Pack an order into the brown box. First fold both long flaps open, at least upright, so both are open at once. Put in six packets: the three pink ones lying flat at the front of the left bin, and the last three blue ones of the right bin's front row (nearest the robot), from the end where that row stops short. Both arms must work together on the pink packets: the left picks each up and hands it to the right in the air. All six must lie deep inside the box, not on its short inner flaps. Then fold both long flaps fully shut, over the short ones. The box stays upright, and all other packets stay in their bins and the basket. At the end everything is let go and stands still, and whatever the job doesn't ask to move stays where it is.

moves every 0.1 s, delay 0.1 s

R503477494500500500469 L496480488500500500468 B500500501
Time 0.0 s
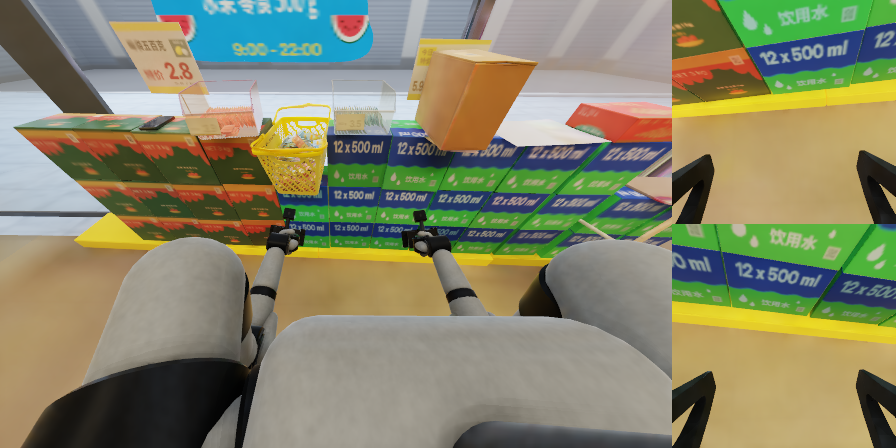C546 R584655385513565574598481499089e572603267 L448654387491565575598518496089e453603268

R508454488500500500469 L490459475500500501468
R512442487501500499482 L485449470501500501482
R514447484 L483454467
R508456483 L488456467
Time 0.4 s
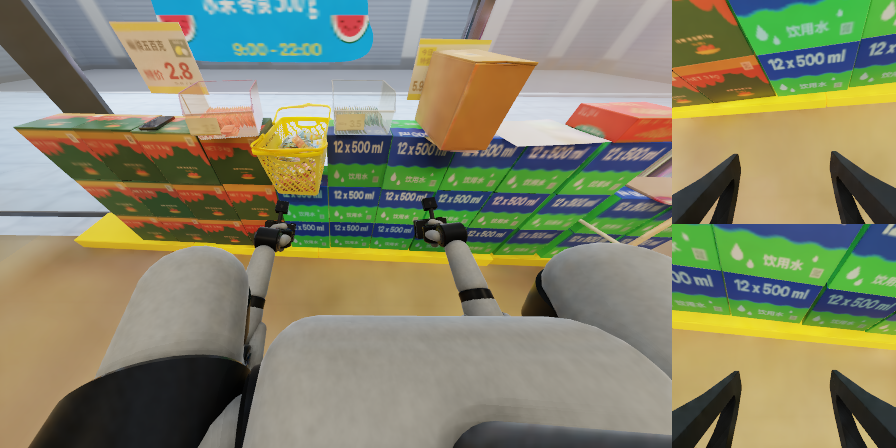C546 R587635382513564575598481499056e577603264 L445637378491565576598517497056e449604260

R508458486 L489454470e492501482
R508458489499499499500 L491451475e492499491
R507457491499498498500 L492450478
R507454493497492495500 L494447483
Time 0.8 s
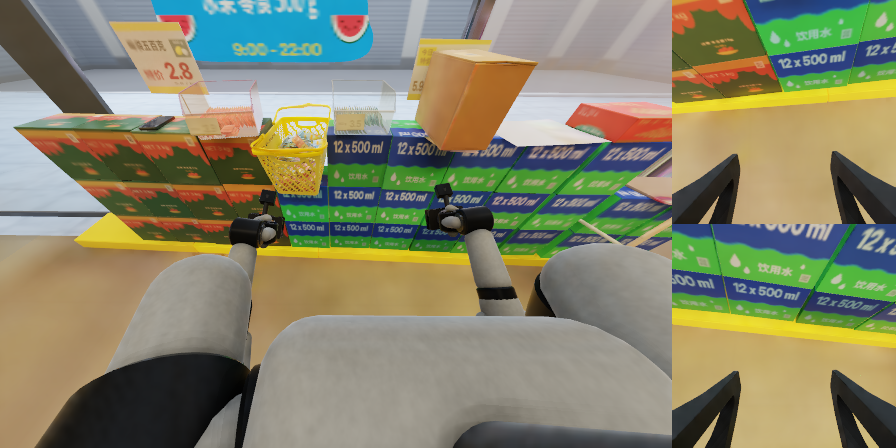C546 R589618376513566574598480501057e583600263 L441617367491565575598517496056e445604254

R507453494495486491500 L495445488
R510452496495485488500 L497439494
R510452496494485488500 L494437496501499504500
R509454497494485489500 L495437500503501503500
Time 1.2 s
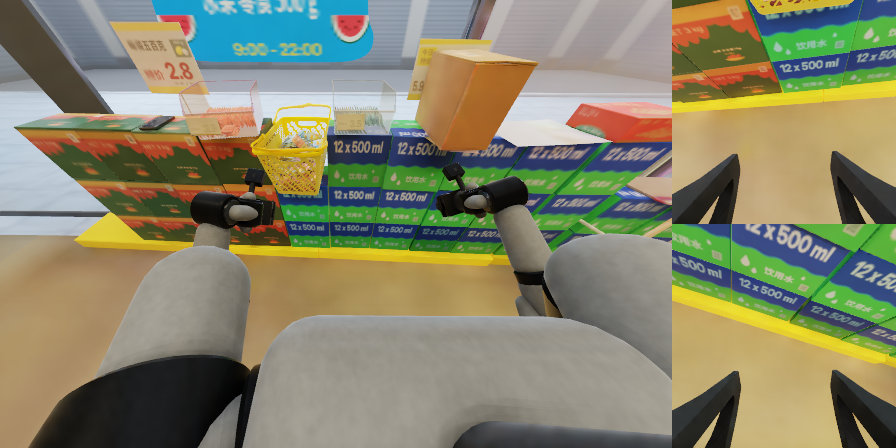C546 R591600374506570571593471521057e597588265 L440596361493566574599516496056e437598259

R507470498497492493500 L497458500501499501500
R505467499497491493500 L495455501502501502500
R503481497497494496500e514452494 L499470499499500501500
R505488499499498497500 L497481498499497502500
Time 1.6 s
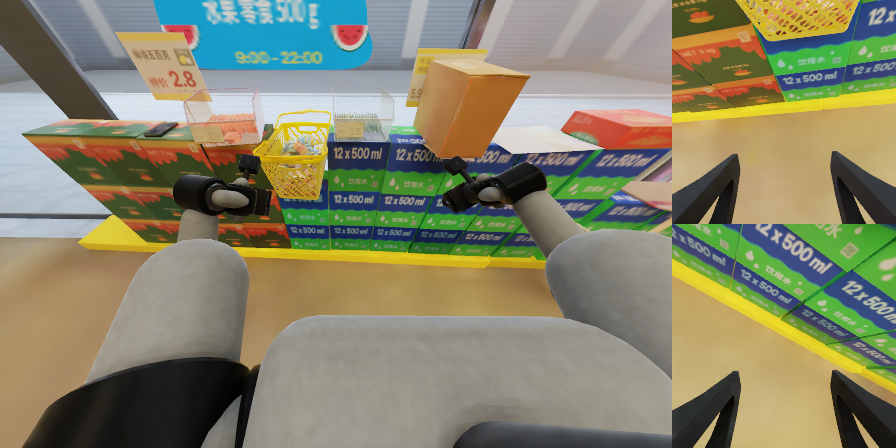C546 R596593371504573568586463535057e611574263 L444586361494565576598516493056e438593262

R506479499497495494500 L497468499500500501500
R503486496496495496500 L499471497500499501500
R509470500497492493500 L494455500502500501500
R506477501498494495500 L499468499500500500500
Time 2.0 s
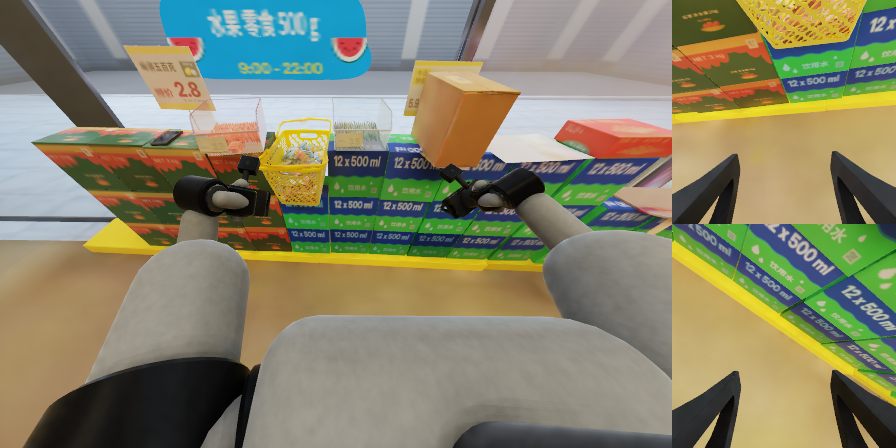C546 R594600374500576565580461545057e614570264 L441588361493565575599516495056e437595262

R507487500499498496500 L497480497500497503500
R505480499498494495500 L498469499500500502500
R504485497497495496500 L498471498499499500500
R507486500499499497500e502464499 L497478498501497502500
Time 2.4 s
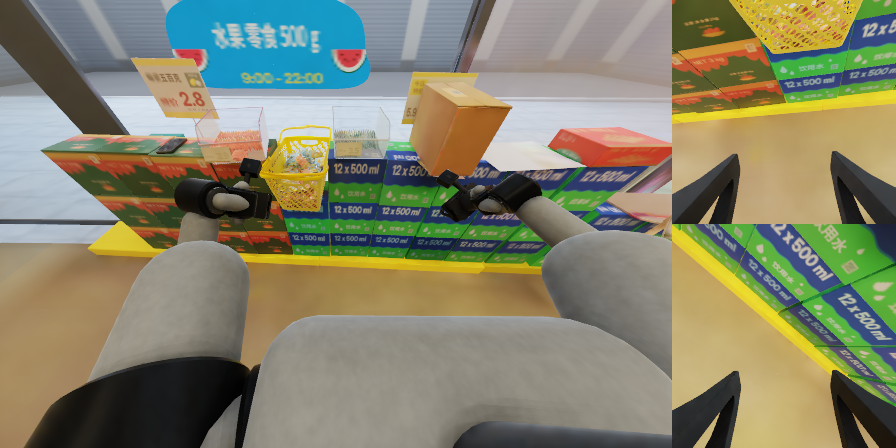C545 R590605372500578563574458552057e611567262 L437591360494566575599516494056e432597261

R506476501498494494500e506451501 L497467499500499501500
R503480499498494495500 L499472498499500501500
R507482502501498497500 L497478500
R505492501 L498491498501498502500
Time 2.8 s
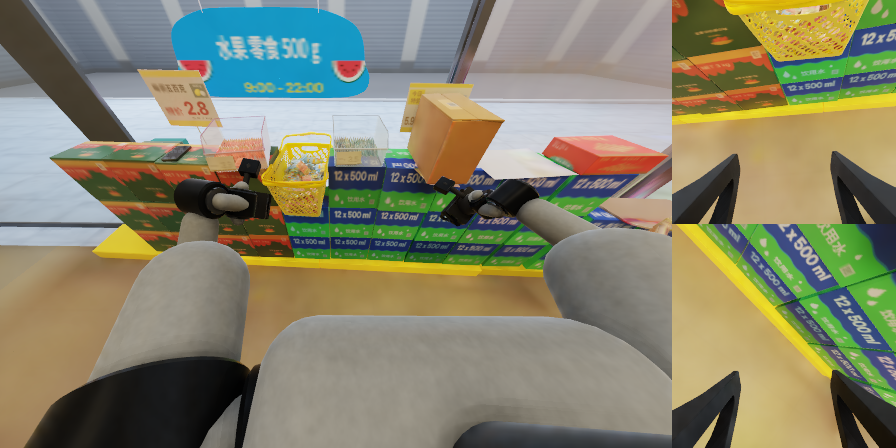C545 R596607374500579561568456558057e618561265 L442590363494566575599516494056e436595264

R504485498497494495500e502459501 L498474498500499501500e499467493
R505483499498495495500e500457501 L498474497e498462489
R508480504501498497500 L498477500503498502500e496461482
R508473503499494494500 L497468498500499501500e497460491
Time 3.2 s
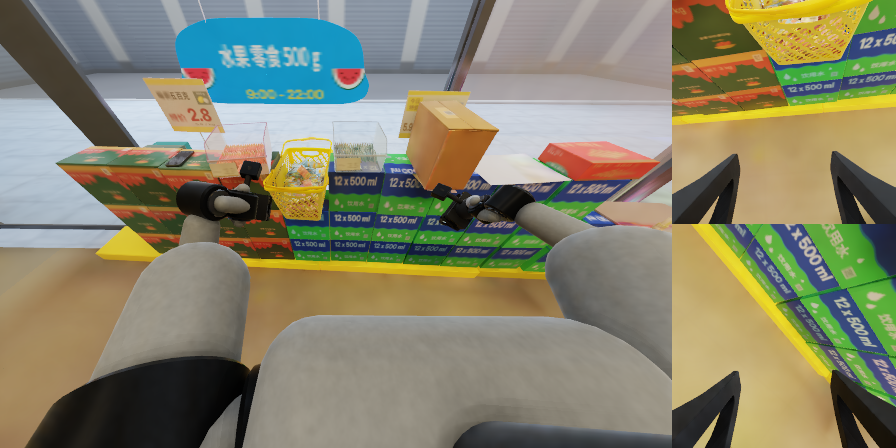C545 R599613372499581559564455562057e620558263 L444592363494566575599516494056e438596262

R503480499498494495500 L498473496499499502500e497460489
R504485501500498498500 L497477502503499502500e496469489
R505493502 L498492499e497480487
R501498499 L499498496
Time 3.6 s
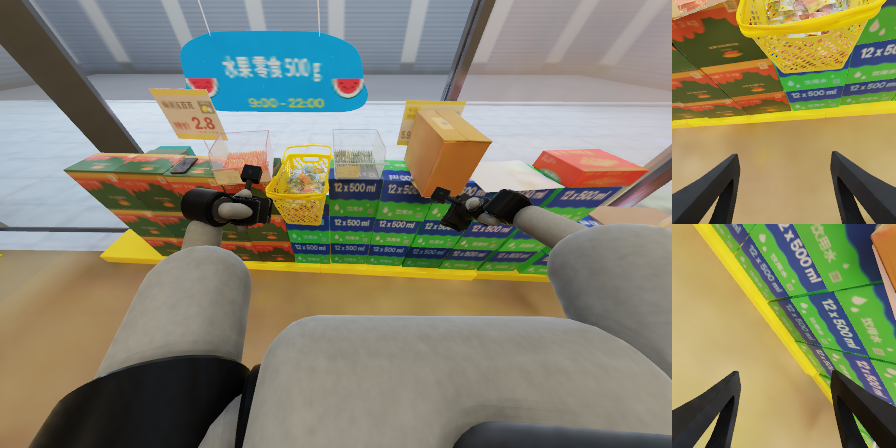C545 R599617375500581558558453566057e618559265 L442596363493566575599516495056e436598261

R500501498 L499497499
R501502499 L498498500
L498498500
hold
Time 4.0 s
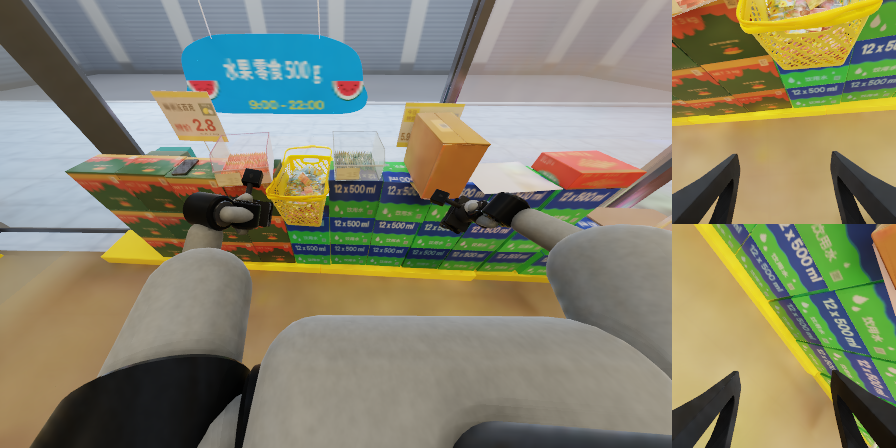C546 R598618371499582558559454566057e617559262 L441597358492566575598517495056e434597255

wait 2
R502492500498497497500 L500497500498505504500
R503484499497494495500 L499495501496511509500
R503476500497492494500 L499494503494515510500
R504472501498492494500 L498494503493515510500
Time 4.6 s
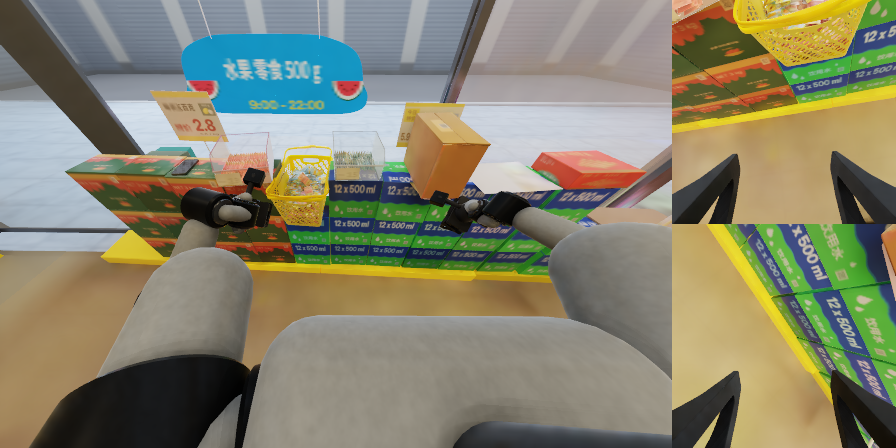C546 R598617370500583555553454571057e618556262 L440597358493568573596525486056e428591255

R501472500497491495500 L497496503494512509500
R501477498496491495500 L497498502496509506500
R501478499497492495500 L498499501497507504500
R501481500497494496500 L497499501497505504500
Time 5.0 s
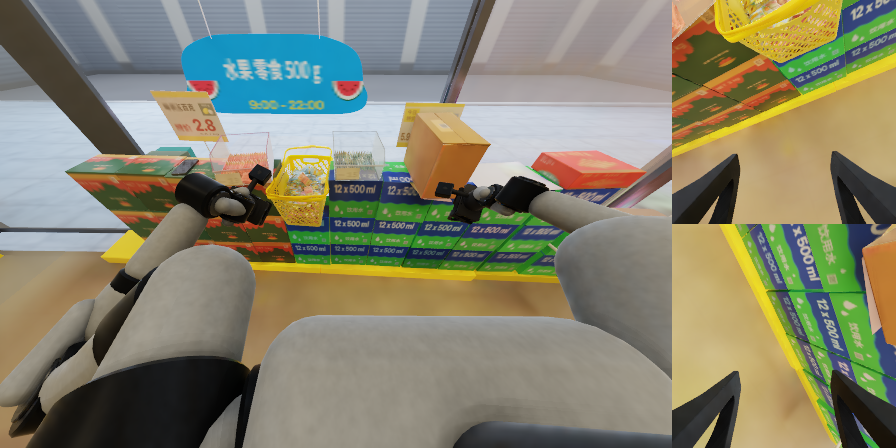C546 R599607370500585552541453578057e620547262 L441595359498572569589534468056e416577255

R500485499498495497500 L497499501497504503500
R499491499499497498500 L497497502496508505500
R499496499 L496497503494512508500
R498498499 L494496503493514511500e480439505
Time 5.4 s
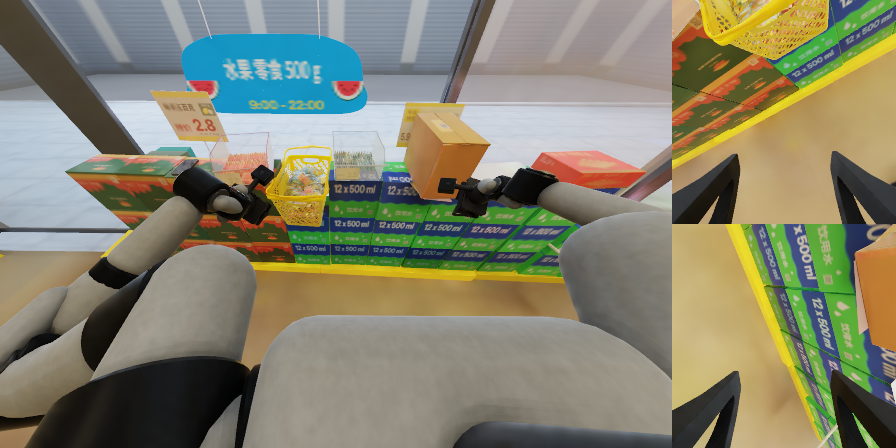C546 R600603370501586551535452581057e620543262 L441595359500575566582537457056e411567256

R498498499 L494495503494514511500e484437505
R498497499 L493495502493514511500
R498498499 L494496502492514510500
R498498499 L493494504494514511500
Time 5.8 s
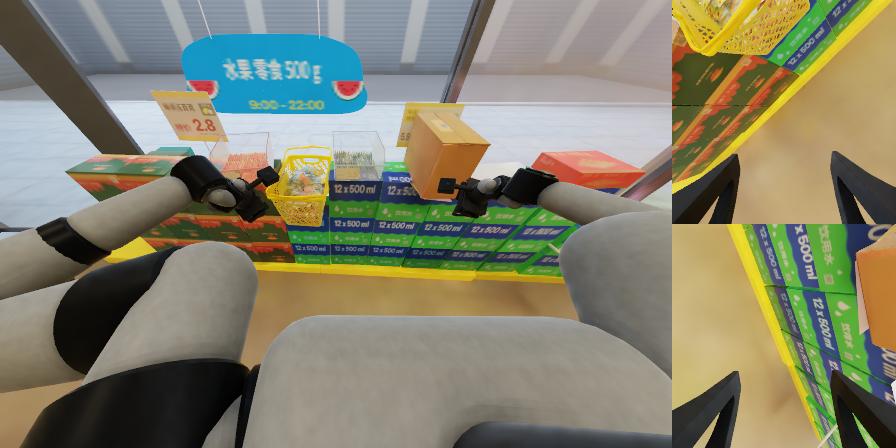C546 R600603370501586550535453581057e620543262 L440595360502582558565543437056e406546258

L493490505495514511500
L495492503497508506500
L497494503
L498498501
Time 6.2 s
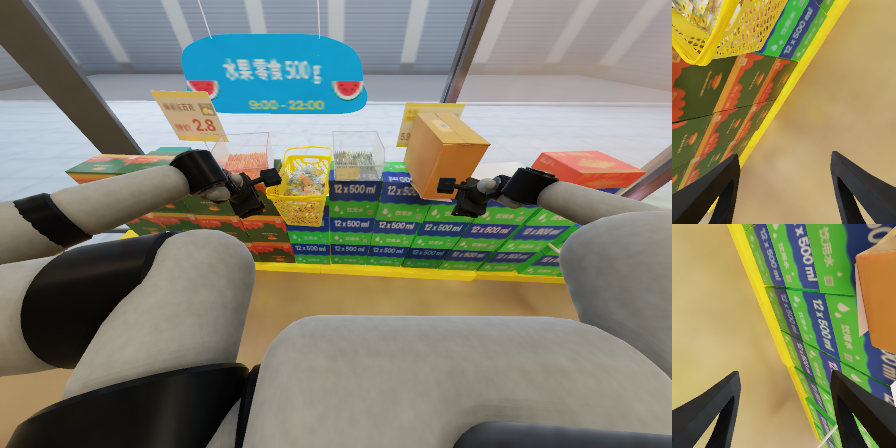C546 R599603370500586550535453581057e620543262 L438593360501585553549545426056e406536259

L498498501
L498498501
L498498501
L498498501
L499498501
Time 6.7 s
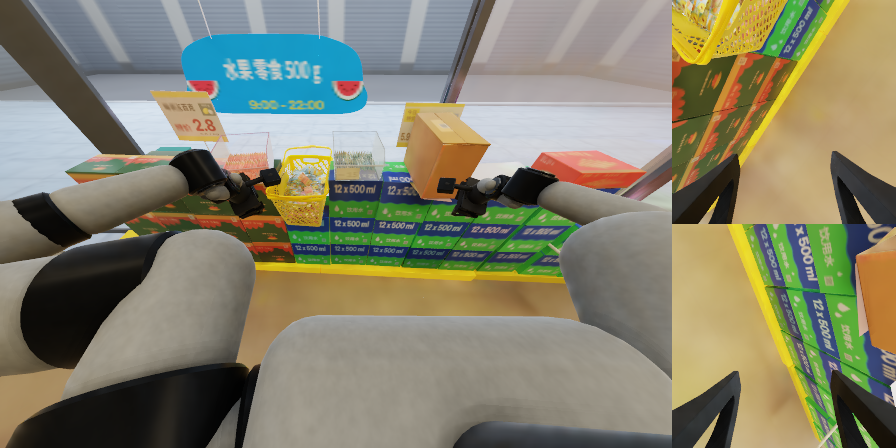C546 R599603370500586550535453581057e620543262 L438593361501585553549545426056e406535259

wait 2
L500498501e500501500
L501495505502501500500e500499501
L504490510503504500500e501496501
L506486514505507500500e501494501
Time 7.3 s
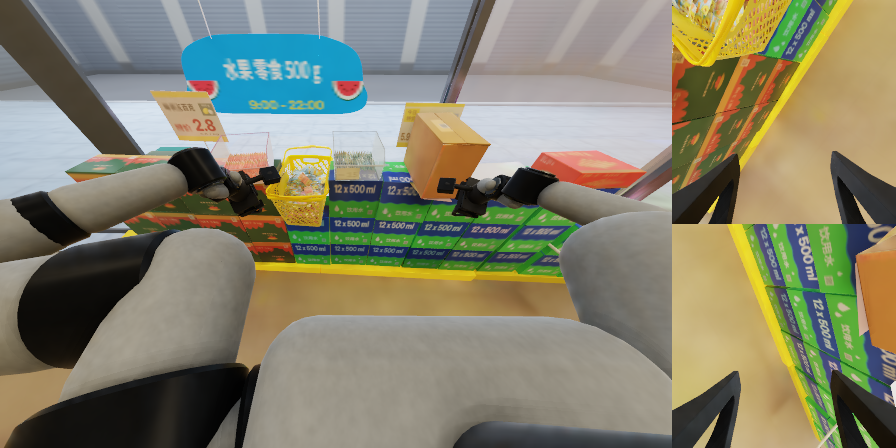C546 R599603370500586550535453581057e620543262 L438592362501584554549546426056e406535259

L508480518507508500500e501492501
L509478519508510501500e502490501
L512474519508512501500e502488501
L514471519509514502500e502486501
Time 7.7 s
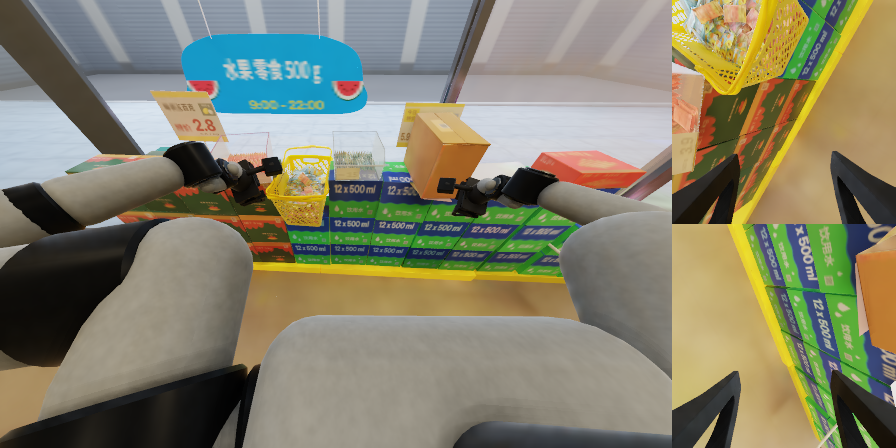C546 R599603370500586550535453581057e620543262 L441585369509579561539554425056e406532260

L515471517509516504500e503485501
L517470514509518505500e503484500
L519470510508520506500e504483499
L520474504507521508500e504482498
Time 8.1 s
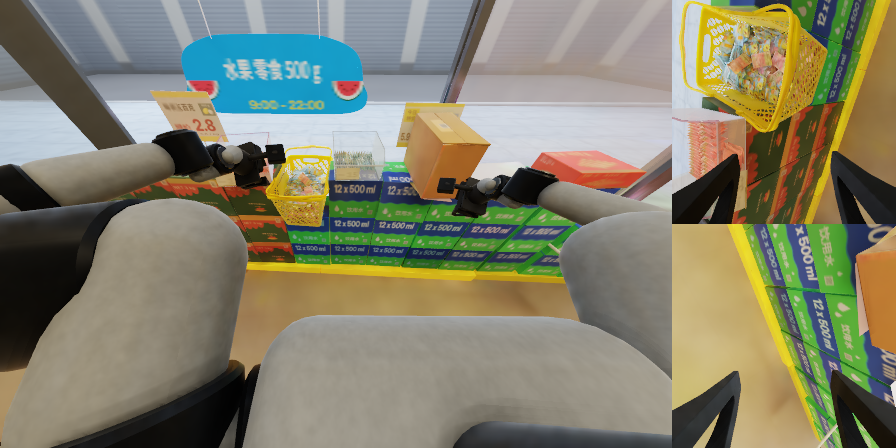C546 R599603370500586550535453581057e620543262 L448574375521571567517565426056e408526260

L520477499507522510500e505482497
L520481493505523511500e505482496
L517486487503523513500e506481495
L515492482502524514500e506481494
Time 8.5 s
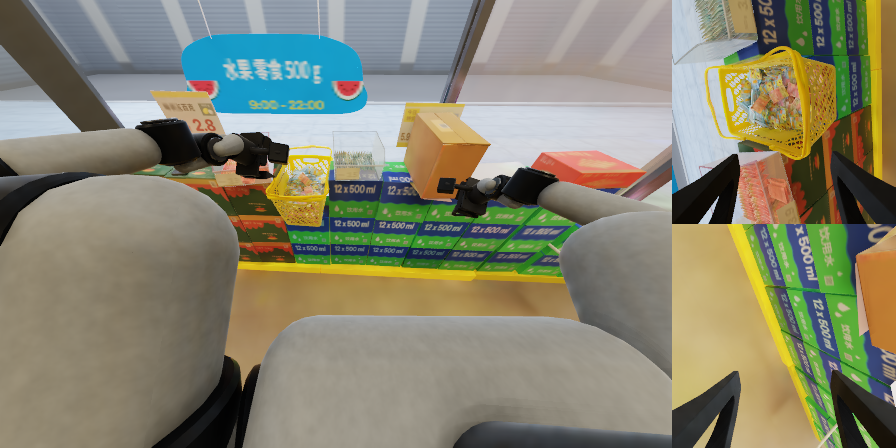C546 R599603370500586550535453581057e620543262 L456568373532570564483570431056e410519259

L511497476500524515500e506482493
L506502471498523517500e506483492
L500508467497523518500e507483491
L494512464495522518500e507484490
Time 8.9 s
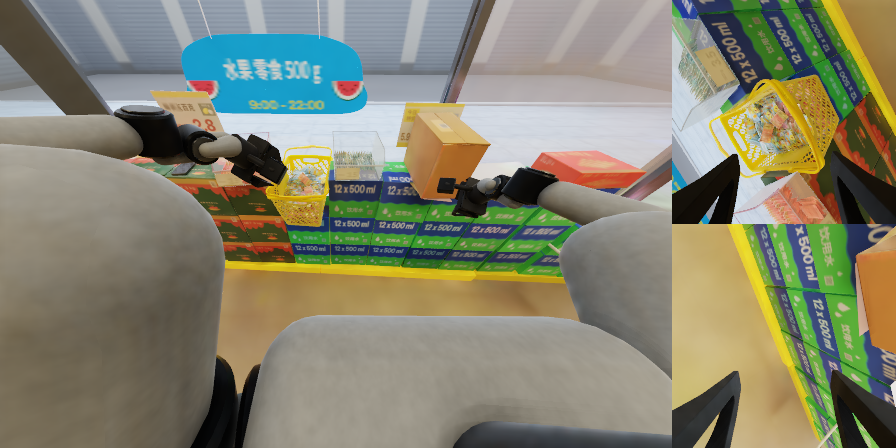C546 R600603370500586550535453581057e620543262 L459570362536579550446561443056e412512255

L488512462494521518500e507485490
L484512461493520518500e506487489
L478514460492518519500e506488489
L475513460492516518500e506489489
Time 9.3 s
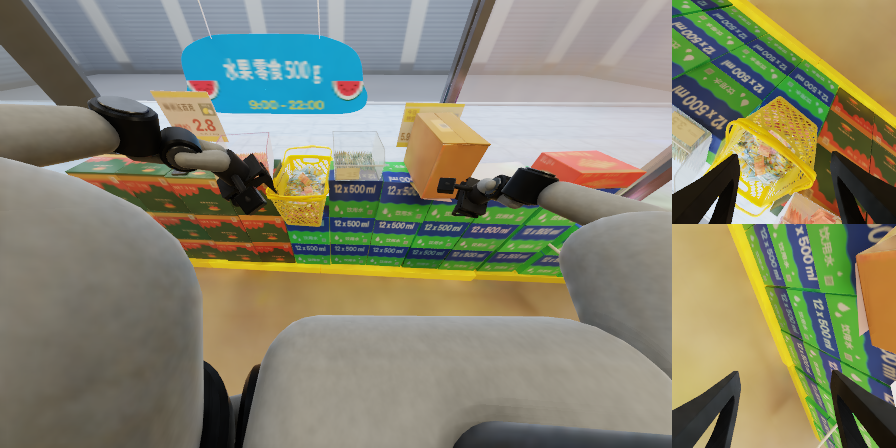C546 R600603370500586550535453581057e620543262 L453577345527591531418539458056e415507251

L472511462492514516500e505490489
L471508466492512515500e505492490
L472507468492510514500e504493492
L476505473493509512500e504494493
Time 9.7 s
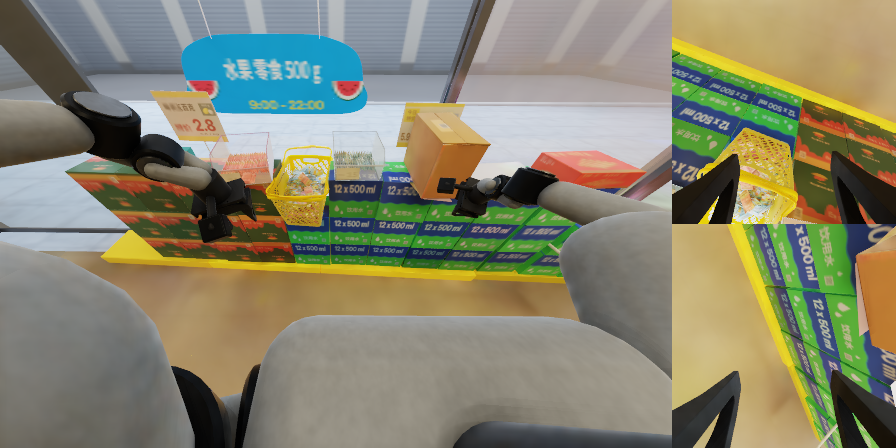C546 R600603370500586550535453581057e620543262 L442583328511598515405515473056e417504247

L480503479494507509500e503495495
L485501485495505507500e502497497
L491500491497503505500e501498498
L496501496499502503500e501498499
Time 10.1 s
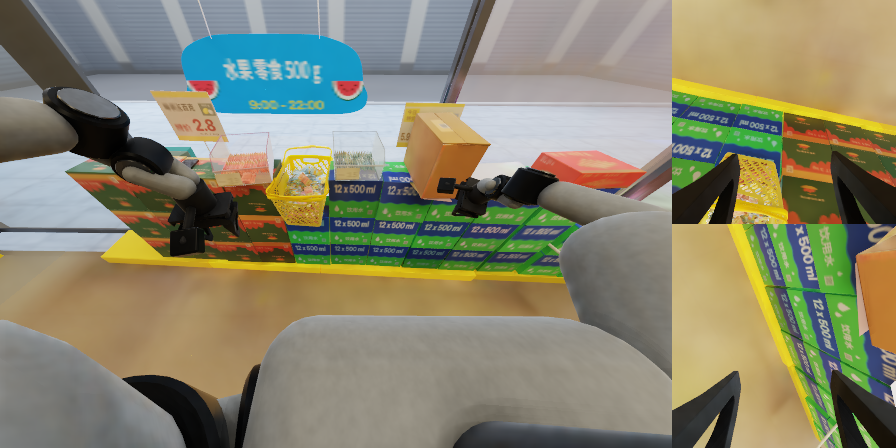C546 R600603370500586550535453581057e620543262 L435584321501600507402502480056e418503244

L498501498
hold
hold
hold
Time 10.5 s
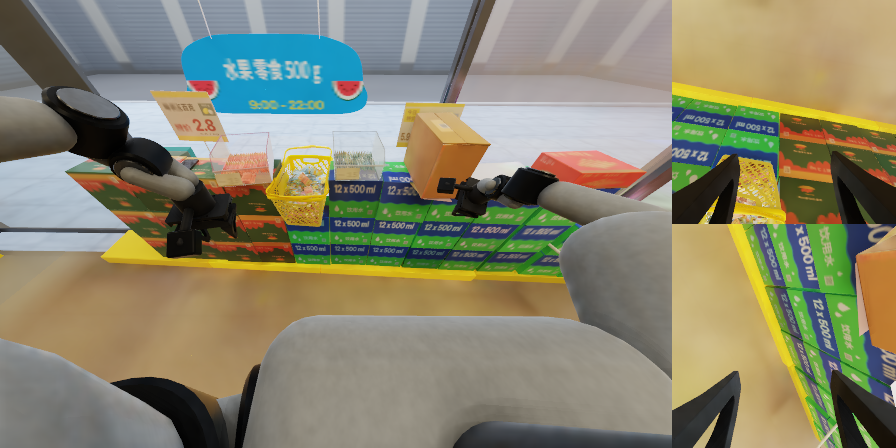C546 R600603370500586550535453581057e620543262 L434584320499600507402500481056e418502244

R501497501e500497500
R504492502500498498500e500491500
R509485502500496496500e500481499
R516477503501494493500e500471497
R523469503502493491500e499463494
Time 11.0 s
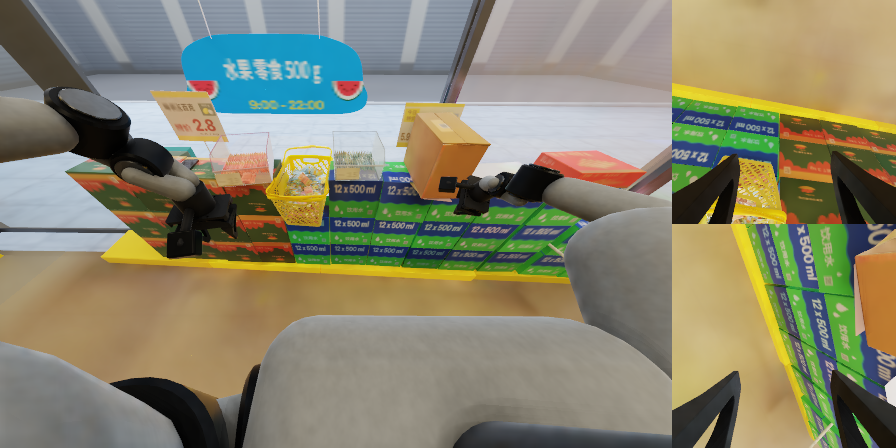C546 R601600370501587549530453583057e620538262 L434584320498600507402500482056e418502244

R530461500502493489500e498457490
R539453496502493488500e496452484
R545447489502494488500e493449477
R552443481502496487500e490449470
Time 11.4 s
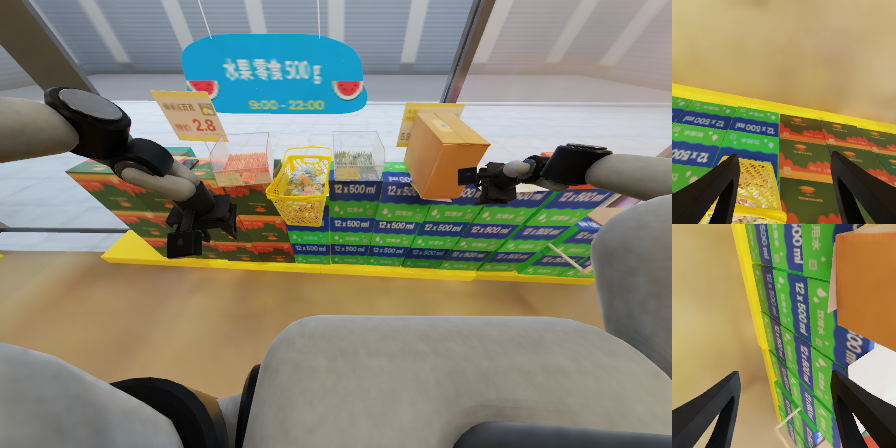C546 R612587367507586550513449585057e619522256 L434584320498600507402500482056e418502244

R556439471502497488500e486451462
R558435462502499489500e483455454
R560434451503501491500e480462448
R557440439503502493500e477470442
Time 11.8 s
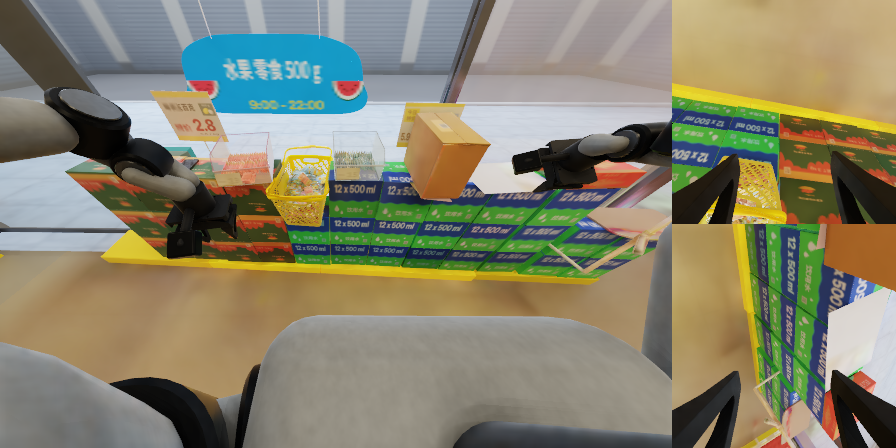C546 R632566353517584551502448585057e613504241 L434584320498600507402500482056e418502244

R552447430503504495500e476480439
R544452426505504498500e474490438
R536463422506504500500e474499439
R529475422507504502500e474507442
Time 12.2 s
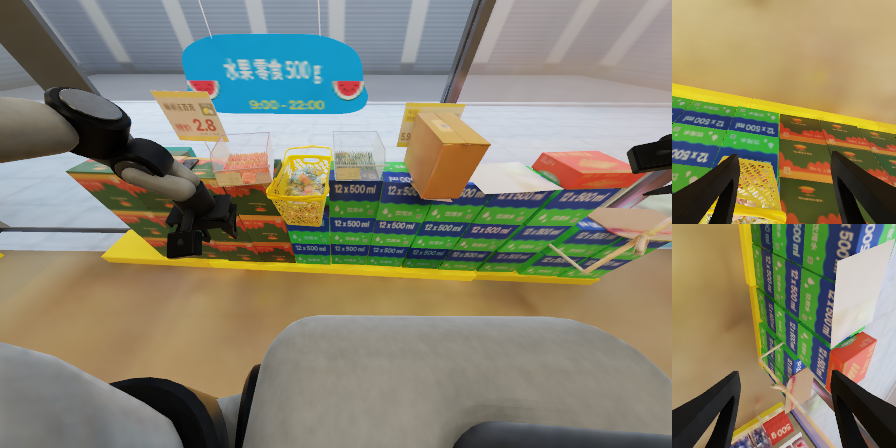C546 R651549324521582553504445583057e604497217 L434584320498600507402500482056e418502244

R519485427507503504500e476515448
R512494434507502505500e478520454
R506500443507501505500e480522461
R501505453507501505500e483522469
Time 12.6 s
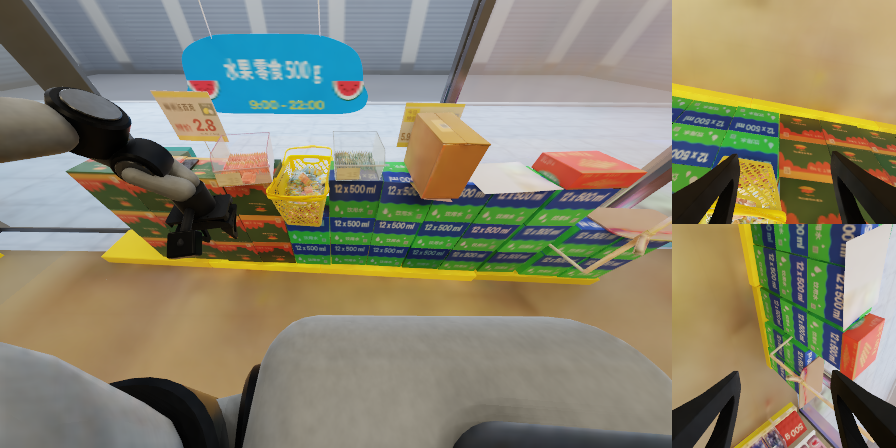C546 R657546296517578560511438578057e594503197 L434584320498600507402500482056e418502244

R499507464506500504500e486519476
R498506474505500503500e490515483
R500503485503500502500e494509490
R500500494e498503497
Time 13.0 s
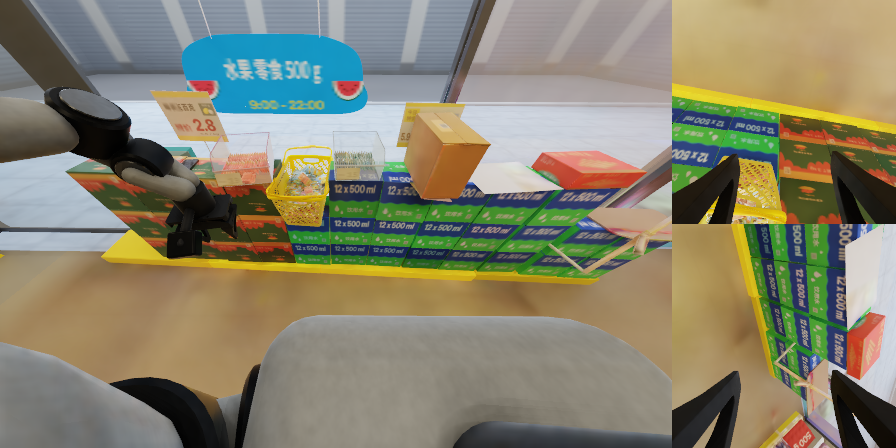C546 R656550282513574565515433573057e589510188 L434584320498600507402500482056e418502244

R501499499
hold
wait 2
B505502500
B510503500
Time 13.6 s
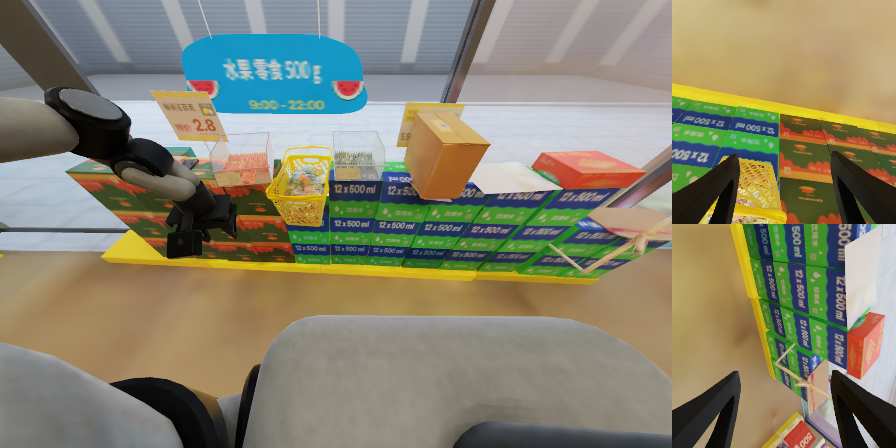C546 R656550281513574566516433572057e588511188 L434584320498600507402500482056e418502245

B514505500
B517506500
B518506500
B518506500
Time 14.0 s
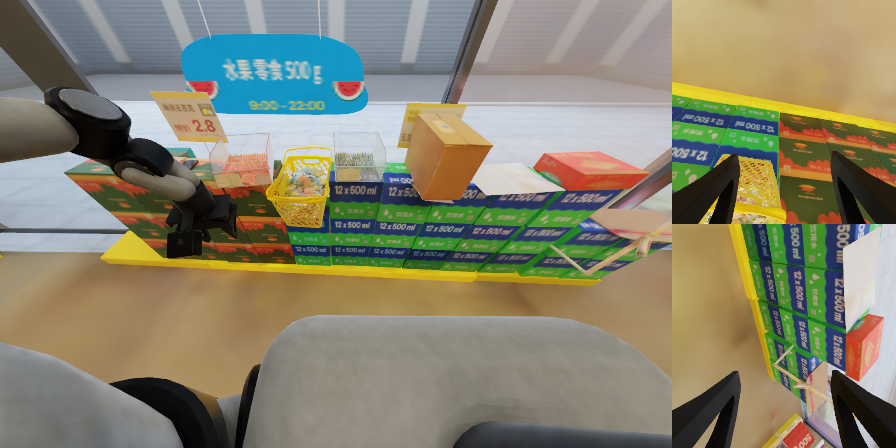C545 R656549282513574566516433572057e588510189 L434583323499600507402500483056e417501247

B518506500
B518507500
B518507500
B518507500
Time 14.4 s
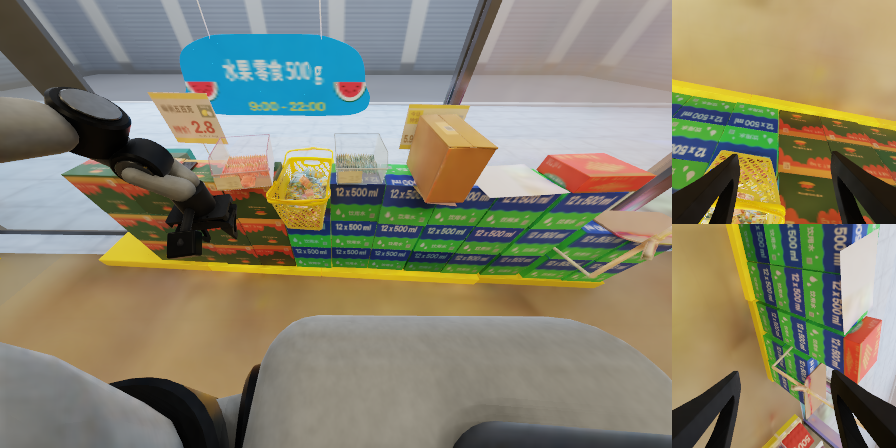C546 R652549284512574566515433573057e585510190 L430584322498600507402500481056e414502246

B518506500
B518506500
B518506500
B517507500
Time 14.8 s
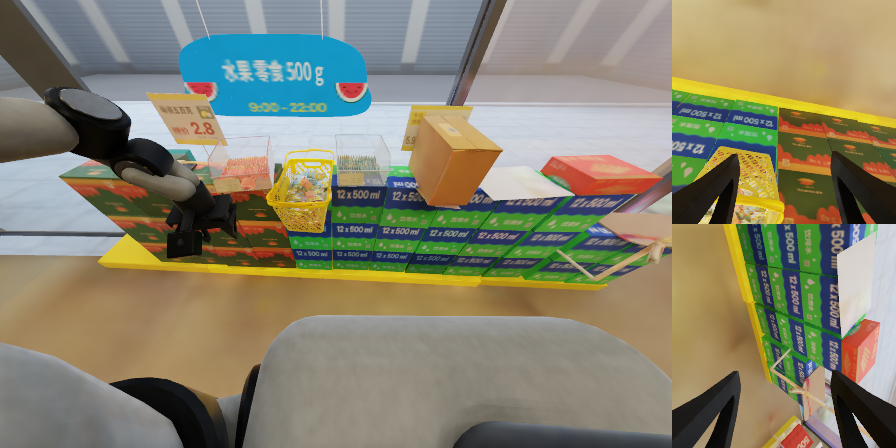C546 R654551285513574566516433572057e587512191 L432585324498600507402500482056e416503248

B517507499
B517507499
B518506500
B518506500
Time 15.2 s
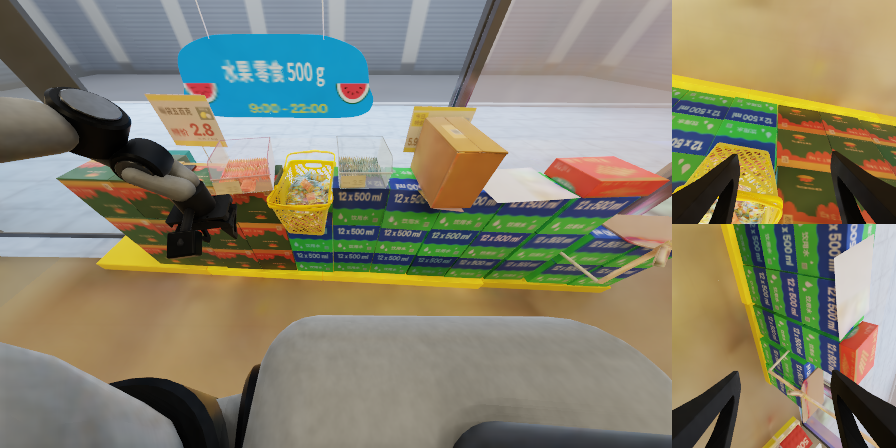C545 R658551282513574566515433573057e591512188 L436586321498600507402500482056e420504245

B518506500
B518506500
B518506500
B518507500
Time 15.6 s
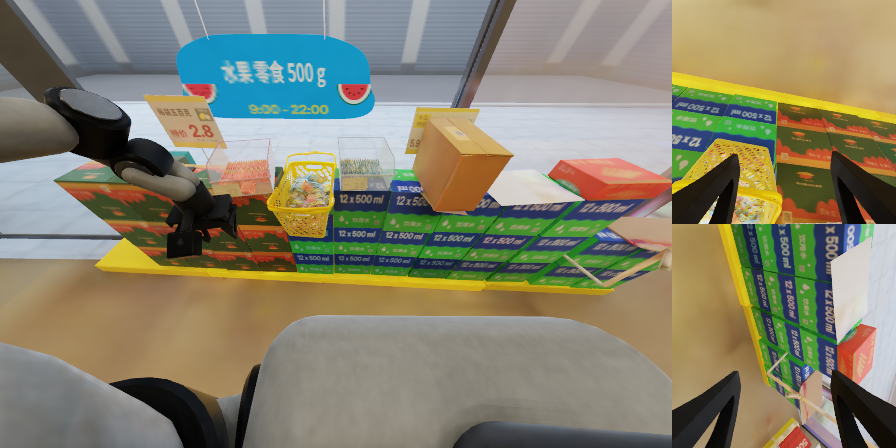C545 R653553283513574566515433573057e586514189 L431588322498600507402500482056e415505246

B518507500
B518507500
B518506499
B518506499
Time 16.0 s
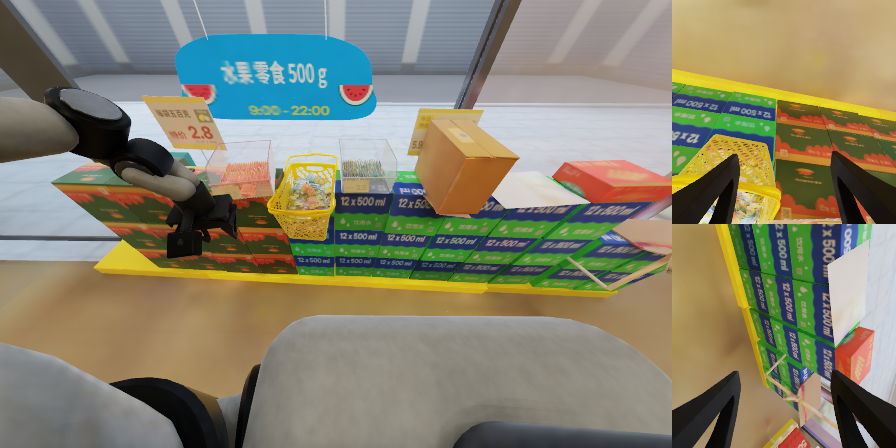C545 R655553282513574566515433573057e588514188 L433587320498600507402500481056e417505245

B518506500
B518506500
B518507500
B518507500
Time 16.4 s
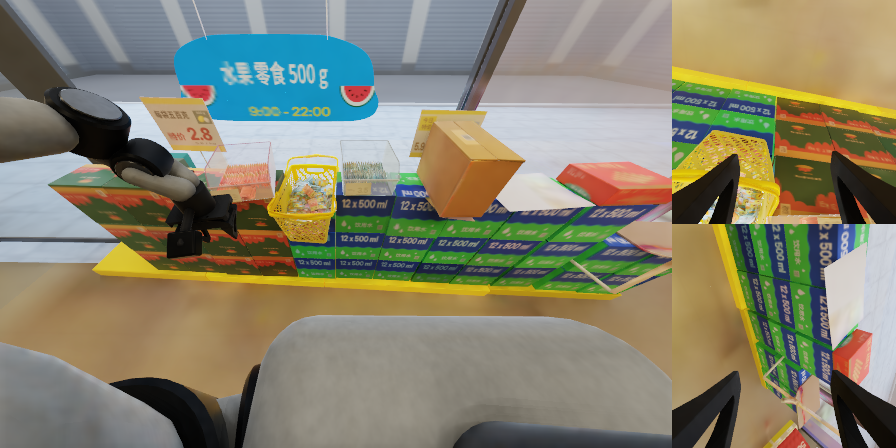C545 R656548283512574566515433573057e589509189 L433583321498600507402500481056e418501245

B518507500
B518506500
B518506499
B518506499
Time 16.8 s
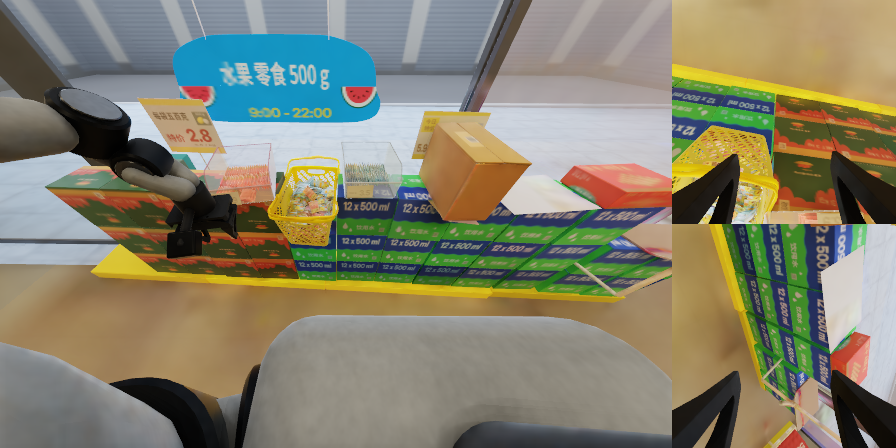C546 R656551281513574566515433573057e588512187 L434585320498600507402500482056e418503244

B518506500
B518507500
B517507500
B517507500
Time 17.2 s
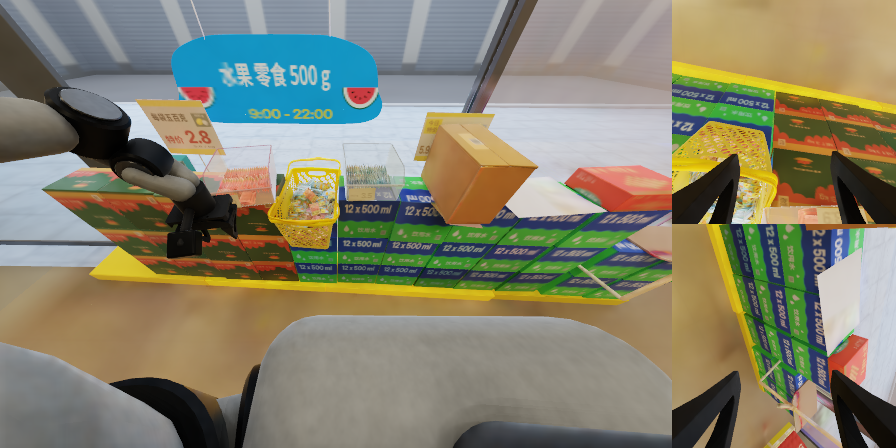C546 R656551282513574566516433572057e587512189 L434586323499600507402500482056e417504248

B517506500
B518506500
B518506500
B518506500
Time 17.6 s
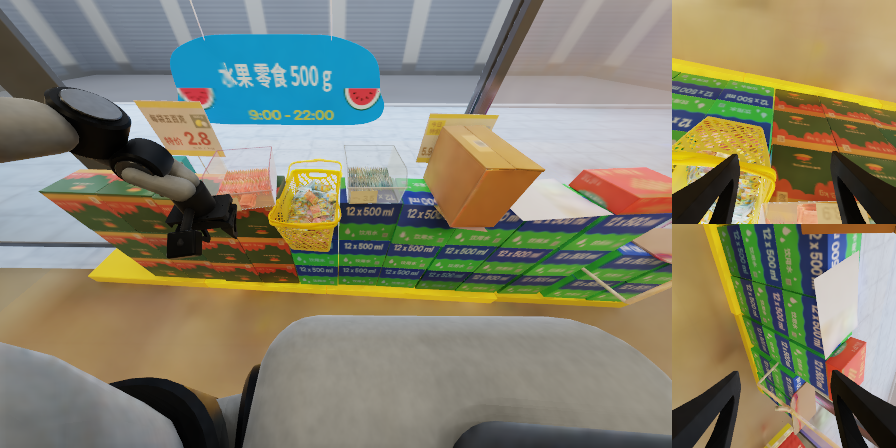C545 R656551284513574566515433573057e588512190 L433585322498600507402500481056e418503246

B518507500
B518507500
B518507500
B518506500
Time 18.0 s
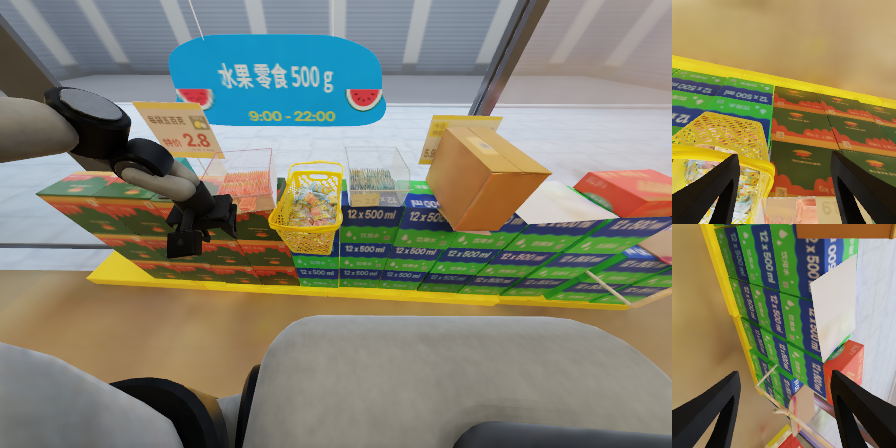C546 R658548282513574566515433573057e590509188 L436582320498600507402500482057e420500245

B518506499
B518506499
B518506500
B518507500
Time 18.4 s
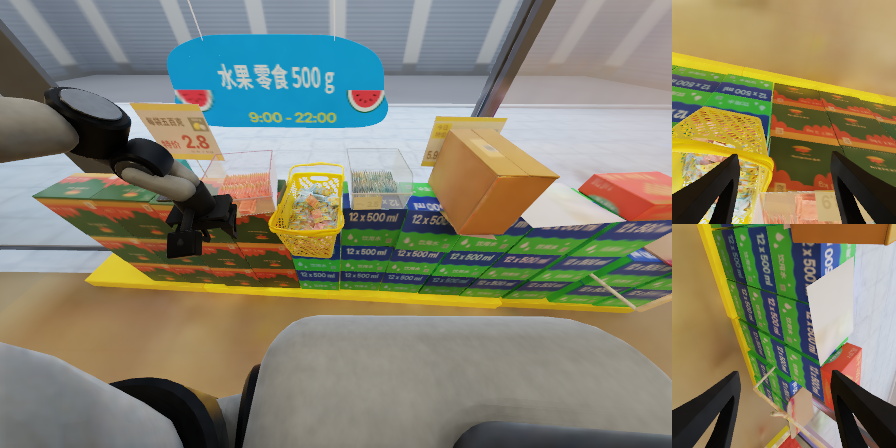C546 R656550284512574566515433573057e589512190 L434585322498600507402500481057e418503246

B518507500
B518507500
B518506500
B518506500
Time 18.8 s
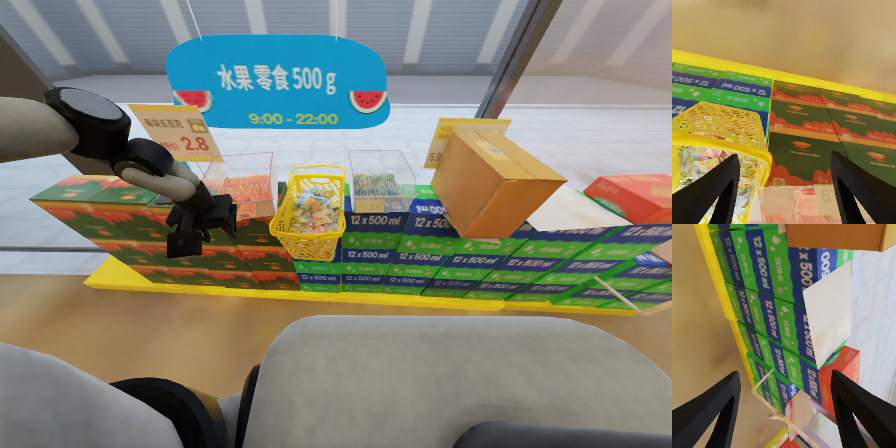C545 R660552283513574566515433573057e593514190 L438587322498600507402500482057e422505247

B518506500
B517506499
B517506499
B517507500
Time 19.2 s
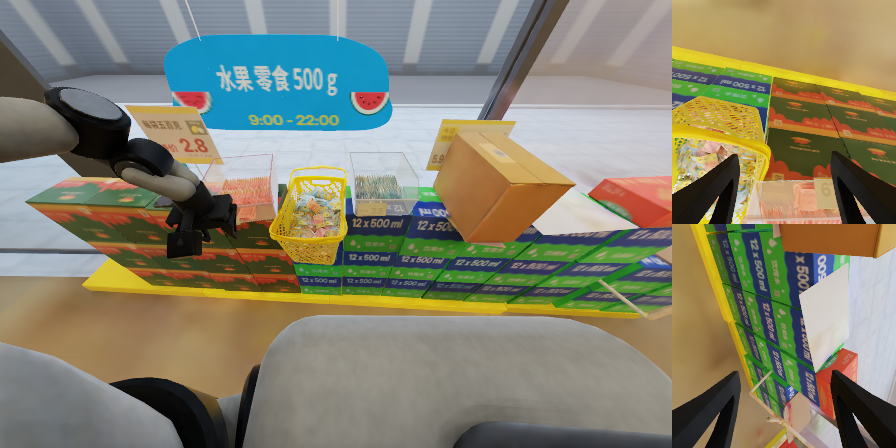C546 R655550281513574566515433573057e587512188 L432585320498600507402500482057e416503245

B518507500
B518507500
B518506500
B518506500
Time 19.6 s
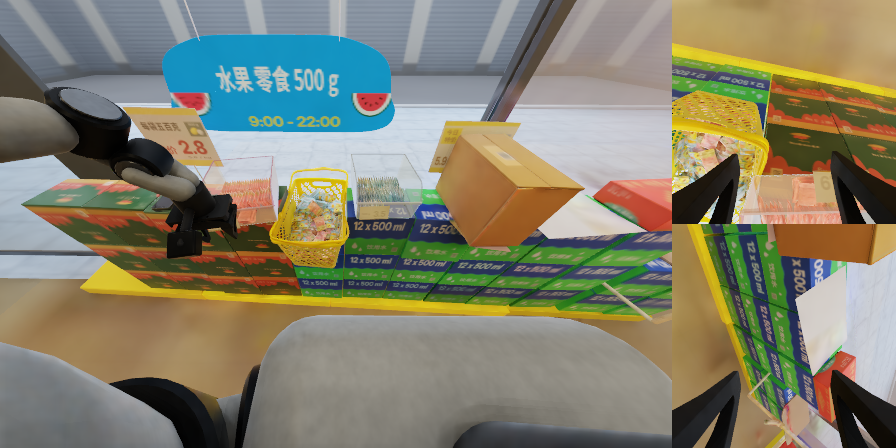C546 R658551286512574566515433573057e591512191 L435585322498600507402500481057e420503247

B518506499
B518506499
B518507500
B518507500
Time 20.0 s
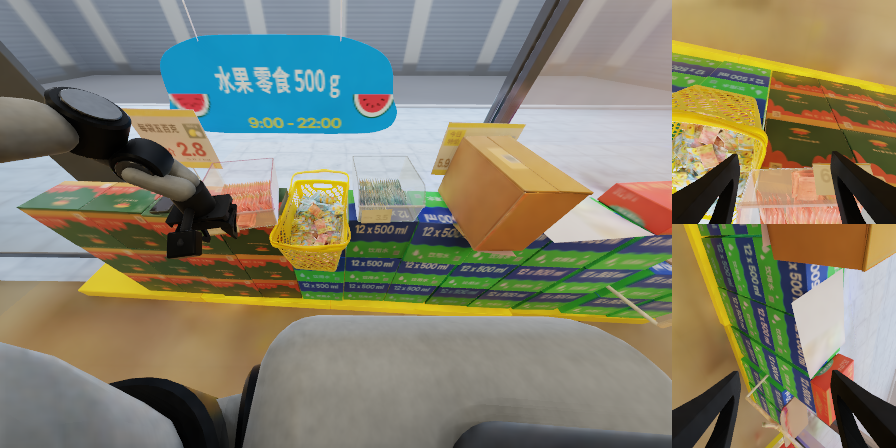C545 R656547278513574566516433572057e588508184 L434581317498600507402500482057e418499242

B518507500
B518506500
B518506500
B518506499
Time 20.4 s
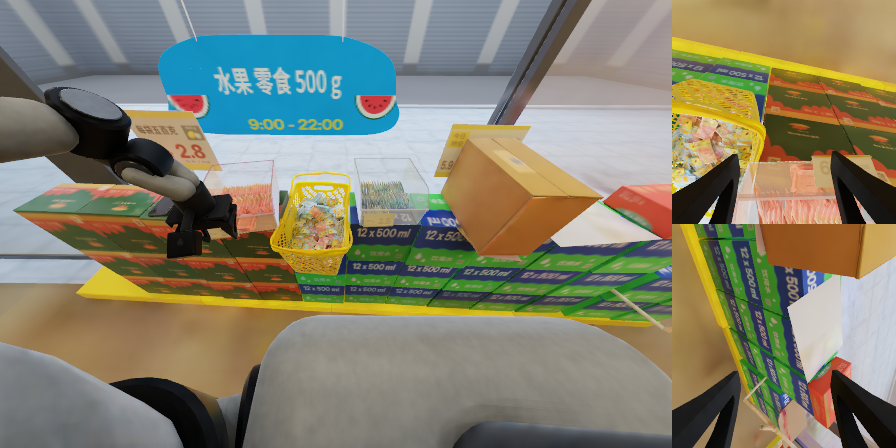C546 R656553280513574566516433573057e588514187 L433587319498600507402500482057e417505244

B518506499
B518507500
B518507500
B518507500
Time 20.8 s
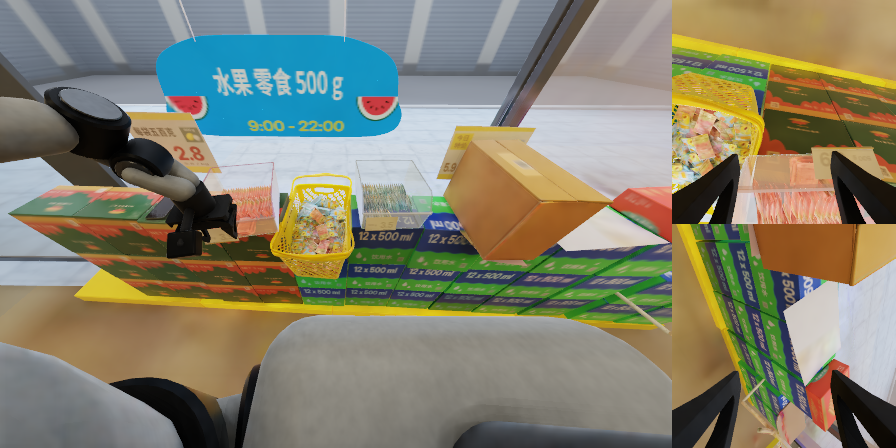C545 R656547284513574566516433573057e588508191 L434582323498600507402500482057e417500248

B518506500
B518506499
B517506499
B517506500
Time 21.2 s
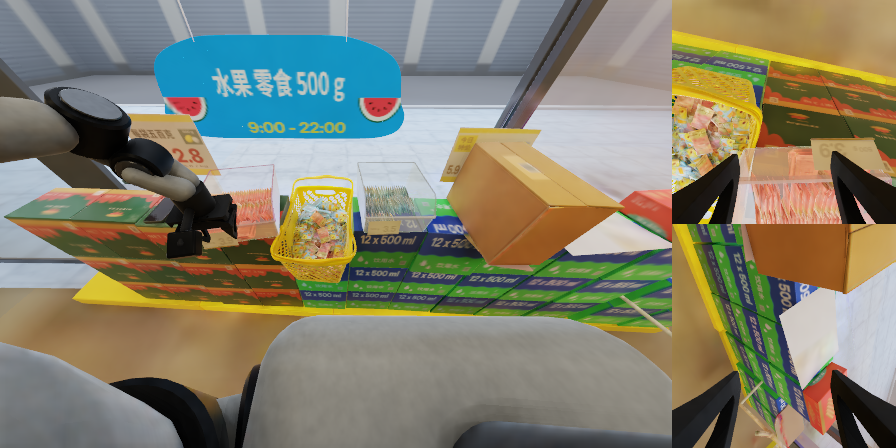C545 R656552284513574566515433573057e589513190 L434586322498600507402500481057e418504246

B517507500
B518506500
B518507500
B518506500
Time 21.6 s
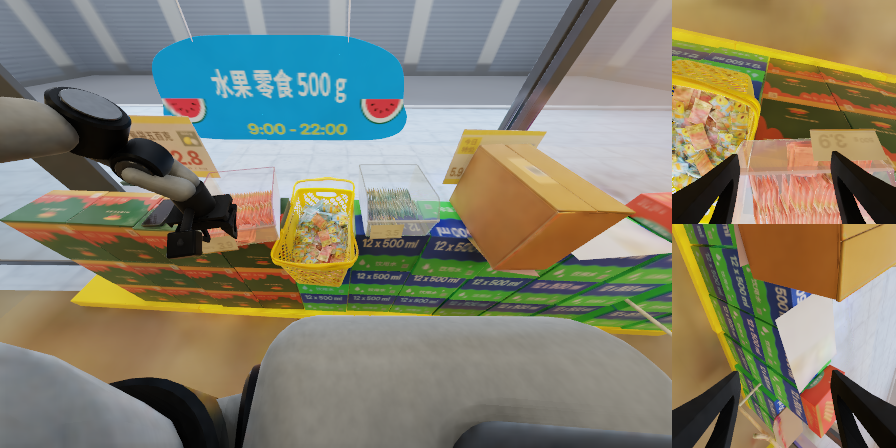C545 R657549286512574566515433573057e590511192 L435584323498600507402500481057e419502247

B518506500
B518506499
B518506500
B518507500
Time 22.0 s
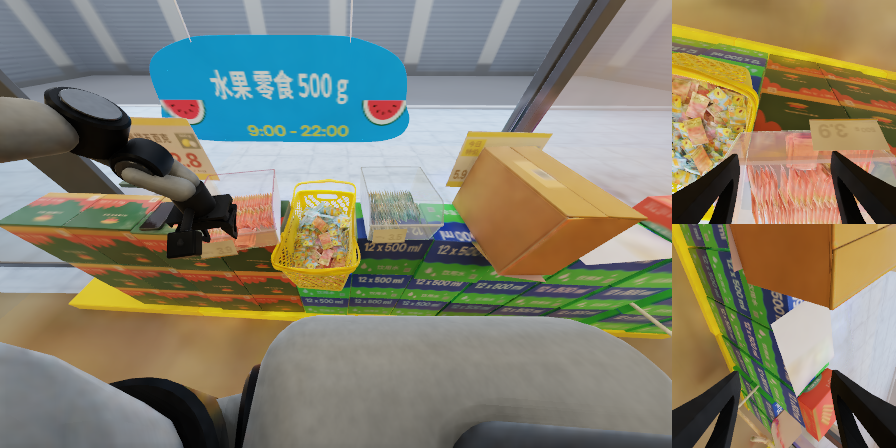C546 R656550280513574566516433572057e588512187 L434585321499600507402500482057e417503245

B518507499
B518507499
B518507500
B518506500
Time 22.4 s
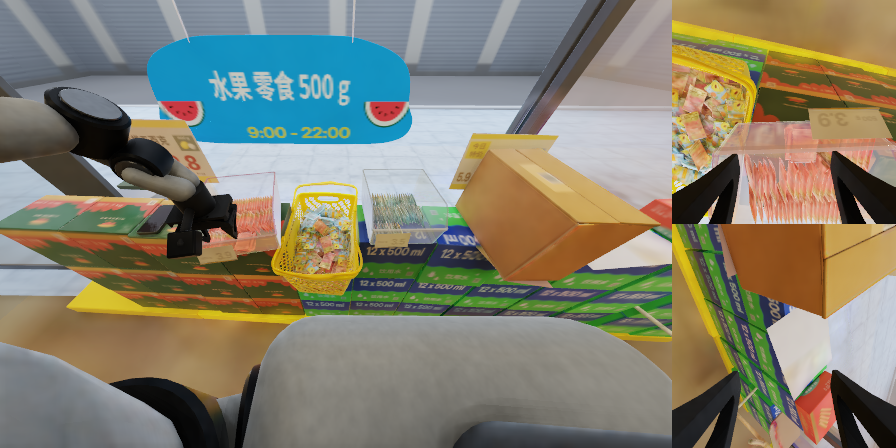C545 R655544281513574566516433572057e587505188 L432579321499600507402500482057e416497246

B518506500
B517506500
B517506500
B517506500
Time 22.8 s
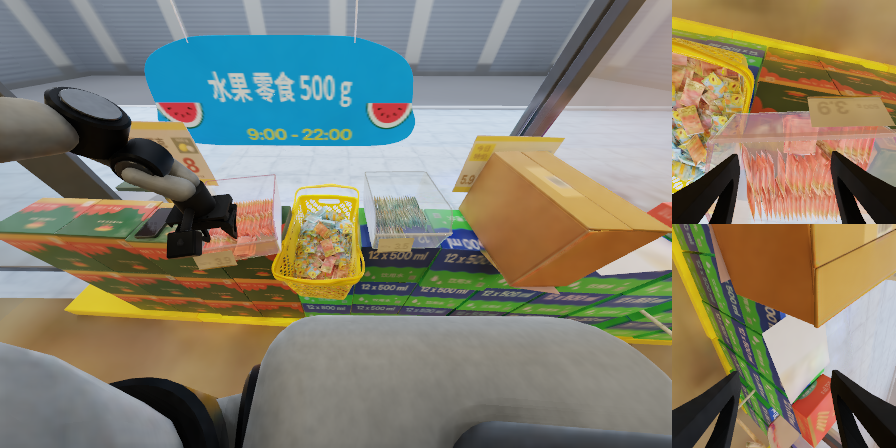C545 R656548284513574566516433573057e589509190 L434582323498600507402500482057e418500248

B518506499
B518507499
B518507500
B518507500
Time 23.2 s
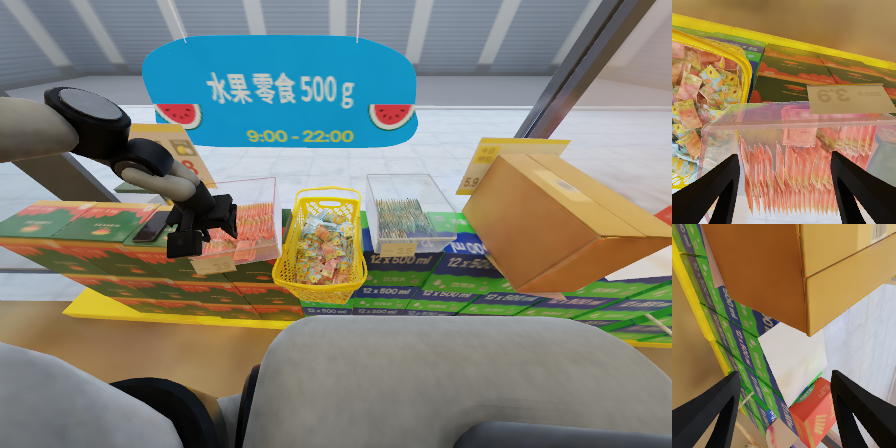C546 R657549284512574566515433573057e590510190 L434584321498600507402500481057e419501246

B518507500
B518506500
B518506499
B518506499
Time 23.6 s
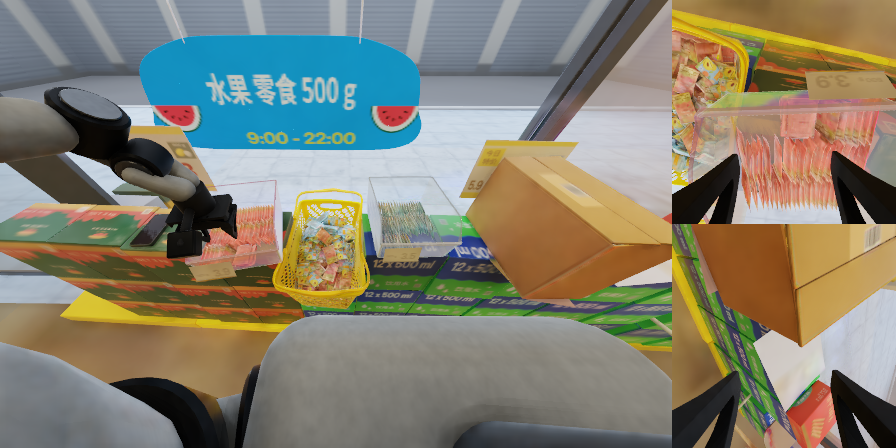C546 R656548283512574566515433573057e589510189 L433583320498600507402500481057e418501244

B518506500
B518507500
B518507500
B518507500
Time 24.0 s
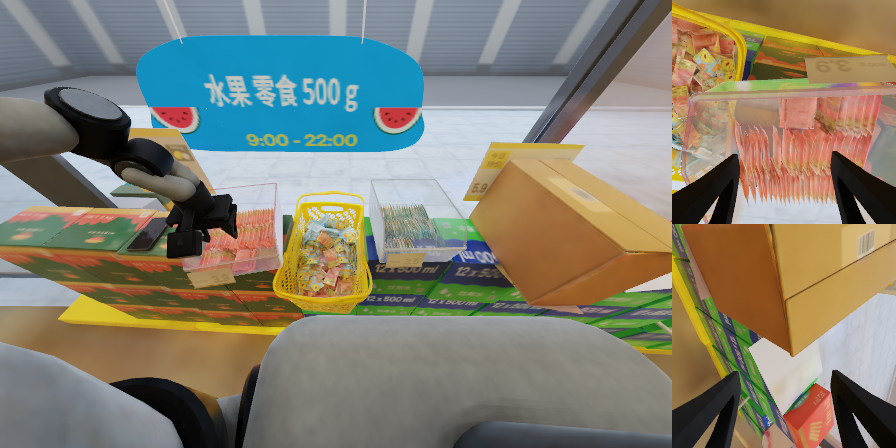C545 R660549283513574566515433573057e593511190 L438584322498600507402500482057e422502247

B518506500
B518506499
B518506499
B517506500
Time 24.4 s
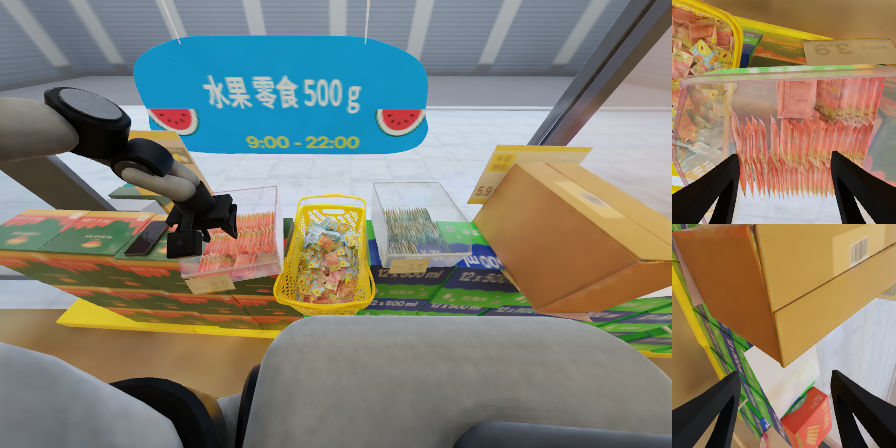C546 R656550282512574566515433573057e589511188 L434585320498600507402500481057e418503244

B517507500
B517507500
B518507500
B518506500
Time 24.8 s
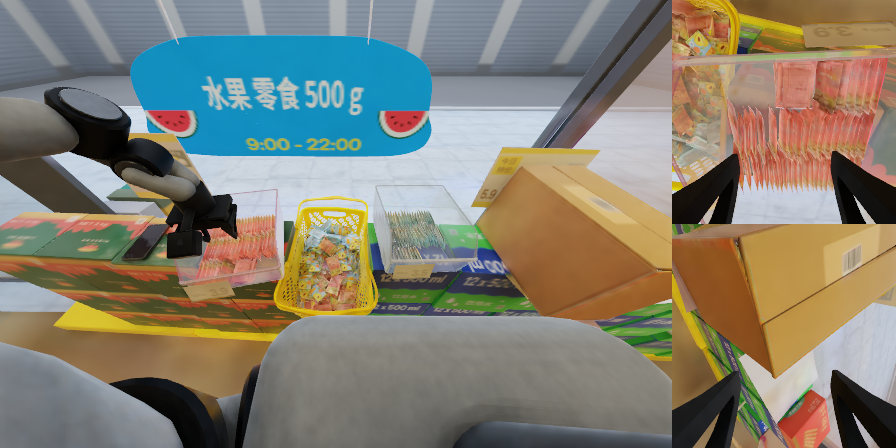C546 R657550283512574566514433573057e591511188 L434584318498600507402500480057e419502242

B518506500
B513505499
B509503499
hold
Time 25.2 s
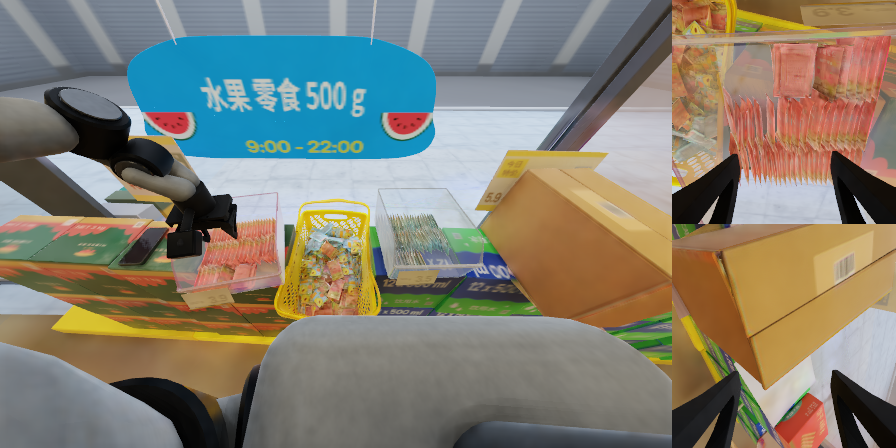C546 R657549283512574566515433573057e590510189 L435583321498600507402500481057e420501245

hold
hold
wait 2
R502508506 L498514499497500499509
R505517513500499499500 L495529498493501498509
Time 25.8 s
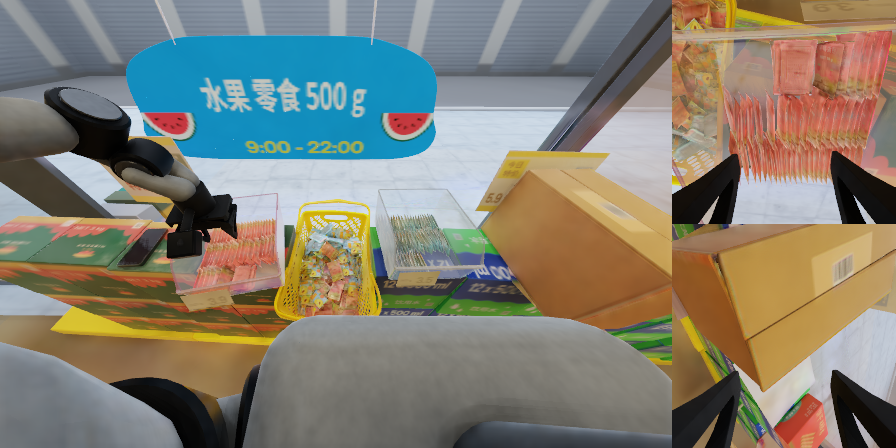C546 R656551285512574566515433573057e590512191 L433586321499600506402500481058e418504247

R506522516 L495538496491502498505
R505517514 L497538495491502498500
R504514510 L498536496491502498500
R503513507 L497533496492501498500
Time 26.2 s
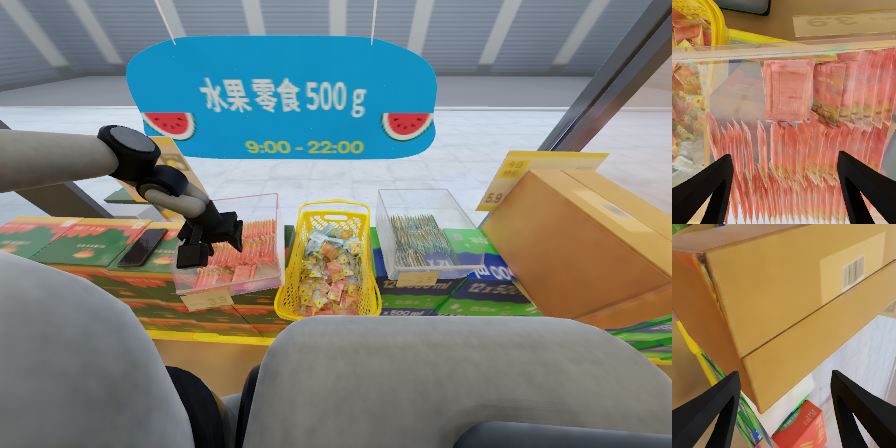C546 R658558290512574566513433573057e594511195 L431600320501600495402500482065e417508255

R503509504 L500521499495501499500
R502506502 L499516499496501499500
R502505501 L499516500496502499500
R501506501 L498517499496501499500
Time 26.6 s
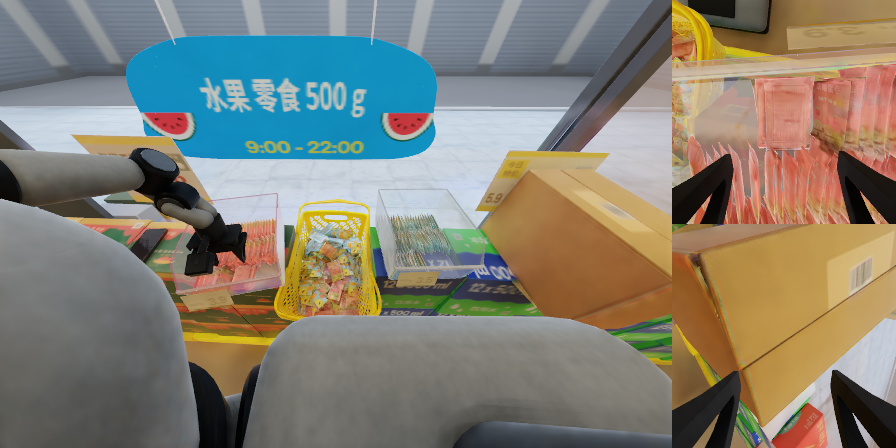C546 R658562292512574566513433573057e595511196 L429609319502599488401500483065e417512262

R501505501 L500514498496501499500
R501504500 L500510500
R502503500 L501507500498501499500
R502503500 L501507500
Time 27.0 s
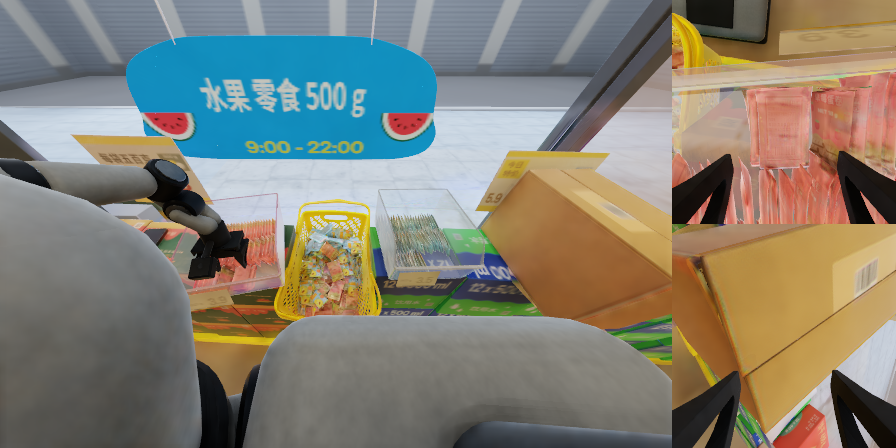C546 R658563292512574566513433573057e595511197 L429614319502599484401500485065e417515266

R501503500 L500507501498500499500
R501504500 L500507500
R501504500 L500506500
R501502500 L501503500
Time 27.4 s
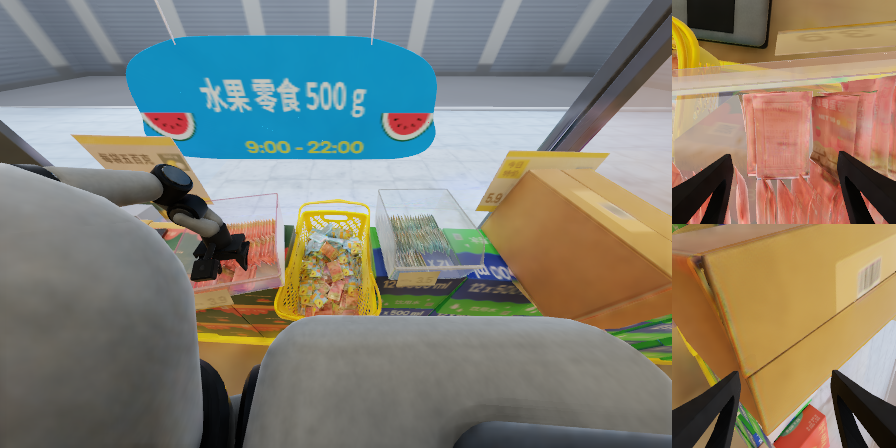C546 R658564292512574566513433573057e596511197 L428617318503598481401500485065e417517268

hold
L501499502
L501499502
hold
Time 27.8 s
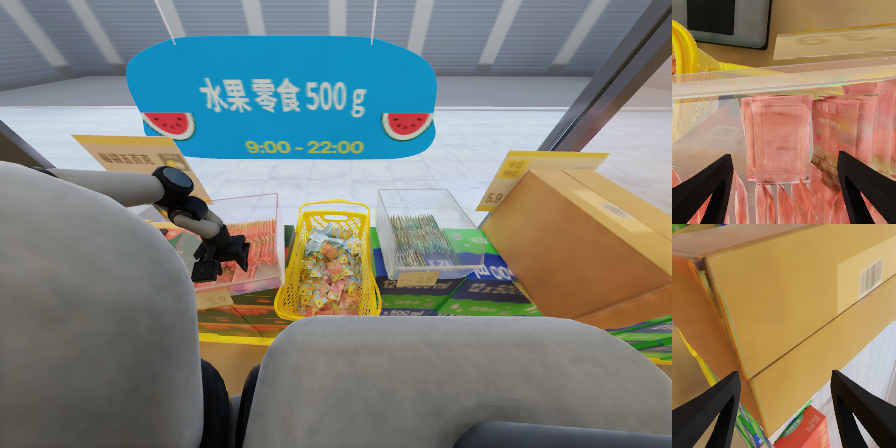C546 R658565292512574566513433573057e596511197 L428618318503598481401500485065e417518268

hold
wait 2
R500503502
R500506504
R500507505
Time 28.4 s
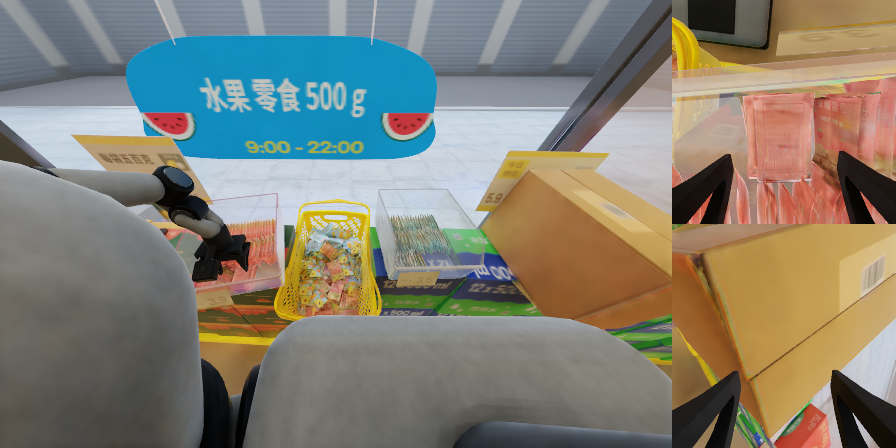C546 R659566293512574566514433573057e596510198 L429618319503598481401500485065e417518268

R500505505
R500504504
R499505504
R497505505
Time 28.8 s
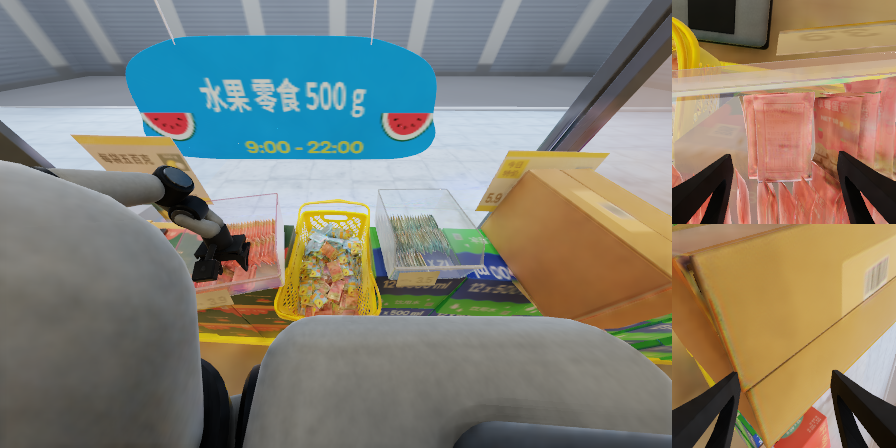C546 R659567294513573567513432572057e597510199 L429618319503598481401500485065e417518268

R496505505
R497502503
R497500502
R497497502
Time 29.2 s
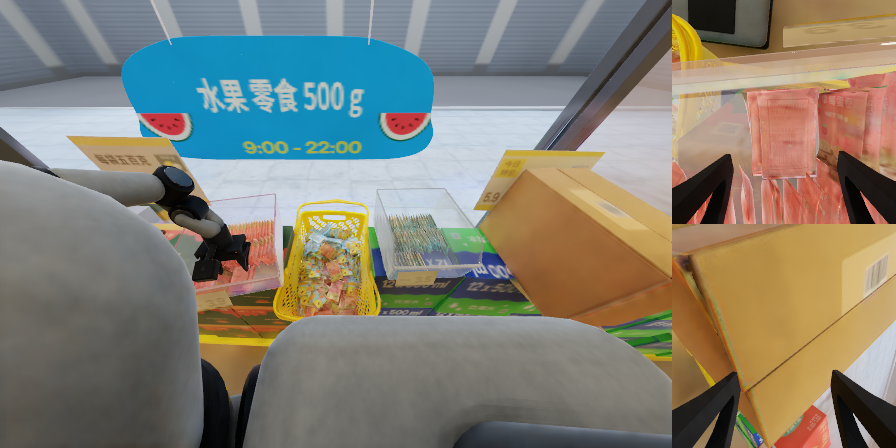C546 R659568295514573567514432572057e597511200 L429619320503598481401500486065e417519270

R497495502
R497493502
R496492502
R496490503
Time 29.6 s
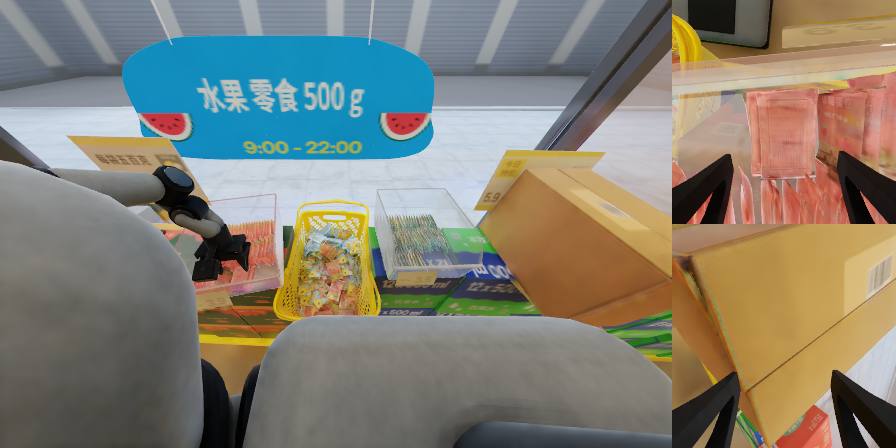C546 R659568295514575565514434573057e597511199 L429619320503598481401500486065e417519270

R495489504
R495489504
R496488504
R497491499
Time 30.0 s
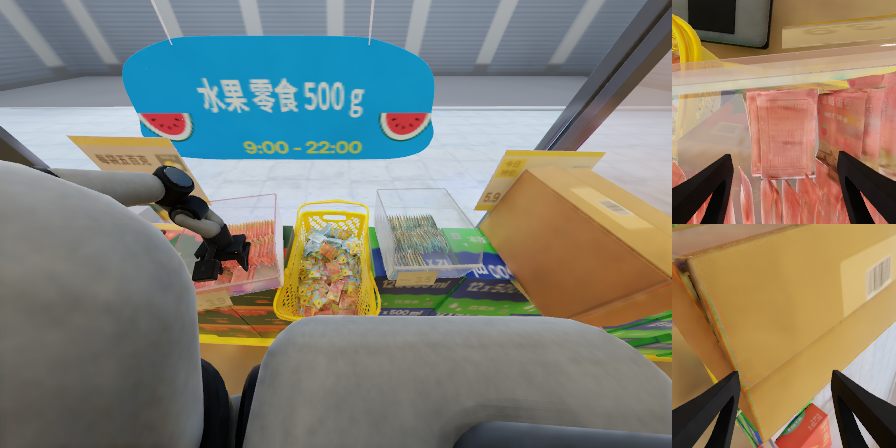C546 R659566295513575565514434574057e596511199 L429619320503598481401500486065e417519270

R497493494
R497496491
R498496491
R498496494
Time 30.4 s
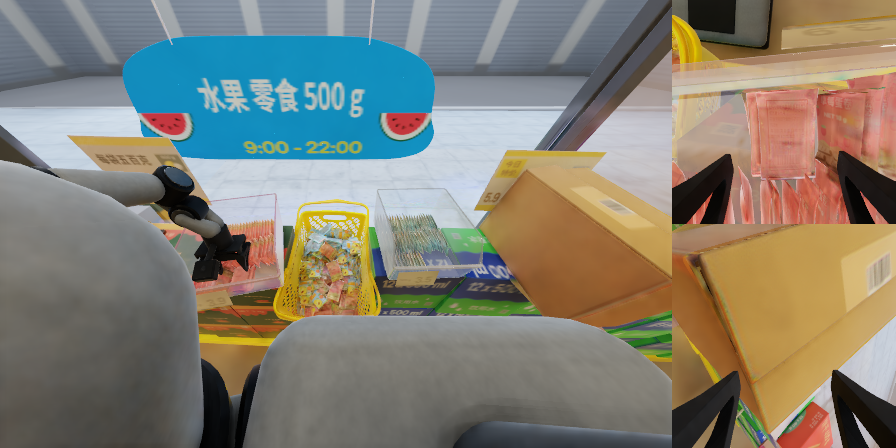C546 R659565292513575565515433573057e595511197 L429619320503598481401500486065e417519270

R499499498
R500502501
R500503502
R500505502
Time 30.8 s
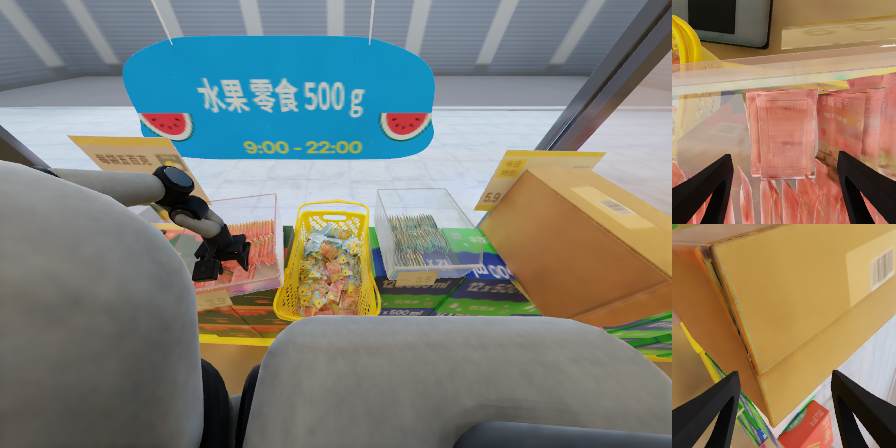C546 R659565291514574566515433573057e595511197 L429619320503598481401500486065e417519270

R499502502
hold
R499498501
R499498501
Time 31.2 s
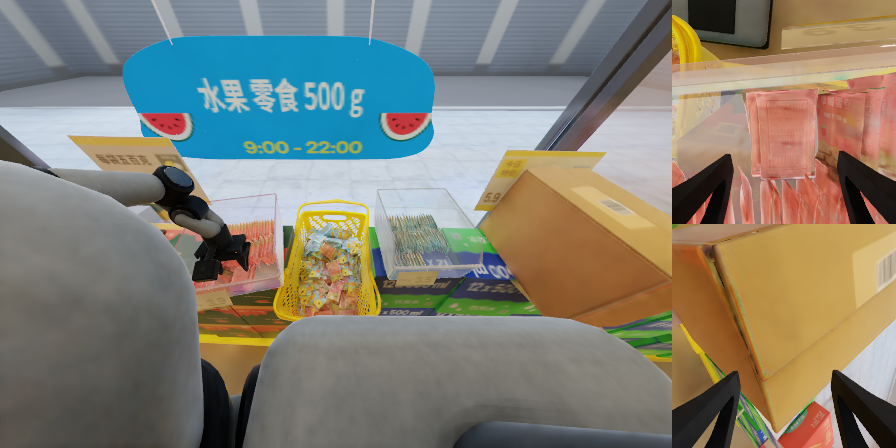C546 R659567291513574566515433573057e595511198 L429619320503598481401500486065e417519270

R499498501
R499498501
R499498501
R499498501
hold
R499500502
R499502505
R499504506500499500500
R499505505
R501505504
R501505504
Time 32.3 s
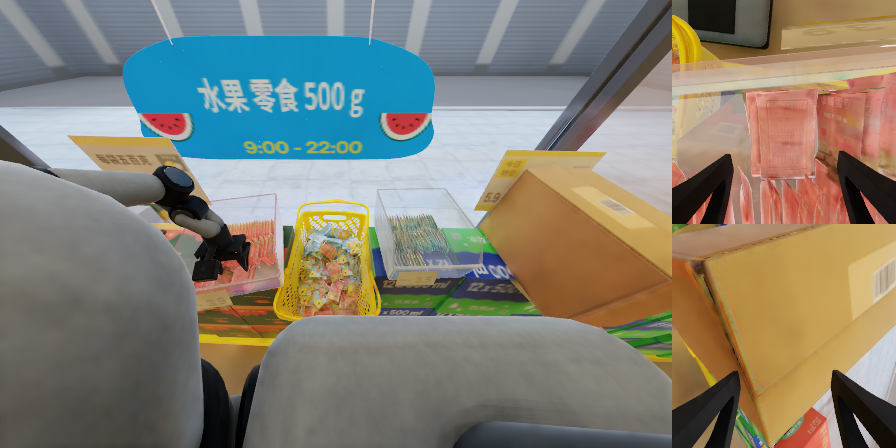C546 R658568294512574566513433573057e596511199 L429619320503598481401500486065e417519270

R500502506502500500500
R498499508503500499500
R497491505506501499500 L499514495499500500500
R495484503509500499500 L499528491
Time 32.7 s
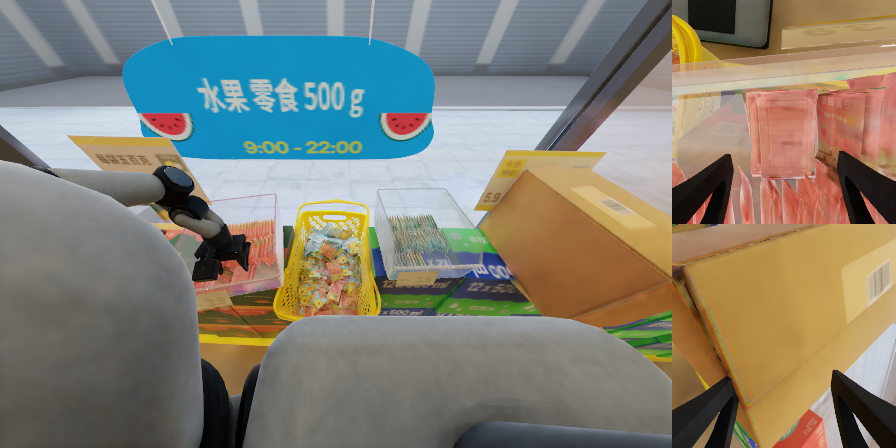C546 R658568296513572569513430571058e597511199 L429619320503598481401500486065e417519270

R490476504511500498500 L501529491
R488474503511500498500 L503521494
R480473503510500499500 L503513497
R476472502509500498500 L503508498
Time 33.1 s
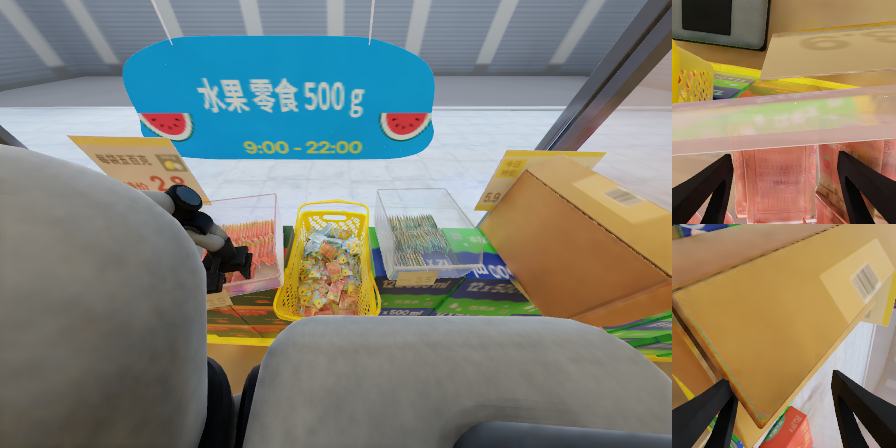C546 R654561296514562577512422561058e593514194 L429629318503598481401500486065e416523271

R468478503505500499500 L501505498
R465484502 L500503498
R476489502 L500502498
R477497501 L500502498499500501474
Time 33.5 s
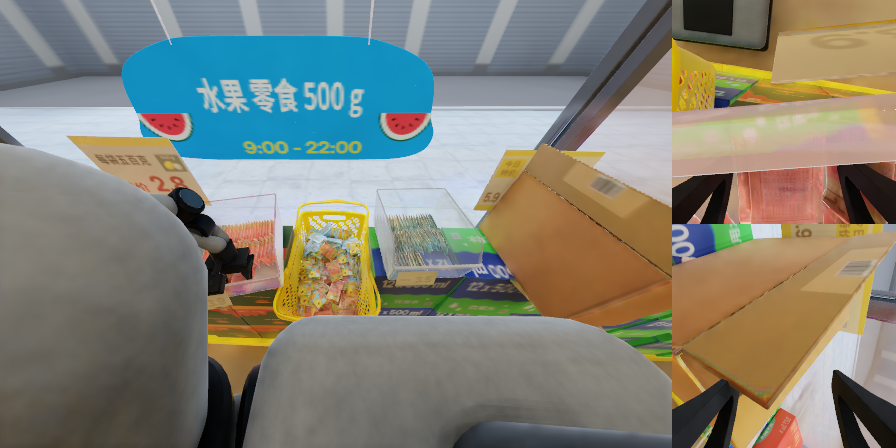C546 R642554297514558580511419557058e586519186 L429630318503598481401501486065e416524272

R473505499 L500502498499500501474
R476506499 L500500499499500501486
R505503505497505502500 L498500499499500501494
R527498513495509503500 L498500499499500500494
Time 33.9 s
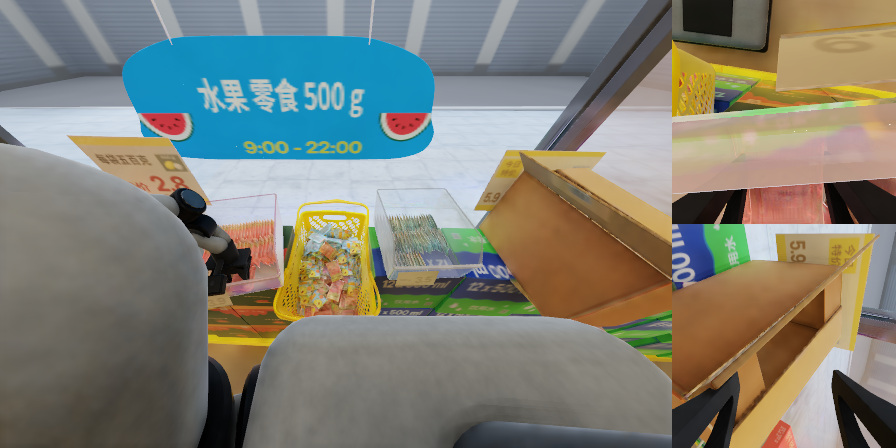C546 R634555298515557581511418556058e582520184 L430630318503598480401500486045e416524272

R531497520494510505500 L499499499500500500494
R518498514496506503500 L500499500500500500504
R516500512495509504500 L500499499
R521501514493514507500
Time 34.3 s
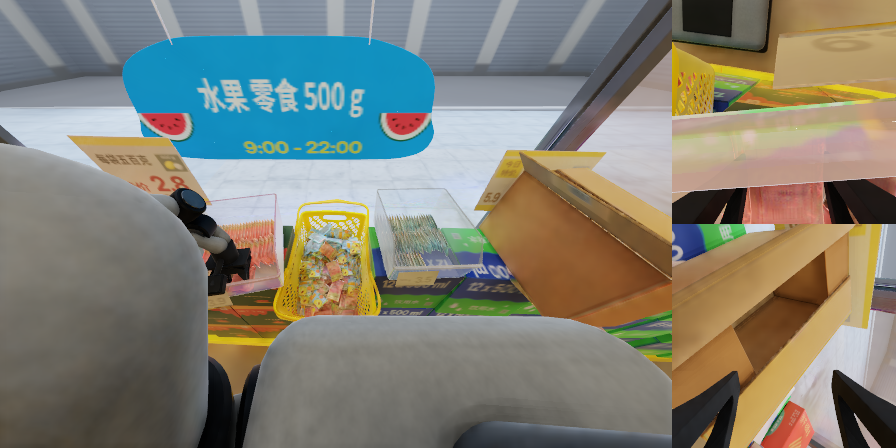C546 R644554304522562575521422559058e590515191 L429630318503598480401500486045e416524272

R521501519496516508500 L501490499
R516505521500516508500 L501480498
R515508521502516507500 L499468498502500501500
R513510521503515507500 L501460501505500500500
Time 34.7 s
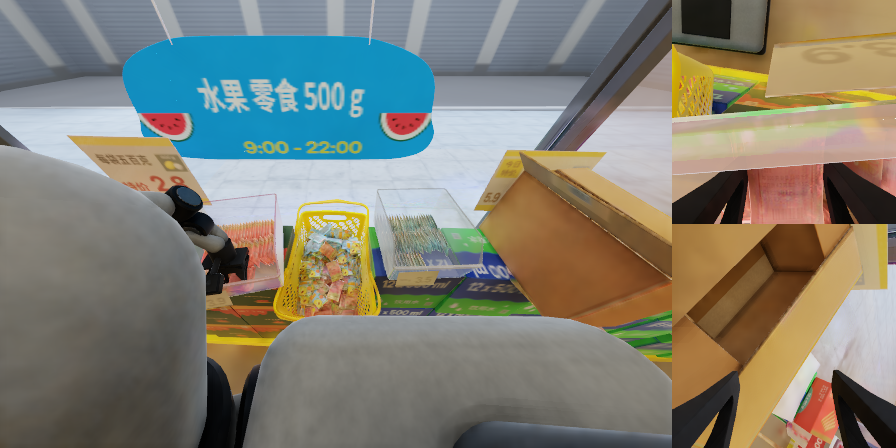C546 R653553311532566568542426552058e596511199 L429627316502598480401499486045e416522270

R506509514501510505500 L500470503504500500500
R504508510500508504500 L499471503505500501500
R504507510501510505500 L501466502507500501500
R506509510501511505500 L501458505509500501500
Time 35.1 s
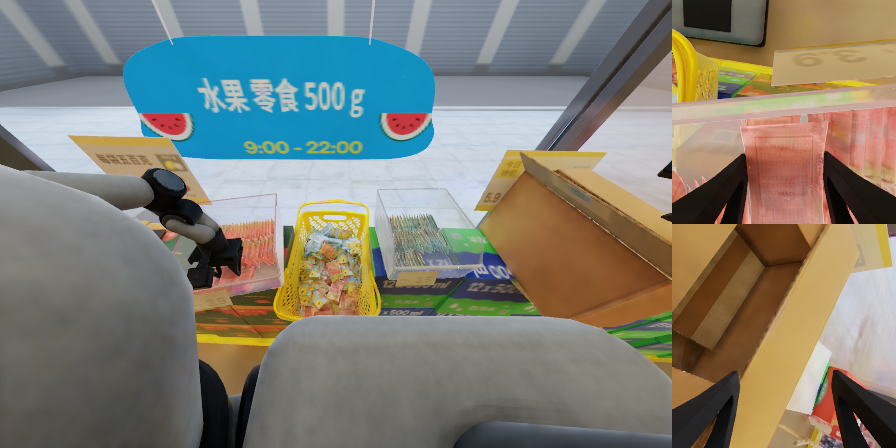C546 R656556317537567565555428543058e601508207 L429615316502599485401499486045e416515264

R502507508501507504500 L498469505507500501500
R503506507501508504500 L502471503506500501500
R505507508501511505500 L506466503507500500500
R505508510501512505500 L506458507509501501500
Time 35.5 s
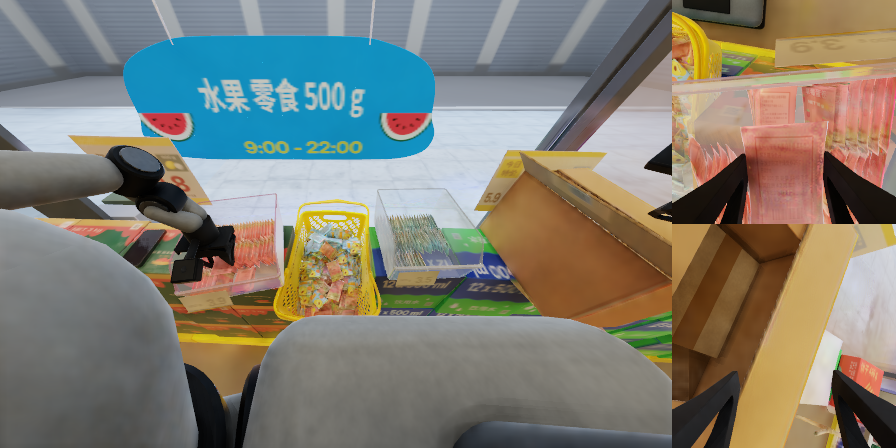C546 R658558321541567561564431533058e604506213 L429604317500600494401499486045e416509255

R503509512501512505500 L510461508508499500500
R505507513502513506500 L517463510508497497500
R504507511501511505500 L517469510507497497500
R504509510501510504500 L521474513505495495500
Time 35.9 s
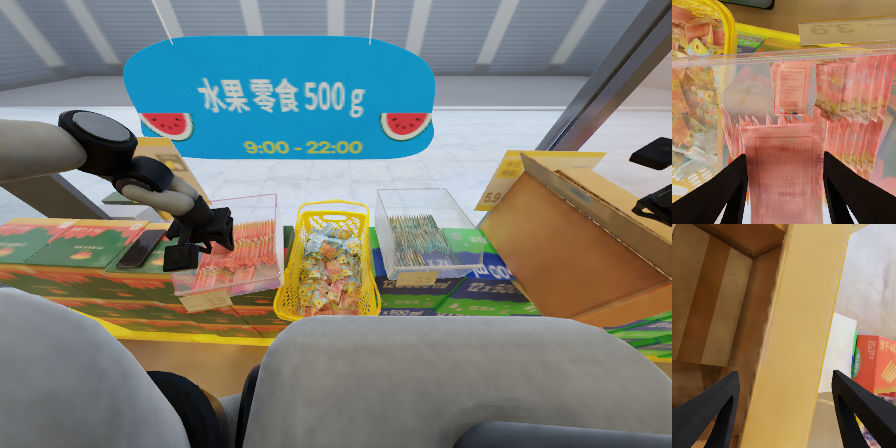C546 R660562325546569556574435519058e607504222 L434591319502600503401503483045e417505248

R505511510501511505500 L528476515503493492500
R505511509501510505500 L530478515503493491500
R504512508500505503500 L531481516503494492500
R505515505 L533483516502494492500
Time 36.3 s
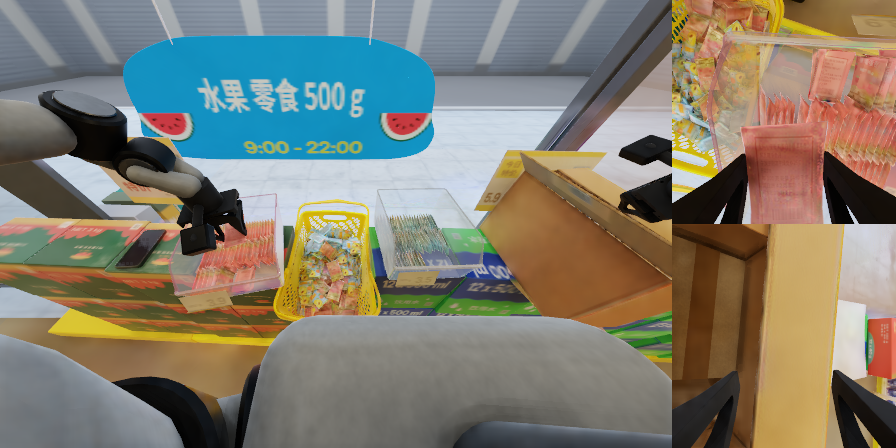C546 R662565330550570551579439508058e609504231 L443583323512599506405514473045e418504247

R506516504 L538484516502494491500
R503511503 L526487511502497495500
R505509502 L525488510502497495500
R507509502 L531486514502494492500
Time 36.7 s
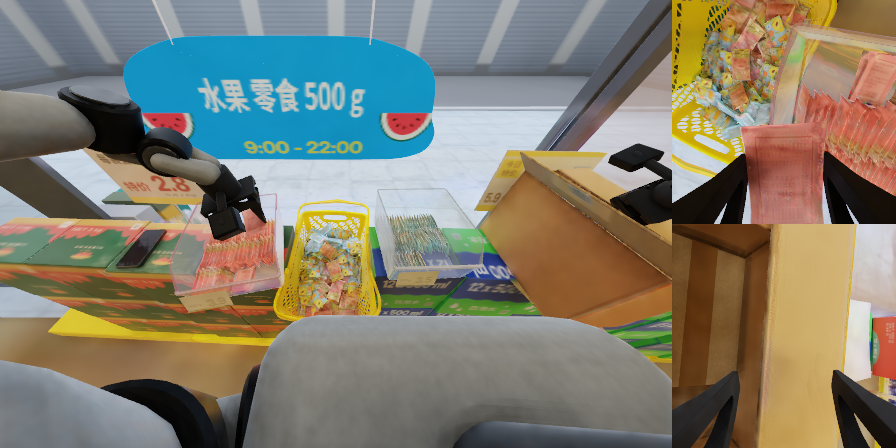C546 R664569332550571550579439507058e610504235 L455580328521597509409523465045e418504249

R509511502 L539485514502494491500
R505508501 L527488510502497495500
R506503501 L526489509502497495500
R509500501 L531488513502494492500
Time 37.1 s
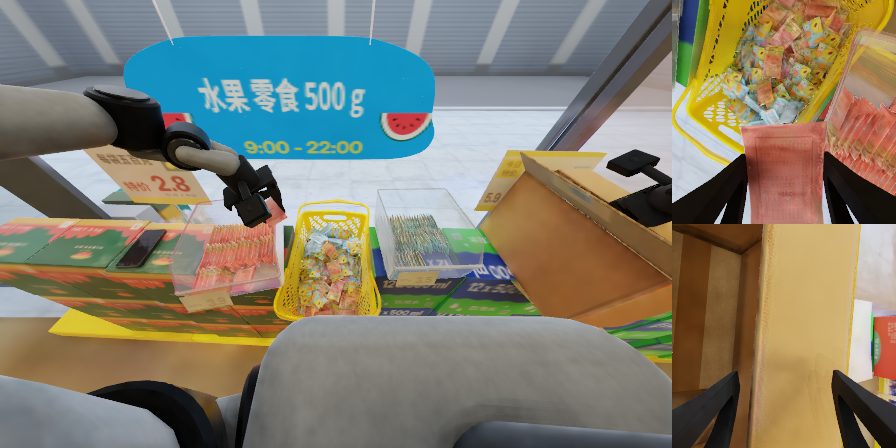C546 R668572332550570550579439507058e610505237 L466576333530595512415532458045e419503252

R512500500 L540487514502494491500
R507501499 L529489510502497494500
R505492499 L529489509502497494500
R504484499 L534488513502495492500
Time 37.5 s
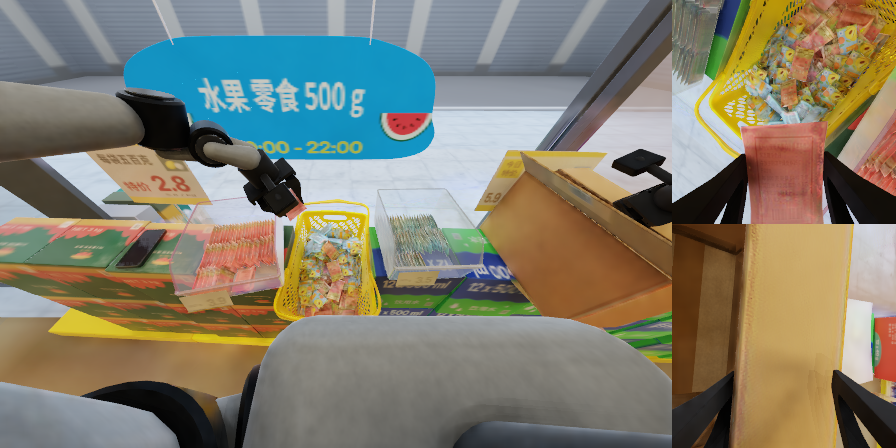C546 R670572333549571550579440507058e610505238 L476574337537592516423539451045e420504255

R504479499 L541488514502495491500
R503484499 L529490509502498494500
R506485496 L528491509502498494500
R508482494 L533491513502495492500
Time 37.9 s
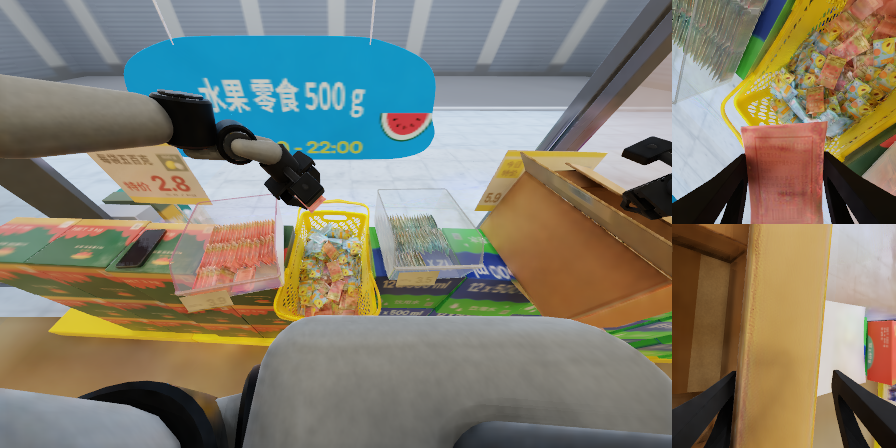C546 R671567334549571551579440508058e610504237 L487572341543588520430547446045e421504260

R510476494501501501500 L542491513502495491500
R507483495 L531493507501498494500
R512485491501500502500 L529493508501498494500
R518483488501500503500 L533493512502495492500
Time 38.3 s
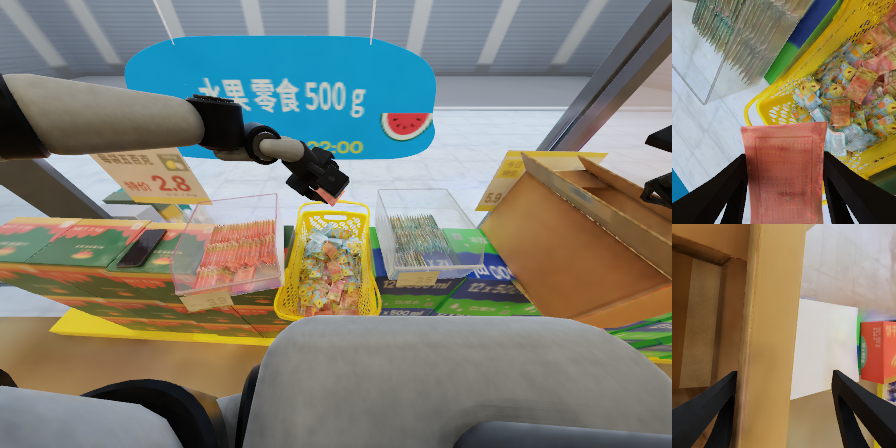C546 R672559334547571552580440509058e610502236 L498570345549584525439553441045e422504264

R523476487503500502500 L541493512502495491500
R515484491 L531494506501498494500
R517491491502499502500 L530494508501497494500
R523493490503498503500 L534493512502495493500
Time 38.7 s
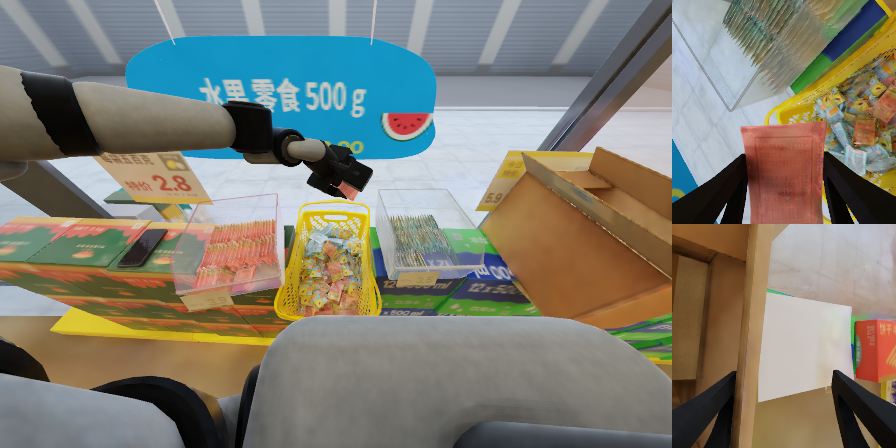C546 R679553330545570555581442508058e609502233 L509570350554579529449558437045e425506272

R530492487503499503500 L541493512502495492500
R520498488 L530494507501497494500
R518503491500500502500 L528495508501497494500
R521507492501499503500 L532494513502495492500
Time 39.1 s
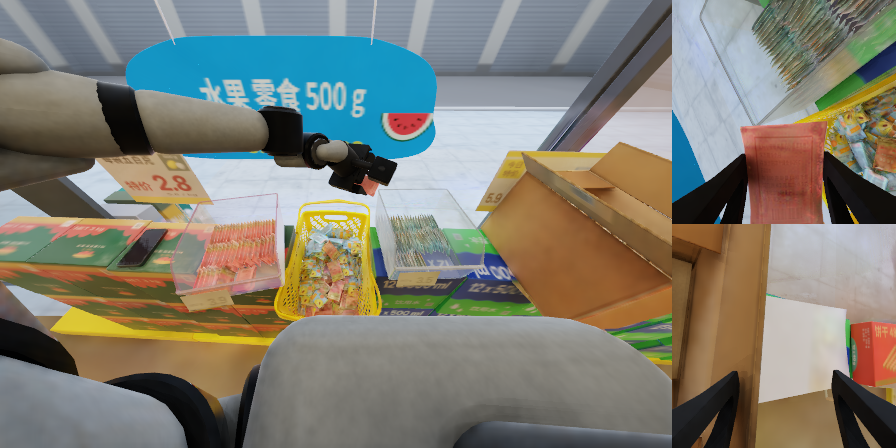C546 R688550327542569559582444507058e610502233 L521569353558574534458563435045e429508280

R527509489 L540493513502495491500
R516508493 L528494508501497494500
R488501501501500507500 L513495503
R467495507502500513500 L502494504
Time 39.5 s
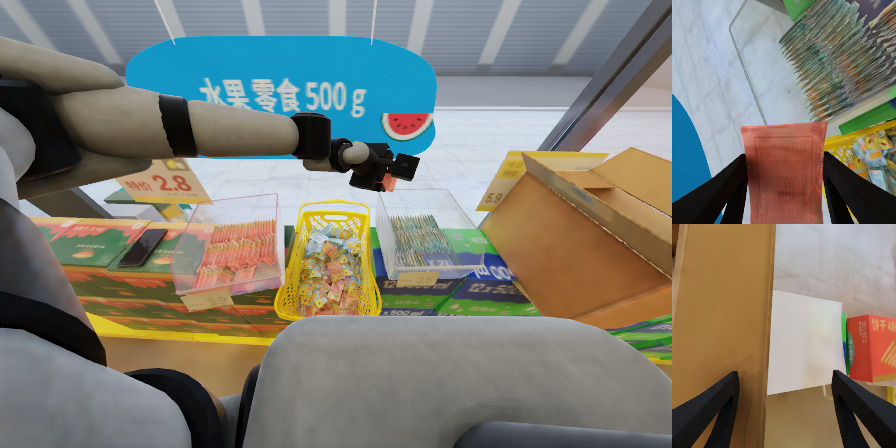C546 R696552323541570559584445506058e610503236 L533569356562569537466567433045e433512287

R464491507503501513500 L500494505
R466490505503502512500 L501494504
R466490503503502513500 L501494503
R466490504503502513500 L501494503
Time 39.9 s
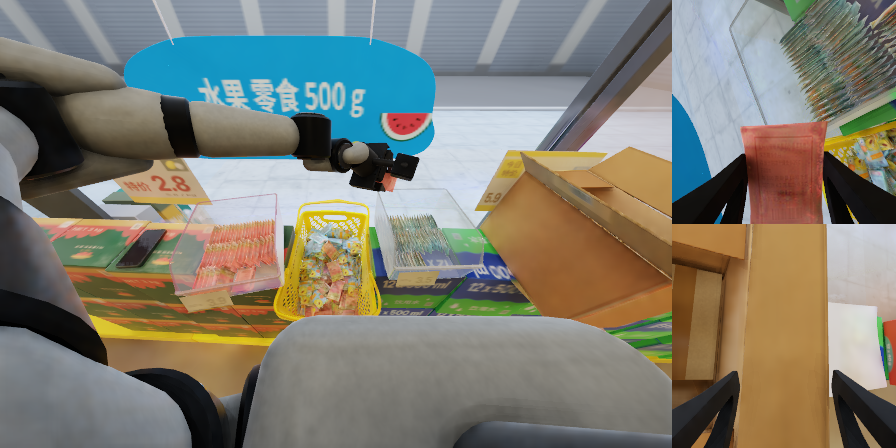C546 R683551325531574560592460503058e609502231 L533570357562569537466567434045e433512289

R464491506502501512478 L501495502
R463492506502501512478 L500496501
R463493507502501511490 L500497501
R465493507501500509500
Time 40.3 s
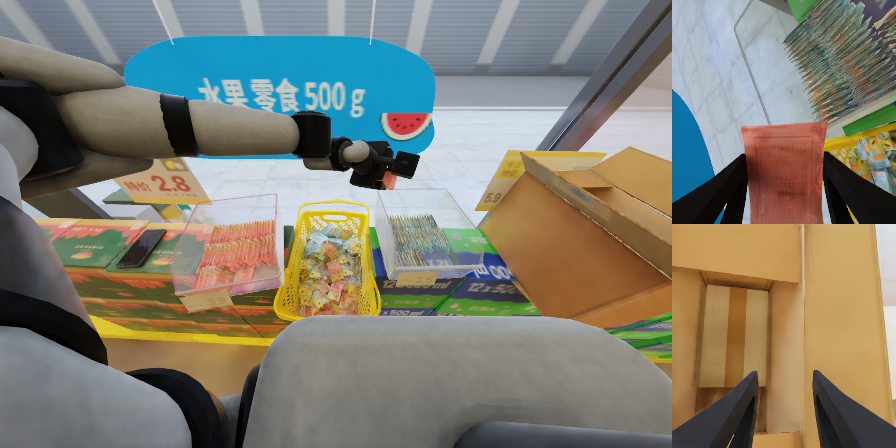C546 R669548327519577561597476500034e608502228 L534569358563568538467567434045e433512289

R465494507500500509500
R463494508500500509500
R476496505500500505500
R475496506501499505500
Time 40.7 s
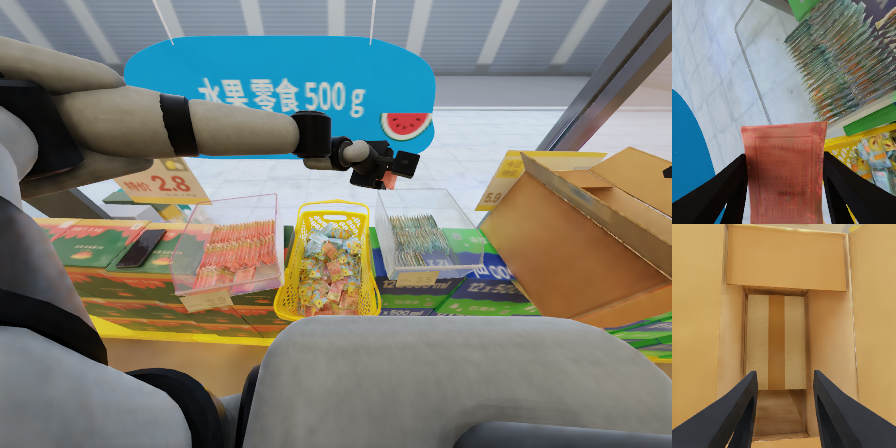C546 R656547329511578562599487499035e607501227 L534569358563568538467567434045e433512289

R468496507500500508500
R461496508500500509500
R476496506500500505500
R475498506500499506500
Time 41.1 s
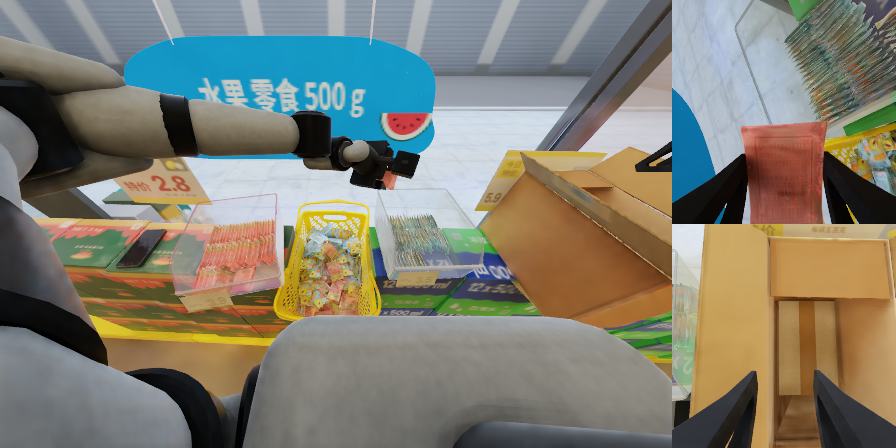C546 R645546332504578562600496499035e607501227 L534569358563568538467567434045e433512289

R469499506500500508500
R461499508500499509500
R460501508499496509500
R462502507498494509500
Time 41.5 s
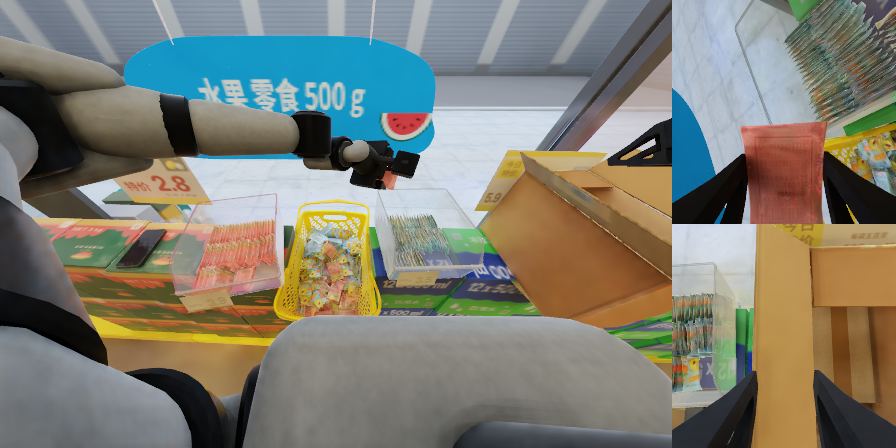C546 R633545336495578563600507500035e607501228 L534569358563568538467567434045e433512289

R462503506498493509500
R459504507498492510500
R458505507498491510500
R459507506497491510500
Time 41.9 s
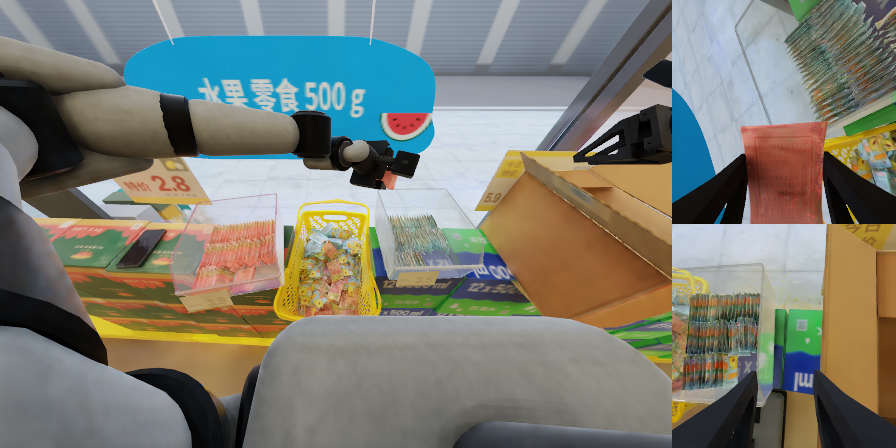C546 R619545339481577561598518508035e608500230 L534569358563568538467567434045e433512289

R459509506497490511500
R459509506497490511500
R461509506498491510500
R461508507498491510500
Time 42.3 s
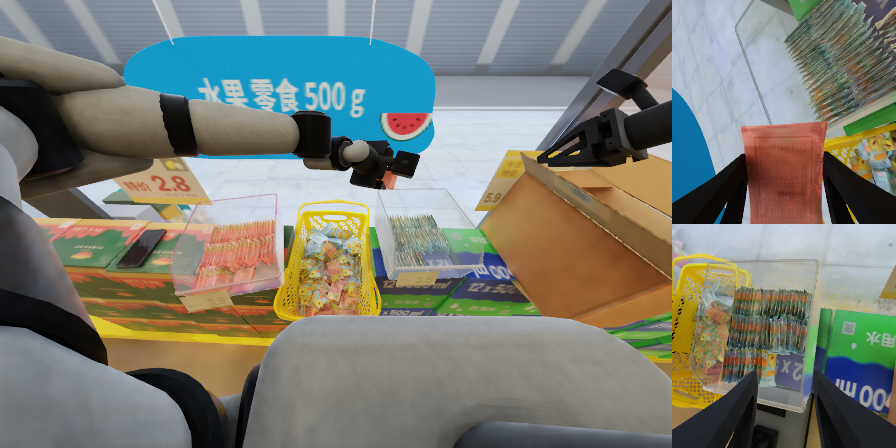C546 R604548342464575556593530520035e608500235 L534569358563568538467567434046e433512289

R460509506497490510500
R460509505497490510500
R460508505498491511500
R460508506498491511500
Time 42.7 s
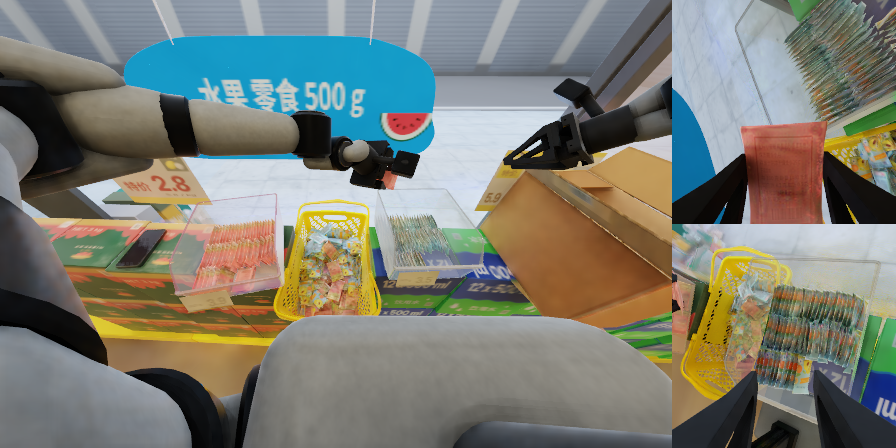C546 R590551345449570549586542530035e609500241 L534569358563568538467567434046e433512289

R461509505497490510500
R460508505497490510500
R461507505498491511500
R462507506498491511500
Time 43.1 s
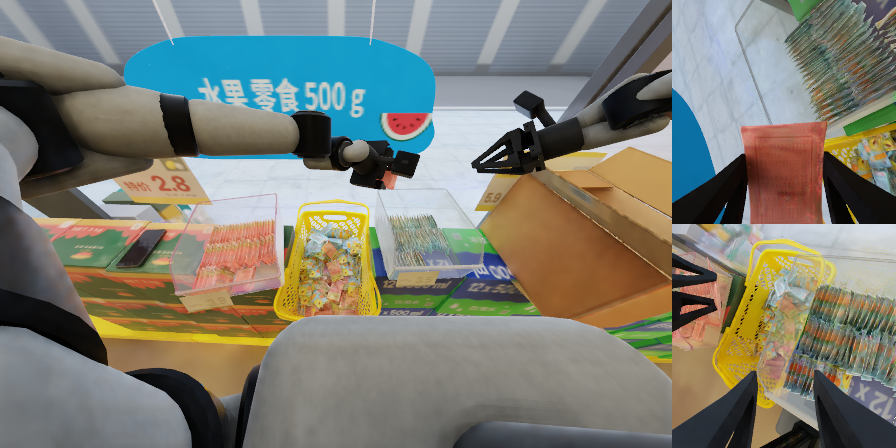C546 R576555348435564540576553539035e609501248 L534569358563568538467567434046e433512289

R462507506498491510500
R462506506498491510500
R466504505498492510500
R478502503498495507500
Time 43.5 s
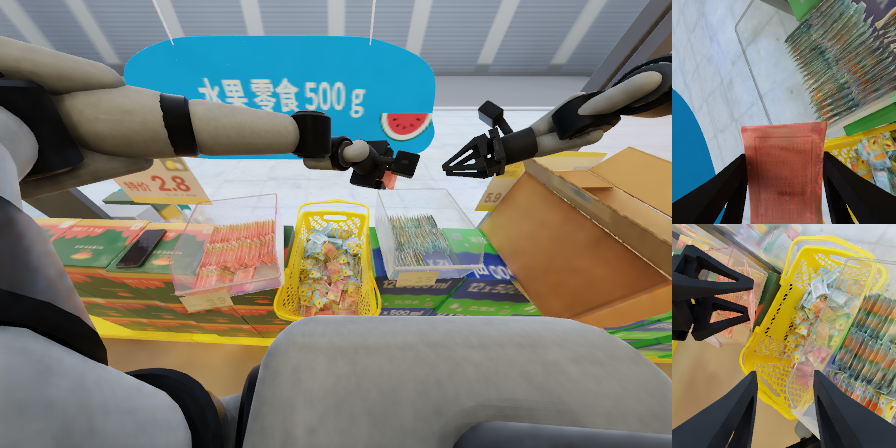C546 R561558351423556530563562546035e609503256 L534569358563568538467567434046e433512289

R482502503499496506500
R482500504499496506500
R482501503498496506500
R484500501499496505500
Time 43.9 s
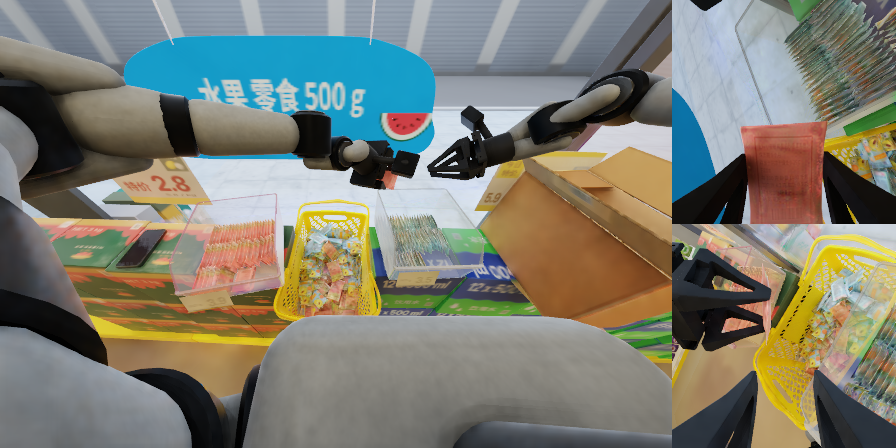C546 R554559352418551524556567549035e608505261 L534569358563568538467567434046e433512289

R488500501499497504500
R491500502499498504500
R491499501499498503500
R491499501499498503500
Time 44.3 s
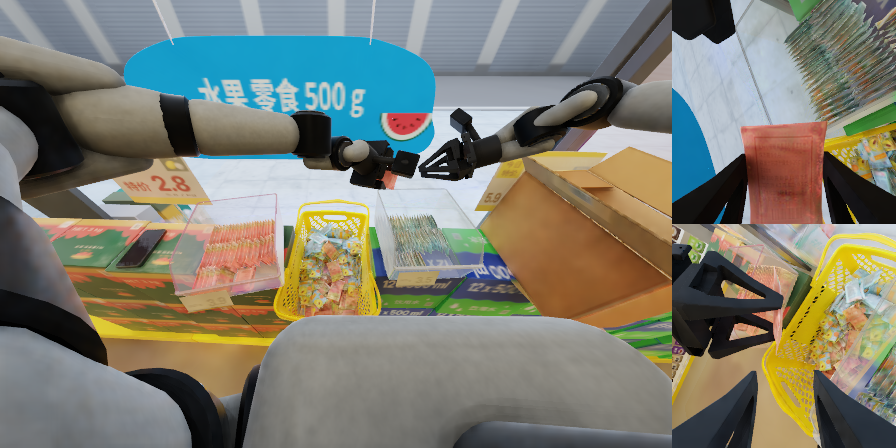C546 R550560353415548521552569550035e608507265 L534569358563568538467567434046e433512289

R491498501500498504500
R492499501499498504500 L500500500500500500490
R495500500 L500500500500500500504
R497498500 L500499500
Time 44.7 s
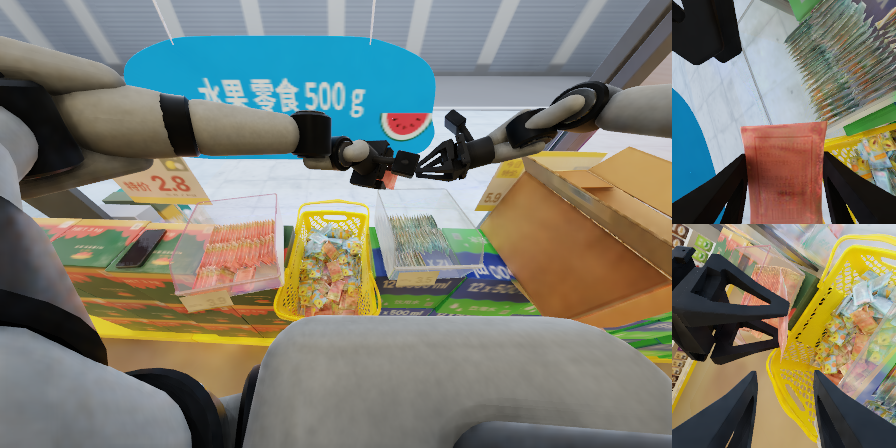C546 R547560354413546519549570551035e608507266 L534569358563568538467567434046e433512289

R499498499
R499498499
R499498499
R499498499
R499498499 L500500500500500500490
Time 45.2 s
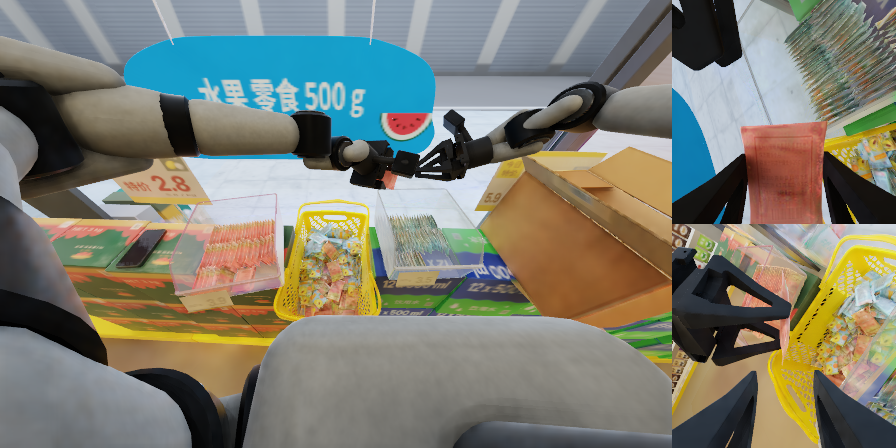C546 R547560354413546519548571552035e607508267 L534569358563568538467567434046e433512289

L500500500500500500504
hold
hold
hold
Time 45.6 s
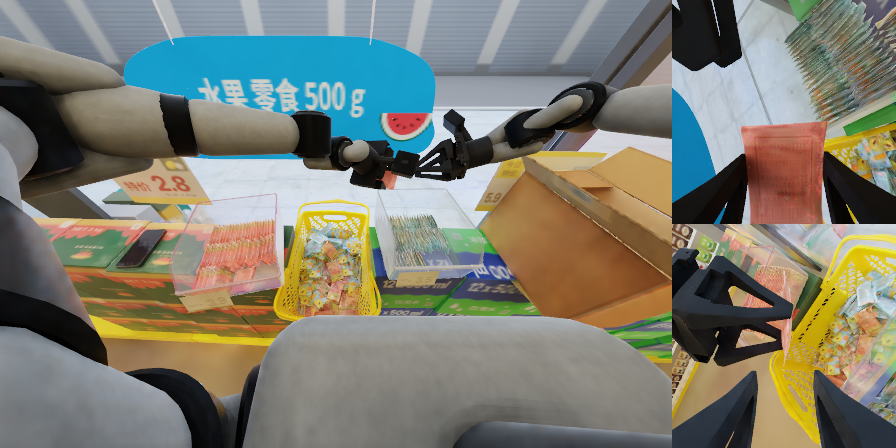C546 R547560354413545518548571551035e607508267 L534569358563568538467567434046e433512289

R487506503
R474513506 L500499500500500500490
R473515505 L500499500500500500504
R474513502
R476514504
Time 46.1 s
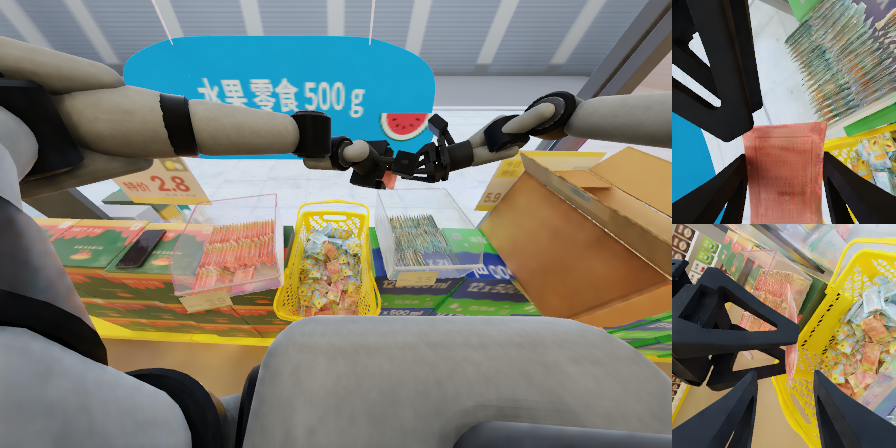C546 R538563356412544518547572552035e606510271 L534569358563568538467567434046e433512289

R485510502500500499465
R493505499500499500465
R499502500501500500480 L500499500500500500490
R498499498500499500495
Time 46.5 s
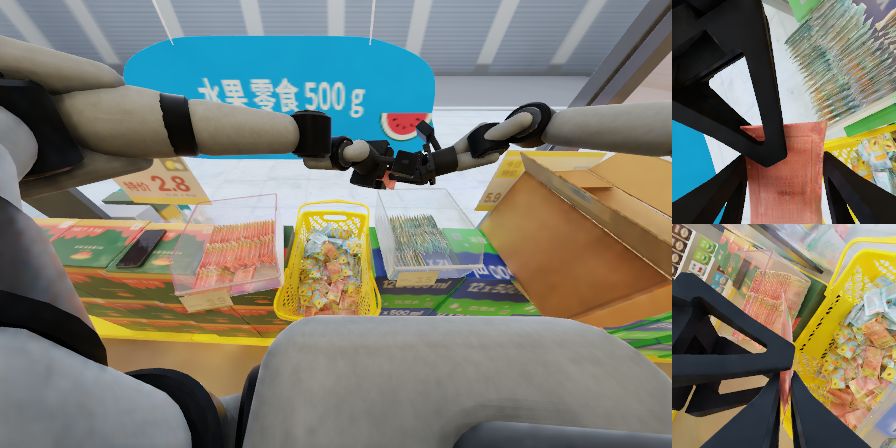C546 R534566357413545519547572551006e605511274 L534569358563568538467568434046e433512289

R498499498500499500495
R498499498 L500500500500499500504
R499499498 L500500500500499500521
R499499498 L500500500500499500520
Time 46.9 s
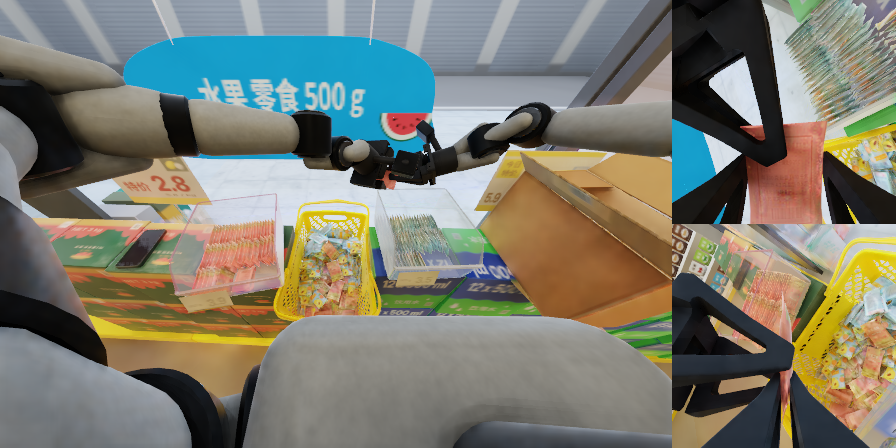C546 R534566357412544519547572551005e605511274 L534569358563568538467568434049e433512289

L500500499500500500513
hold
hold
hold
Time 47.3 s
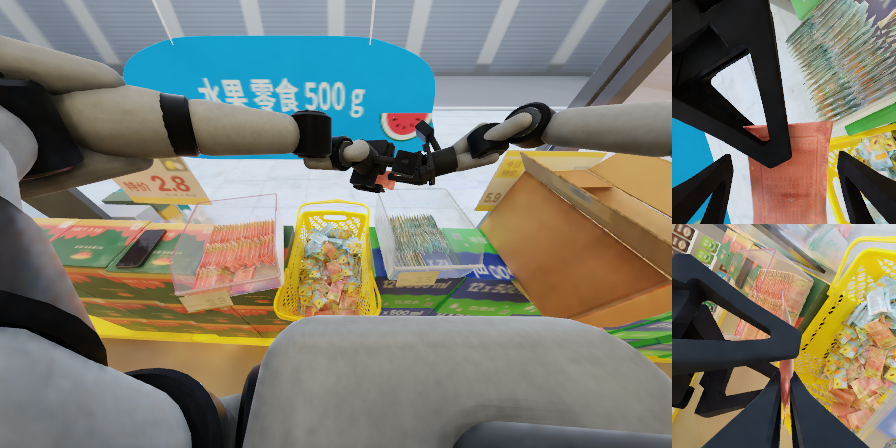C546 R533566357412544518547572552005e605511274 L533569358563568539468568434065e433512288

hold
L490490494
L479481488
L474477486501500501500
R513493498 L470489487500503505500
R527487495 L468501485498507508500
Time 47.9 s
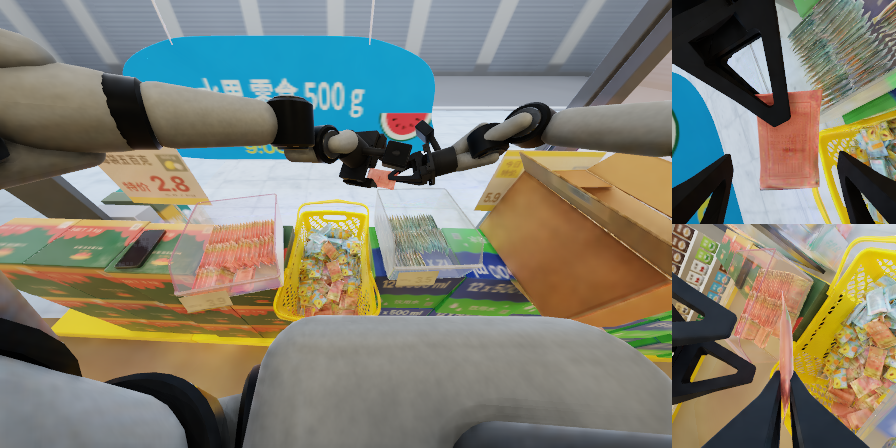C546 R534566356412544517546572552005e606511274 L526562355562568539467568435065e429508281

R536482495501501499496 L465506486498507510500
R525488499 L477503492500504506500
R524488499502505496496 L477503491500504506500
R528487497502507493496 L472506486499507508500
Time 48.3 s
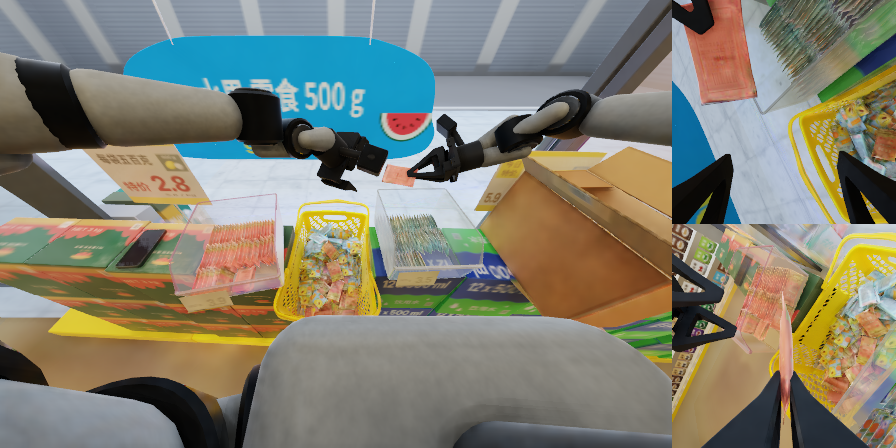C546 R544562354413545519548571551005e607508267 L515563351559574534456564437065e425505272

R536483496503509491496 L463507486499507510500
R523490497502506494496 L476503493499503506500
R521491496501506495496 L476504493499503506500
R526490494501507493496 L470507489499506508500
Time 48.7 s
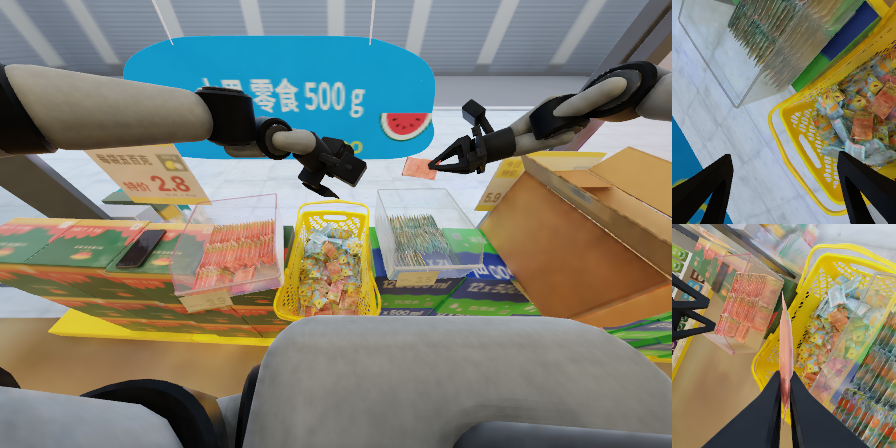C546 R555557353420553529560564548005e608504259 L506565346554579528445559441065e422504265

R534486494502509491496 L461508489499506510500
R537484495503510491496 L460508489499506510500
R534486493502509491496 L462508487499507510500
R534487493502509491496 L462509487498506510500
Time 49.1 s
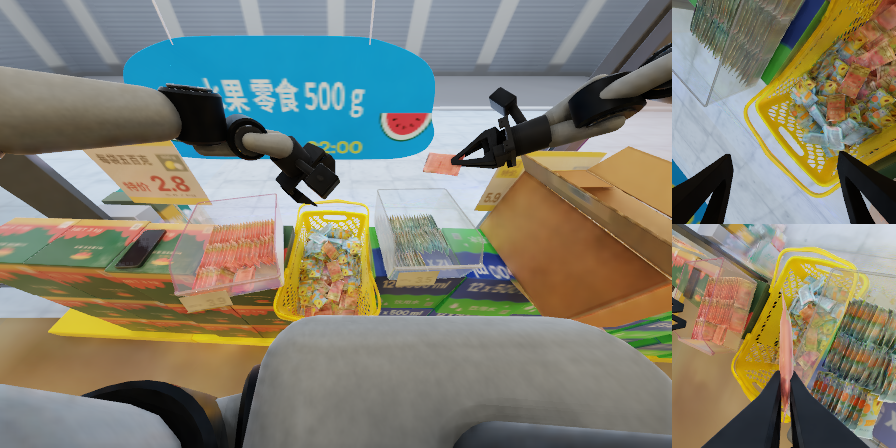C546 R567552350430561538572555542005e608501251 L493568341547585522432551447065e420504259

R534486494503509491496 L462510488499506510500
R535487494503509491496 L463510488499507510500
R536487493502509491496 L462511487498507510500
R522492495501506494496 L476507492499503506500
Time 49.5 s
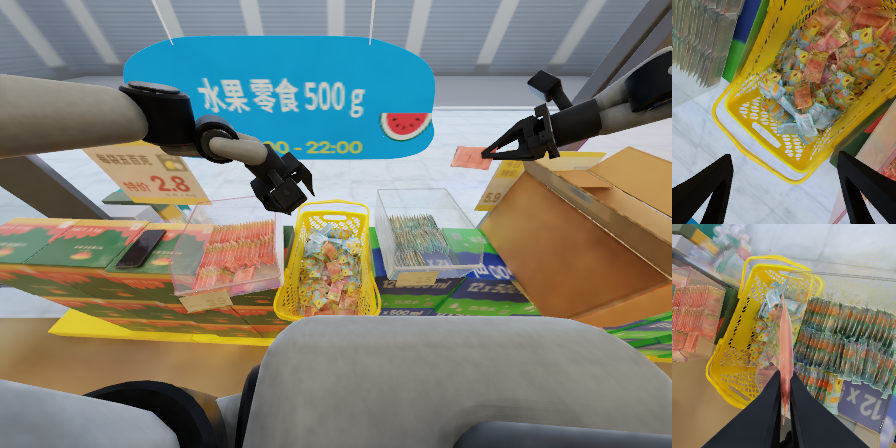C546 R580547348443567548582545535005e608500243 L479572336538591517421541455065e419503254

R522491497501506494496 L476508491499503506500
R529489495502507492496 L470511487499506508500
R536486495503509491496 L462513486498506510500
R527490496502507494496 L474509491498503507500
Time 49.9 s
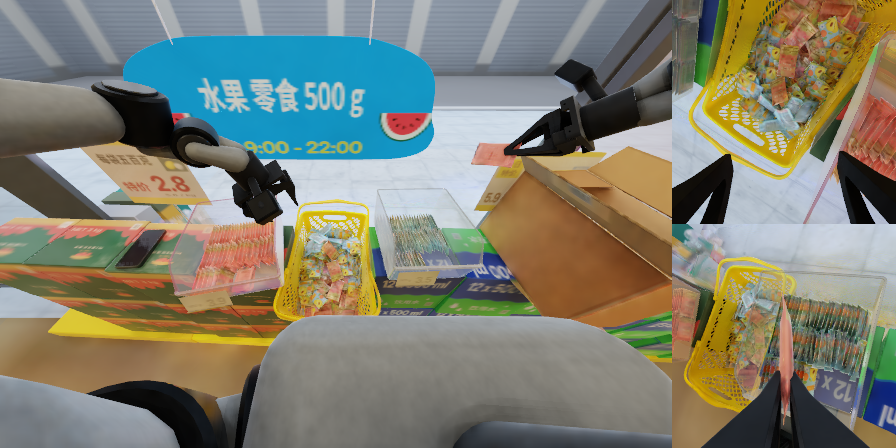C546 R589544346454571554589537528005e608499238 L469575332530594514414533461065e419503251

R525490497501506494496 L476510490498504506500
R531488495502508492496 L470513487498506508500
R537483495503510490496 L462514486498506509500
R525487497502506494496 L477509491499503505500
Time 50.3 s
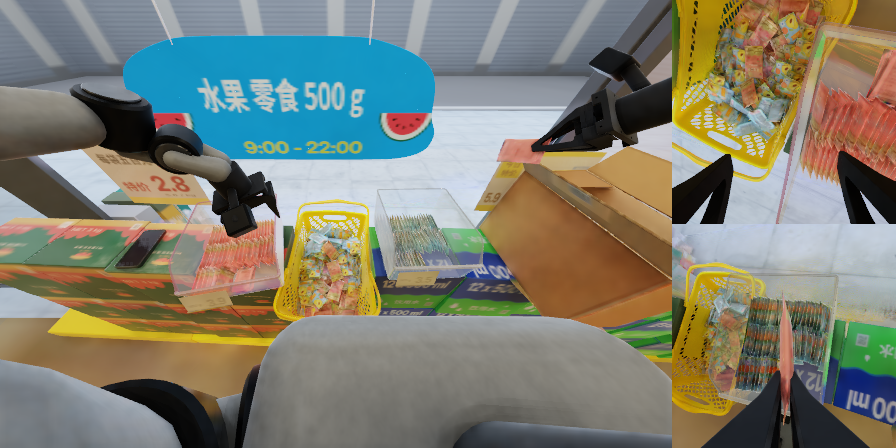C546 R600541343466574559594528520005e607499234 L458579328521597511408523468065e418503249

R525489497502506494496 L478509491499503506500
R532489495502508492496 L471512488499506508500
R539486494503510491496 L466514484498507509500
R541487494503509491496 L468518486498506509500
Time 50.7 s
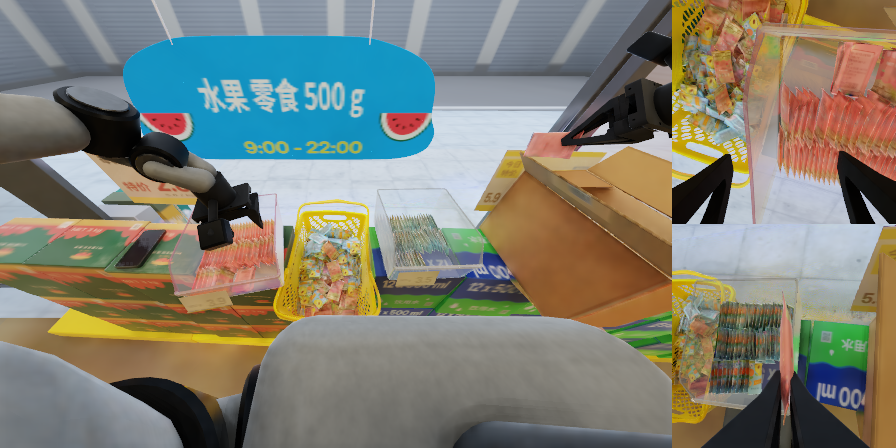C546 R611537342479575563598518511005e607499231 L447583325512599509404514475065e418504247

R540490494502509491496 L473520488498507509500
R539491494502509492496 L475521488498507508500
R539493494499505494496 L480524491495504505500
R540495494496502497496 L484528492492502502500
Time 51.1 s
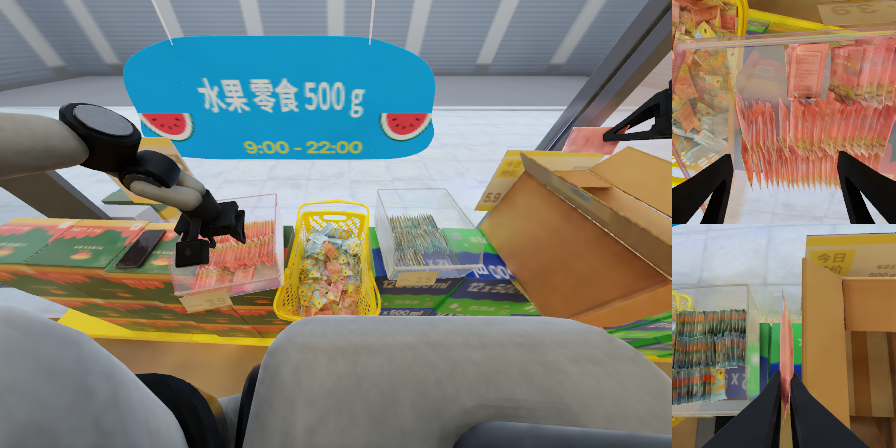C546 R626534339495575566600506501005e607499230 L436590321501600507401502484065e417505247

R537499495495500499496 L487530493491501500500
R534505497495500499496 L493531495491501499500
R534506498495500499496 L496534498491501499500
R534506497495500499496 L499534499492501499500
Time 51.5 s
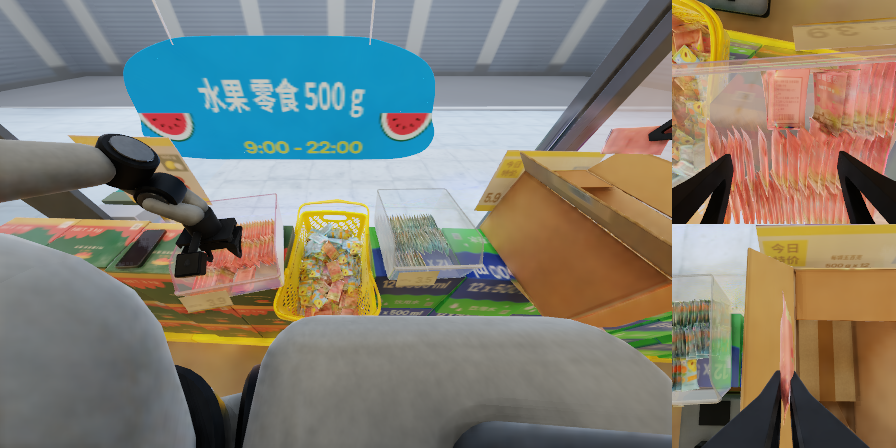C546 R642534337498579562600503500005e607499233 L432602319501600496401500484065e417509255

R522504498496500500496 L500522500494501499500
R517503499497500500496 L499517501496501499500
R517502500498500499496 L499516502496501500500
R518503499498501499496 L500517500495501500500
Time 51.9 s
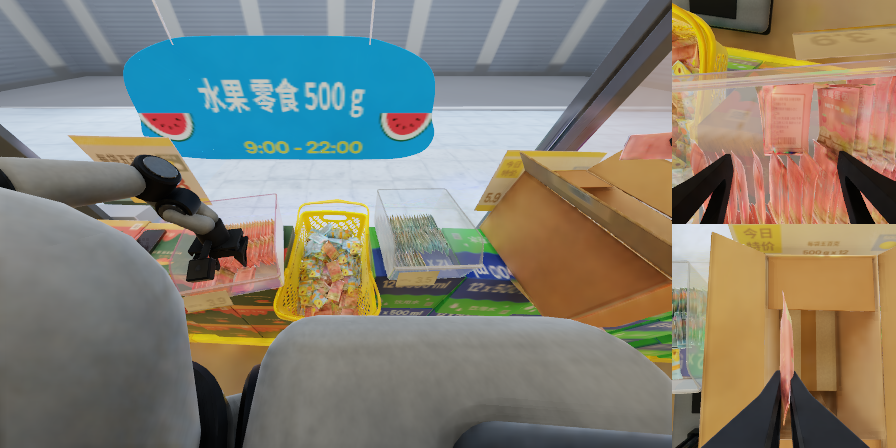C546 R651536335498582557600502500005e608499237 L431612319502599489401501485065e416513262

R515502500498500499496 L501514500496501500500
R511500501 L499511501497500500500
R509500501 L498509501
R509500500499500500496 L499508500498501500500
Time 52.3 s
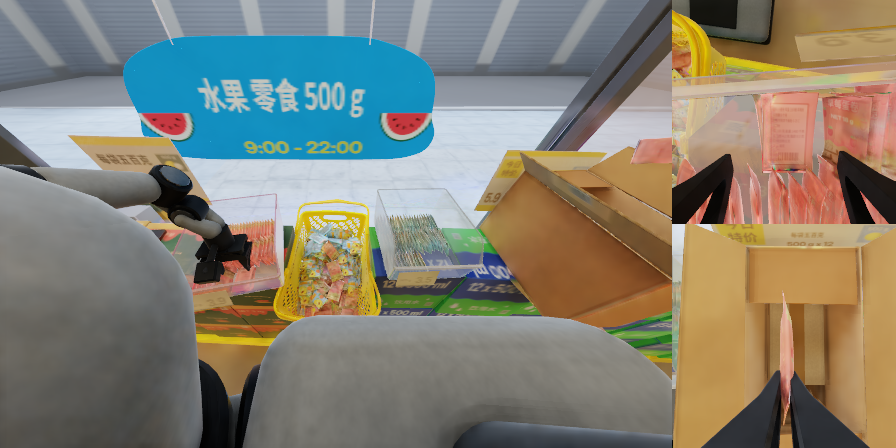C546 R656537335499583555600501499005e608499239 L432617319503599484401500485065e417517267

R509500501 L500507500
R507500501 L499507500498500500500
R507501501499500500496 L499507501
R506499500 L499504501
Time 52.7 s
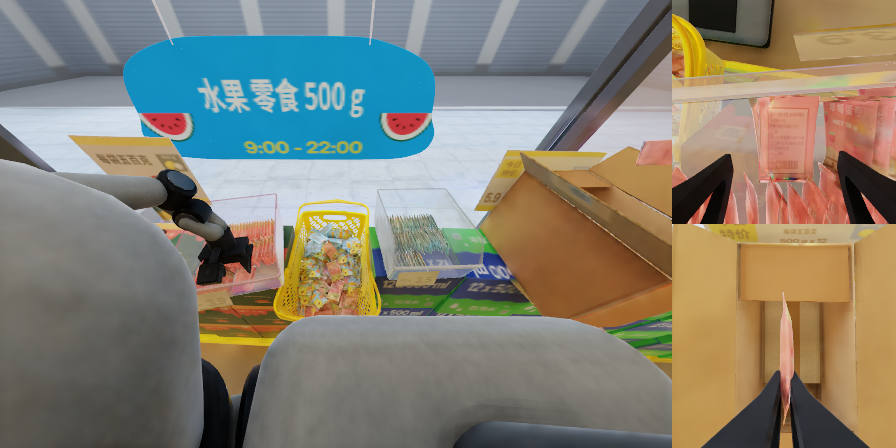C546 R659538334500584554600501499005e609499241 L431620319503598482401500485065e417519269

R503499501
R501499501
R501499501
R501498501
R501498501
hold
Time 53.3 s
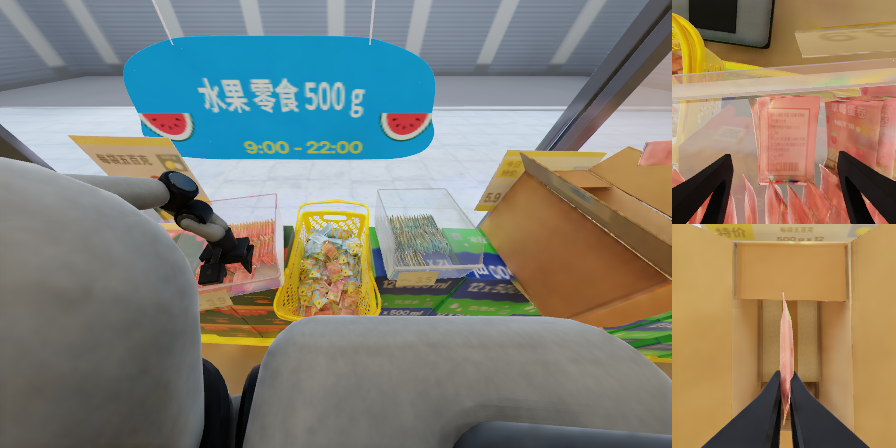C546 R660538334500584554600501499005e609499242 L431621320503598482401500485065e417519270

hold
hold
R499514500497499503496 L499509499499502500500
R498529500495499507496 L498518498
R497539500493499509496 L500523496498502500500
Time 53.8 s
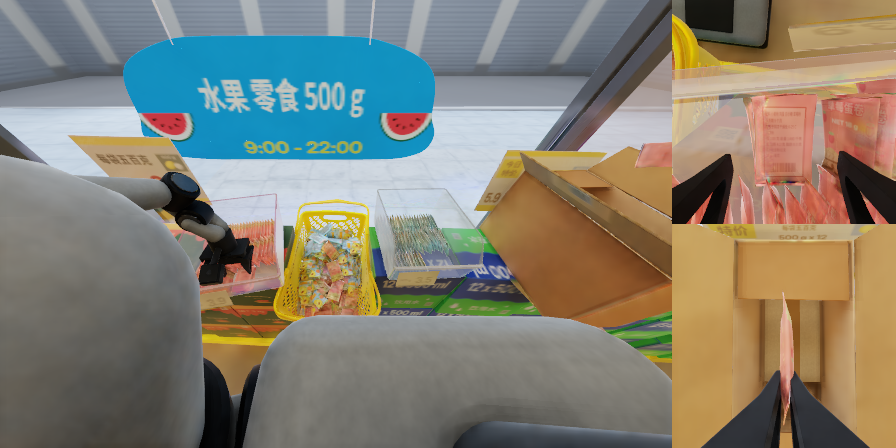C546 R660540335497585552600504500005e609500243 L431623320502598481401500487065e417521271

R497526500495500506496 L501514497
R496526500495499506496 L502509500
R495530500495499508496 L502509500
R496539499493499509496 L502511499
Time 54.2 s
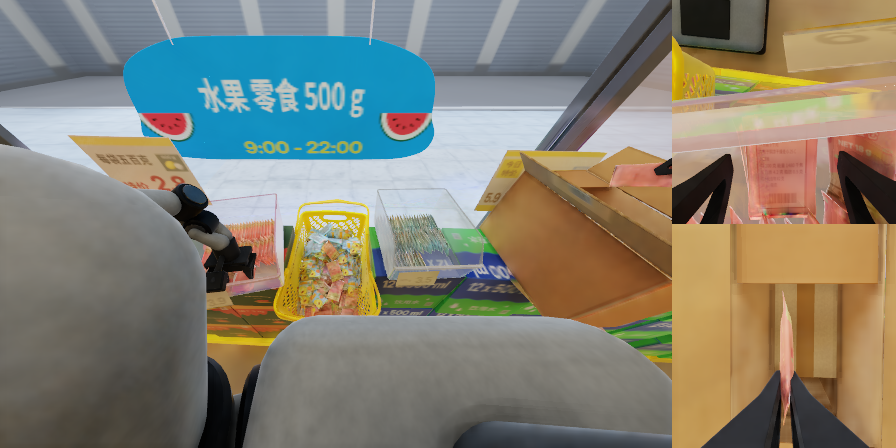C546 R660552335488588546599513500005e610502248 L430629318501598479401499488065e417524273

R496526500495499506496 L502507499
R496525500496499506496 L501504500
R497530499495500508496 L500504500
R497539497493500509496 L499505499
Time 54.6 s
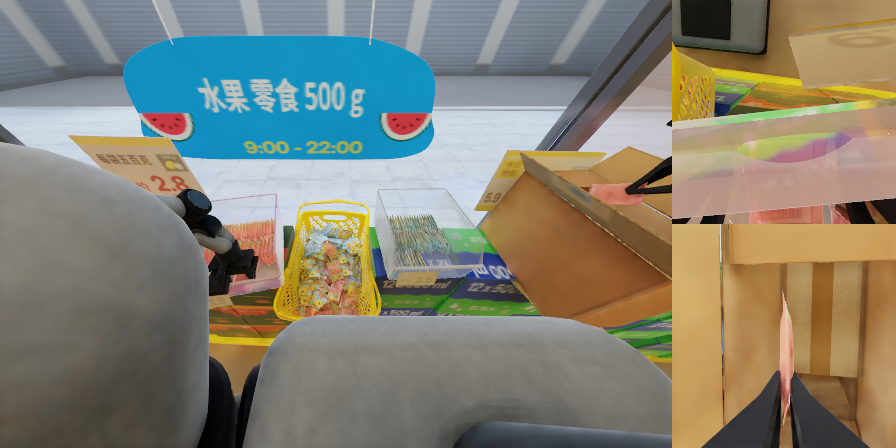C546 R658564335479589540597523500005e611505254 L431632318502598479401499488065e417525274

R496526500495499506496 L499503499
R496523502497499504496 L498502499
R498528502499500504496 L498502499
R497538499498500505496 L498502499
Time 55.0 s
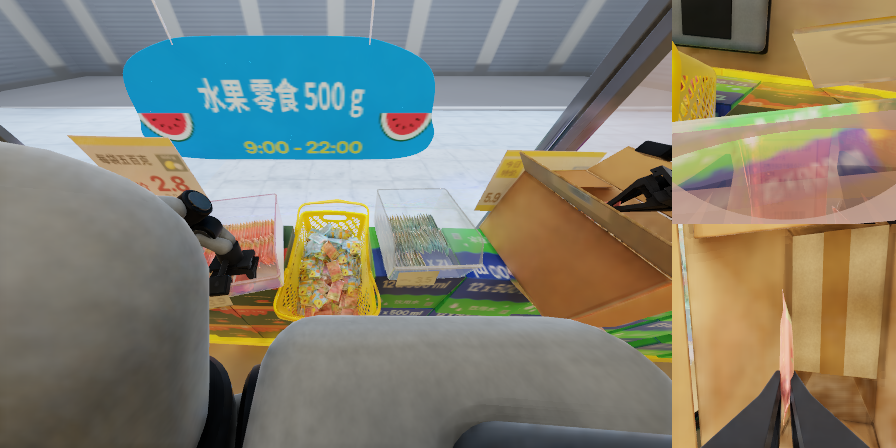C546 R657576335471589534595531500005e612509260 L431632318502598480401500488065e417526274

R497526498498500503496 L498502499
R498524499499500502496 L498502499500500500473
R498528501500500502496 L498501499500500500473
R499538498498501503496 L500500500500500500487
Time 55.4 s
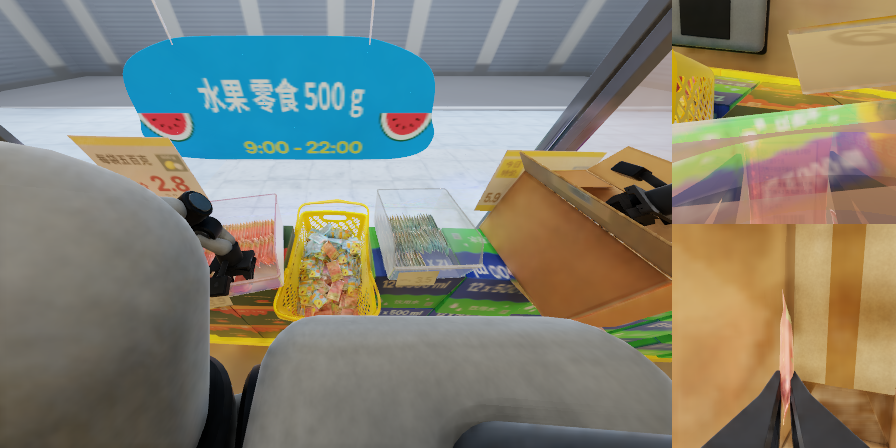C546 R656587335466588533593536500005e613514263 L431633318502598479401500489050e417526274

R497526499 L500499500500500500492
R496524501 L501499500500500500492
R495528502501500501496 L501499500500500500492
R493531498
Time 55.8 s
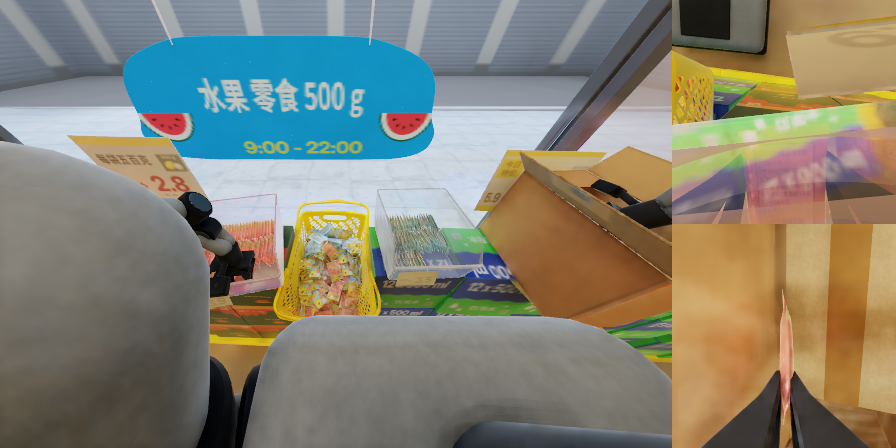C546 R655599335464587532592538500005e614519266 L431633318502598479401500489047e417526274

R492526498
R495511501500500500530 L501489499
R497503500500500500530 L501479498
R499501500500500500521 L499468498503500500490
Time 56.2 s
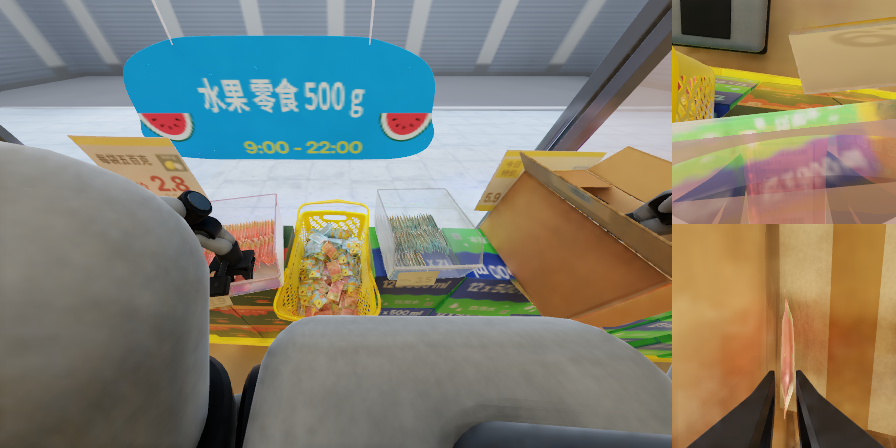C546 R654606335463587532592539500022e614522267 L431631318502598480401500488047e417525273

L498462499504500501490
L497473499503500501490
R504477500500501496500 L499464501506501501490
R509453500500501491500 L500450500510500501490
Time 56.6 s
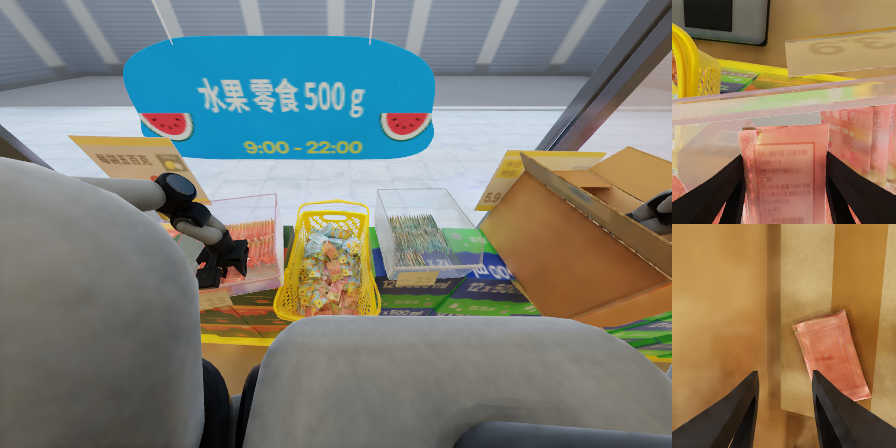C546 R653606335463588532592539500033e614521266 L431620318502599484401500488047e416517266

R514435503502501489500 L500438505513499502490
R518433501503501488500 L500440506512499503490
R514439499504501487500 L511450506510498500490
R510440501505500486500 L519456507508497497490
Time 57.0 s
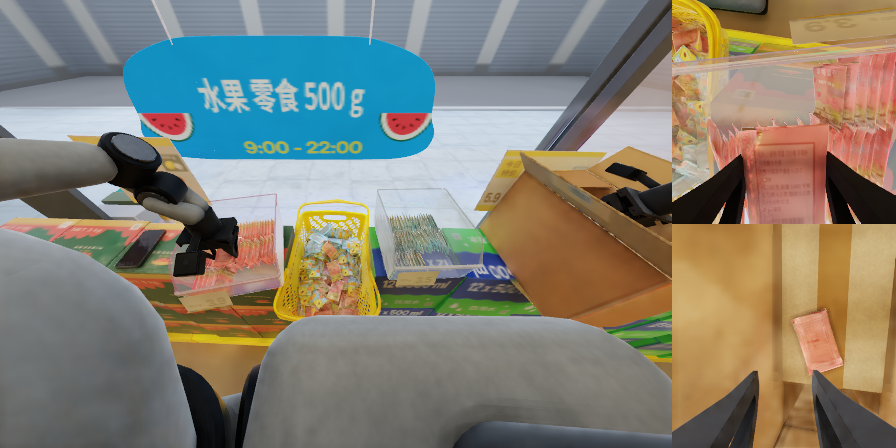C546 R657584335476591534597525500033e613511260 L433598320500600500401500487047e417508253

R508448500506501487500 L524467509505495494490
R507456498507501488500 L526476510503493493490
R505462497506501489500 L527479511501493492490
R498467498506502492500 L531482511501494492490
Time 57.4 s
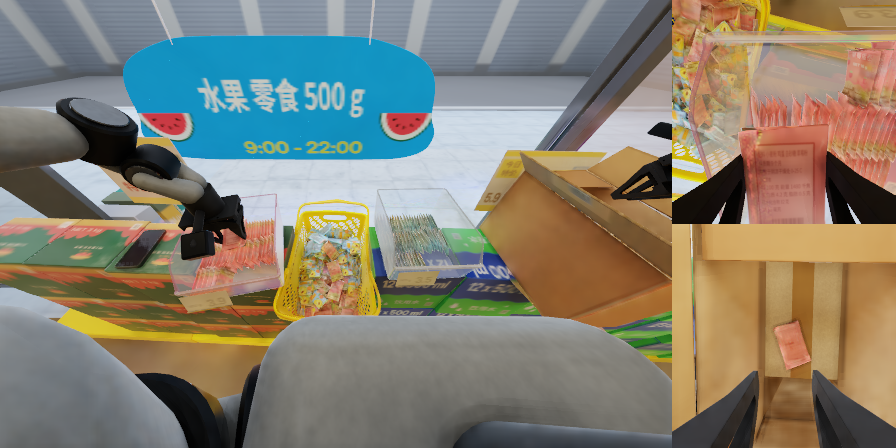C546 R660565336493591541600507501033e611504250 L442586323509599506403510478047e418504248

R491469500507501493500 L533484514502493492490
R488473499506501494500 L533485513501493492490
R494482498504501496500 L523490507500497495490
R486486498504501501500 L524491507501497495490
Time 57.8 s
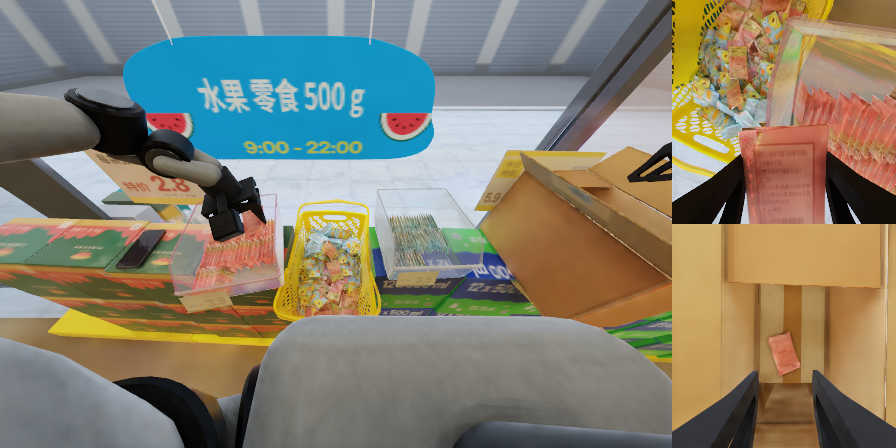C546 R657554336502587549600497501033e610501242 L454581329520598509408522468047e418504250

R476488498504501504500 L530488510501494493490
R470485500505500504500 L536486510501494491490
R482488500504500502500 L524491506500497494490
R481493498503501503500 L524492507500497494490
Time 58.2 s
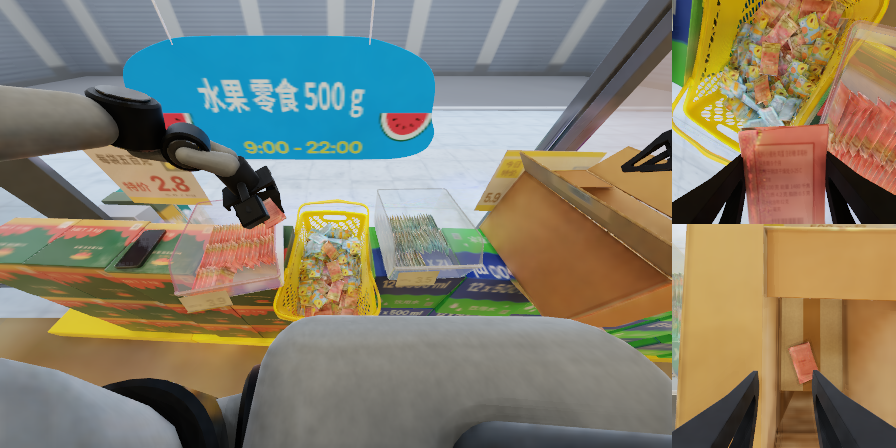C546 R647549337499584555600501501033e609501237 L465577333528595512414531460047e419504252

R473494498504502504500 L531490511501494493490
R466492500505500504500 L538488511501494492490
R480492500504500502500 L527490506501498494490
R481495500502499503500 L525492508502497494490
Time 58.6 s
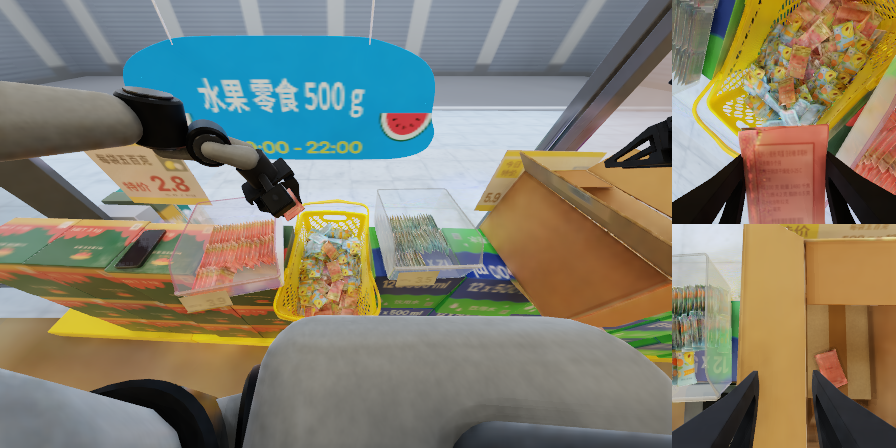C546 R637547337495581559600506500033e608500233 L475575336535592515420538453047e419504255

R472497502502498505500 L532491511502495492490
R464497504502496507500 L540490510501495491490
R478497502502497504500 L528493506500498494490
R478499503500496504500 L526494507501498494490
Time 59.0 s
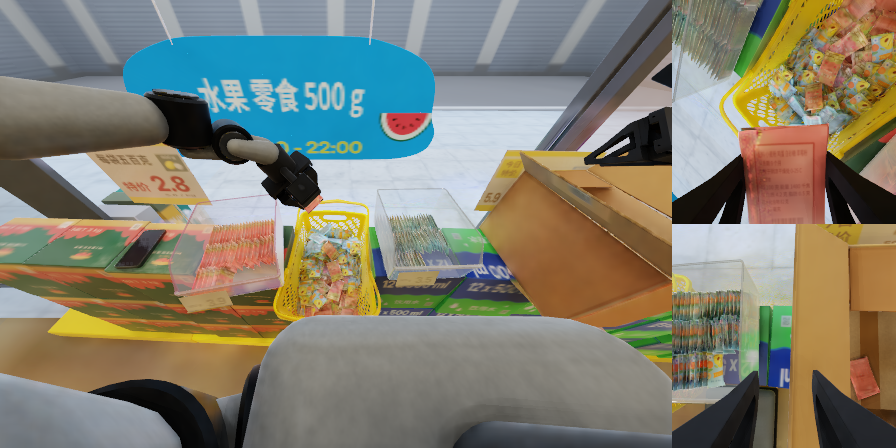C546 R626546338487578561599513504033e608500231 L486572341543588520428546448047e420504259

R469502504499494507500 L532493511501495493490
R462503505499492509500 L540494511501495492490
R472503503499493507500 L530495505501498494490
R473504504498494506500 L527497505500498494490
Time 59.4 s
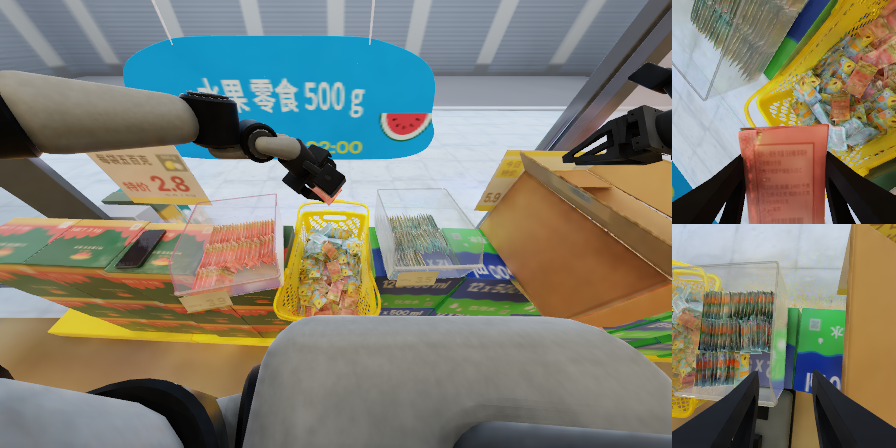C546 R615546340476577559597522511033e608500232 L498570346548584524437553443047e422505265

R468506505498493508500 L531497510500495493490
R460508507498491509500 L540497511501495492490
R473507504498493506500 L529497505501498494490
R474506504498493506500 L529497504500498494490
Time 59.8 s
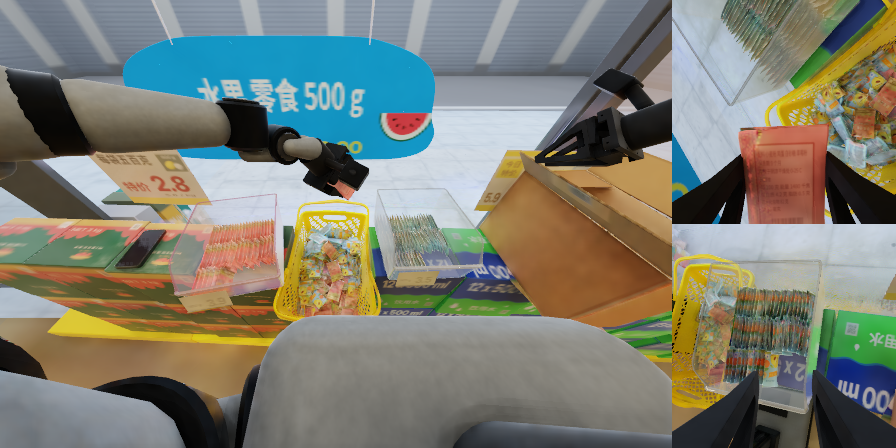C546 R604548342463575555593531520033e608500235 L509570350553580529446558439047e424506272

R469506505498492508500 L532497509500495492490
R463507507499491510500 L540497510501496491490
R473505505499494507500 L528498505500498495490
R474506503498494506500 L527498506500497495490
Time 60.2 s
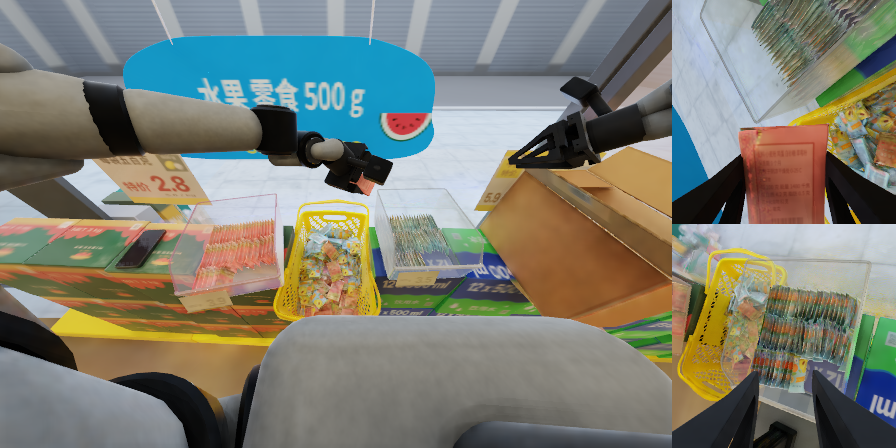C546 R593550345451571550587540528033e609501240 L521570353558574533455563436047e428509280

R469506504498493508500 L530496512501494493490
R462507506498491510500 L538497512501495491490
R473506504498493507500 L527498506500498494490
R474506504499493506500 L511499502
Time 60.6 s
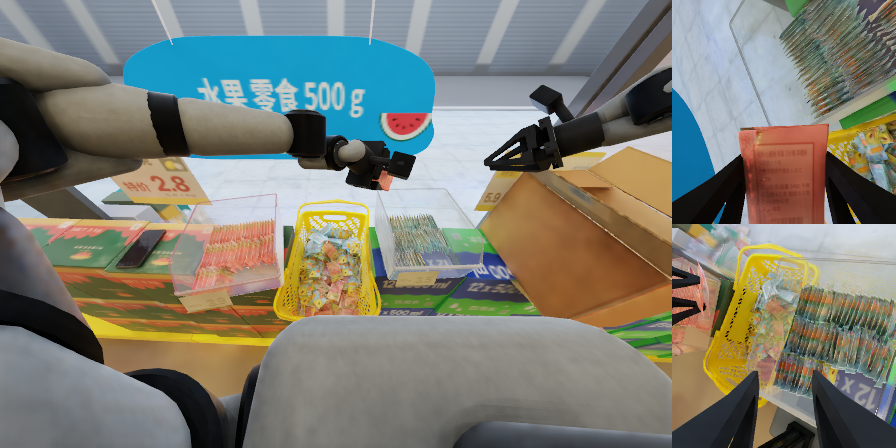C546 R582553347440567543580549535033e609501245 L532569357562569538466567434047e432512287

R468505506499492508500 L501498502
R461506506498491510500 L499497503
R475504504498494507500 L500497502
R477502504499495506500 L500498501
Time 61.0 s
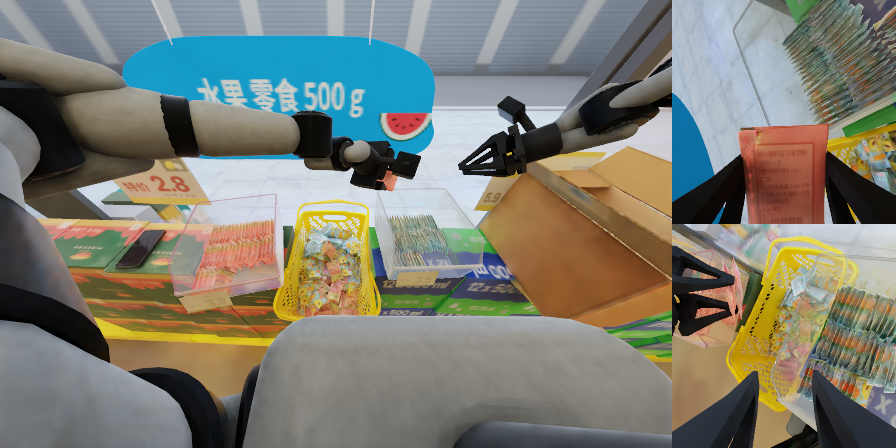C546 R569556349429561535570558542033e609503251 L534569358563568538466567434047e433513289

R471502507500493508500
R466504507499492509500
R476504504498494506500
R482501504499496505500
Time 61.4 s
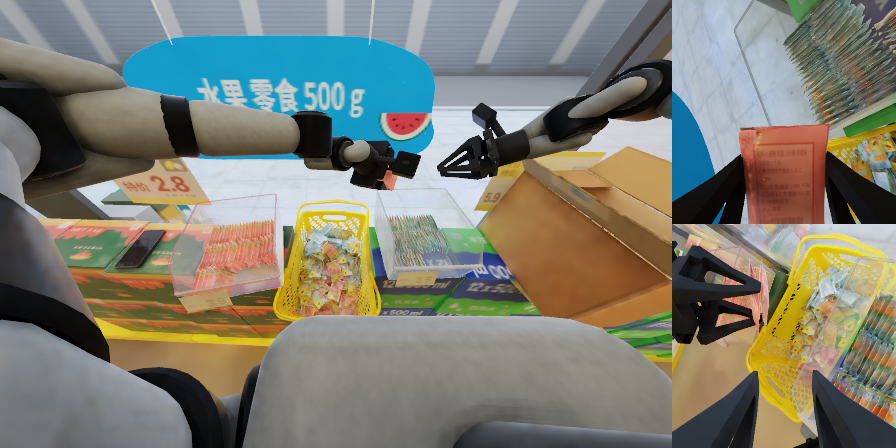C546 R559558351421555527561564547033e609504258 L534569358563568538467567434047e433513289

R483500505500496505500
R484501504500496505500
R485501503499496505500
R489499503499497504500
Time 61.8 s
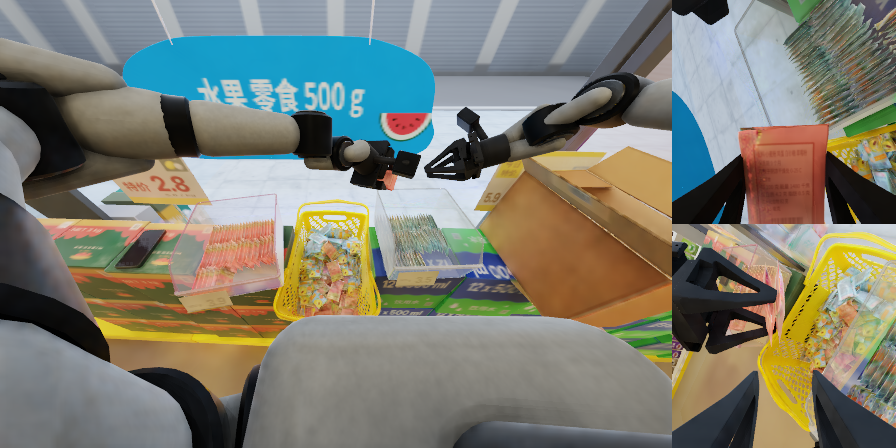C546 R553560352416550523554568549033e609506262 L534569358563568538467567434047e433513289

R491499503500498503500
R492499502
R492499502500498502500
R491499502500498503500
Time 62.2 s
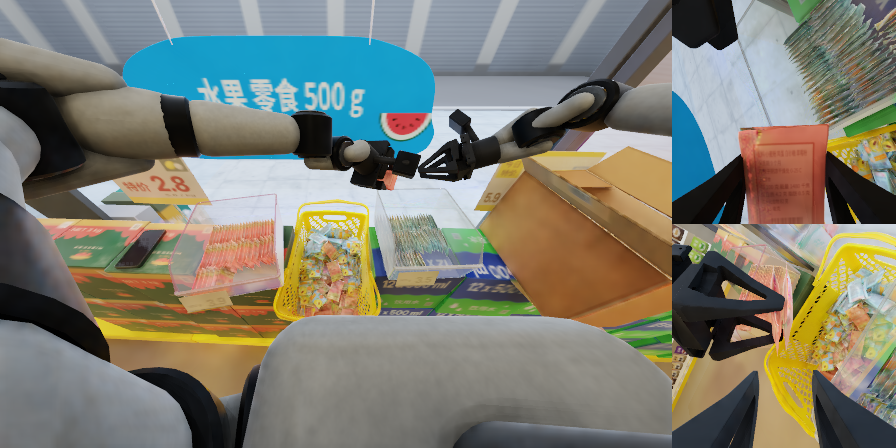C546 R549560353414547520551570550033e608507265 L534569358563568538467567434047e433513289

R492499503500498503500
R496499502
R498497501
R500497501
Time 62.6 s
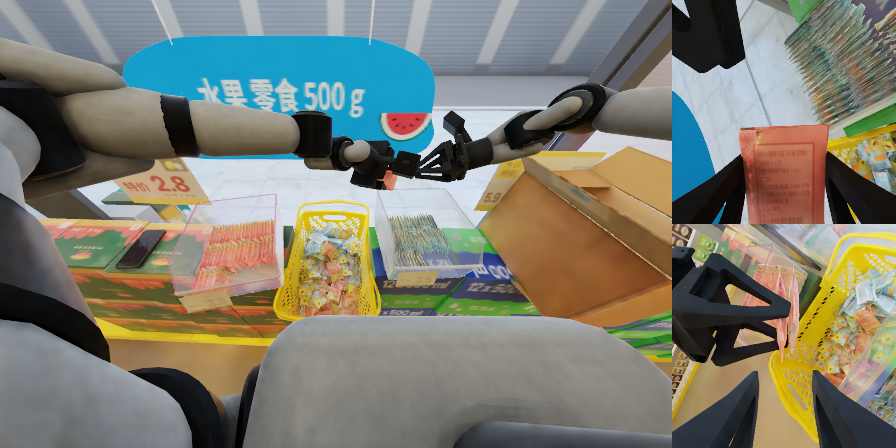C546 R547561354413545518548571551033e608508267 L534569358563568538467567434047e433513289

R500497501
R500497501
R500497501
R500498500
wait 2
L485499497500502503490
L470500494500505506490
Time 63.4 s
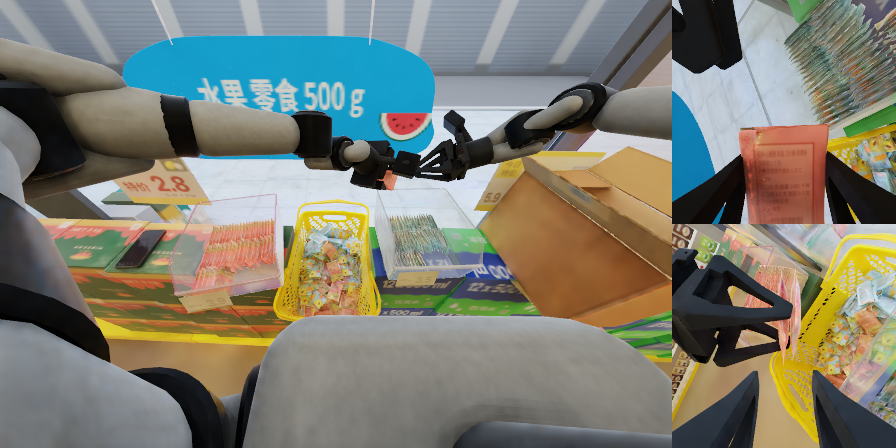C546 R547560354413545518547572551033e608508267 L533569358563568537466567434047e433512288

L460501493500505509490
L473502495499503506490
L475501494499504506490
L470501490499507508490
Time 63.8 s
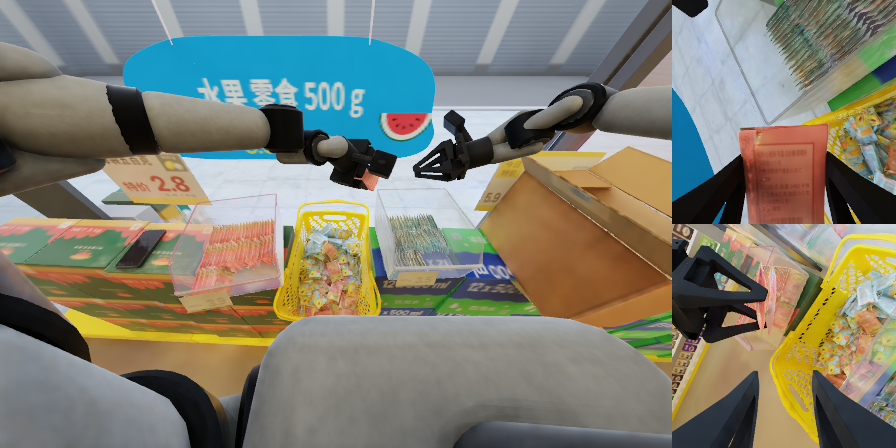C546 R547560354413545518547572551033e608508267 L522568356560573534458564436047e428510281

L459501493500506509490
L470502497500503506490
L472503495499503506490
L469503491499506508490
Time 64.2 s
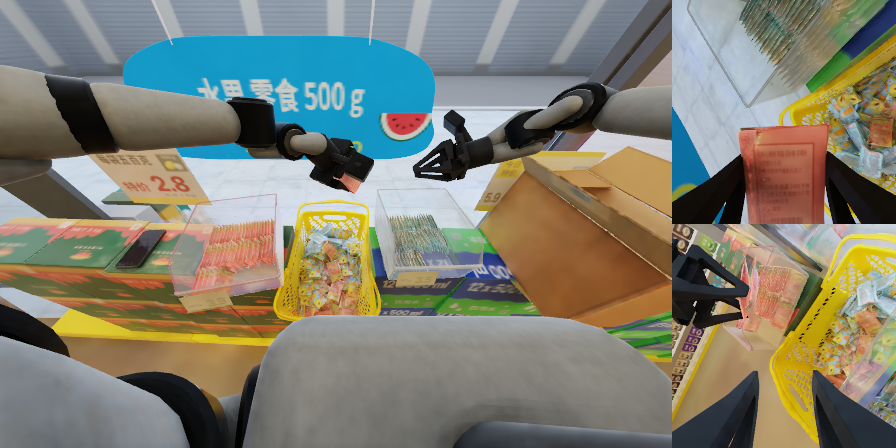C546 R547560354413545518547572551033e608508267 L510569354556577529448560440047e425508274

L459502493500505509490
L470501496500503506490
L473502494499503506490
L469504491499506508490
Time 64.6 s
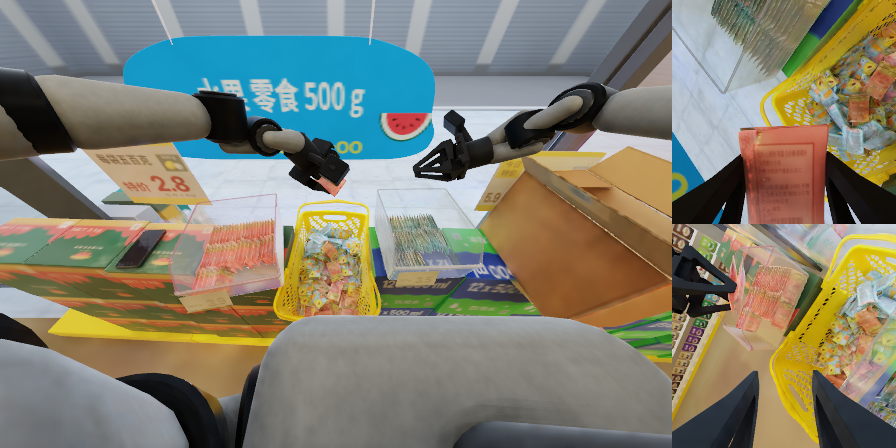C546 R547560354413545518547572551033e608508267 L499569352552582525439556443047e422506269

L460503492499506509490
L471502496499503507490
L473502495500503507490
L469503492500507508490
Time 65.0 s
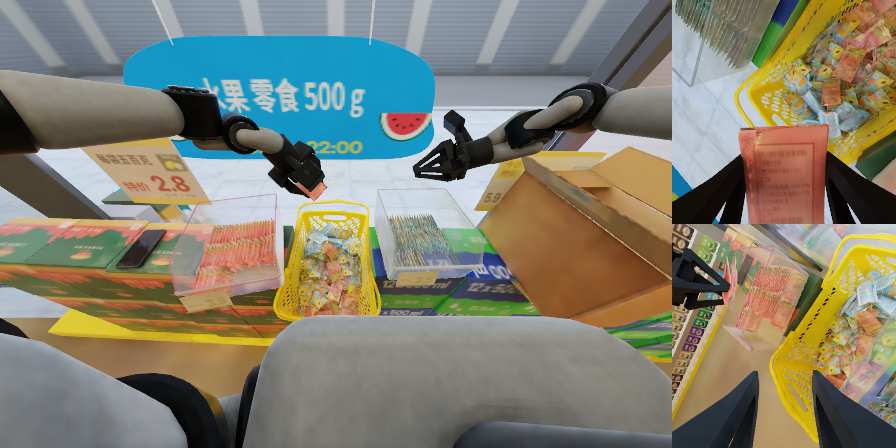C546 R547560354413545518547572551033e608508267 L487571349546587520431549447047e421506265

L460503493500506509490
L472501496500503507490
L475504493499504507490
L469505492499507509490
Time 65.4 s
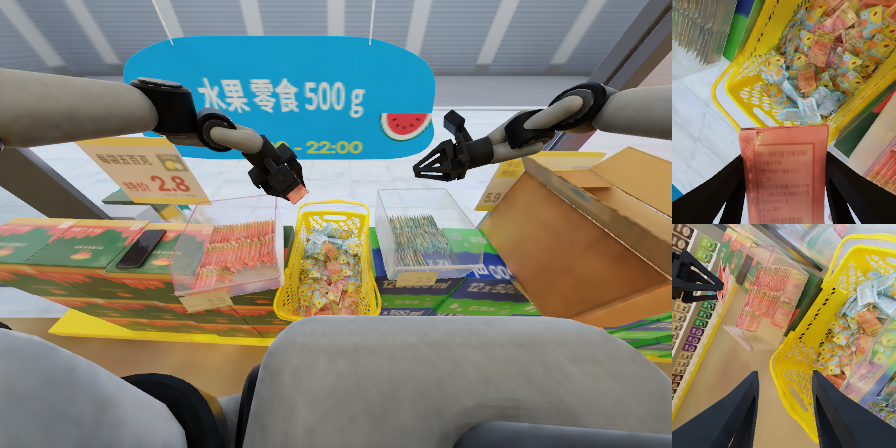C546 R547560354413545518547572551033e608508267 L475572347539590517423542453047e420505262

L460506492499507510490
L472504495499504507490
L474506494499504507490
L469507491499507509490
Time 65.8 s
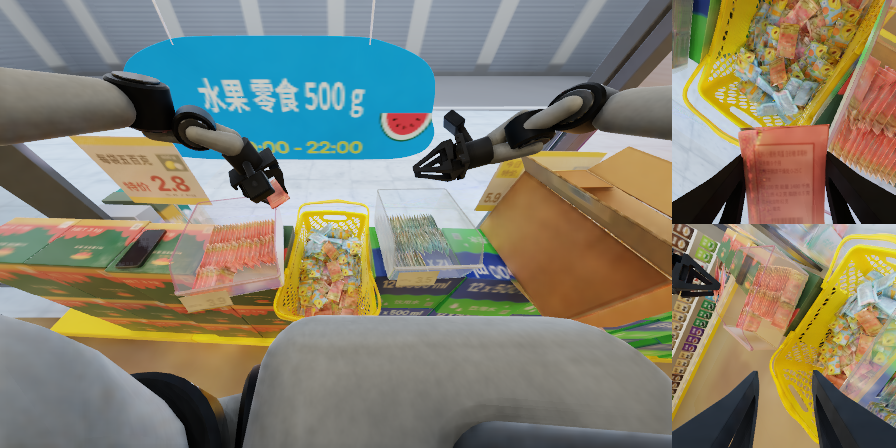C546 R547560354413545518547572551033e608508267 L464573344531594514415534460047e419505261

L462508490499507510490
L473505494499504507490
L474505494499504507490
L468507492499507509490
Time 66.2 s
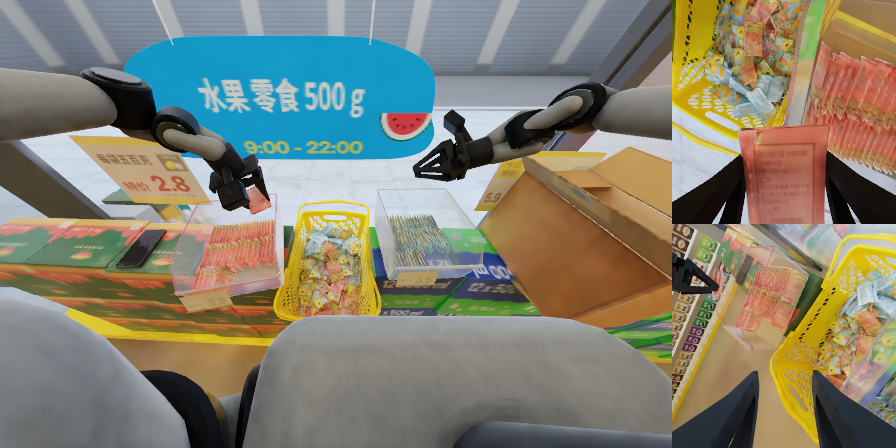C546 R547560354413545518547572551033e608508267 L452576342522597511409525467047e419506260

L463509491499507510490
L475506493499504506490
L477508494499505506490
L471511493499507508490
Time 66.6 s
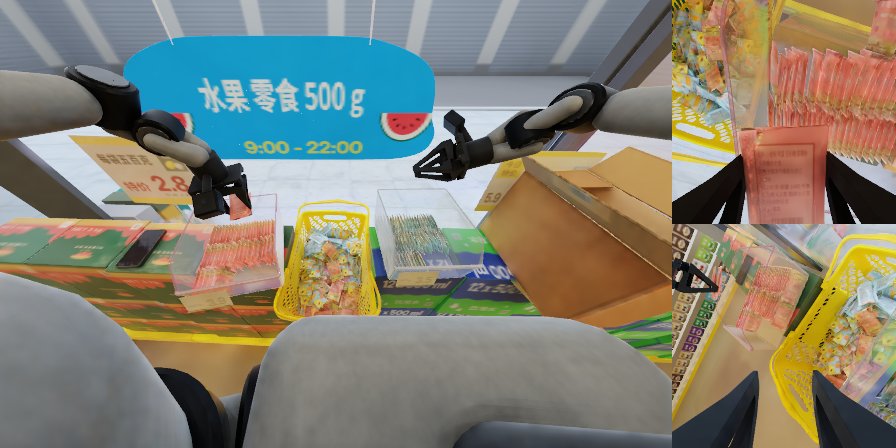C546 R547560354413545518547572551033e608508267 L441579339512599509404514476047e418506260

L465514491498507510490
L470521492496506507490
L476527495494504505490
L483524495493503504490
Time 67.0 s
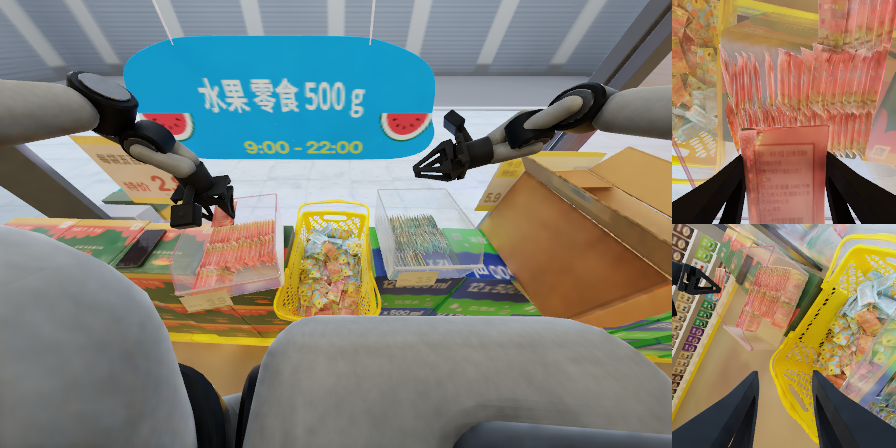C546 R547560354413545518547572551033e608508267 L428585337502600505401503484047e417509262

L494527498492503500490
L498531502491501499490
L498535500489501499490
L501534500490502499490
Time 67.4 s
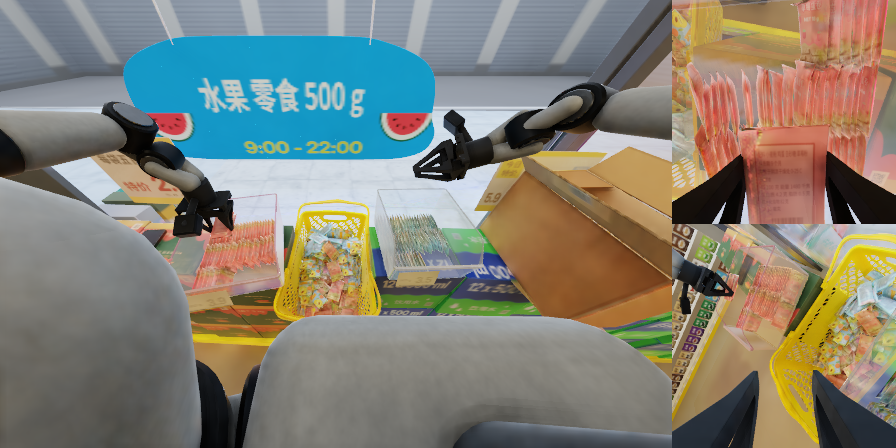C546 R547560354413545518547572551033e608508267 L424597337502600494401501485047e418515270

L501530502492501500490
L501526501493501500490
L501521500494502500490
L500511500497501500490
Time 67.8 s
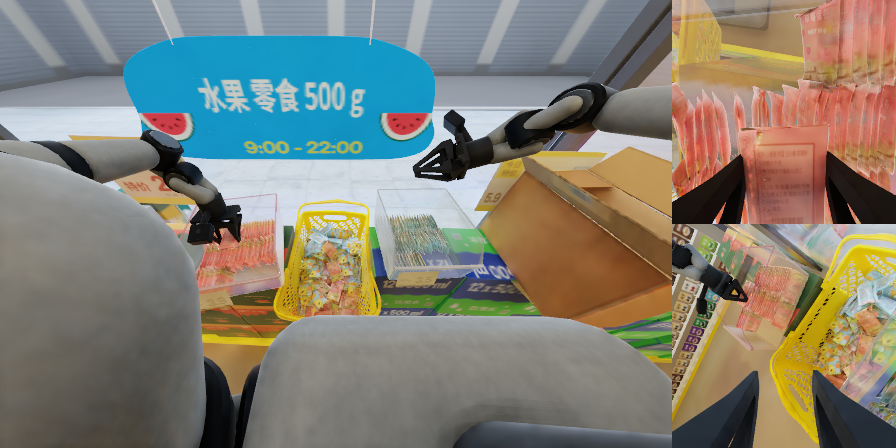C546 R547560354413545518547572551033e608508267 L425608337504598483401501486047e419523279

L500509500
L499509500
L500510499e503501504
L501509500e504500505
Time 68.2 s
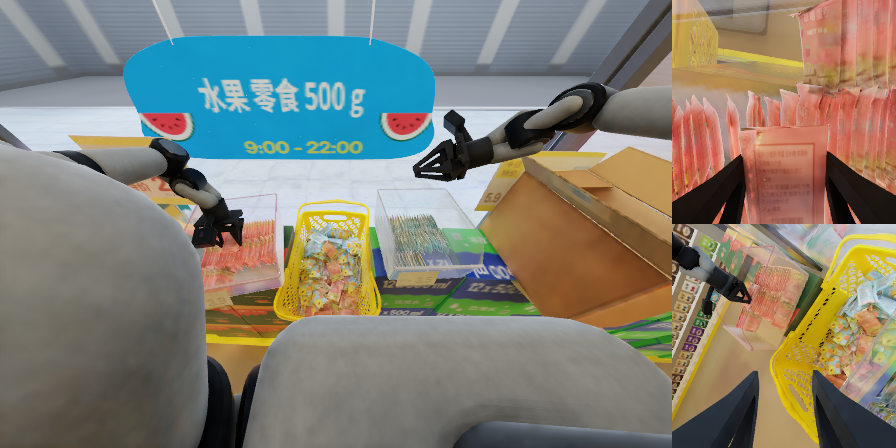C546 R547560354413545518547572551033e608508267 L424612337504598481401501486047e420525281

L500506501
L500505503
L499506501
L501507500
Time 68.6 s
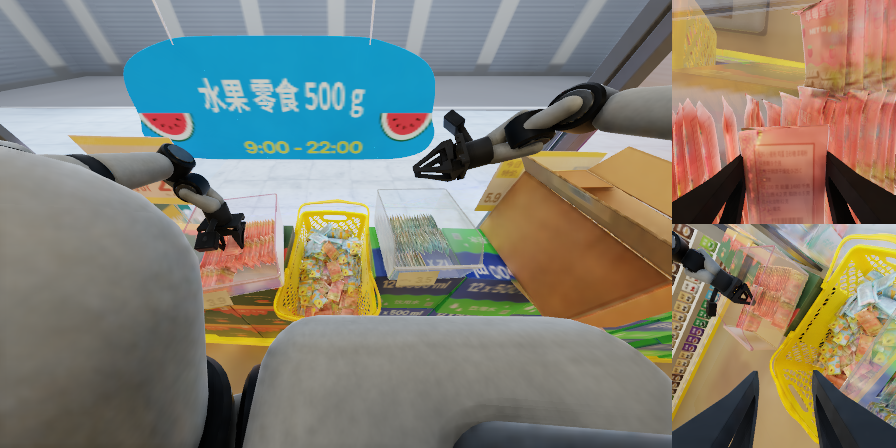C546 R547560354413545518547572551033e608508267 L424615337504598481401501486047e420526282

L501504500
hold
L501499502
L501499502
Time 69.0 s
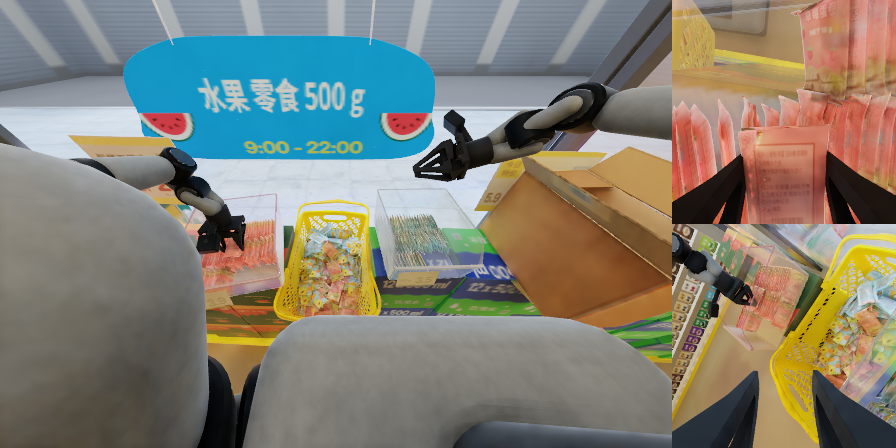C546 R547560354413545518547572551033e608508267 L424617337503598481401501486047e420527282

hold
hold
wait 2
L500502500
L500504500
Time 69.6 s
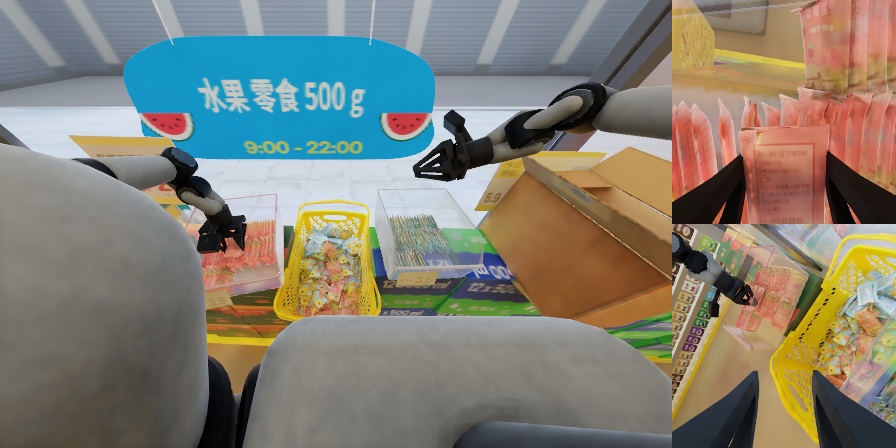C546 R547560354413545518547572551033e608508267 L424617337503598481401500486047e420527282

L500504500
L501505499
L501505500499501500490
L500505500
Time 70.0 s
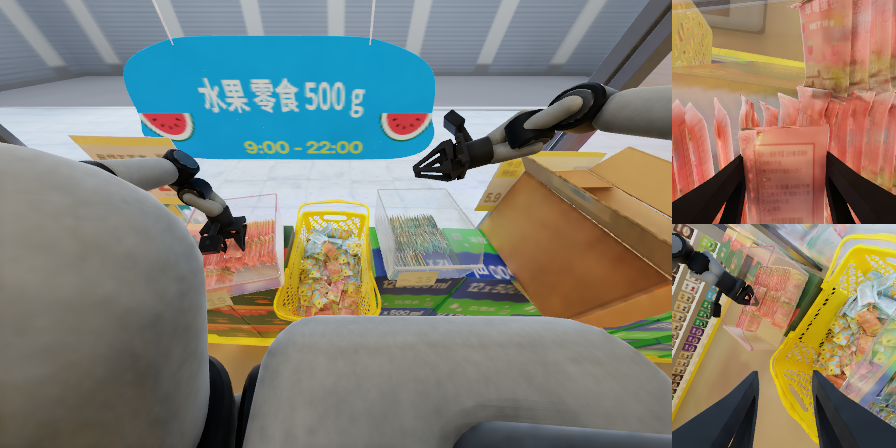C546 R547560354413545518547572551033e608508267 L424618337503598481401500486047e420528283

L501505500
L500506497
L500507497
L500500500500500500490
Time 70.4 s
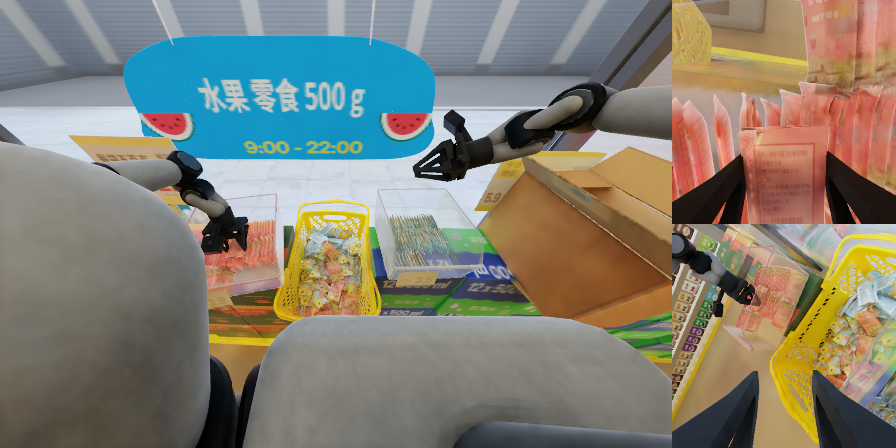C546 R547560354413545518547572551033e608508267 L424619338503598482401500487047e421529283

L500500500
hold
hold
L500500500500500500514
L500500500500500500512
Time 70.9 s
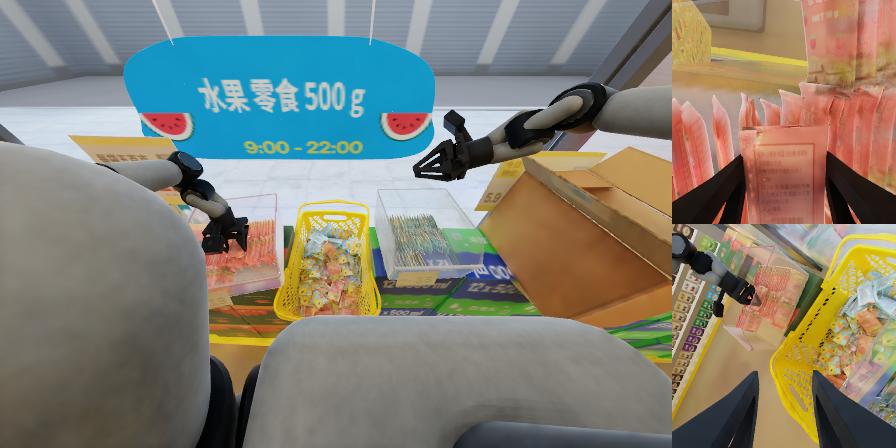C546 R547560354413545518547572551033e608508267 L424620338502598482401500487048e421529283

L500500499500500500508
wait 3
L500498499
L500496499
L499495500
L499497500
L499497500
L499497500
L500497500
L500497499
L500498500
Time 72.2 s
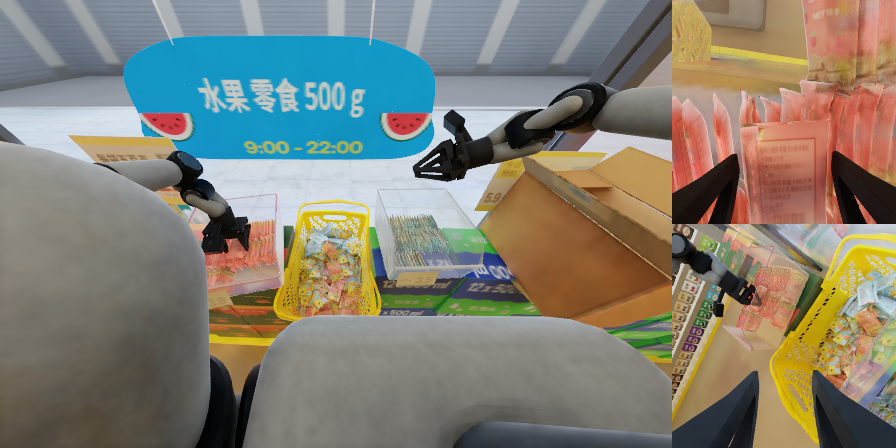C546 R547560354413545518547572551033e608508267 L424619339503598482401500487057e421529283

L499499499
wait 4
L499498499
L500498499498500500500
L499498499
hold
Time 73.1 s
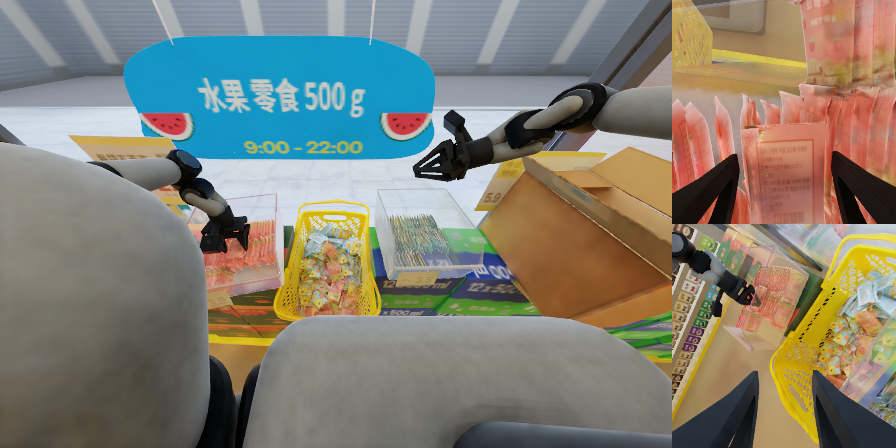C546 R547560354413545518547572551033e608508267 L424619338503598480401500487057e421529283

L501500501500500500481
L501500501500500500481
L501499501500500500491
L501499500500500500493
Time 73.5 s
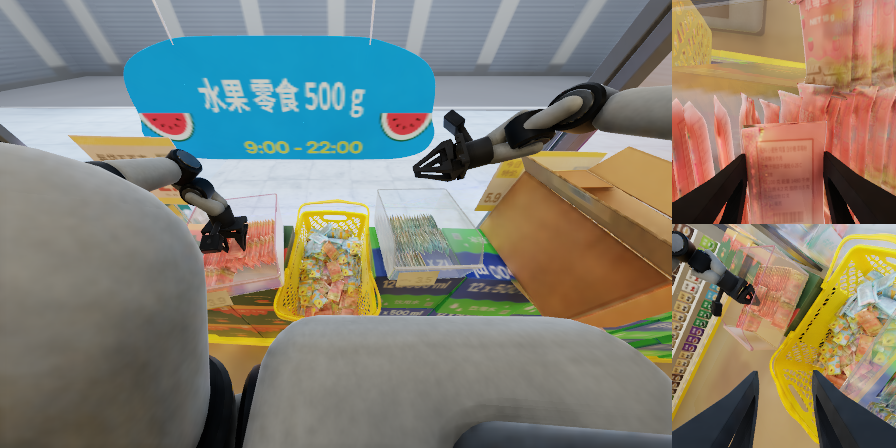C546 R547560354413545518547572551033e608508267 L424619338502598480401500487046e421529284

L500499500500500500493
L500500500500500500494
L500500501501500500504
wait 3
L500489500
L500479500
L499465500503500501500
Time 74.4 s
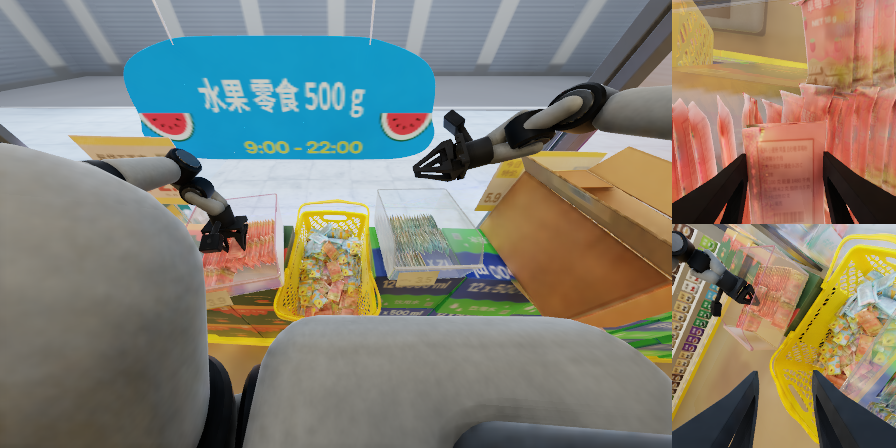C546 R547560354413545518547572551033e608508267 L425617338503598480401500487046e421527283

L498458500506500502500
L497448499511500502500
L498442499515499503500
L504445500515498502500
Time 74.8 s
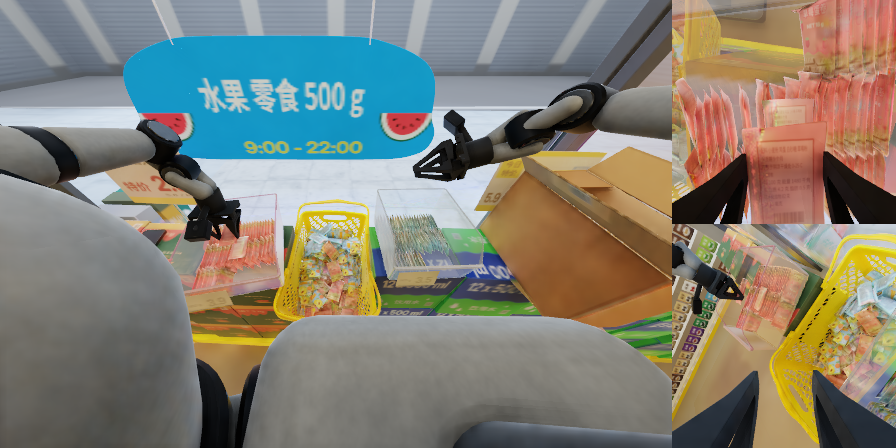C546 R547560354413545518547572551033e608508267 L426600338501600491401500488046e420517275

L510451501515498502500
L526462504509494495500
L538468507504489488500
L536480510502490489500
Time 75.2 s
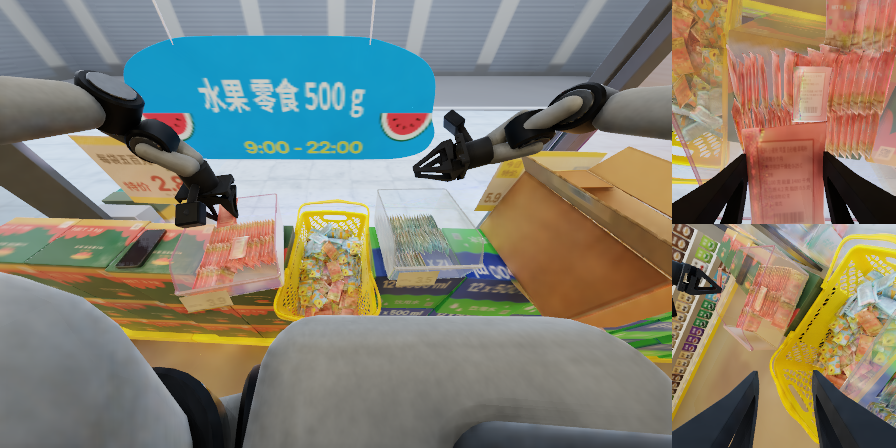C546 R547560354413545518547572551033e608508267 L434582338506600506402507481046e419507262

L534487509501492492500
L534491508500493492500
L527493505501496494500
L526493506501496495500
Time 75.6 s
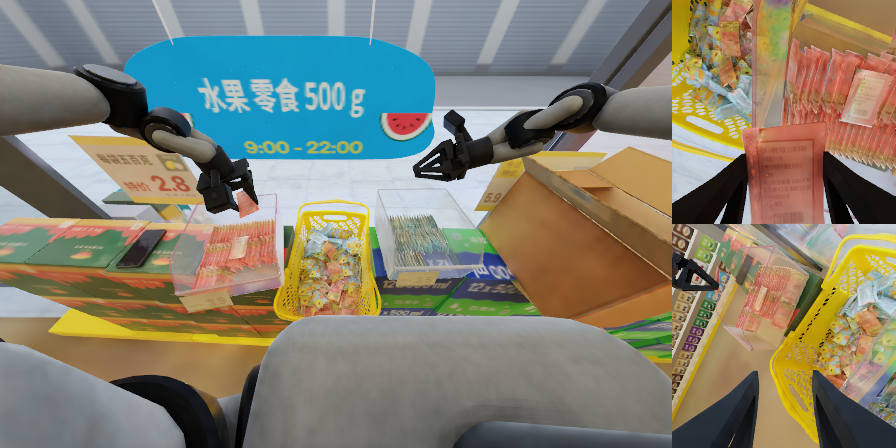C546 R547560354413545518547572551033e608508267 L447577342518598510407520469045e420505261

L532493506500494493500e505494502
L538491508501494491500
L528492506501496494500
L528493506501496493500
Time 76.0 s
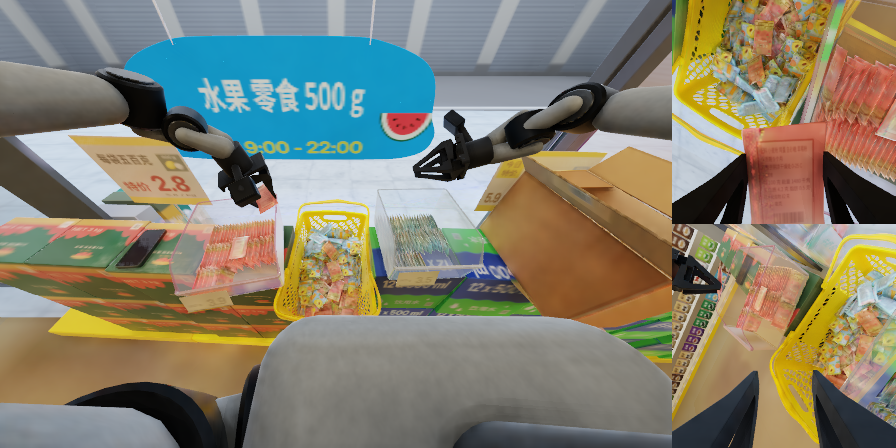C546 R547560354413545518547572551033e608508267 L459575344526596512413529461045e422503262

L532494507501494492500
L540493507501494491500
L529494505501496493500
L528495504501496494500
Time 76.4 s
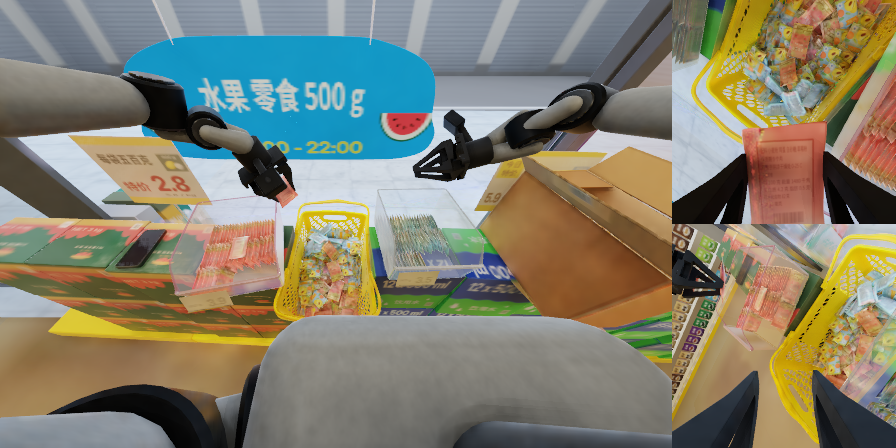C546 R547560354413545518547572551034e608508267 L471572347535592516420538454045e422503263

L532495506501494492500
L540494506501494491500
L528496504501496494500
L528497503500497494500
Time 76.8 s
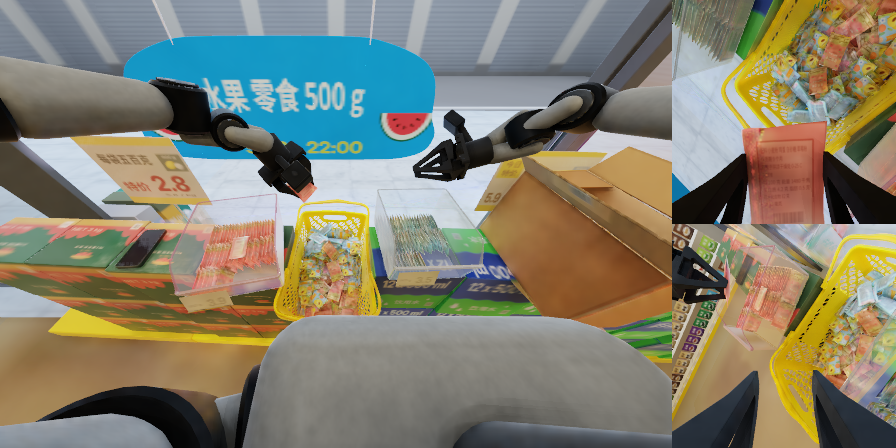C546 R547560354413545518547572551034e608508267 L483571350542588520428546448045e423503265

L533496506501495493500
L541496506501495492500
L531497502500497494500
L528498503500497495500
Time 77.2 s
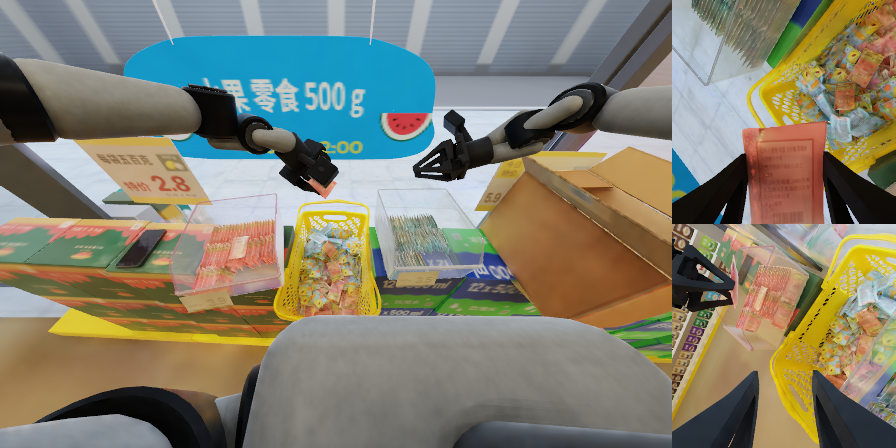C546 R547560354413545518547572551034e608508267 L495570352548584524437553444045e425503268

L532498506501495493500
L541498504501495492500
L531499501500497494500
L529499502500497494500
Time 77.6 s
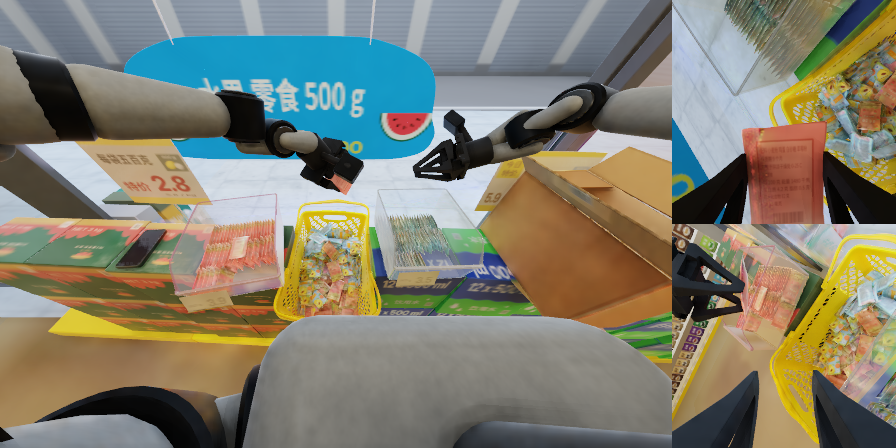C546 R547560354413545518547572551034e608508267 L507569354553579529446559440045e427503273

L533499506500494493500
L540498504501495492500
L532498501501498494500
L525498502500498495500
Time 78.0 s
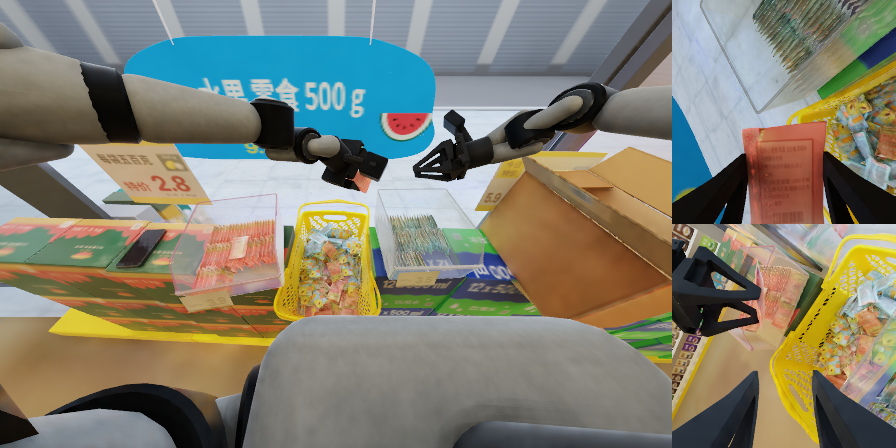C546 R547560354413545518547572551034e608508267 L519569356557575534456563436045e430505279

L522497504500497495500
L522497503501498495500
L518498501501498496500
L515498501500498497500
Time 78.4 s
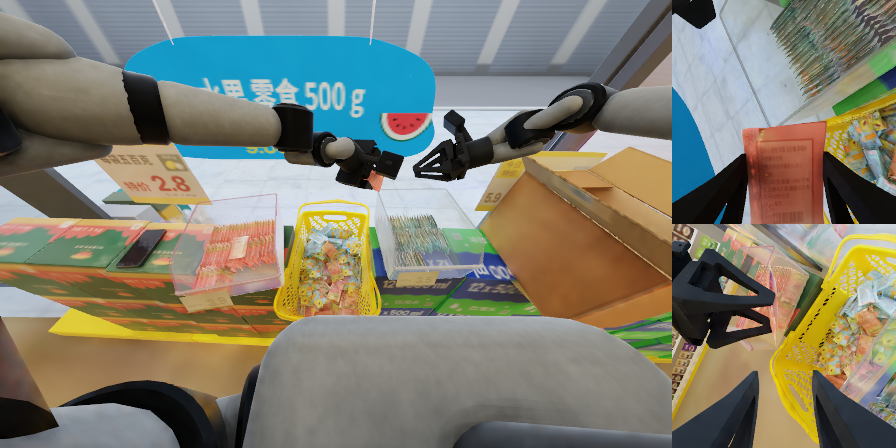C546 R547560354413545518547572551034e608508267 L526569358560571537462566435045e433506283

L514498500
L512497501500499498500
L510498502500498497500
L510497502501499497500
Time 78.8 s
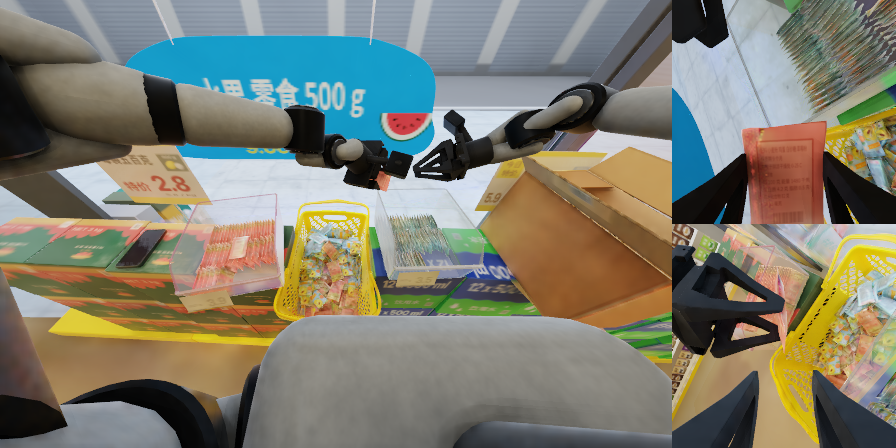C546 R547560354413545518547572551034e608508267 L530569358561570538465566434045e435507286

L510498501501499498500
L507498501
L505497500
L503497500
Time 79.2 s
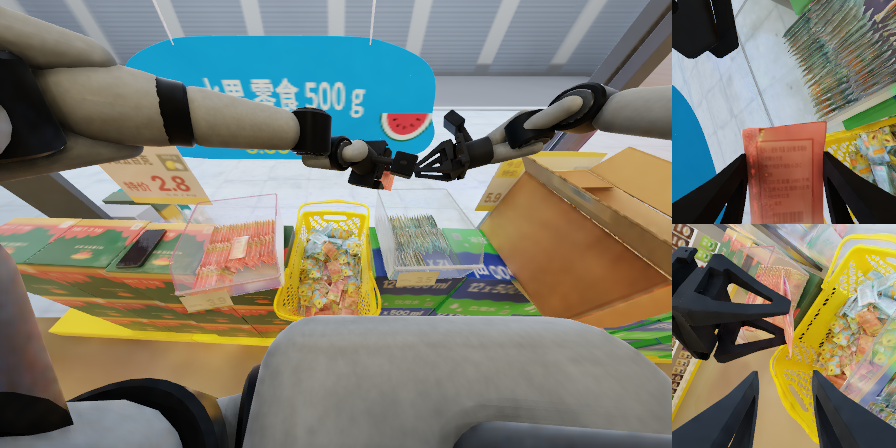C546 R547560354413545518547572551034e608508267 L532569358561569539467567434045e436508287

L503497500
L503498500
L503498500
L502498500
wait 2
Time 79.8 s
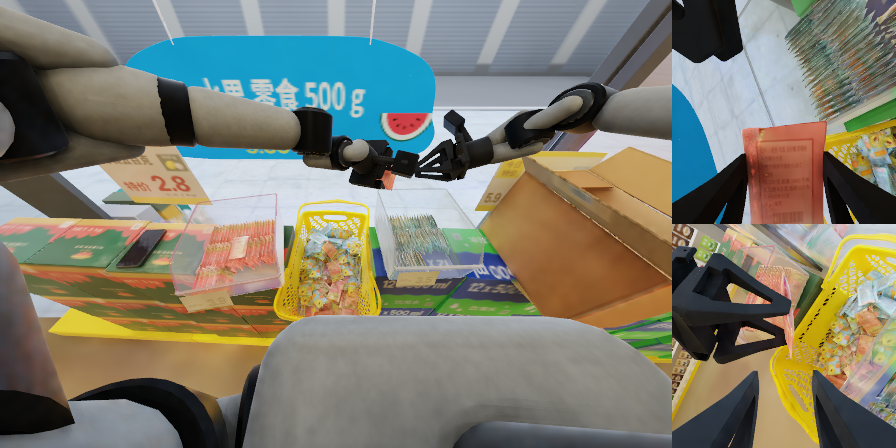C546 R547560354413545518547572551034e608508267 L533569358562568539467568434045e436508288

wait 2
R488506504
R477513507
R472516507
R474516504
R479513503
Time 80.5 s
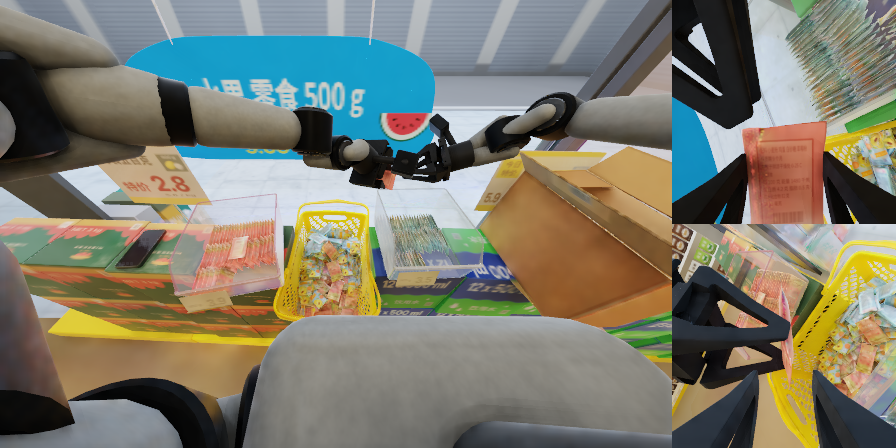C546 R539564357413544519547571552034e607510271 L533568358562568539467568434045e436508288

R481511502
R489506500499500500467
R495503499499500500467
R499501499499500500481
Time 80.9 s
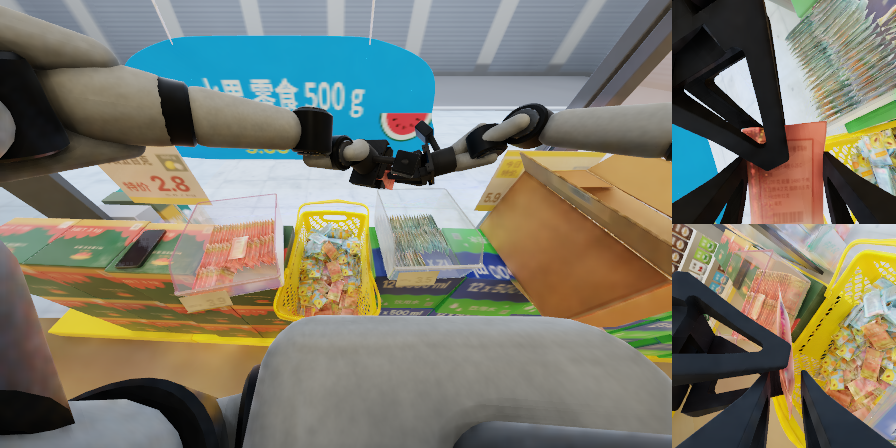C546 R534567358412545519547571552013e606512275 L533568358562568539467568434046e436508288

R499501499499500500494
R499500499500500500495
R499500499500500500495
L500500500500500499521
L500499500500500499521
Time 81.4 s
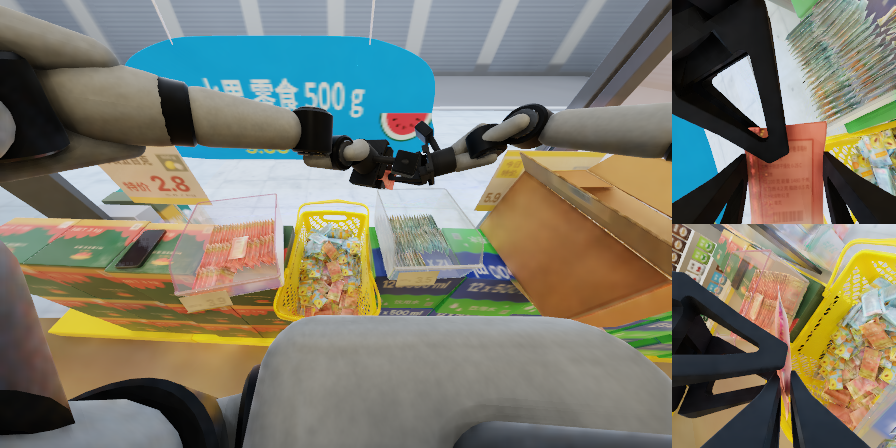C546 R534567358413545519548571552006e606512275 L533568358562568539467568434049e436508288

L499500500499500500513
hold
hold
hold
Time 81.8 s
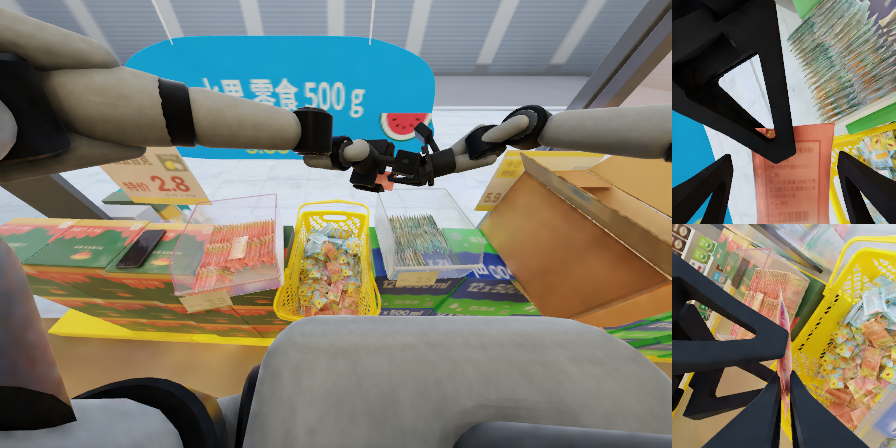C546 R533568358413545518548571552005e606512275 L533568358562568539468568434065e436508287

hold
L489491495
L478482489500501501500
L471477489
R513493498 L467487493501503504500
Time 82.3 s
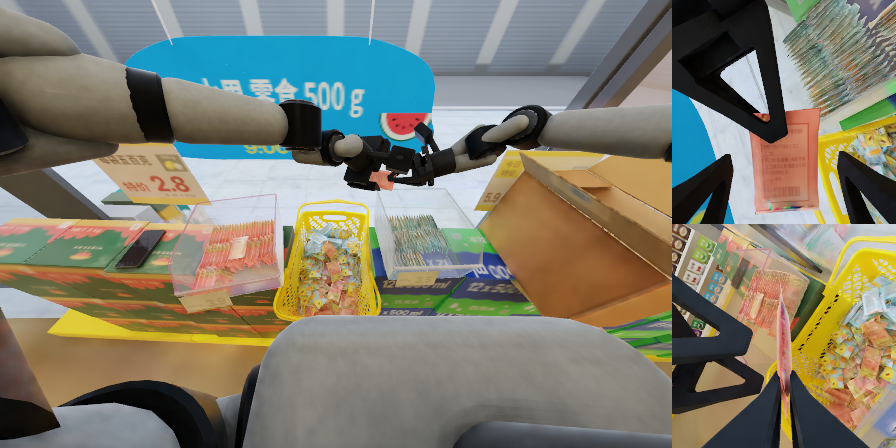C546 R533568358413545518548571552005e606512275 L528564356563568538467567434065e433506283

R527486495 L464500494500506507500
R536484494 L459507496500506509500
R526488498 L471504501500502506500
R525489498501505495496 L472503501500503506500
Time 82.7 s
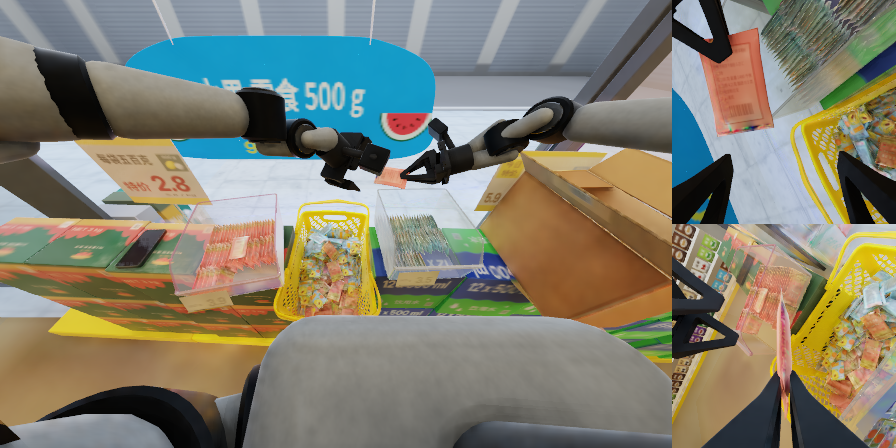C546 R542564355412544518547572551005e607510270 L516563352560573532456564437065e428503274

R529488495501507492496 L468505496500506508500
R535484495503508490496 L458507499500505510500
R525490497502506494496 L469504501500502507500
R523492495501506494496 L472504499500503506500
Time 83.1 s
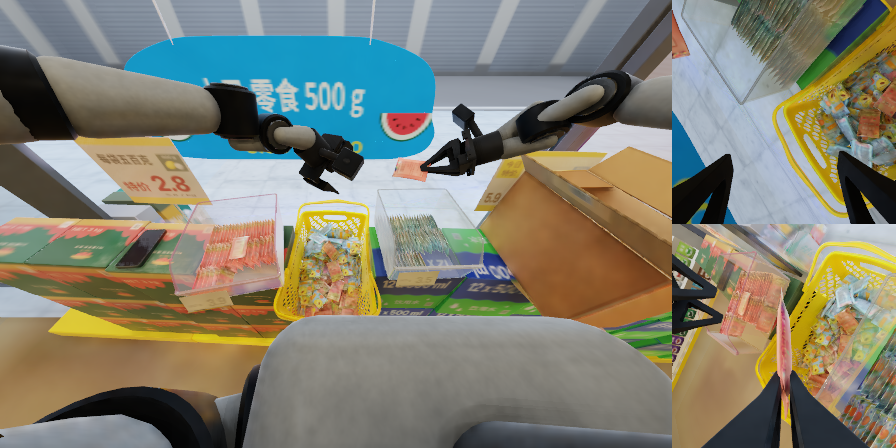C546 R552558354418551527557566549005e608506262 L505565351555579527445559440065e425503269

R528492493501507492496 L467506496500506508500
R534487492501509491496 L458508498500506509500
R525489496501507494496 L471506499499503506500
R522491495501506494496 L473506498499503506500
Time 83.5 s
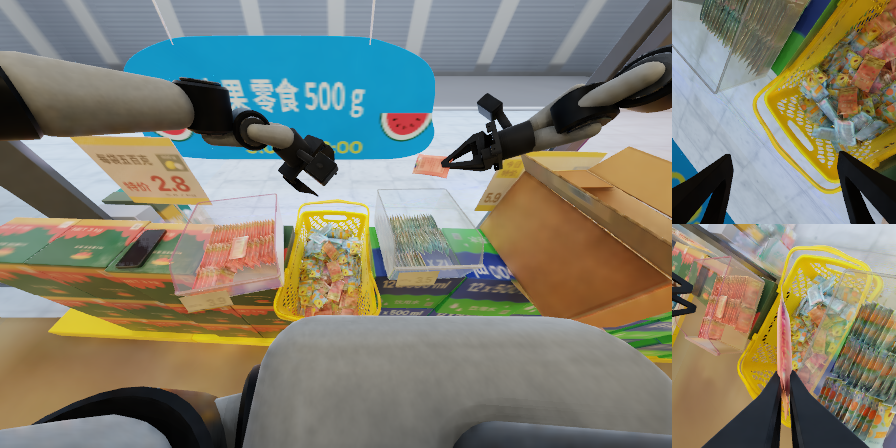C546 R563554352427558536568559544005e609503255 L493567350549584523435553446065e424503266

R527492493501507492496 L468508495499506508500
R533488492502508491496 L459509496500505509500
R525490496502506494496 L471505499500502506500
R523492495501505494496 L474504497500504506500
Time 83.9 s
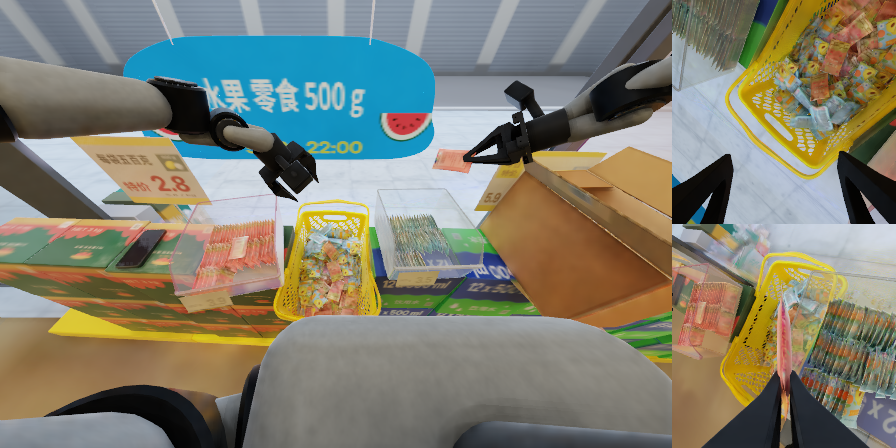C546 R572550350435563544576552539005e609501248 L481570348543589518426546451065e423503264

R529492493500507491496 L469507495500507508500
R535488493502509490496 L461509495499506509500
R526490495502506493496 L471506497499503506500
R525492494501506493496 L473505496500503506500
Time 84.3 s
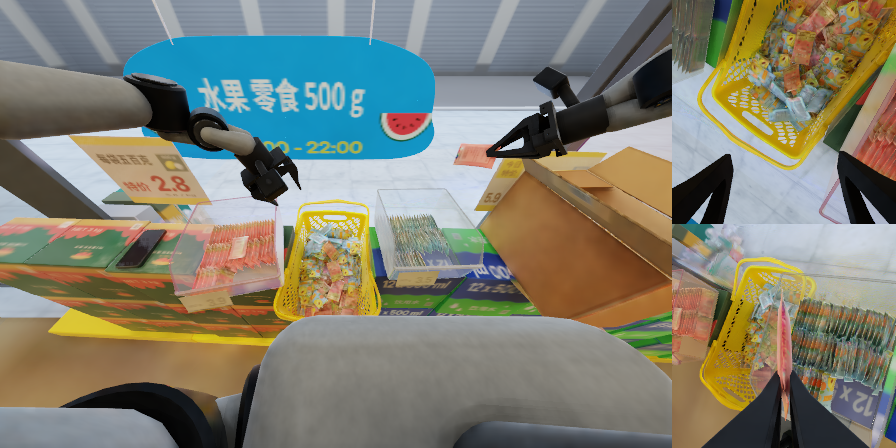C546 R582546348446567550584543533005e608500242 L470573345535592514418538457065e422503263

R530491494501508492496 L468507494500506508500
R535487494502509491496 L460509494500506510500
R528491495501506493496 L472506496500503507500
R528490495501506493496 L475506495499504506500
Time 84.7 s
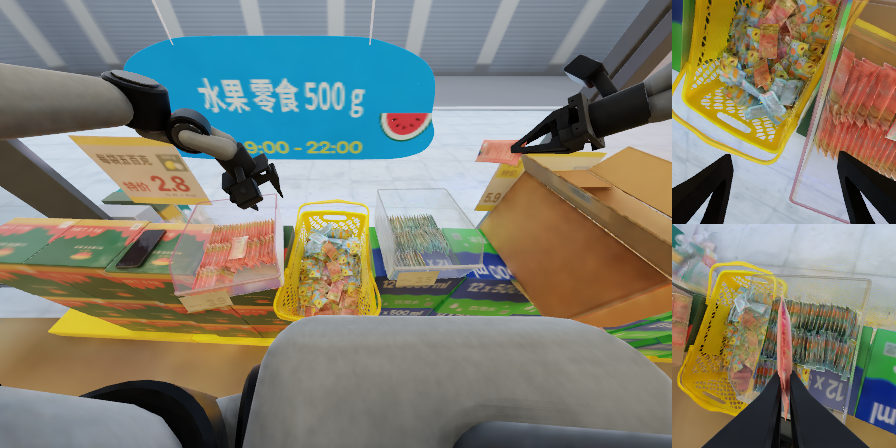C546 R592543346456571555590535526005e608499238 L458576343526596511411529465065e421504262

R532488494502508492496 L469507493499506508500
R537484494503510490496 L462510493500506509500
R527488495502507493496 L475506495500504505500
R527489495501506493496 L475506496500504505500
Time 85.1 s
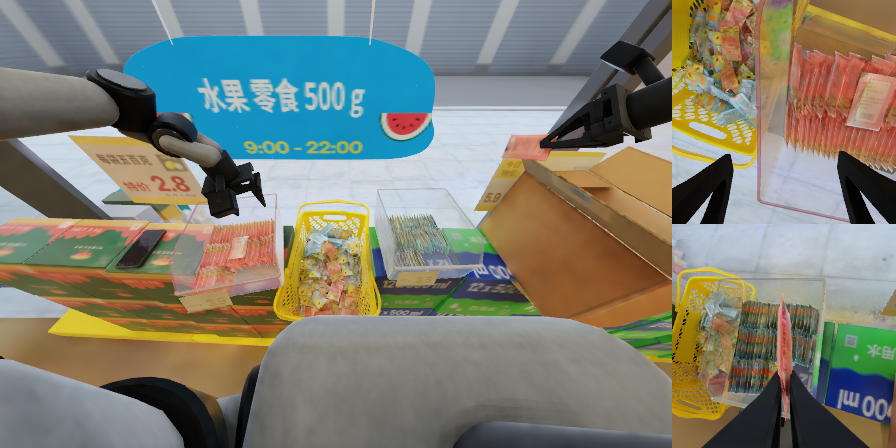C546 R602540344469573561595525518005e607499234 L447580340516598509405518473065e420505262

R535489494501508491496 L470509494500506507500
R542486493503510490496 L464512493499506509500
R542488492502510491496 L469517494498505508500
R542490493502509491496 L476520497497505506500
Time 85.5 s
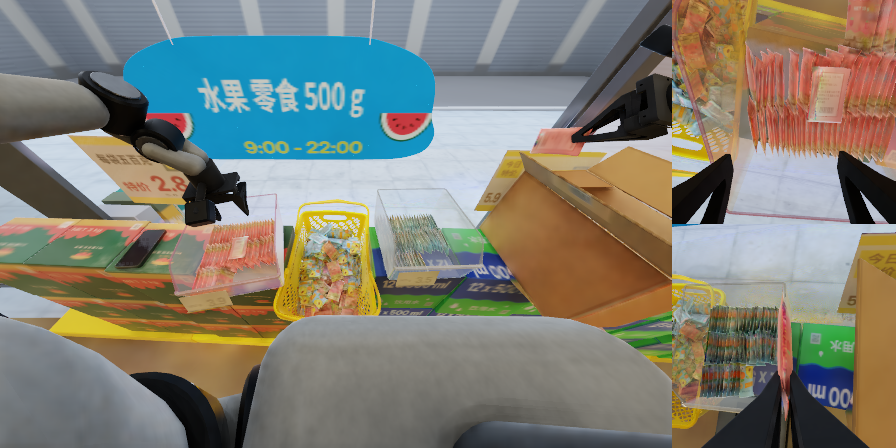C546 R614536342483575564599515509005e607499231 L435584338506600507402507482065e419506262

R540491493501508491496 L479522497496506505500
R540494493499505494496 L484526501493503502500
R540496494496503496496 L491530503490501499500
R538501494494501498496 L493532504489500498500
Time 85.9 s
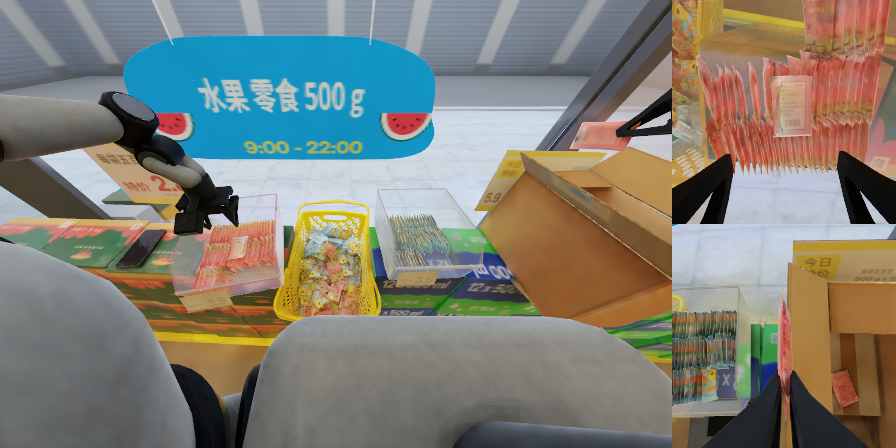C546 R630533339496575566600505501005e607499230 L426593338500600499401500486065e419511268

R536505495494500499496 L498534506490501498500
R535506496494500499496 L501536507490501498500
R535507495494501499496 L504536506490501498500
R523505496496501499496 L504526504493500498500
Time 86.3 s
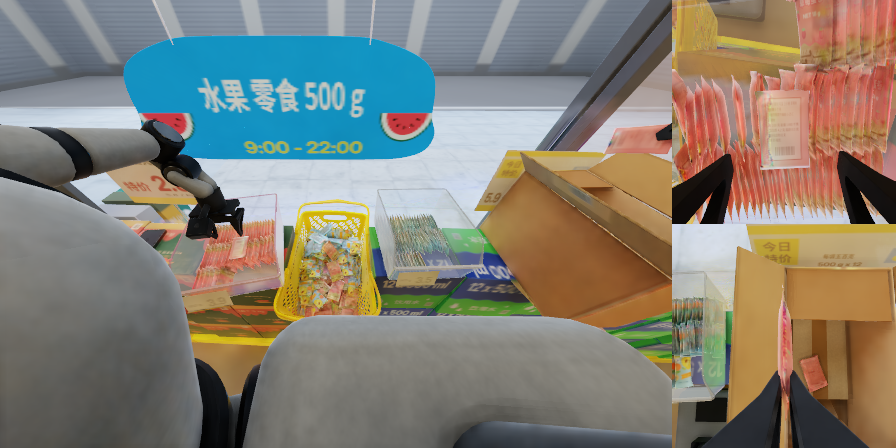C546 R645534337498580560600503500005e608499235 L424606340502599485401500487065e422520280

R518504497497501499496 L504512502497500498500
R519503498497500499496 L501502501
R520503498497501499496 L498498501
R516503499 L498498501
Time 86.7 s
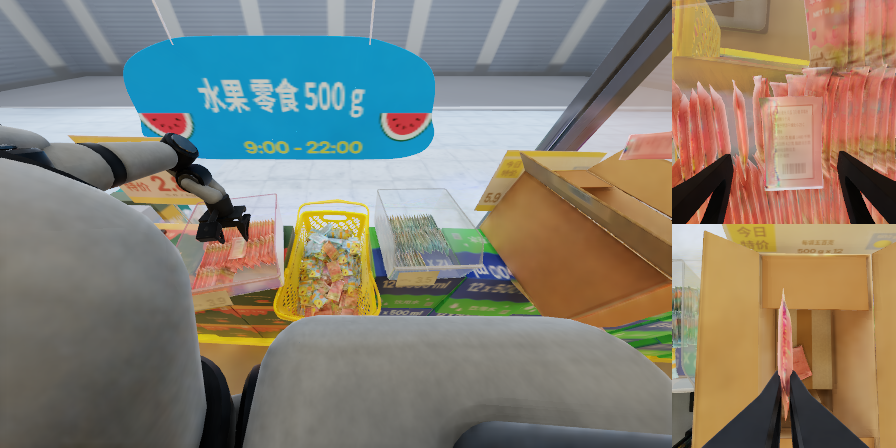C546 R653536335499583556600501499005e608499238 L425611341503598481401501488065e424525286

R512501500498500500496 Le505494503
R511501499 Le505494503
R509501499 L501498503
R509501499499500499496 L501498503
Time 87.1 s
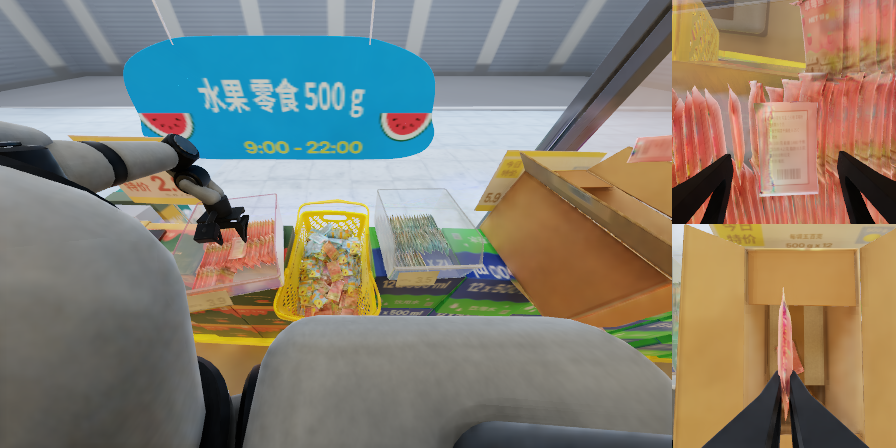C546 R657537335499584555600502499005e609499241 L424611340504598480401501487065e424524286

R510500499
R509500499
R507500499499500500496
R504500499
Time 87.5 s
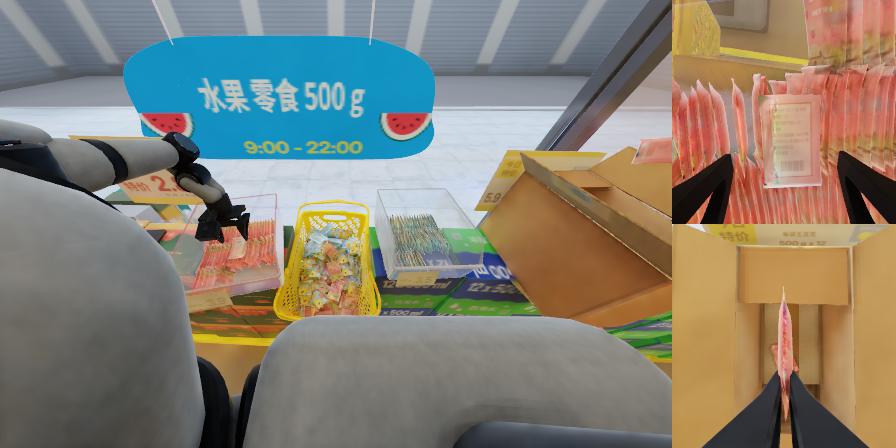C546 R660537335499584554600501500005e609499242 L425611341504598481401501487065e425524286

R502499500
hold
R502499500
R502499499
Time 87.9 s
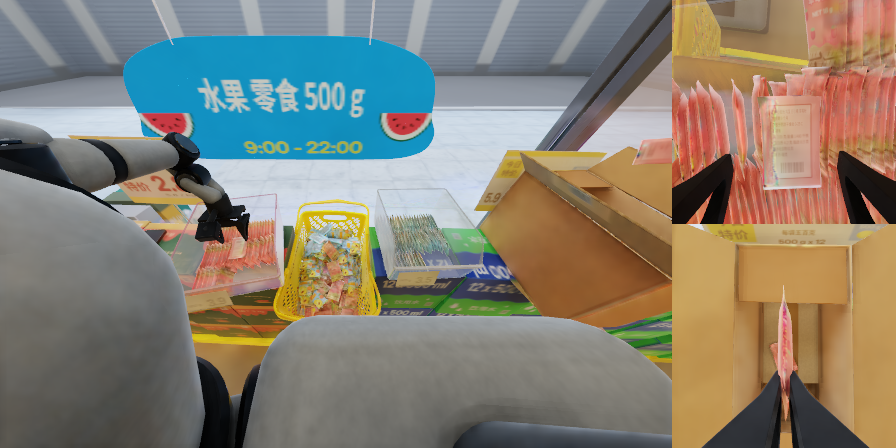C546 R660537335499584554600501500005e609499242 L425611341504598481401501487065e425524286

R502500499
hold
hold
hold
hold
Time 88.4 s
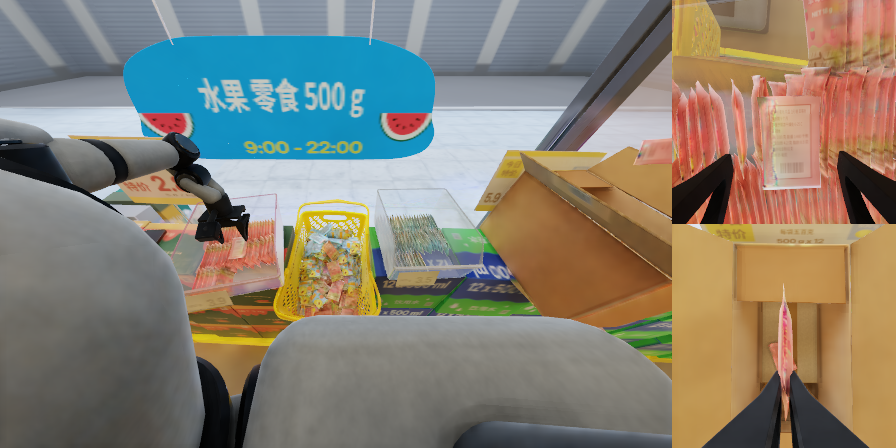C546 R660537335500584554600501500005e609499243 L425611341504598481401501487065e425524286

hold
R499514499497500503496 L499506498500499501500
R497529499495500507496 L498513497
R496539500493499509496 L497516495
R495525501496499506496 L499512496
R496526500495499506496 L501509497
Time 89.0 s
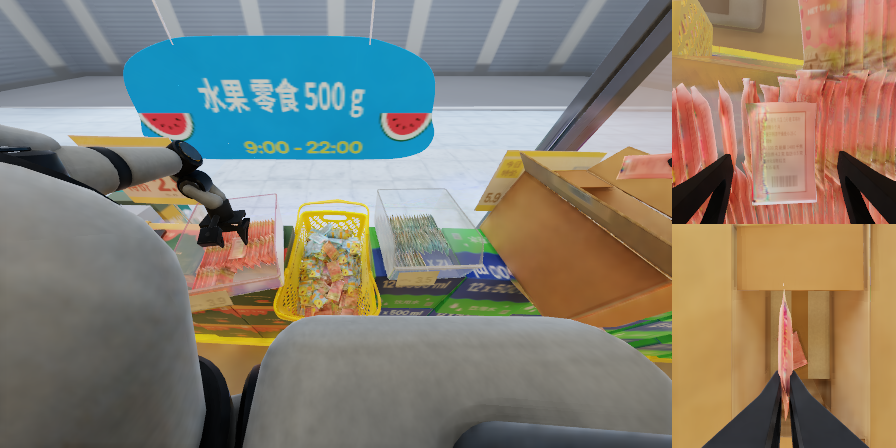C546 R660547335492587549600509500005e610501246 L424616340502598480401499486065e424526286

R496530500495499508496 L502508498
R495539500493499509496 L501511497e502501501
R496525501496499505496 L501508497e503499502
R496524501496499505496 L501503499
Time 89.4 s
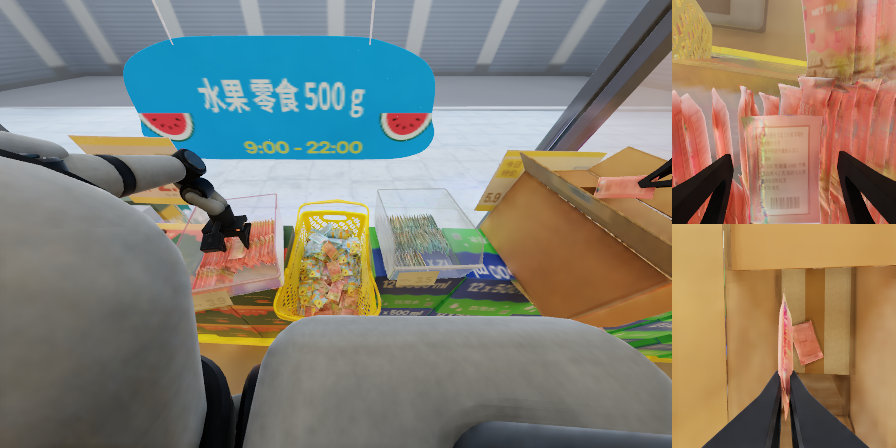C546 R659559334483589542598518500005e611504251 L424620339503598480401500486065e424527286

R496529500495499508496 L502500503
R495539499493499510496 L500502501
R496526500496499505496
R496523501498499503496
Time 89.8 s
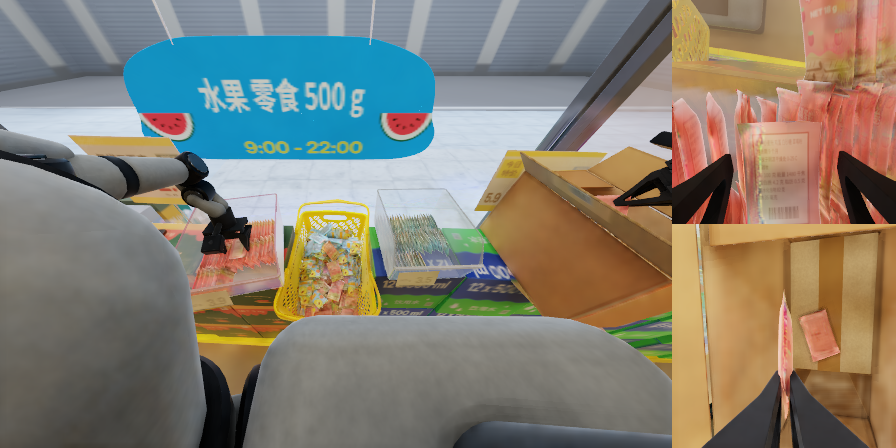C546 R658571334474590536596529499005e612508257 L424621339502598481401500486065e425527287

R496528501498499504496
R498539499497500505496
R497526500498500504496
R495524501499500503496 L501500500500499500473
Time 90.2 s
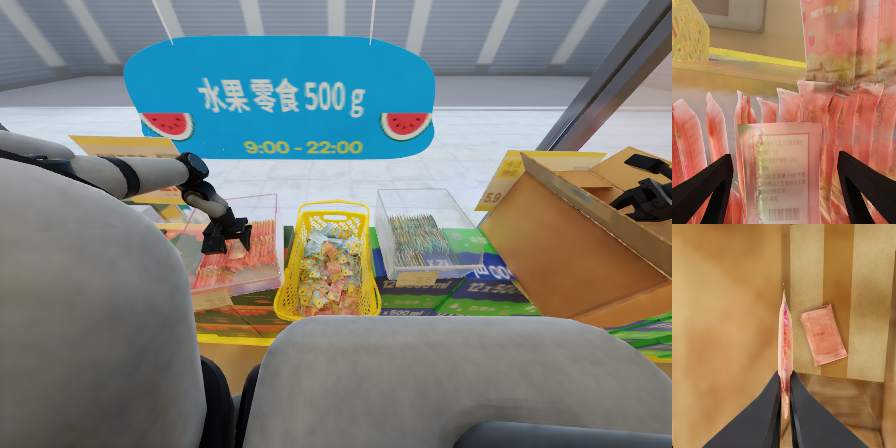C546 R657582333469589533594533498005e613512261 L424621339503598481401500486065e425527287

R496527502500500503496 L501499500500499501473
R498537499499500503496 L500499500500500501486
R498525499 L499499499499501501493
R496522501500500502496 L500499499499500500493e505496503
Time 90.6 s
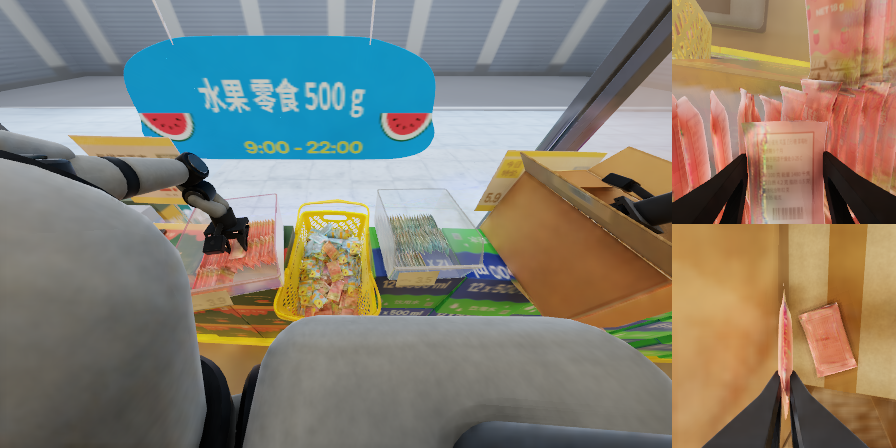C546 R656593333465588531593537499005e614516264 L424621339503598481401500486046e425527287

R495526503 L499499499500500500493e505495503
R494530499
R491525500
R494513501499500501530 L500490499
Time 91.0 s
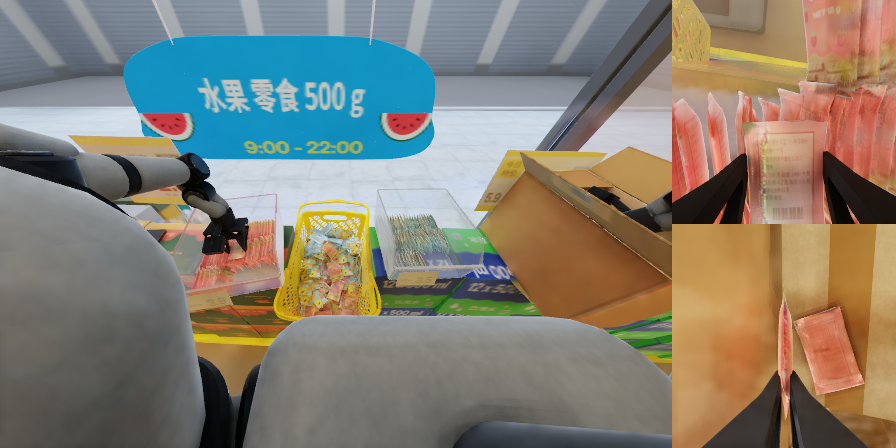C546 R654602334464587533592539499005e614520266 L424621339503598480401500486046e426526287

R497504501500500501530 L500481497
R498501500500500500521 L500469498502500501490
L499463496504500501490
R503476501501500496500 L499452496509500501504
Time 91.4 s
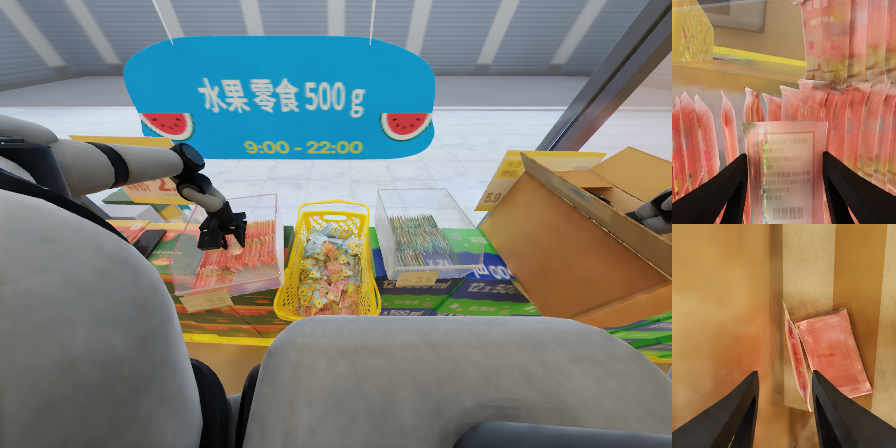C546 R653605335463587532592539499033e614520266 L425613338502598482401500486046e425520284

R509453501501500491500 L497445496513499502500
R515437502502501488500 L500444499514499503500
R517437500502501487500 L504449499514499503500
R512441500504500486500 L518458501510496497500
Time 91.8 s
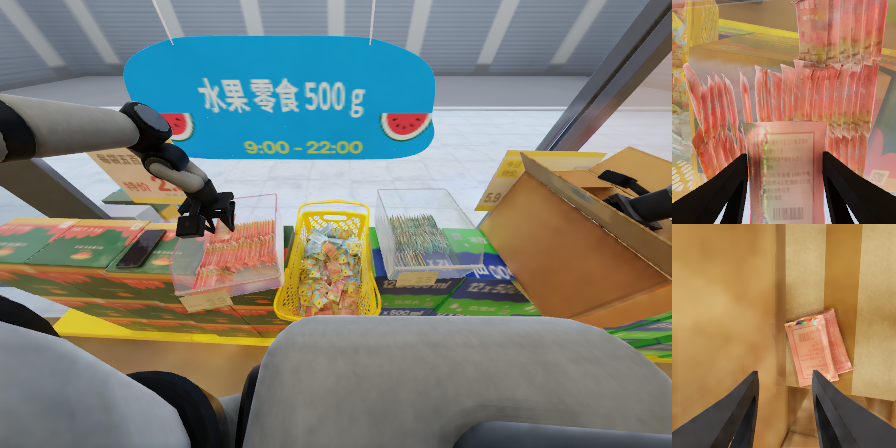C546 R656588335473591533596529499033e613513261 L425593337499600498401499486046e423508270

R510441501506501485500 L527464503507493493500
R508449499506501487500 L529476506504492492500
R507458497506501488500 L532483506502492491500
R504465497506501488500 L532488506501492491500
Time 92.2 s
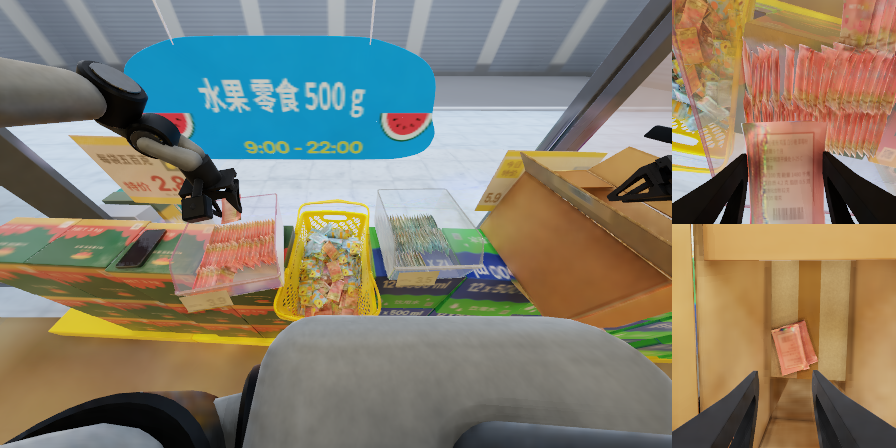C546 R659566336490591540599510501033e611505252 L436580339508599508403510476046e423502263

R496470497506502491500 L535490508501494491500
R489472499506501495500 L536492508501494492500
R487475498506501496500 L536493507501493492490
R492485498504501497500 L522496503500496495504
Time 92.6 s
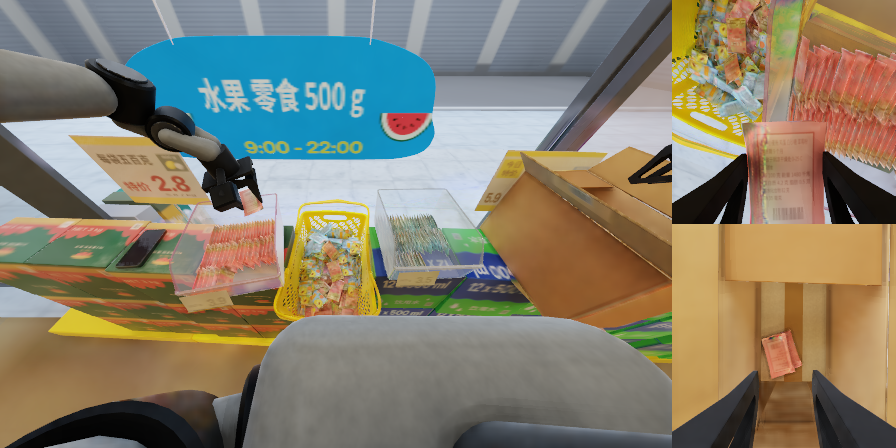C546 R657554336501588548600499500033e610502243 L450577343520597511409522466046e425500262

R484489498503501501500 L521495504501496495500
R474490498504501503500 L529495506501493493500
R467487500505500504500 L537493507501493491500
R481490499503500502500 L522496504500496495500
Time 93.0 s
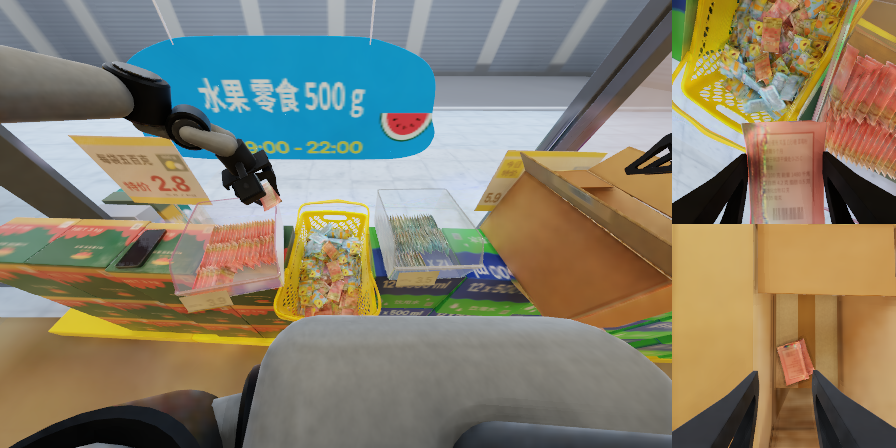C546 R649549337500584554600500500033e609501238 L461574345528595514414532459046e425500263

R482494498503501503500 L522497503500496495490
R473496499504501504500 L529496506501494492490
R465494501505500504500 L538495506501494491504
R479494500504500502500 L524497504501496494500
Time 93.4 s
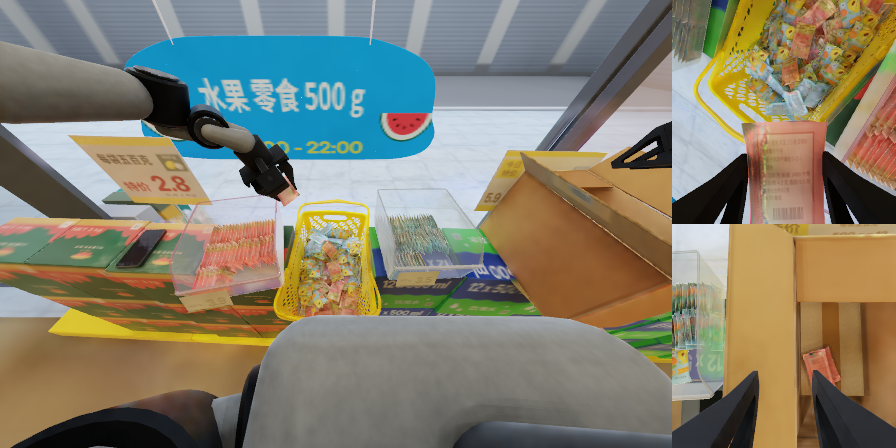C546 R638547337496581558600505499033e608500233 L472572348535592517421539453045e426499264

R480497501502499503500 L524497503501496494500
R473499501501497506500 L530497506501494493500
R463499503502495507500 L538496506501494492500
R477499502501497504500 L525498503501497495500
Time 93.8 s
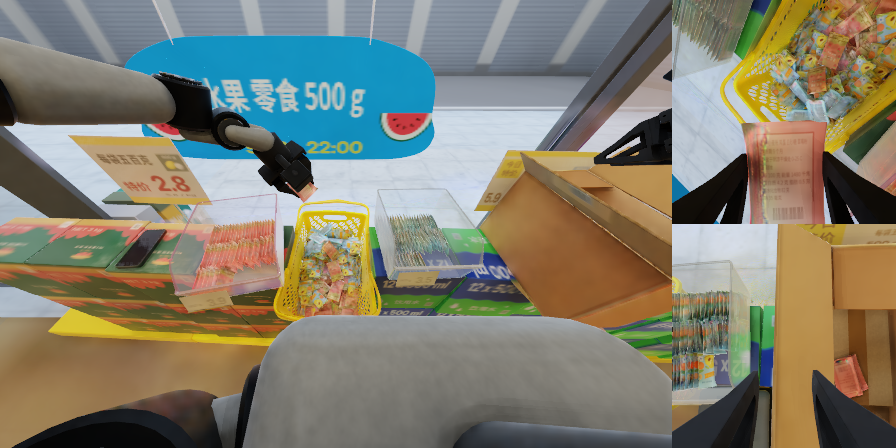C546 R628545338489579561599512503033e608500231 L483571350542588520429546447046e427499265

R477502503500496505500 L523498503501497495500
R470503504499494507500 L529497507502494493500
R461505505498492509500 L538497506501494492490
R471505504498494506500 L527499502500497495490
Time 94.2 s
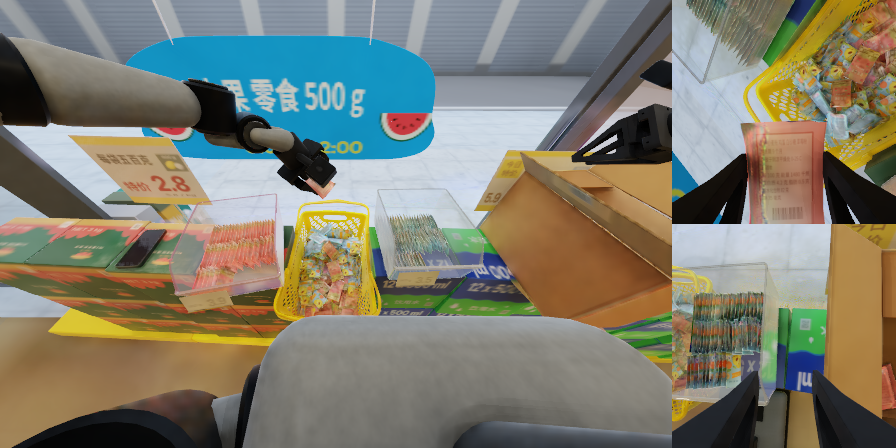C546 R618545340479577560598520509033e608500231 L494570352547585524436552443046e429499268

R472506504498494506500 L525498504501496494490
R467509504498492509500 L531499507502494492490
R460511506497490510500 L539500506502495492490
R473508504498494506500 L527500502501497495490
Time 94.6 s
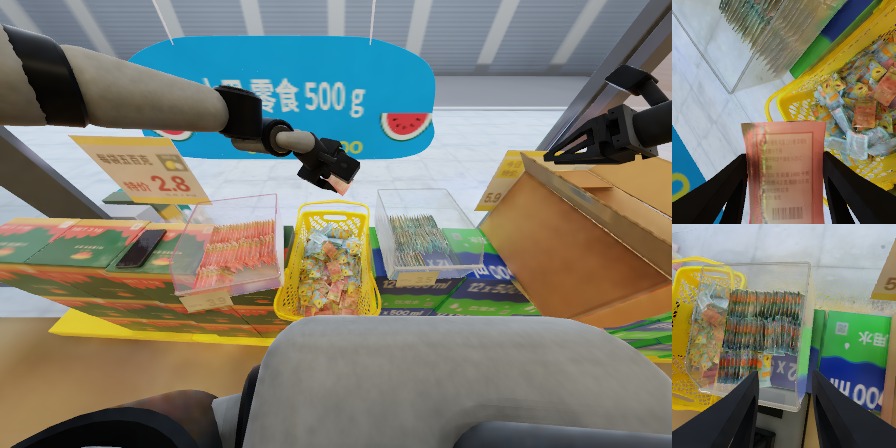C546 R606547342466575556594529518033e608500234 L506569354553580529445558439046e431499272

R474507504499494506500 L525500503501497495490
R468508505498493508500 L530499507501494493490
R463510505497492510500 L539500505501494492490
R473507503498494506500 L527501501501497495490
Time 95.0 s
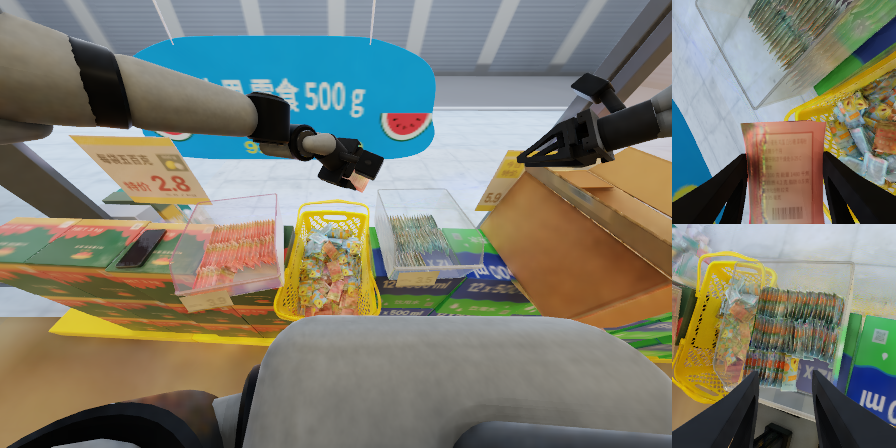C546 R595549345454572552589538526033e609500238 L517569356557575533455562436046e434500278

R475507503498494506500 L524501503501497495490
R468507505498492508500 L529499508502494494490
R462509506498491510500 L538500506502494493490
R475506504499494507500 L526501501501497495490
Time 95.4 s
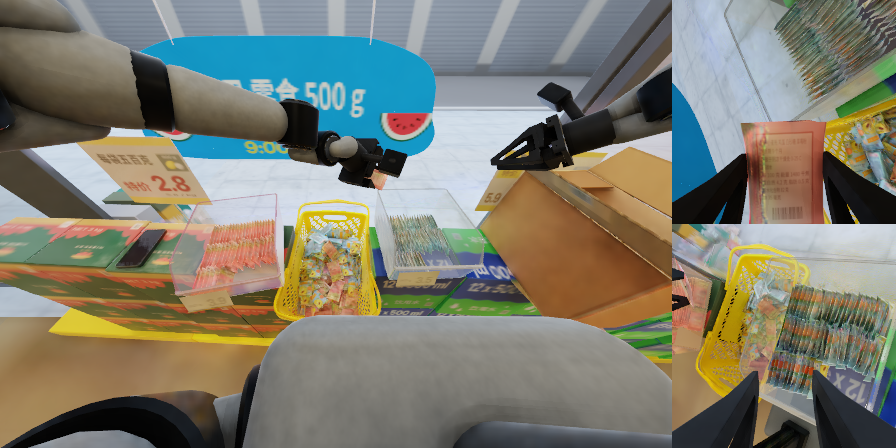C546 R584552347442568545582547534033e609501243 L529568359561570538464567434046e438502284

R476506503499494506500 L509502499
R468506505498493508500 L499500502
R461508506498491510500 L498499503
R460509506498491510500 L498500503
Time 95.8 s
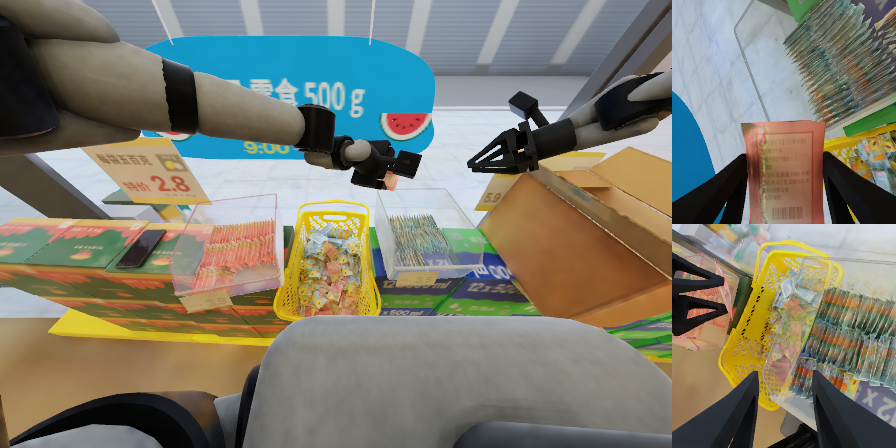C546 R573555349432562538573555540033e609502249 L534569358562568538466567434046e440503287

R463507506498491510500 L498500502
R466505506498492509500 L498500502
R477504505499495506500 L498500501
R481503504499496505500
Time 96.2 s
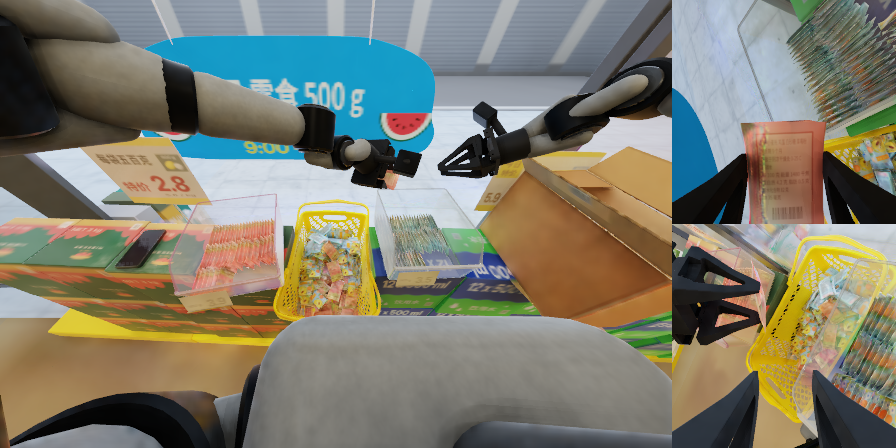C546 R559558351421555528561564547033e609505258 L534568358563568539467568434046e440503287

R482501504499496505500
R483501503499496505500
R485501502499497505500
R489501503499498504500
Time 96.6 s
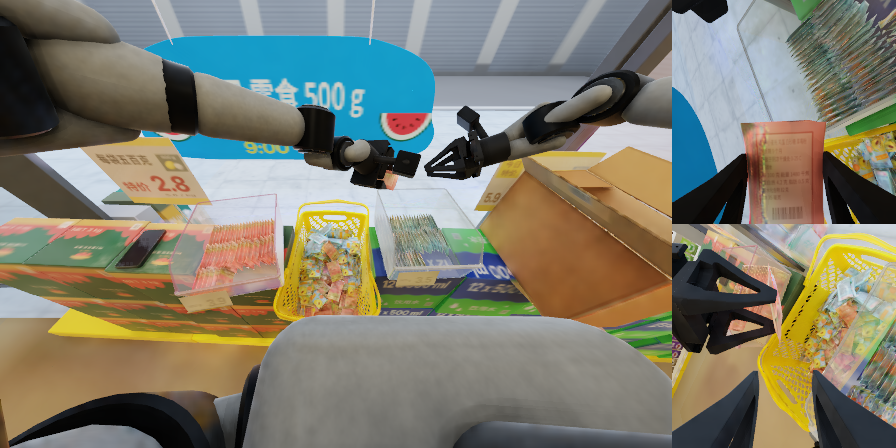C546 R553559353417550523554568549033e609506263 L534568358562568539467568434046e440503287

R491501502500498503500
R491500502500498503500
R491500501
R491500502499498502500
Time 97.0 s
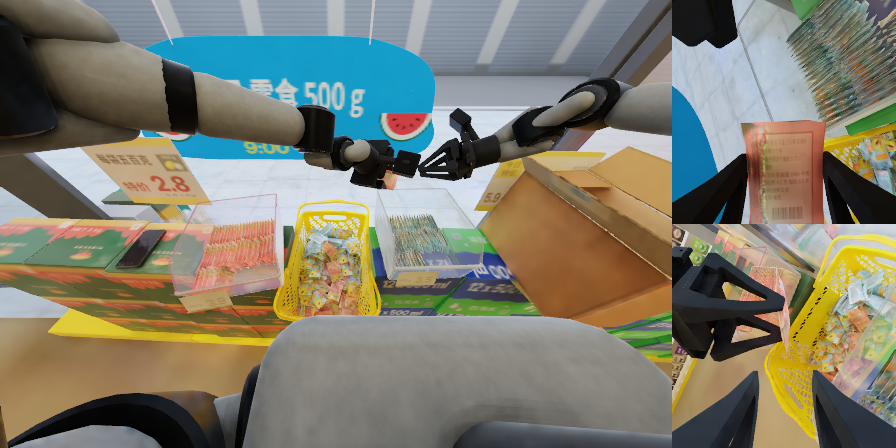C546 R549560354414547520550570550033e608507265 L534568358562568539467568434046e440503287

R492500502
R495500501
hold
hold
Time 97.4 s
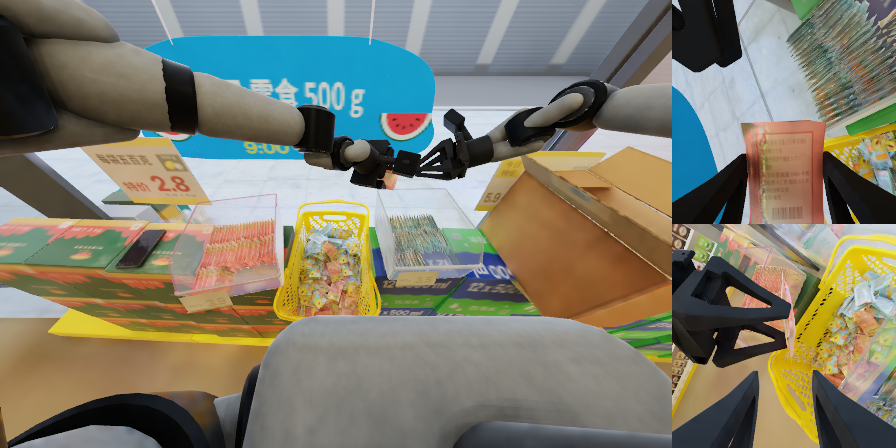C546 R547560354413546519549571551033e608508267 L534568358562568539467568434046e440503287

hold
R489507502500500501500
R478514505
R474518505500499501500
R475517502
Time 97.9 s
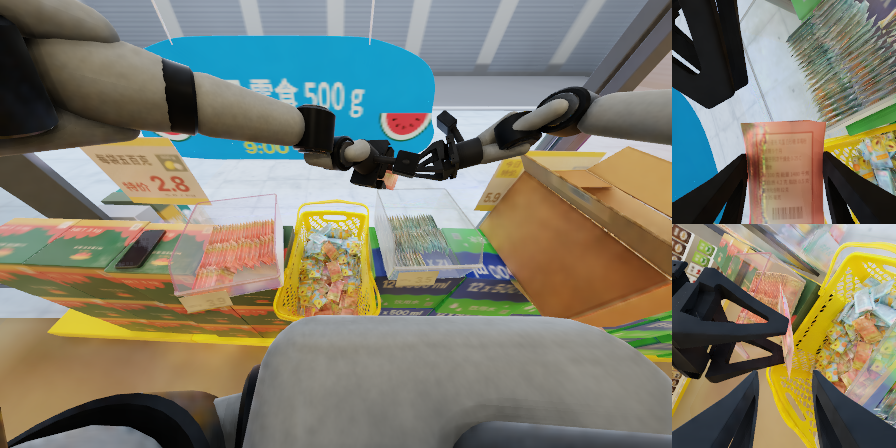C546 R542562357413545520548571552033e607510270 L534568358562568539467568434046e440503287

R480513501
R482510500
R489506499499499500467
R496503498499500500467
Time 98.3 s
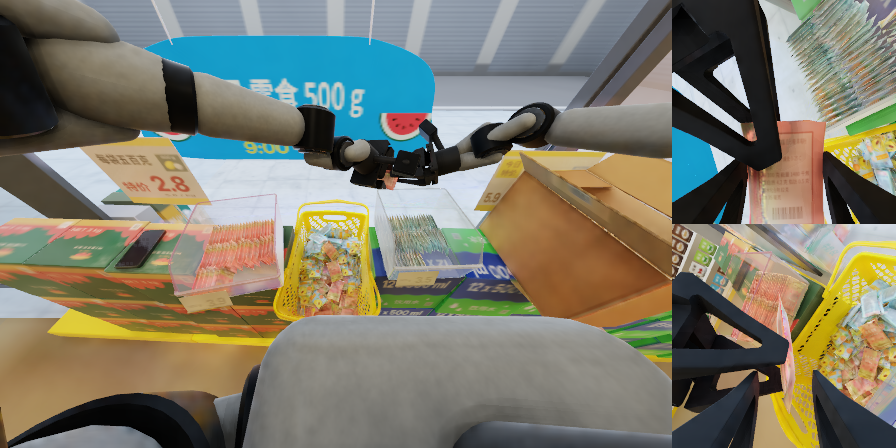C546 R535566358412544519547571552026e606512274 L534568358562568539467568434046e440503287

R499502499499500500482
R499501498499500501494
R499501498499500500495
R499501498499500500495
L500500501500500500520
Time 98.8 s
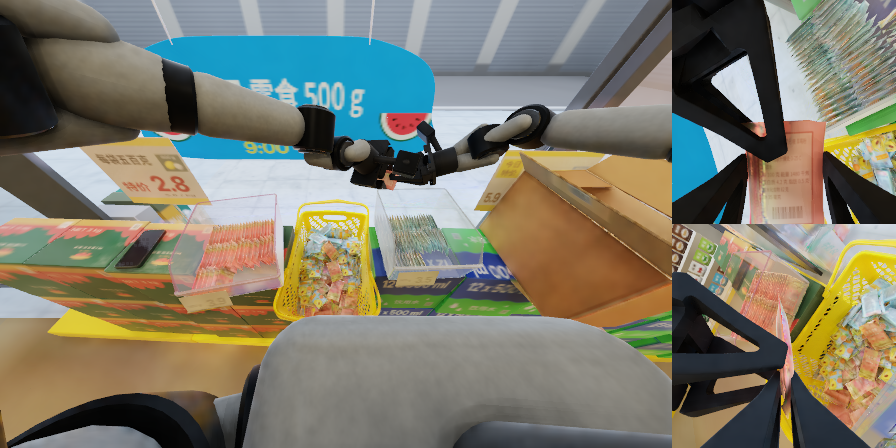C546 R535567358412544519547571552006e606512275 L534568358562568539467568434046e440503287

L500500501500500500520
L500499500500500500514
hold
hold
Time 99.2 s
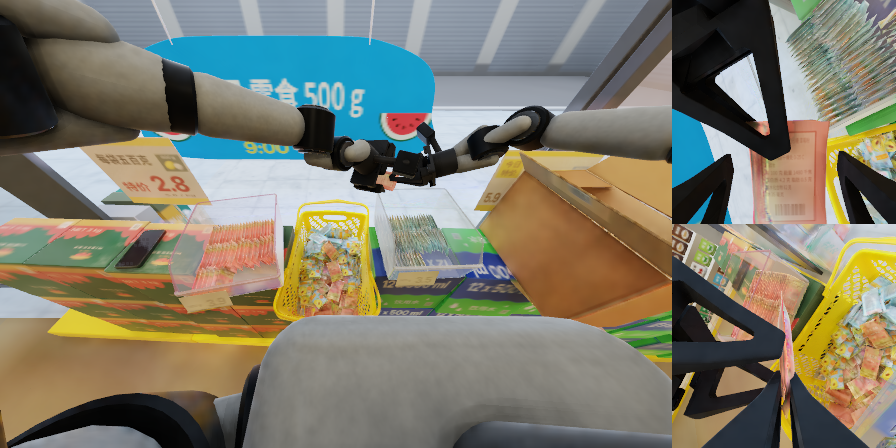C546 R535568358412544519547572551005e606512275 L534568358562568539467568434065e440503286

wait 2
L489490495
L479481489
L475478488
R513493497 L471488492
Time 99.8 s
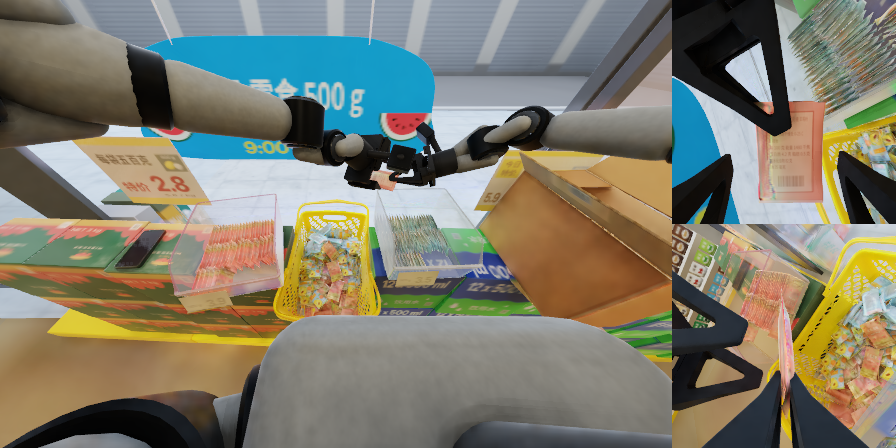C546 R534568358412544519547572551005e606512274 L529564356562567540468569435065e437501281

R527486495 L468498494
R537483495 L464502496
R526487500 L478500497
R525488500503505495496 L478500497
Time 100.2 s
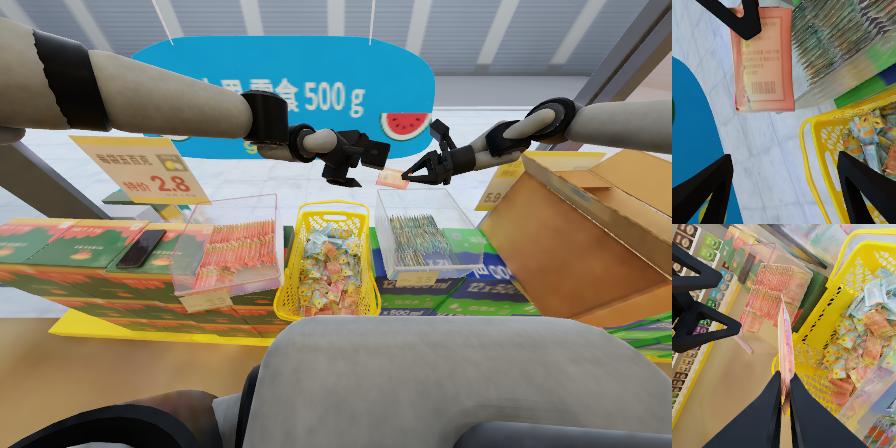C546 R542564355412544517546573551005e607510270 L516562355562567540469568434065e431499273

R530487497503508492496 L472502496
R538483496503510490496 L461503498
R540485495502510491496 L460503499
R536486493502510491496 L460504500
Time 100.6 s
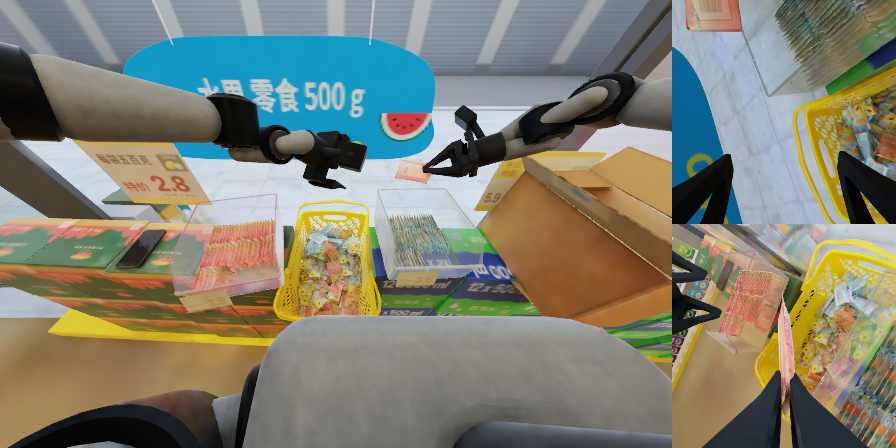C546 R554559354419552527558566549005e609506261 L506562354563567539468569435065e427500267

R534486494503510491496 L461506499
R535485494503509491496 L461505499
R536485494502509491496 L461505498
R536486494502510491496 L460505499
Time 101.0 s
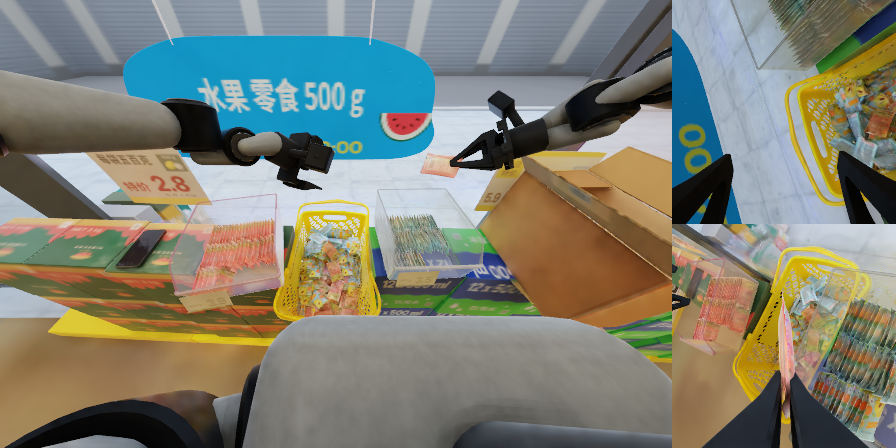C546 R567553351429560538571557543005e609502251 L492563354563567540468569435065e424501261

R537487493503510490496 L461506498
R537487493503510490496 L461506498
R537486493502509490496 L462505498
R536487493502509491496 L477504498
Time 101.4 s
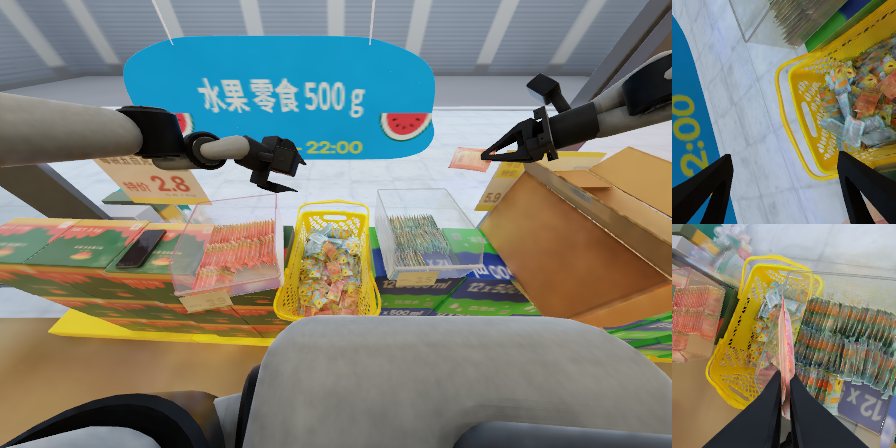C546 R580548348443566548582546534005e609500243 L477565354563567540468569435065e421502257

R538485494503510490496 L491501499
R539484494503510490496
R539485494503510490496
R540485494503510490496
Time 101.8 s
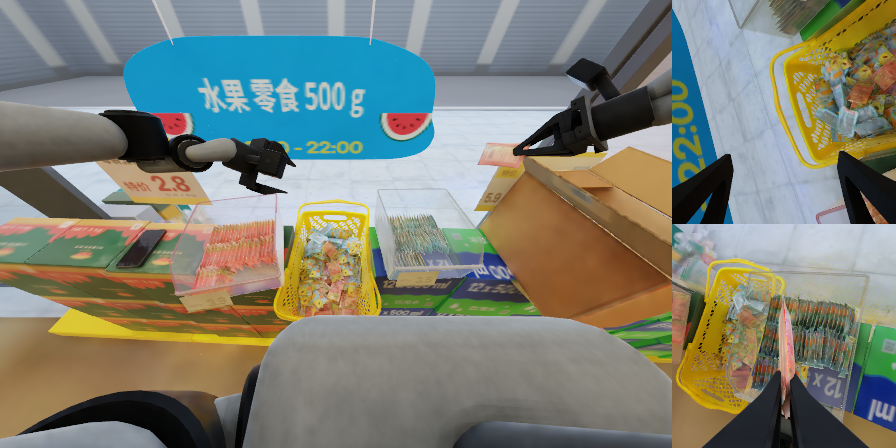C546 R593544345457572555590534525005e608500237 L472566354562567540469568434065e421503255

R539483494503510491496
R540483494503510491496
R541485494503510490496
R541486493503511490496
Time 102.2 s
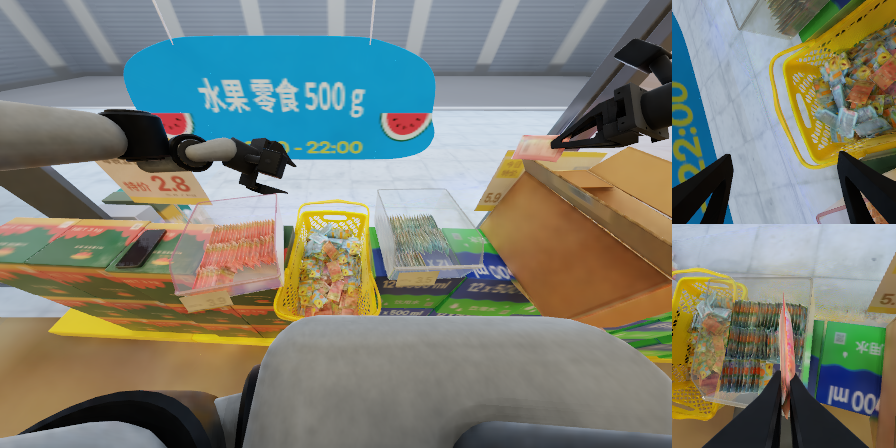C546 R607539342474574562596522515005e607500232 L472565353562567540468568434065e421503255

R541487493503510491496
R542489494502509491496
R541491494501509492496
R539494494499505494496
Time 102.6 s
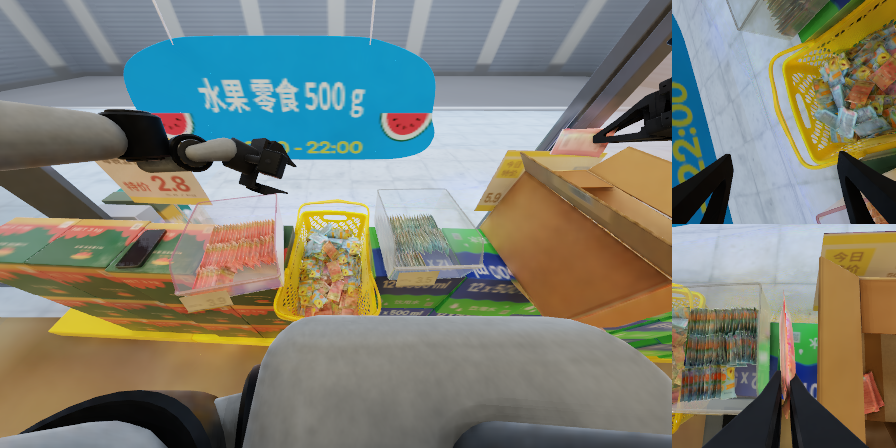C546 R622536340490575566599510503005e607500230 L472566353562567540468568434065e421503256

R541497494497502496496
R539500494495501499496
R537504494494501499496
R535505497495501498496
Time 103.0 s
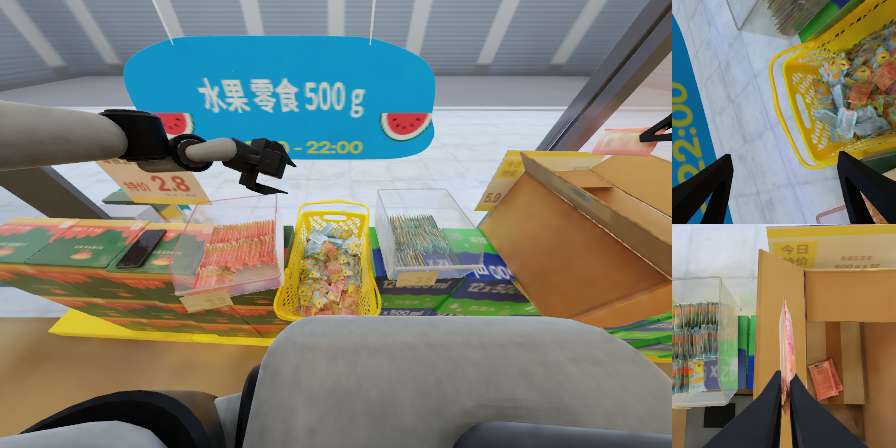C546 R638534337496578563600505500005e608499232 L472566353562567540468568434065e421503256

R534506497495501499496
R523505497497500499496
R519504498497500499496
R519503499
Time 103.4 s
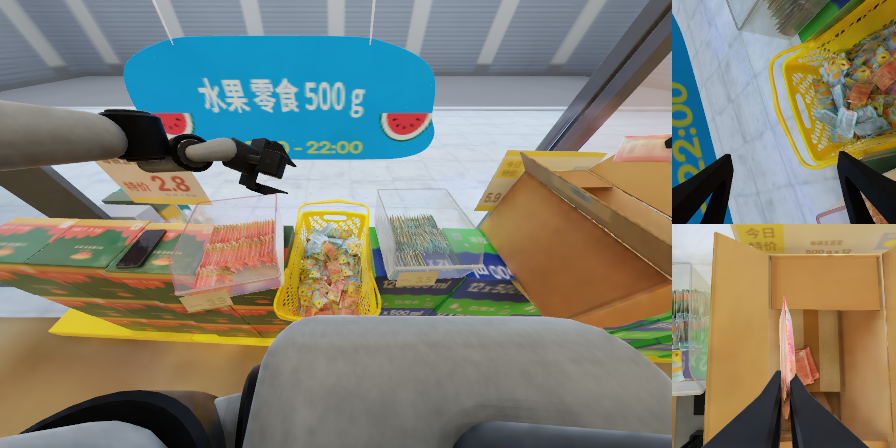C546 R649537336498582558600503500005e608499236 L472566353562567540468568434065e421503256

R521502498498501499496
R516502499
R512500500499500499496
R510500500
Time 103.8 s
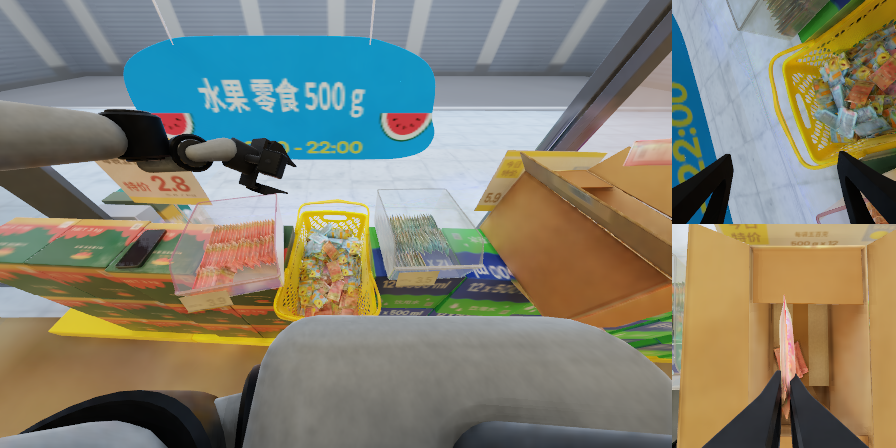C546 R655538335498583555600502499005e609499239 L472566353562567540468568434065e421503256

R510499500
R510500500499500500496
R510500499
R509500500
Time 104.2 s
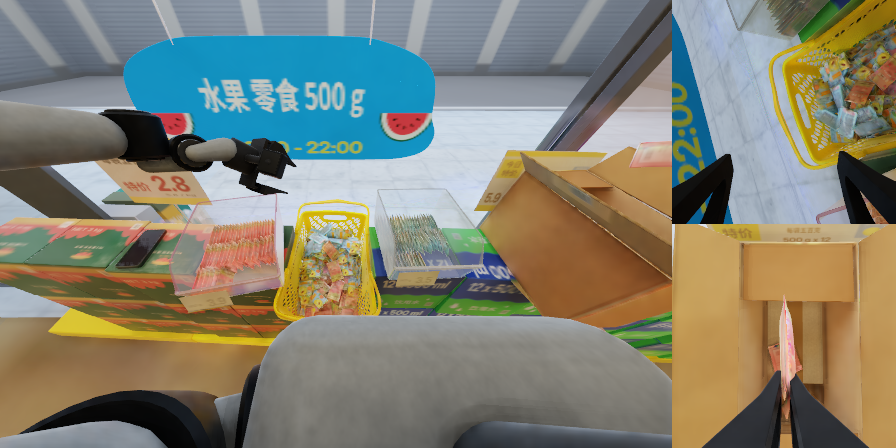C546 R659539334498584554600502500005e609499241 L472566353562567540468568434065e421503256

R507499500500500499496
R504499500
R502498501
R502498501
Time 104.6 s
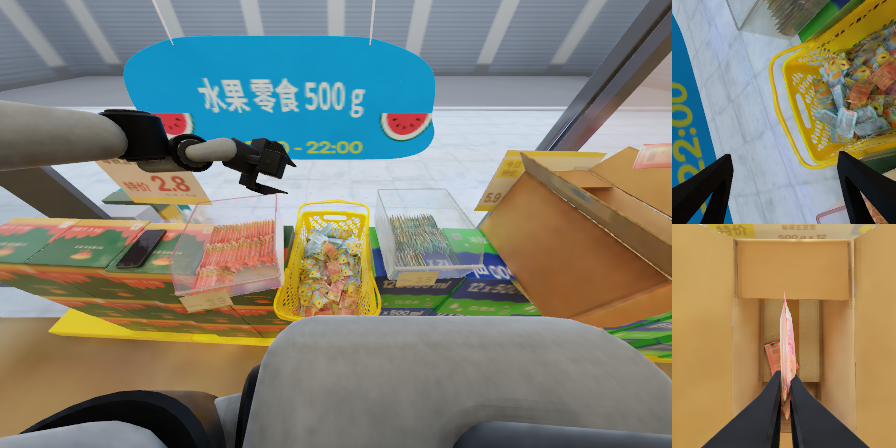C546 R660539334499584553600502500005e609500242 L472566353562567540468568434065e421503256

R502498500
R503498500
R502498500
hold
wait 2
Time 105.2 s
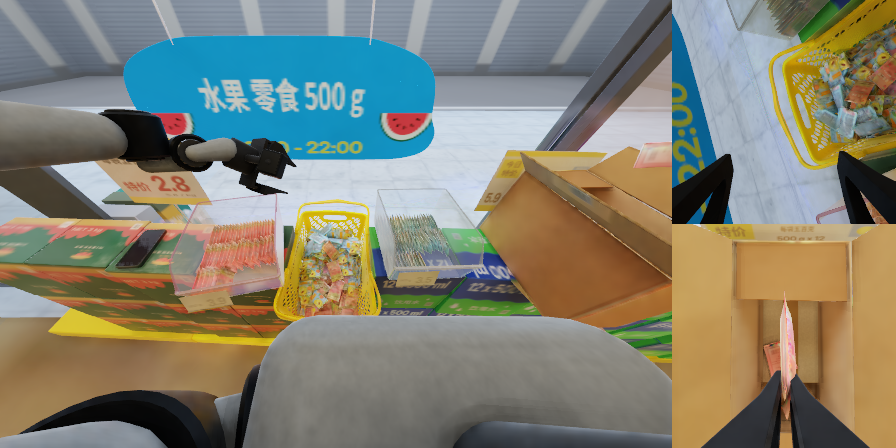C546 R661539334499584554600502500005e609500242 L472566353562567540468568434065e421503256

R499515500497500504496
R497530500494500507496
R496538499493499509496
R494537500493499509496
R495539499493499509496
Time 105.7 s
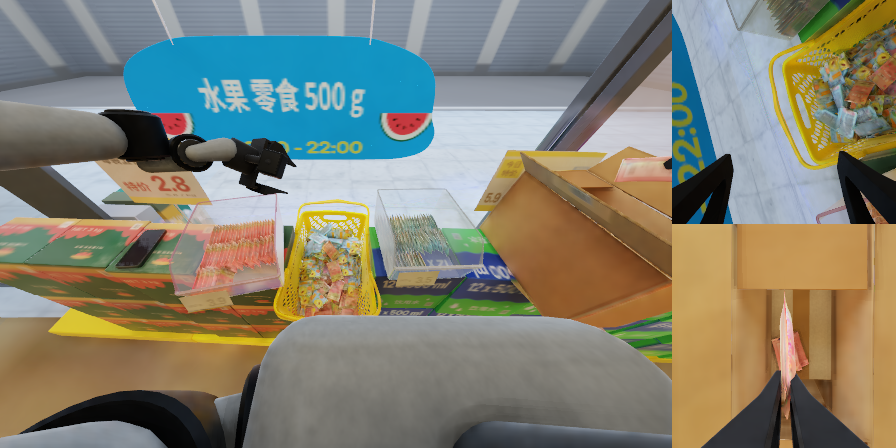C546 R660548335491587548600510500005e610501246 L472566353562567540468568434065e421503256

R494539499493499510496
R494539499493499510496
R495539499493499509496
R495537500493499509496
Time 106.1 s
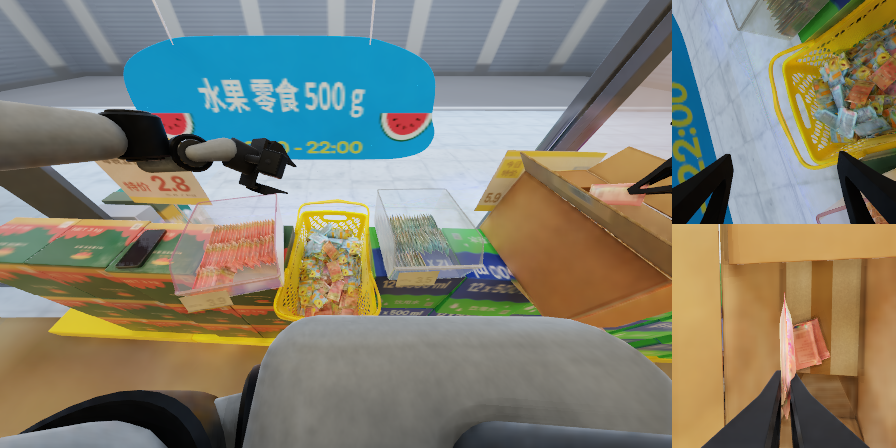C546 R658563334479589540597523500005e611505253 L472566353562567539468568434065e421503256

R496538499494499507496
R496537500497499506496
R496536500498500506496
R496536499498500505496
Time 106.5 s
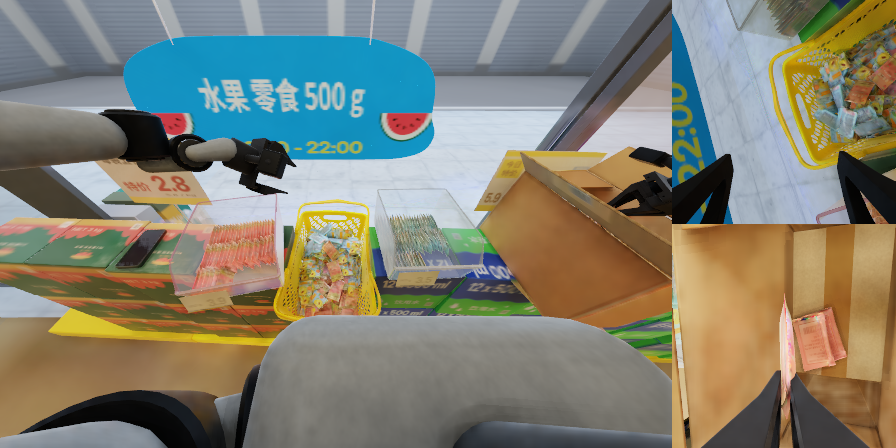C546 R657579334470589534595532499005e613511260 L472566353562567539468568434065e421503256

R495536500499500505496
R495536500499500504496
R497535499498501502496
R495532500499501502496
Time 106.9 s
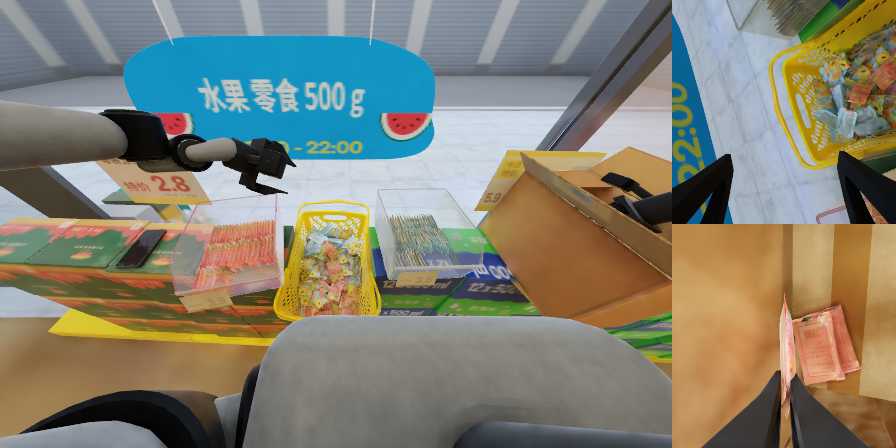C546 R655593334464588532592538499005e614516264 L472566353562567539468568434065e421503256

R493526501
R494521500
R496511500500500500530
R497505498500500500530
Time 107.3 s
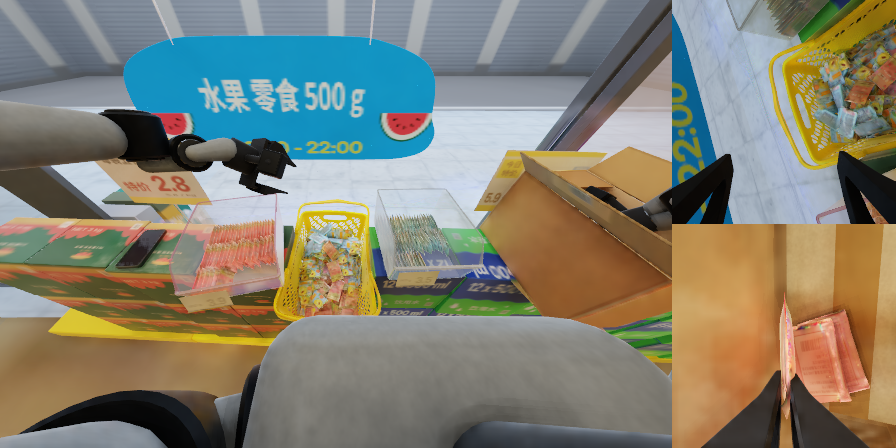C546 R654602335463587533592539499009e614520266 L472566353562567539468568434065e421503256

R499501499500500500521
hold
hold
hold
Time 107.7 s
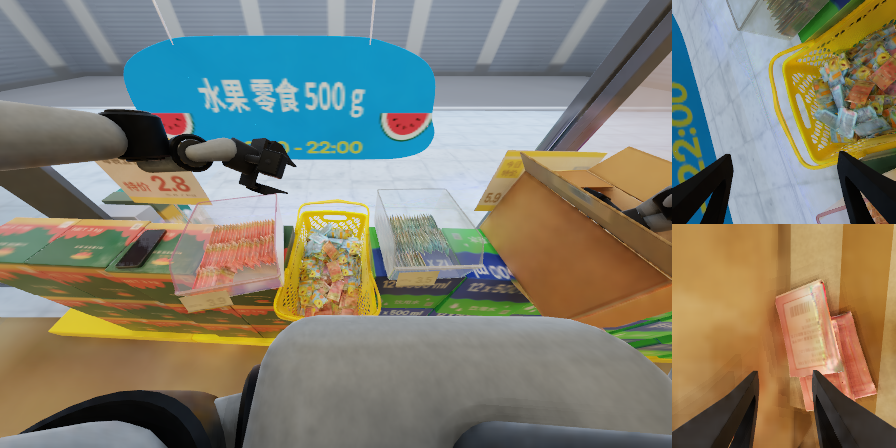C546 R652603335463587532592540500033e614520266 L472566353562567539468568434065e421503256

hold
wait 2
R505477499500500495500
R511453500500500490500
R516435503502501487500
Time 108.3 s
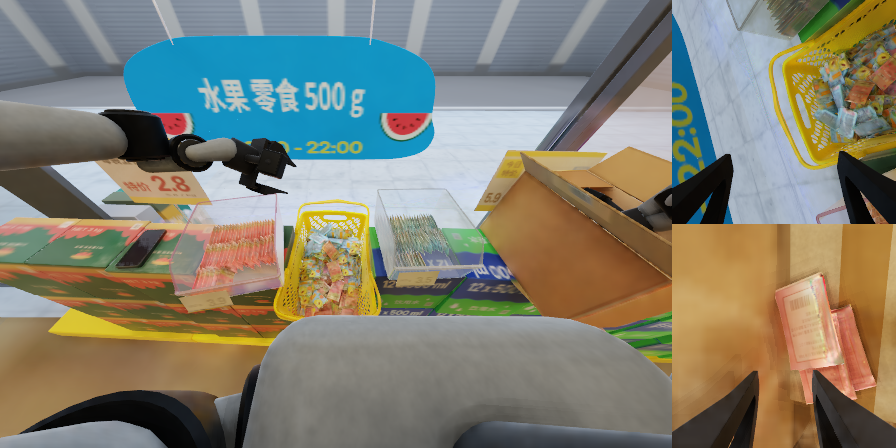C546 R653600334465589530593536499033e614518264 L472566353562567539468568434065e421503256

R515433504504501487500
R510437503505500486500
R507437504508500485500
R504436503509501485500
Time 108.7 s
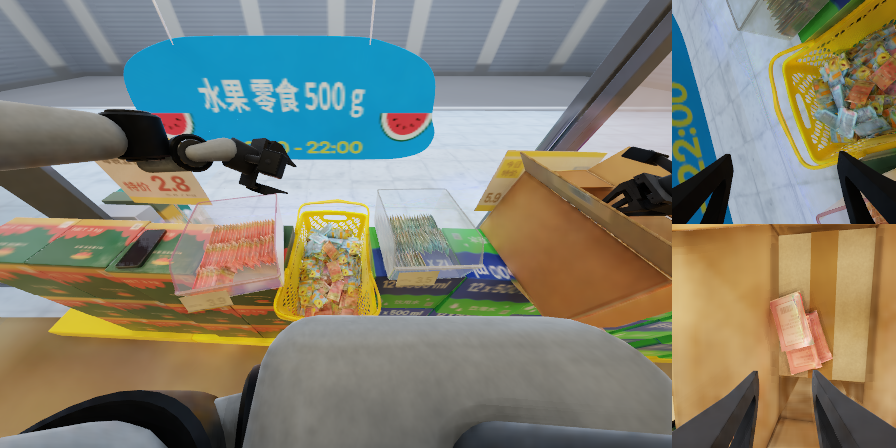C546 R658575336483592536598518500033e612508256 L472566353562567539468568434065e421503256

R503437501510502485500
R496443505510500485500
R490449508510500486500
R480466513507496490500
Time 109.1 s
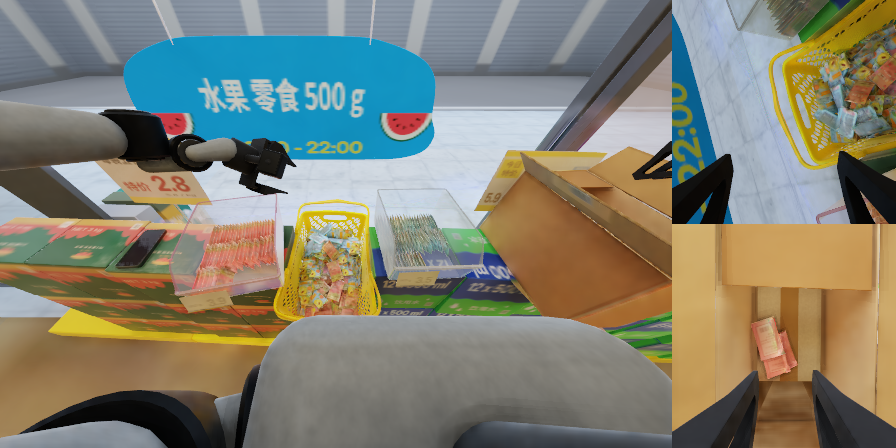C546 R658551337504588548600495500033e610502245 L472566353562567539468568434065e421503256

R472480517504493492500
R472489517502492493500
R471492519502492494500
R469491521502492494500
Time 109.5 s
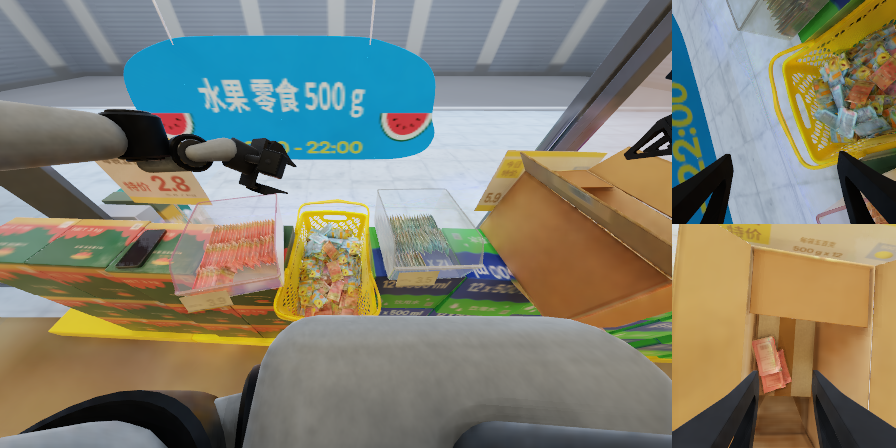C546 R649544343510584553598484508033e609500242 L472566353562567539468568434065e421503256

R466492523502492494500
R475494516502494496500
R476495515502494496500
R472494518502493495500
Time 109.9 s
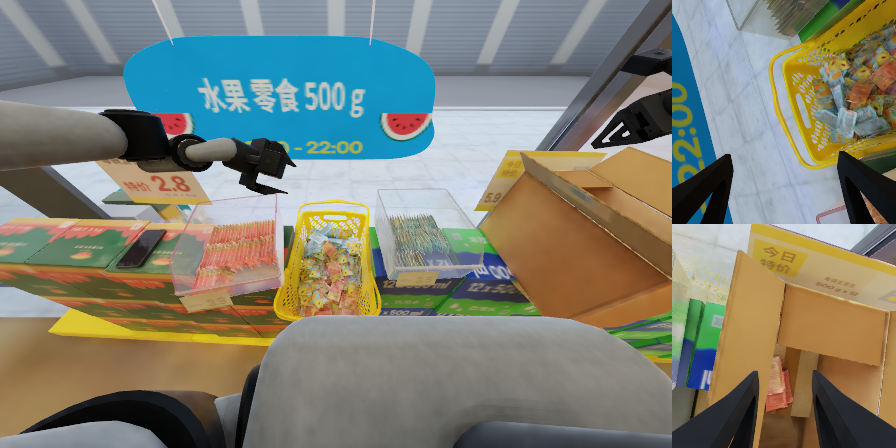C546 R639542351511582556596476516033e609499244 L472566353562567540468568434065e421503256

R468492521502492494500
R473494517502493496500
R475494516502493495500
R473492518503493494500
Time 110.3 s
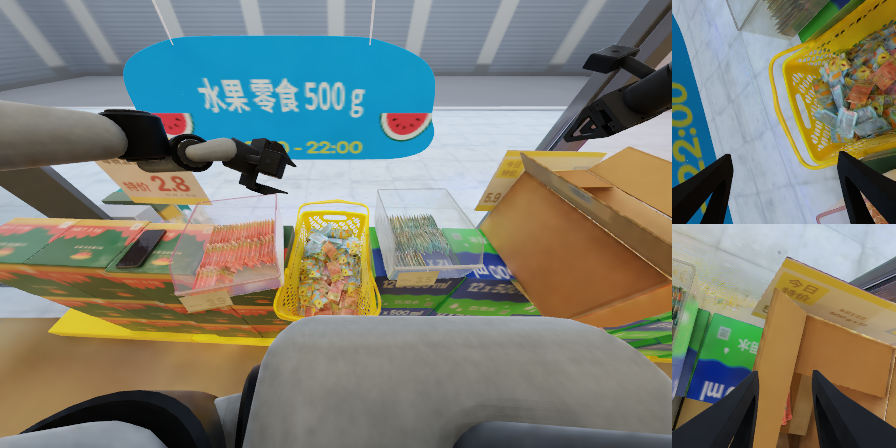C546 R628541357511580559592470525033e608499247 L472566353562567540468568434065e421503256

R470492520503492493500
R466494520503489492500
R467495519503488490500
R468499516501487490500
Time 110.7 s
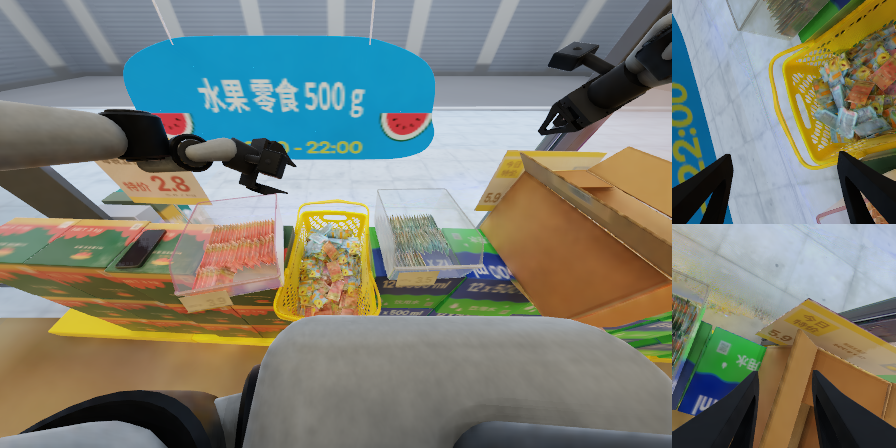C546 R617539365511577563585460534033e607499251 L472566353562567539468568434065e421503256

R466502514498485490500
R465507510495484491500
R464508508493484491500
R465512505492484491500
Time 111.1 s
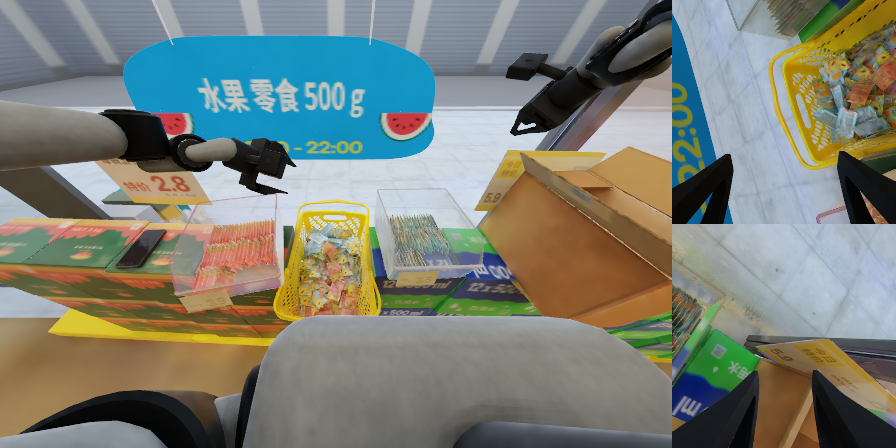C546 R606542370510578561570451551033e606498255 L472566353562567539468568434065e421503256

R465514504493483492500
R466517501493483492500
R469518498493484491500
R471517497493484491500
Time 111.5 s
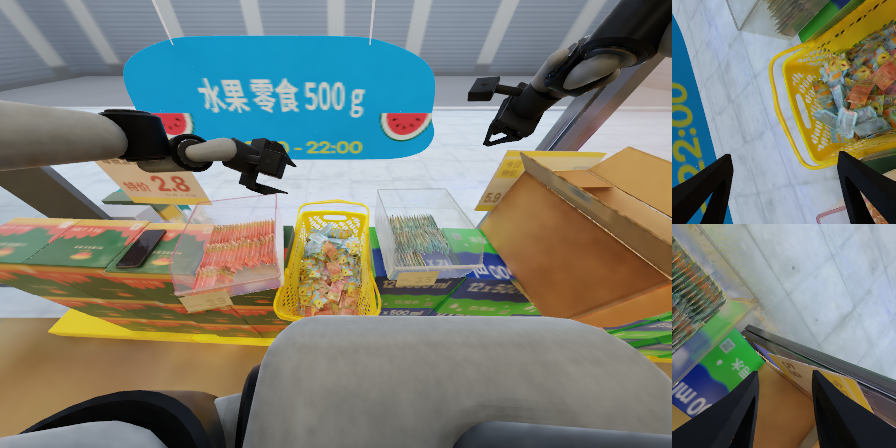C546 R593549371507584554551450571033e604498260 L472566353562567539468568434065e421503256

R473516497493484491500
R477515497493484492500
R477514496492484492500
R480514495492484491500
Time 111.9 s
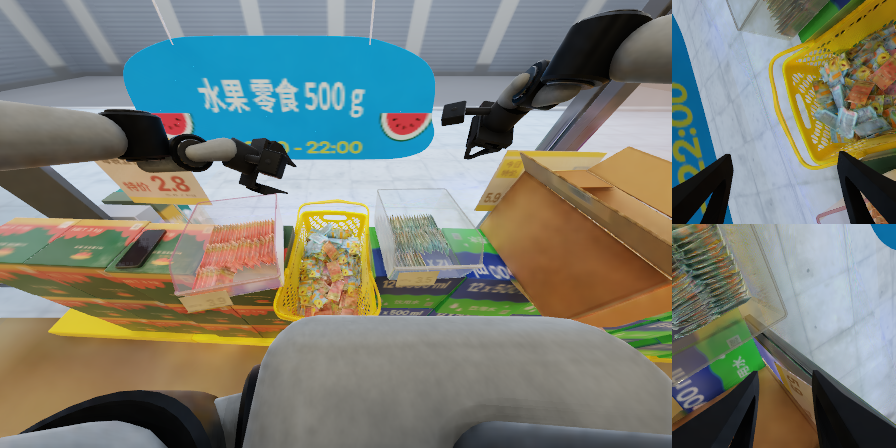C546 R584557369506589546528454585033e602498263 L472566353562567539468568434065e421503256

R479514495493484491500
R481516494493484491500
R482516493493484491500
R484516492493484493525
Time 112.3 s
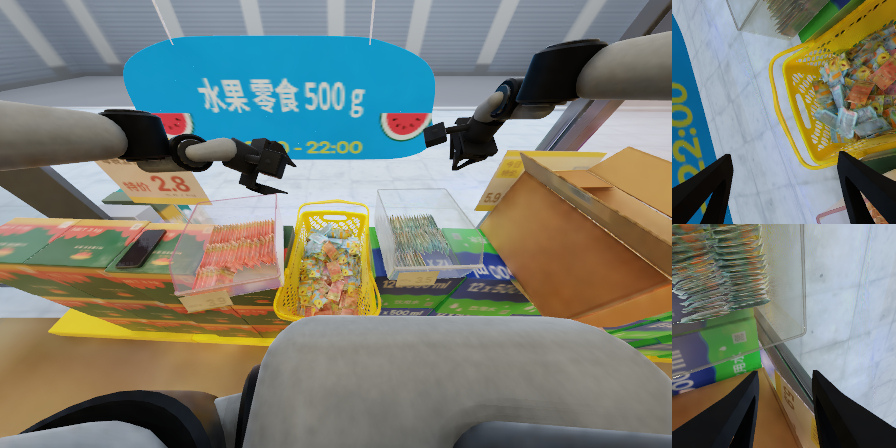C546 R578564367508592538503462592033e600498266 L472566353562567539468568434065e421503256

R485516491493483495525
R487518490492483495513
R488519489492483496500
R490521488492483496500
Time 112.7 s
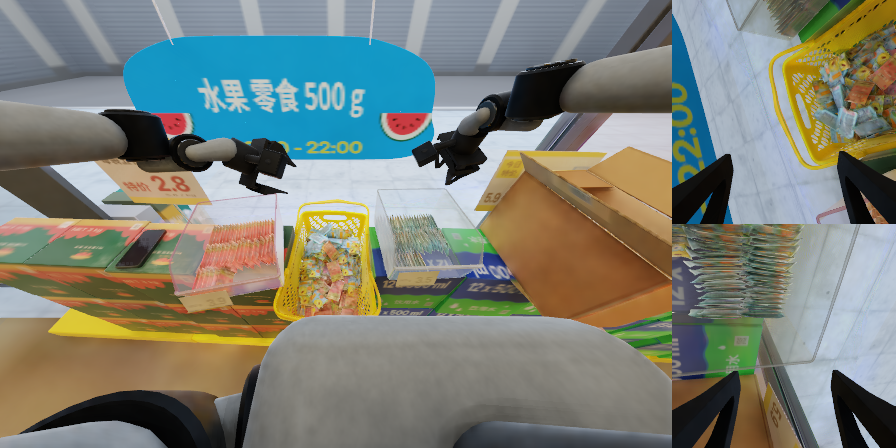C546 R571571364507595530477472593057e600499267 L472566353562567539468568434065e421503256

R495520488492484496500
R495521487492484496500
R495521486492484496500
R496521486492483495500
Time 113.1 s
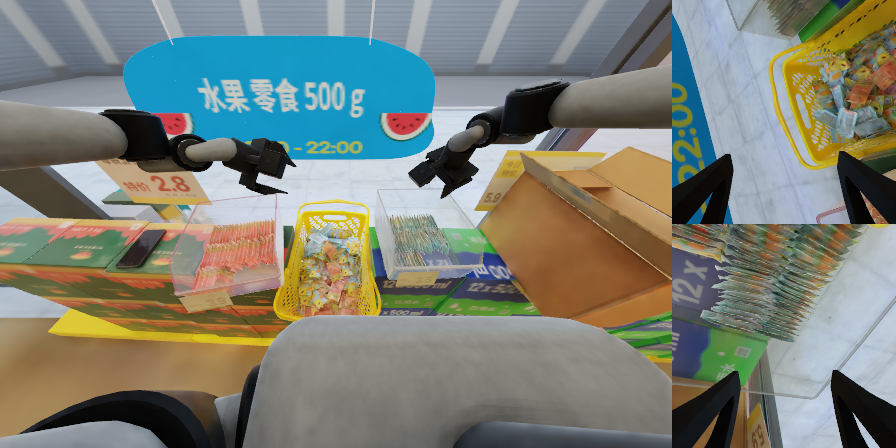C546 R568579358505598521453484587057e600501269 L472566353562567539468568434065e421503256

R498520486492483495500
R498520486492484496500
R498521486492484496500
R498521486492484495500
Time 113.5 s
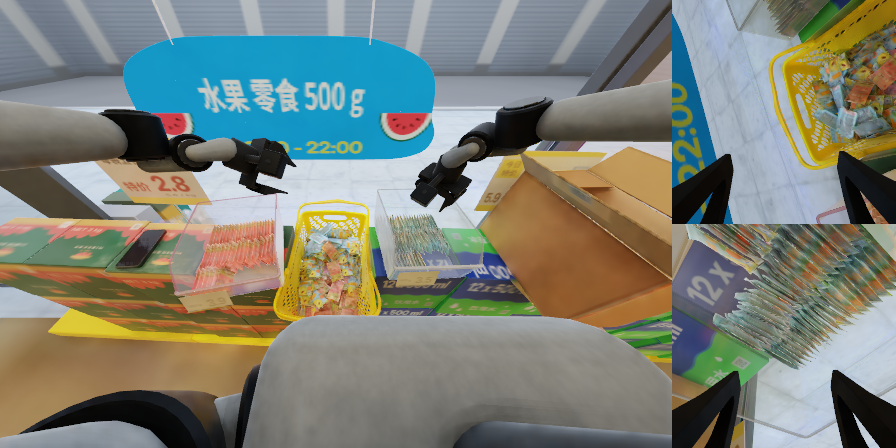C546 R567588353507599512433496574057e600503272 L472566353562567539468568434065e421503256

R497520486492483495500
R497519486492483496500
R497520486492483496500
R498521486492483495500
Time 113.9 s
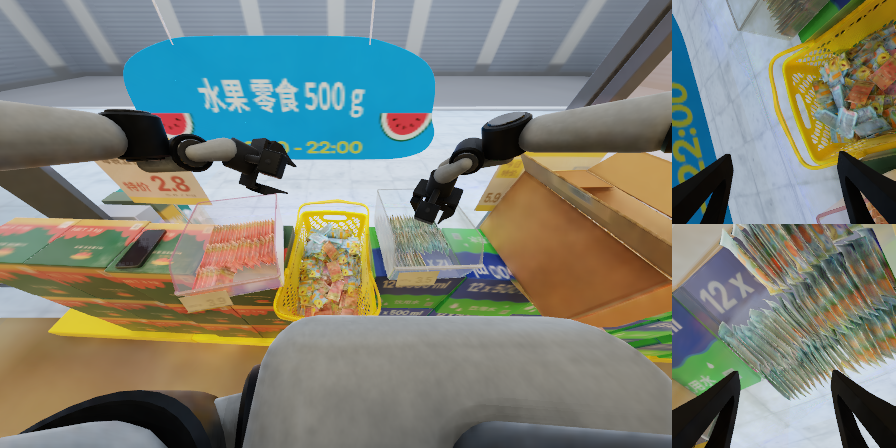C546 R565596347510599503417507555057e599506276 L472566353562567539468568434065e421503256

R497520486492483495500
R497520486492483496500
R497520487492484496500
R499512493495491497500
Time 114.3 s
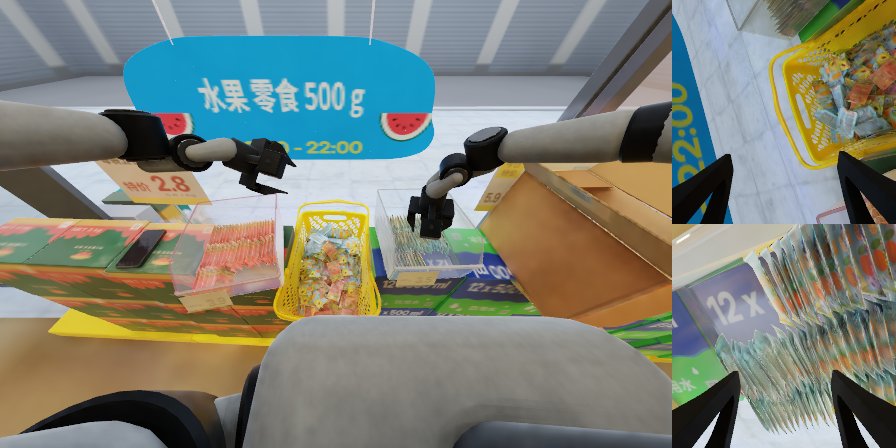C546 R564604341516599495407517532057e598509281 L472566353562567539468568434065e421503256

R499510493496491497500
R500510493496489497500
R498512492496490497500
R498508495497494498500
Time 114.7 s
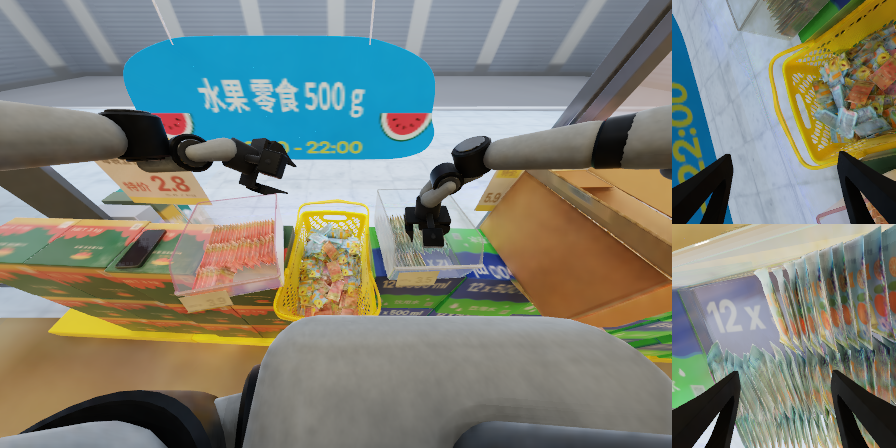C546 R563609338520598491404522517057e596512285 L472566353562567539468568434065e421503256

R499506496498495498500
R501505497498494498500
R500506496497494498500
R500506496498495498500
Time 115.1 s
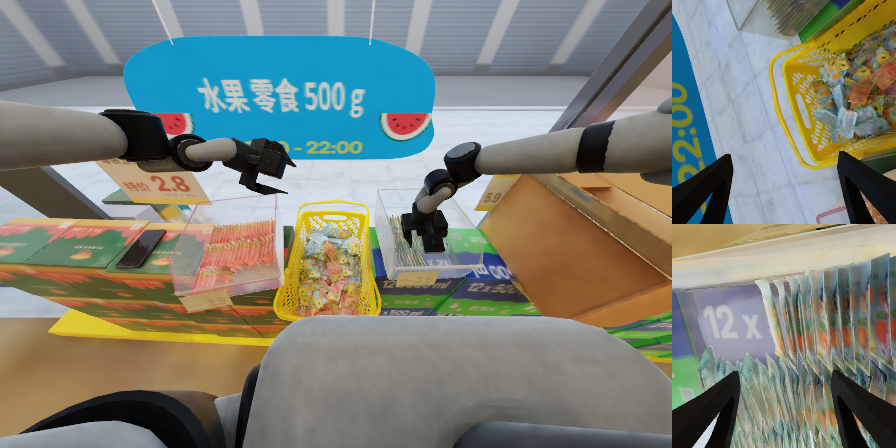C546 R563611336523597489403524509057e595513287 L472566353562567539468568434065e421503256

R500506497498494498500
R500506496498494498500
R499504497498496499500
hold
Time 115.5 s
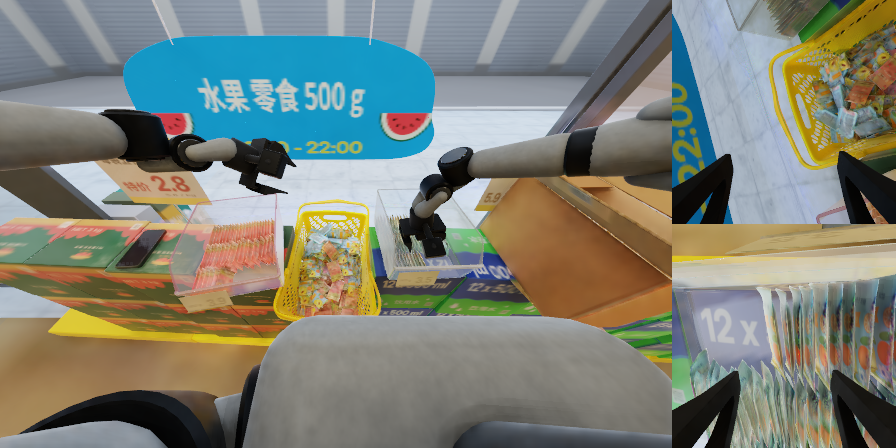C546 R562614335525596488403526501057e594515288 L472566353562567539468568434065e421503256

hold
hold
hold
R508508501500498504500
R516516500499497508500
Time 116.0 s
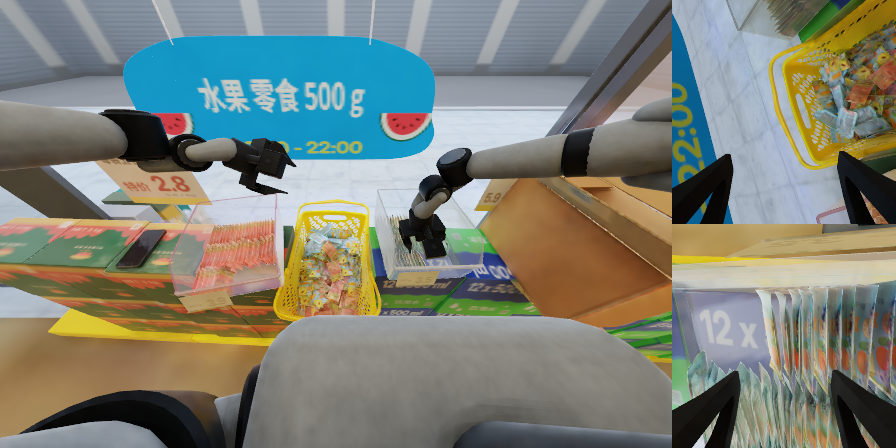C546 R563615334525596488403525499057e594516289 L472566353562567539468568434065e421503256

R517518497498498509500
R515514499498499507500
R505511500499499505500
R501509500
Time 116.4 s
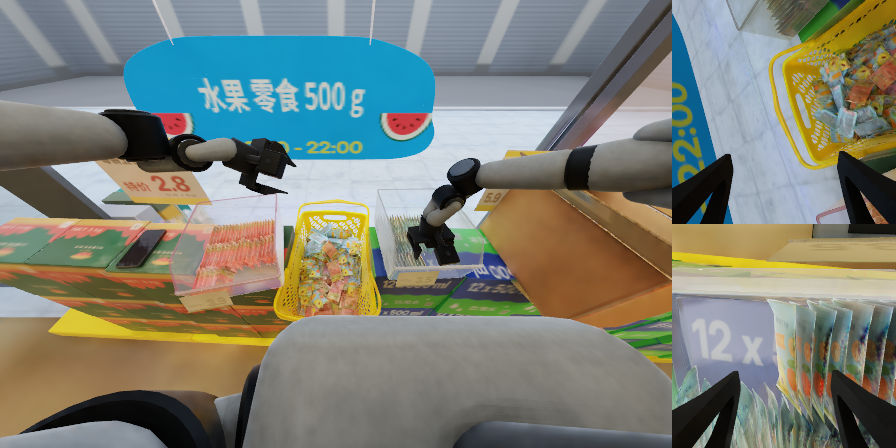C546 R569622334517598486401516494057e597520288 L472566353562567539468568434065e421503256

R498508500
R498506502
R503505502
R507504501
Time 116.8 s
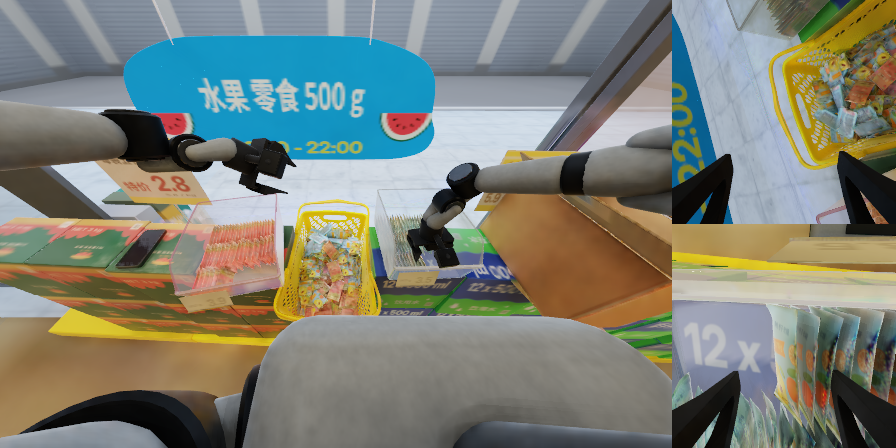C546 R569624334515598486401515494057e598522288 L472566353562567539468568434065e421503256

R510503501
R511502502
R513502502
R515501503
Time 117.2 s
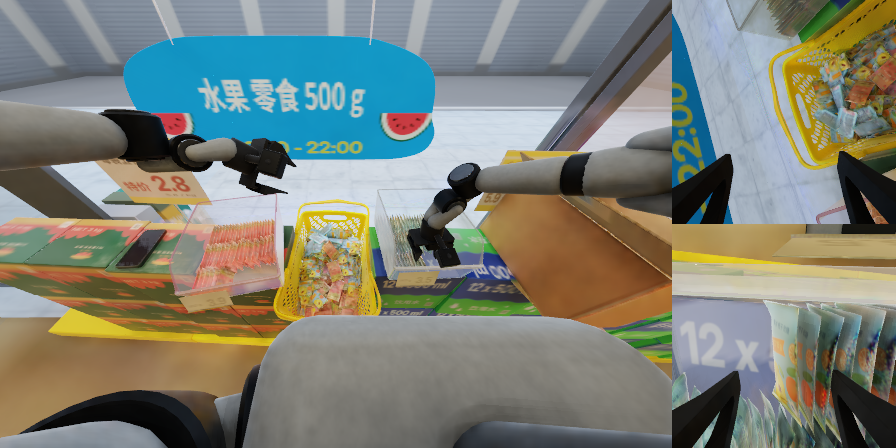C546 R569624334513598486401512493057e598522288 L472566353562567539468568434065e421503256

R514498503
R510495502
R504495501
R499496500
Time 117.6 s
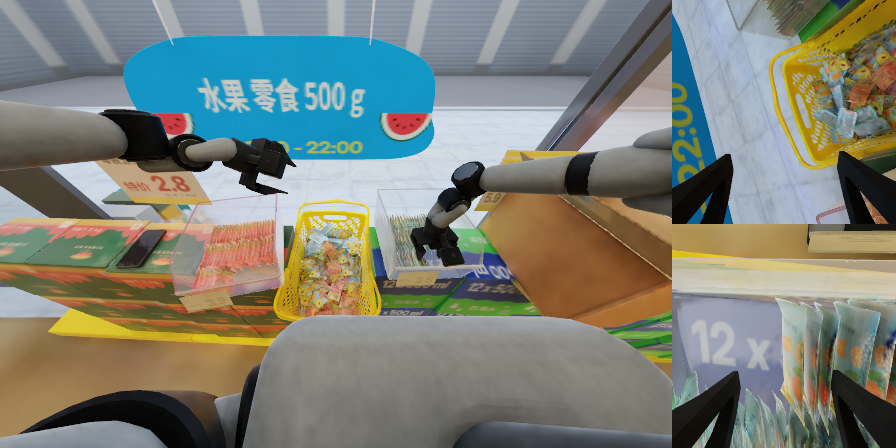C546 R572624334514598486401513493058e599522288 L472566353562567539468568434065e421503256

R495497499
R492497499
R491497500
R492497500
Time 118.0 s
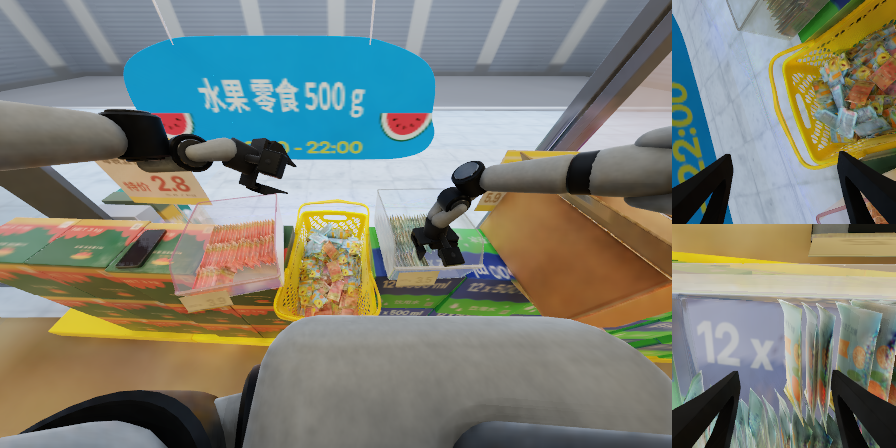C546 R572623334515598486401515494058e599521288 L472566353562567539468568434065e421503256

R493497500
R496498500
R497498500
R497498500
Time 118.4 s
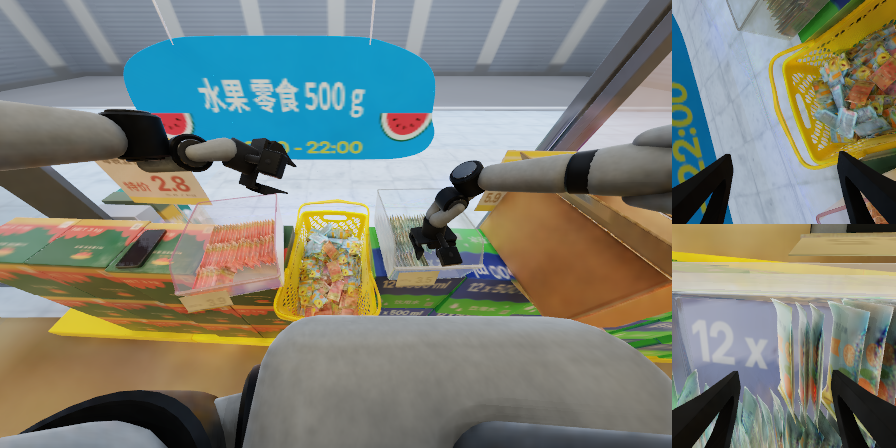C546 R571623334515598486401515494058e598521288 L472566353562567539468568434065e421503256

R498498500
R498498500
R498498500
R499498500
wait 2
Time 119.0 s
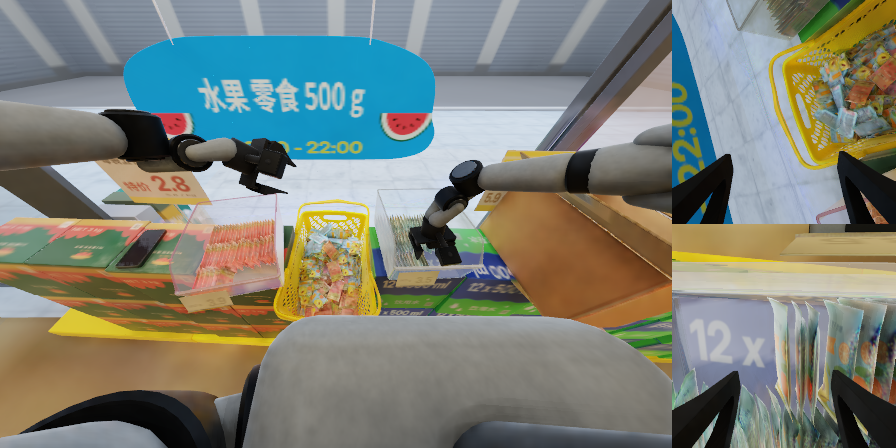C546 R570623334515598486401514495058e598521288 L472566353562567539468568434065e421503256

hold
R501506500
R503513500
R504517500
R503518501
R503517501
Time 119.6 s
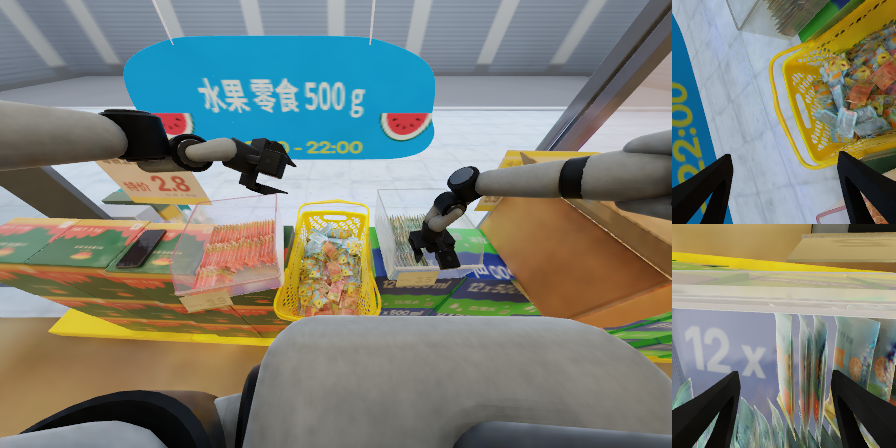C546 R571627333516598486401515494058e598524289 L472566353562567539468568434065e421503256

R503517501
R498510502501501501460
R494503502501501501460
R494499502500500501470
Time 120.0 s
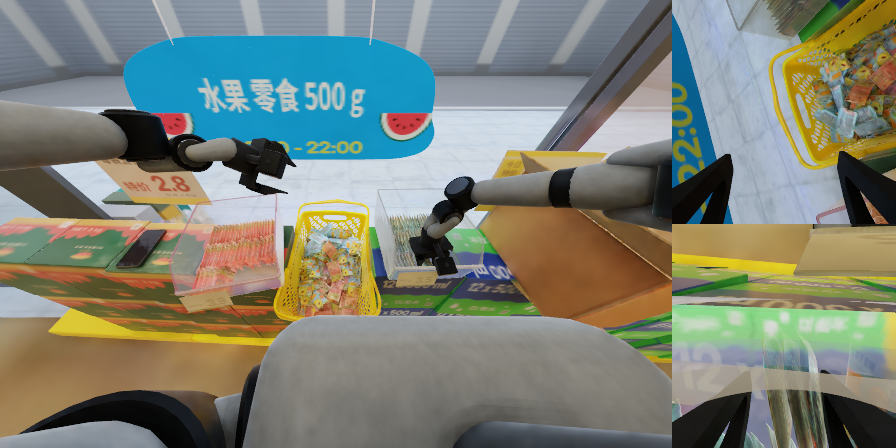C546 R571633333515598486401515495034e598527290 L472566353562567539468568434065e421503256

R500499502500500500488
R502499502500500500491
R502499502501501500491
R502499503501501500491
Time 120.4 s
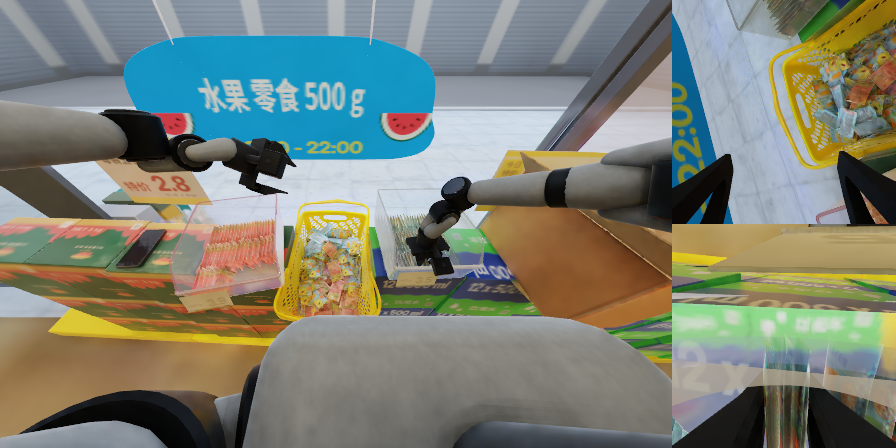C546 R570633333515598486401514494022e598527290 L472566353562567539468568434065e421503256

R500487504
R498475505
R496460509502499497490
R496453510504499495490
R497458511506503495490
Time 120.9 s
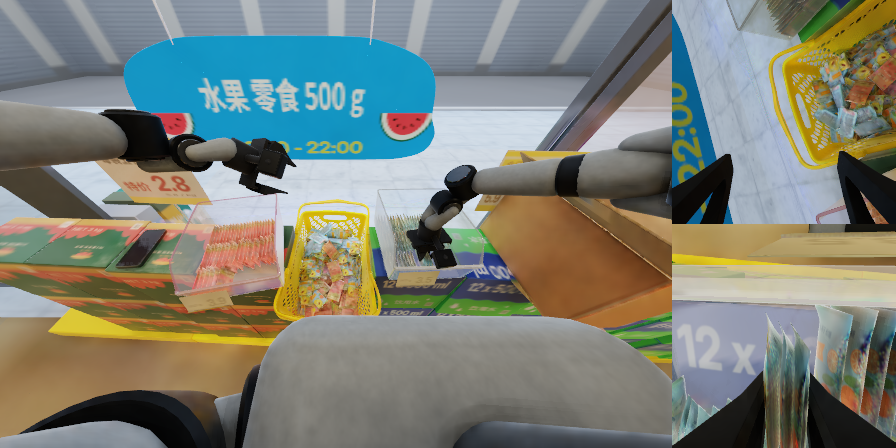C546 R568623334516598486401516494022e597522289 L472566353562567539468568434065e421503256

R499467511507507496490
R499471511507512500490
R500473509506515503490
R504473513507517503490
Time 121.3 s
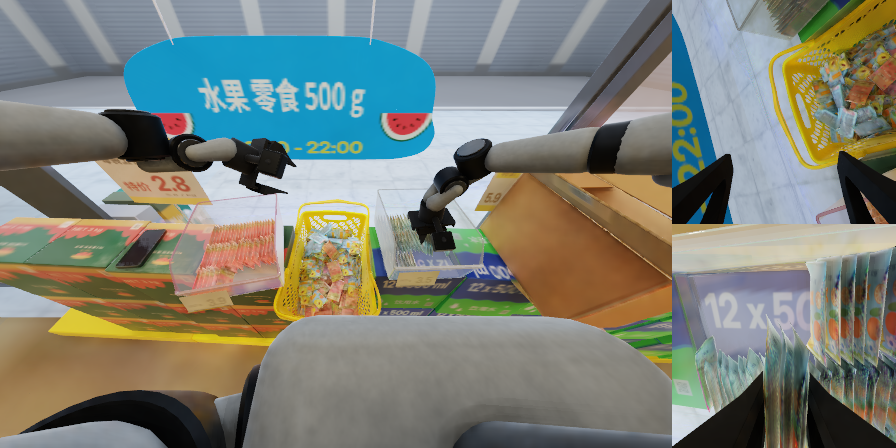C546 R566609339517598493402518508022e597513284 L472566353562567539468568434065e421503256

R503473515507517503490
R501477514507517503490
R501480512507517503490
R501480511507517503490
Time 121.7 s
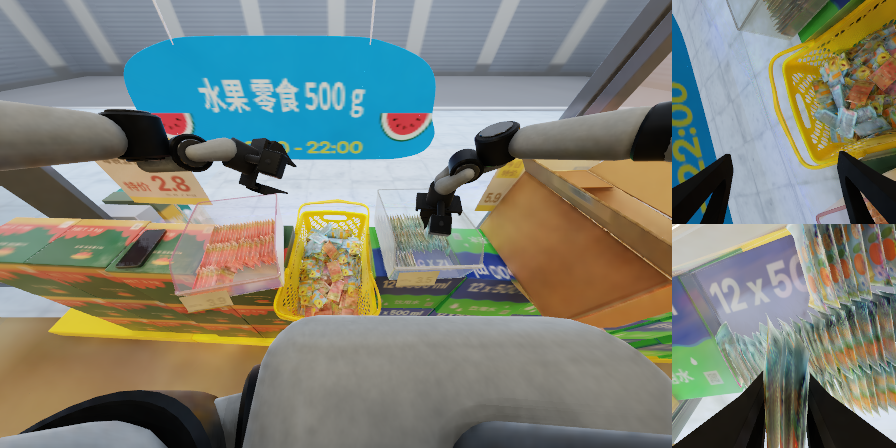C546 R568600345512599499407512534022e599509279 L472566353562567539468568434065e421503256

R502480511507517503490
R502481512507517504490
R502481511507517504490
R501481511507517503490
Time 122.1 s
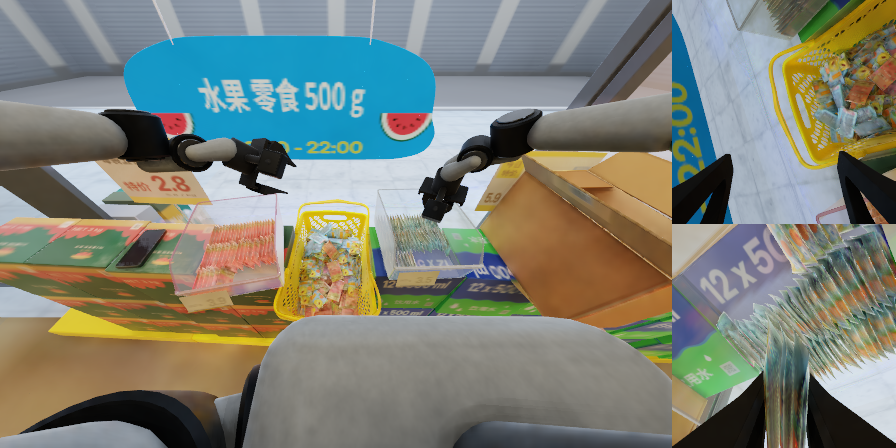C546 R569593350508599506418503557021e601505274 L472566353562567539468568434065e421503256

R500480512507516504490
R500481512507516504490
R501480512507517504490
R499478514508517504490
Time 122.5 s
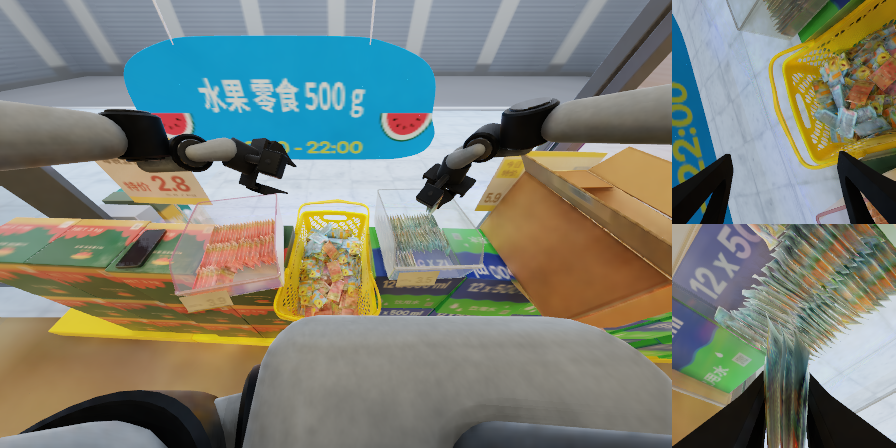C546 R570587354507599513435494576021e601503271 L472566353562567539468568434065e421503256

R499476515508516504490
R500476514508516504490
R502477514508516504490
R503478513508516504490
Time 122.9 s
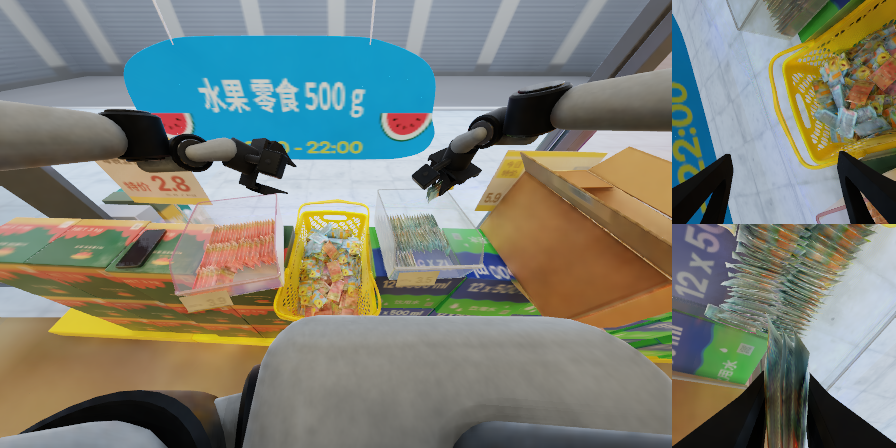C546 R571578359506598521456484589021e601501269 L472566353562567539468568434065e421503256

R504478512509517504490
R505478511509517504490
R506478510508516504490
R508478510508516505490
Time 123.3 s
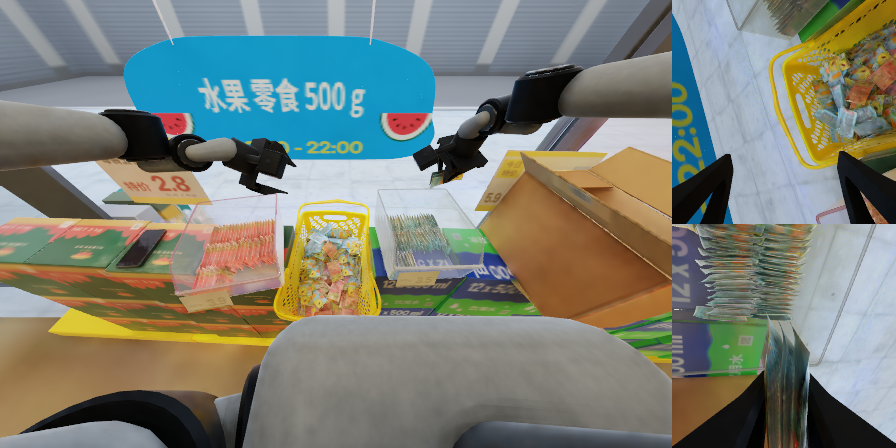C546 R574571364508595529481472594021e601499267 L472566353562567539468568434065e421503256

R509478509508516505490
R510479508508515506490
R510479508509514508490
R513480507509515509490
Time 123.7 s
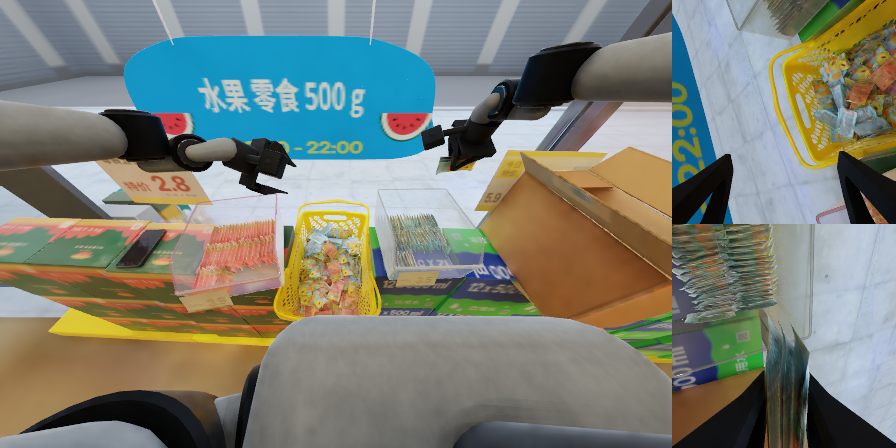C546 R578563367508592537505462592021e601498266 L472566353562567539468568434065e421503256

R515482506508515509490
R516484504508515508490
R518484504508515508490
R520482504508515508490
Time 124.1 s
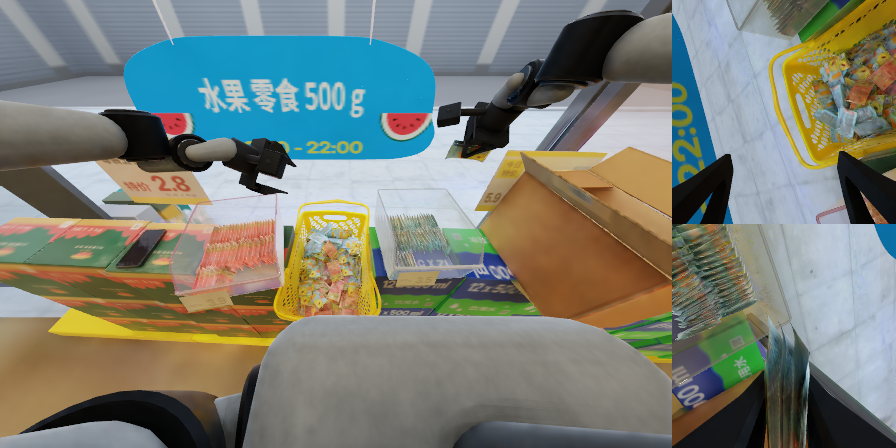C546 R584556369506588546530454584021e602498263 L472566353562567539468568434065e421503256

R522481504508515508490
R527479503508516508490
R532477502508516508490
R534478500508516508490
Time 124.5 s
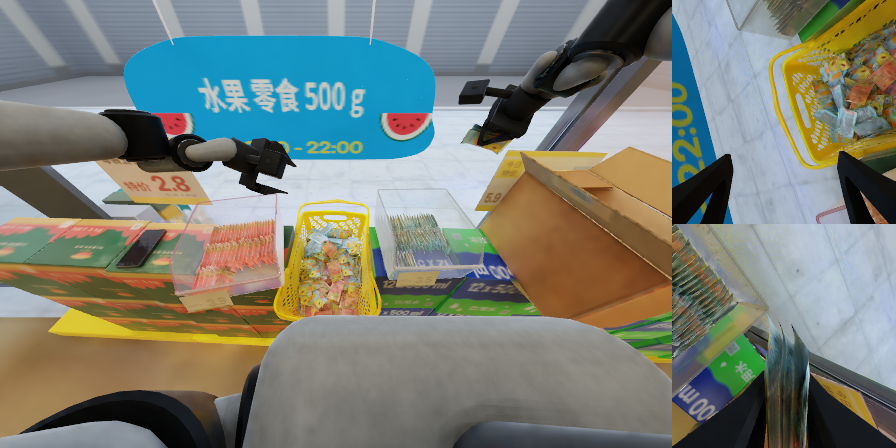C546 R592548371506584555552451570021e604499260 L472566353562567539468568434065e421503256

R534480498508516508490
R534485495508516508490
R535486493508517508490
R536489490505516508490
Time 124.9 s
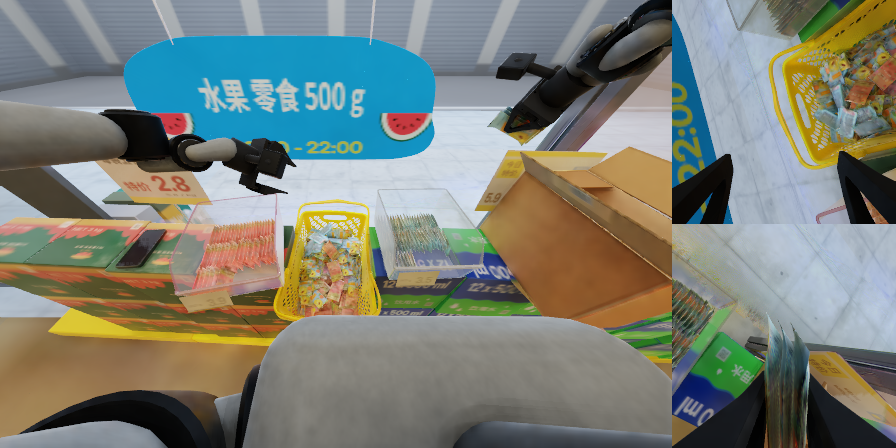C546 R604540369509578562572452551021e606499255 L472566353562567539468568434065e421503256

R536490488503515508490
R536492485501513509490
R535495483500512509490
R522497488499508505490
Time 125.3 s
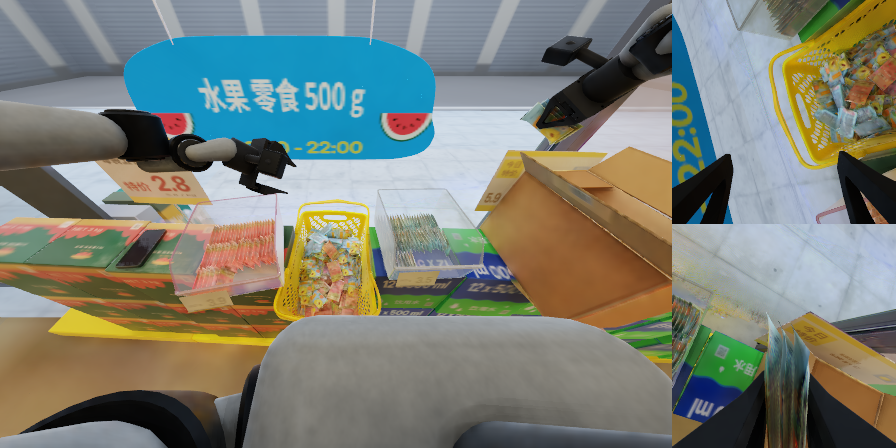C546 R618537364511577563585460534021e607499251 L472566353562567539468568434065e421503256

R520499488499506504490
R524499485499506505490
R532498480499508506490
R524498486500506504490
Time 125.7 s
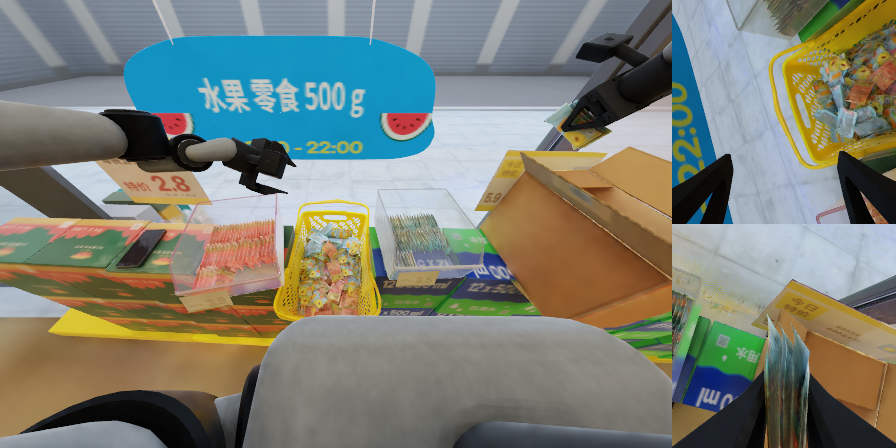C546 R627537359511579561591467526021e608499247 L472566353562567540468568434065e421503256

R521498487500505504490
R524499484499506506490
R531499481499507506490
R526499485499506504490
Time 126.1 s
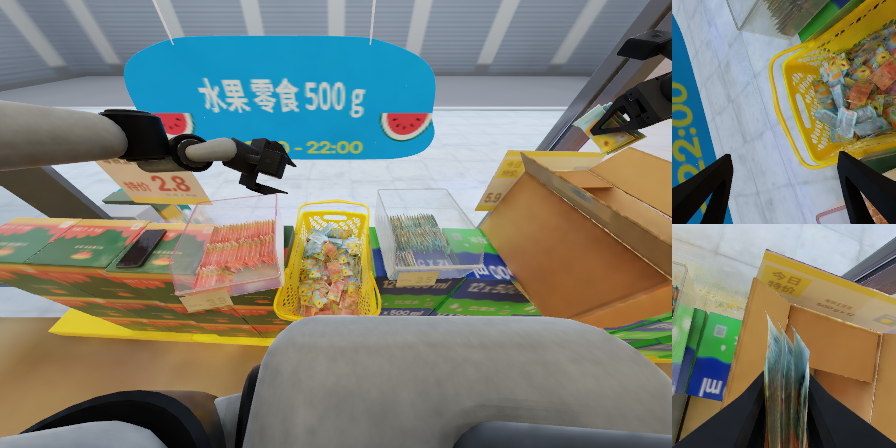C546 R637537352510580559595474519021e608499244 L472566353562567540468568434065e421503256

R524499485499506503490
R528499483499506504490
R531499481499507505490
R527499484499506503490
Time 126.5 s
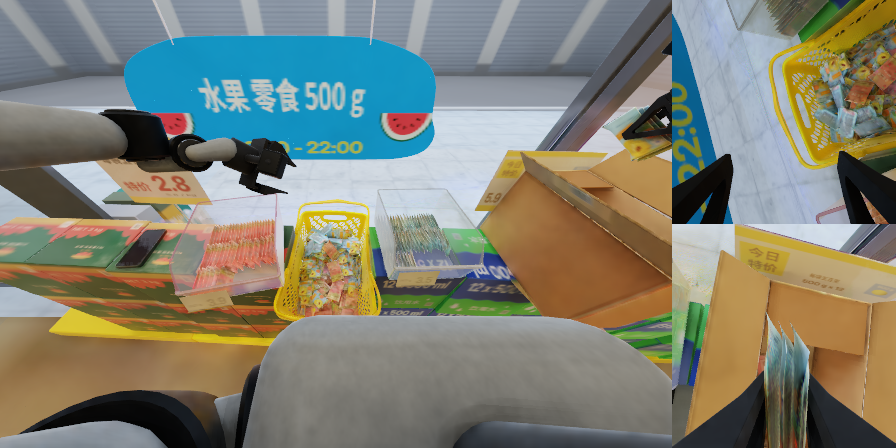C546 R647537346509582557598481512021e609499242 L472566353562567540468568434065e421503256

R520499488499505503490
R517499489500504503490
R517499490499504502490
R514500492499503501490
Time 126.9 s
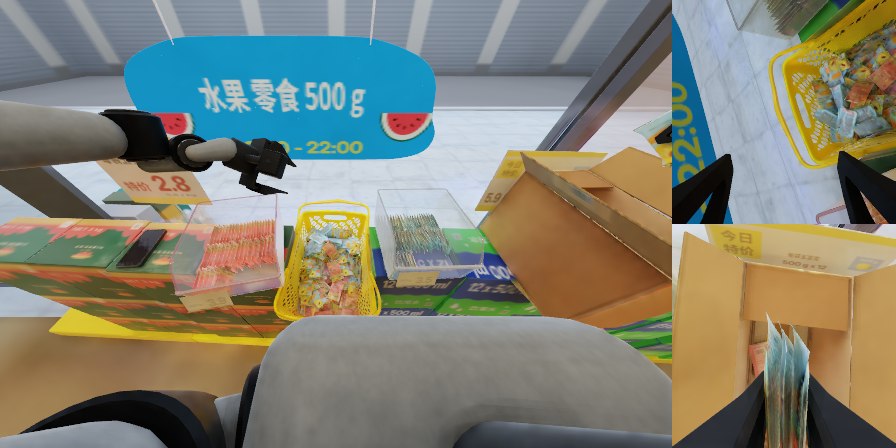C546 R654537341508582556599486505021e609499241 L472566353562567539468568434065e421503256

R513498493500503501490
R508500494
R509499494500502501490
R509499495
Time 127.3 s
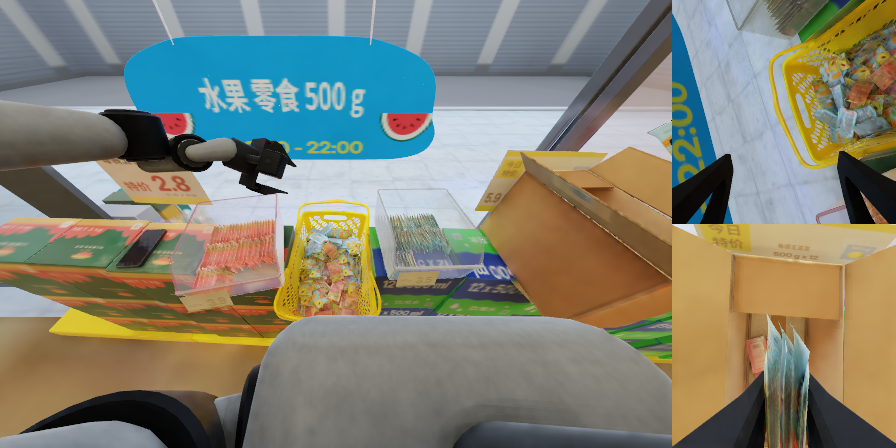C546 R658537338508583555599489502021e609499241 L472566353562567539468568434065e421503256

R509499496499502500490
R509498496499502500490
R507498497
R503500498
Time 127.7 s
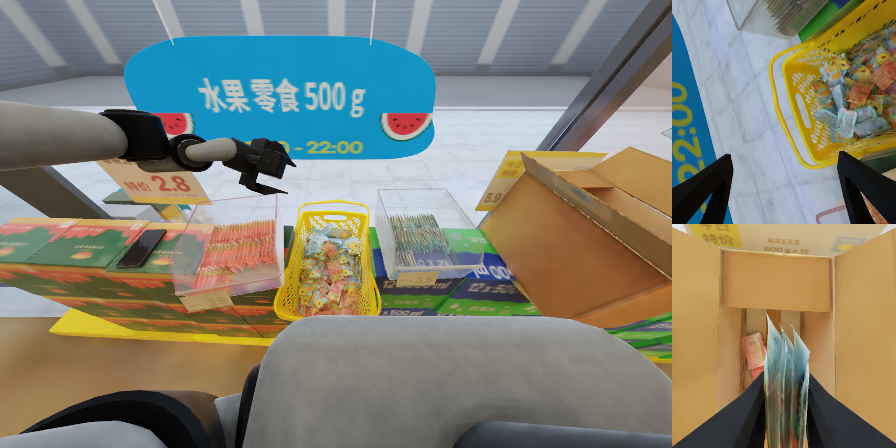C546 R661536336509583555599490500021e609500241 L472566353562567539468568434065e421503256

hold
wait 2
R503514499497501499490
R505529498494501498490
R506538497492501498490
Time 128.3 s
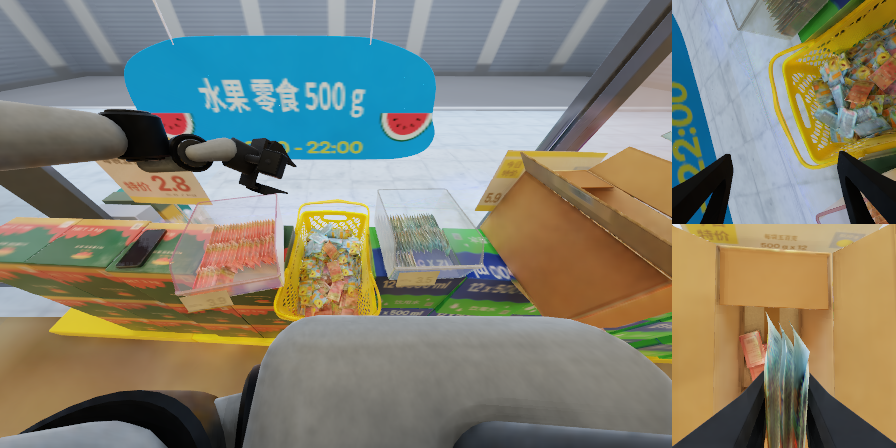C546 R663539336510584553599489499021e609500241 L472566353562567539468568434065e421503256

R502526498495500499490
R501524501496500498490
R503529500495501497490
R503538498492501498490
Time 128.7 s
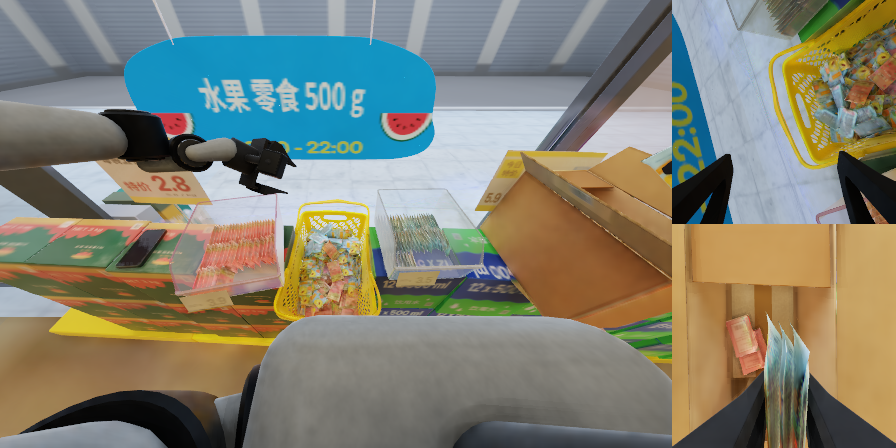C546 R665550334513588546599486498021e610501243 L472566353562567539468568434065e421503256

R500527500495500499490
R501524501496500498490
R504529499495500498490
R505538497492501498490
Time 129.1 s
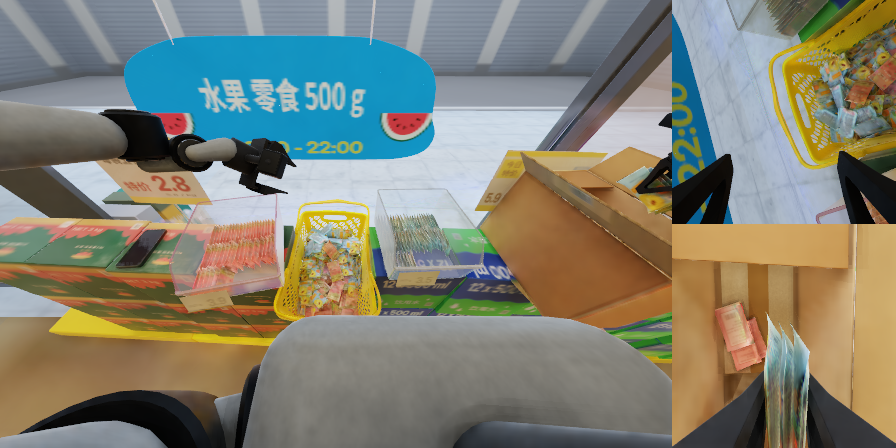C546 R666562334515591539599484498021e611503247 L472566353562567539468568434065e421503256

R503527498494501499490
R502524500497500498490
R505529499497501498490
R506538496496501498490
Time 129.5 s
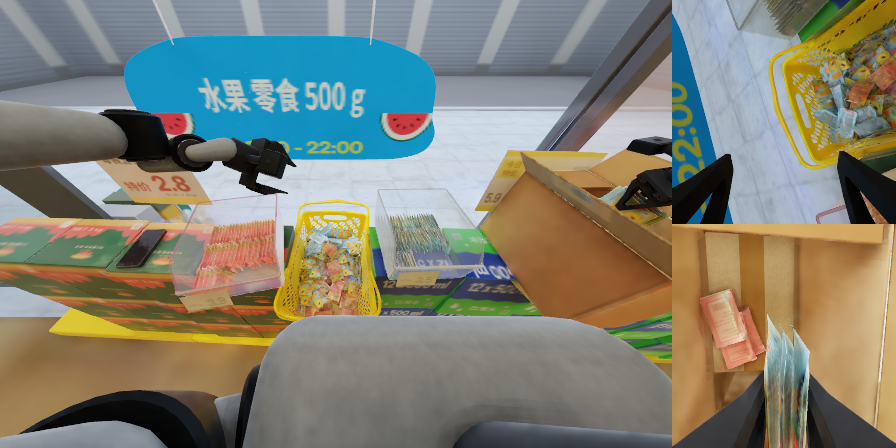C546 R667574334518593532598482499021e612506251 L472566353562567539468568434065e421503256

R504528497497500499490
R502525500498500499490
R505529500499501498490
R505537499498501498490
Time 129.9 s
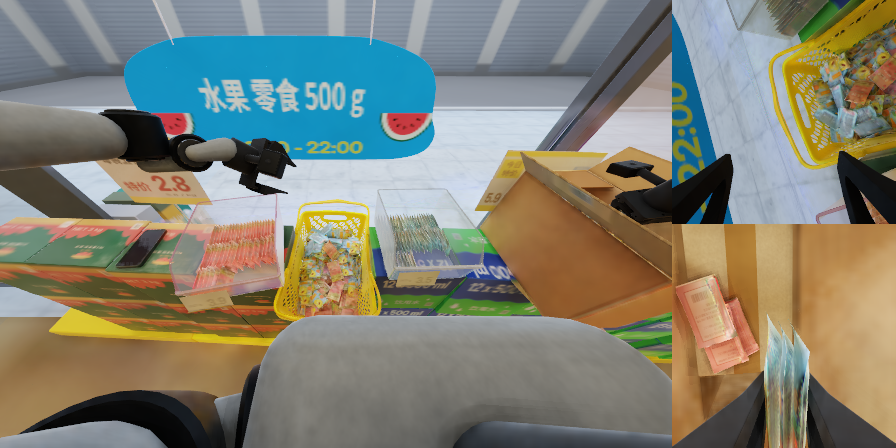C546 R669586333520594528598480499021e613510255 L472566353562567539468568434065e421503256

R502527498
R502525498498500498490
R504528500499501497490
R503527499
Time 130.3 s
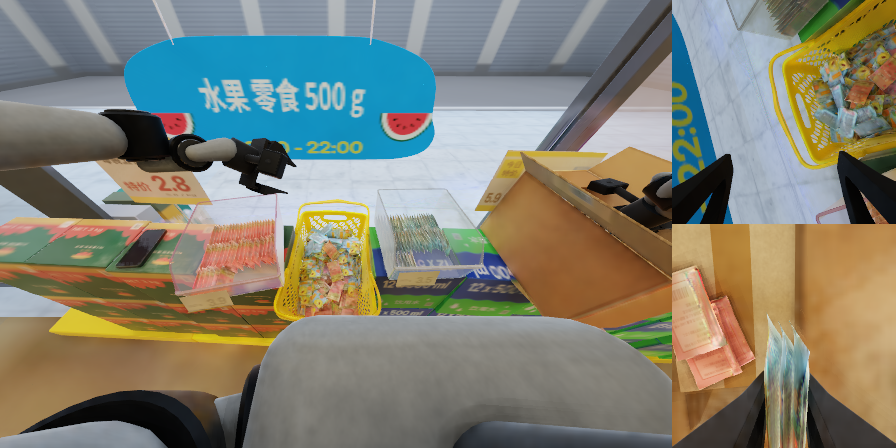C546 R671597332522594526597477499021e614514259 L472566353562567539468568434065e421503256

R500529500497500501490
R502528502497501502490
R500529502497501502490
R498527505497499502490
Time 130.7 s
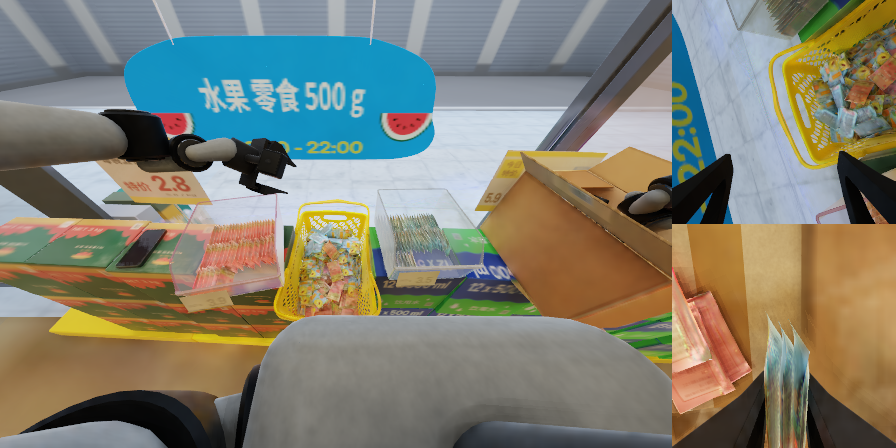C546 R672609331522595521598478497021e614519264 L472566353562567539468568434065e421503256

R499514504498499501516
R499504502499500500516
R500499502500500500511
R501498501
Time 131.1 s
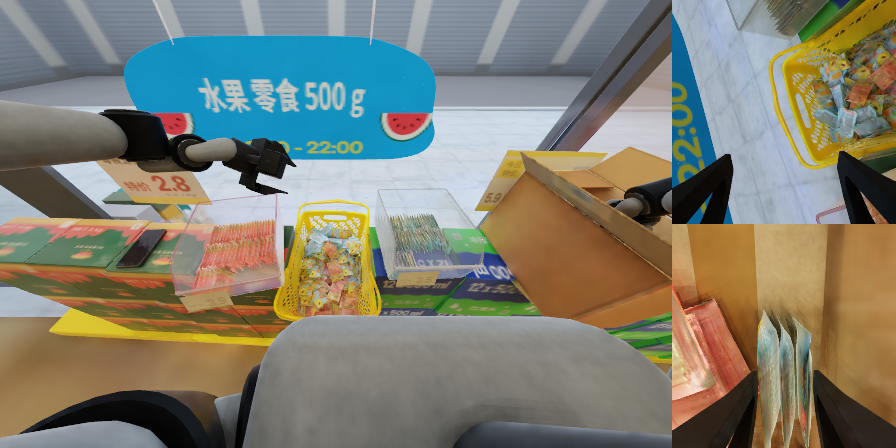C546 R670615333520596519598480499035e614523268 L472566353562567539468568434065e421503256

R502497500
R501498500
R500483499502499499500
R501467498504499499500
R501454498506500499500
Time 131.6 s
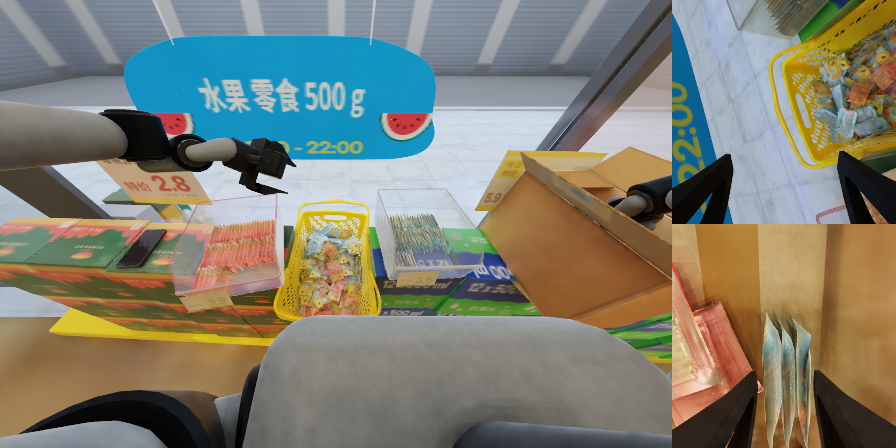C546 R670611334520596521598480500035e614521266 L472566353562567540468568434065e421503256

R501452495505501500500
R495448498504500502500
R492442502505499503500
R492438503506499503500
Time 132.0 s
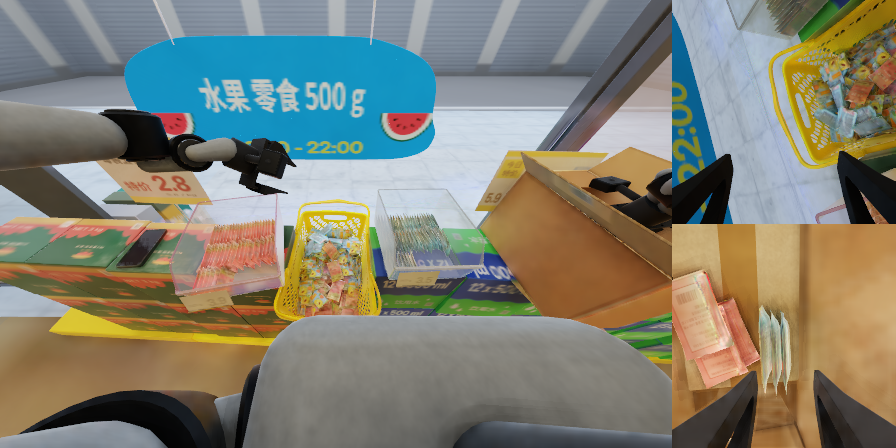C546 R669592333519594527598481499035e613512257 L472566353562567539468568434065e421503256

R491439500506499503500
R486439500508498505500
R482440499511498507500
R481441497512499507500
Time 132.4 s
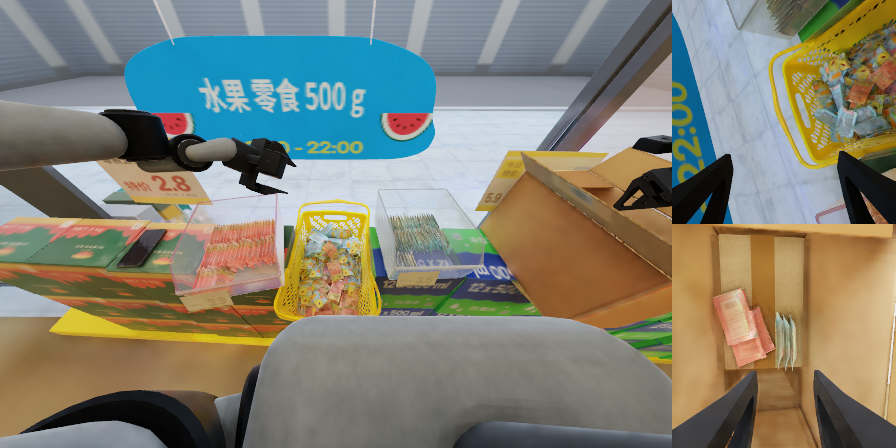C546 R664568333512592536599488500035e611505248 L472566353562567539468568434065e421503256

R480441496511500508500
R486464499507499505500
R494488500503499501500
R497503499
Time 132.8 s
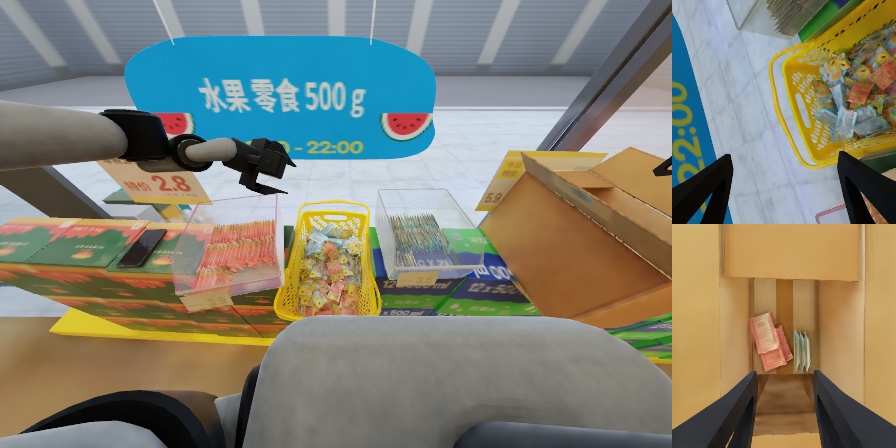C546 R658549332505587548600494499035e610501239 L472566353562567539468568434065e421503256

R497503500
R499502500
R499502500
hold
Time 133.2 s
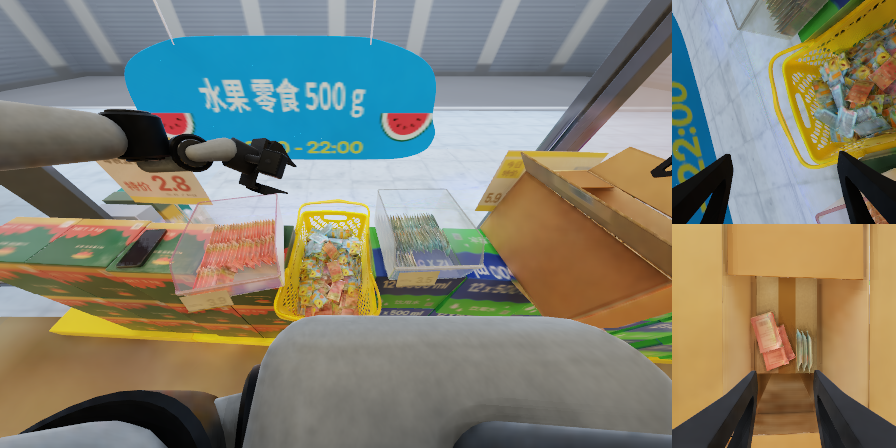C546 R658549332505588548600495499035e610501239 L472566353562567539468568434065e421503256

hold
hold
hold
hold
R485497500501498495523
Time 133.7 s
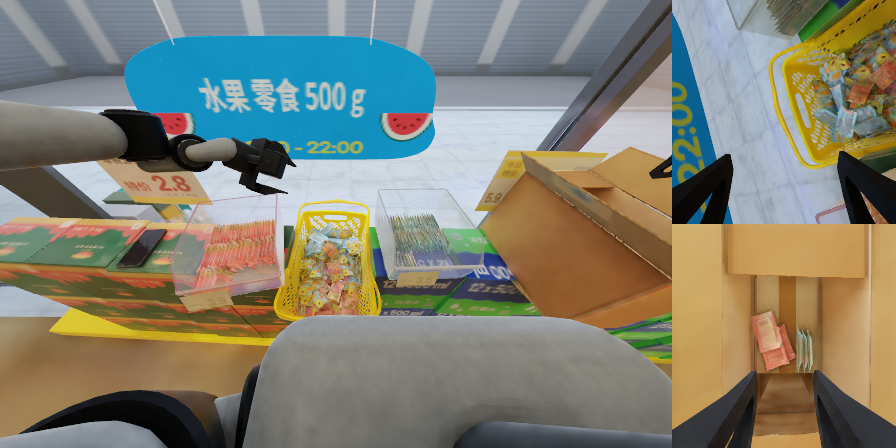C546 R658550332505588548600495499035e609501238 L472566353562567539468568434065e421503256

R471495499502495490523
R468491500503494490512
R471487499504496489500
R470489497504496488500
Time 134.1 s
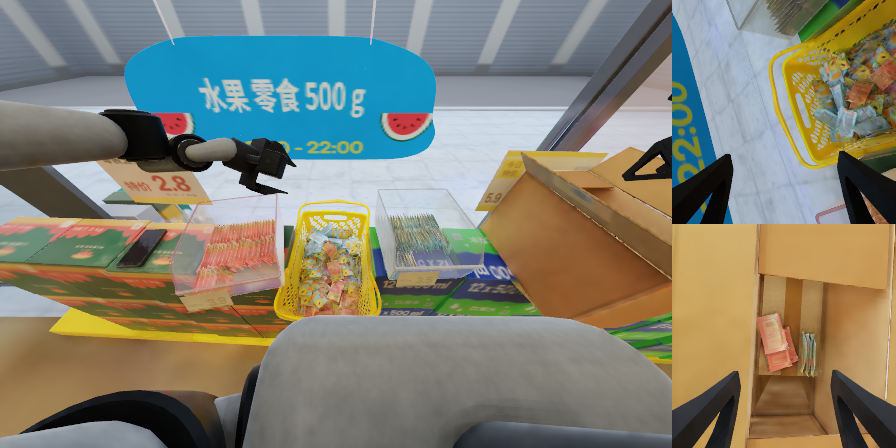C546 R647550332513586550598482505057e608501232 L472566353562567539468568434065e421503256

R470491498503495490500
R471492497503495489500
R470494496504495487500
R473495498503496490500
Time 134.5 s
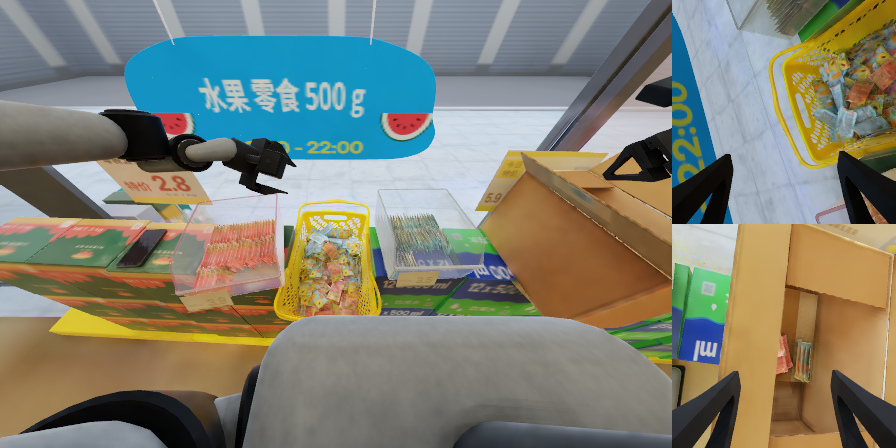C546 R634548331523580555593465511057e607501225 L472566353562567539468568434065e421503256

R487508499502498495500
R495522499501499497500
R500534497
R504534499
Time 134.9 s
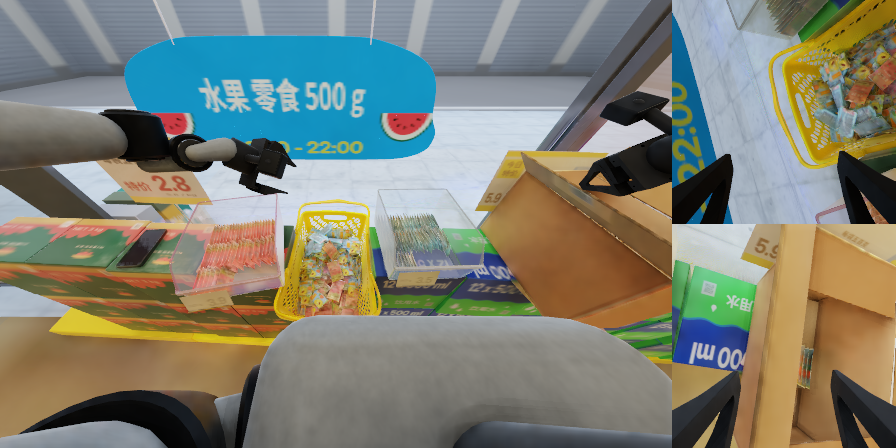C546 R628554331527577558590458514057e607503223 L472566353562567539468568434065e421503256

R507528499
R519507499500501503500
R531487500501503506500
R533481500502504506500
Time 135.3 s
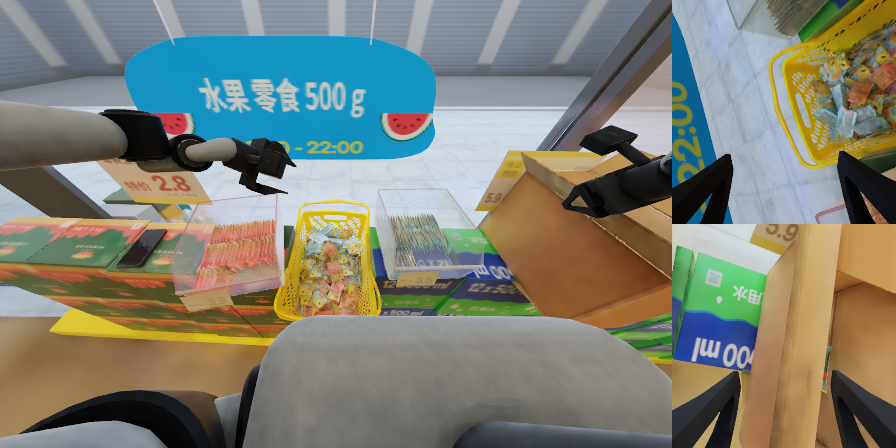C546 R632563330524579557592463514057e607503224 L472566353562567539468568434065e421503256

R530485500502503507500
R534489500501503510500
R533489499501503507500
R531497498500503509500
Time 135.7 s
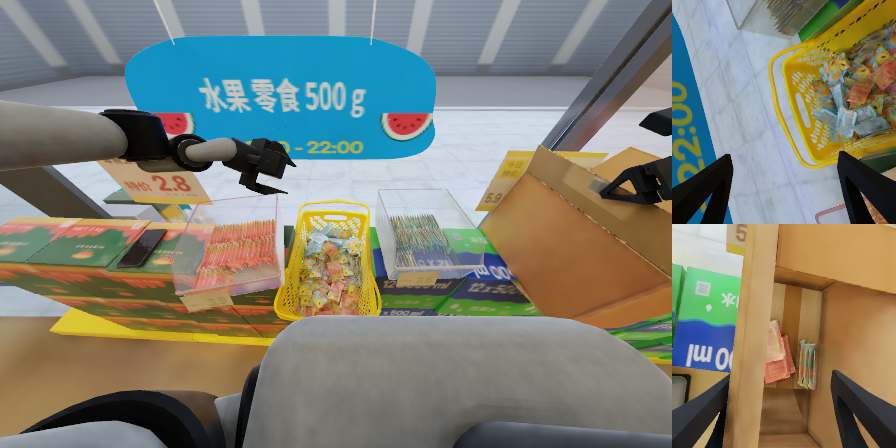C546 R645557330517580558596474507057e607503224 L472566353562567539468568434065e421503256

R531502498500503512500
R531502497500504510500
R523511492500503508500
R519518488501502508500
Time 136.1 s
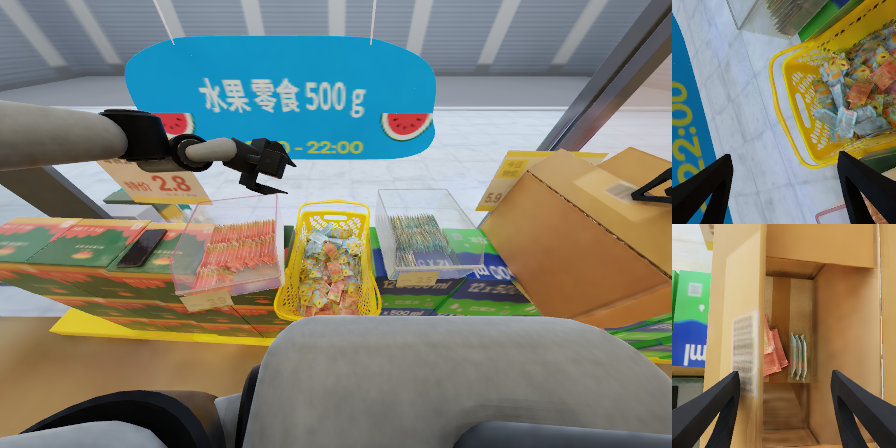C546 R657559327509581557599487502057e608502228 L472566353562567539468568434065e421503256

R519518485500502507500
R524509479499503505500
R528497478500502503500
R521494485
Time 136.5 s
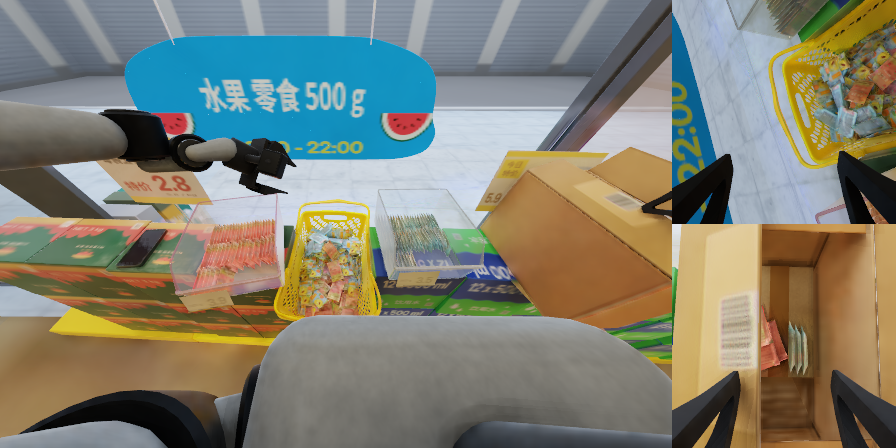C546 R665564322503581558600496500057e609503229 L472566353562567539468568434065e421503256

R523478485500501497500
R528461485500500495500
R534461487501500496500
R533474489
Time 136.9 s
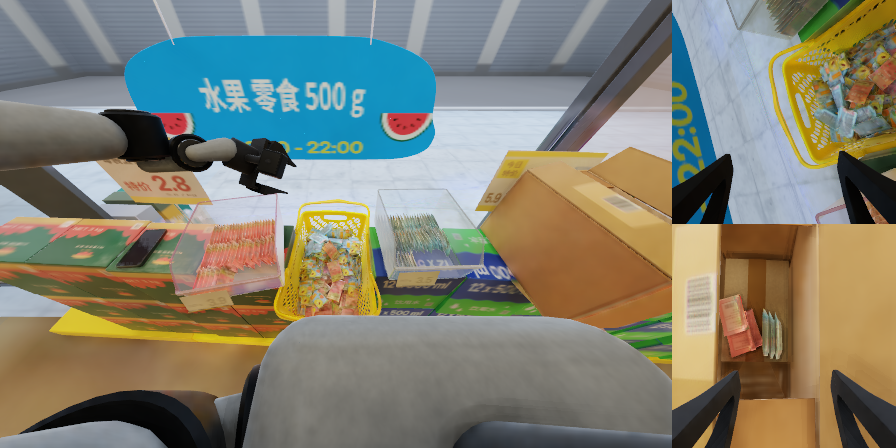C546 R675554316506581558600492500057e609502228 L472566353562567539468568434065e421503256

R529484492499500498500
R528498500
R531506503
R521511500
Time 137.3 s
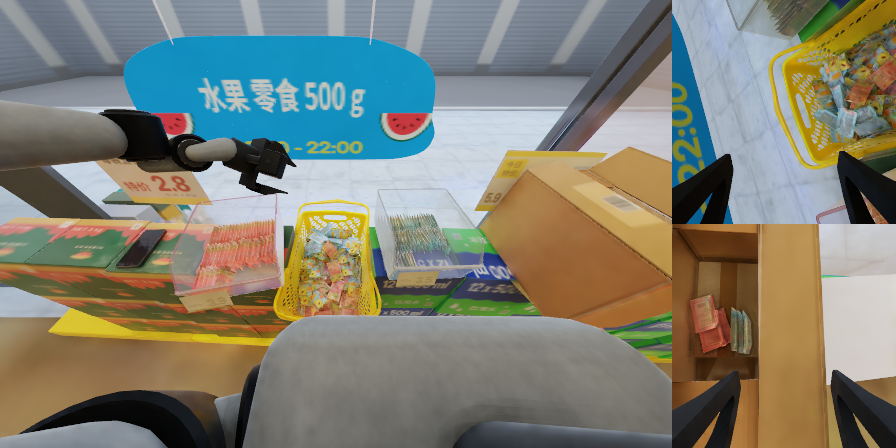C546 R689549312509580559599490498057e610502233 L472566353562567539468568434065e421503256

R506521501
R499529503
R501531499
R485512499
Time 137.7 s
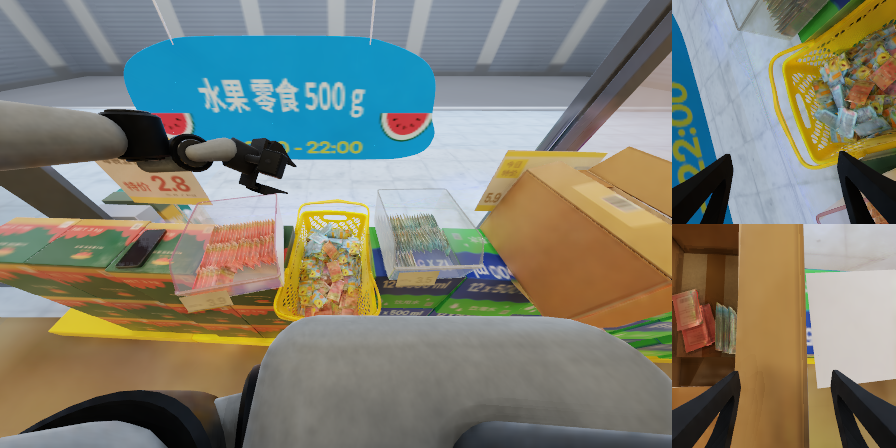C546 R692558313508581558599490499057e611504238 L472566353562567539468568434065e421503256

R471493501
R471484501
R473487498
R469493498
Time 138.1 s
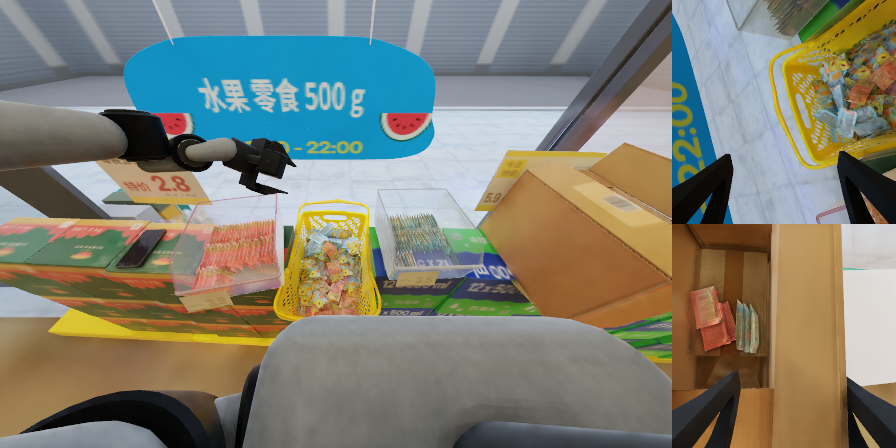C546 R682559314508581558599490500057e609503231 L472566353562567539468568434065e421503256

R471493500
R473500499501501501500
R471508498501501502500
R477509498
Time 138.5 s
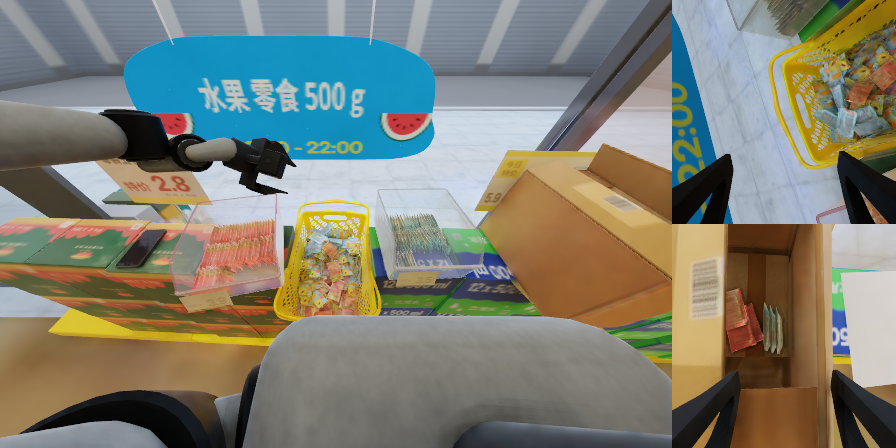C546 R669559314508581558600491500057e607502223 L472566353562567539468568434065e421503256

R485513499500500504500
R489520499500501507500
R492524499499500505500
R498520499
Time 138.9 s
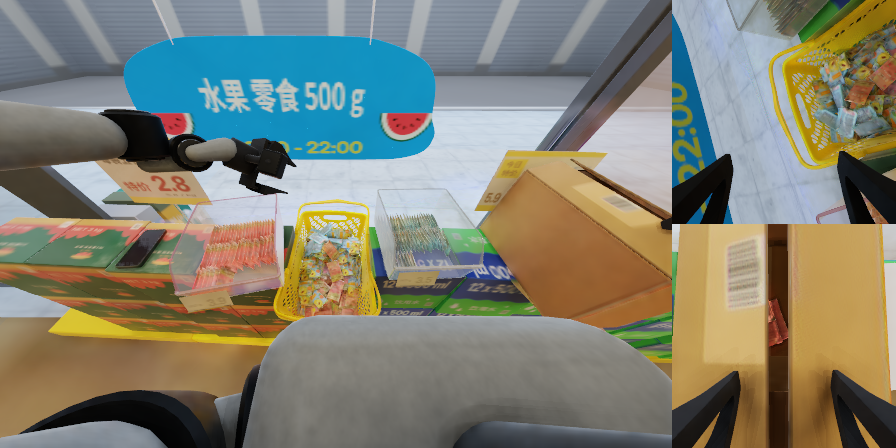C546 R662567313502581558600498500057e606503221 L472566353562567539468568434065e421503256

R501515500
R502515501
R502488491
R500500500500500500500
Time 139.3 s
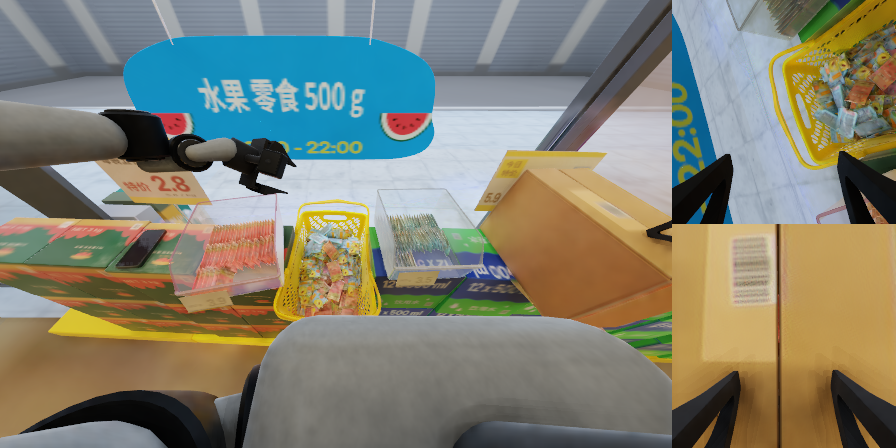C546 R662571313501581558600499500057e607503221 L472566353562567539468568434065e421503256

R500500500500500500500
R498500501
R498500498
hold
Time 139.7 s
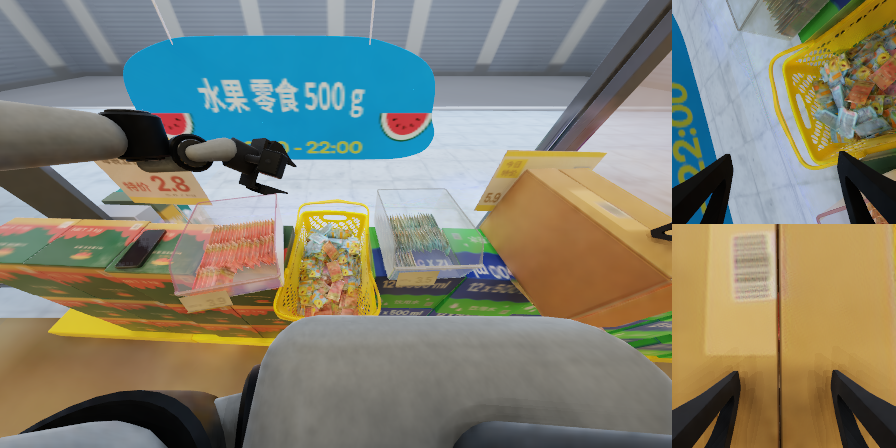C546 R662570312502581559600498499057e606503220 L472566353562567539468568434065e421503256

hold
hold
hold
hold
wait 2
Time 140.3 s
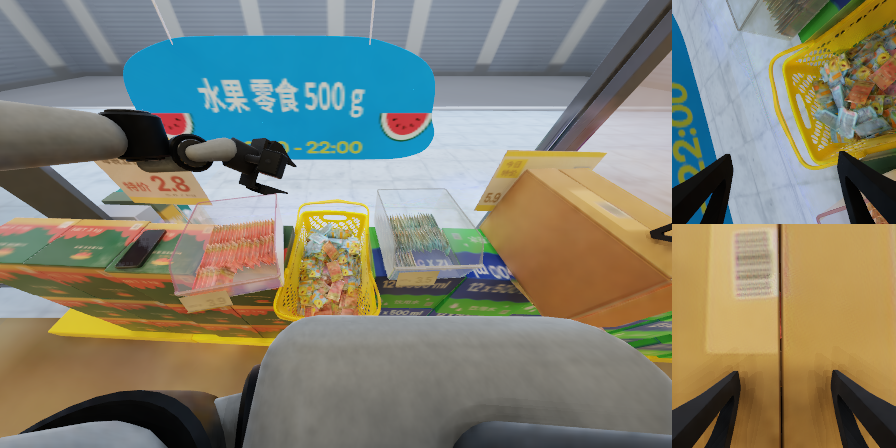C546 R662570312501581558600499499057e606503220 L472566353562567539468568434065e421503256

R500498500
R501481491
R502464483
R506451480
R505453478
R502475486
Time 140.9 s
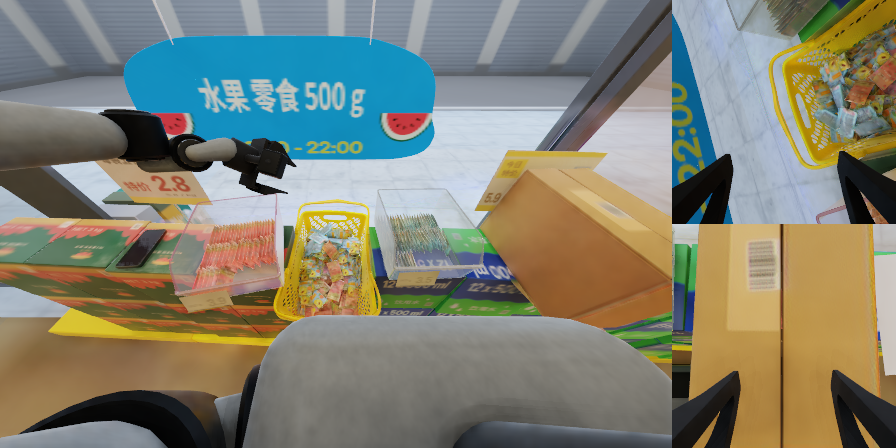C546 R662557305501582557600499500057e604503214 L472566353562567539468568434065e421503256

R501491496
hold
hold
hold
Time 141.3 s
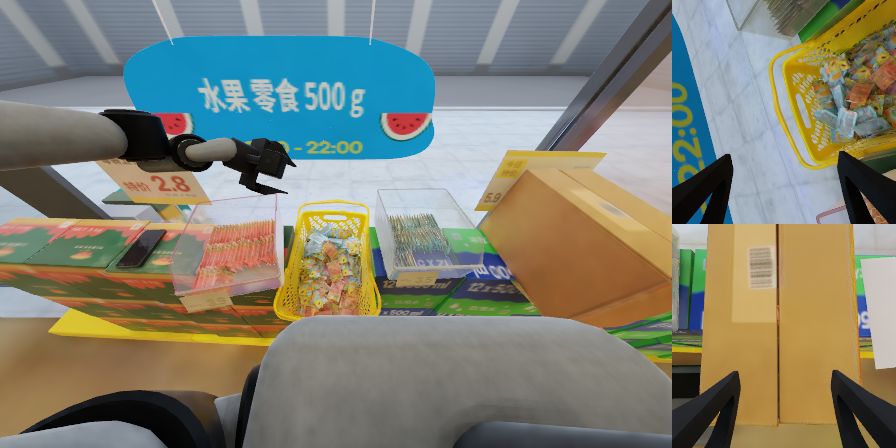C546 R663552303502581559600498499057e602503211 L472566353562567539468568434065e421503256

hold
hold
hold
hold
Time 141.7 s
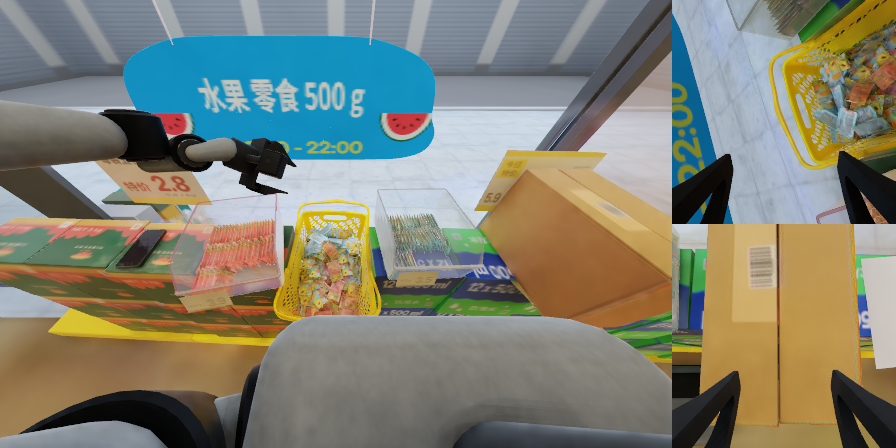C546 R663552303502581559600498500057e602503211 L472566353562567539468568434065e421503256

hold
hold
hold
hold
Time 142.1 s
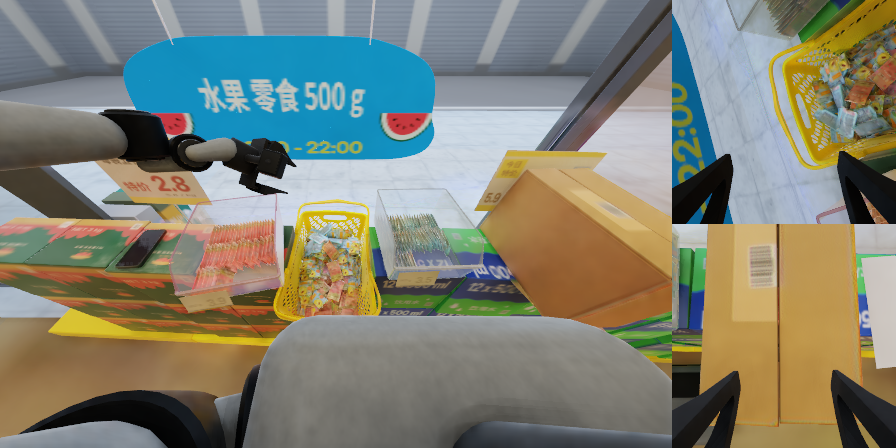C546 R662552303502581558600498500057e602503211 L472566353562567539468568434065e421503256

hold
hold
hold
hold
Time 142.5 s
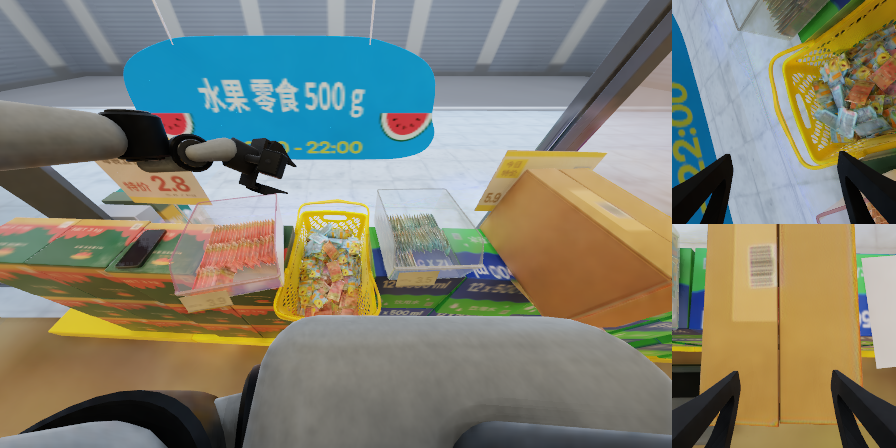C546 R662552303501581558600498500057e602503211 L472566353562567539468568434065e421503256

done
